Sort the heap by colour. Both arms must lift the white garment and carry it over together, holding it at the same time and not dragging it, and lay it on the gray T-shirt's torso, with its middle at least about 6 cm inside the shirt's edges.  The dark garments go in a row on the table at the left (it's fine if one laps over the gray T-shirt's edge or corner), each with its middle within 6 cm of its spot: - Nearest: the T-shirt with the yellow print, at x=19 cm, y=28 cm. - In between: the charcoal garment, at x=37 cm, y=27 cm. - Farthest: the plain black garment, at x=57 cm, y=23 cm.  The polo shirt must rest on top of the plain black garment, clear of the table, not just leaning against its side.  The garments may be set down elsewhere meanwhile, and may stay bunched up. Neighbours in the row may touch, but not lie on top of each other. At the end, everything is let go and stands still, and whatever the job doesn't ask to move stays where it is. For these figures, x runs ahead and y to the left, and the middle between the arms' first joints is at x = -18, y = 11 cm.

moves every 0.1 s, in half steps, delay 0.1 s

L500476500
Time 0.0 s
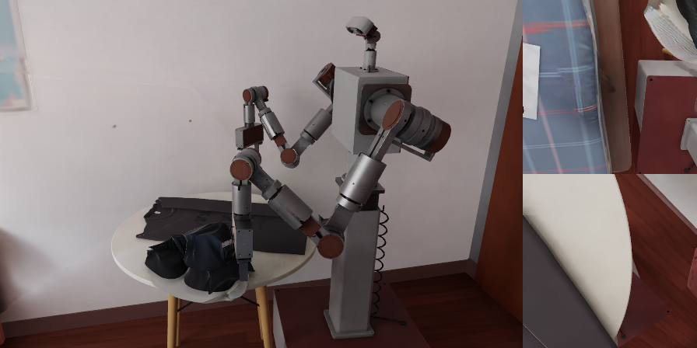C520 R485660731502600500561499579084e528645704 L486670517499600498486502599085e546647517

L500452500
L493428507
L487416513
L462420532500504500500
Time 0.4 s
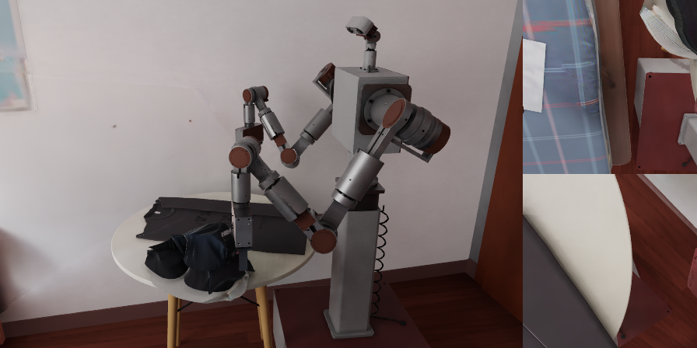C520 R485660731502600500561499579084e528645704 L484657518499600498487502599085e539641519

L442428550500506500500
L433434559500508502500
L431438561500510502500e442434518
L431440563502512502500e444430514
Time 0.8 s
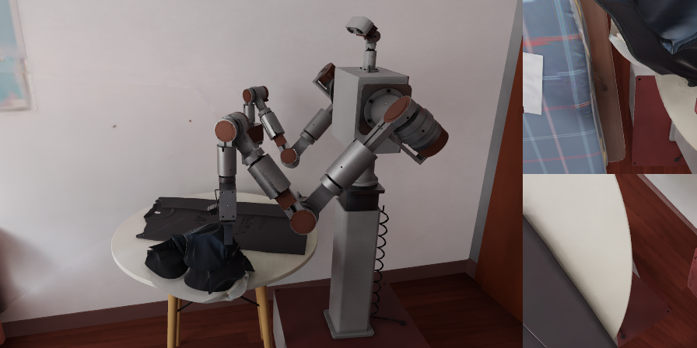C520 R485660731502600500561499579084e528645704 L472644529498600499491501600085e526629524

L431440561502514502500
L431440561500512502500
L431440561500512502500
L431440561500512502500
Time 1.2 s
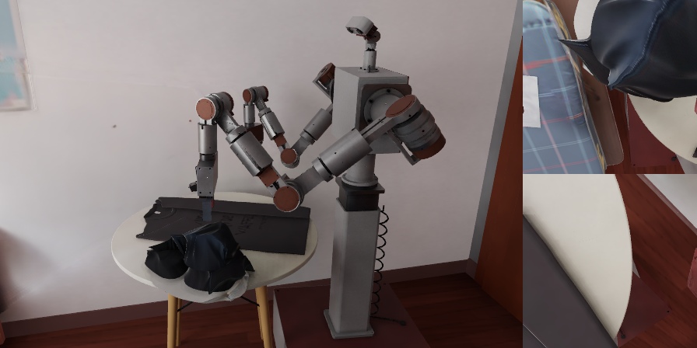C520 R485660731502600500561499579084e528645704 L457632541497600500500500600085e515613529

L431438561500512502500e458406515
L431438561500512502500e462400514
L431438559500510502500
L462462536500506502500
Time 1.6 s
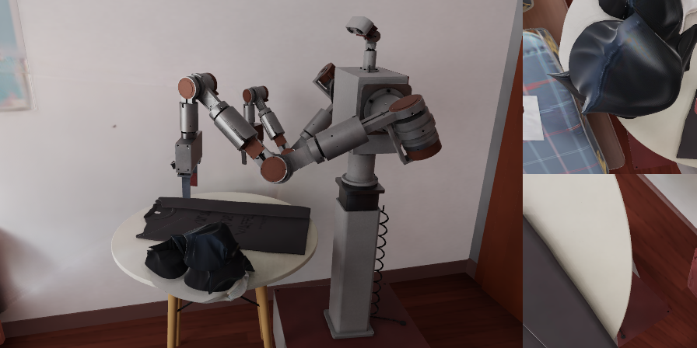C520 R485660731502600500561499579084e528645704 L442620554495600501508500600085e508597533

L491486511
hold
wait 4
L508526499e504522496
L528590499499502494500e521578492
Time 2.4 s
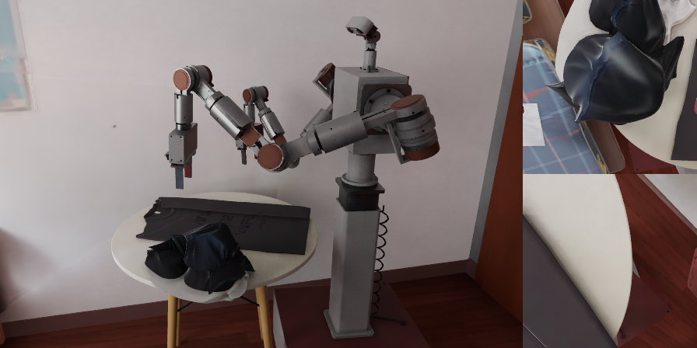C520 R485660731502600500561499579084e528645704 L441620556494600501510500599085e508597535

L556660500497504490500e543632491
L582690505499504488500e566660489
L592674508499504488500e574646490
L570616506499502492500e557596494
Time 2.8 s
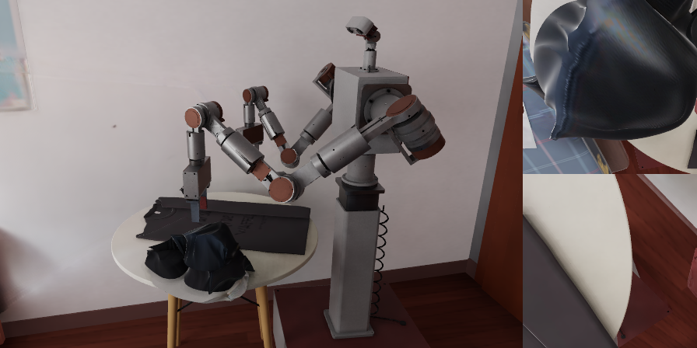C520 R485660731502600500561499579084e528645704 L454649557501600500513500599085e515616534

L532548504e527540497
L506510501
hold
hold
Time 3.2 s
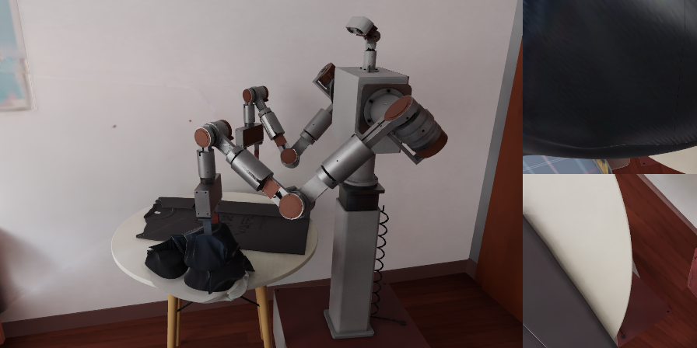C520 R485660731502600500561499579084e528645704 L460660557504600499513500599085e522626533

hold
L500502500500500500462
L500504500500500500462
L500504500500500500479
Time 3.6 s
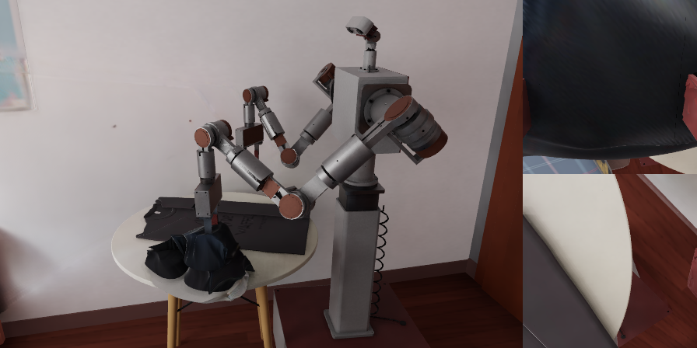C520 R485660731502600500561499579084e528645704 L460660557504600500513500599059e522626533

L500506500500500500495
L500506500e500498484
L500506500e500498482
L500506498
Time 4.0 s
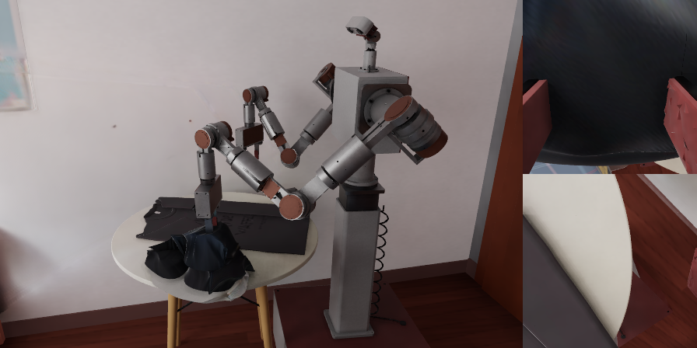C520 R485660731502600500561499579084e528645704 L460661557503600500514500599048e522626531

L500504498
L500504498
L500506500
L500506500
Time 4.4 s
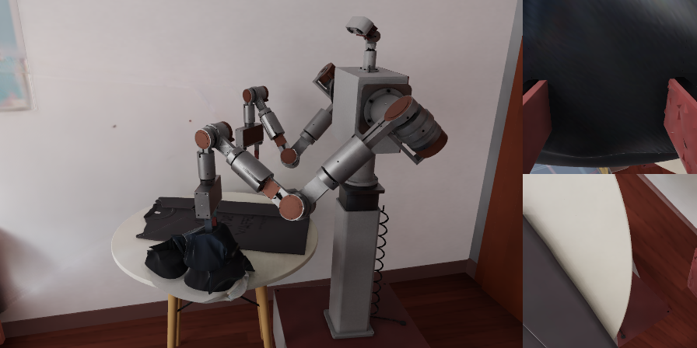C520 R485660731502600500561499579084e528645704 L460661557503600500514500599047e522626530

hold
Le499498490
Le499498490
hold
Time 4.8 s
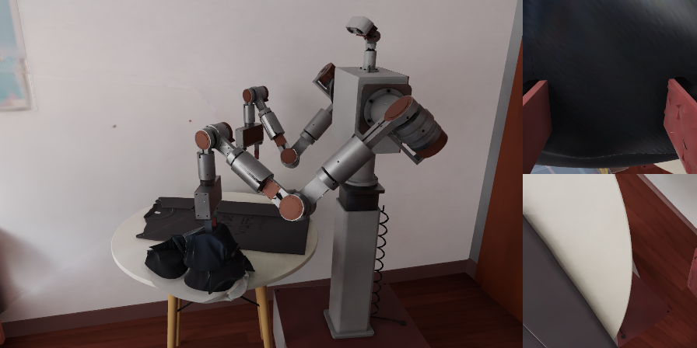C520 R485660731502600500561499579084e528645704 L459661557503600500514500599047e522626530

hold
L502502500500500500460
L502502500500500500460
L500502500500500500471
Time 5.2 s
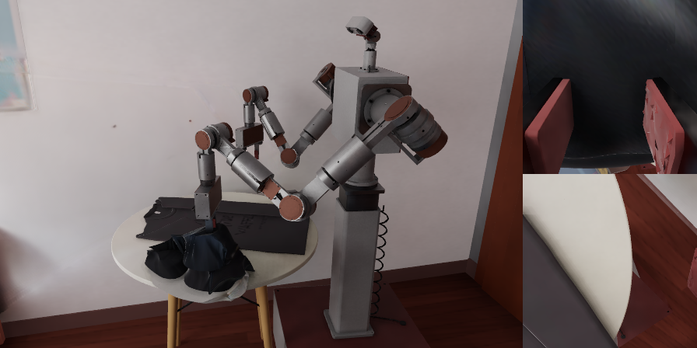C520 R485660731502600500561499579084e528645704 L459662557503600500514500599019e522626529

L500500500500500500481
L500500498500500500482
L500500500500500500482
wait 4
L500488500
L500474500
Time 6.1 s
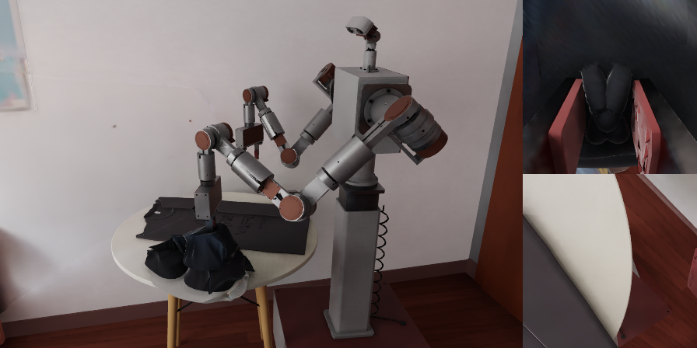C520 R485660731502600500561499579084e528645704 L460661557503600500514500599019e521625530

L504460502500496500490
L508450505500490500490
L520444516500480500490
L533444526500474500490e492490517
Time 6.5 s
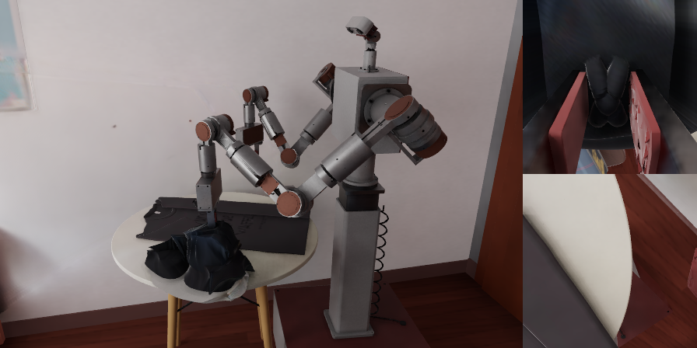C520 R485660731502600500561499579084e528645704 L462652558504600499505501600019e520623531

L522468519502486500490e496494504
L506492505
hold
hold
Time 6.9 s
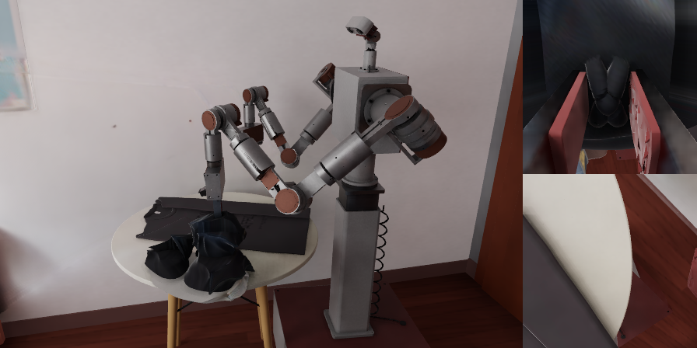C520 R485660731502600500561499579084e528645704 L465648561503600500498500600019e519622533

hold
L504502504e502502502
L516506516498496500490e506508505
L533510532498492500490e511518509
L547516546498490500490e517526512
L562520555498488500490e520534516
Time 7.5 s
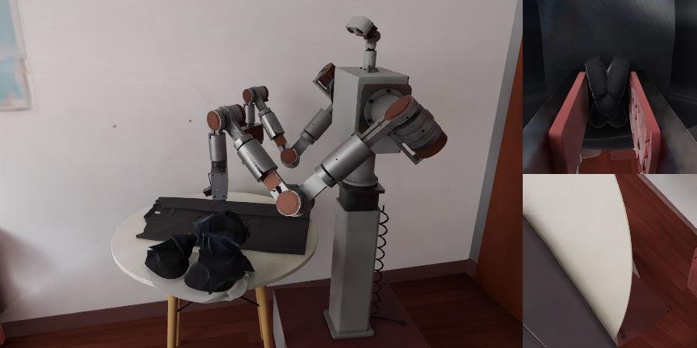C520 R485660731502600500561499579084e528645704 L471650566503600499492501600019e521626534

L574520561498488502490e524538519
L581522564500488500490e528540519
L588520562502488500490e530538519
L588518556502488500490e530538519
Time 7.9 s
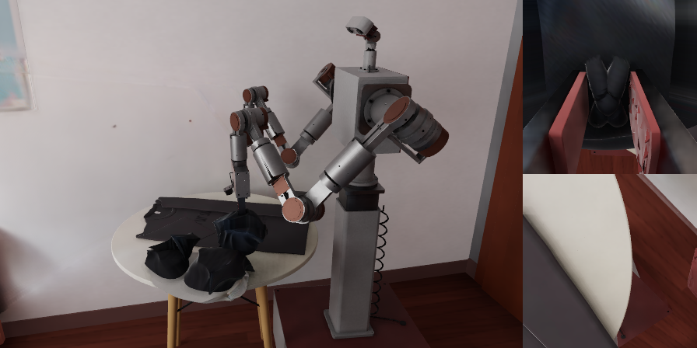C520 R485660731502600500561499579084e528645704 L487653579503600499481501598019e526633538

L583516548502490498490e528532519
L572512538502492498490e524526517
L555508528e519520512
L534504516502498500490e511512507
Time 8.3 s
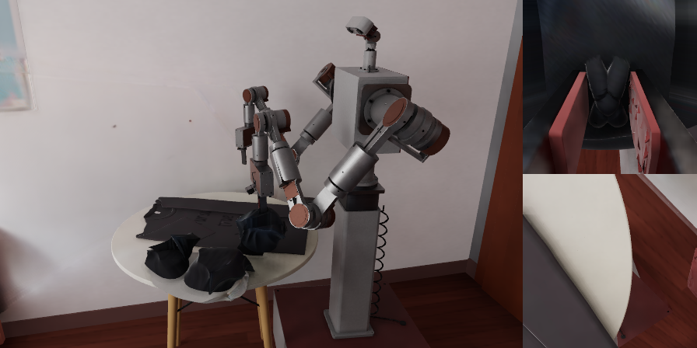C520 R485660731502600500561499579084e528645704 L502656587503600501475500597019e531638541

L513502506e506506503
hold
hold
hold
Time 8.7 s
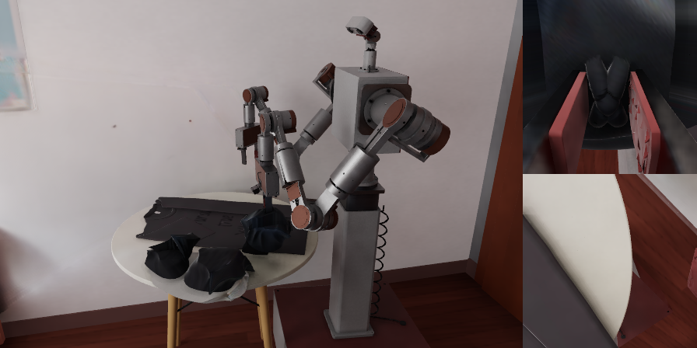C520 R485660731502600500561499579084e528645704 L504656588503600501475500597019e533640541

hold
L500526502e509510491
L498586504500498498490e534532468
L500632500e552548448
L505612494498500500490e545538455
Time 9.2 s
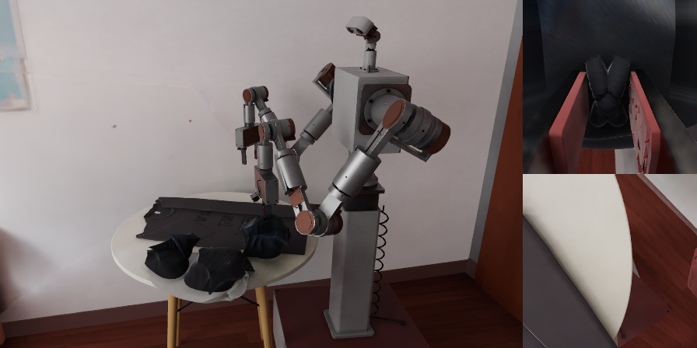C520 R485660731502600500561499579084e528645704 L503671589504600502474499597019e536644538

L505552494e523518478
L500510498
hold
hold
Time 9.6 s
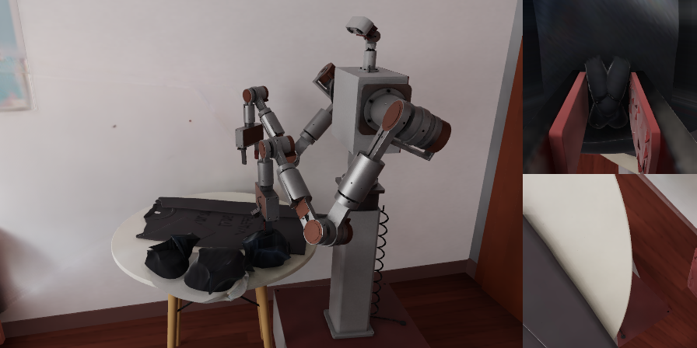C520 R485660731502600500561499579084e528645704 L504678588504600501475500597019e541647533

hold
L500490500500500500540
L500480500500500500540
L496464498502504500540
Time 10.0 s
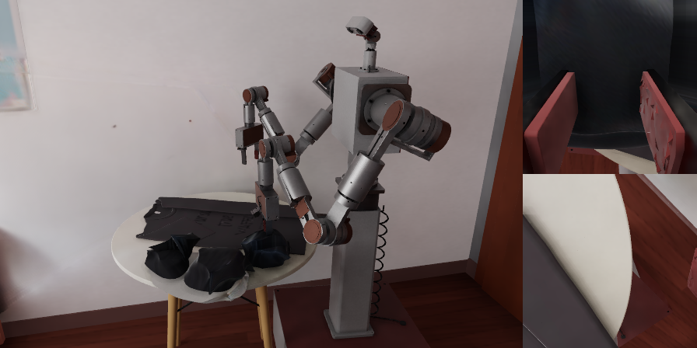C520 R485660731502600500561499579084e528645704 L504676588504600500475500597054e539646534

L492450495502506502530
L476440485501518506518
L462434476501528508505
L447438466501530510500
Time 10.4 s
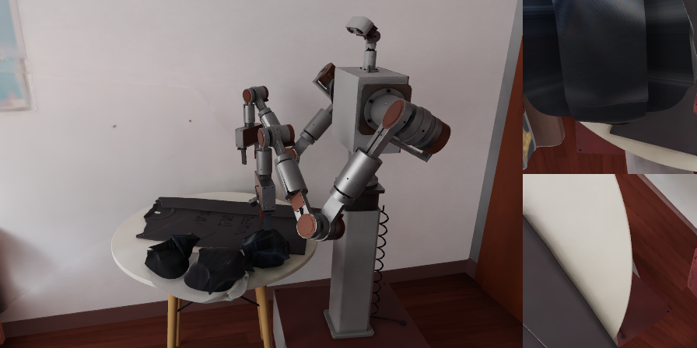C520 R485660731502600500561499579084e528645704 L500664586500600502488498599084e534641532

L440444457503532510500
L437448455503532510500
L437448455503530510500
L463470474501516506500
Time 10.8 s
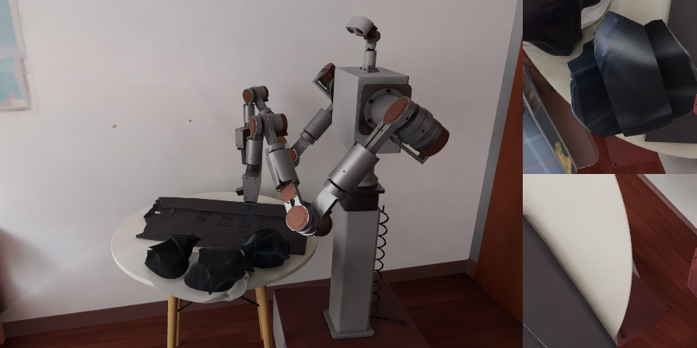C520 R485660731502600500561499579084e528645704 L487653577494600505513496599084e527632524

L489490493
hold
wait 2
L496500498500502500500e500498498
L487498492500508502500e497494490
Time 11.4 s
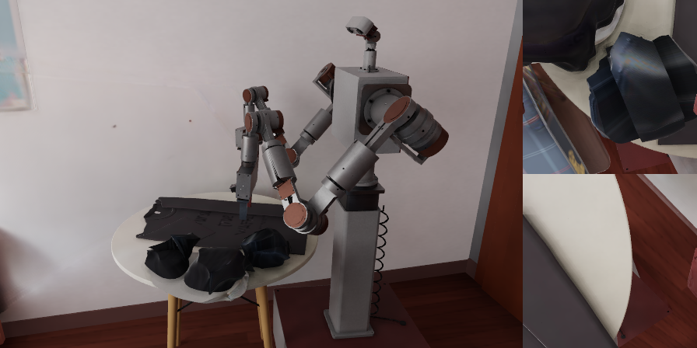C520 R485660731502600500561499579084e528645704 L485652575493600505514496599084e525628520

L474496485502516502500e495486477
L461494475502522504500e493480469
L451488468501528506500e492474463
L446484464503530508500e493470457
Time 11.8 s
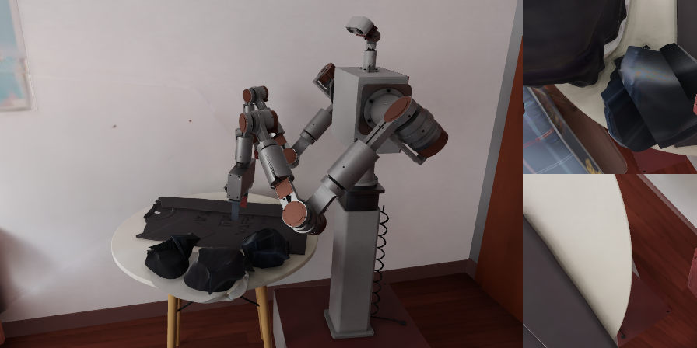C520 R485660731502600500561499579084e528645704 L478651571491599507532496595084e524625515

L440480459503530508500e495468455
L438478457503532510500e495466455
L440476457503530512500e497466455
L446476458503526510500e499470460
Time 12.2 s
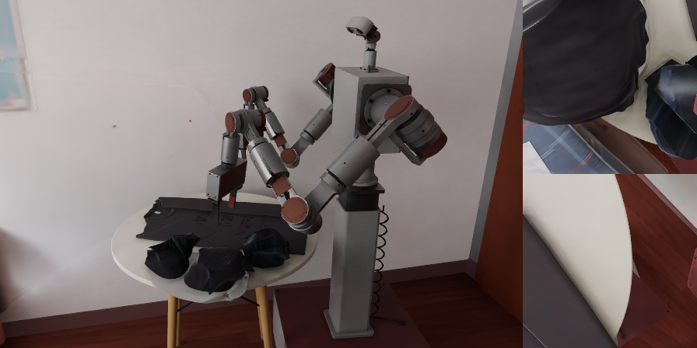C520 R485660731502600500561499579084e528645704 L466646563485598512554497584084e523619507

L454476463503522510500e500474468
L465480472501516508500e501480476
L480488484502508504500e500486486
L493494493e501494494
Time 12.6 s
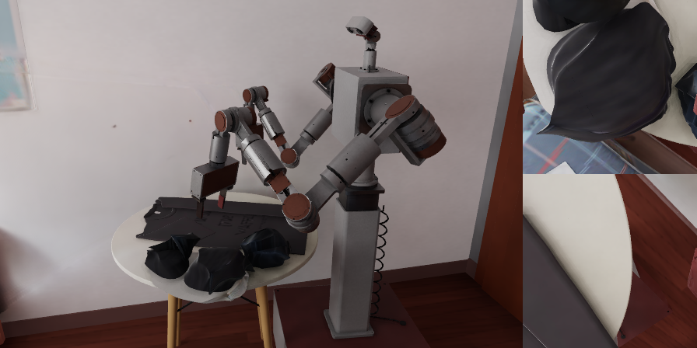C520 R485660731502600500561499579084e528645704 L458643557482597516564499577084e523614501

hold
hold
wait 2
L498542498e515522496
L503638492e552572488
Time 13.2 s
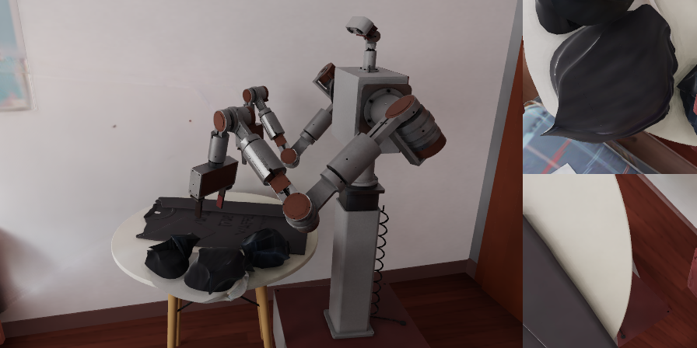C520 R485660731502600500561499579084e528645704 L457645557481597517564499577084e526618500

L518708486e583604481
L528678487e574584484
L519582492e537538492
L504516498
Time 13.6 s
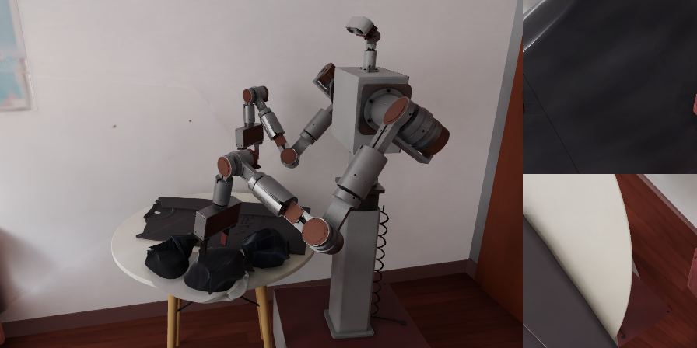C520 R485660731502600500561499579084e528645704 L461677555482597516564499577084e536630498

hold
hold
hold
L500502500498500502460
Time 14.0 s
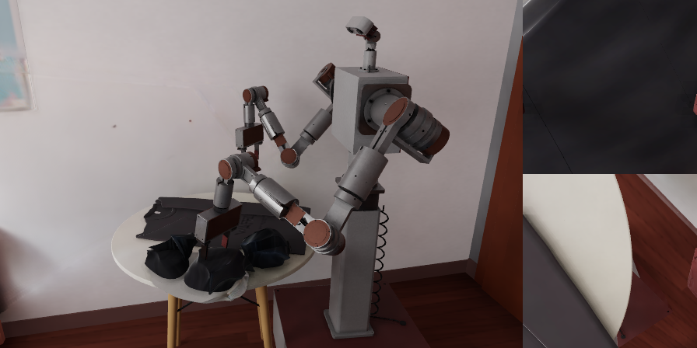C520 R485660731502600500561499579084e528645704 L461677554482597516564499577084e537631497

L500504500498500502460
L500506500500500500472
L500506500500500500489
L500506500500500500494
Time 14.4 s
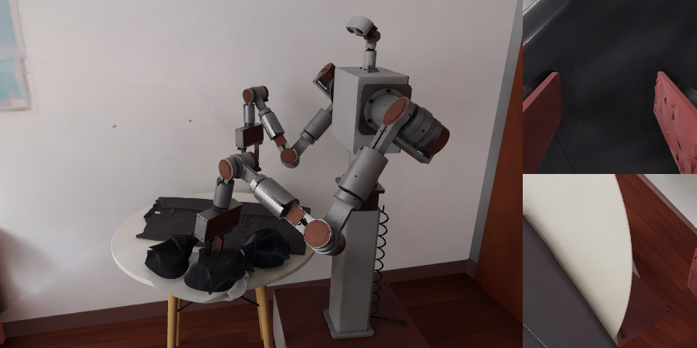C520 R485660731502600500561499579084e528645704 L461677554481597516564500577041e537631498

L500506500
L500504500
L500504500
L500504500
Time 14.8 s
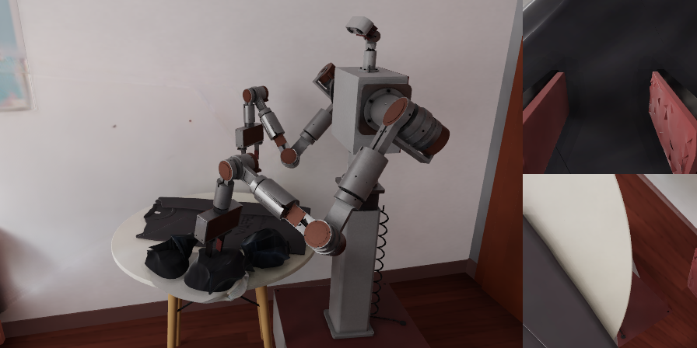C520 R485660731502600500561499579084e528645704 L461678554481597516564500577039e537631498

L500506500
L500506500
hold
hold
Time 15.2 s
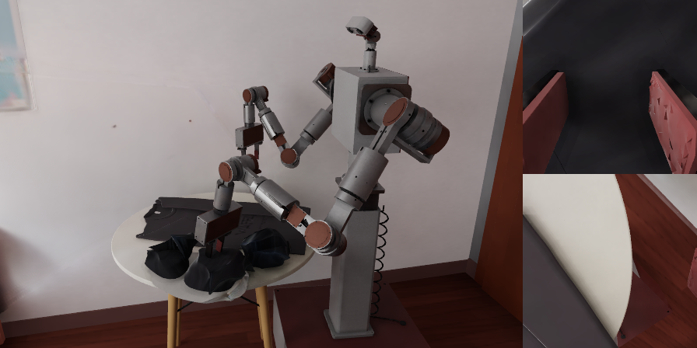C520 R485660731502600500561499579084e528645704 L461679554481597516564500577039e537632498

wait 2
L500502500
L500504500
L500504500
L500506500
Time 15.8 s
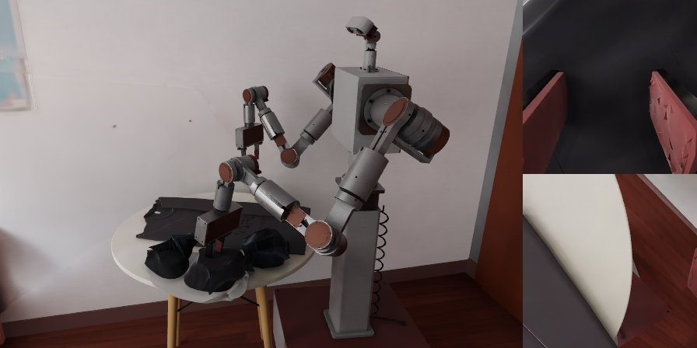C520 R485660731502600500561499579084e528645704 L461679554481597516564500577039e538632498

L500506500
L500500500
L500500500
L502500500
L502498500
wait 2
L500500500500500500462
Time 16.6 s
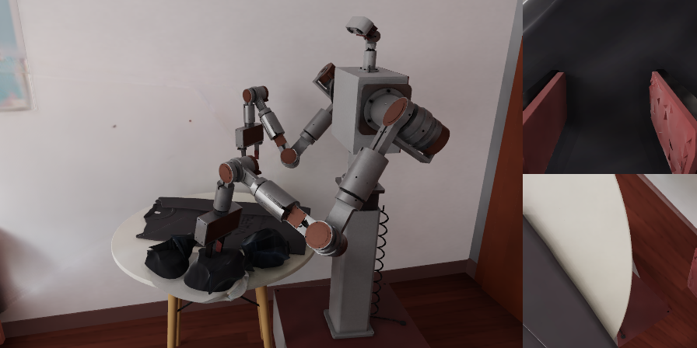C520 R485660731502600500561499579084e528645704 L460679555481597516564500577039e538632498

L500500500500500500462
L500500500500500500480
L500500500500500500491
L500500500500500500491
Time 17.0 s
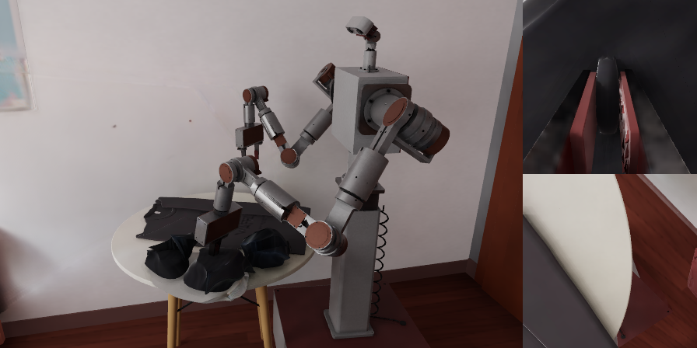C520 R485660731502600500561499579084e528645704 L460679555481597516564500577010e538632498

L500500500500500500491
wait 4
L500480500
L500462500
L501440506500504500491
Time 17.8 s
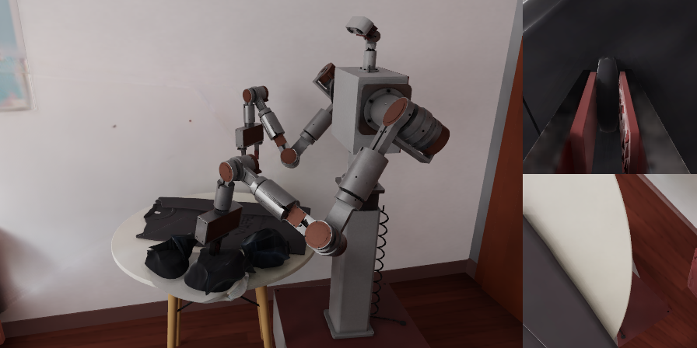C520 R485660731502600500561499579084e528645704 L461678555481597516564500577010e537631498

L507426511500506500491
L520418532500512500491
L532418554500518500491
L541424569500520502491
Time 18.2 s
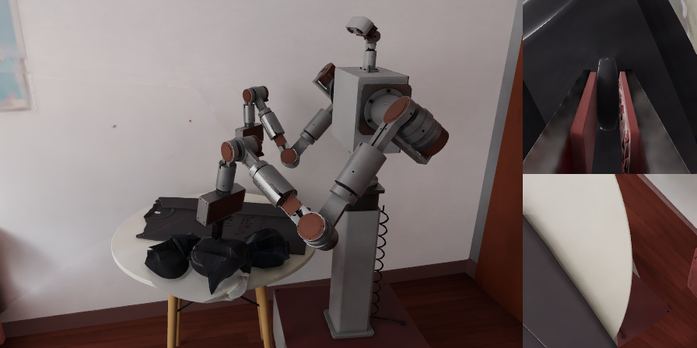C520 R485660731502600500561499579084e528645704 L465660560483597517570500571010e531625500

L548432578500522502491
L551436582500522500491
L549436580500522500491
L549436580502522500491
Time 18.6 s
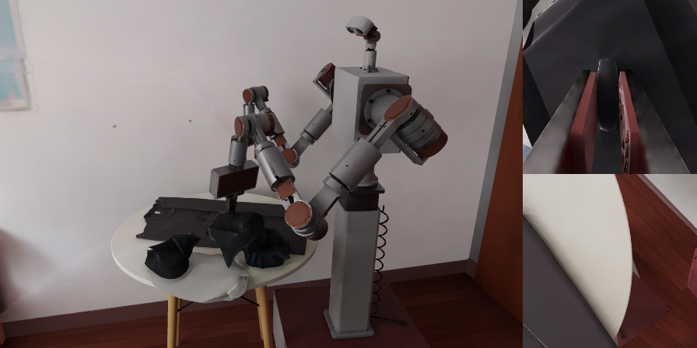C520 R485660731502600500561499579084e528645704 L476647577486597519580500560010e523620509

L549436582502522500491
L549436582500522500491
L551436580500522500491
L551436580500522500491
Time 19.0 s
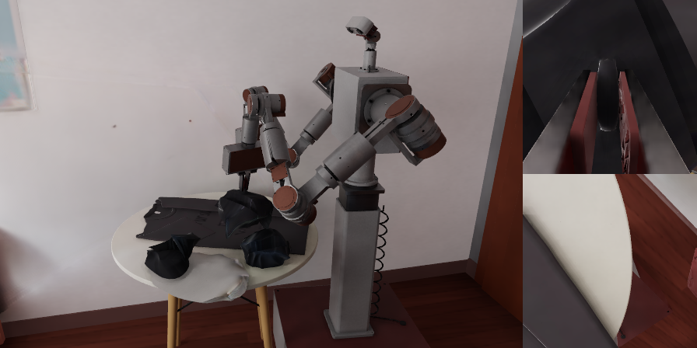C520 R485660731502600500561499579084e528645704 L486633594489597522589499546010e516614522

L549436582500520502491
L549434582500520502491
L551434582500522500491
L551434582502522500491
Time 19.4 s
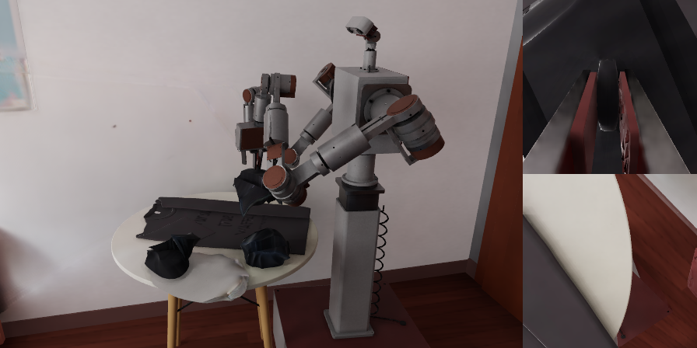C520 R485660731502600500561499579084e528645704 L497620611492597523595500532010e510605537

L551436580502522500491
L531462546500514500491
L509488513
hold
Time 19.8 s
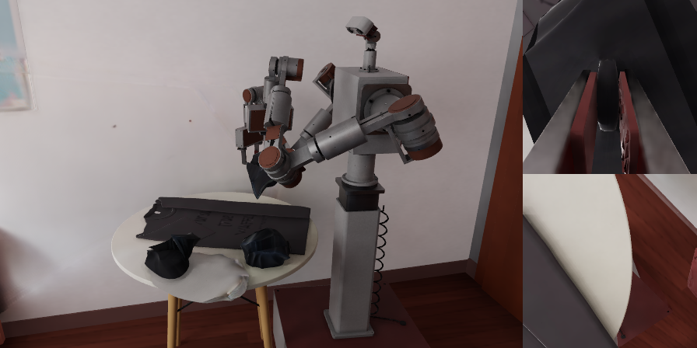C520 R485660731502600500561499579084e528645704 L504612621495597524598500522010e508598548

hold
hold
L500510504e504510502
L496538516e513536512
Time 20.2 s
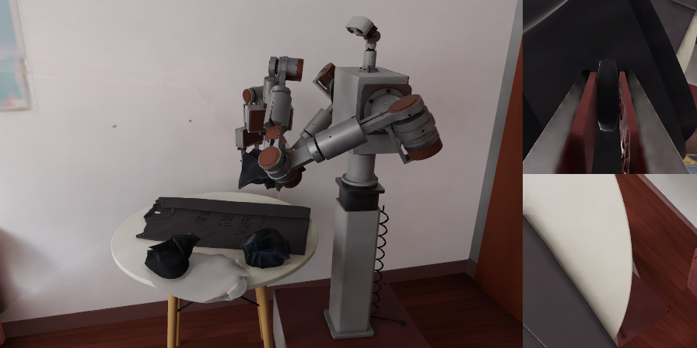C520 R485660731502600500561499579084e528645704 L504613621495597524597500522010e509601549

L495574528502498498491e526570519
L502604536502496496491e543598527
L509626543e560614537
L521638549e576622543
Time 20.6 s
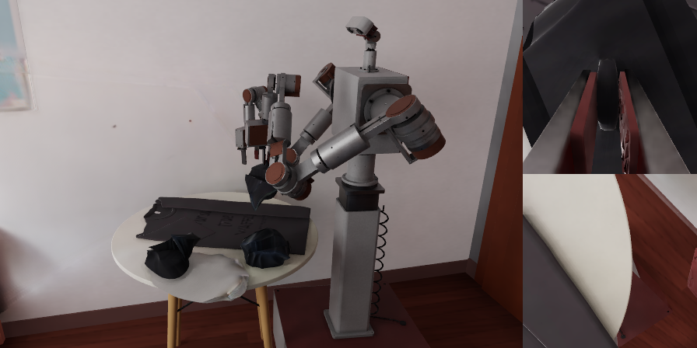C520 R485660731502600500561499579084e528645704 L503633628495597524597499524010e517617553

L535638550e588618544
L547628550e596608545
L551612544500500500491e596592543
L550590538498502502491e588574538
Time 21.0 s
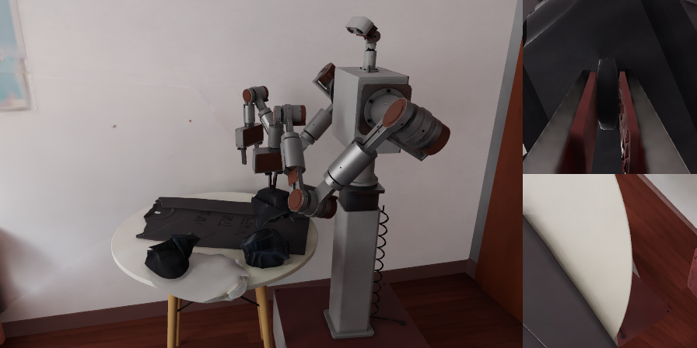C520 R485660731502600500561499579084e528645704 L511659637495597524597499524010e534638562

L543564529e571552530
L528536517e544530517
L511514507e517512506
L502502502
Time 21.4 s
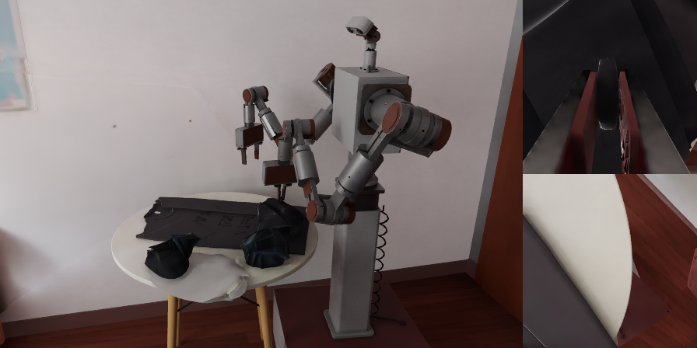C520 R485660731502600500561499579084e528645704 L517669641495597523597500523010e545646566

hold
hold
hold
L496512498
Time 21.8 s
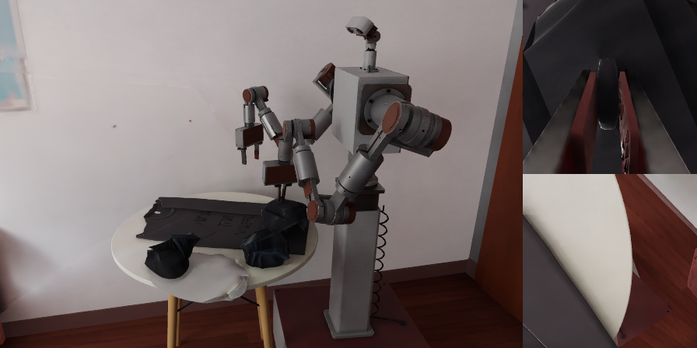C520 R485660731502600500561499579084e528645704 L517668641495597523597500523010e545647566

L492524495
L494520495
L494518495
L492524495
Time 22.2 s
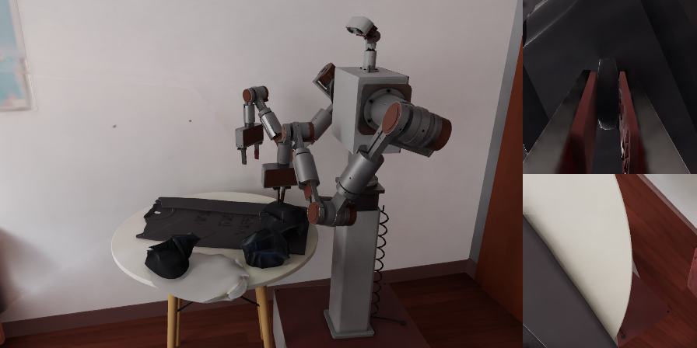C520 R485660731502600500561499579084e528645704 L516672641495597524597500523010e546648564

L494520495
L487512490
L479508486
L481508486e505504494
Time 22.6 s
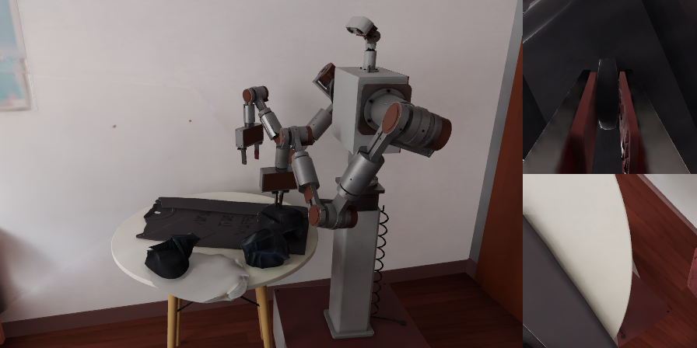C520 R485660731502600500561499579084e528645704 L514675639495597524597500523010e546649562

L481506488e504504496
L481506488
L483508488
L491504493
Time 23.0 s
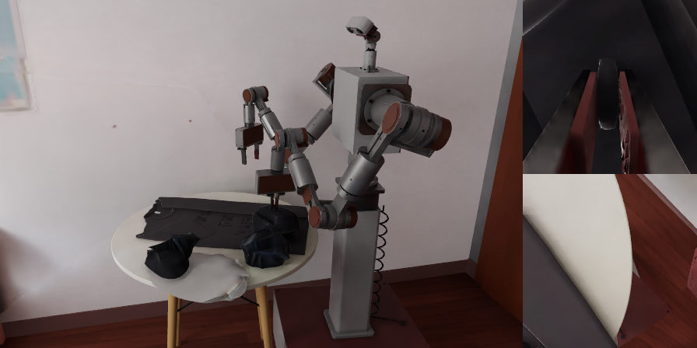C520 R485660731502600500561499579084e528645704 L510676637495597524597500523010e546649561

L504504500
L511506507
L513508510
L508504505
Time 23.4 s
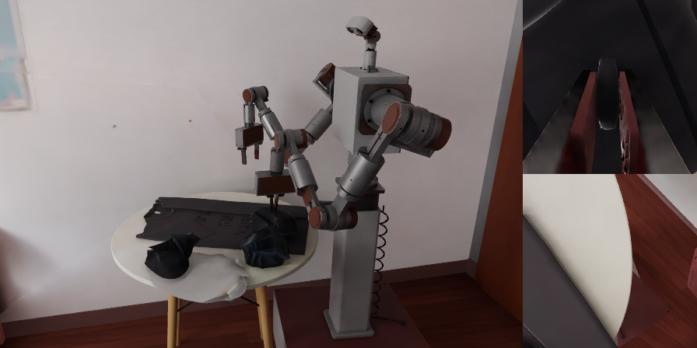C520 R485660731502600500561499579084e528645704 L511678637495597524597500523010e547649560

L508502505
L509504507
L511506507
L509504505e517508510
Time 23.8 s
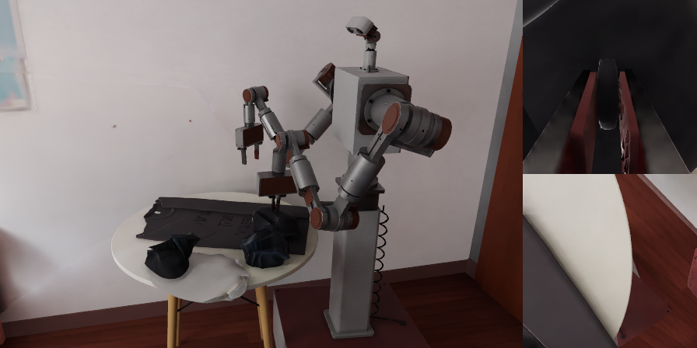C520 R485660731502600500561499579084e528645704 L512678638495597523597500523010e548650561

L508504505e517508510
L506504505
L504506502
L502508502
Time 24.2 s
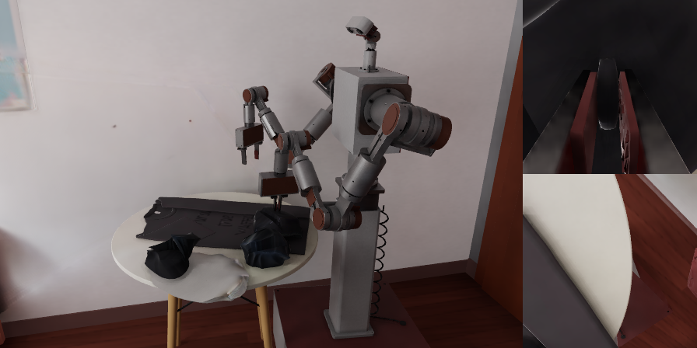C520 R485660731502600500561499579084e528645704 L514679639495597524597500523010e550651562

L502508500
L502506500
L502504502
L502504502
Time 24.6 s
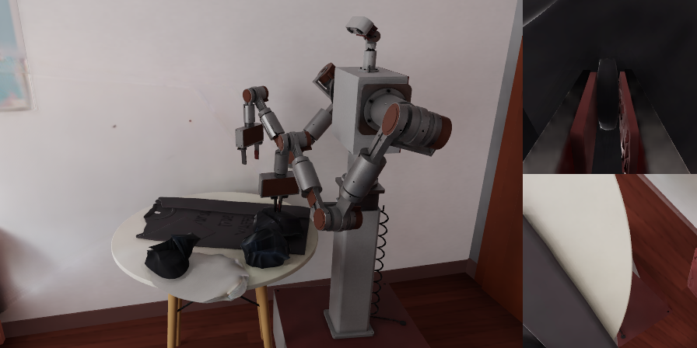C520 R485660731502600500561499579084e528645704 L514680640495597524597500523010e551652563

L502504500e513506508
L502504500e515506508
L504506502
L502504500
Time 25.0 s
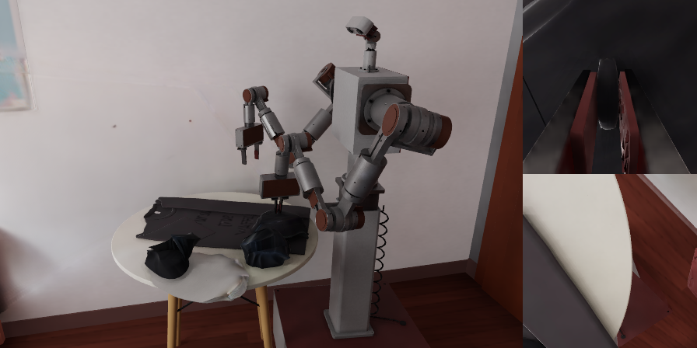C520 R485660731502600500561499579084e528645704 L514681640494597524597500523010e552652563

L502504500
L502504502
L502504502
L502506500
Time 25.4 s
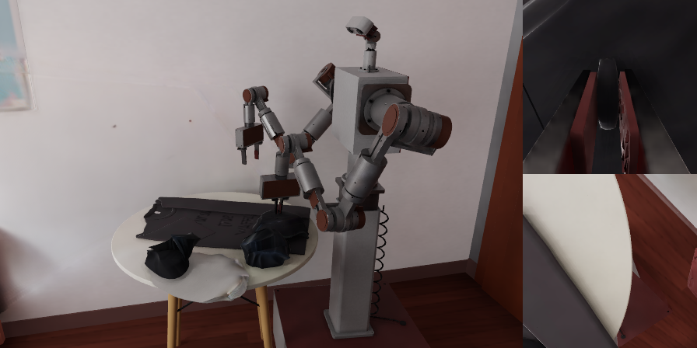C520 R485660731502600500561499579084e528645704 L515682640495597524597500523010e553653563

L502506500
hold
hold
Le509504507
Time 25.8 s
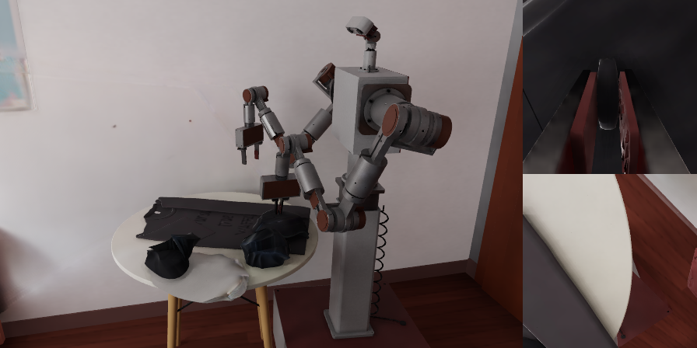C520 R485660731502600500561499579084e528645704 L515683640495597524597500524010e553653563

Le509504507
hold
hold
hold
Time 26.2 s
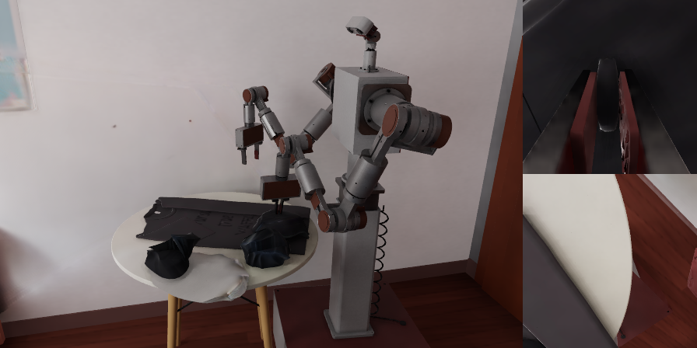C520 R485660731502600500561499579084e528645704 L515683640494597524597500523009e554653564

L502490500500500500540
L500480500500500500540
L496464498502500500540
L494452495504500500538
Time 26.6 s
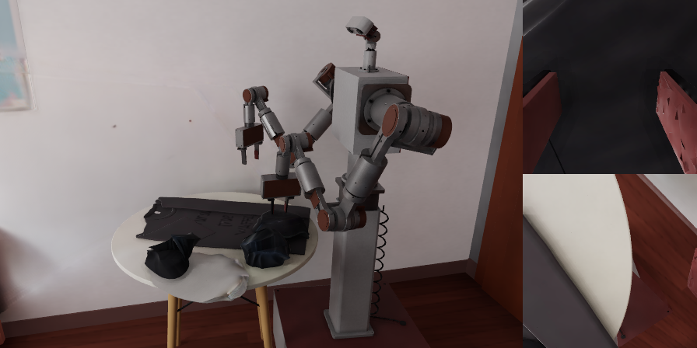C520 R485660731502600500561499579084e528645704 L515680640495597524597500523058e553652565

L480440484508500503526
L467434472514500504507
L452436458516498504500
L441442449518498504500e457486439
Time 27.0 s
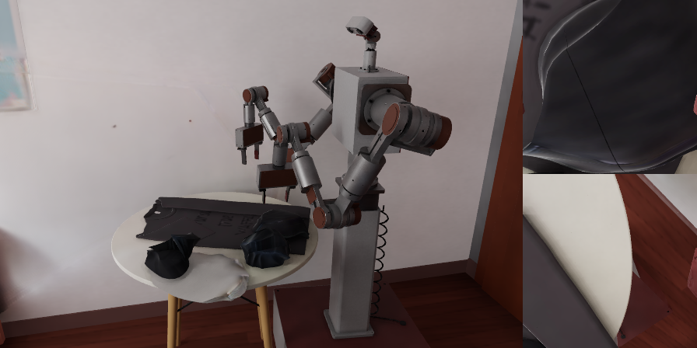C520 R485660731502600500561499579084e528645704 L509666635493594532597499524084e548650561

L438444445517498506500e452482424
L434444440517498506500
L436444442518498504500
L436444442518498504500e464476426
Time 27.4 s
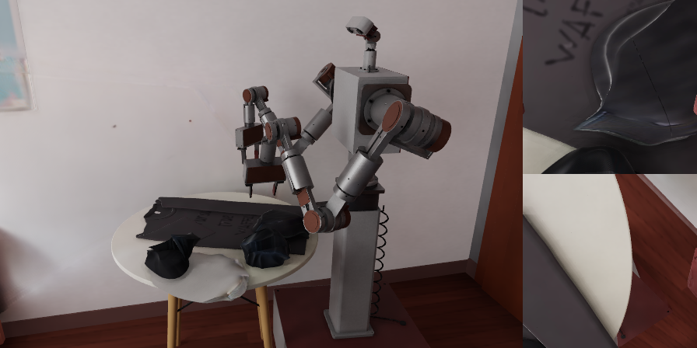C520 R485660731502600500561499579084e528645704 L496654623489589544597499525084e541647550

L463468468510498503500e474482443
L489490487
L502500500
hold
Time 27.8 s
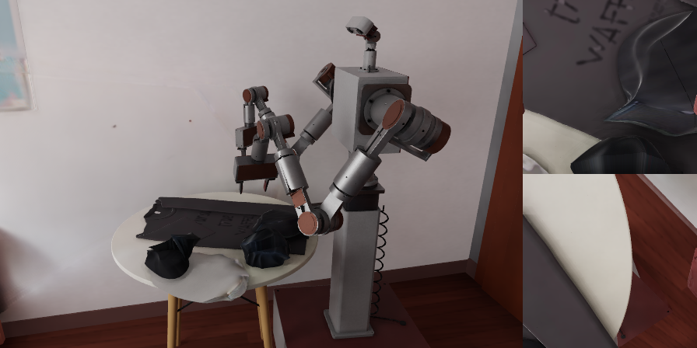C520 R485660731502600500561499579084e528645704 L491650619487587548597500526084e537644542

hold
L492502495e498498496
L472510485496502500500e489490489
L445518470492504501500e476478477
L419520449490504501500e466466466
L401520430488504499500e458454459
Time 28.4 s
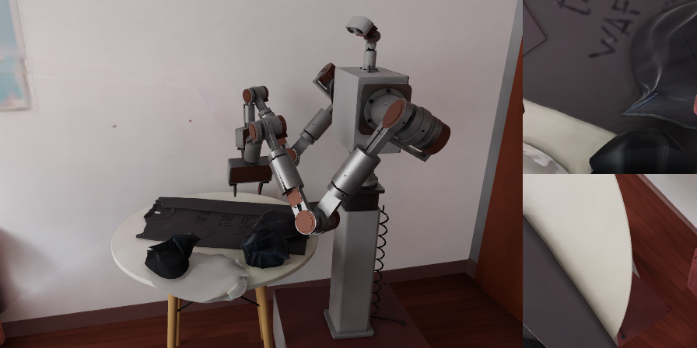C520 R485660731502600500561499579084e528645704 L481653613489589544597501523084e533640538

L389514415490502497500e453444454
L380506402494500497500e451436448
L377494392e454430446
L382482386502498498500e456426447
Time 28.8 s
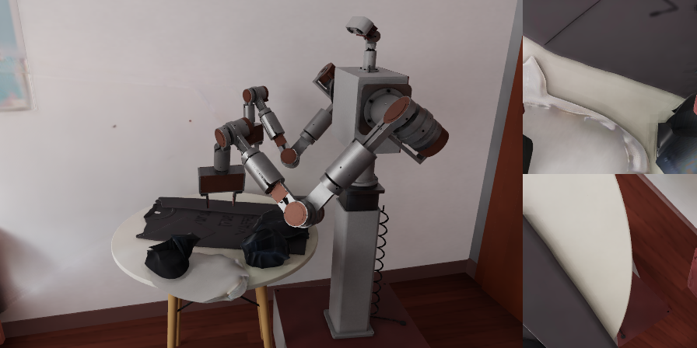C520 R485660731502600500561499579084e528645704 L456656593491591540598501521084e524628528

L392472387506496499500e461424449
L405464393508494501500e469428454
L420462402510494503500e476436459
L437464420512496503500e482446466
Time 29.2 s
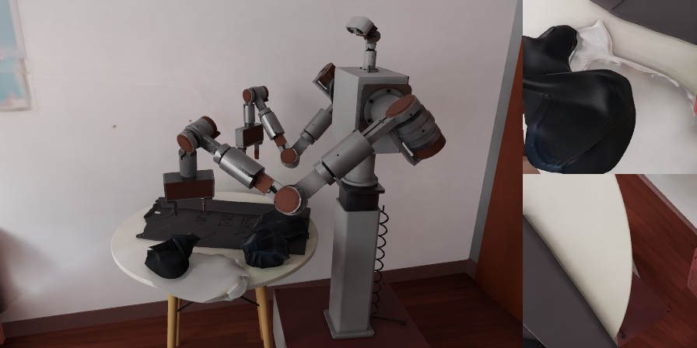C520 R485660731502600500561499579084e528645704 L436649571490589545597500523084e517614519

L454470441510496503500e487458476
L474480465506496503500e494476485
L491492487e497490494
hold
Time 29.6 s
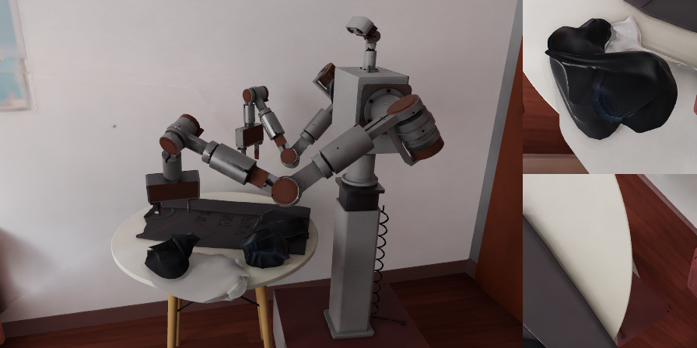C520 R485660731502600500561499579084e528645704 L430645563487586549597500526084e515608515

hold
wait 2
L492538515498490500500e507524513
L483608546498470500500e526572535
L488620555500468500500e534584540
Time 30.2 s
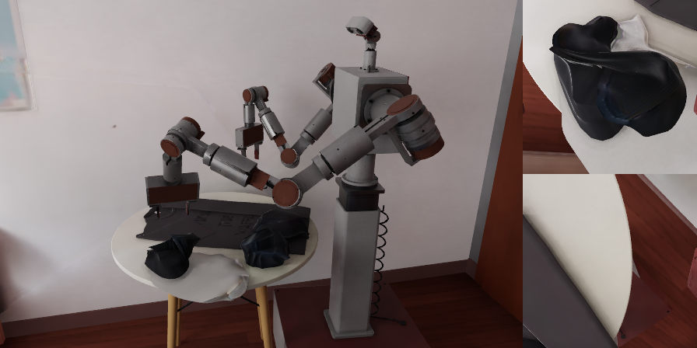C520 R485660731502600500561499579084e528645704 L427655566482587546593500536084e517612516

L498566532502486500500e520546522
L499514508
hold
hold
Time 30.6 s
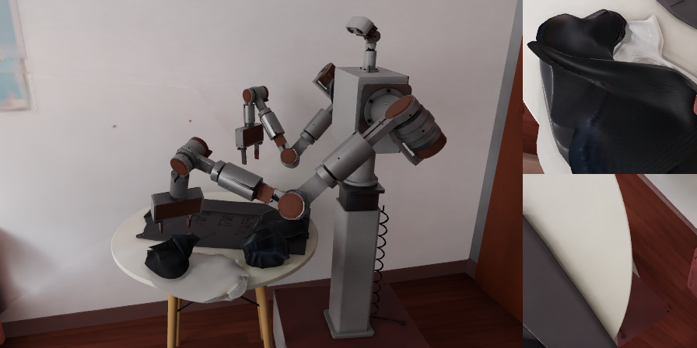C520 R485660731502600500561499579084e528645704 L428663570479587546591500542084e520620520

hold
L500506500500500500460
L500510500500500500460
L500512500500500500462
L500510500500500500479
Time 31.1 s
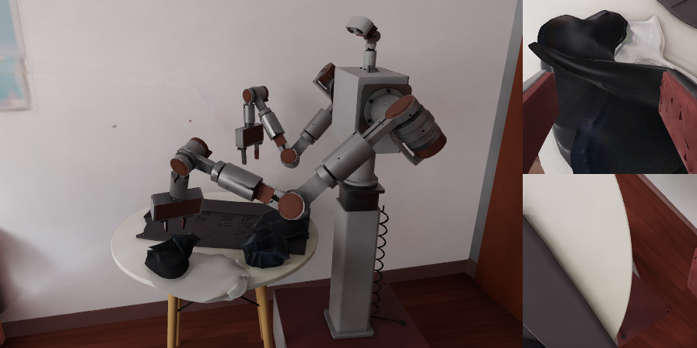C520 R485660731502600500561499579084e528645704 L427664570478586546591500542038e520620520

L500508500500500500491
L500508500
L500508500
L500508500
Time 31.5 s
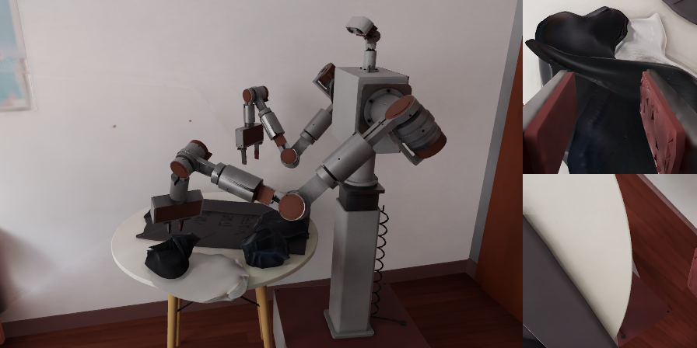C520 R485660731502600500561499579084e528645704 L427666570478586546591500542030e521621520

L502508500
L500506500
L500504500
L500504500
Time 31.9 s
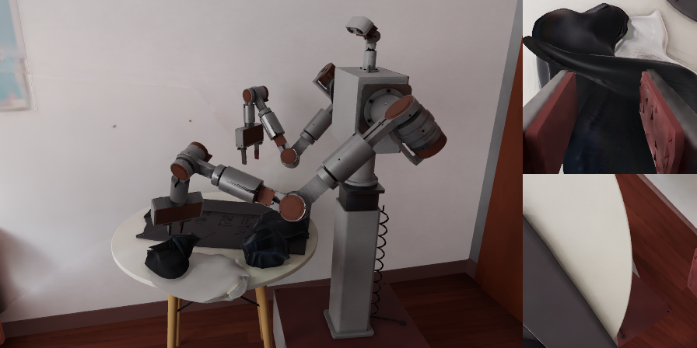C520 R485660731502600500561499579084e528645704 L427667570479586546591500542030e521622520

L500506500
L500506500
L500504500
L500504500
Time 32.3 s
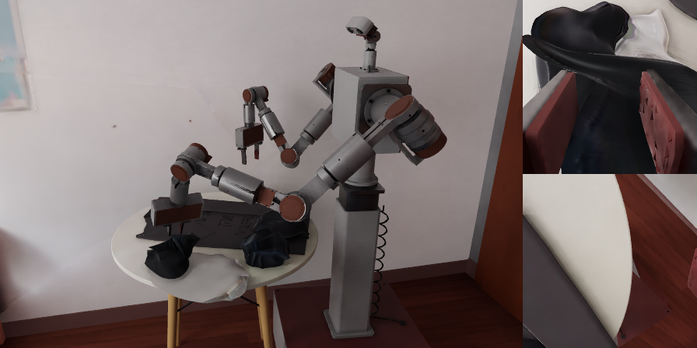C520 R485660731502600500561499579084e528645704 L427668570478586546591500542030e521622520

L500506500
L500506500
L500506500
hold
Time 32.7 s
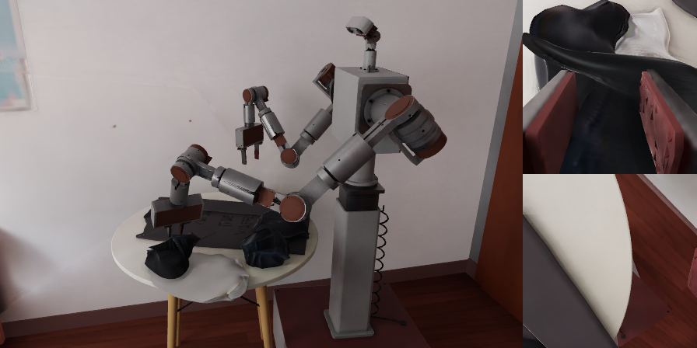C520 R485660731502600500561499579084e528645704 L427669570478586546591500542030e521622520

hold
hold
hold
hold
L500500500500500500471
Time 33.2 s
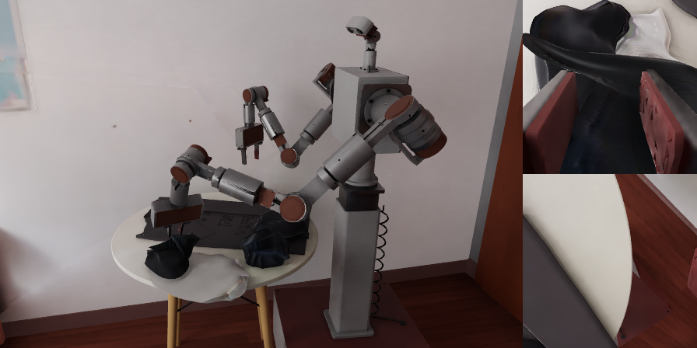C520 R485660731502600500561499579084e528645704 L427669570478586546591500542029e521622520

L500500500498500500471
L500500500500500498487
L500500500500500500491
L500500500500500500491
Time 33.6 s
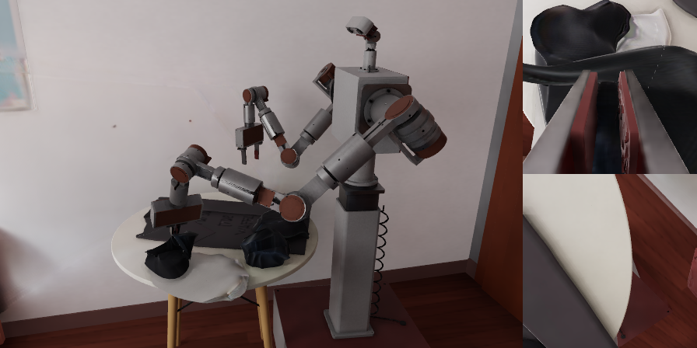C520 R485660731502600500561499579084e528645704 L427669570478586546591501542009e521622520

L500500498500500500491
hold
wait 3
L500484500
L500470500
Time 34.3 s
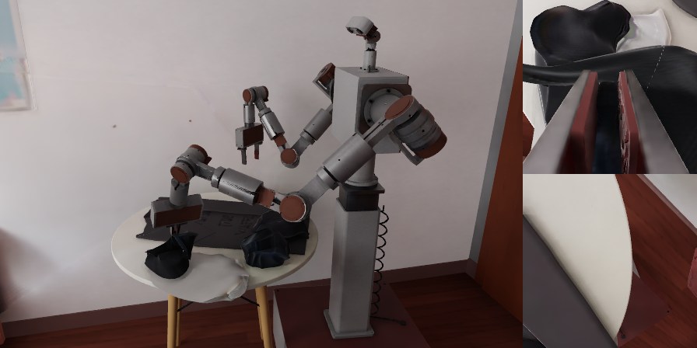C520 R485660731502600500561499579084e528645704 L427668570479586546591500542009e521622520

L499452506500496500492
L497438510500492498492
L493430527502482498492
L489426543504472498492
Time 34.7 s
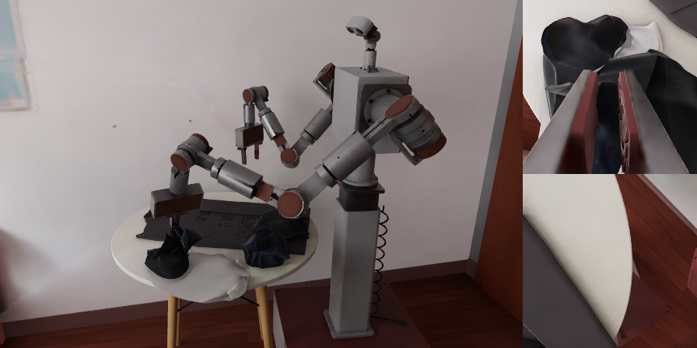C520 R485660731502600500561499579084e528645704 L427657572476586544587498550009e519619523

L485436559504468498492
L482444568504468498492
L482448572504470498492
L482450572504468496492
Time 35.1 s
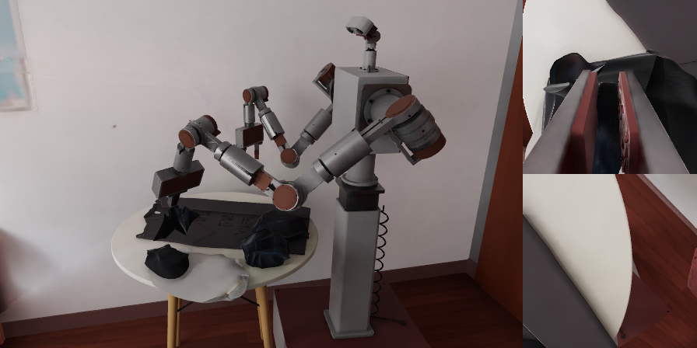C520 R485660731502600500561499579084e528645704 L423645585468586540572494569009e516616532

L484450575504468496492
L484448575502470498492e479460540
L484448575502470498492e478452534
L482448572504468498492
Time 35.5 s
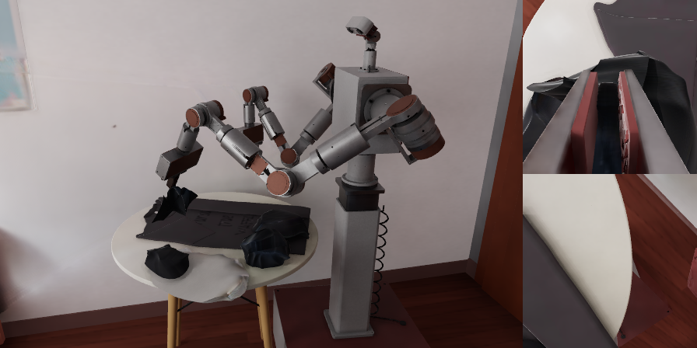C520 R485660731502600500561499579084e528645704 L420634601461586534553490584009e513610542

L489468543502482500492
L496488514e496488504
hold
hold
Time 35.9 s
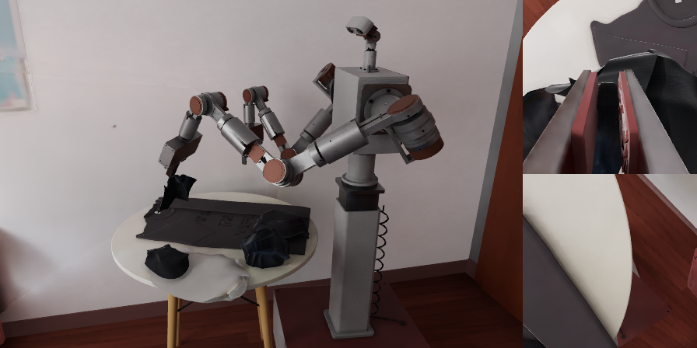C520 R485660731502600500561499579084e528645704 L419630607459585532546490588009e511606547

hold
L497512510e500500502
L490552535502494496492e501502512
L485598561503486494492e503506527
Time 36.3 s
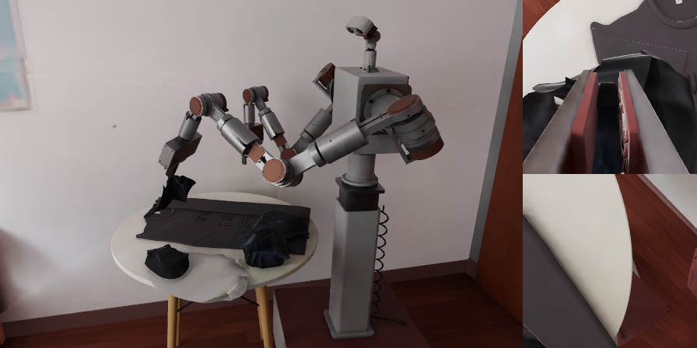C520 R485660731502600500561499579084e528645704 L417634609459586531544489589009e511606548

L483632577503482494492e506508537
L486650575500480496492e507508543
L489650561500480500492e509508545
L493634545502484502492e510510539
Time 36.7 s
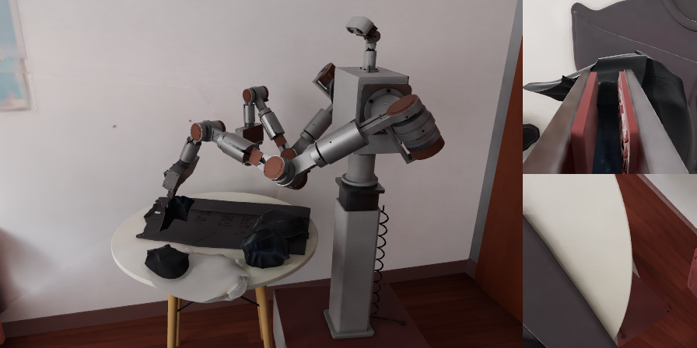C520 R485660731502600500561499579084e528645704 L414664624457586526529486595009e512607555

L497604528502488502492e509508531
L498560514502492502492e506504521
L499522506e503500508
L500504502
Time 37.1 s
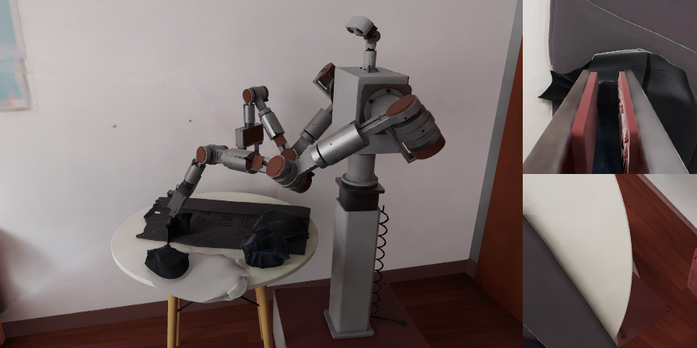C520 R485660731502600500561499579084e528645704 L413679628454586524524486596009e513608560

hold
hold
hold
L500492498500500500540
L500484500500500500540
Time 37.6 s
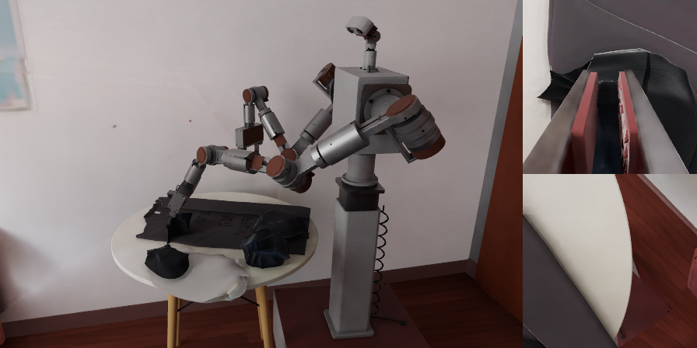C520 R485660731502600500561499579084e528645704 L413679628454586524524485596022e513608559

L500472498500500500540
L500462496498500500539
L504450484494510501527
L509442475492520503508e496504463
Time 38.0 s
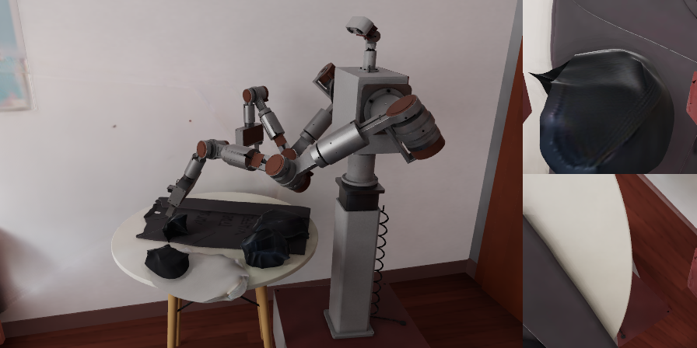C520 R485660731502600500561499579084e528645704 L414671628455586524527487595084e512607556

L515446457491526505500e498516445
L520450448489526505500
L512476461494514501500
L502496486
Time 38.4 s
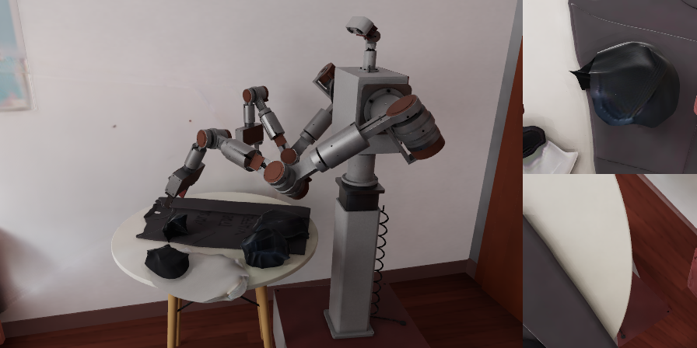C520 R485660731502600500561499579084e528645704 L417661618456586526542494591084e512609547

hold
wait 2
Le500500500
L500500498498504502500e500500498
L501500494496508502500e500500496
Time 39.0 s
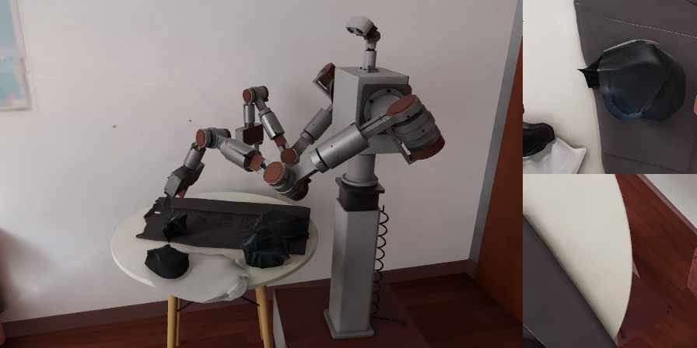C520 R485660731502600500561499579084e528645704 L417661618456586526543495590084e511608545

L503502490494512503500e499500492
L504502486492516503500e499500490
L502500480487518505500e499500488
L502500480487520505500e500500486
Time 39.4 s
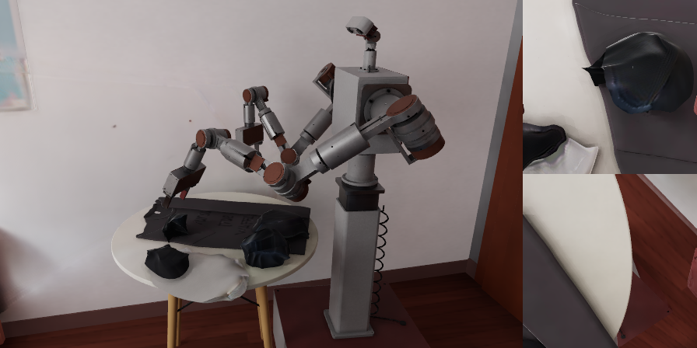C520 R485660731502600500561499579084e528645704 L418661616457587526553501585084e511609543

L504502478487524505500e500500484
L505502474485528504500e500500480
L505502472483530506500e498498478
L505500470483532506500e501500476
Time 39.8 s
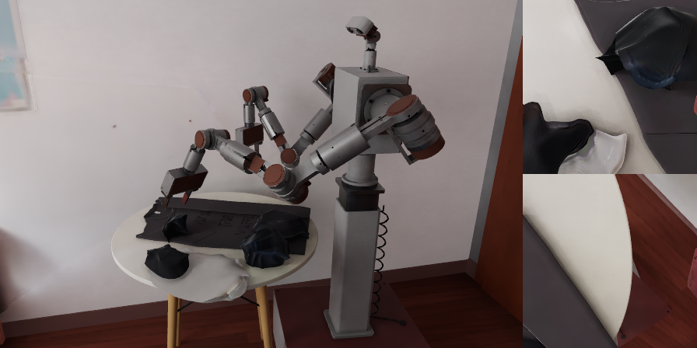C520 R485660731502600500561499579084e528645704 L419662611459588525569512572084e511609540

L508502469481536506500e501500476
L510502467479538506500e501500474
L508500465479538508500e501500472
L508500465481540508500e501500470
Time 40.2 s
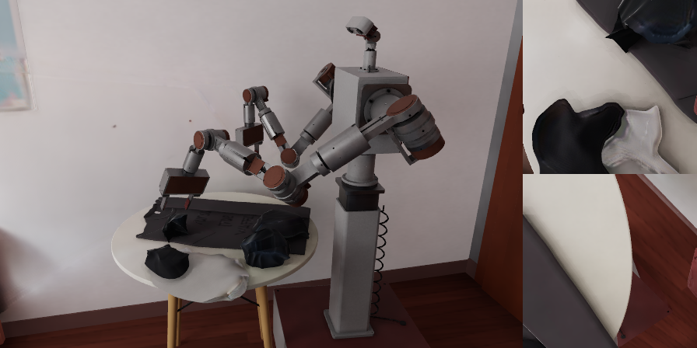C520 R485660731502600500561499579084e528645704 L420662604461589523585525547084e511608535

L510502465481542506500e501498470
L512502463479542506500e501498470
L512500461479542506500e501498470
L512500461479544506500e503498470
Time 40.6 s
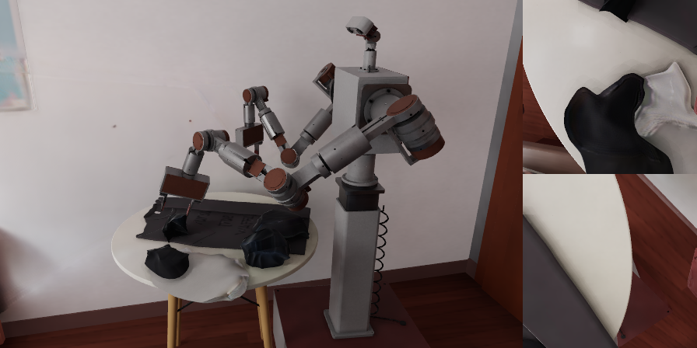C520 R485660731502600500561499579084e528645704 L423662597464591522593534513084e512608529

L514500461479546506500e504498468
L514500461479546506500e504498468
L514500461481544506500e504496468
L516500464481544506500e504496468
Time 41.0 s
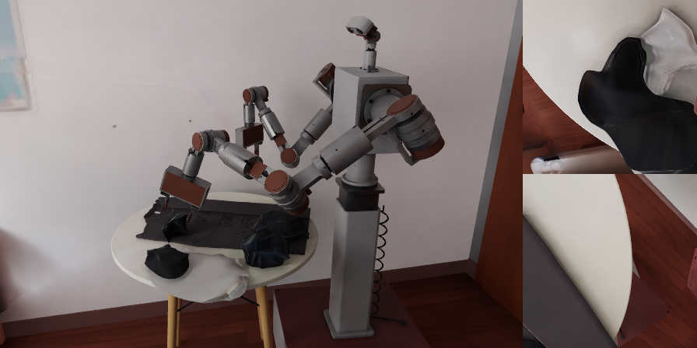C520 R485660731502600500561499579084e528645704 L425662590466592520590538480084e512608523

L516500464481544504500e505496470
L516498466481544504500e505496472
L516498466483544504500e505496472
L516500466483542504500e505496472
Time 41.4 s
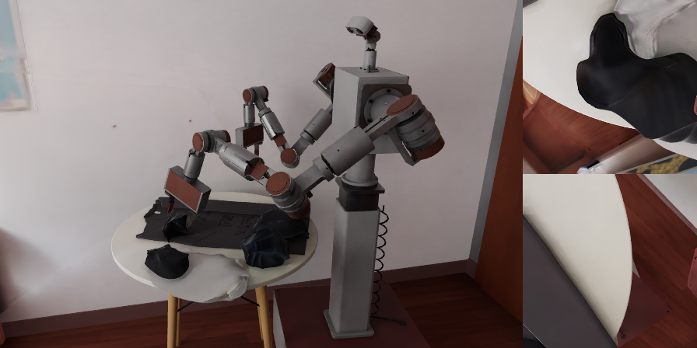C520 R485660731502600500561499579084e528645704 L429662582469593518574535442084e513607517

L516500468484540502500e505496474
L516498470486538502500e505496476
L515498472488536503500e507496475
L515498474488534503500e507496477
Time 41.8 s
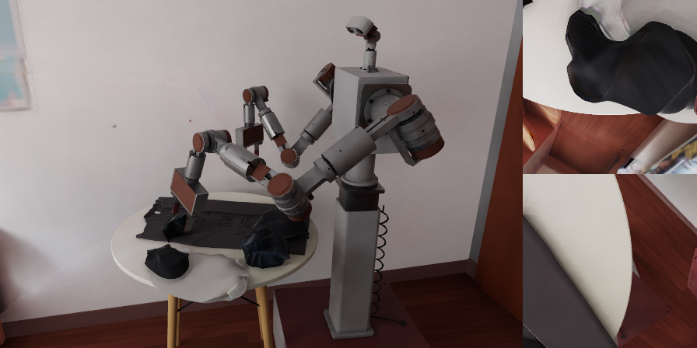C520 R485660731502600500561499579084e528645704 L432662576472595517555530422084e514606512

L515498476490532503500e506496481
L513500477490530501500e506498481
L512500479490526501500e504496484
L512498483492522501500e504498486
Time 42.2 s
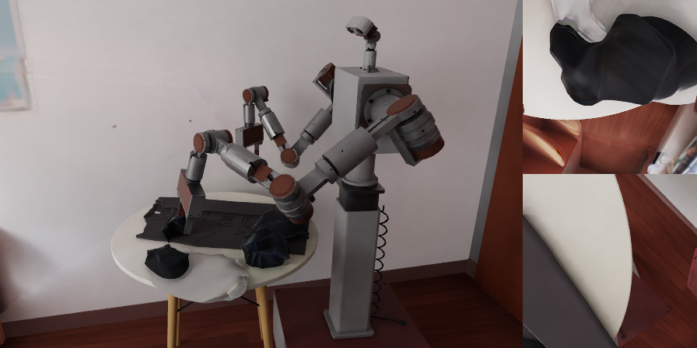C520 R485660731502600500561499579084e528645704 L435661571474595515533523409084e515605508

L508498485494518501500e504498486
L505500489496514502500e503498490
L505500492498512500500e503498492
L504500496498506500500e500500496
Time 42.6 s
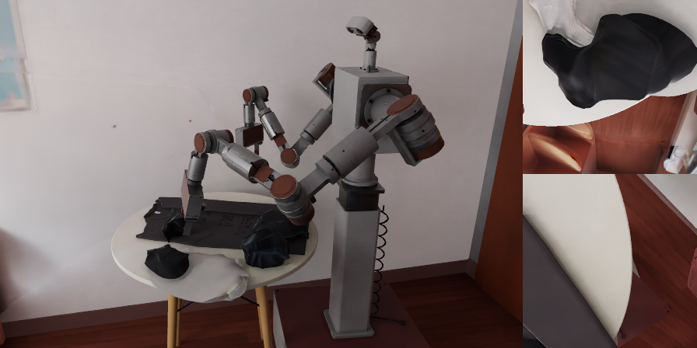C520 R485660731502600500561499579084e528645704 L436661569475596515522520405084e516605506

Le500500498
hold
hold
hold
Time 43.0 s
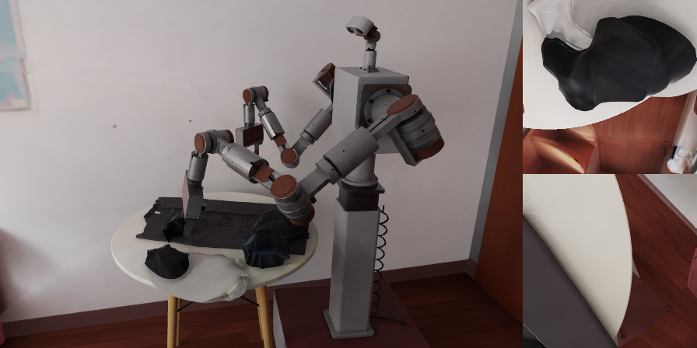C520 R485660731502600500561499579084e528645704 L437661569476596514522520404084e515605507

hold
L494506501e500500504
L475522505e494502517
L457542509502500500500e490506535
L446558512e488508549
L445570510e486508557
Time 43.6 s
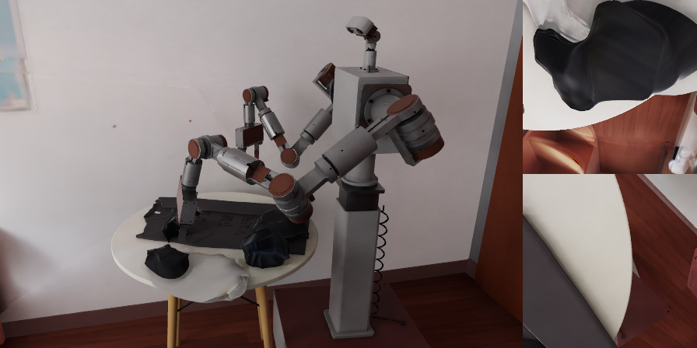C520 R485660731502600500561499579084e528645704 L429669569475596514522520404084e514605512

L451574509e487506559
L459568503e490504555
L472556503498502500500e493504545
L486536502e495502530
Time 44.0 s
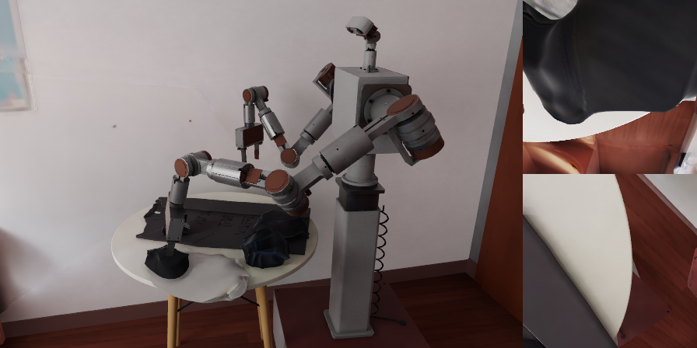C520 R485660731502600500561499579084e528645704 L420683569476596514521519404084e512606521

L496512504e499500512
hold
hold
hold
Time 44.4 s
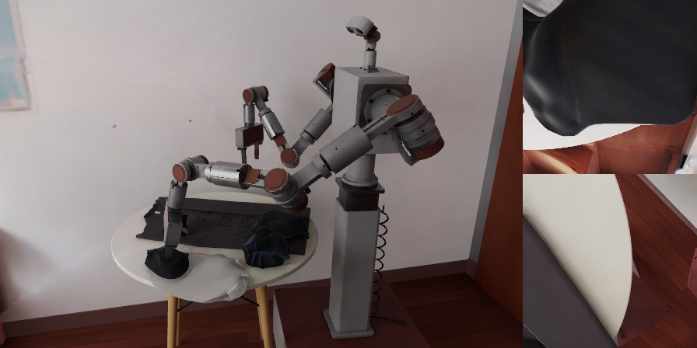C520 R485660731502600500561499579084e528645704 L419685570476596514521519404084e511606524

hold
L500502500500500500460
L500504498500500500460
L500506500500500500474
L500506500500500500491e508522515
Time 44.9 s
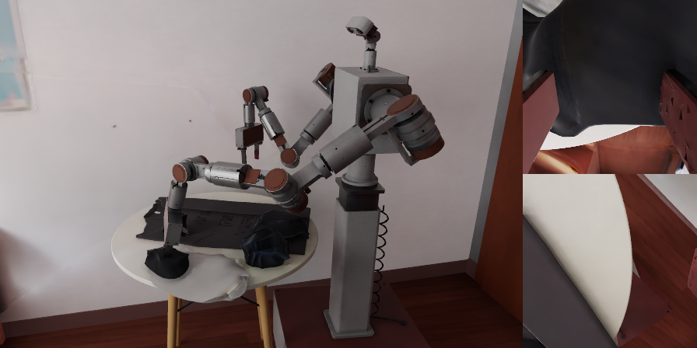C520 R485660731502600500561499579084e528645704 L419686570476596514521519404045e512607525

L500506500500500500495e508524517
L502508502
L500506500
L500506500
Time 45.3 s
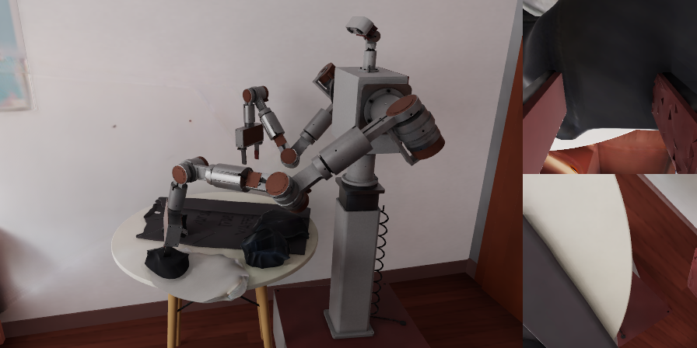C520 R485660731502600500561499579084e528645704 L419687570475596514521519404041e513610527

L500504500
L500504500
L500506500
L500504500e503510506
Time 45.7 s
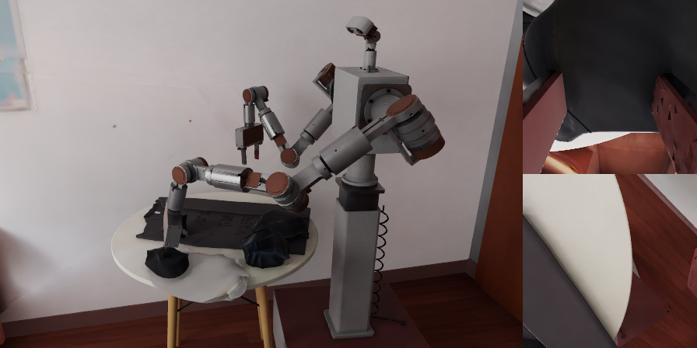C520 R485660731502600500561499579084e528645704 L419687570475596514521520404041e513610527

Le504510504
hold
hold
hold
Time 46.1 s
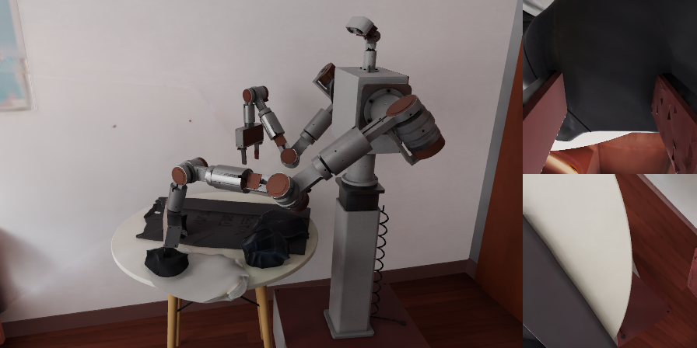C520 R485660731502600500561499579084e528645704 L419687570475596514521520404041e513611528

L502502500500500500460
L502502500500500500460
L502502500500500500478
L500500500500500500492
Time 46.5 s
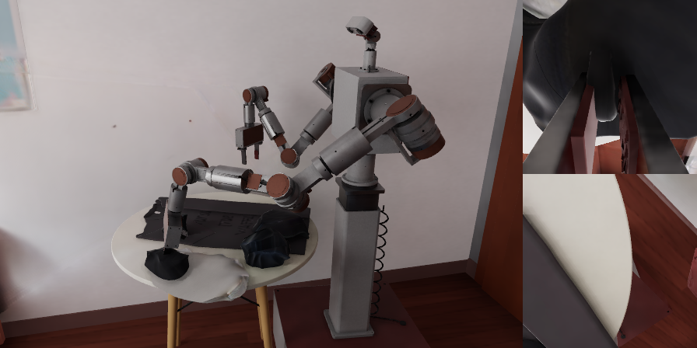C520 R485660731502600500561499579084e528645704 L419688570475596514521520404009e513611528

L500500500500500500492
L500500500500500500492
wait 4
L500484500
L500470500
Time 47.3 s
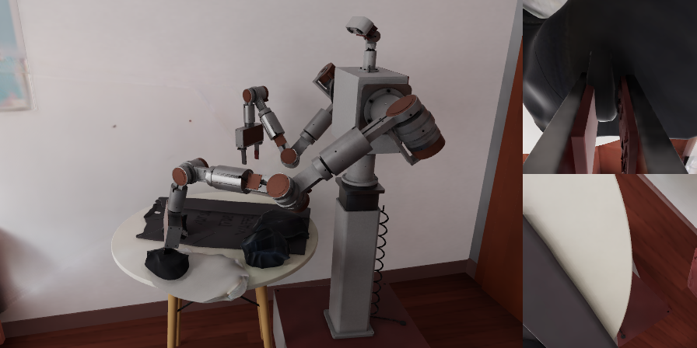C520 R485660731502600500561499579084e528645704 L419687570475596514521520404009e513611527

L505452507500494500492
L511442511500486500492
L525438525498478500492
L536438538498470498492
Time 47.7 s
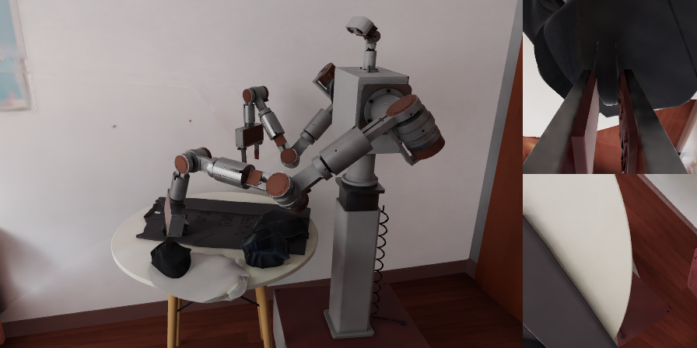C520 R485660731502600500561499579084e528645704 L422675573475596511531519407009e513610527

L543444547498470498492
L549450552498470500492
L550454554496468500492e503516543
L550452554496468498492e500510552
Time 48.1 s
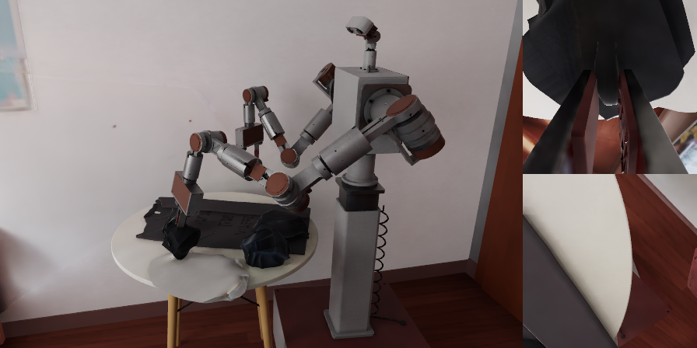C520 R485660731502600500561499579084e528645704 L432664583474597503554517417009e513611531

L550452558498470498492
L548452556498470500492
L548450556498470500492
L550450556498468500492
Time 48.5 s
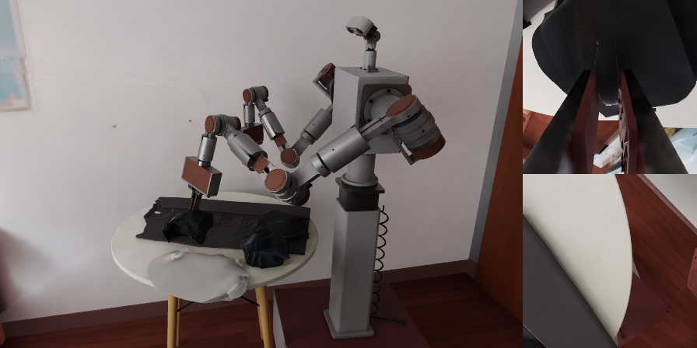C520 R485660731502600500561499579084e528645704 L443654594476597496572515433009e512611542

L528470533500482500492
L509492511
hold
hold
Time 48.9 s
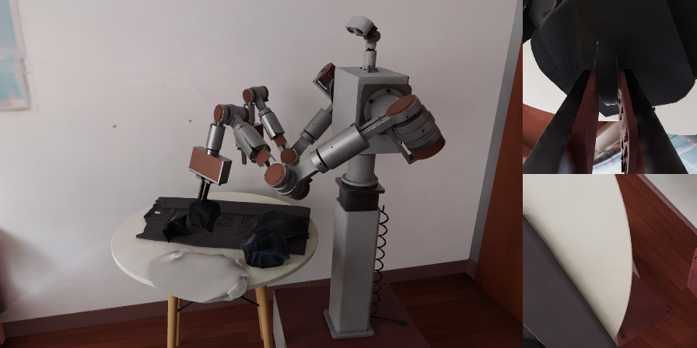C520 R485660731502600500561499579084e528645704 L447650599476597494577515438009e513611548

hold
L512562517498494500492e515530514
L546670556498484498492e550588536
L565692564498484498492e562600541
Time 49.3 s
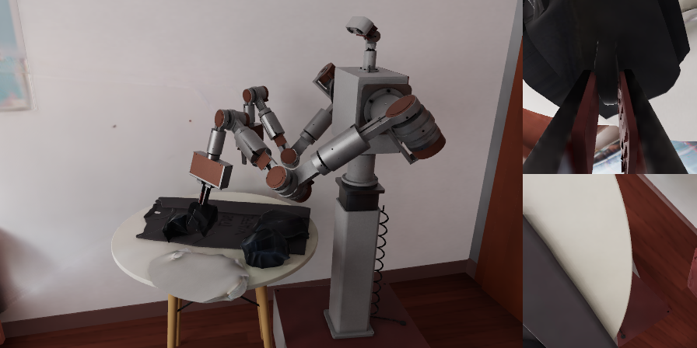C520 R485660731502600500561499579084e528645704 L450666603476597491581515443009e515615549

L542600537e536554520
L511522509
hold
hold
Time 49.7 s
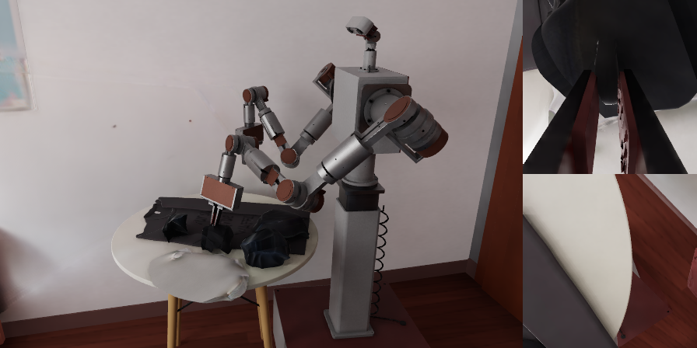C520 R485660731502600500561499579084e528645704 L455679608478597490583513446009e521625554

hold
hold
L500520500e506510499
L502560500e520528500
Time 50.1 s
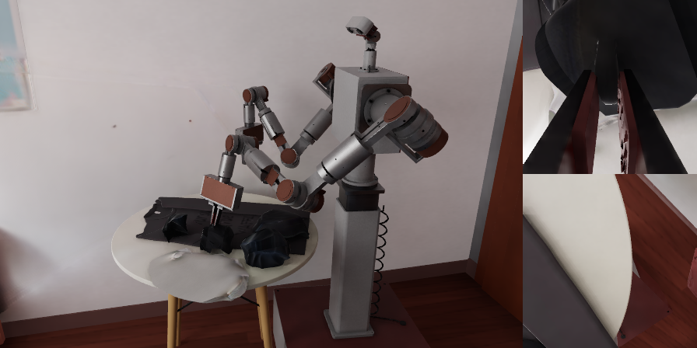C520 R485660731502600500561499579084e528645704 L455680608477597490583514446009e522626554

L504570498e524532503
L504538498e514518500
L502508500
hold
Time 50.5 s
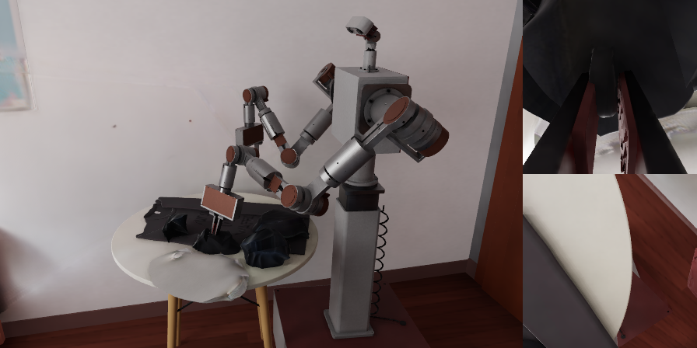C520 R485660731502600500561499579084e528645704 L456689608477597490583514446009e524629554

hold
hold
hold
L502490500500502500540
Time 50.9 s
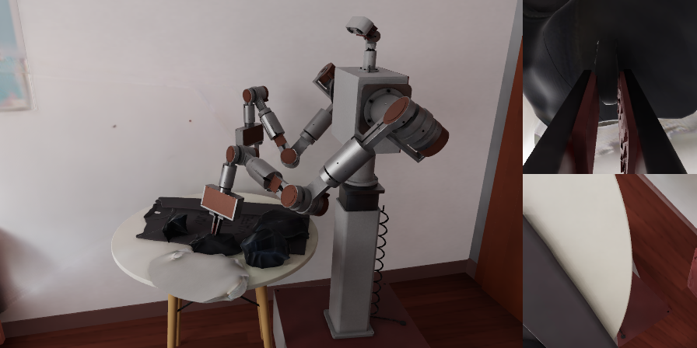C520 R485660731502600500561499579084e528645704 L456689608477597490583514446009e524629554

L502480500500500500540
L498462496504500498540
L497450492506500499539
L489440475519498496527e494498465
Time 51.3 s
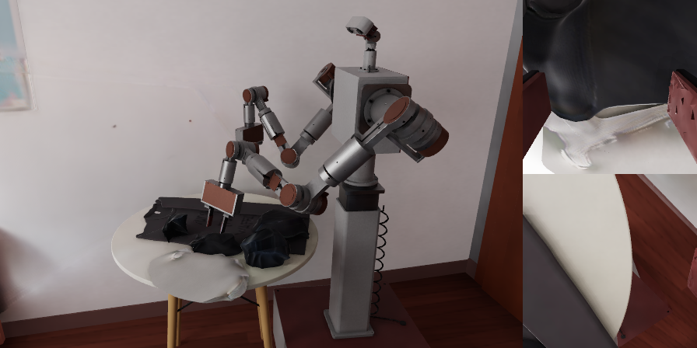C520 R485660731502600500561499579084e528645704 L456682608478597493583515446077e523628551

L485436458529496493507
L479440439533494492500
L477446433533496492500
L476450427533496492500e492486411
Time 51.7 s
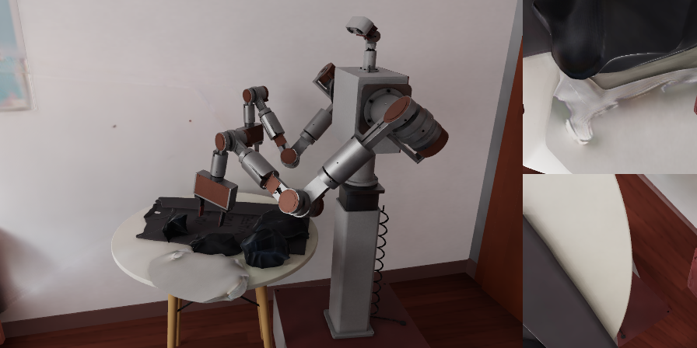C520 R485660731502600500561499579084e528645704 L452669597483597515585522452084e522628540

L474450427533496492500e494480413
L483470456519496496500
L495490487
hold
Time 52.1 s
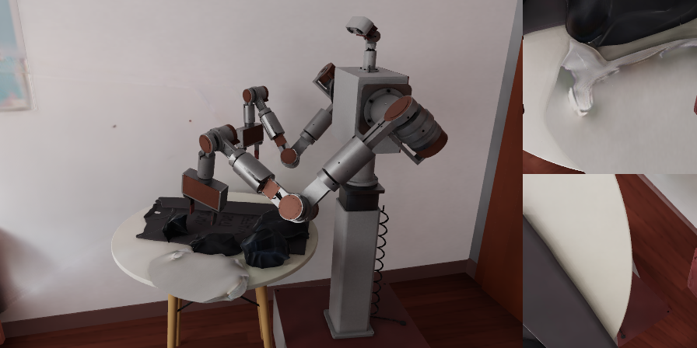C520 R485660731502600500561499579084e528645704 L448663587486595528587525457084e522625528

hold
hold
L485500458502500496500e497488477
L453486368511500493500e490464428
L431462305521496494500e492442392
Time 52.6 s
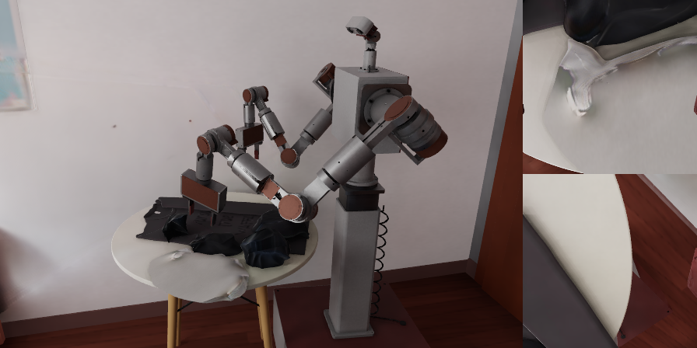C520 R485660731502600500561499579084e528645704 L445662576489594532587525457084e521623523

L446454337522494498500e496448411
L476474427512496499500e499474460
L495492487
hold
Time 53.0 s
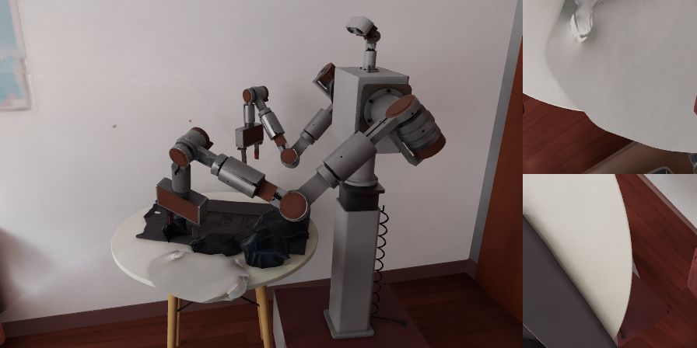C520 R485660731502600500561499579084e528645704 L438656555489591541588528462084e520616511

hold
hold
R494500497500496502500e500500500
R475498489504488504500e498498496
R449496474507476511500e497496492
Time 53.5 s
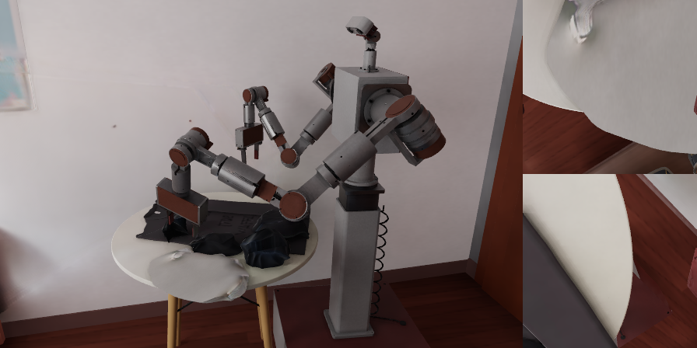C520 R483660731501600501558498581085e528645703 L438656555489591541588528462084e520616511

R425494455508464517500e497494488
R405492431508452521500e496492485
R390488403509444523500e496490481
R382484370507436527500e494488479
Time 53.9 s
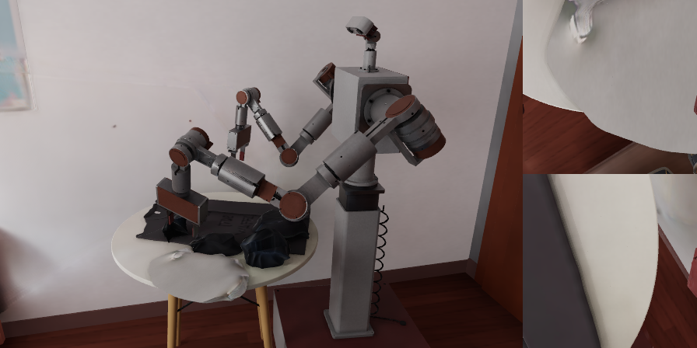C520 R464658717485599506528499596085e528644701 L438656555489591541588528462084e520616511

R384484336505432531500e494488479
R398484301500430532500e497490477
R419488271497426530500e497488477
R446494248493426527500e495486477
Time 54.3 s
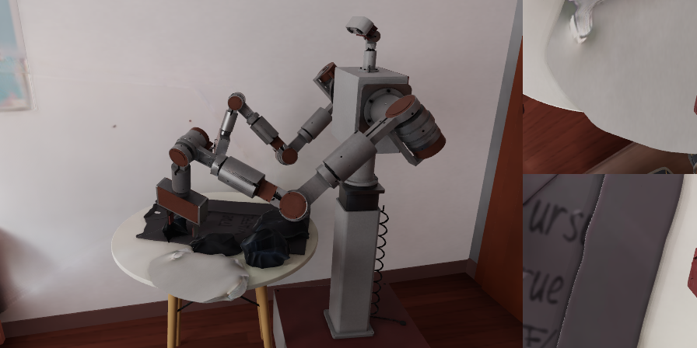C520 R441655676463592492476499597085e527642696 L438656555489591541588528462084e520616511

R479502238489430525500e495486477
R513512240486434519500e494486479
R540522251485440512500e494486479
R562532272483448508500e494486481
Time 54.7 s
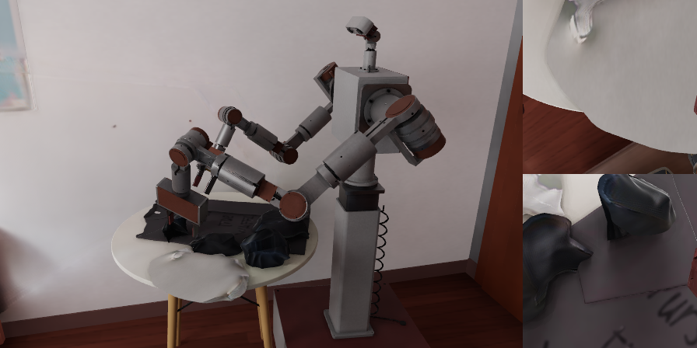C520 R442658622460584464433501575085e525639692 L438656555489591541588528462084e520616511

R575540297481454504500e494488483
R578548326482462500500e494488485
R575550355484470498500e494488485
R565550385486478496500e493488487
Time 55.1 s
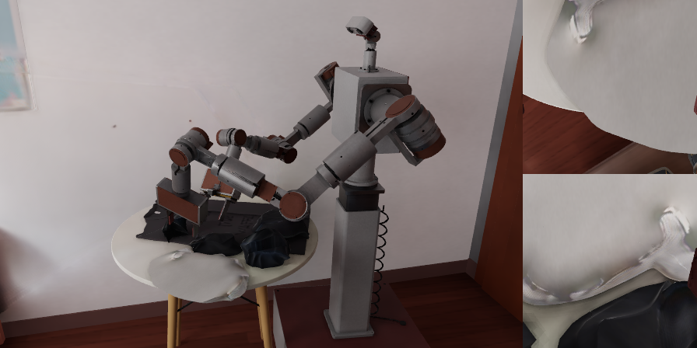C520 R458667584473577443415508552085e524636689 L438656555489591541588528462084e520616511

R554550410487486494500e495490489
R540546432489490495500e495490491
R526540451492494495500e495490491
R514532465494498497500e495492491
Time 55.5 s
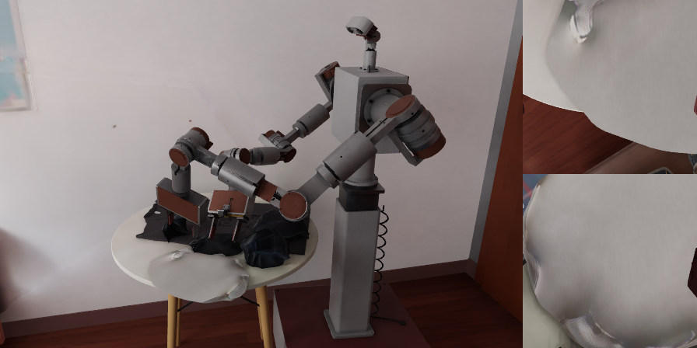C520 R467677568481573435411515544085e523635687 L438656555489591541588528462084e520616511

R509522477494500497500e496496496
R503512488e498496498
R500504496e498498498
hold
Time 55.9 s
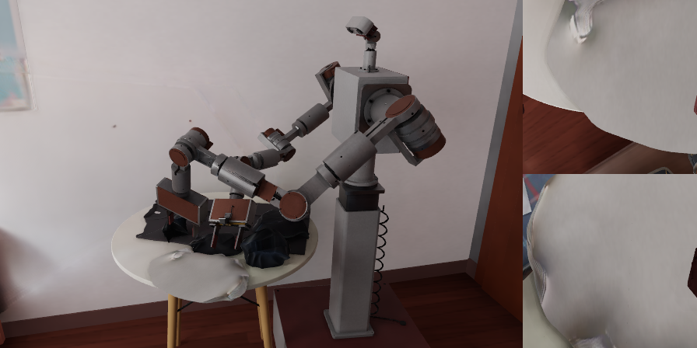C520 R468680565482572433412518543085e523634686 L438656555489591541588528462084e520616511

hold
hold
hold
R502504498500500500460 L496512500500500500460
R502508498500500500460 L492524501500500500460
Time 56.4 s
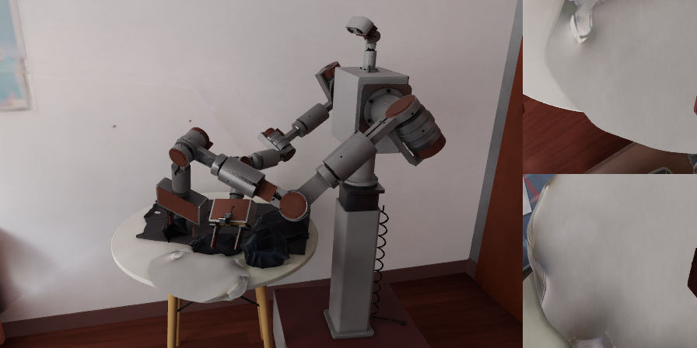C520 R468680565481572433412518543067e523634686 L437657555489591541588528462066e520616511

R500510498500500500467 L490526503500500500468
R500510498500500500484 L490526503500500500485
R500508498500500500493 L490526501500500502493
R500508498 L490528501
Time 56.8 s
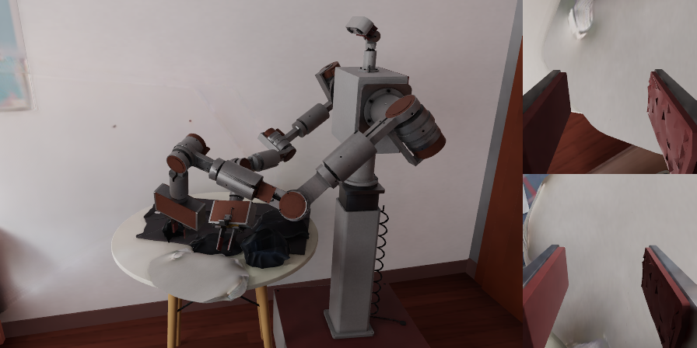C520 R468682564481572433412517543036e523634686 L435662555488590541588528462036e520617512

R500508498 L492526503
R502510498 L492524503
R500510498 L490526503
R500510498 L490528503
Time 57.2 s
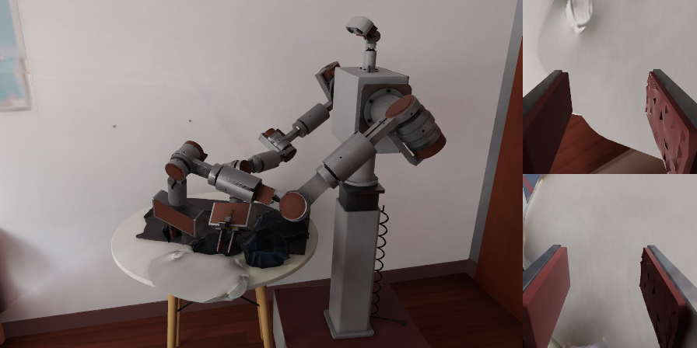C520 R468684564481572433412517543035e524634685 L433668556488590541588528462036e520617513

R500510498 L490526501
R502510498 L492526501
R502510498 L492526503
R500508498 L490524501
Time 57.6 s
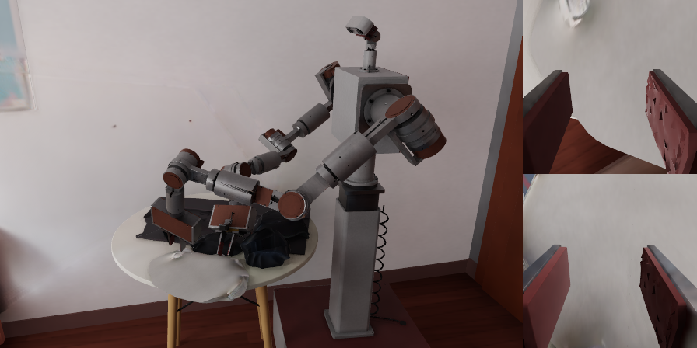C520 R468686564481572433412517543035e524634685 L431674556488590541588528462036e520617515

R500508500 L490524501
R500510500 L490526503
R500510498 L490526503
R500510498e494496501 L492526501
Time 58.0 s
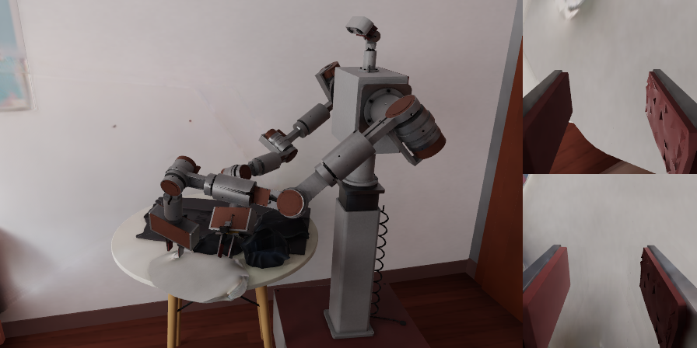C520 R468688563481572433412517543035e525634684 L429680557488590541588528462036e519617517

R502510500e494498503 L492526501
R500508500 L490524503
R500508500 L490522503
R500506500 L494514501
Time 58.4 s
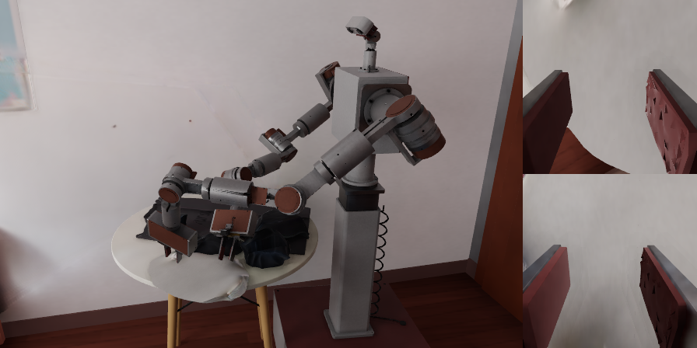C520 R468690563481572433412517543035e524634684 L427685557488591541588528462036e517615519

R500506500 L498512500
R500506500 L498516502
R500506500 L498518502500502500500e493490511
R500506500 L496514502
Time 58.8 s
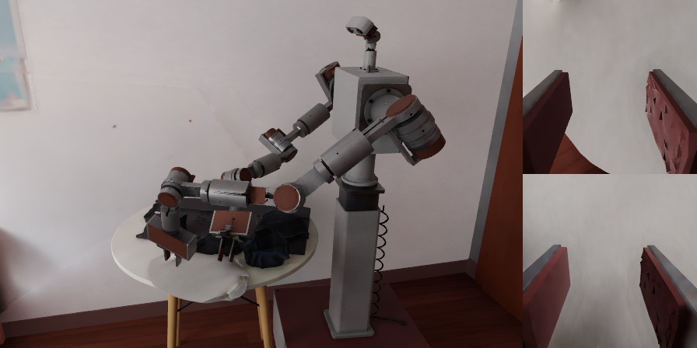C520 R468691563481572433412517543035e524634684 L427688557489591541588528462036e517615521

R500504500 L496512502
R500504500 L498512500
R500504500 L498510500
R500504500 L498508502
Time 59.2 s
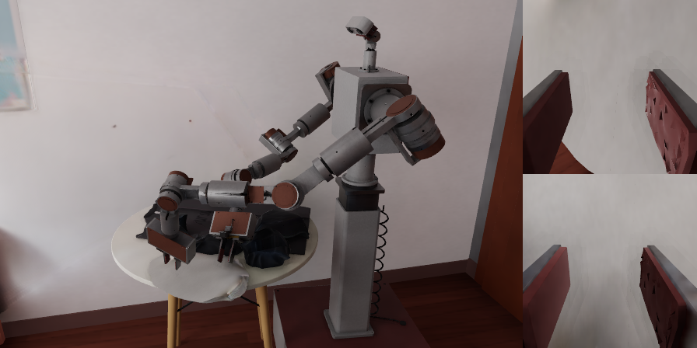C520 R468692563481572433412517543035e525634684 L426691557489591541588528461036e516613522

L498508502
R500504500 L498508500
L500508500
L500506502
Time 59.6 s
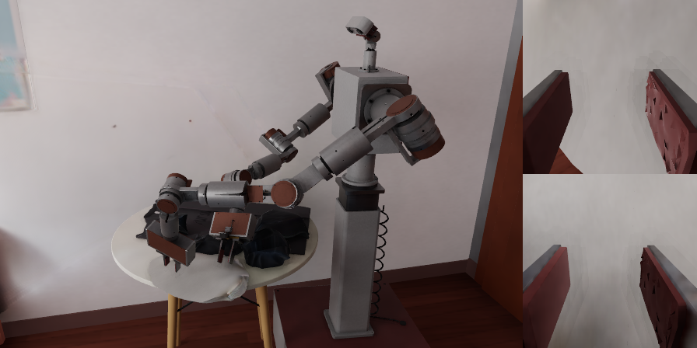C520 R468692563481572433412517543035e525634684 L426692557489591540588528461036e515613523

R502502500 L500506502
R500504500 L498504500
L498504500
L498504502
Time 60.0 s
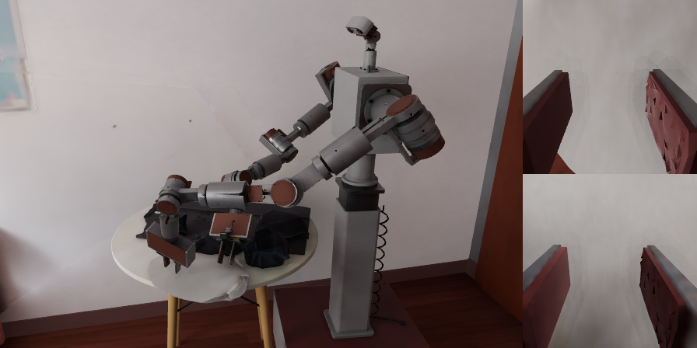C520 R468693563481572433412517543035e525634684 L426694557489591540588528461036e515612523

L500504500
R500502500 L500504500
L500504500
L498504500
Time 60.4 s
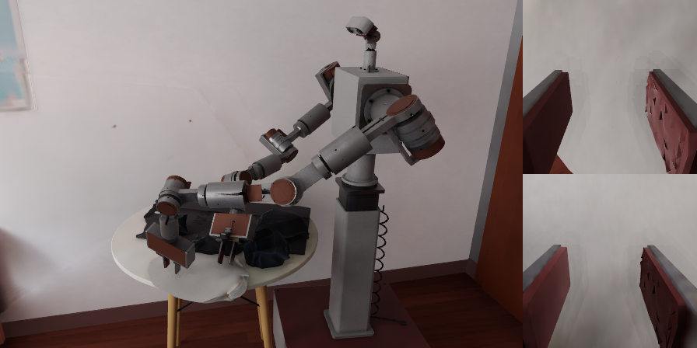C520 R468693563481572433412517543035e525634684 L426694557489591540588528461036e515612524

R500502500 L498506502
L500506502
R500502500 L500504500
L500504500
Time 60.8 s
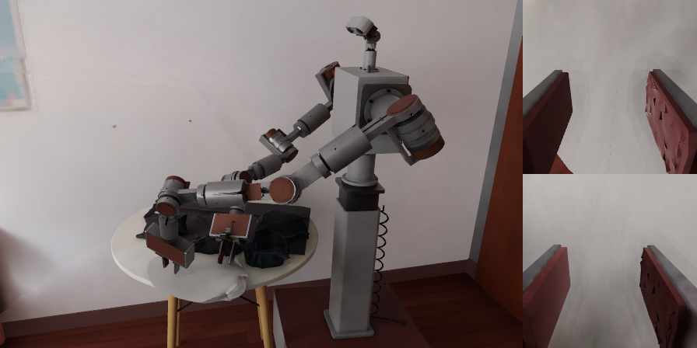C520 R468693563481572433412517543035e525634684 L425694557488590541588529462035e514611524

Le496490504
hold
hold
hold
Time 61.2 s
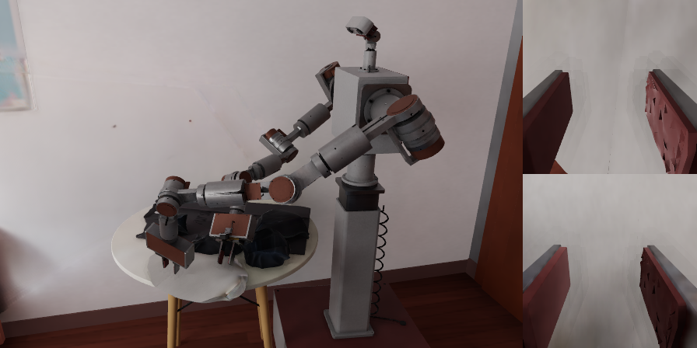C520 R468693563481572433412517543035e525634683 L425695558488590541588529462035e514610524

R500504500
R500506500
R500506500
R500504500
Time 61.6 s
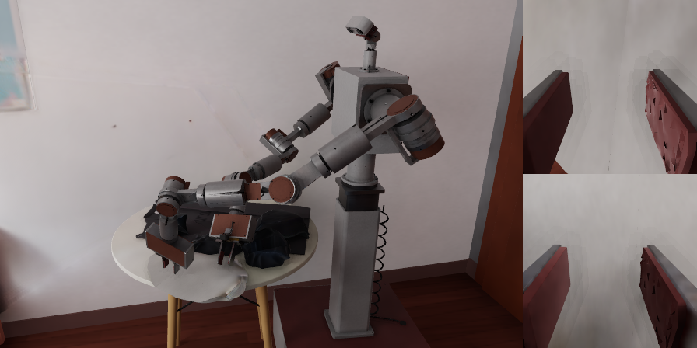C520 R468694563481572433412517543035e525634683 L425695558488590541588529462035e514610524

R500504500
R502506500
R500500500
R500500500
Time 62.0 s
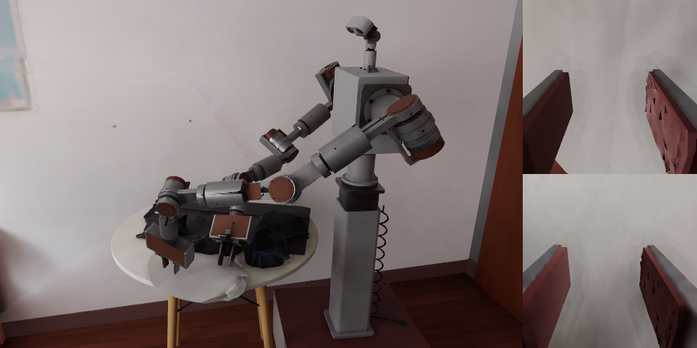C520 R468695563481572433411517543035e526634683 L425695558488590541588529462035e514610524

hold
hold
R500500500500500500466 L500502500498500500465
R500500500500500500466 L500502500500500500465
R500500500500500500484 L500500500500500500483
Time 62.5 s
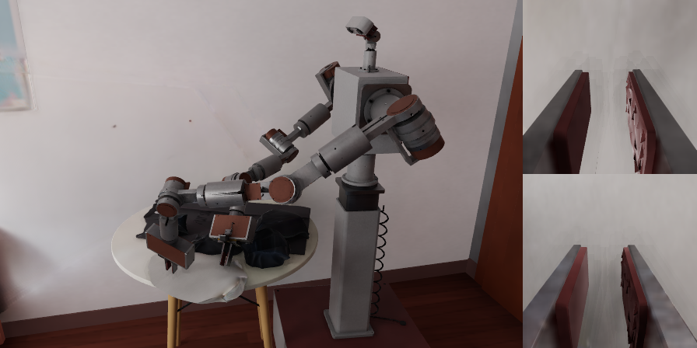C520 R468695563481572433411517543013e526634683 L425695557489591541588528462009e514611524

R500500500500500500491
R500500500500500500491
R500500500500500500491
hold
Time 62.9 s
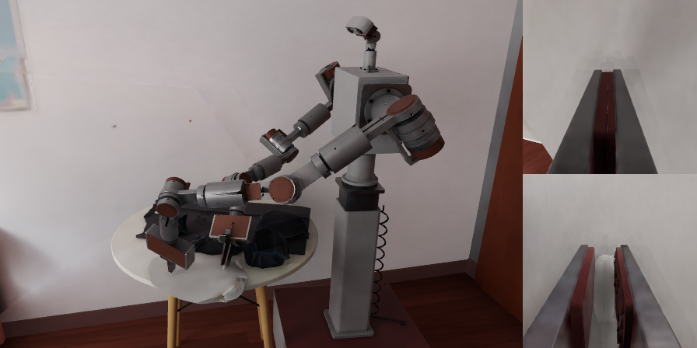C520 R468695563481572433411517543009e526634683 L425695557489591541588528462000e514611524

hold
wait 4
L500496500500500500534
L500490500500500500534
L502488498500500498521
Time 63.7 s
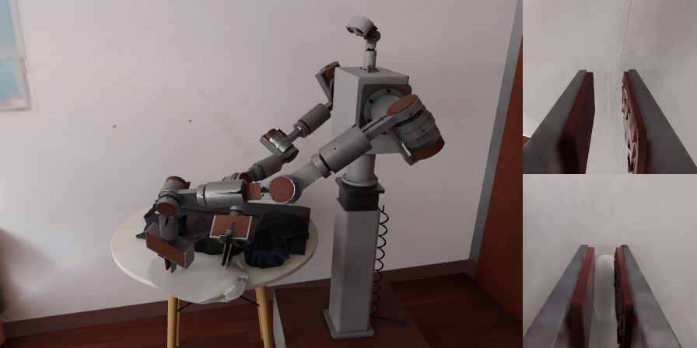C520 R469695562482572433412518543009e526634683 L425694558488591541588529462034e514611524

L502488500
L500486500
L500488500
L500494500
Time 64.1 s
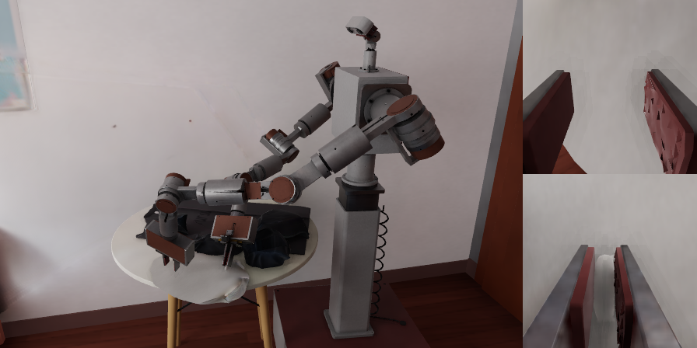C520 R469695562482572433411518543009e526634683 L425692558489591541588528462034e514611524

hold
hold
hold
L500502500
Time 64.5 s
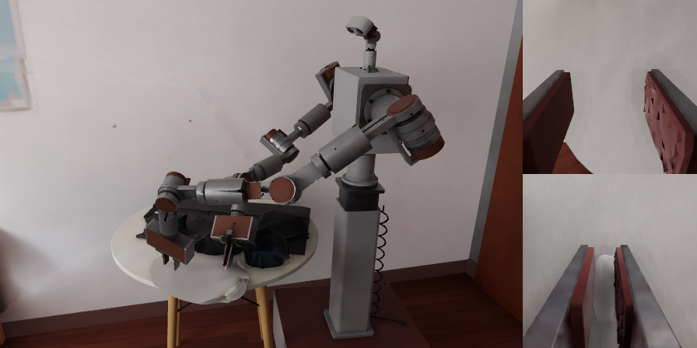C520 R469695562482572433411518543009e526634683 L425692558489591541588528462034e514611524

L500504500
L500504500
L500504500
L498504500
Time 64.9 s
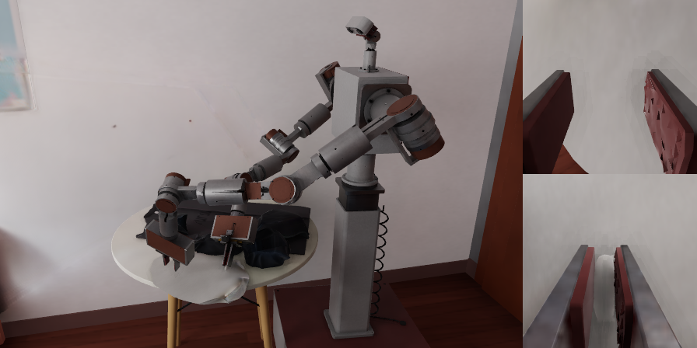C520 R469695562482572433411518543009e526634683 L426692558489591541588527462034e514610524

L500504500
L500502502
L500504500
L498506500
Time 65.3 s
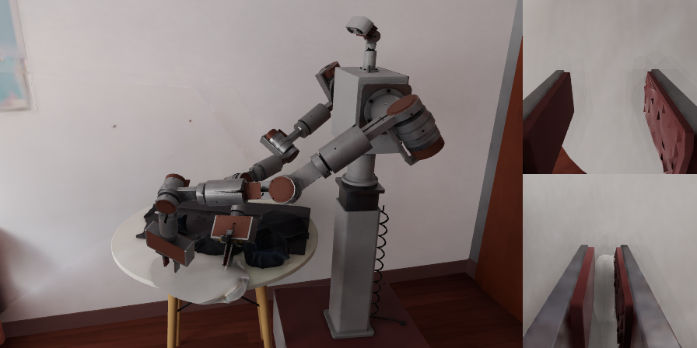C520 R469695562482572433411518543009e526634683 L426693557489591540588527462034e514610524

L500506500
L500504502
L500504500
L500504500
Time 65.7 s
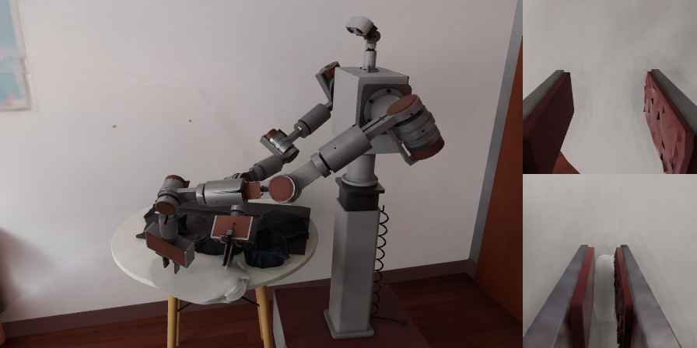C520 R469695562482572433411518543009e526634683 L426694557489591540588527462034e514610524

hold
L500504502
L498504502
L500500500
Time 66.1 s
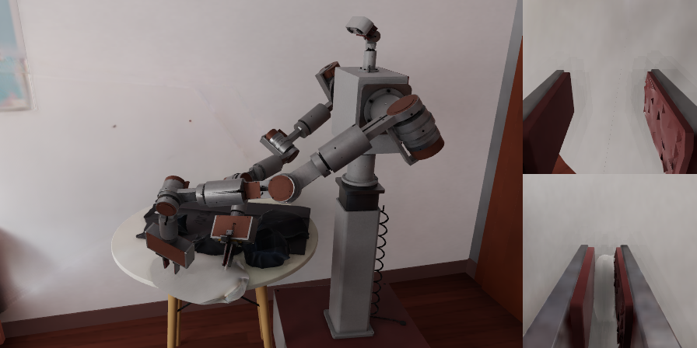C520 R469695562482572433411518543009e526634683 L425695557489591540588527462034e514610525

L500500500
hold
hold
hold
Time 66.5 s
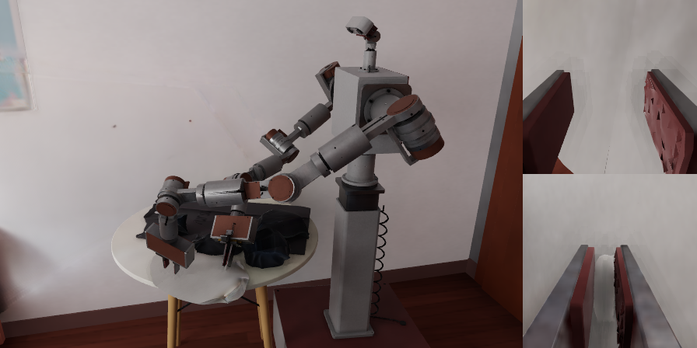C520 R469695562482572433411518543009e526634683 L425695558489591541588528462034e513610525

L500500498500500500466
L500500500500500500466
L500500500500500500484
L500500500500500500494
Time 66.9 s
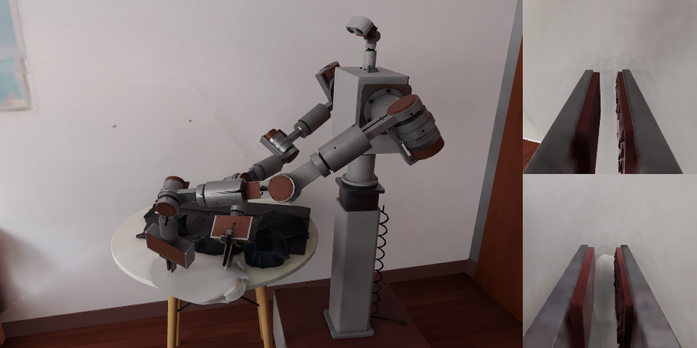C520 R469695562482572433411518543009e526634683 L426695557489591541588527462007e513610525

L500500500500500500494
L500500500500500500494
hold
hold
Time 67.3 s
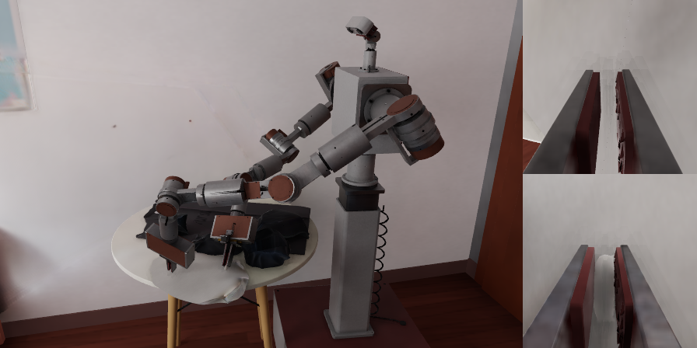C520 R469695562482572433411518543009e526634683 L426695557489591541588527462007e513610525

hold
hold
hold
L500500500500500500514
L500500500500500500512
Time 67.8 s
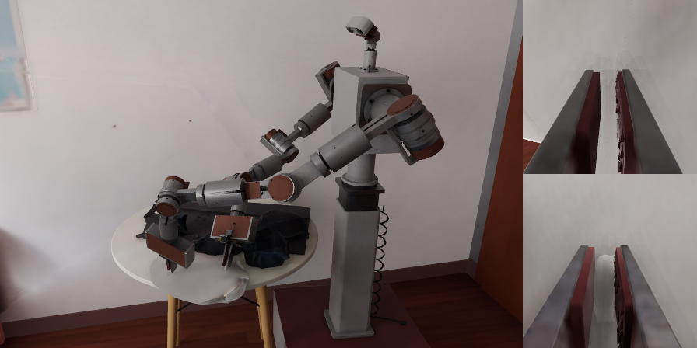C520 R469695562482572433411518543009e526634683 L425695557489591541588528462013e513610525

L500500500500500500505
hold
hold
hold
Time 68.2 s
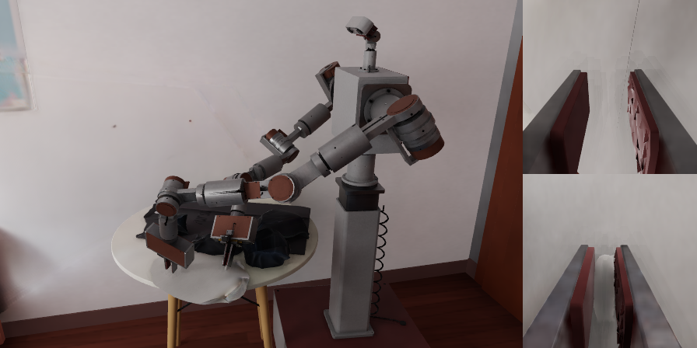C520 R469695562482572433411518542009e526634683 L425695557489591541588528462018e513610525

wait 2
L500502500
L500504500
L500506500
L500504500
L500500500
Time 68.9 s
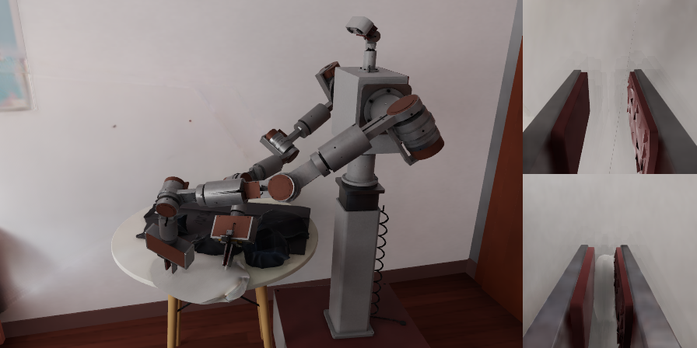C520 R469695562482572433411518542009e526634683 L425695557489591541588528462018e513609525

hold
hold
hold
L500502500500500500482
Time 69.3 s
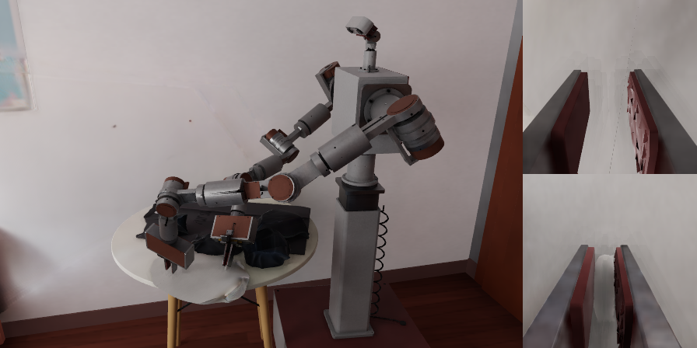C520 R469695562482572433411518543009e526634683 L425695558489591541588528462018e513609525

L500502500500500500482
L500500500500500500491
L500500500500500500492
L498500500500500500492
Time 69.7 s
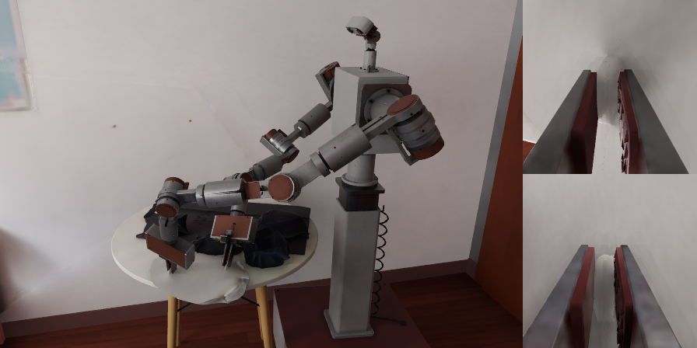C520 R469695562482572433412518543009e526634683 L426695557489591541588528462009e513609525

hold
hold
hold
hold
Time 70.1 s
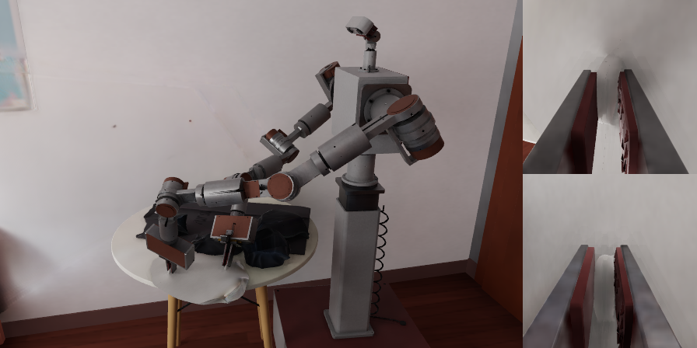C520 R469695562482572433411518543009e526634683 L425696557490591541588527462009e513609525

R500482500 L500482500
R500464500 L500464500
R498444502 L500444500
R498428502 L500430500
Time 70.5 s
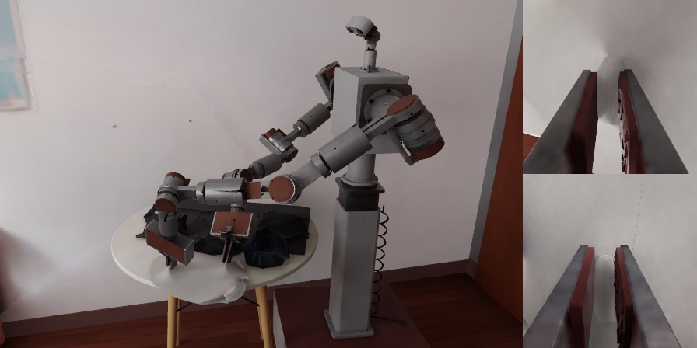C520 R470689563482572433411518543009e524633684 L425689558490591541588527462009e514610523

R495418511 L497418510
R494412521 L496414520
R486422553500490502492 L492422535500492502492
R481434578500480502492 L489432547500482500492
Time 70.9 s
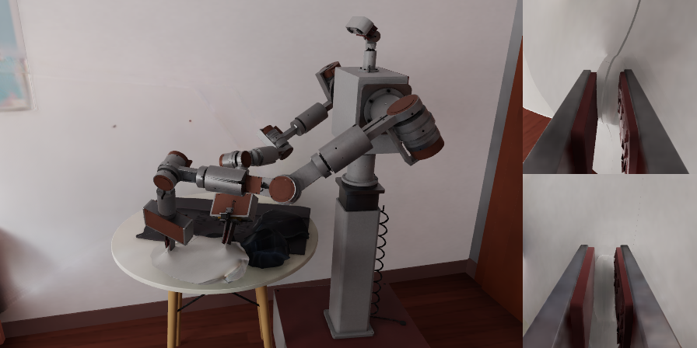C520 R469671568484572432410517539009e518632690 L424671562488591541589528465009e514609522

R481462564500486498492 L494460536500486500492
R488482539500494498492 L498484522500492502492
R493490527500494500492 L498490516500494500492
R493490525500494500492 L498490516500494500492
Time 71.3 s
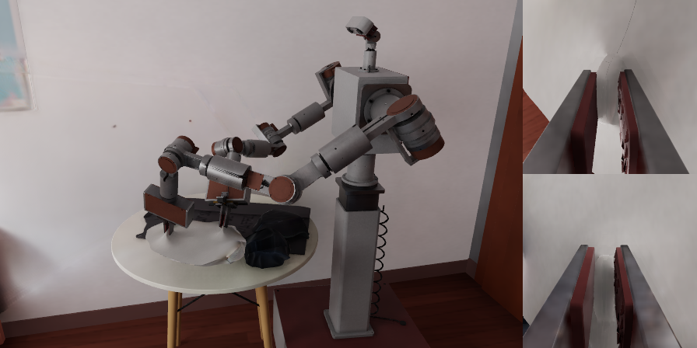C520 R466665578490572431406517531009e513632698 L423666567485591540592527473009e514610523

R495490526500494500492 L498488516500494500492
R495488528500494500492 L498490516500494500492
R493490527500494500492 L498490516500494500492
R493490525500494500492e499504510 L498490516500494500492
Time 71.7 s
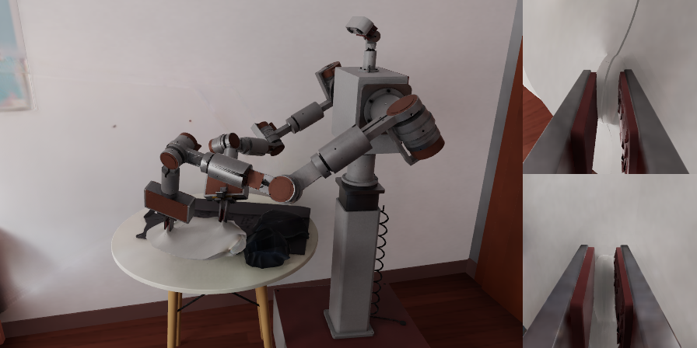C520 R465663583493572431405516527009e511632702 L423663571482590539593528478009e514611525

R496494518e504506500 L499492510
R498492518500496498492 L501492510498496500492
R498490522500494498492 L502490514498494500492
R497488526500494500492 L502488516500494502492
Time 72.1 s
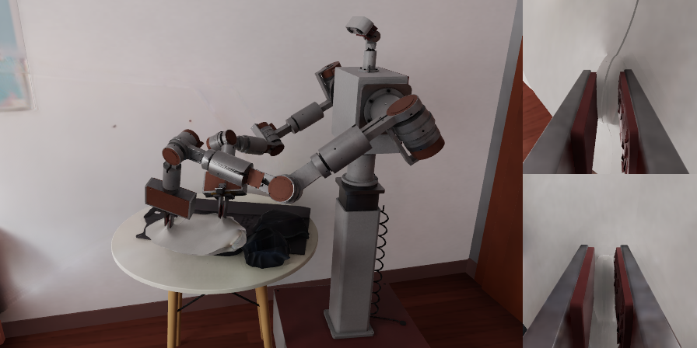C520 R464662588496572431404517523009e511633704 L423661573481591537594527482009e514611526

R497488526500494500492 L502488514500492500492
R497488528500494500492 L504490515500492500492
R497488528500494500492 L502488516500494500492
R497488526500494498492e501502506 L502490516500494500492
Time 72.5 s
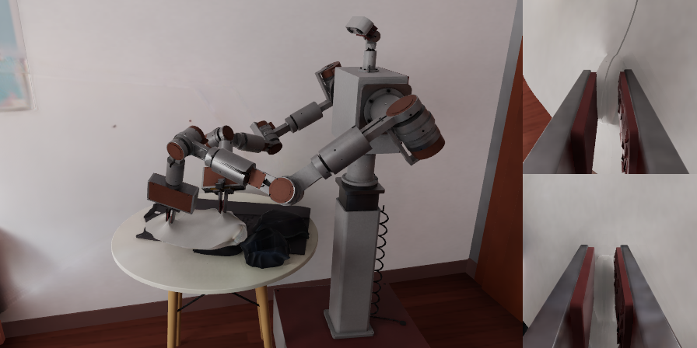C520 R464659593500572431403516518009e509632707 L423659576479591537595527487009e514613528

R497488526500492498492e502502502 L502488516500494500492
R498492514 L503492510
R498492514500496500492 L503492510500496500492e499498492
R500490522500494500492 L505488513500494500492e501500492
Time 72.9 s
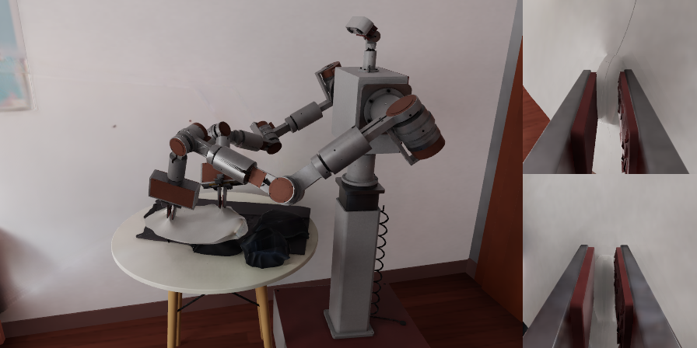C520 R464657597503573431403517514009e509632708 L424657579478591535596527490009e514613529

R499488526500494500492 L506486515500494500492
R499486526500494500492 L506488517500492500492
R499486526500494500492e502504504 L506488517500492500492
R499486526500494500492e504504502 L506488517500494500492
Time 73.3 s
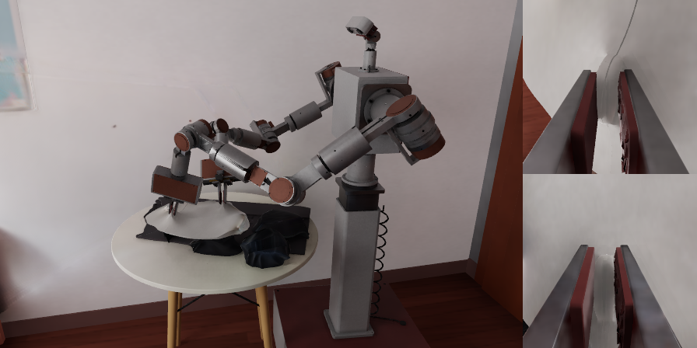C520 R463654603507573431402517508009e507632711 L425654582475591534596527496009e514613529

R501488524498494500492 L506486515500494500492
R502488522498494500492 L506488515500494500492
R499488524500494500492 L506488515500494500492e499496494
R499486524500492500492 L508488517500492500492e499496494
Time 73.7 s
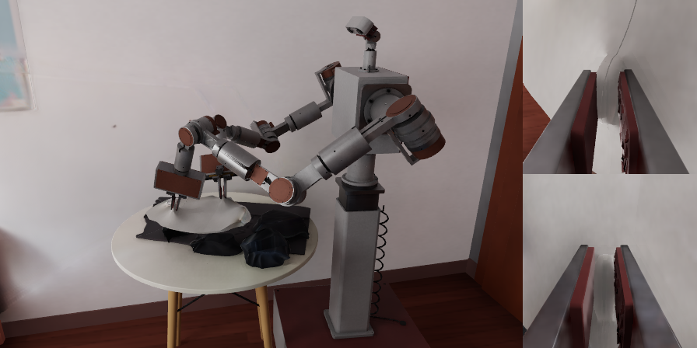C520 R464652608510572432402517504009e507632713 L426652586474591533596527500009e515614530

R499486524500492500492 L508486517500492500492
R501486524500492500492e500500496 L508486515500494500492
R499486526500494500492e503500494 L508486517500494500492
R499486524500494498492 L508488517500494500492
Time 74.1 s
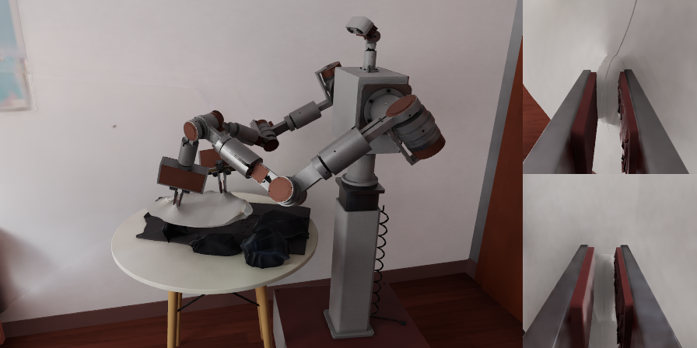C520 R463648613513572432401516498009e506631714 L428649589472591532596528506009e514614531

R501488524500494500492 L506488515500492500492
R500488522500494500492 L506488515500492500492e496492496
R500488520500494500492 L506490515e495490493
R500488518500494500492e500498496 L505490513500496500492
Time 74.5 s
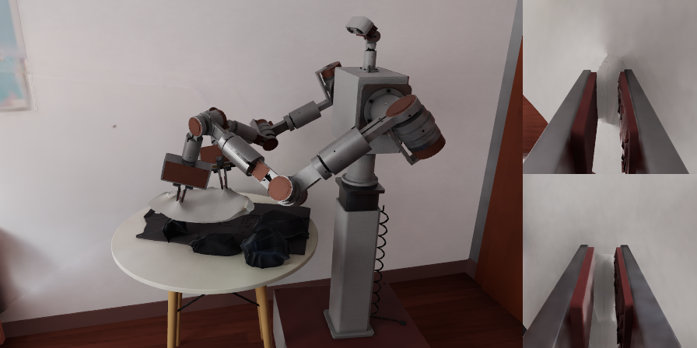C520 R464646618517573433402517493009e505630715 L429647591471591530596527511009e514613532

R498490518e503500492 L505490511500494500492
R498492514500496500492 L505490511
R501494512 L505492511500496500492
R501494512500496500492 L505492509e497492492
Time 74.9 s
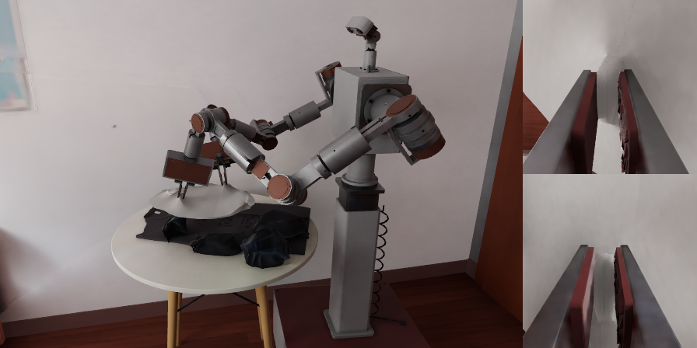C520 R464645621519573434402517490009e505630715 L430645593470591529595527514009e514612532

R501494512 L505494509500496500492e495490489
R499494510500498500492e503500490 L503494506
R499494508500498498492e506500487 L501494506
R499494508 L501494506500498500492
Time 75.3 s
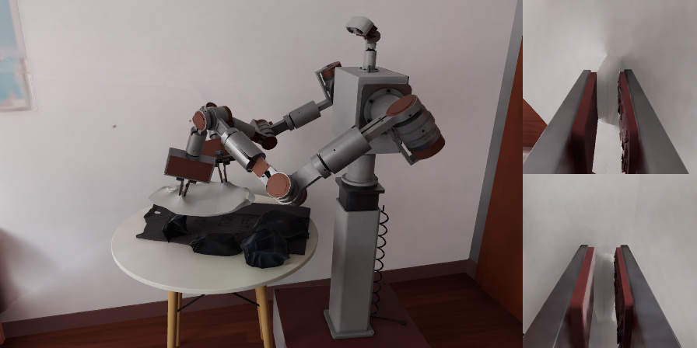C520 R463643624520573434402517488009e505629715 L431644595469591529595527516009e513611532

R501496508500498500492 L504496504
R501498506 L504498504
R500496504500498500492 L502496504500498500492e497490490
R499496506 L502496504e495488487
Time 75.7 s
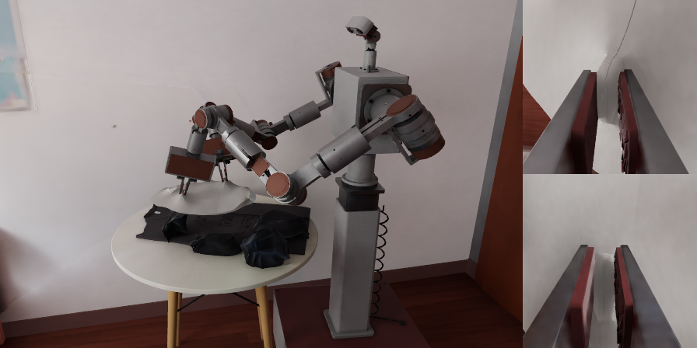C520 R464643625522573435402517487009e505629714 L431643596469591528595527517009e513611532

R500496504e505502489 L502496504
R500498504500498500492e508502487 L502498504500498500492
R500498504 L502498504
R500498504 L502498502
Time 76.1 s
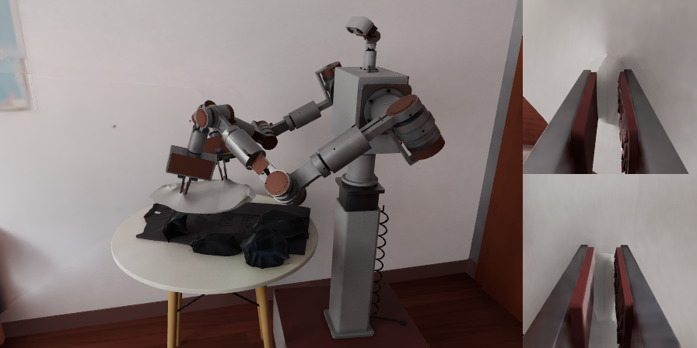C520 R464642626522573435403517485009e505629713 L431642597469591528594527518009e512610531

R500498504 L502496502
R500498504500498500492 L502496504500498500492
R500498504 L502498502
R500498504e505502491 L502498504e497490490
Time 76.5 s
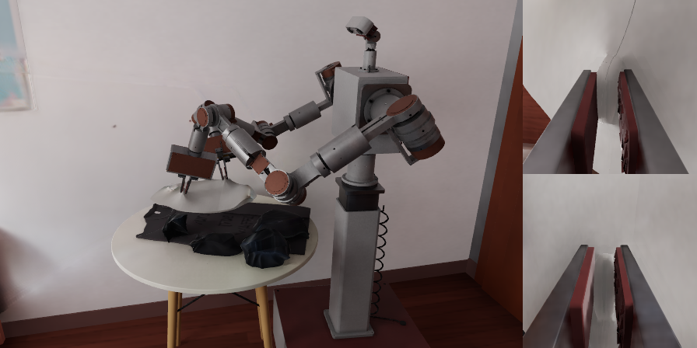C520 R464642626523573435403517485009e505629713 L431642597468591527594527519009e512609531

R500498504e505502489 L502498504e495488489
R502498502498498500492 L502496502500498500492
R502498502
hold
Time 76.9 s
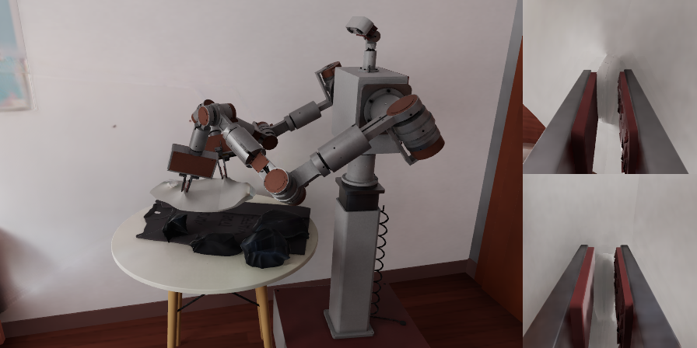C520 R463641628523573435403516484009e505629712 L432641598468591527594527520009e512608530

hold
hold
hold
R501504510500498500492 L503504510502498500492
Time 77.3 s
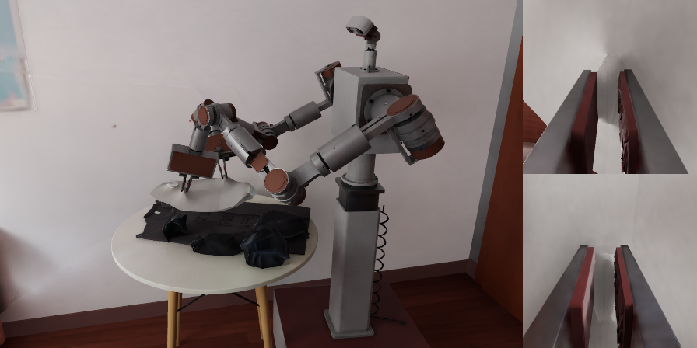C520 R463641628523573435403517484009e505629713 L432641598468591527594527520009e512609531

R502508522500496500492 L506508519502496500492
R501510528500494500492 L508510519502494500492
R501512528500494500492 L508510521502494500492
R501512526500494500492 L508512521
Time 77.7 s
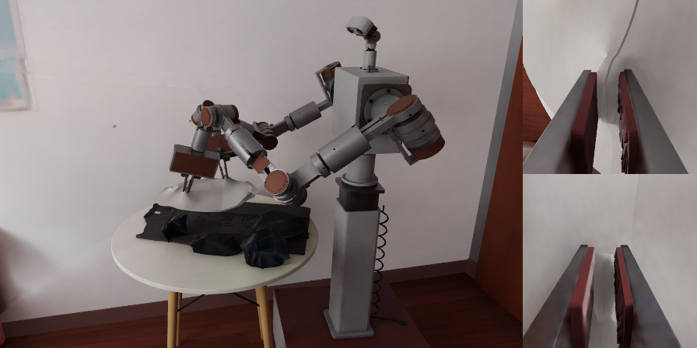C520 R464642632525572436403516480009e505629715 L433643601467591527593527524009e512610532

R501512526500494500492 L508512521500496500492
R501510526500494500492 L510510521500494500492e500500502
R501510526e504504502 L510510521502494500492e500500500
R499510526500494500492e504504500 L508510521
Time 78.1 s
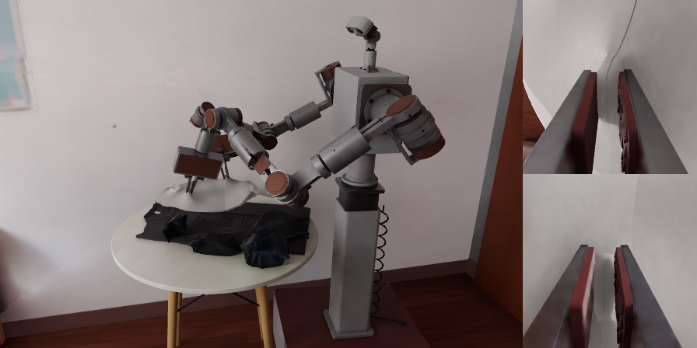C520 R464645638528572437404516476009e505630718 L435645606466590526592527528009e513612534

R501510526500494498492 L508510521502496502492
R501510526500494500492 L508512521502494502492
R501510528500494500492 L508512521
R501512528500494500492 L509510523500496500492
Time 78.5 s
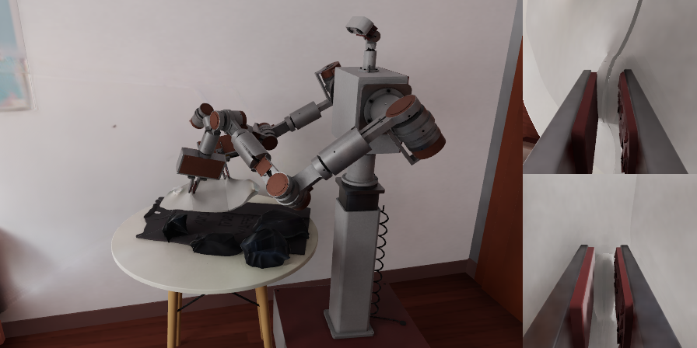C520 R464647643531572438406517472009e505631720 L436647610464590525591527532009e514614536

R501512526500494500492 L509510523500494500492
R501510526500494500492 L509510523502494500492
R501508524 L508510521
R499510526500496500492 L508510521502496500492
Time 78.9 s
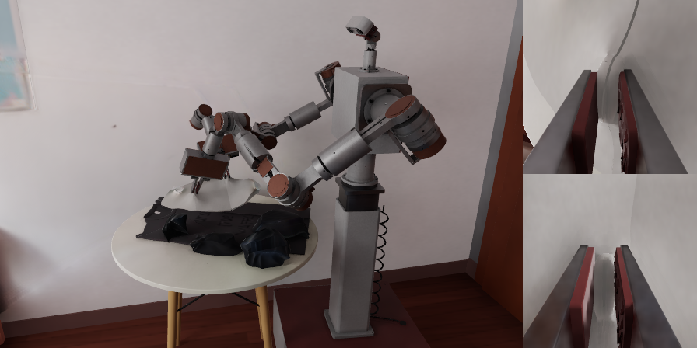C520 R464649649534572439407517468009e505631723 L438650614463590525589527535009e515616539

R501512526500494500492 L508510521502494500492
R501512528502494500492e502502504 L509510523502494500492
R501510528502494500492e502502502 L509510523500496502492
R501510526500494500492 L509512523500496502492
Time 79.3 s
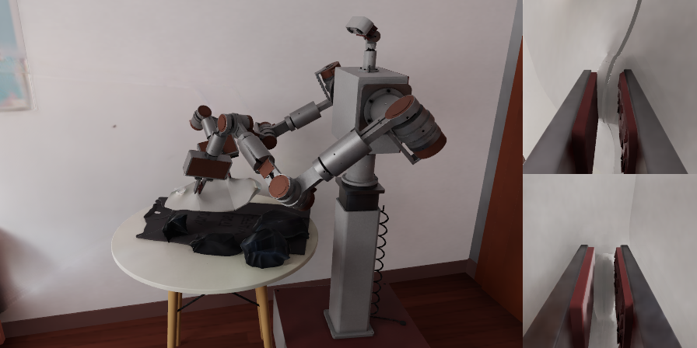C520 R465651655536573442408517464009e505632725 L440652619462589524588527540009e516618542

R501510526500494500492 L510512521502494500492
R501512526500494500492 L509510523
R499510524 L508510521502496500492
R499510524500494500492 L508510521502496502492
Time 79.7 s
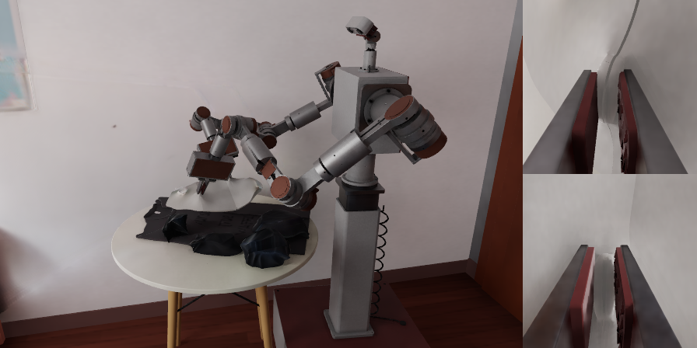C520 R465653659538573443410516461009e505632727 L441654622461589523586527543009e517619545

R501510526500494498492 L508510521500494502492
R501510528500494500492 L509510523500494500492
R501510526500494500492 L509510525502496500492
R501512526500494500492 L509510523502496500492
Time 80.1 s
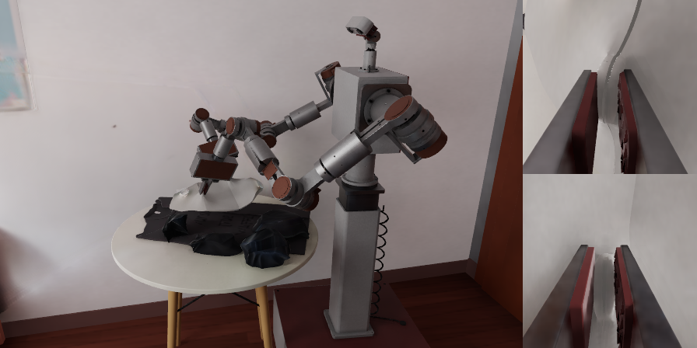C520 R465656665541572445412517456009e505632730 L443656627459588522584527547009e518621549

R501510526500494500492 L509510523502494500492
R499510528500494500492 L509510523502494502492
R499508524 L508510521
R502510522500496500492e502502502 L508510521500496500492
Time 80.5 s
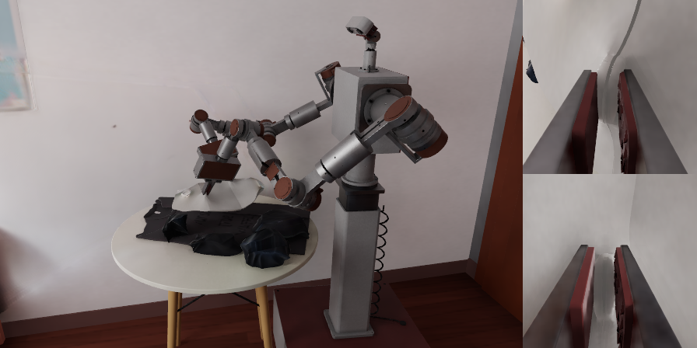C520 R465658670543572446413517453009e504632733 L445658632457588522582527550009e520623553

R501512524500494500492e502502502 L508512521
R501514524500494500492 L509512523502496500492
R501514526 L509514523e515516524
R501514526500496500492 L509514525502496502492e515514526
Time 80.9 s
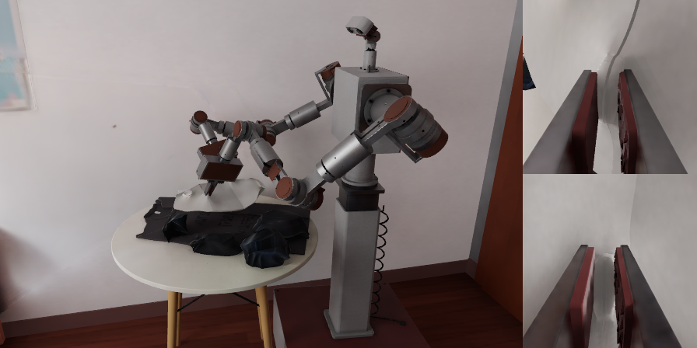C520 R465661675545573448415516449009e505632735 L447661636457588521580527553009e521624557

R501514526500494498492 L509514525
R501512526 L507512523502496500492
R502508520500496500492 L506508519
R502514516 L504514517
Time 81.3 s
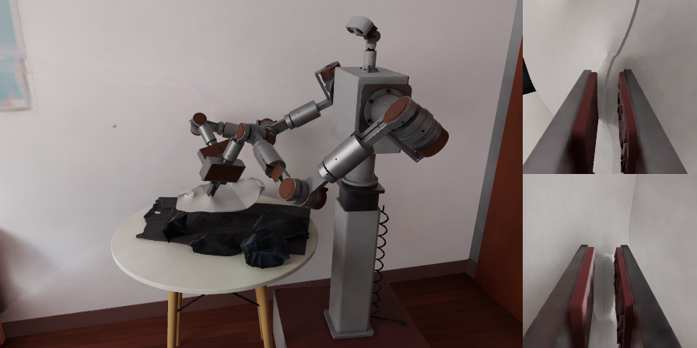C520 R465663680547572450417517447009e505633738 L448664641456587521578527556009e523626561

R502520516 L504520517
R502522516 L504522519502500502492
R504522517 L504522517e516516516
R504524517 L504524517e518516518
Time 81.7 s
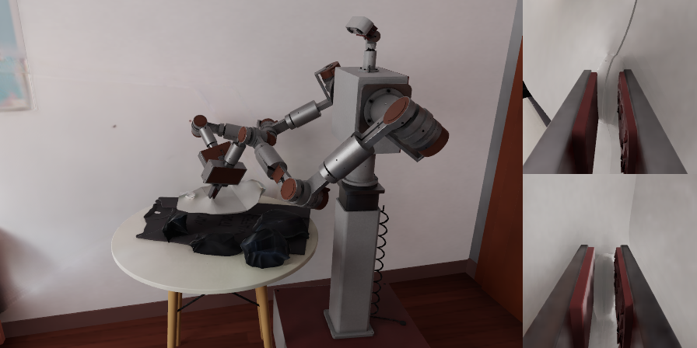C520 R466667684547572450417517446009e506634740 L449668644455587521578527556009e525628563

R504524517 L504522519
R504522519 L504522519502502502492
R503514510 L503512512
R501516506 L503516506
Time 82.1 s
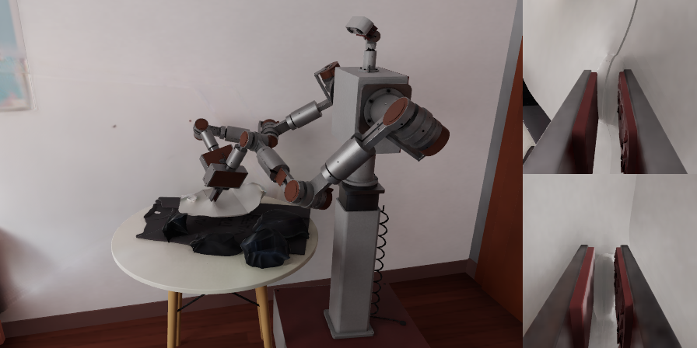C520 R467672687547572450417517446009e508635742 L450672647454586522578527556009e528630565

R501524506 L501524506
R501528508 L501528508
R501528508 L501528508502500500492e519518508
R501528506 L503528508e521520508
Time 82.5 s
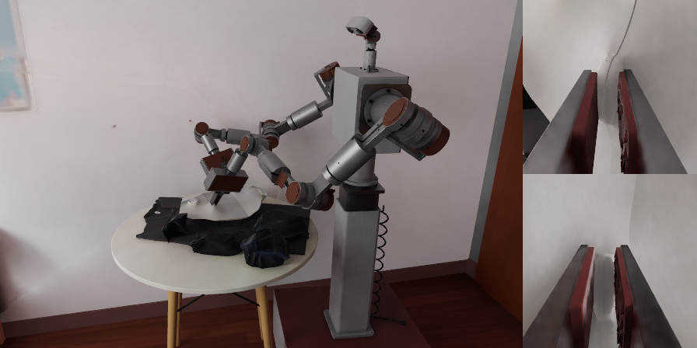C520 R467677688547572450417517446009e509637743 L450678648454586522578527556009e529632566

R501526506 L503528508502502502492
R501524506 L501524506
R501518506 L502518504
R502518504 L502516504
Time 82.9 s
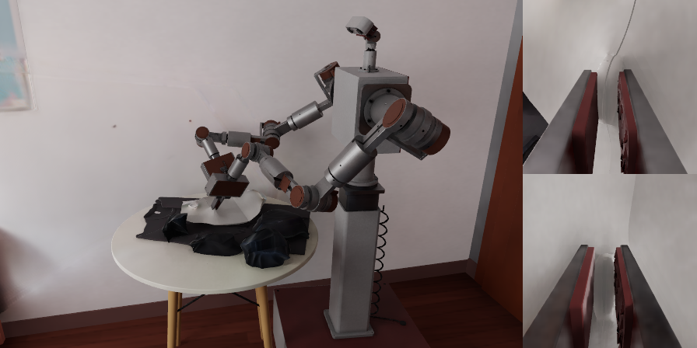C520 R467682689547572450417517446009e510638744 L450683649454585523578527556009e532634567

R502518504 L502518504
R502518504 L502518504
R502516502 L502514504e511508509
R500514502 L500514504e511508507
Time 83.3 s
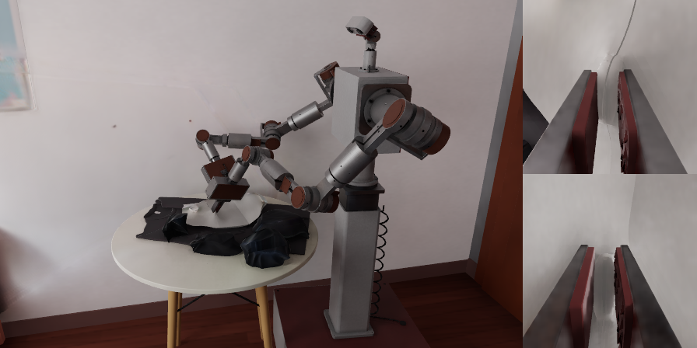C520 R467685690547572450417517446009e510638744 L451686650453585523578528556009e533635567

R500512502 L502514504
R502510502 L502510504
R502510502 L500510502
R500510502 L500510502
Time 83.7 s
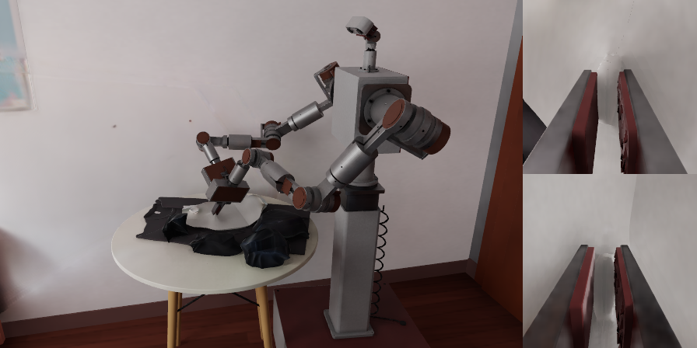C520 R467688690547572450417517446009e511639744 L451689650453585523578528556009e534636568

R500508502 L500508502
R500508502 L500506502
R500508502 L502506502
R500506502 L502506502
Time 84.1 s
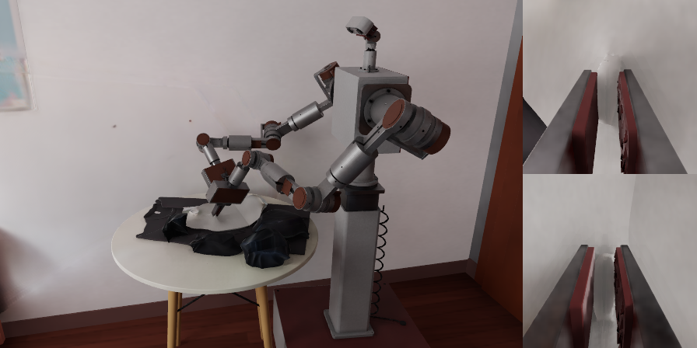C520 R467689690547572450417517446009e511639744 L451690651453585523578528556009e534636568

R500506502 L500506502
R500506502 L500504502
R502504502e505504492 L500504502
R500504500e505504491 L500504502
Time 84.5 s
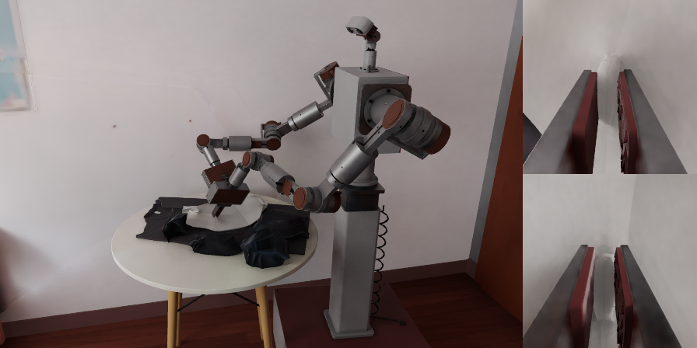C520 R467691691548572450418516445009e511639744 L451691651453585524578528556009e534636568

R500506500 L502504502
R500506500 L502506502
R500504502 L500506500
R500504502 L500504500
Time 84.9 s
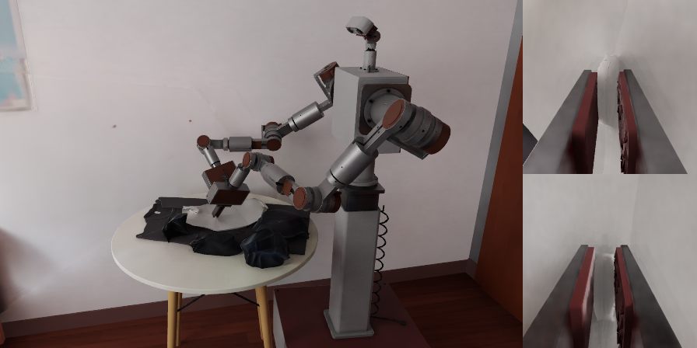C520 R468692692548572450418517446009e511639743 L451692652453585523578528556009e534636568

R500504502 L500504502
R500506500 L500506502
R500506500 L502504502
hold
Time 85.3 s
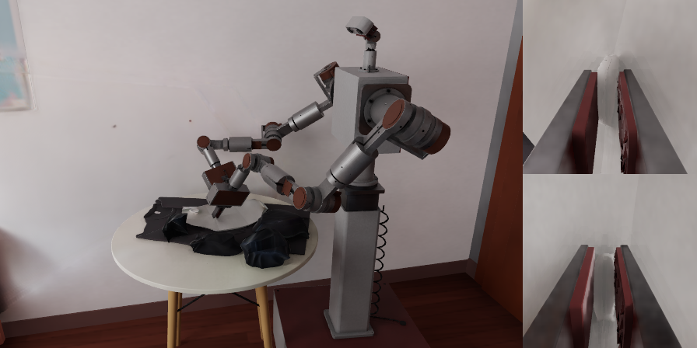C520 R467692692547572450418516446009e511639743 L451693652453585523578528556009e534636568

hold
hold
hold
hold
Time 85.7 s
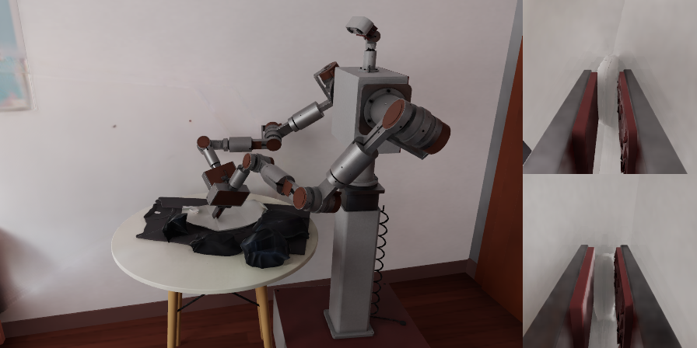C520 R467693692547572450418516446009e511639743 L451693652453585523578528556009e534636568

hold
R500492500500500500532 L500490500500500500540
R500482500500500500532 L500478500500500500540
R500468500500500500519 L501460494498504500540
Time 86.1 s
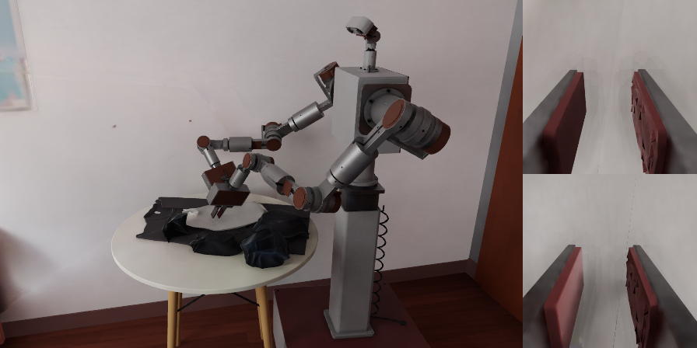C520 R467692692547573450417517446040e511639743 L451691652453585524578527556045e534636567

R500456500 L503446488496508500539
R498442496 L510436467492518497527
R495432491 L518434450488528497508
R491420487 L524440434486532496500e482496450
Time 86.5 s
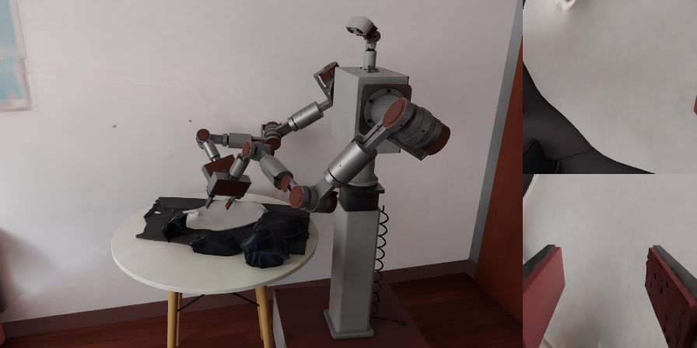C520 R467680691548573450417518447040e510637743 L454678647458587525586529543084e530634563

R490412485 L526446426486532496500e486498448
R493438487 L515472455492518497500
R497470494 L502492486
R498484496
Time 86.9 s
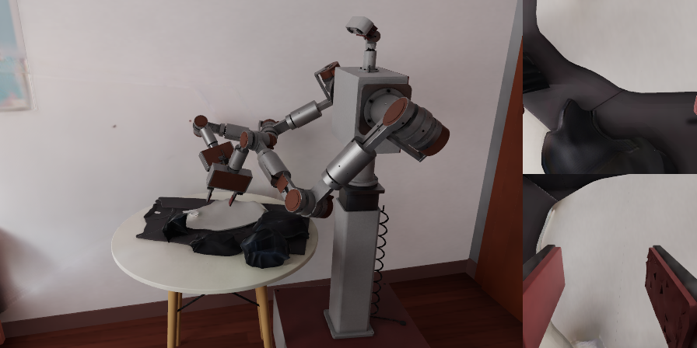C520 R465668689547573450417517447040e506634742 L457671637463589525591529529084e528633555

R498484496
R498486496
R498488498
R498488498
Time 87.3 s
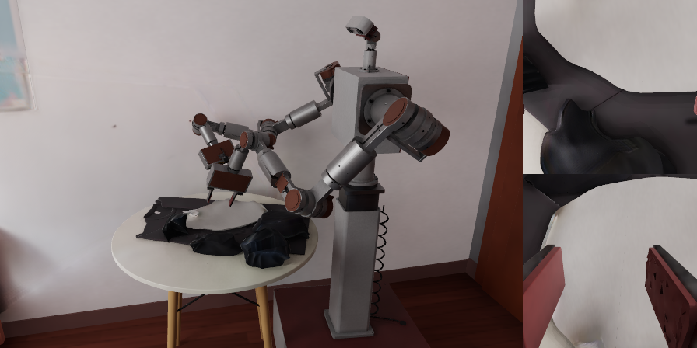C520 R465665688547573450417518447040e506633741 L457671637463589525591529529084e528633555

R500490498
R500492498
R500492498 Le507506507
R498492498 Le507506507
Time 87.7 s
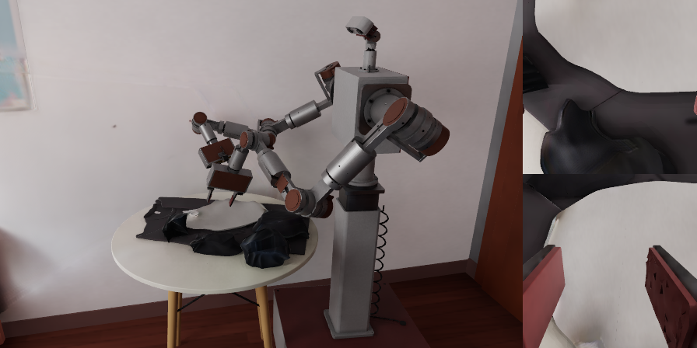C520 R465664688547573450417518447040e505632740 L457671637463589525591530528084e528633556

R500492498
R500492498
R500494498
R500496498
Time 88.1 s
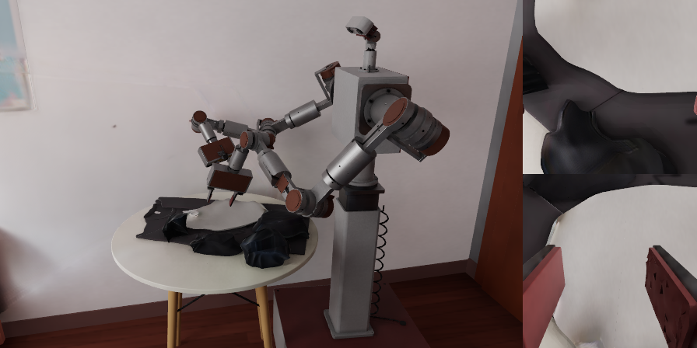C520 R465662687547573450417518447040e505632740 L457671637463589526591530528084e528634556

R500496500
R500494500
R500494498
R500494498
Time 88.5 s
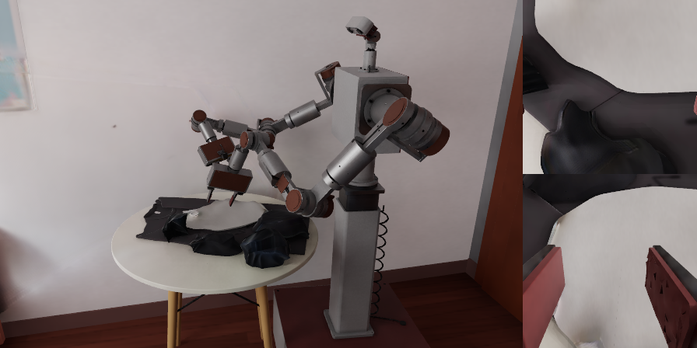C520 R465661687547573450417518447040e504631740 L457671637463589525591530528084e528634556

R500494500
R500494500
R500496498
R500494498
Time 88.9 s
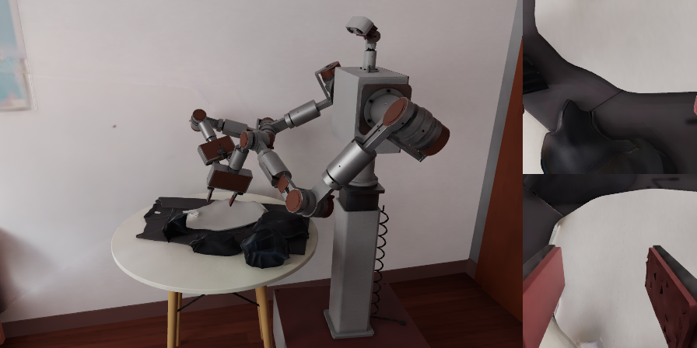C520 R465660687547573450417518447040e504631740 L457671637463589525591530528084e528634556

R500496500
hold
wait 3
L500500496498502500500e498498498
L503500488492512499500e494494495
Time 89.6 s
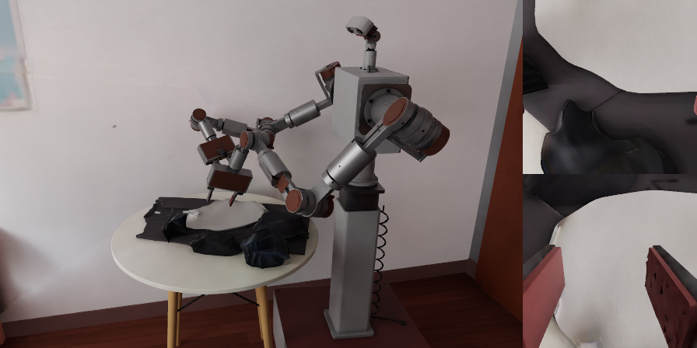C520 R464660687547573450417518447040e504631740 L457671637463590525591530527084e528633556

L508498479486524498500e487488488
L512496469482532498500e482482484
L513492459478540496500e476476479
L515488453475546493500e474470479
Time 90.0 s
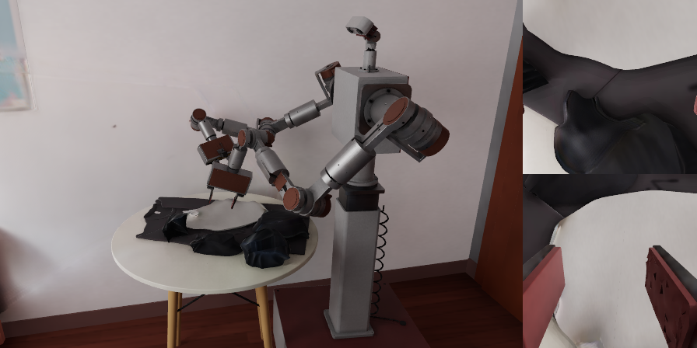C520 R465660687547573450417518447040e504631740 L460670631471593521595530500084e525630553

L518484452475550493500e472468477
L518482452479552494500e475468475
L518480452481550492500e477470475
L517480454483546492500e478470479
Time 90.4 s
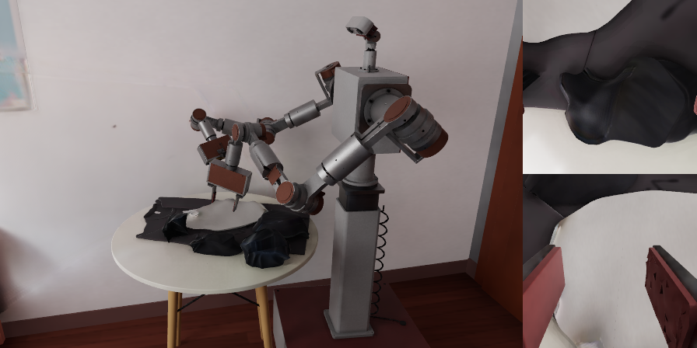C520 R465660687547573450417518447040e504631740 L464667621482597514589522459084e520624549

L516480462487540494500e482474482
L511484471491530495500e487480487
L506490483494516495500e491486493
L503496494498506498500e496492498
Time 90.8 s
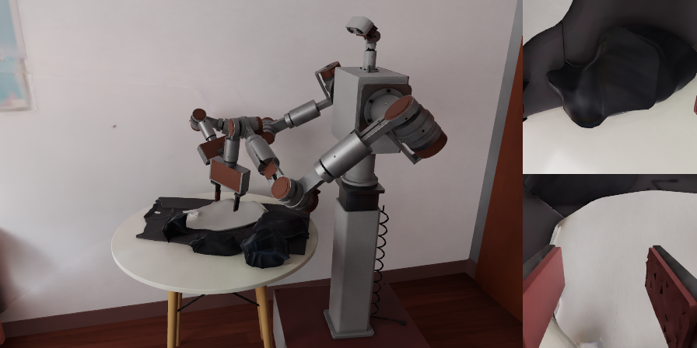C520 R465660687547573450417518447040e504631740 L466664616488599510578515439084e517620546

hold
hold
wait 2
L485532494500494500500e506510499
L458606479500486500500e521534496
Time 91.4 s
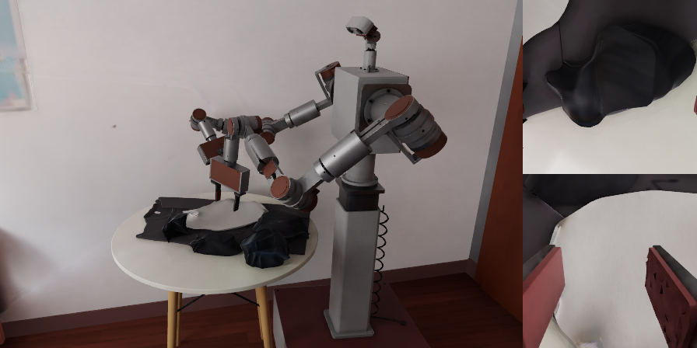C520 R465660687547573450417518447040e504631740 L465666615489599510578515439084e518621545

L444662459500484500500e531552491
L460640459498488500500e527542493
L486564478498494500500e512520497
L498512496
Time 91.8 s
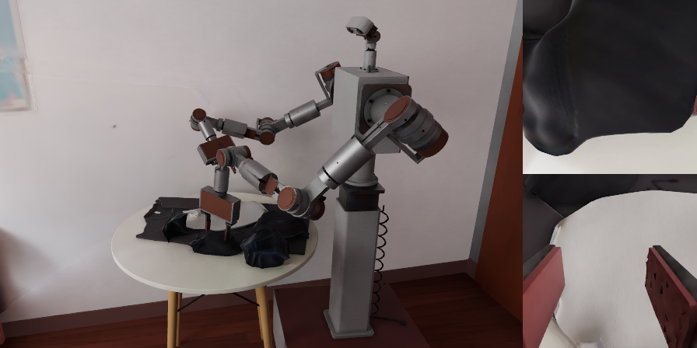C520 R465660687547573450417518447040e504631740 L457691607489599507583513446084e522627544

hold
hold
hold
L500502500500500500460
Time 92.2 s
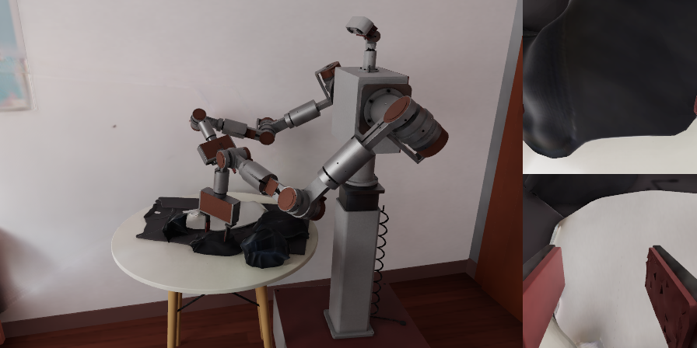C520 R465660687547573450417518447040e504631740 L457691607488599507583514446084e522628544

L500504500500500500460
L500504500500500500474
L500506500500500500491
L500506500500500500495e509512511
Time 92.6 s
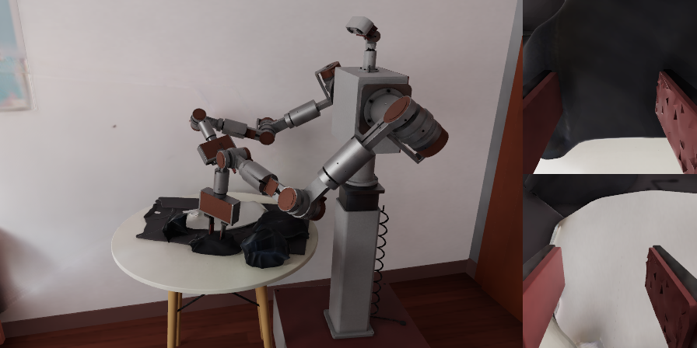C520 R465660687547573450417518447040e504631740 L457691607488599508583514446043e522628544

L500506500e511514513
L502506502
L500506502
L500506500
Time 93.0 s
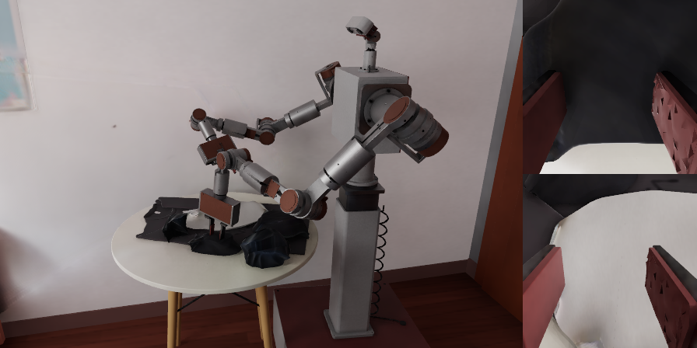C520 R465660687547573450417518447040e504631740 L457692607488599507583514446041e523630546

L502506500
L500504500
hold
hold
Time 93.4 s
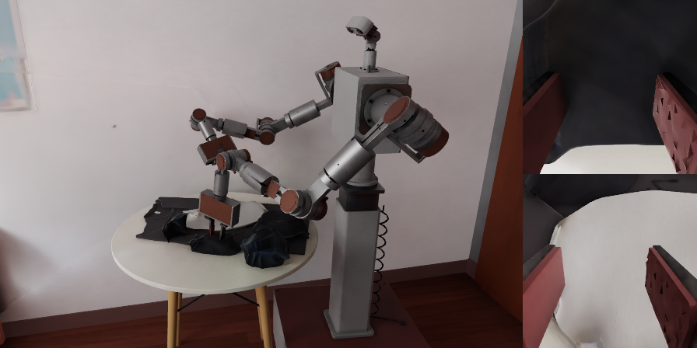C520 R465660687547573450417518447040e504631740 L457693607488599507583514446041e524630546

hold
hold
L500502500500500500460
L500500500500500500460
L500500500500500500464
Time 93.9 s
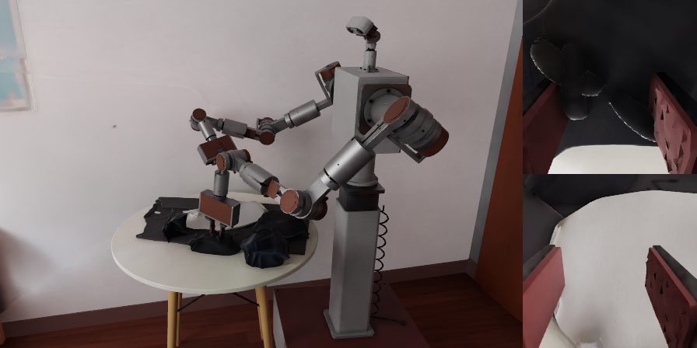C520 R465660687547573450417518447040e504631740 L457693607488599508583514446036e524630546

L500500500500500500465
L500500500500500500465
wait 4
L500498500500500500514
L500494500500500500505
L500490500500510500500
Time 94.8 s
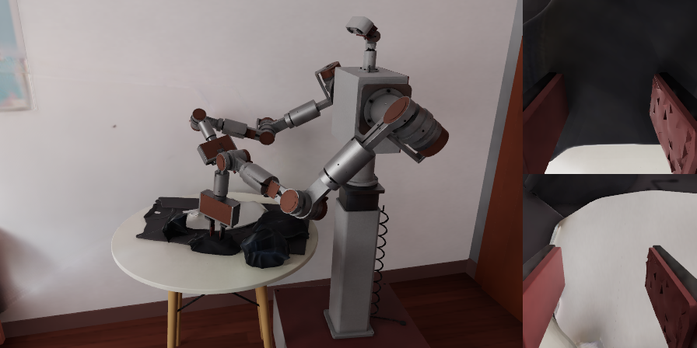C520 R465660687547573450417518447040e504631740 L457693607488599508583514446046e523629546

L500488500500520500494
L500494498500516500500
L500502498500510500500
L500504500500510500500
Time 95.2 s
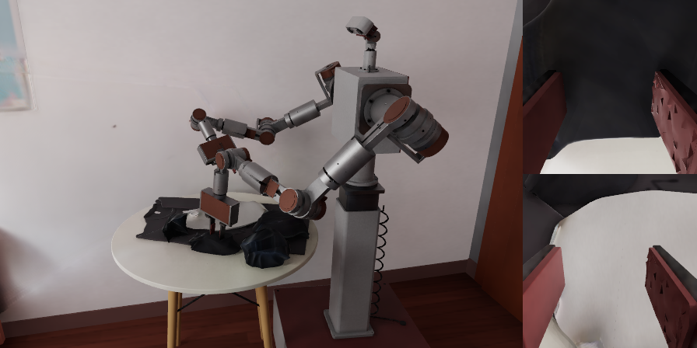C520 R465660687547573450417518447040e504631740 L457692608489599509577514438041e523629545

hold
L498502500e505508507
L500504500e507510509
L502506500
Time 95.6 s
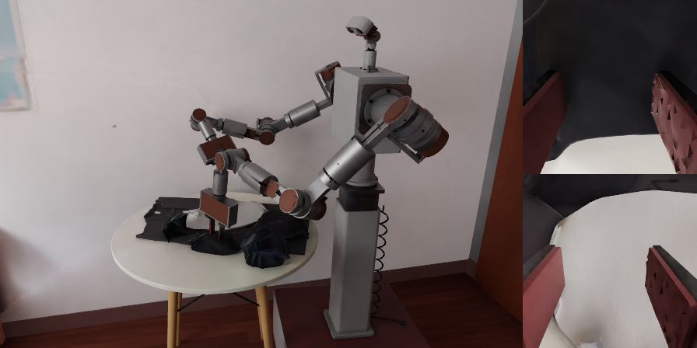C520 R465660687547573450417518447040e504631740 L457692608489599510575515435041e523629545

L500506500
hold
L500502500
hold
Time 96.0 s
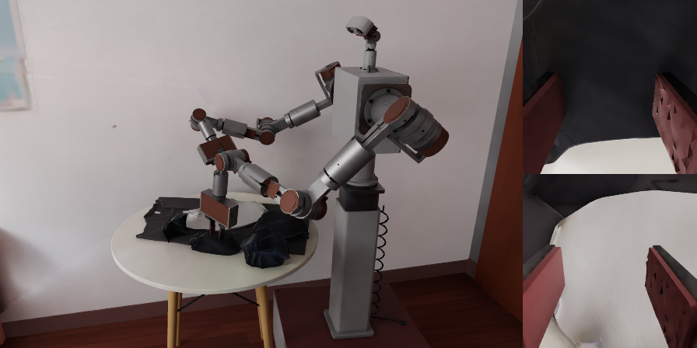C520 R465660687547573450417518447040e504631740 L457693607489599509575514435041e524630545

hold
hold
hold
L500500500500500500460
L500500500500500500460
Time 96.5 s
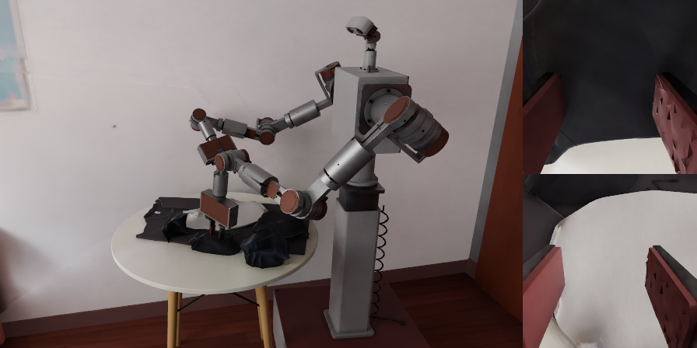C520 R465660687547573450417518447040e504631740 L457693607489599509575514435038e524630545

L500500500500500500463
L500500500500500500463
L500500500500500500463
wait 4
L500498500500500500514
L500496500500500500505
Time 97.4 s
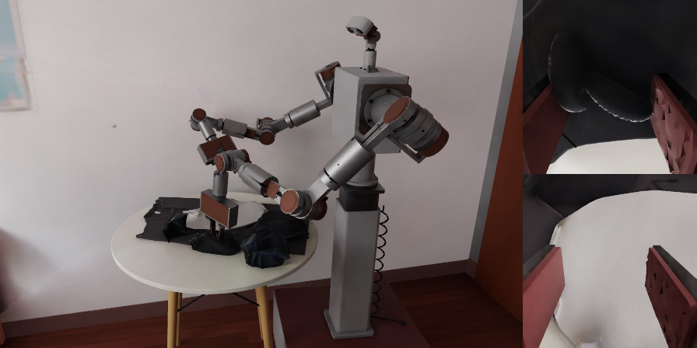C520 R465660687547573450417518447040e504631740 L457693607489599509575514435039e524630545

L500486500500494500500
L500478500500488500495
L500484500500492500500
L500494500
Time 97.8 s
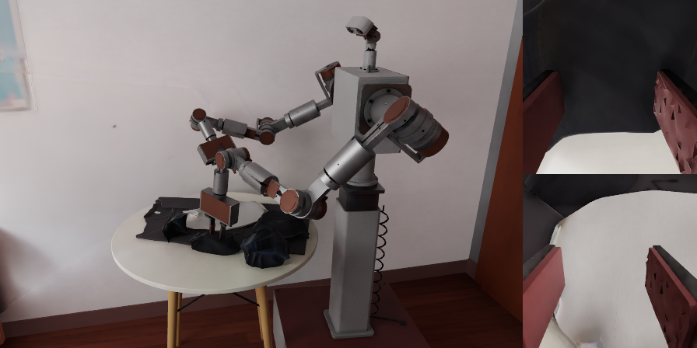C520 R465660687547573450417518447040e504631740 L457691607489599509578514439043e523630546

hold
hold
L498500498500500500483
L500500500500500500483
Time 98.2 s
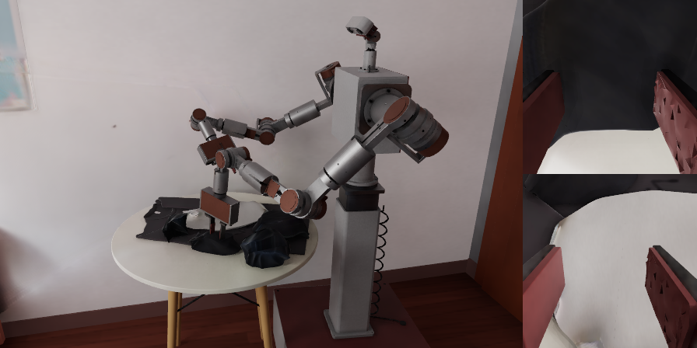C520 R465660687547573450417518447040e504631740 L457691607489599509578514439039e523629546

L500500500500500500492
hold
hold
hold
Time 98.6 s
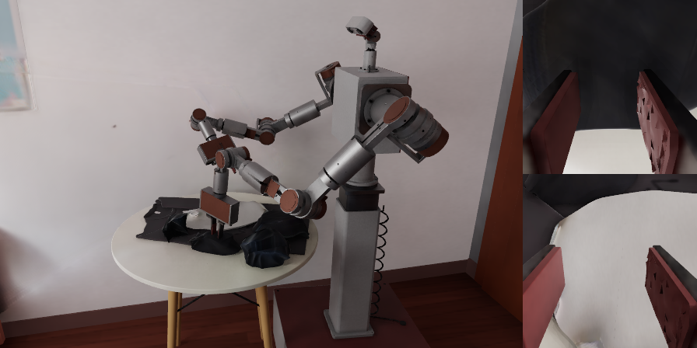C520 R465660687547573450417518447040e504631740 L457691607489599509578514439027e523629546

hold
L500502500
L500506500
L500506500
L500506500
L500506500
L500504500
hold
L500504500
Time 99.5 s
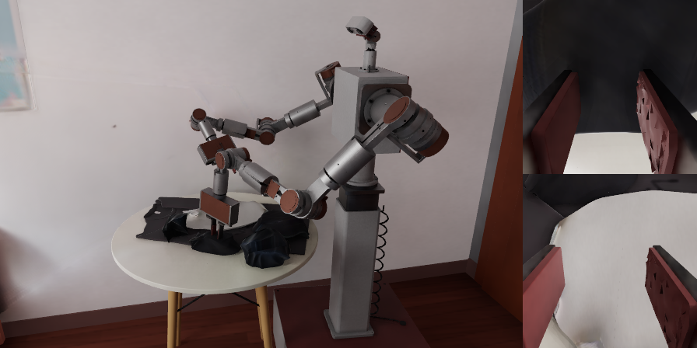C520 R465660687547573450417518447040e504631740 L457692607489599509578514439027e524630546

L500506500
L500506500
L500504500
L500504500
L500506500
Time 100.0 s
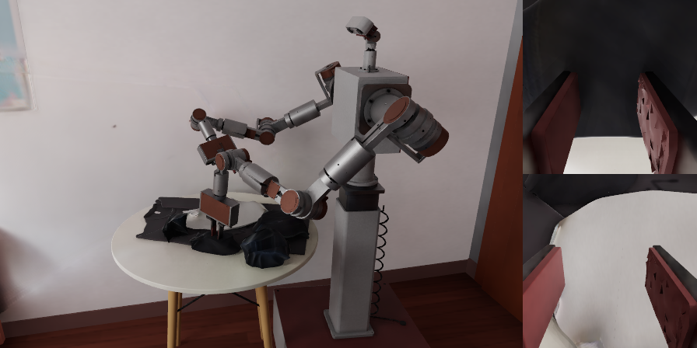C520 R465660687547573450417518447040e504631740 L457693607489599509578514439027e524630546

L500506500
hold
hold
hold
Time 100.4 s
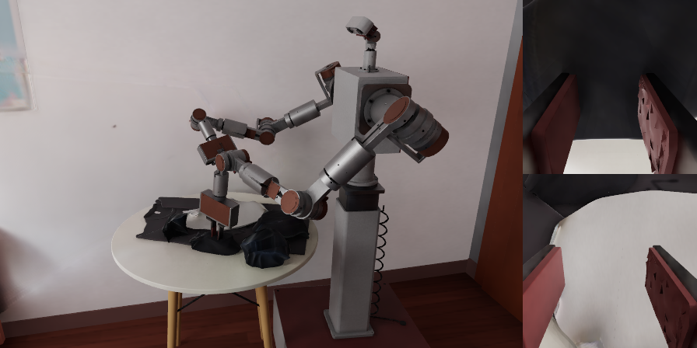C520 R465660687547573450417518447040e504631740 L457693607489599509578514439027e524630546

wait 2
L500500500500500500473
L500500500500500500473
L500500500500500500491
hold
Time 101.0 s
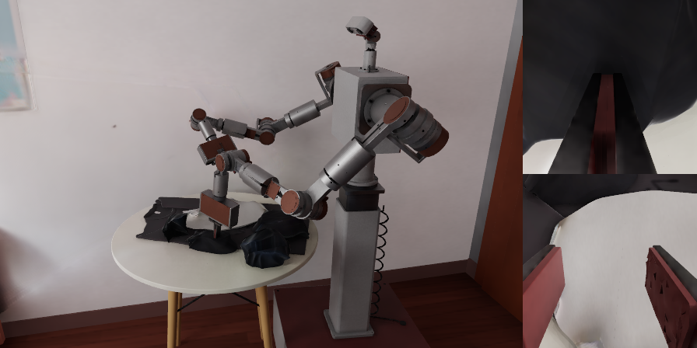C520 R465660687547573450417518447040e504631740 L457693607489599509578514439000e524630546

hold
hold
hold
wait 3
L498486500500500500534
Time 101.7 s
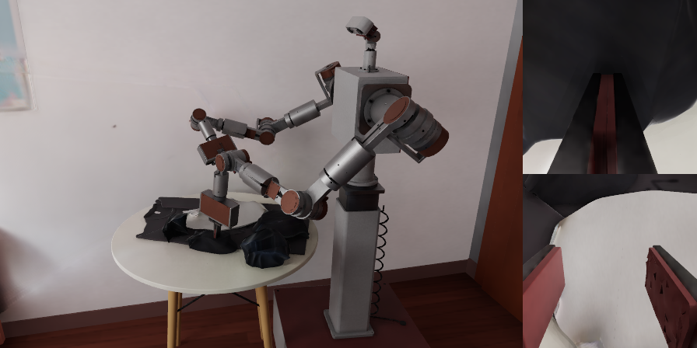C520 R465660687547573450417518447040e504631740 L457693607489599509578514439000e524630546

L500474500500500500534
L500470500500500500521
L498468504
L491478511
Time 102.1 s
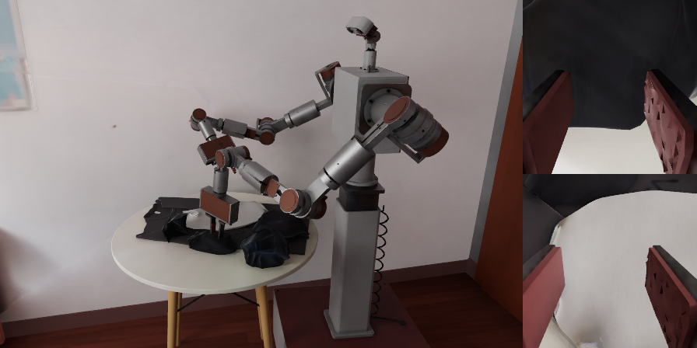C520 R465660687547573450417518447040e504631740 L457688607489599509578514439034e523629546

L488490519
L490494517
L490498515
L490502515
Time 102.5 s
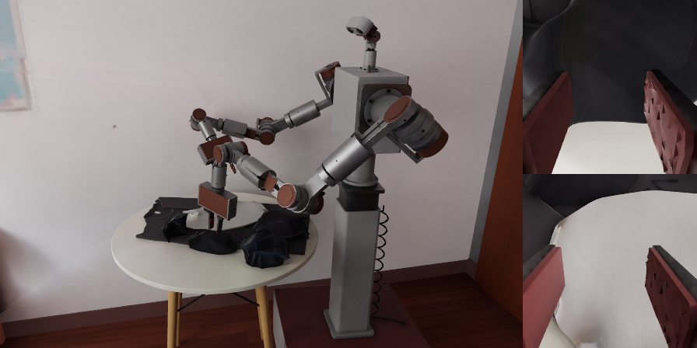C520 R465660687547573450417518447040e504631740 L455687611489599509578514439034e521626549

L490502515
L490500513
L495504508
L498510504
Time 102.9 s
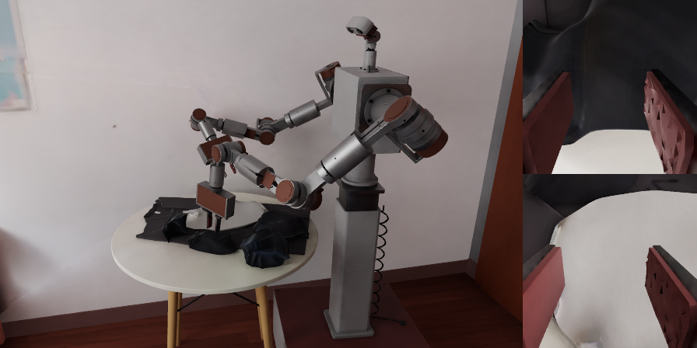C520 R465660687547573450417518447040e504631740 L453687613489599509578514439034e520624552

L498512502
L498510502
L500508502
L500506502e496494496
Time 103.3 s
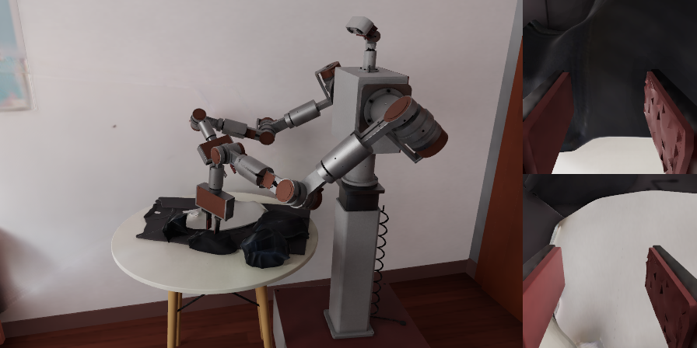C520 R465660687547573450417518447040e504631740 L453689614489599509578514439034e520624552

L500504502e494494495
L500504502
L498506500
L500506500
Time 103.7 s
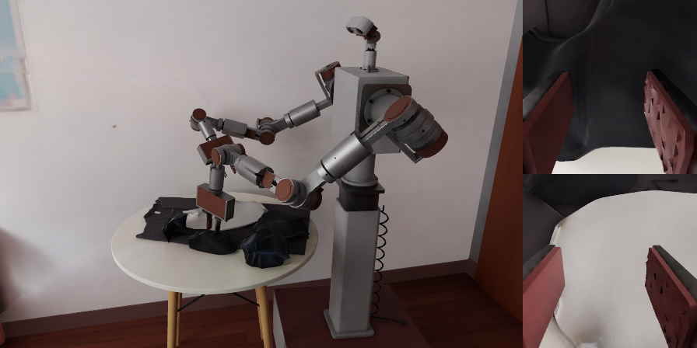C520 R465660687547573450417518447040e504631740 L453690614489599509578514439034e520624552

L500506500
L500506500
L500504500
L500504500
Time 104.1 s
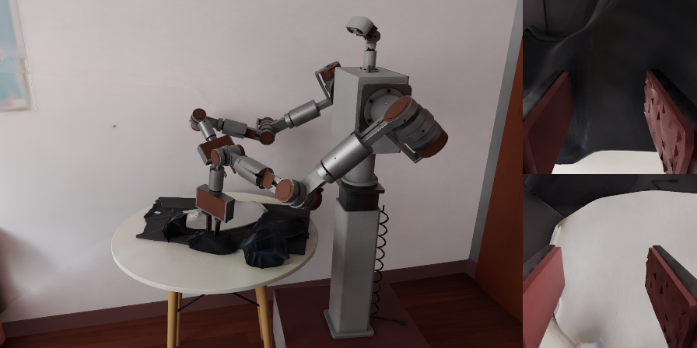C520 R465660687547573450417518447040e504631740 L453691614489599509578514439034e520624552

L500506500
L500506500
L500504500500502500500
L500504500
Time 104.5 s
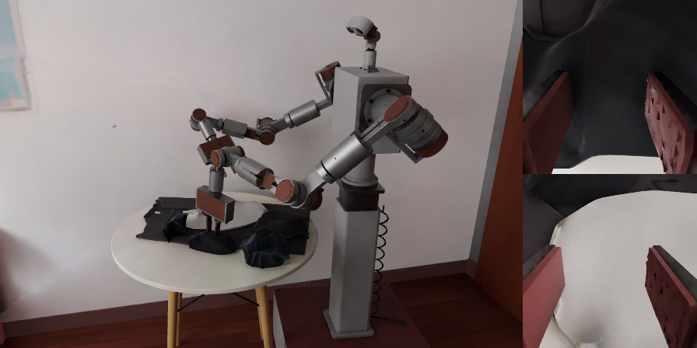C520 R465660687547573450417518447040e504631740 L453692614489599509578514439034e520624552

L500506500
L500506500
hold
hold
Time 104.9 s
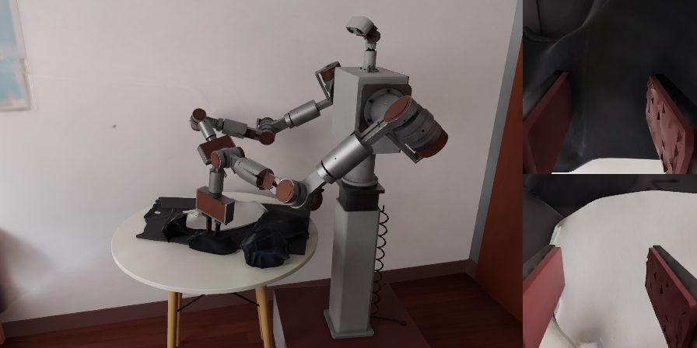C520 R465660687547573450417518447040e504631740 L453693614489599509578514439034e521624552

hold
hold
L500500498500500500466
L500500500500500500466
L500500500500500500484
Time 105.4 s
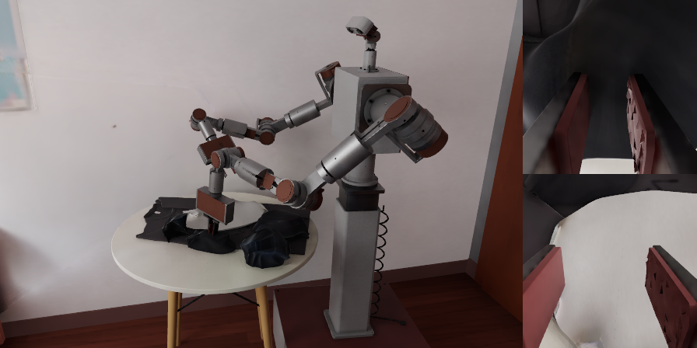C520 R465660687547573450417518447040e504631740 L452693614489599510578515439010e521624552

L500498500500500500491
L500500500500500500491
L500500500500500500491
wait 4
L500482500
L500466498
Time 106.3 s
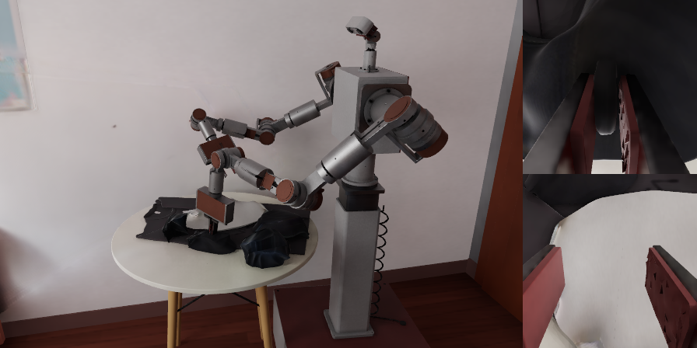C520 R465660687547573450417518447040e504631740 L453693614489599509577514438010e520624552

L501460494500490500491
L501460490500478500491
L501466488500472500491
L502470486500466500491
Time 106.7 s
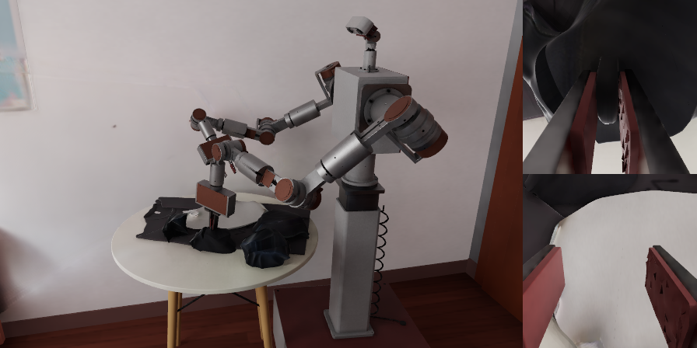C520 R465660687547573450417518447040e504631740 L453684613488599508585514449010e520623552

L502474482500464500491
L502476480500466500491
L504478478500466500491
L504480478500464500491e496498485
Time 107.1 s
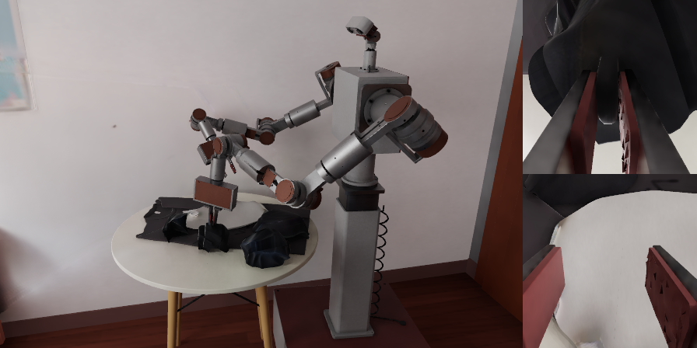C520 R465660687547573450417518447040e504631740 L454679609487599504596514474010e520624551

L504482478500464500491e494496483
L503482474500466500491
L505482472500466500491
L505484472498464500491
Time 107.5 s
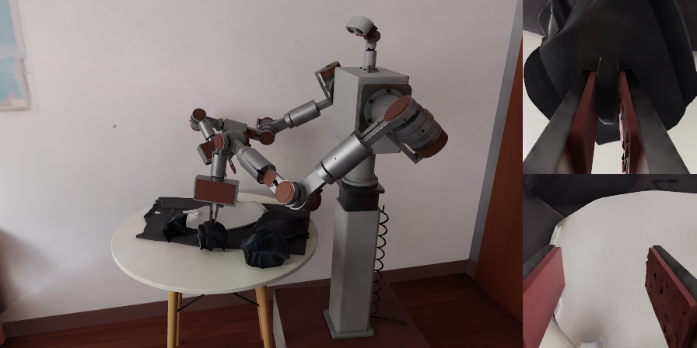C520 R465660687547573450417518447040e504631740 L455675604486599501599514500010e520624549

L505484474500464500491
L505482476500466500491e494494483
L505482474500466500491e490490481
L503482472500466500491
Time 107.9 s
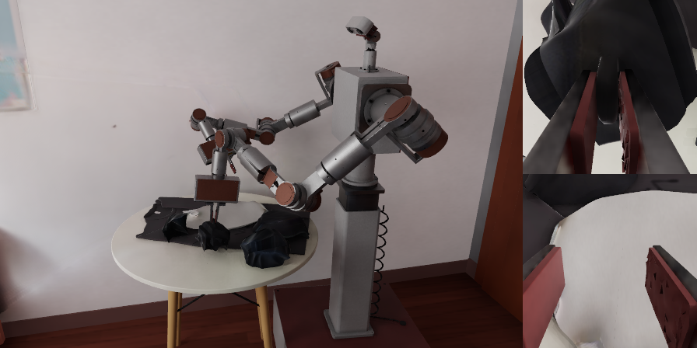C520 R465660687547573450417518447040e504631740 L456672598487599497595513527010e520625548

L505484474500464500491
L505484474500464500491
L505484474500466500491e492490485
L505482474500466500491e490486481
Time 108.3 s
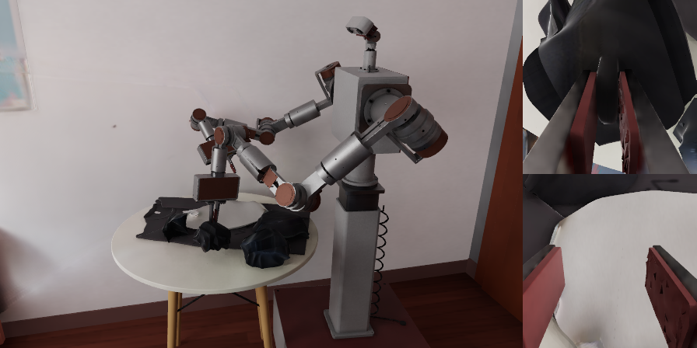C520 R465660687547573450417518447040e504631740 L457668593489599494585513552010e520624546

L503482472498464500491
L505482474498464500491
L504490486500480500491
Le495494489
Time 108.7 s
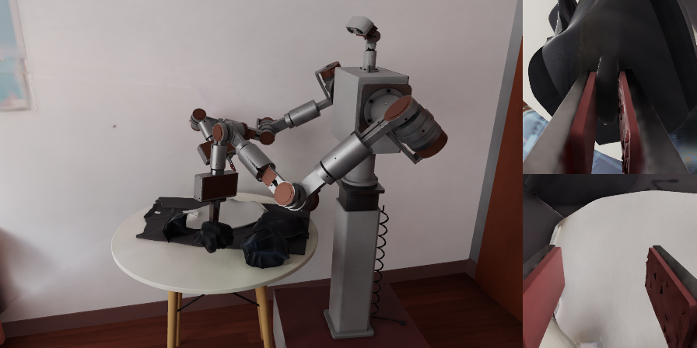C520 R465660687547573450417518447040e504631740 L458665588491599490571514569010e519623545

Le495492489
hold
hold
L499518492500490500491e506510497
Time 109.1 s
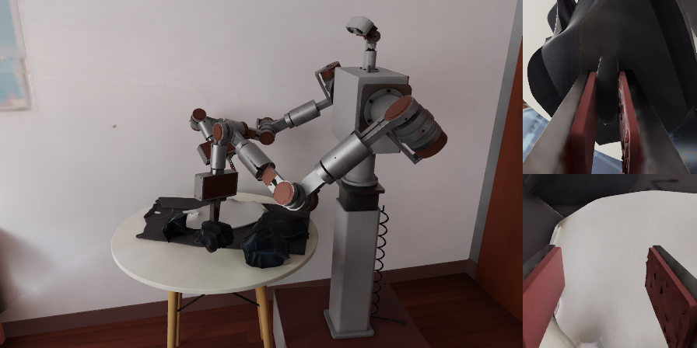C520 R465660687547573450417518447040e504631740 L458665588491599491571513569009e519624544

L503560474500466500491e519532490
L509592459500448500491e532548487
L510580465500458500491e529540489
L506538485500484500491e513518493
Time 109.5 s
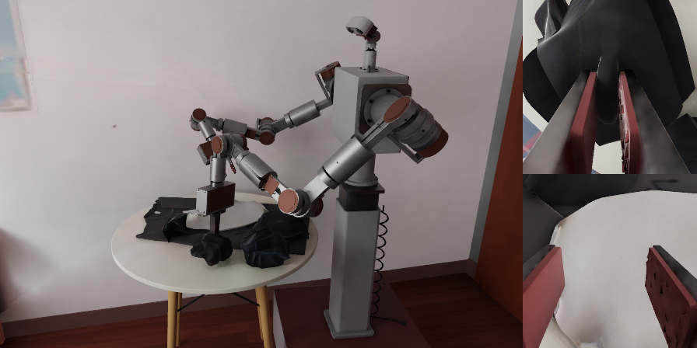C520 R465660687547573450417518447040e504631740 L459680582494599488549514586009e523628542

L502508496
hold
hold
hold
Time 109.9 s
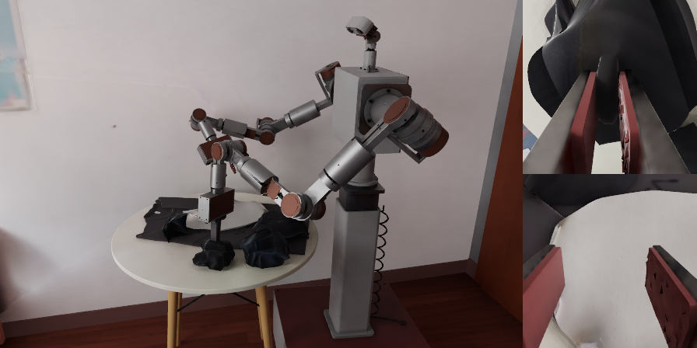C520 R465660687547573450417518447040e504631740 L459680581493599488547514587009e524630542

hold
L500520502e504504502
L500560504e514516504
L502570502e516520502
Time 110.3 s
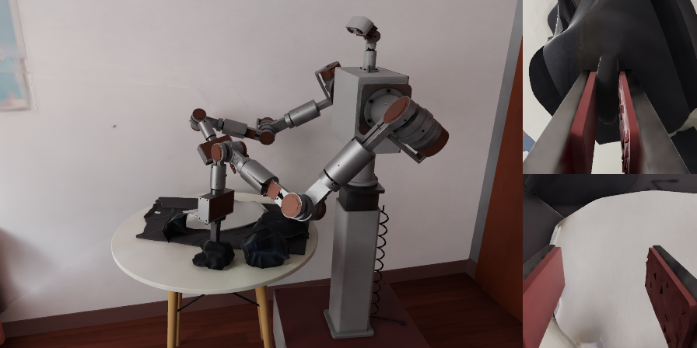C520 R465660687547573450417518447040e504631740 L459685582493599489547513587010e525631542

L502536500e508510501
L502508500
hold
hold
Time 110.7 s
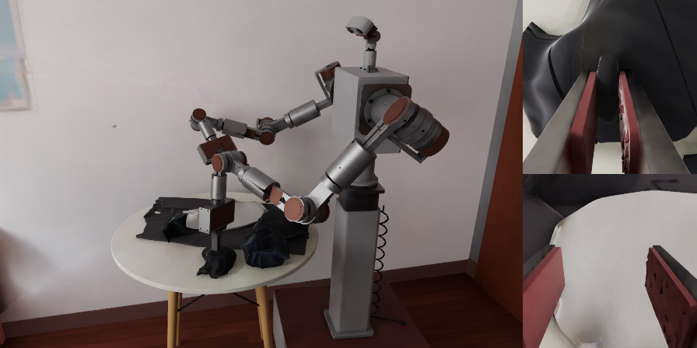C520 R465660687547573450417518447040e504631740 L459690582494599489547513587009e526633542

hold
hold
L500490500500500500540
L500480500500500500540
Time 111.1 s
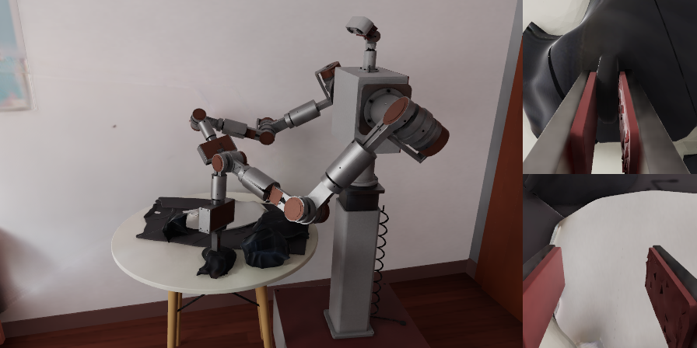C520 R465660687547573450417518447040e504631740 L459690582493599488547513587023e526633541

L504462504500502500540
L505448507502506500538e484480484
L520438522508518503526e489486475
L533434532512526503507
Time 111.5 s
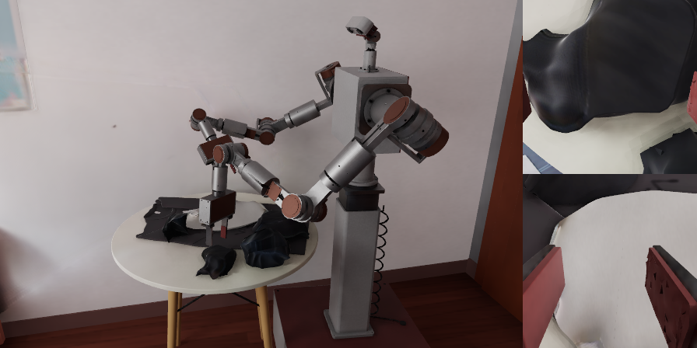C520 R465660687547573450417518447040e504631740 L461679584491599492553512584084e525631540

L545442545514530504500
L550448552514532504500
L554450554516532504500
L554450554516532504500
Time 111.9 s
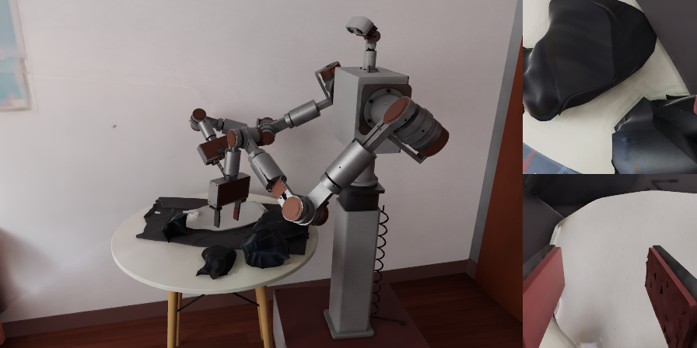C520 R465660687547573450417518447040e504631740 L471667595488599505570505571084e525632538

L556452555514532504500
L556450557514532504500
L533470532508518503500
L509492509e497496494
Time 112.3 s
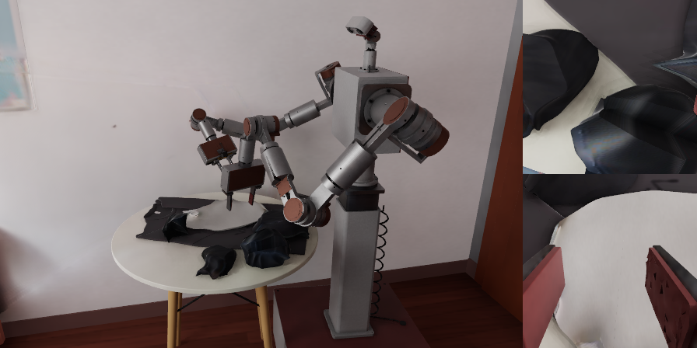C520 R465660687547573450417518447040e504631740 L481658605487598516583502556084e526633539

Le495494491
hold
hold
L537492548506516501500e506508521
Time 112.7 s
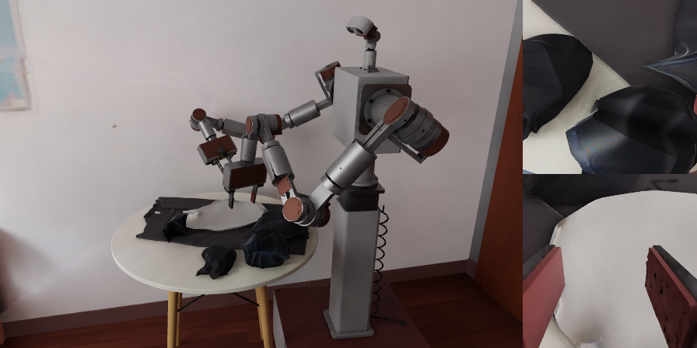C520 R465660687547573450417518447040e504631740 L481658605487598516583502555084e527633542

L626464649522550504500e520522571
L700432706535574508500e534530607
L677434659531562508500e532522590
L583468568514528504500e515508542
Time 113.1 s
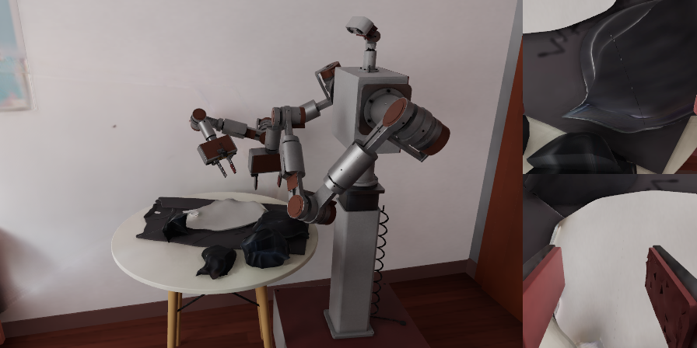C520 R465660687547573450417518447040e504631740 L513647637493592538598500517084e530636552

L517494512502506500500
hold
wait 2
L500518504e512514499
L495562511502500498500e546546499
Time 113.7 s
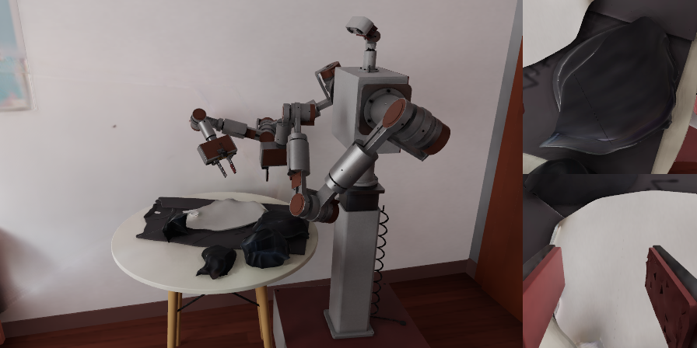C520 R465660687547573450417518447040e504631740 L514648639494592539599500515084e535640556

L494612513e587578498
L503644508e611588496
L514638502498500500500e609576496
L518596498e579550497
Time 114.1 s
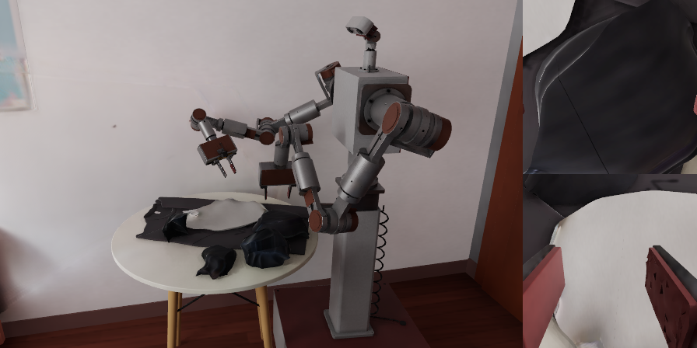C520 R465660687547573450417518447040e504631740 L514673641494592539599500514084e549652556

L510540499e534520498
L502510498
hold
hold
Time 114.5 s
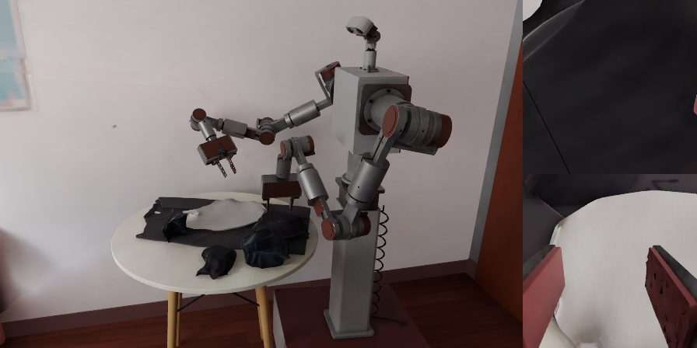C520 R465660687547573450417518447040e504631740 L516679640495592539599499514084e556656556

hold
L500504500500500500460
L500508500500500500460
L500508500500500500472
L500508500500500500489
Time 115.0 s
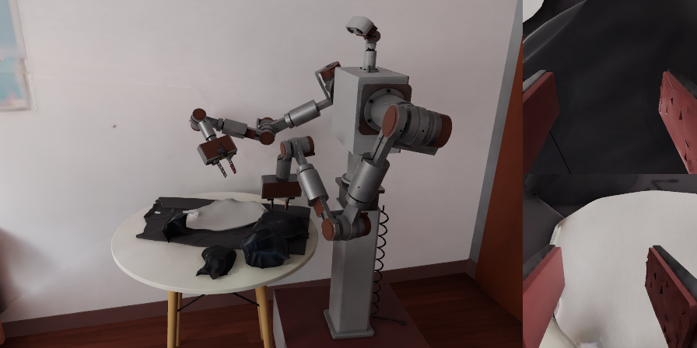C520 R465660687547573450417518447040e504631740 L516679641495592539599500514044e556657556

L500508500500500500494
L500506500
L500506500e513504510
L500506500e513506510
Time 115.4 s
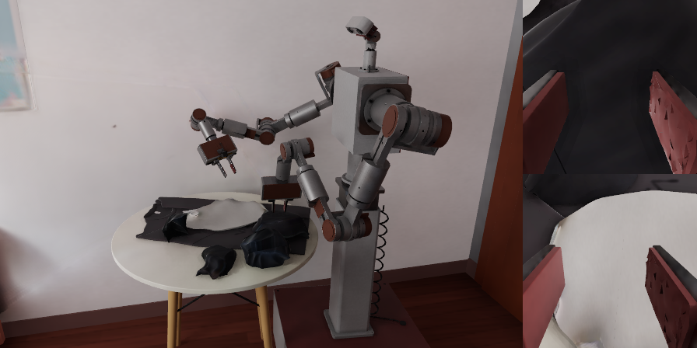C520 R465660687547573450417518447040e504631740 L515681640494592539599500514039e557657555

L502504502
L502504500
L500504500
L500504500
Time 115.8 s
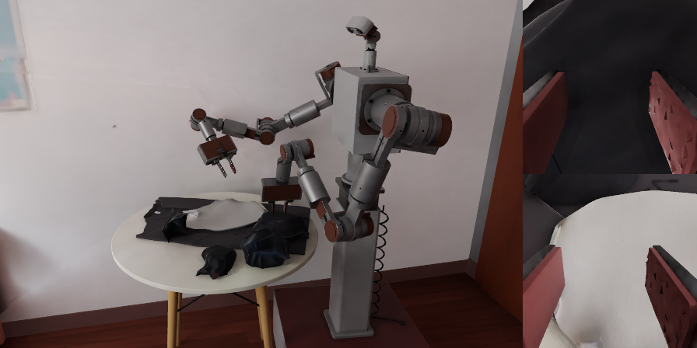C520 R465660687547573450417518447040e504631740 L516682640495592539599500514039e559658556

L500506500
L500506500
L500504500
L500504500
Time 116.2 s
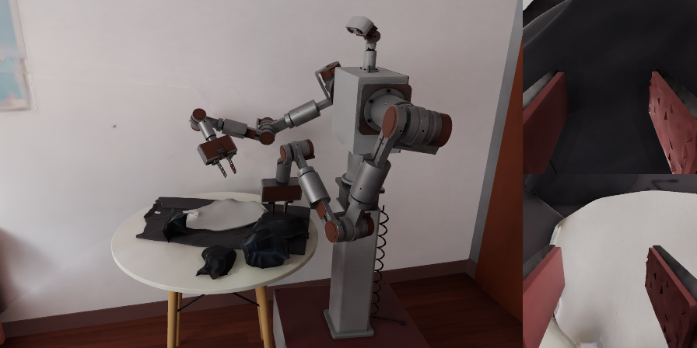C520 R465660687547573450417518447040e504631740 L516683641495592539599500514039e559658556

L500504500
Le509504507
Le509502507
hold
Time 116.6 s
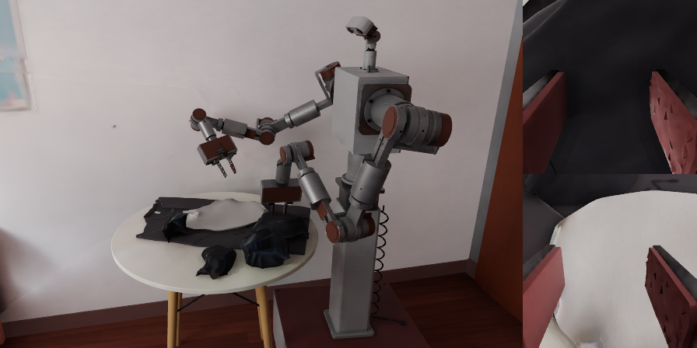C520 R465660687547573450417518447040e504631740 L515684640494592539599500514039e560658556

hold
hold
L502502500
L500504500
L500506500
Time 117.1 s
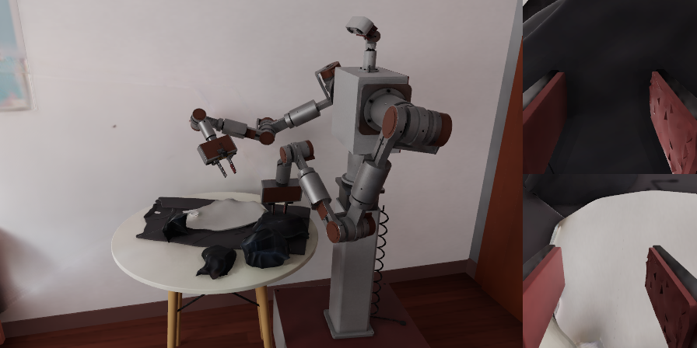C520 R465660687547573450417518447040e504631740 L515684640495592539599500514039e560658556

L500506500
L500500500
L500500500
hold
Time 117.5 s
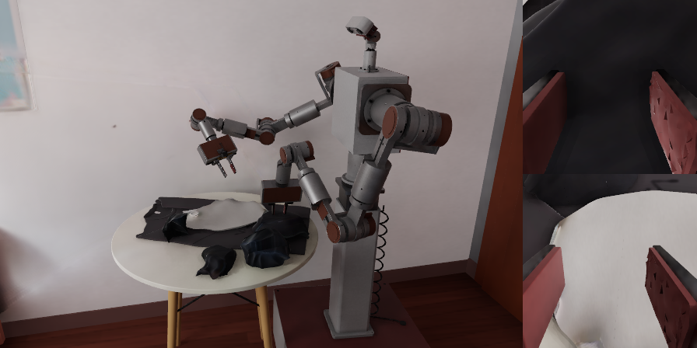C520 R465660687547573450417518447040e504631740 L515684641494592539599500514039e561659556

L500500500
L500496500
L502496498
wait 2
L500500500500500500462
L500500500500500500462
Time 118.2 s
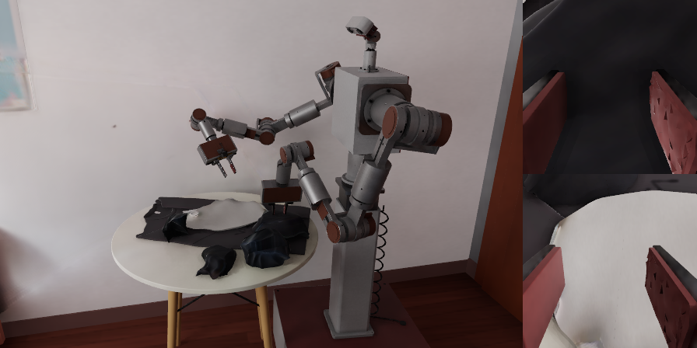C520 R465660687547573450417518447040e504631740 L516684640494592539599500514021e561659556

L500500500500500500479
L500500500500500500491
L500500500500500500491
L500500500500500500491
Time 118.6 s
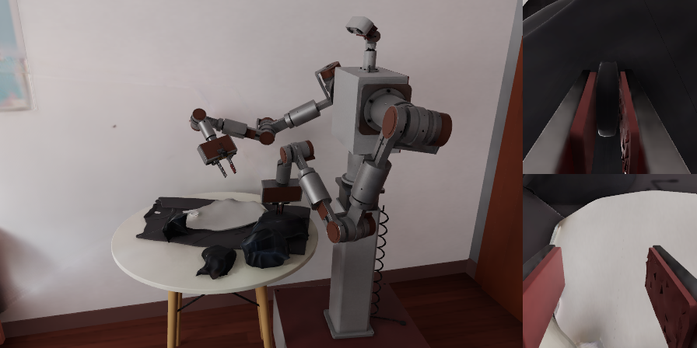C520 R465660687547573450417518447040e504631740 L516684640494592539599500514010e560658557

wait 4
L500482500
L500466500
L494446499500496500491
L490432497500490500491
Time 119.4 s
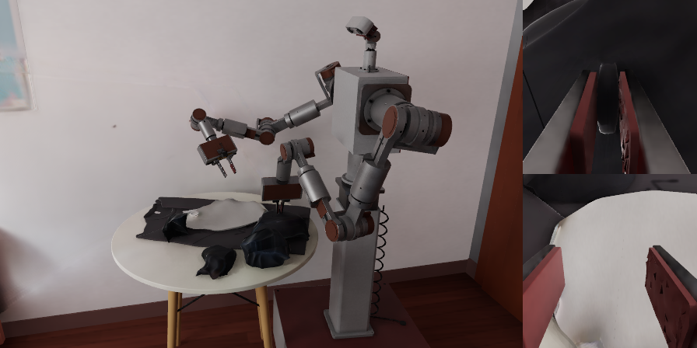C520 R465660687547573450417518447040e504631740 L515678639494592538599500515010e558657559

L471424489500478500491
L456424479500470500491
L441432471502466502491e449468502
L431440466502466502491e441466485
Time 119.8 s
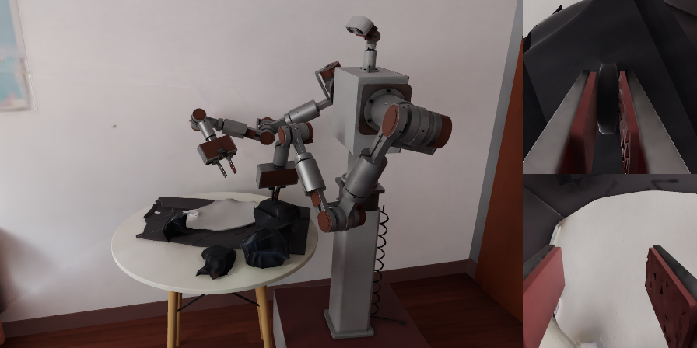C520 R465660687547573450417518447040e504631740 L507663636487592537594499535010e552652564

L428446464500466502491
L428446464500466500491
L427444466500466500491e439456485
L427444466500464500491e432450474
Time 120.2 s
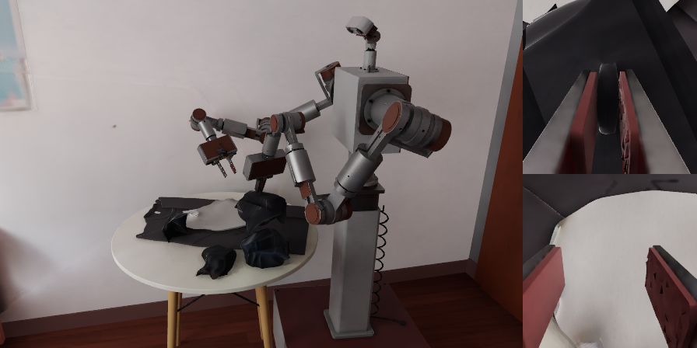C520 R465660687547573450417518447040e504631740 L492651628478592533581499559010e541644563

L428446462498466502491
L428446462500466502491
L428444464500466502491e444444480
L428444464500466500491e437436469
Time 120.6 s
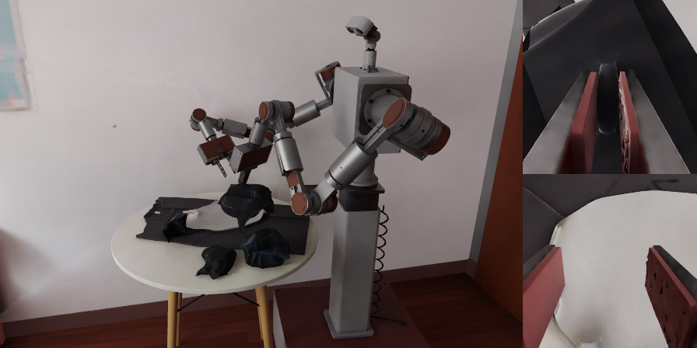C520 R465660687547573450417518447040e504631740 L477640620470592525563499578010e530634561

L428446460500466502491
L428446462500464502491
L428446464500464500491e450430478
L430444464500466500491e447422470
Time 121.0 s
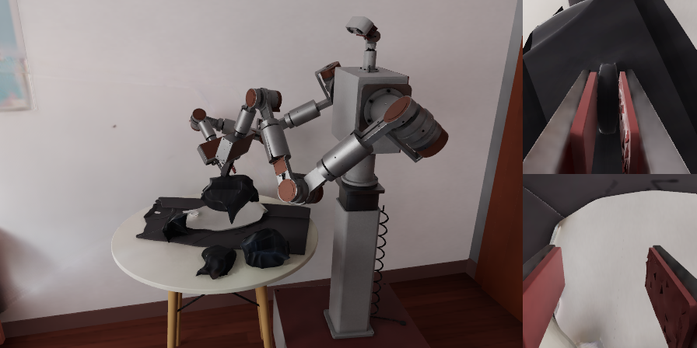C520 R465660687547573450417518447040e504631740 L462630613465592517540499592010e520622557

L428442460498466502491
L428444462500466502491
L430444464500466500491e462418482
L430444464500464500491e461408475
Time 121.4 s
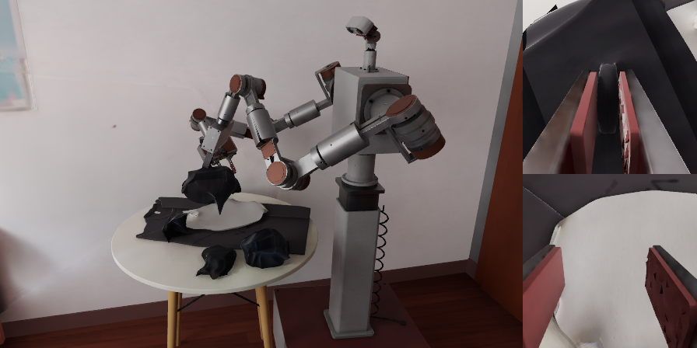C520 R465660687547573450417518447040e504631740 L447619605462592507516499599010e512608554

L456464477498480502491
L489486495
hold
hold
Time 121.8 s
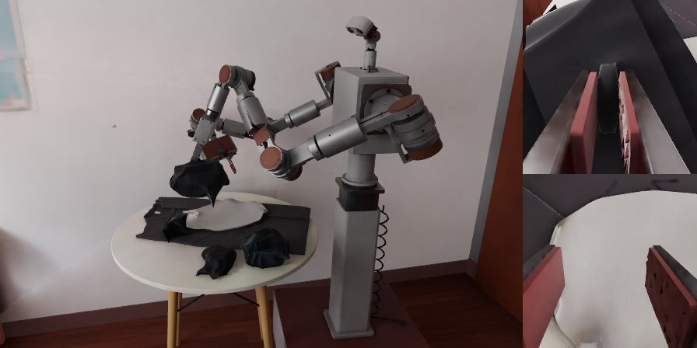C520 R465660687547573450417518447040e504631740 L442614602461592503506500600010e509599552

hold
L492508501e500502498
L475530503502498498491e500502496
L453558505e501504492
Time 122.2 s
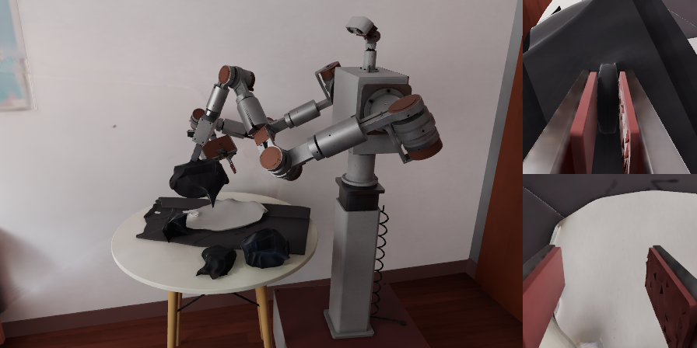C520 R465660687547573450417518447040e504631740 L439617602461592503506499600010e509599552

L434586501500496498491e499504490
L422610491500492496491e499504490
L418624479500490498491e499504488
L420632463500490500491e500506486
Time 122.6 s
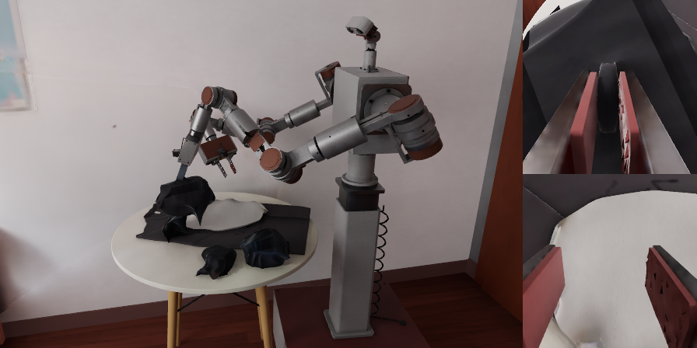C520 R465660687547573450417518447040e504631740 L424639601463593502501498600010e509600550

L426630445500488502491e500506484
L435620434500488502491e499506488
L447602434498490502491e501504490
L464578444498494502491e501504494
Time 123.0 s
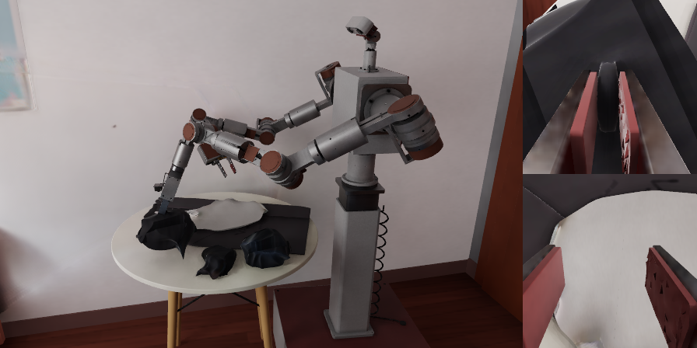C520 R465660687547573450417518447040e504631740 L410665588462593498493499600010e509601548

L480544466e501504494
L494516485e500502496
hold
hold
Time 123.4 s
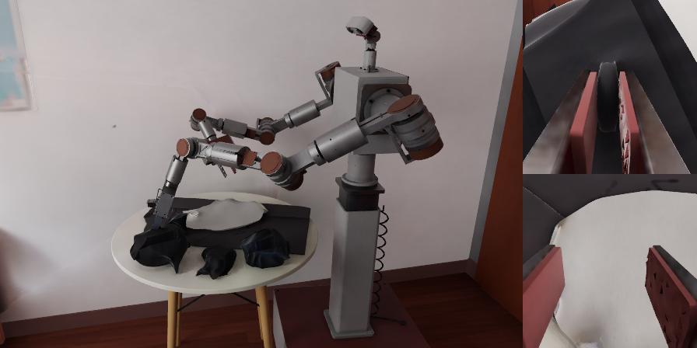C520 R465660687547573450417518447040e504631740 L407670584462592497492500600010e509601547

hold
hold
hold
L500512496
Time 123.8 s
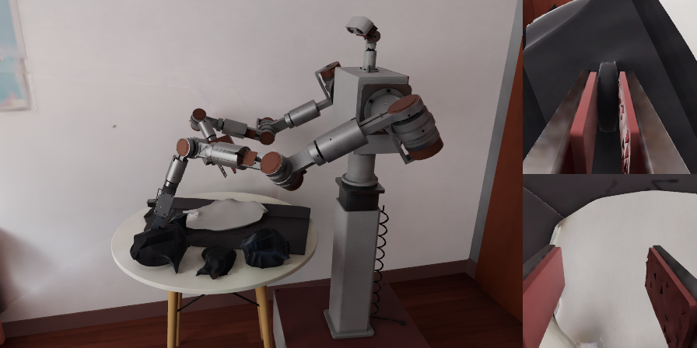C520 R465660687547573450417518447040e504631740 L407670584462592497492500600010e509602547

L503524492
L505520492
L505520492
L503524492
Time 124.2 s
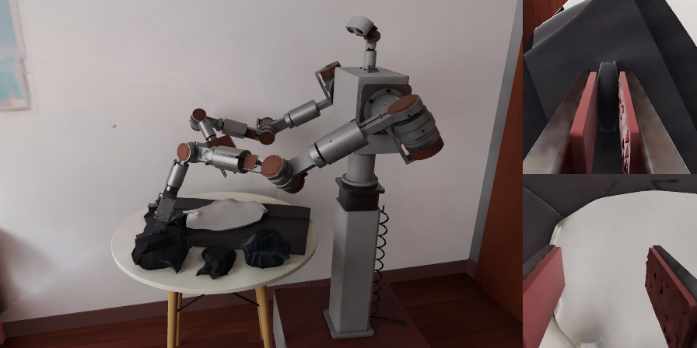C520 R465660687547573450417518447040e504631740 L408674582462592497492500600010e510604545

L503518494
L508510487
L511510477
L511510477
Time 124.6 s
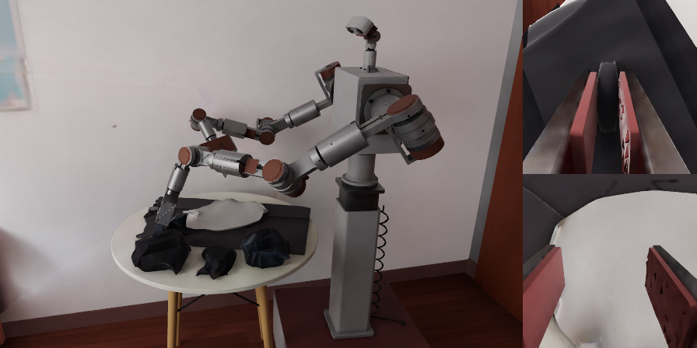C520 R465660687547573450417518447040e504631740 L409677580461592498492499600010e511607542

L511508477
L511508477
L511508477
L506506487
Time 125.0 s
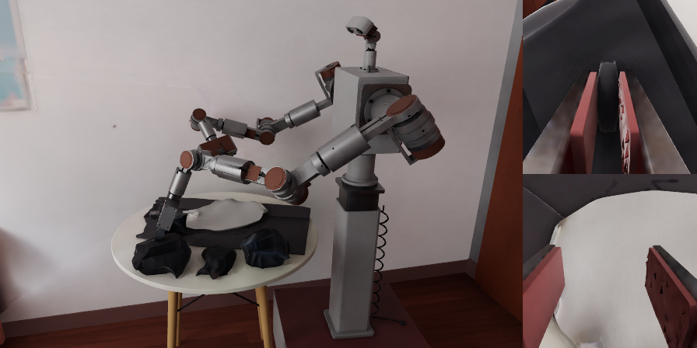C520 R465660687547573450417518447040e504631740 L411678576461592498492499600010e512610538

L498506502
L492506513
L492504515
L497502510
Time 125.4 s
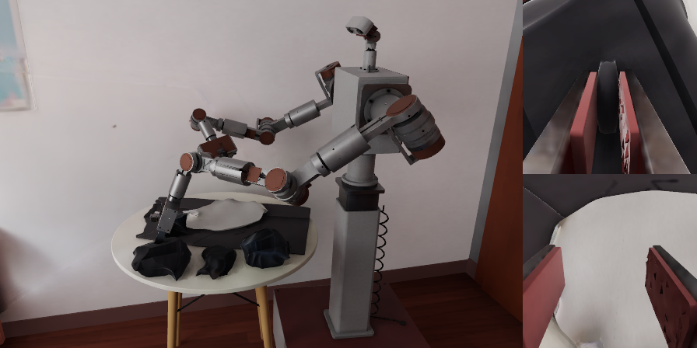C520 R465660687547573450417518447040e504631740 L411680576462592497492499600010e512610539

L497502510
L495504511
L493502511
L495502509
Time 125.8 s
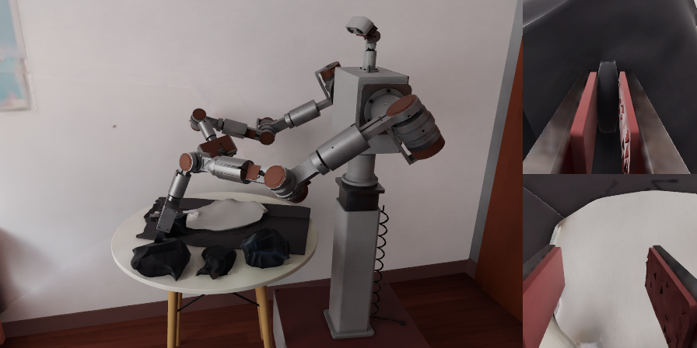C520 R465660687547573450417518447040e504631740 L410681578462592497492499600010e512609541

L495502509
L497504506
L497506506
L498508504
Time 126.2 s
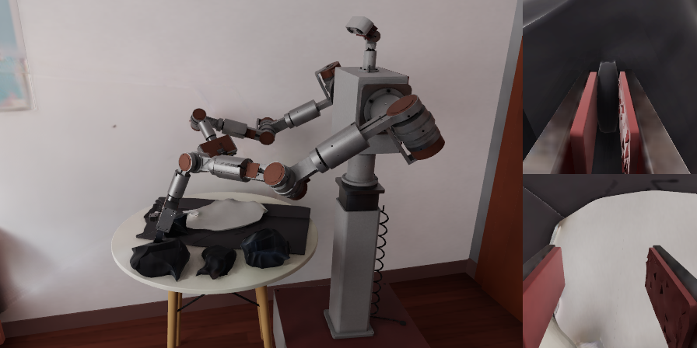C520 R465660687547573450417518447040e504631740 L409682579462592497492499600010e511608543

L500506504
L500504502
L500506502
L500504502
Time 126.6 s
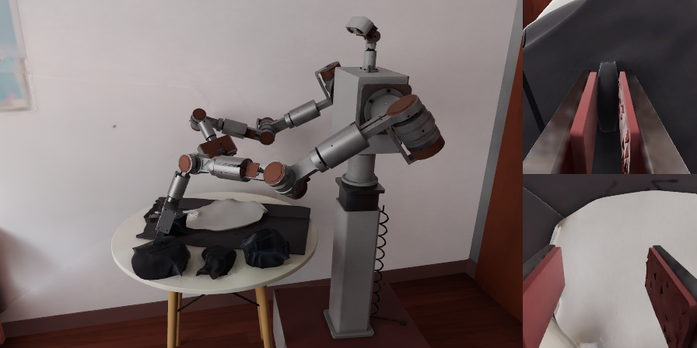C520 R465660687547573450417518447040e504631740 L409683580462592497492499600010e511608544

L500504502
L498504502
L498504504
L500504504
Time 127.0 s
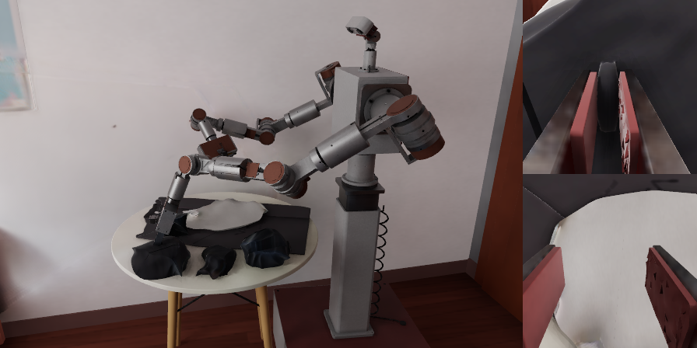C520 R465660687547573450417518447040e504631740 L409684580462592497492499600010e511608545

L500504502
L498504502
L498504502
L500502502
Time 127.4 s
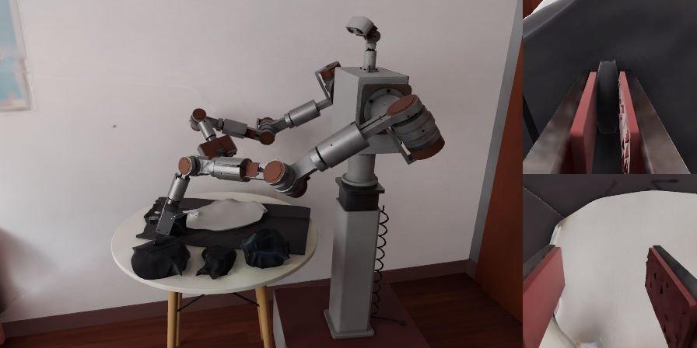C520 R465660687547573450417518447040e504631740 L409685580462592497492499600010e511608546

L500502504
L500504502
hold
hold
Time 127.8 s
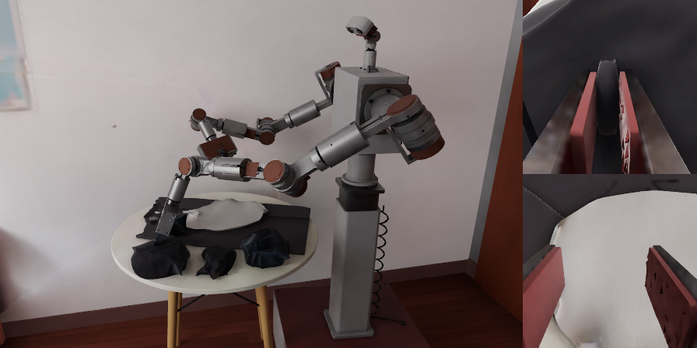C520 R465660687547573450417518447040e504631740 L409685581462592497492499600010e511607547

hold
hold
L500490500500498500540
L500480502500498500540
L500464502500500500540
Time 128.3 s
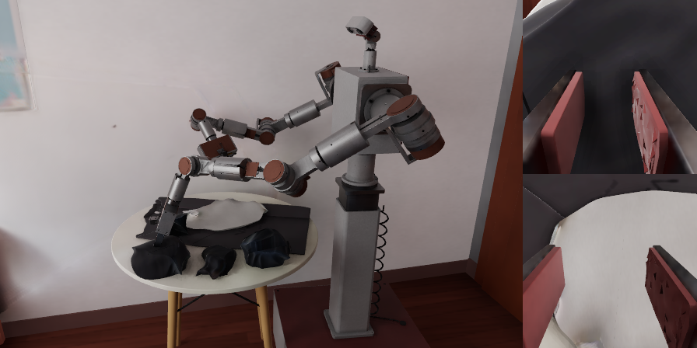C520 R465660687547573450417518447040e504631740 L409684581462592497491500600046e511607546

L500452502500500500538
L503438510500512502526
L505430523502524504507
L514436538502530504500
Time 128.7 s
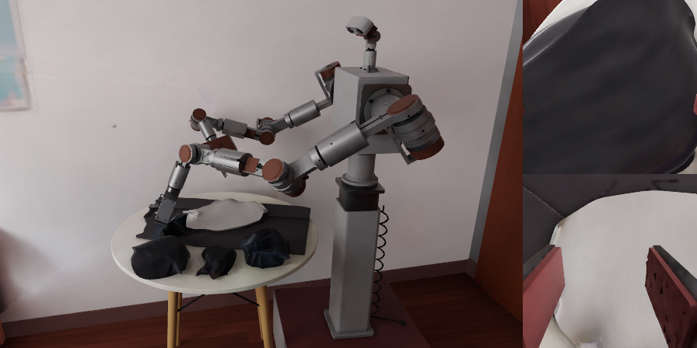C520 R465660687547573450417518447040e504631740 L409671585460592501501499600084e510606543

L518442552502532504500
L512468534502518504500
L503492506
hold
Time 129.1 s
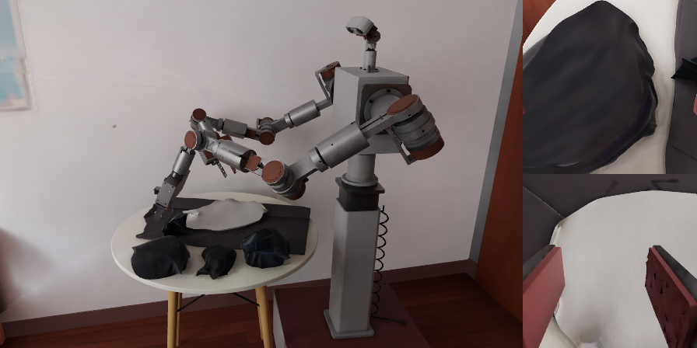C520 R465660687547573450417518447040e504631740 L411663592458590508515498599084e510606540

hold
hold
L502500514500506500500e500498504
L511498549502526502500e499500506
L522496587502548504500e501504508
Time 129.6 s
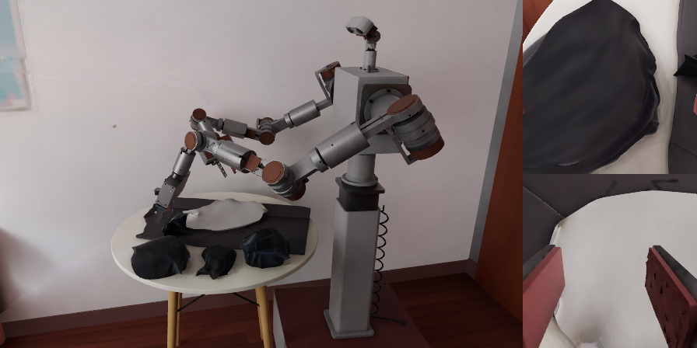C520 R465660687547573450417518447040e504631740 L412663595458590511523499597084e510606540

L534492612503558506500e501504512
L539492617505560509500e503506510
L537492597505550511500e503506506
L527494561503532506500e502504504
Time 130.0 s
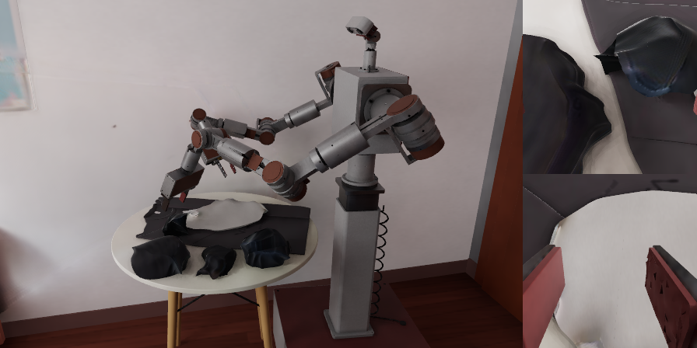C520 R465660687547573450417518447040e504631740 L420661617461587530561500579084e510607542

L511496525502512502500e500500504
L501498506
hold
hold
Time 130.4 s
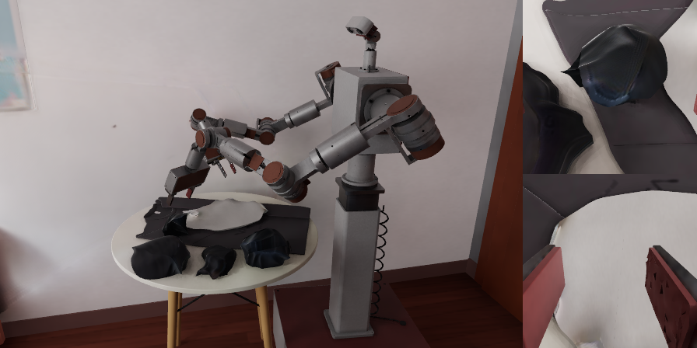C520 R465660687547573450417518447040e504631740 L421661621462586533565500576084e511607543

hold
L498502500500498500500e500500504
L492512499500490500500e501502510
L484522498498478500500e503506523
L478528498498470500500e504508533
L478532502500466502500e508512537
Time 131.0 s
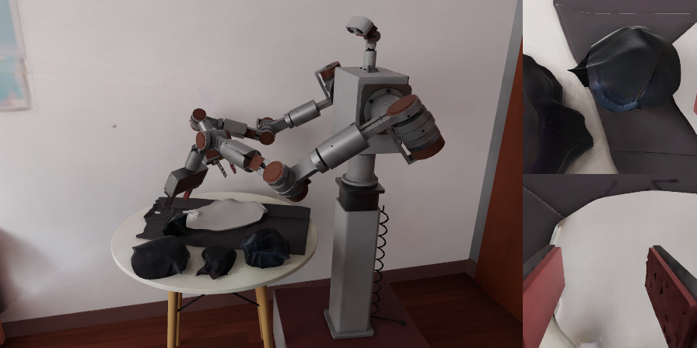C520 R465660687547573450417518447040e504631740 L418665620458587527553500585084e511608546

L478534502502462504500e510514539
L477534503501462506500e511512544
L479530506501462508500e513510546
L483524510503464508500e513510546
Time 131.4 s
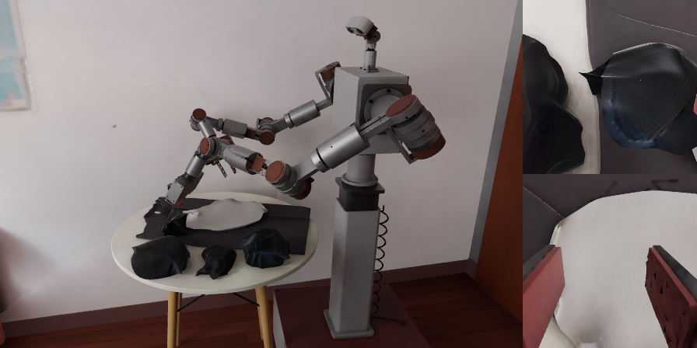C520 R465660687547573450417518447040e504631740 L413672620448585514526500597084e513610555

L487518511503470508500e512510540
L489514511503476508500e511508531
L493510509503484508500e509506523
L497504506501490506500e507506511
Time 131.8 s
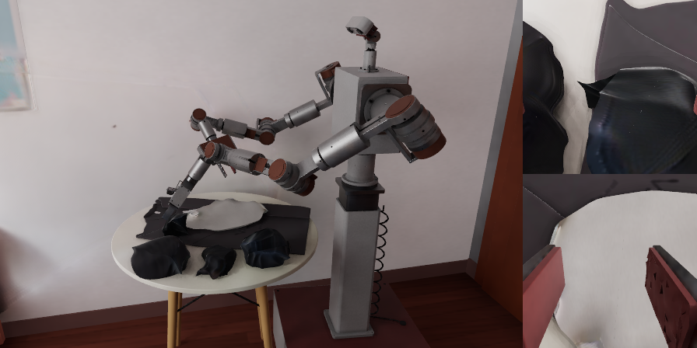C520 R465660687547573450417518447040e504631740 L410675622442581506508498600084e515612562

Le501502506
hold
hold
hold
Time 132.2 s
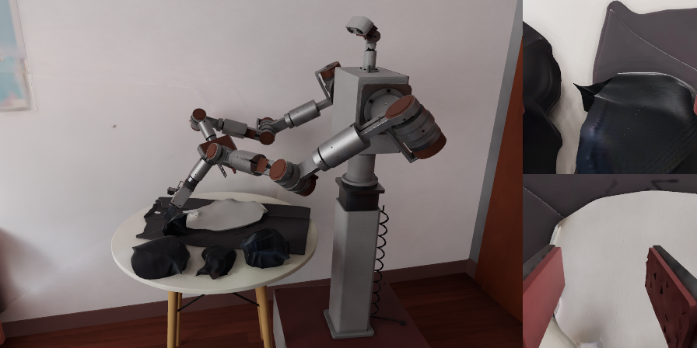C520 R465660687547573450417518447040e504631740 L410675622441580505506498600084e516612563

hold
L498506500502500500460
L500512500502500500460
L500512500500500500460
L500510500500500500477e508510515
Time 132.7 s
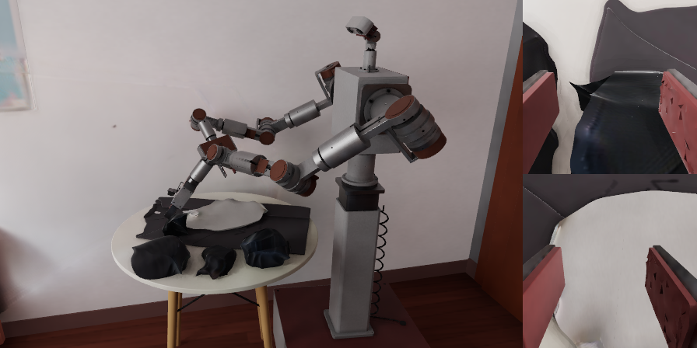C520 R465660687547573450417518447040e504631740 L410677622441580505506498600037e516613563

L500510500500500500489e511512513
L502510502
L500508500
L500506500
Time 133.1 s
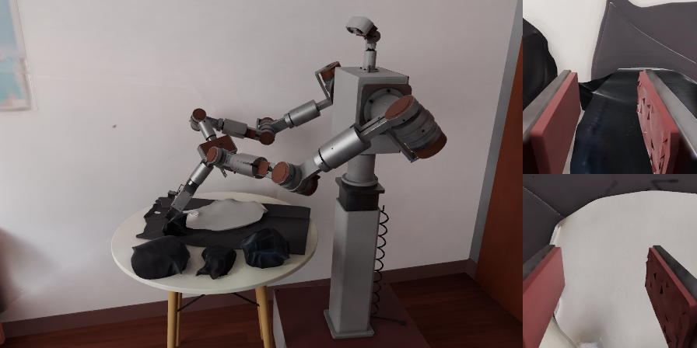C520 R465660687547573450417518447040e504631740 L410679622440580505506498600027e517615564

L500506500
L500506500
L500504500
L500504500
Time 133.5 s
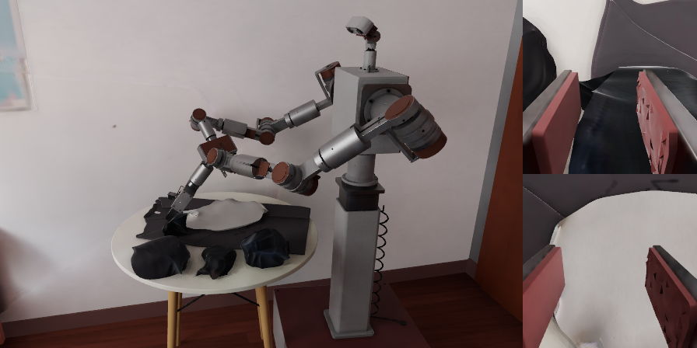C520 R465660687547573450417518447040e504631740 L410680622441580505506498600027e518615564

L500506500
L500506500
L500504500
L500504502
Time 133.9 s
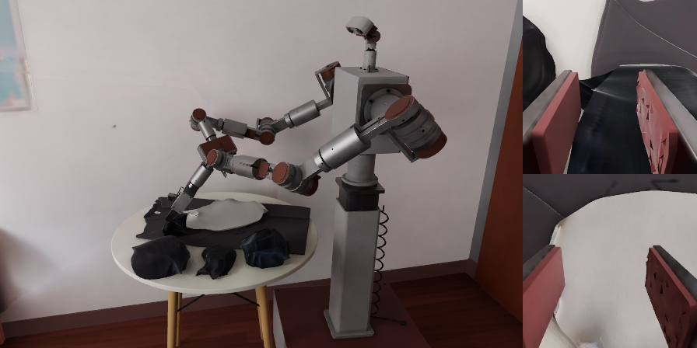C520 R465660687547573450417518447040e504631740 L410681622441580505506498600027e518615565

L500506500
L500506500
L500504500
L500504500
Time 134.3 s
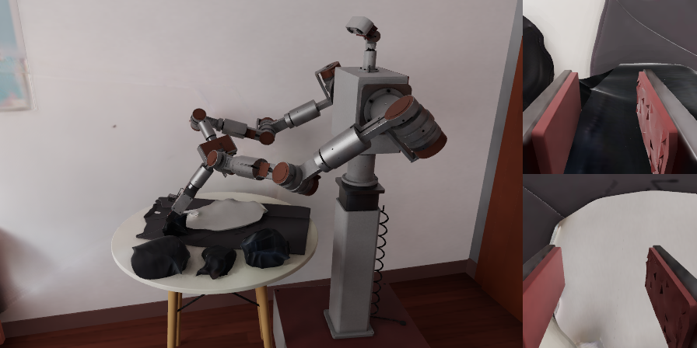C520 R465660687547573450417518447040e504631740 L410682622440580505506498600027e518615565

hold
hold
hold
hold
L502500500500500500474
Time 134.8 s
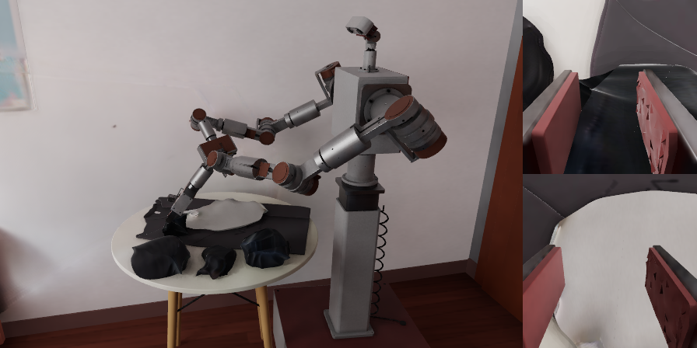C520 R465660687547573450417518447040e504631740 L410682622440580505506498600027e518615565

L500500500500500500474
L500500500500500498490
L500500500500500500491
L500500500500500500491
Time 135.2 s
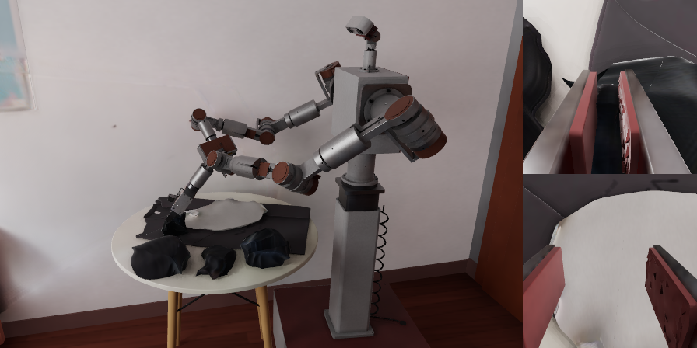C520 R465660687547573450417518447040e504631740 L410682623440580505506498600010e518615565

L500500500500500500491
hold
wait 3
L500482500
L500466500
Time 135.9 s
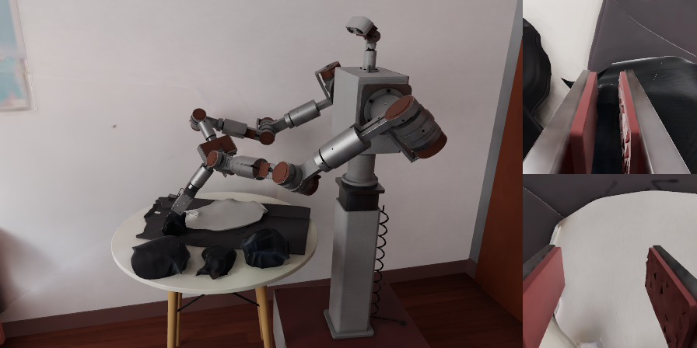C520 R465660687547573450417518447040e504631740 L411681623441580506506498600010e518614565

L500444500
L498428498
L498414484
L498406468
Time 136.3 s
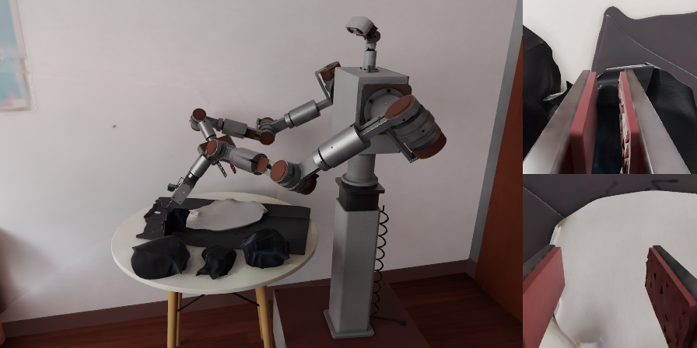C520 R465660687547573450417518447040e504631740 L411667622441580506506498600010e516613561

L497414439
L497426421
L494438409
L494440407
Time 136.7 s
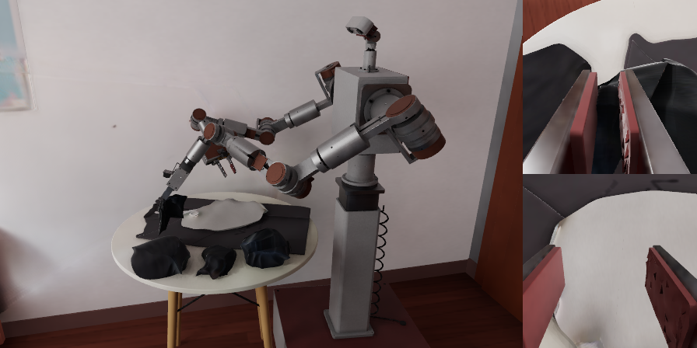C520 R465660687547573450417518447040e504631740 L410651607441580506507498600010e513611549

L497440405
L496440407
L496464445
L498490484
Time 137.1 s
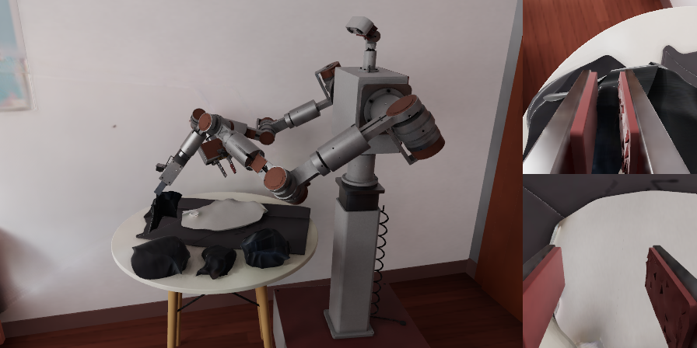C520 R465660687547573450417518447040e504631740 L409640589441580505505498600010e512609537

hold
hold
L495544487e509522491
L495630459e533566472
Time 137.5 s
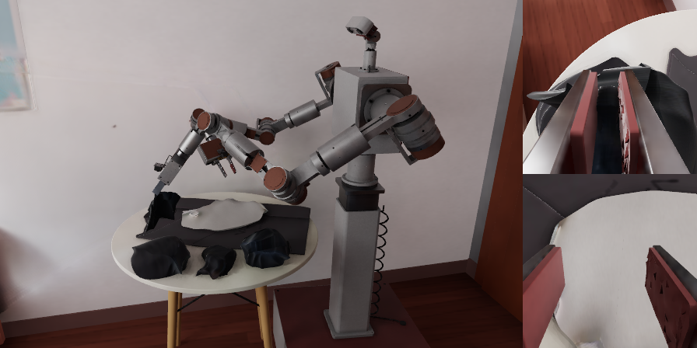C520 R465660687547573450417518447040e504631740 L409642591440580506507497600009e513612534

L503654452e540576466
L507586473e522540482
L501520492
hold
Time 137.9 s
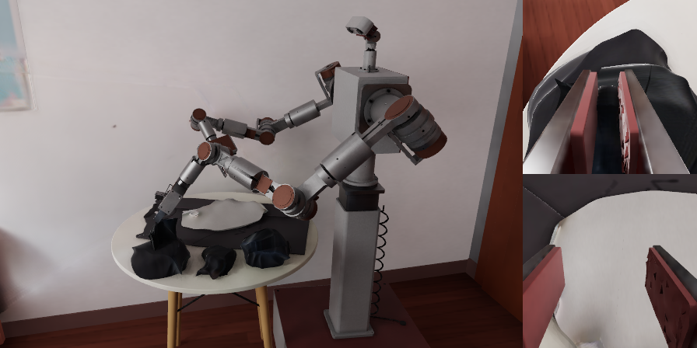C520 R465660687547573450417518447040e504631740 L409663583441581505506498600009e518620531

hold
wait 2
L500504498
L498506496
L498508498
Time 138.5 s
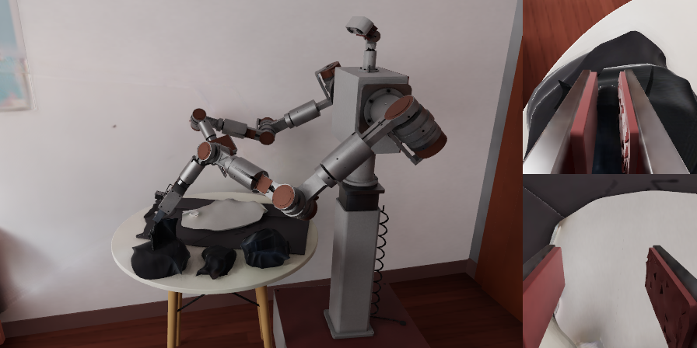C520 R465660687547573450417518447040e504631740 L409662584440580505506498600009e518620531

L498506498
L498506496
L500506496
L500506498
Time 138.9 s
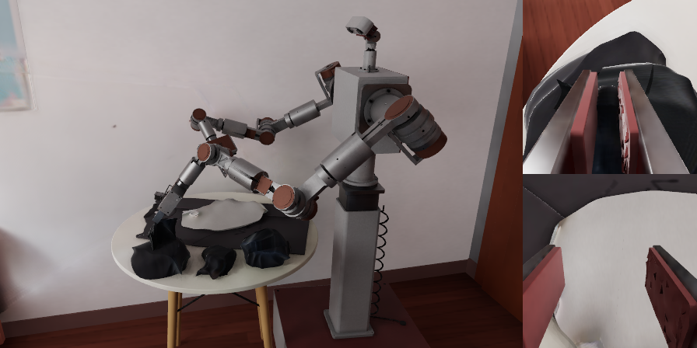C520 R465660687547573450417518447040e504631740 L409663583441580506506498600009e518621531

L498506498
L498506498
L500504498
L500504498
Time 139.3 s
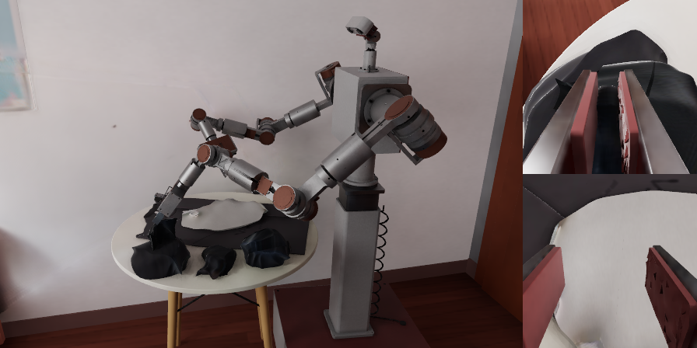C520 R465660687547573450417518447040e504631740 L409665583441580506506498600009e518621531

L498504498
L498504498
L500506498
L500504498
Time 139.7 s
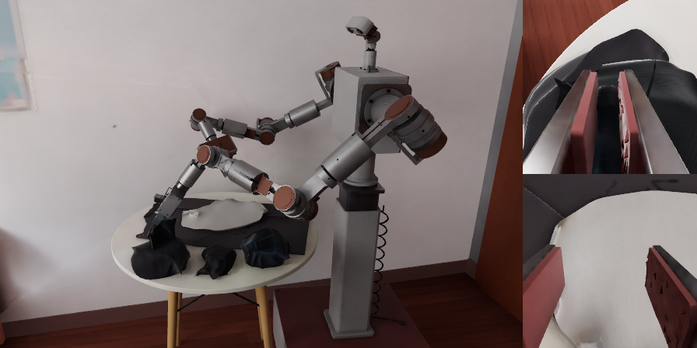C520 R465660687547573450417518447040e504631740 L408665583440580506506498600009e518621531

L498504498
L498504498
hold
hold
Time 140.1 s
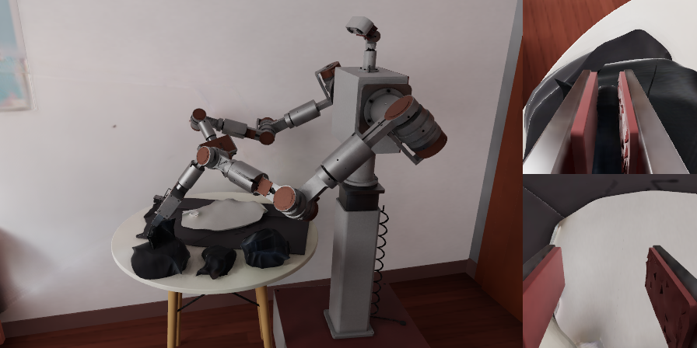C520 R465660687547573450417518447040e504631740 L408666582440580505506498600009e518621530

hold
hold
L502492498500500500540
L504484498500500500540
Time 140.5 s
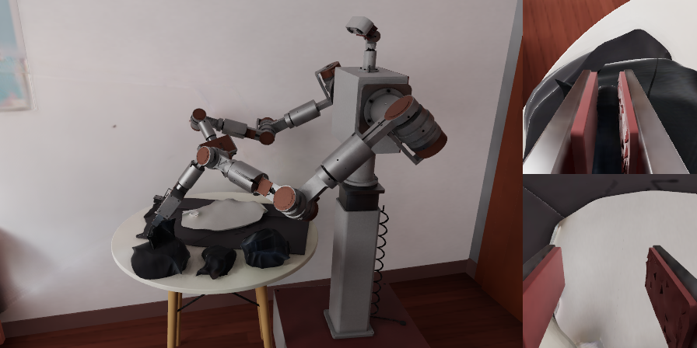C520 R465660687547573450417518447040e504631740 L408666582440580506506498600022e518621530

L511470495500500500540
L517460494500500500525
L527450489500500500513
L536442484
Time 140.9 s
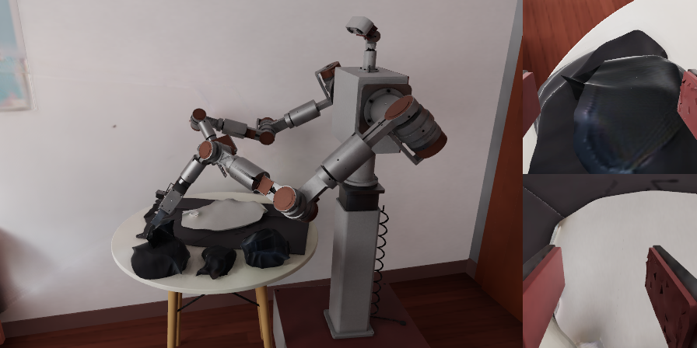C520 R465660687547573450417518447040e504631740 L412658581441580506507498600070e518621527

L549436477
L557432476
L561434475
L561434473e507502477
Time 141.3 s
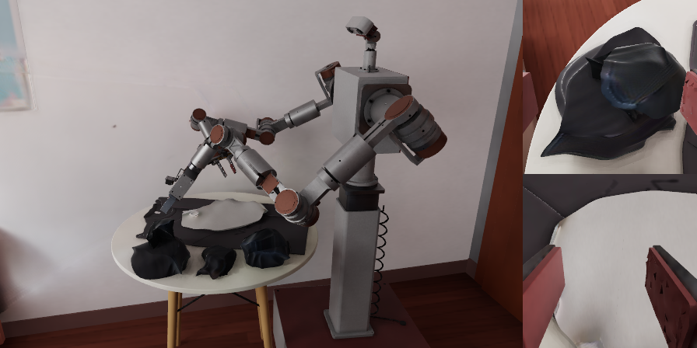C520 R465660687547573450417518447040e504631740 L424644577440580506507498600070e519620521

L534462482e503502490
L509492495
hold
hold
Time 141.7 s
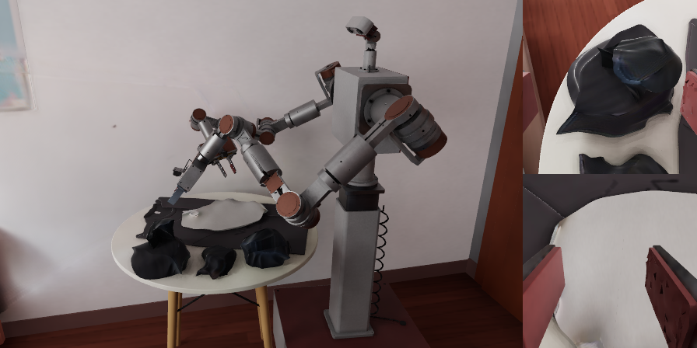C520 R465660687547573450417518447040e504631740 L428638574440580506506497600070e520621519

hold
hold
hold
hold
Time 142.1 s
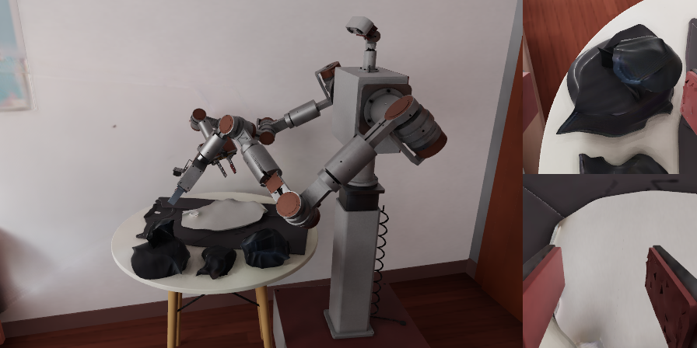C520 R465660687547573450417518447040e504631740 L428638574440580506506497600070e520621519

hold
hold
hold
hold
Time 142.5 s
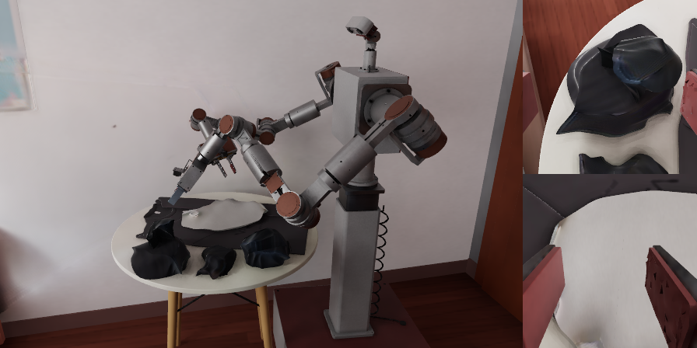C520 R465660687547573450417518447040e504631740 L428638574440580506506497600070e520621519

hold
hold
hold
hold
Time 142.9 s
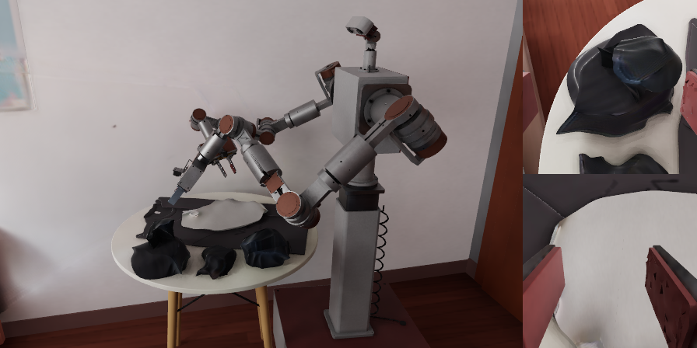C520 R465660687547573450417518447040e504631740 L428638574440580506506497600070e520621519

done
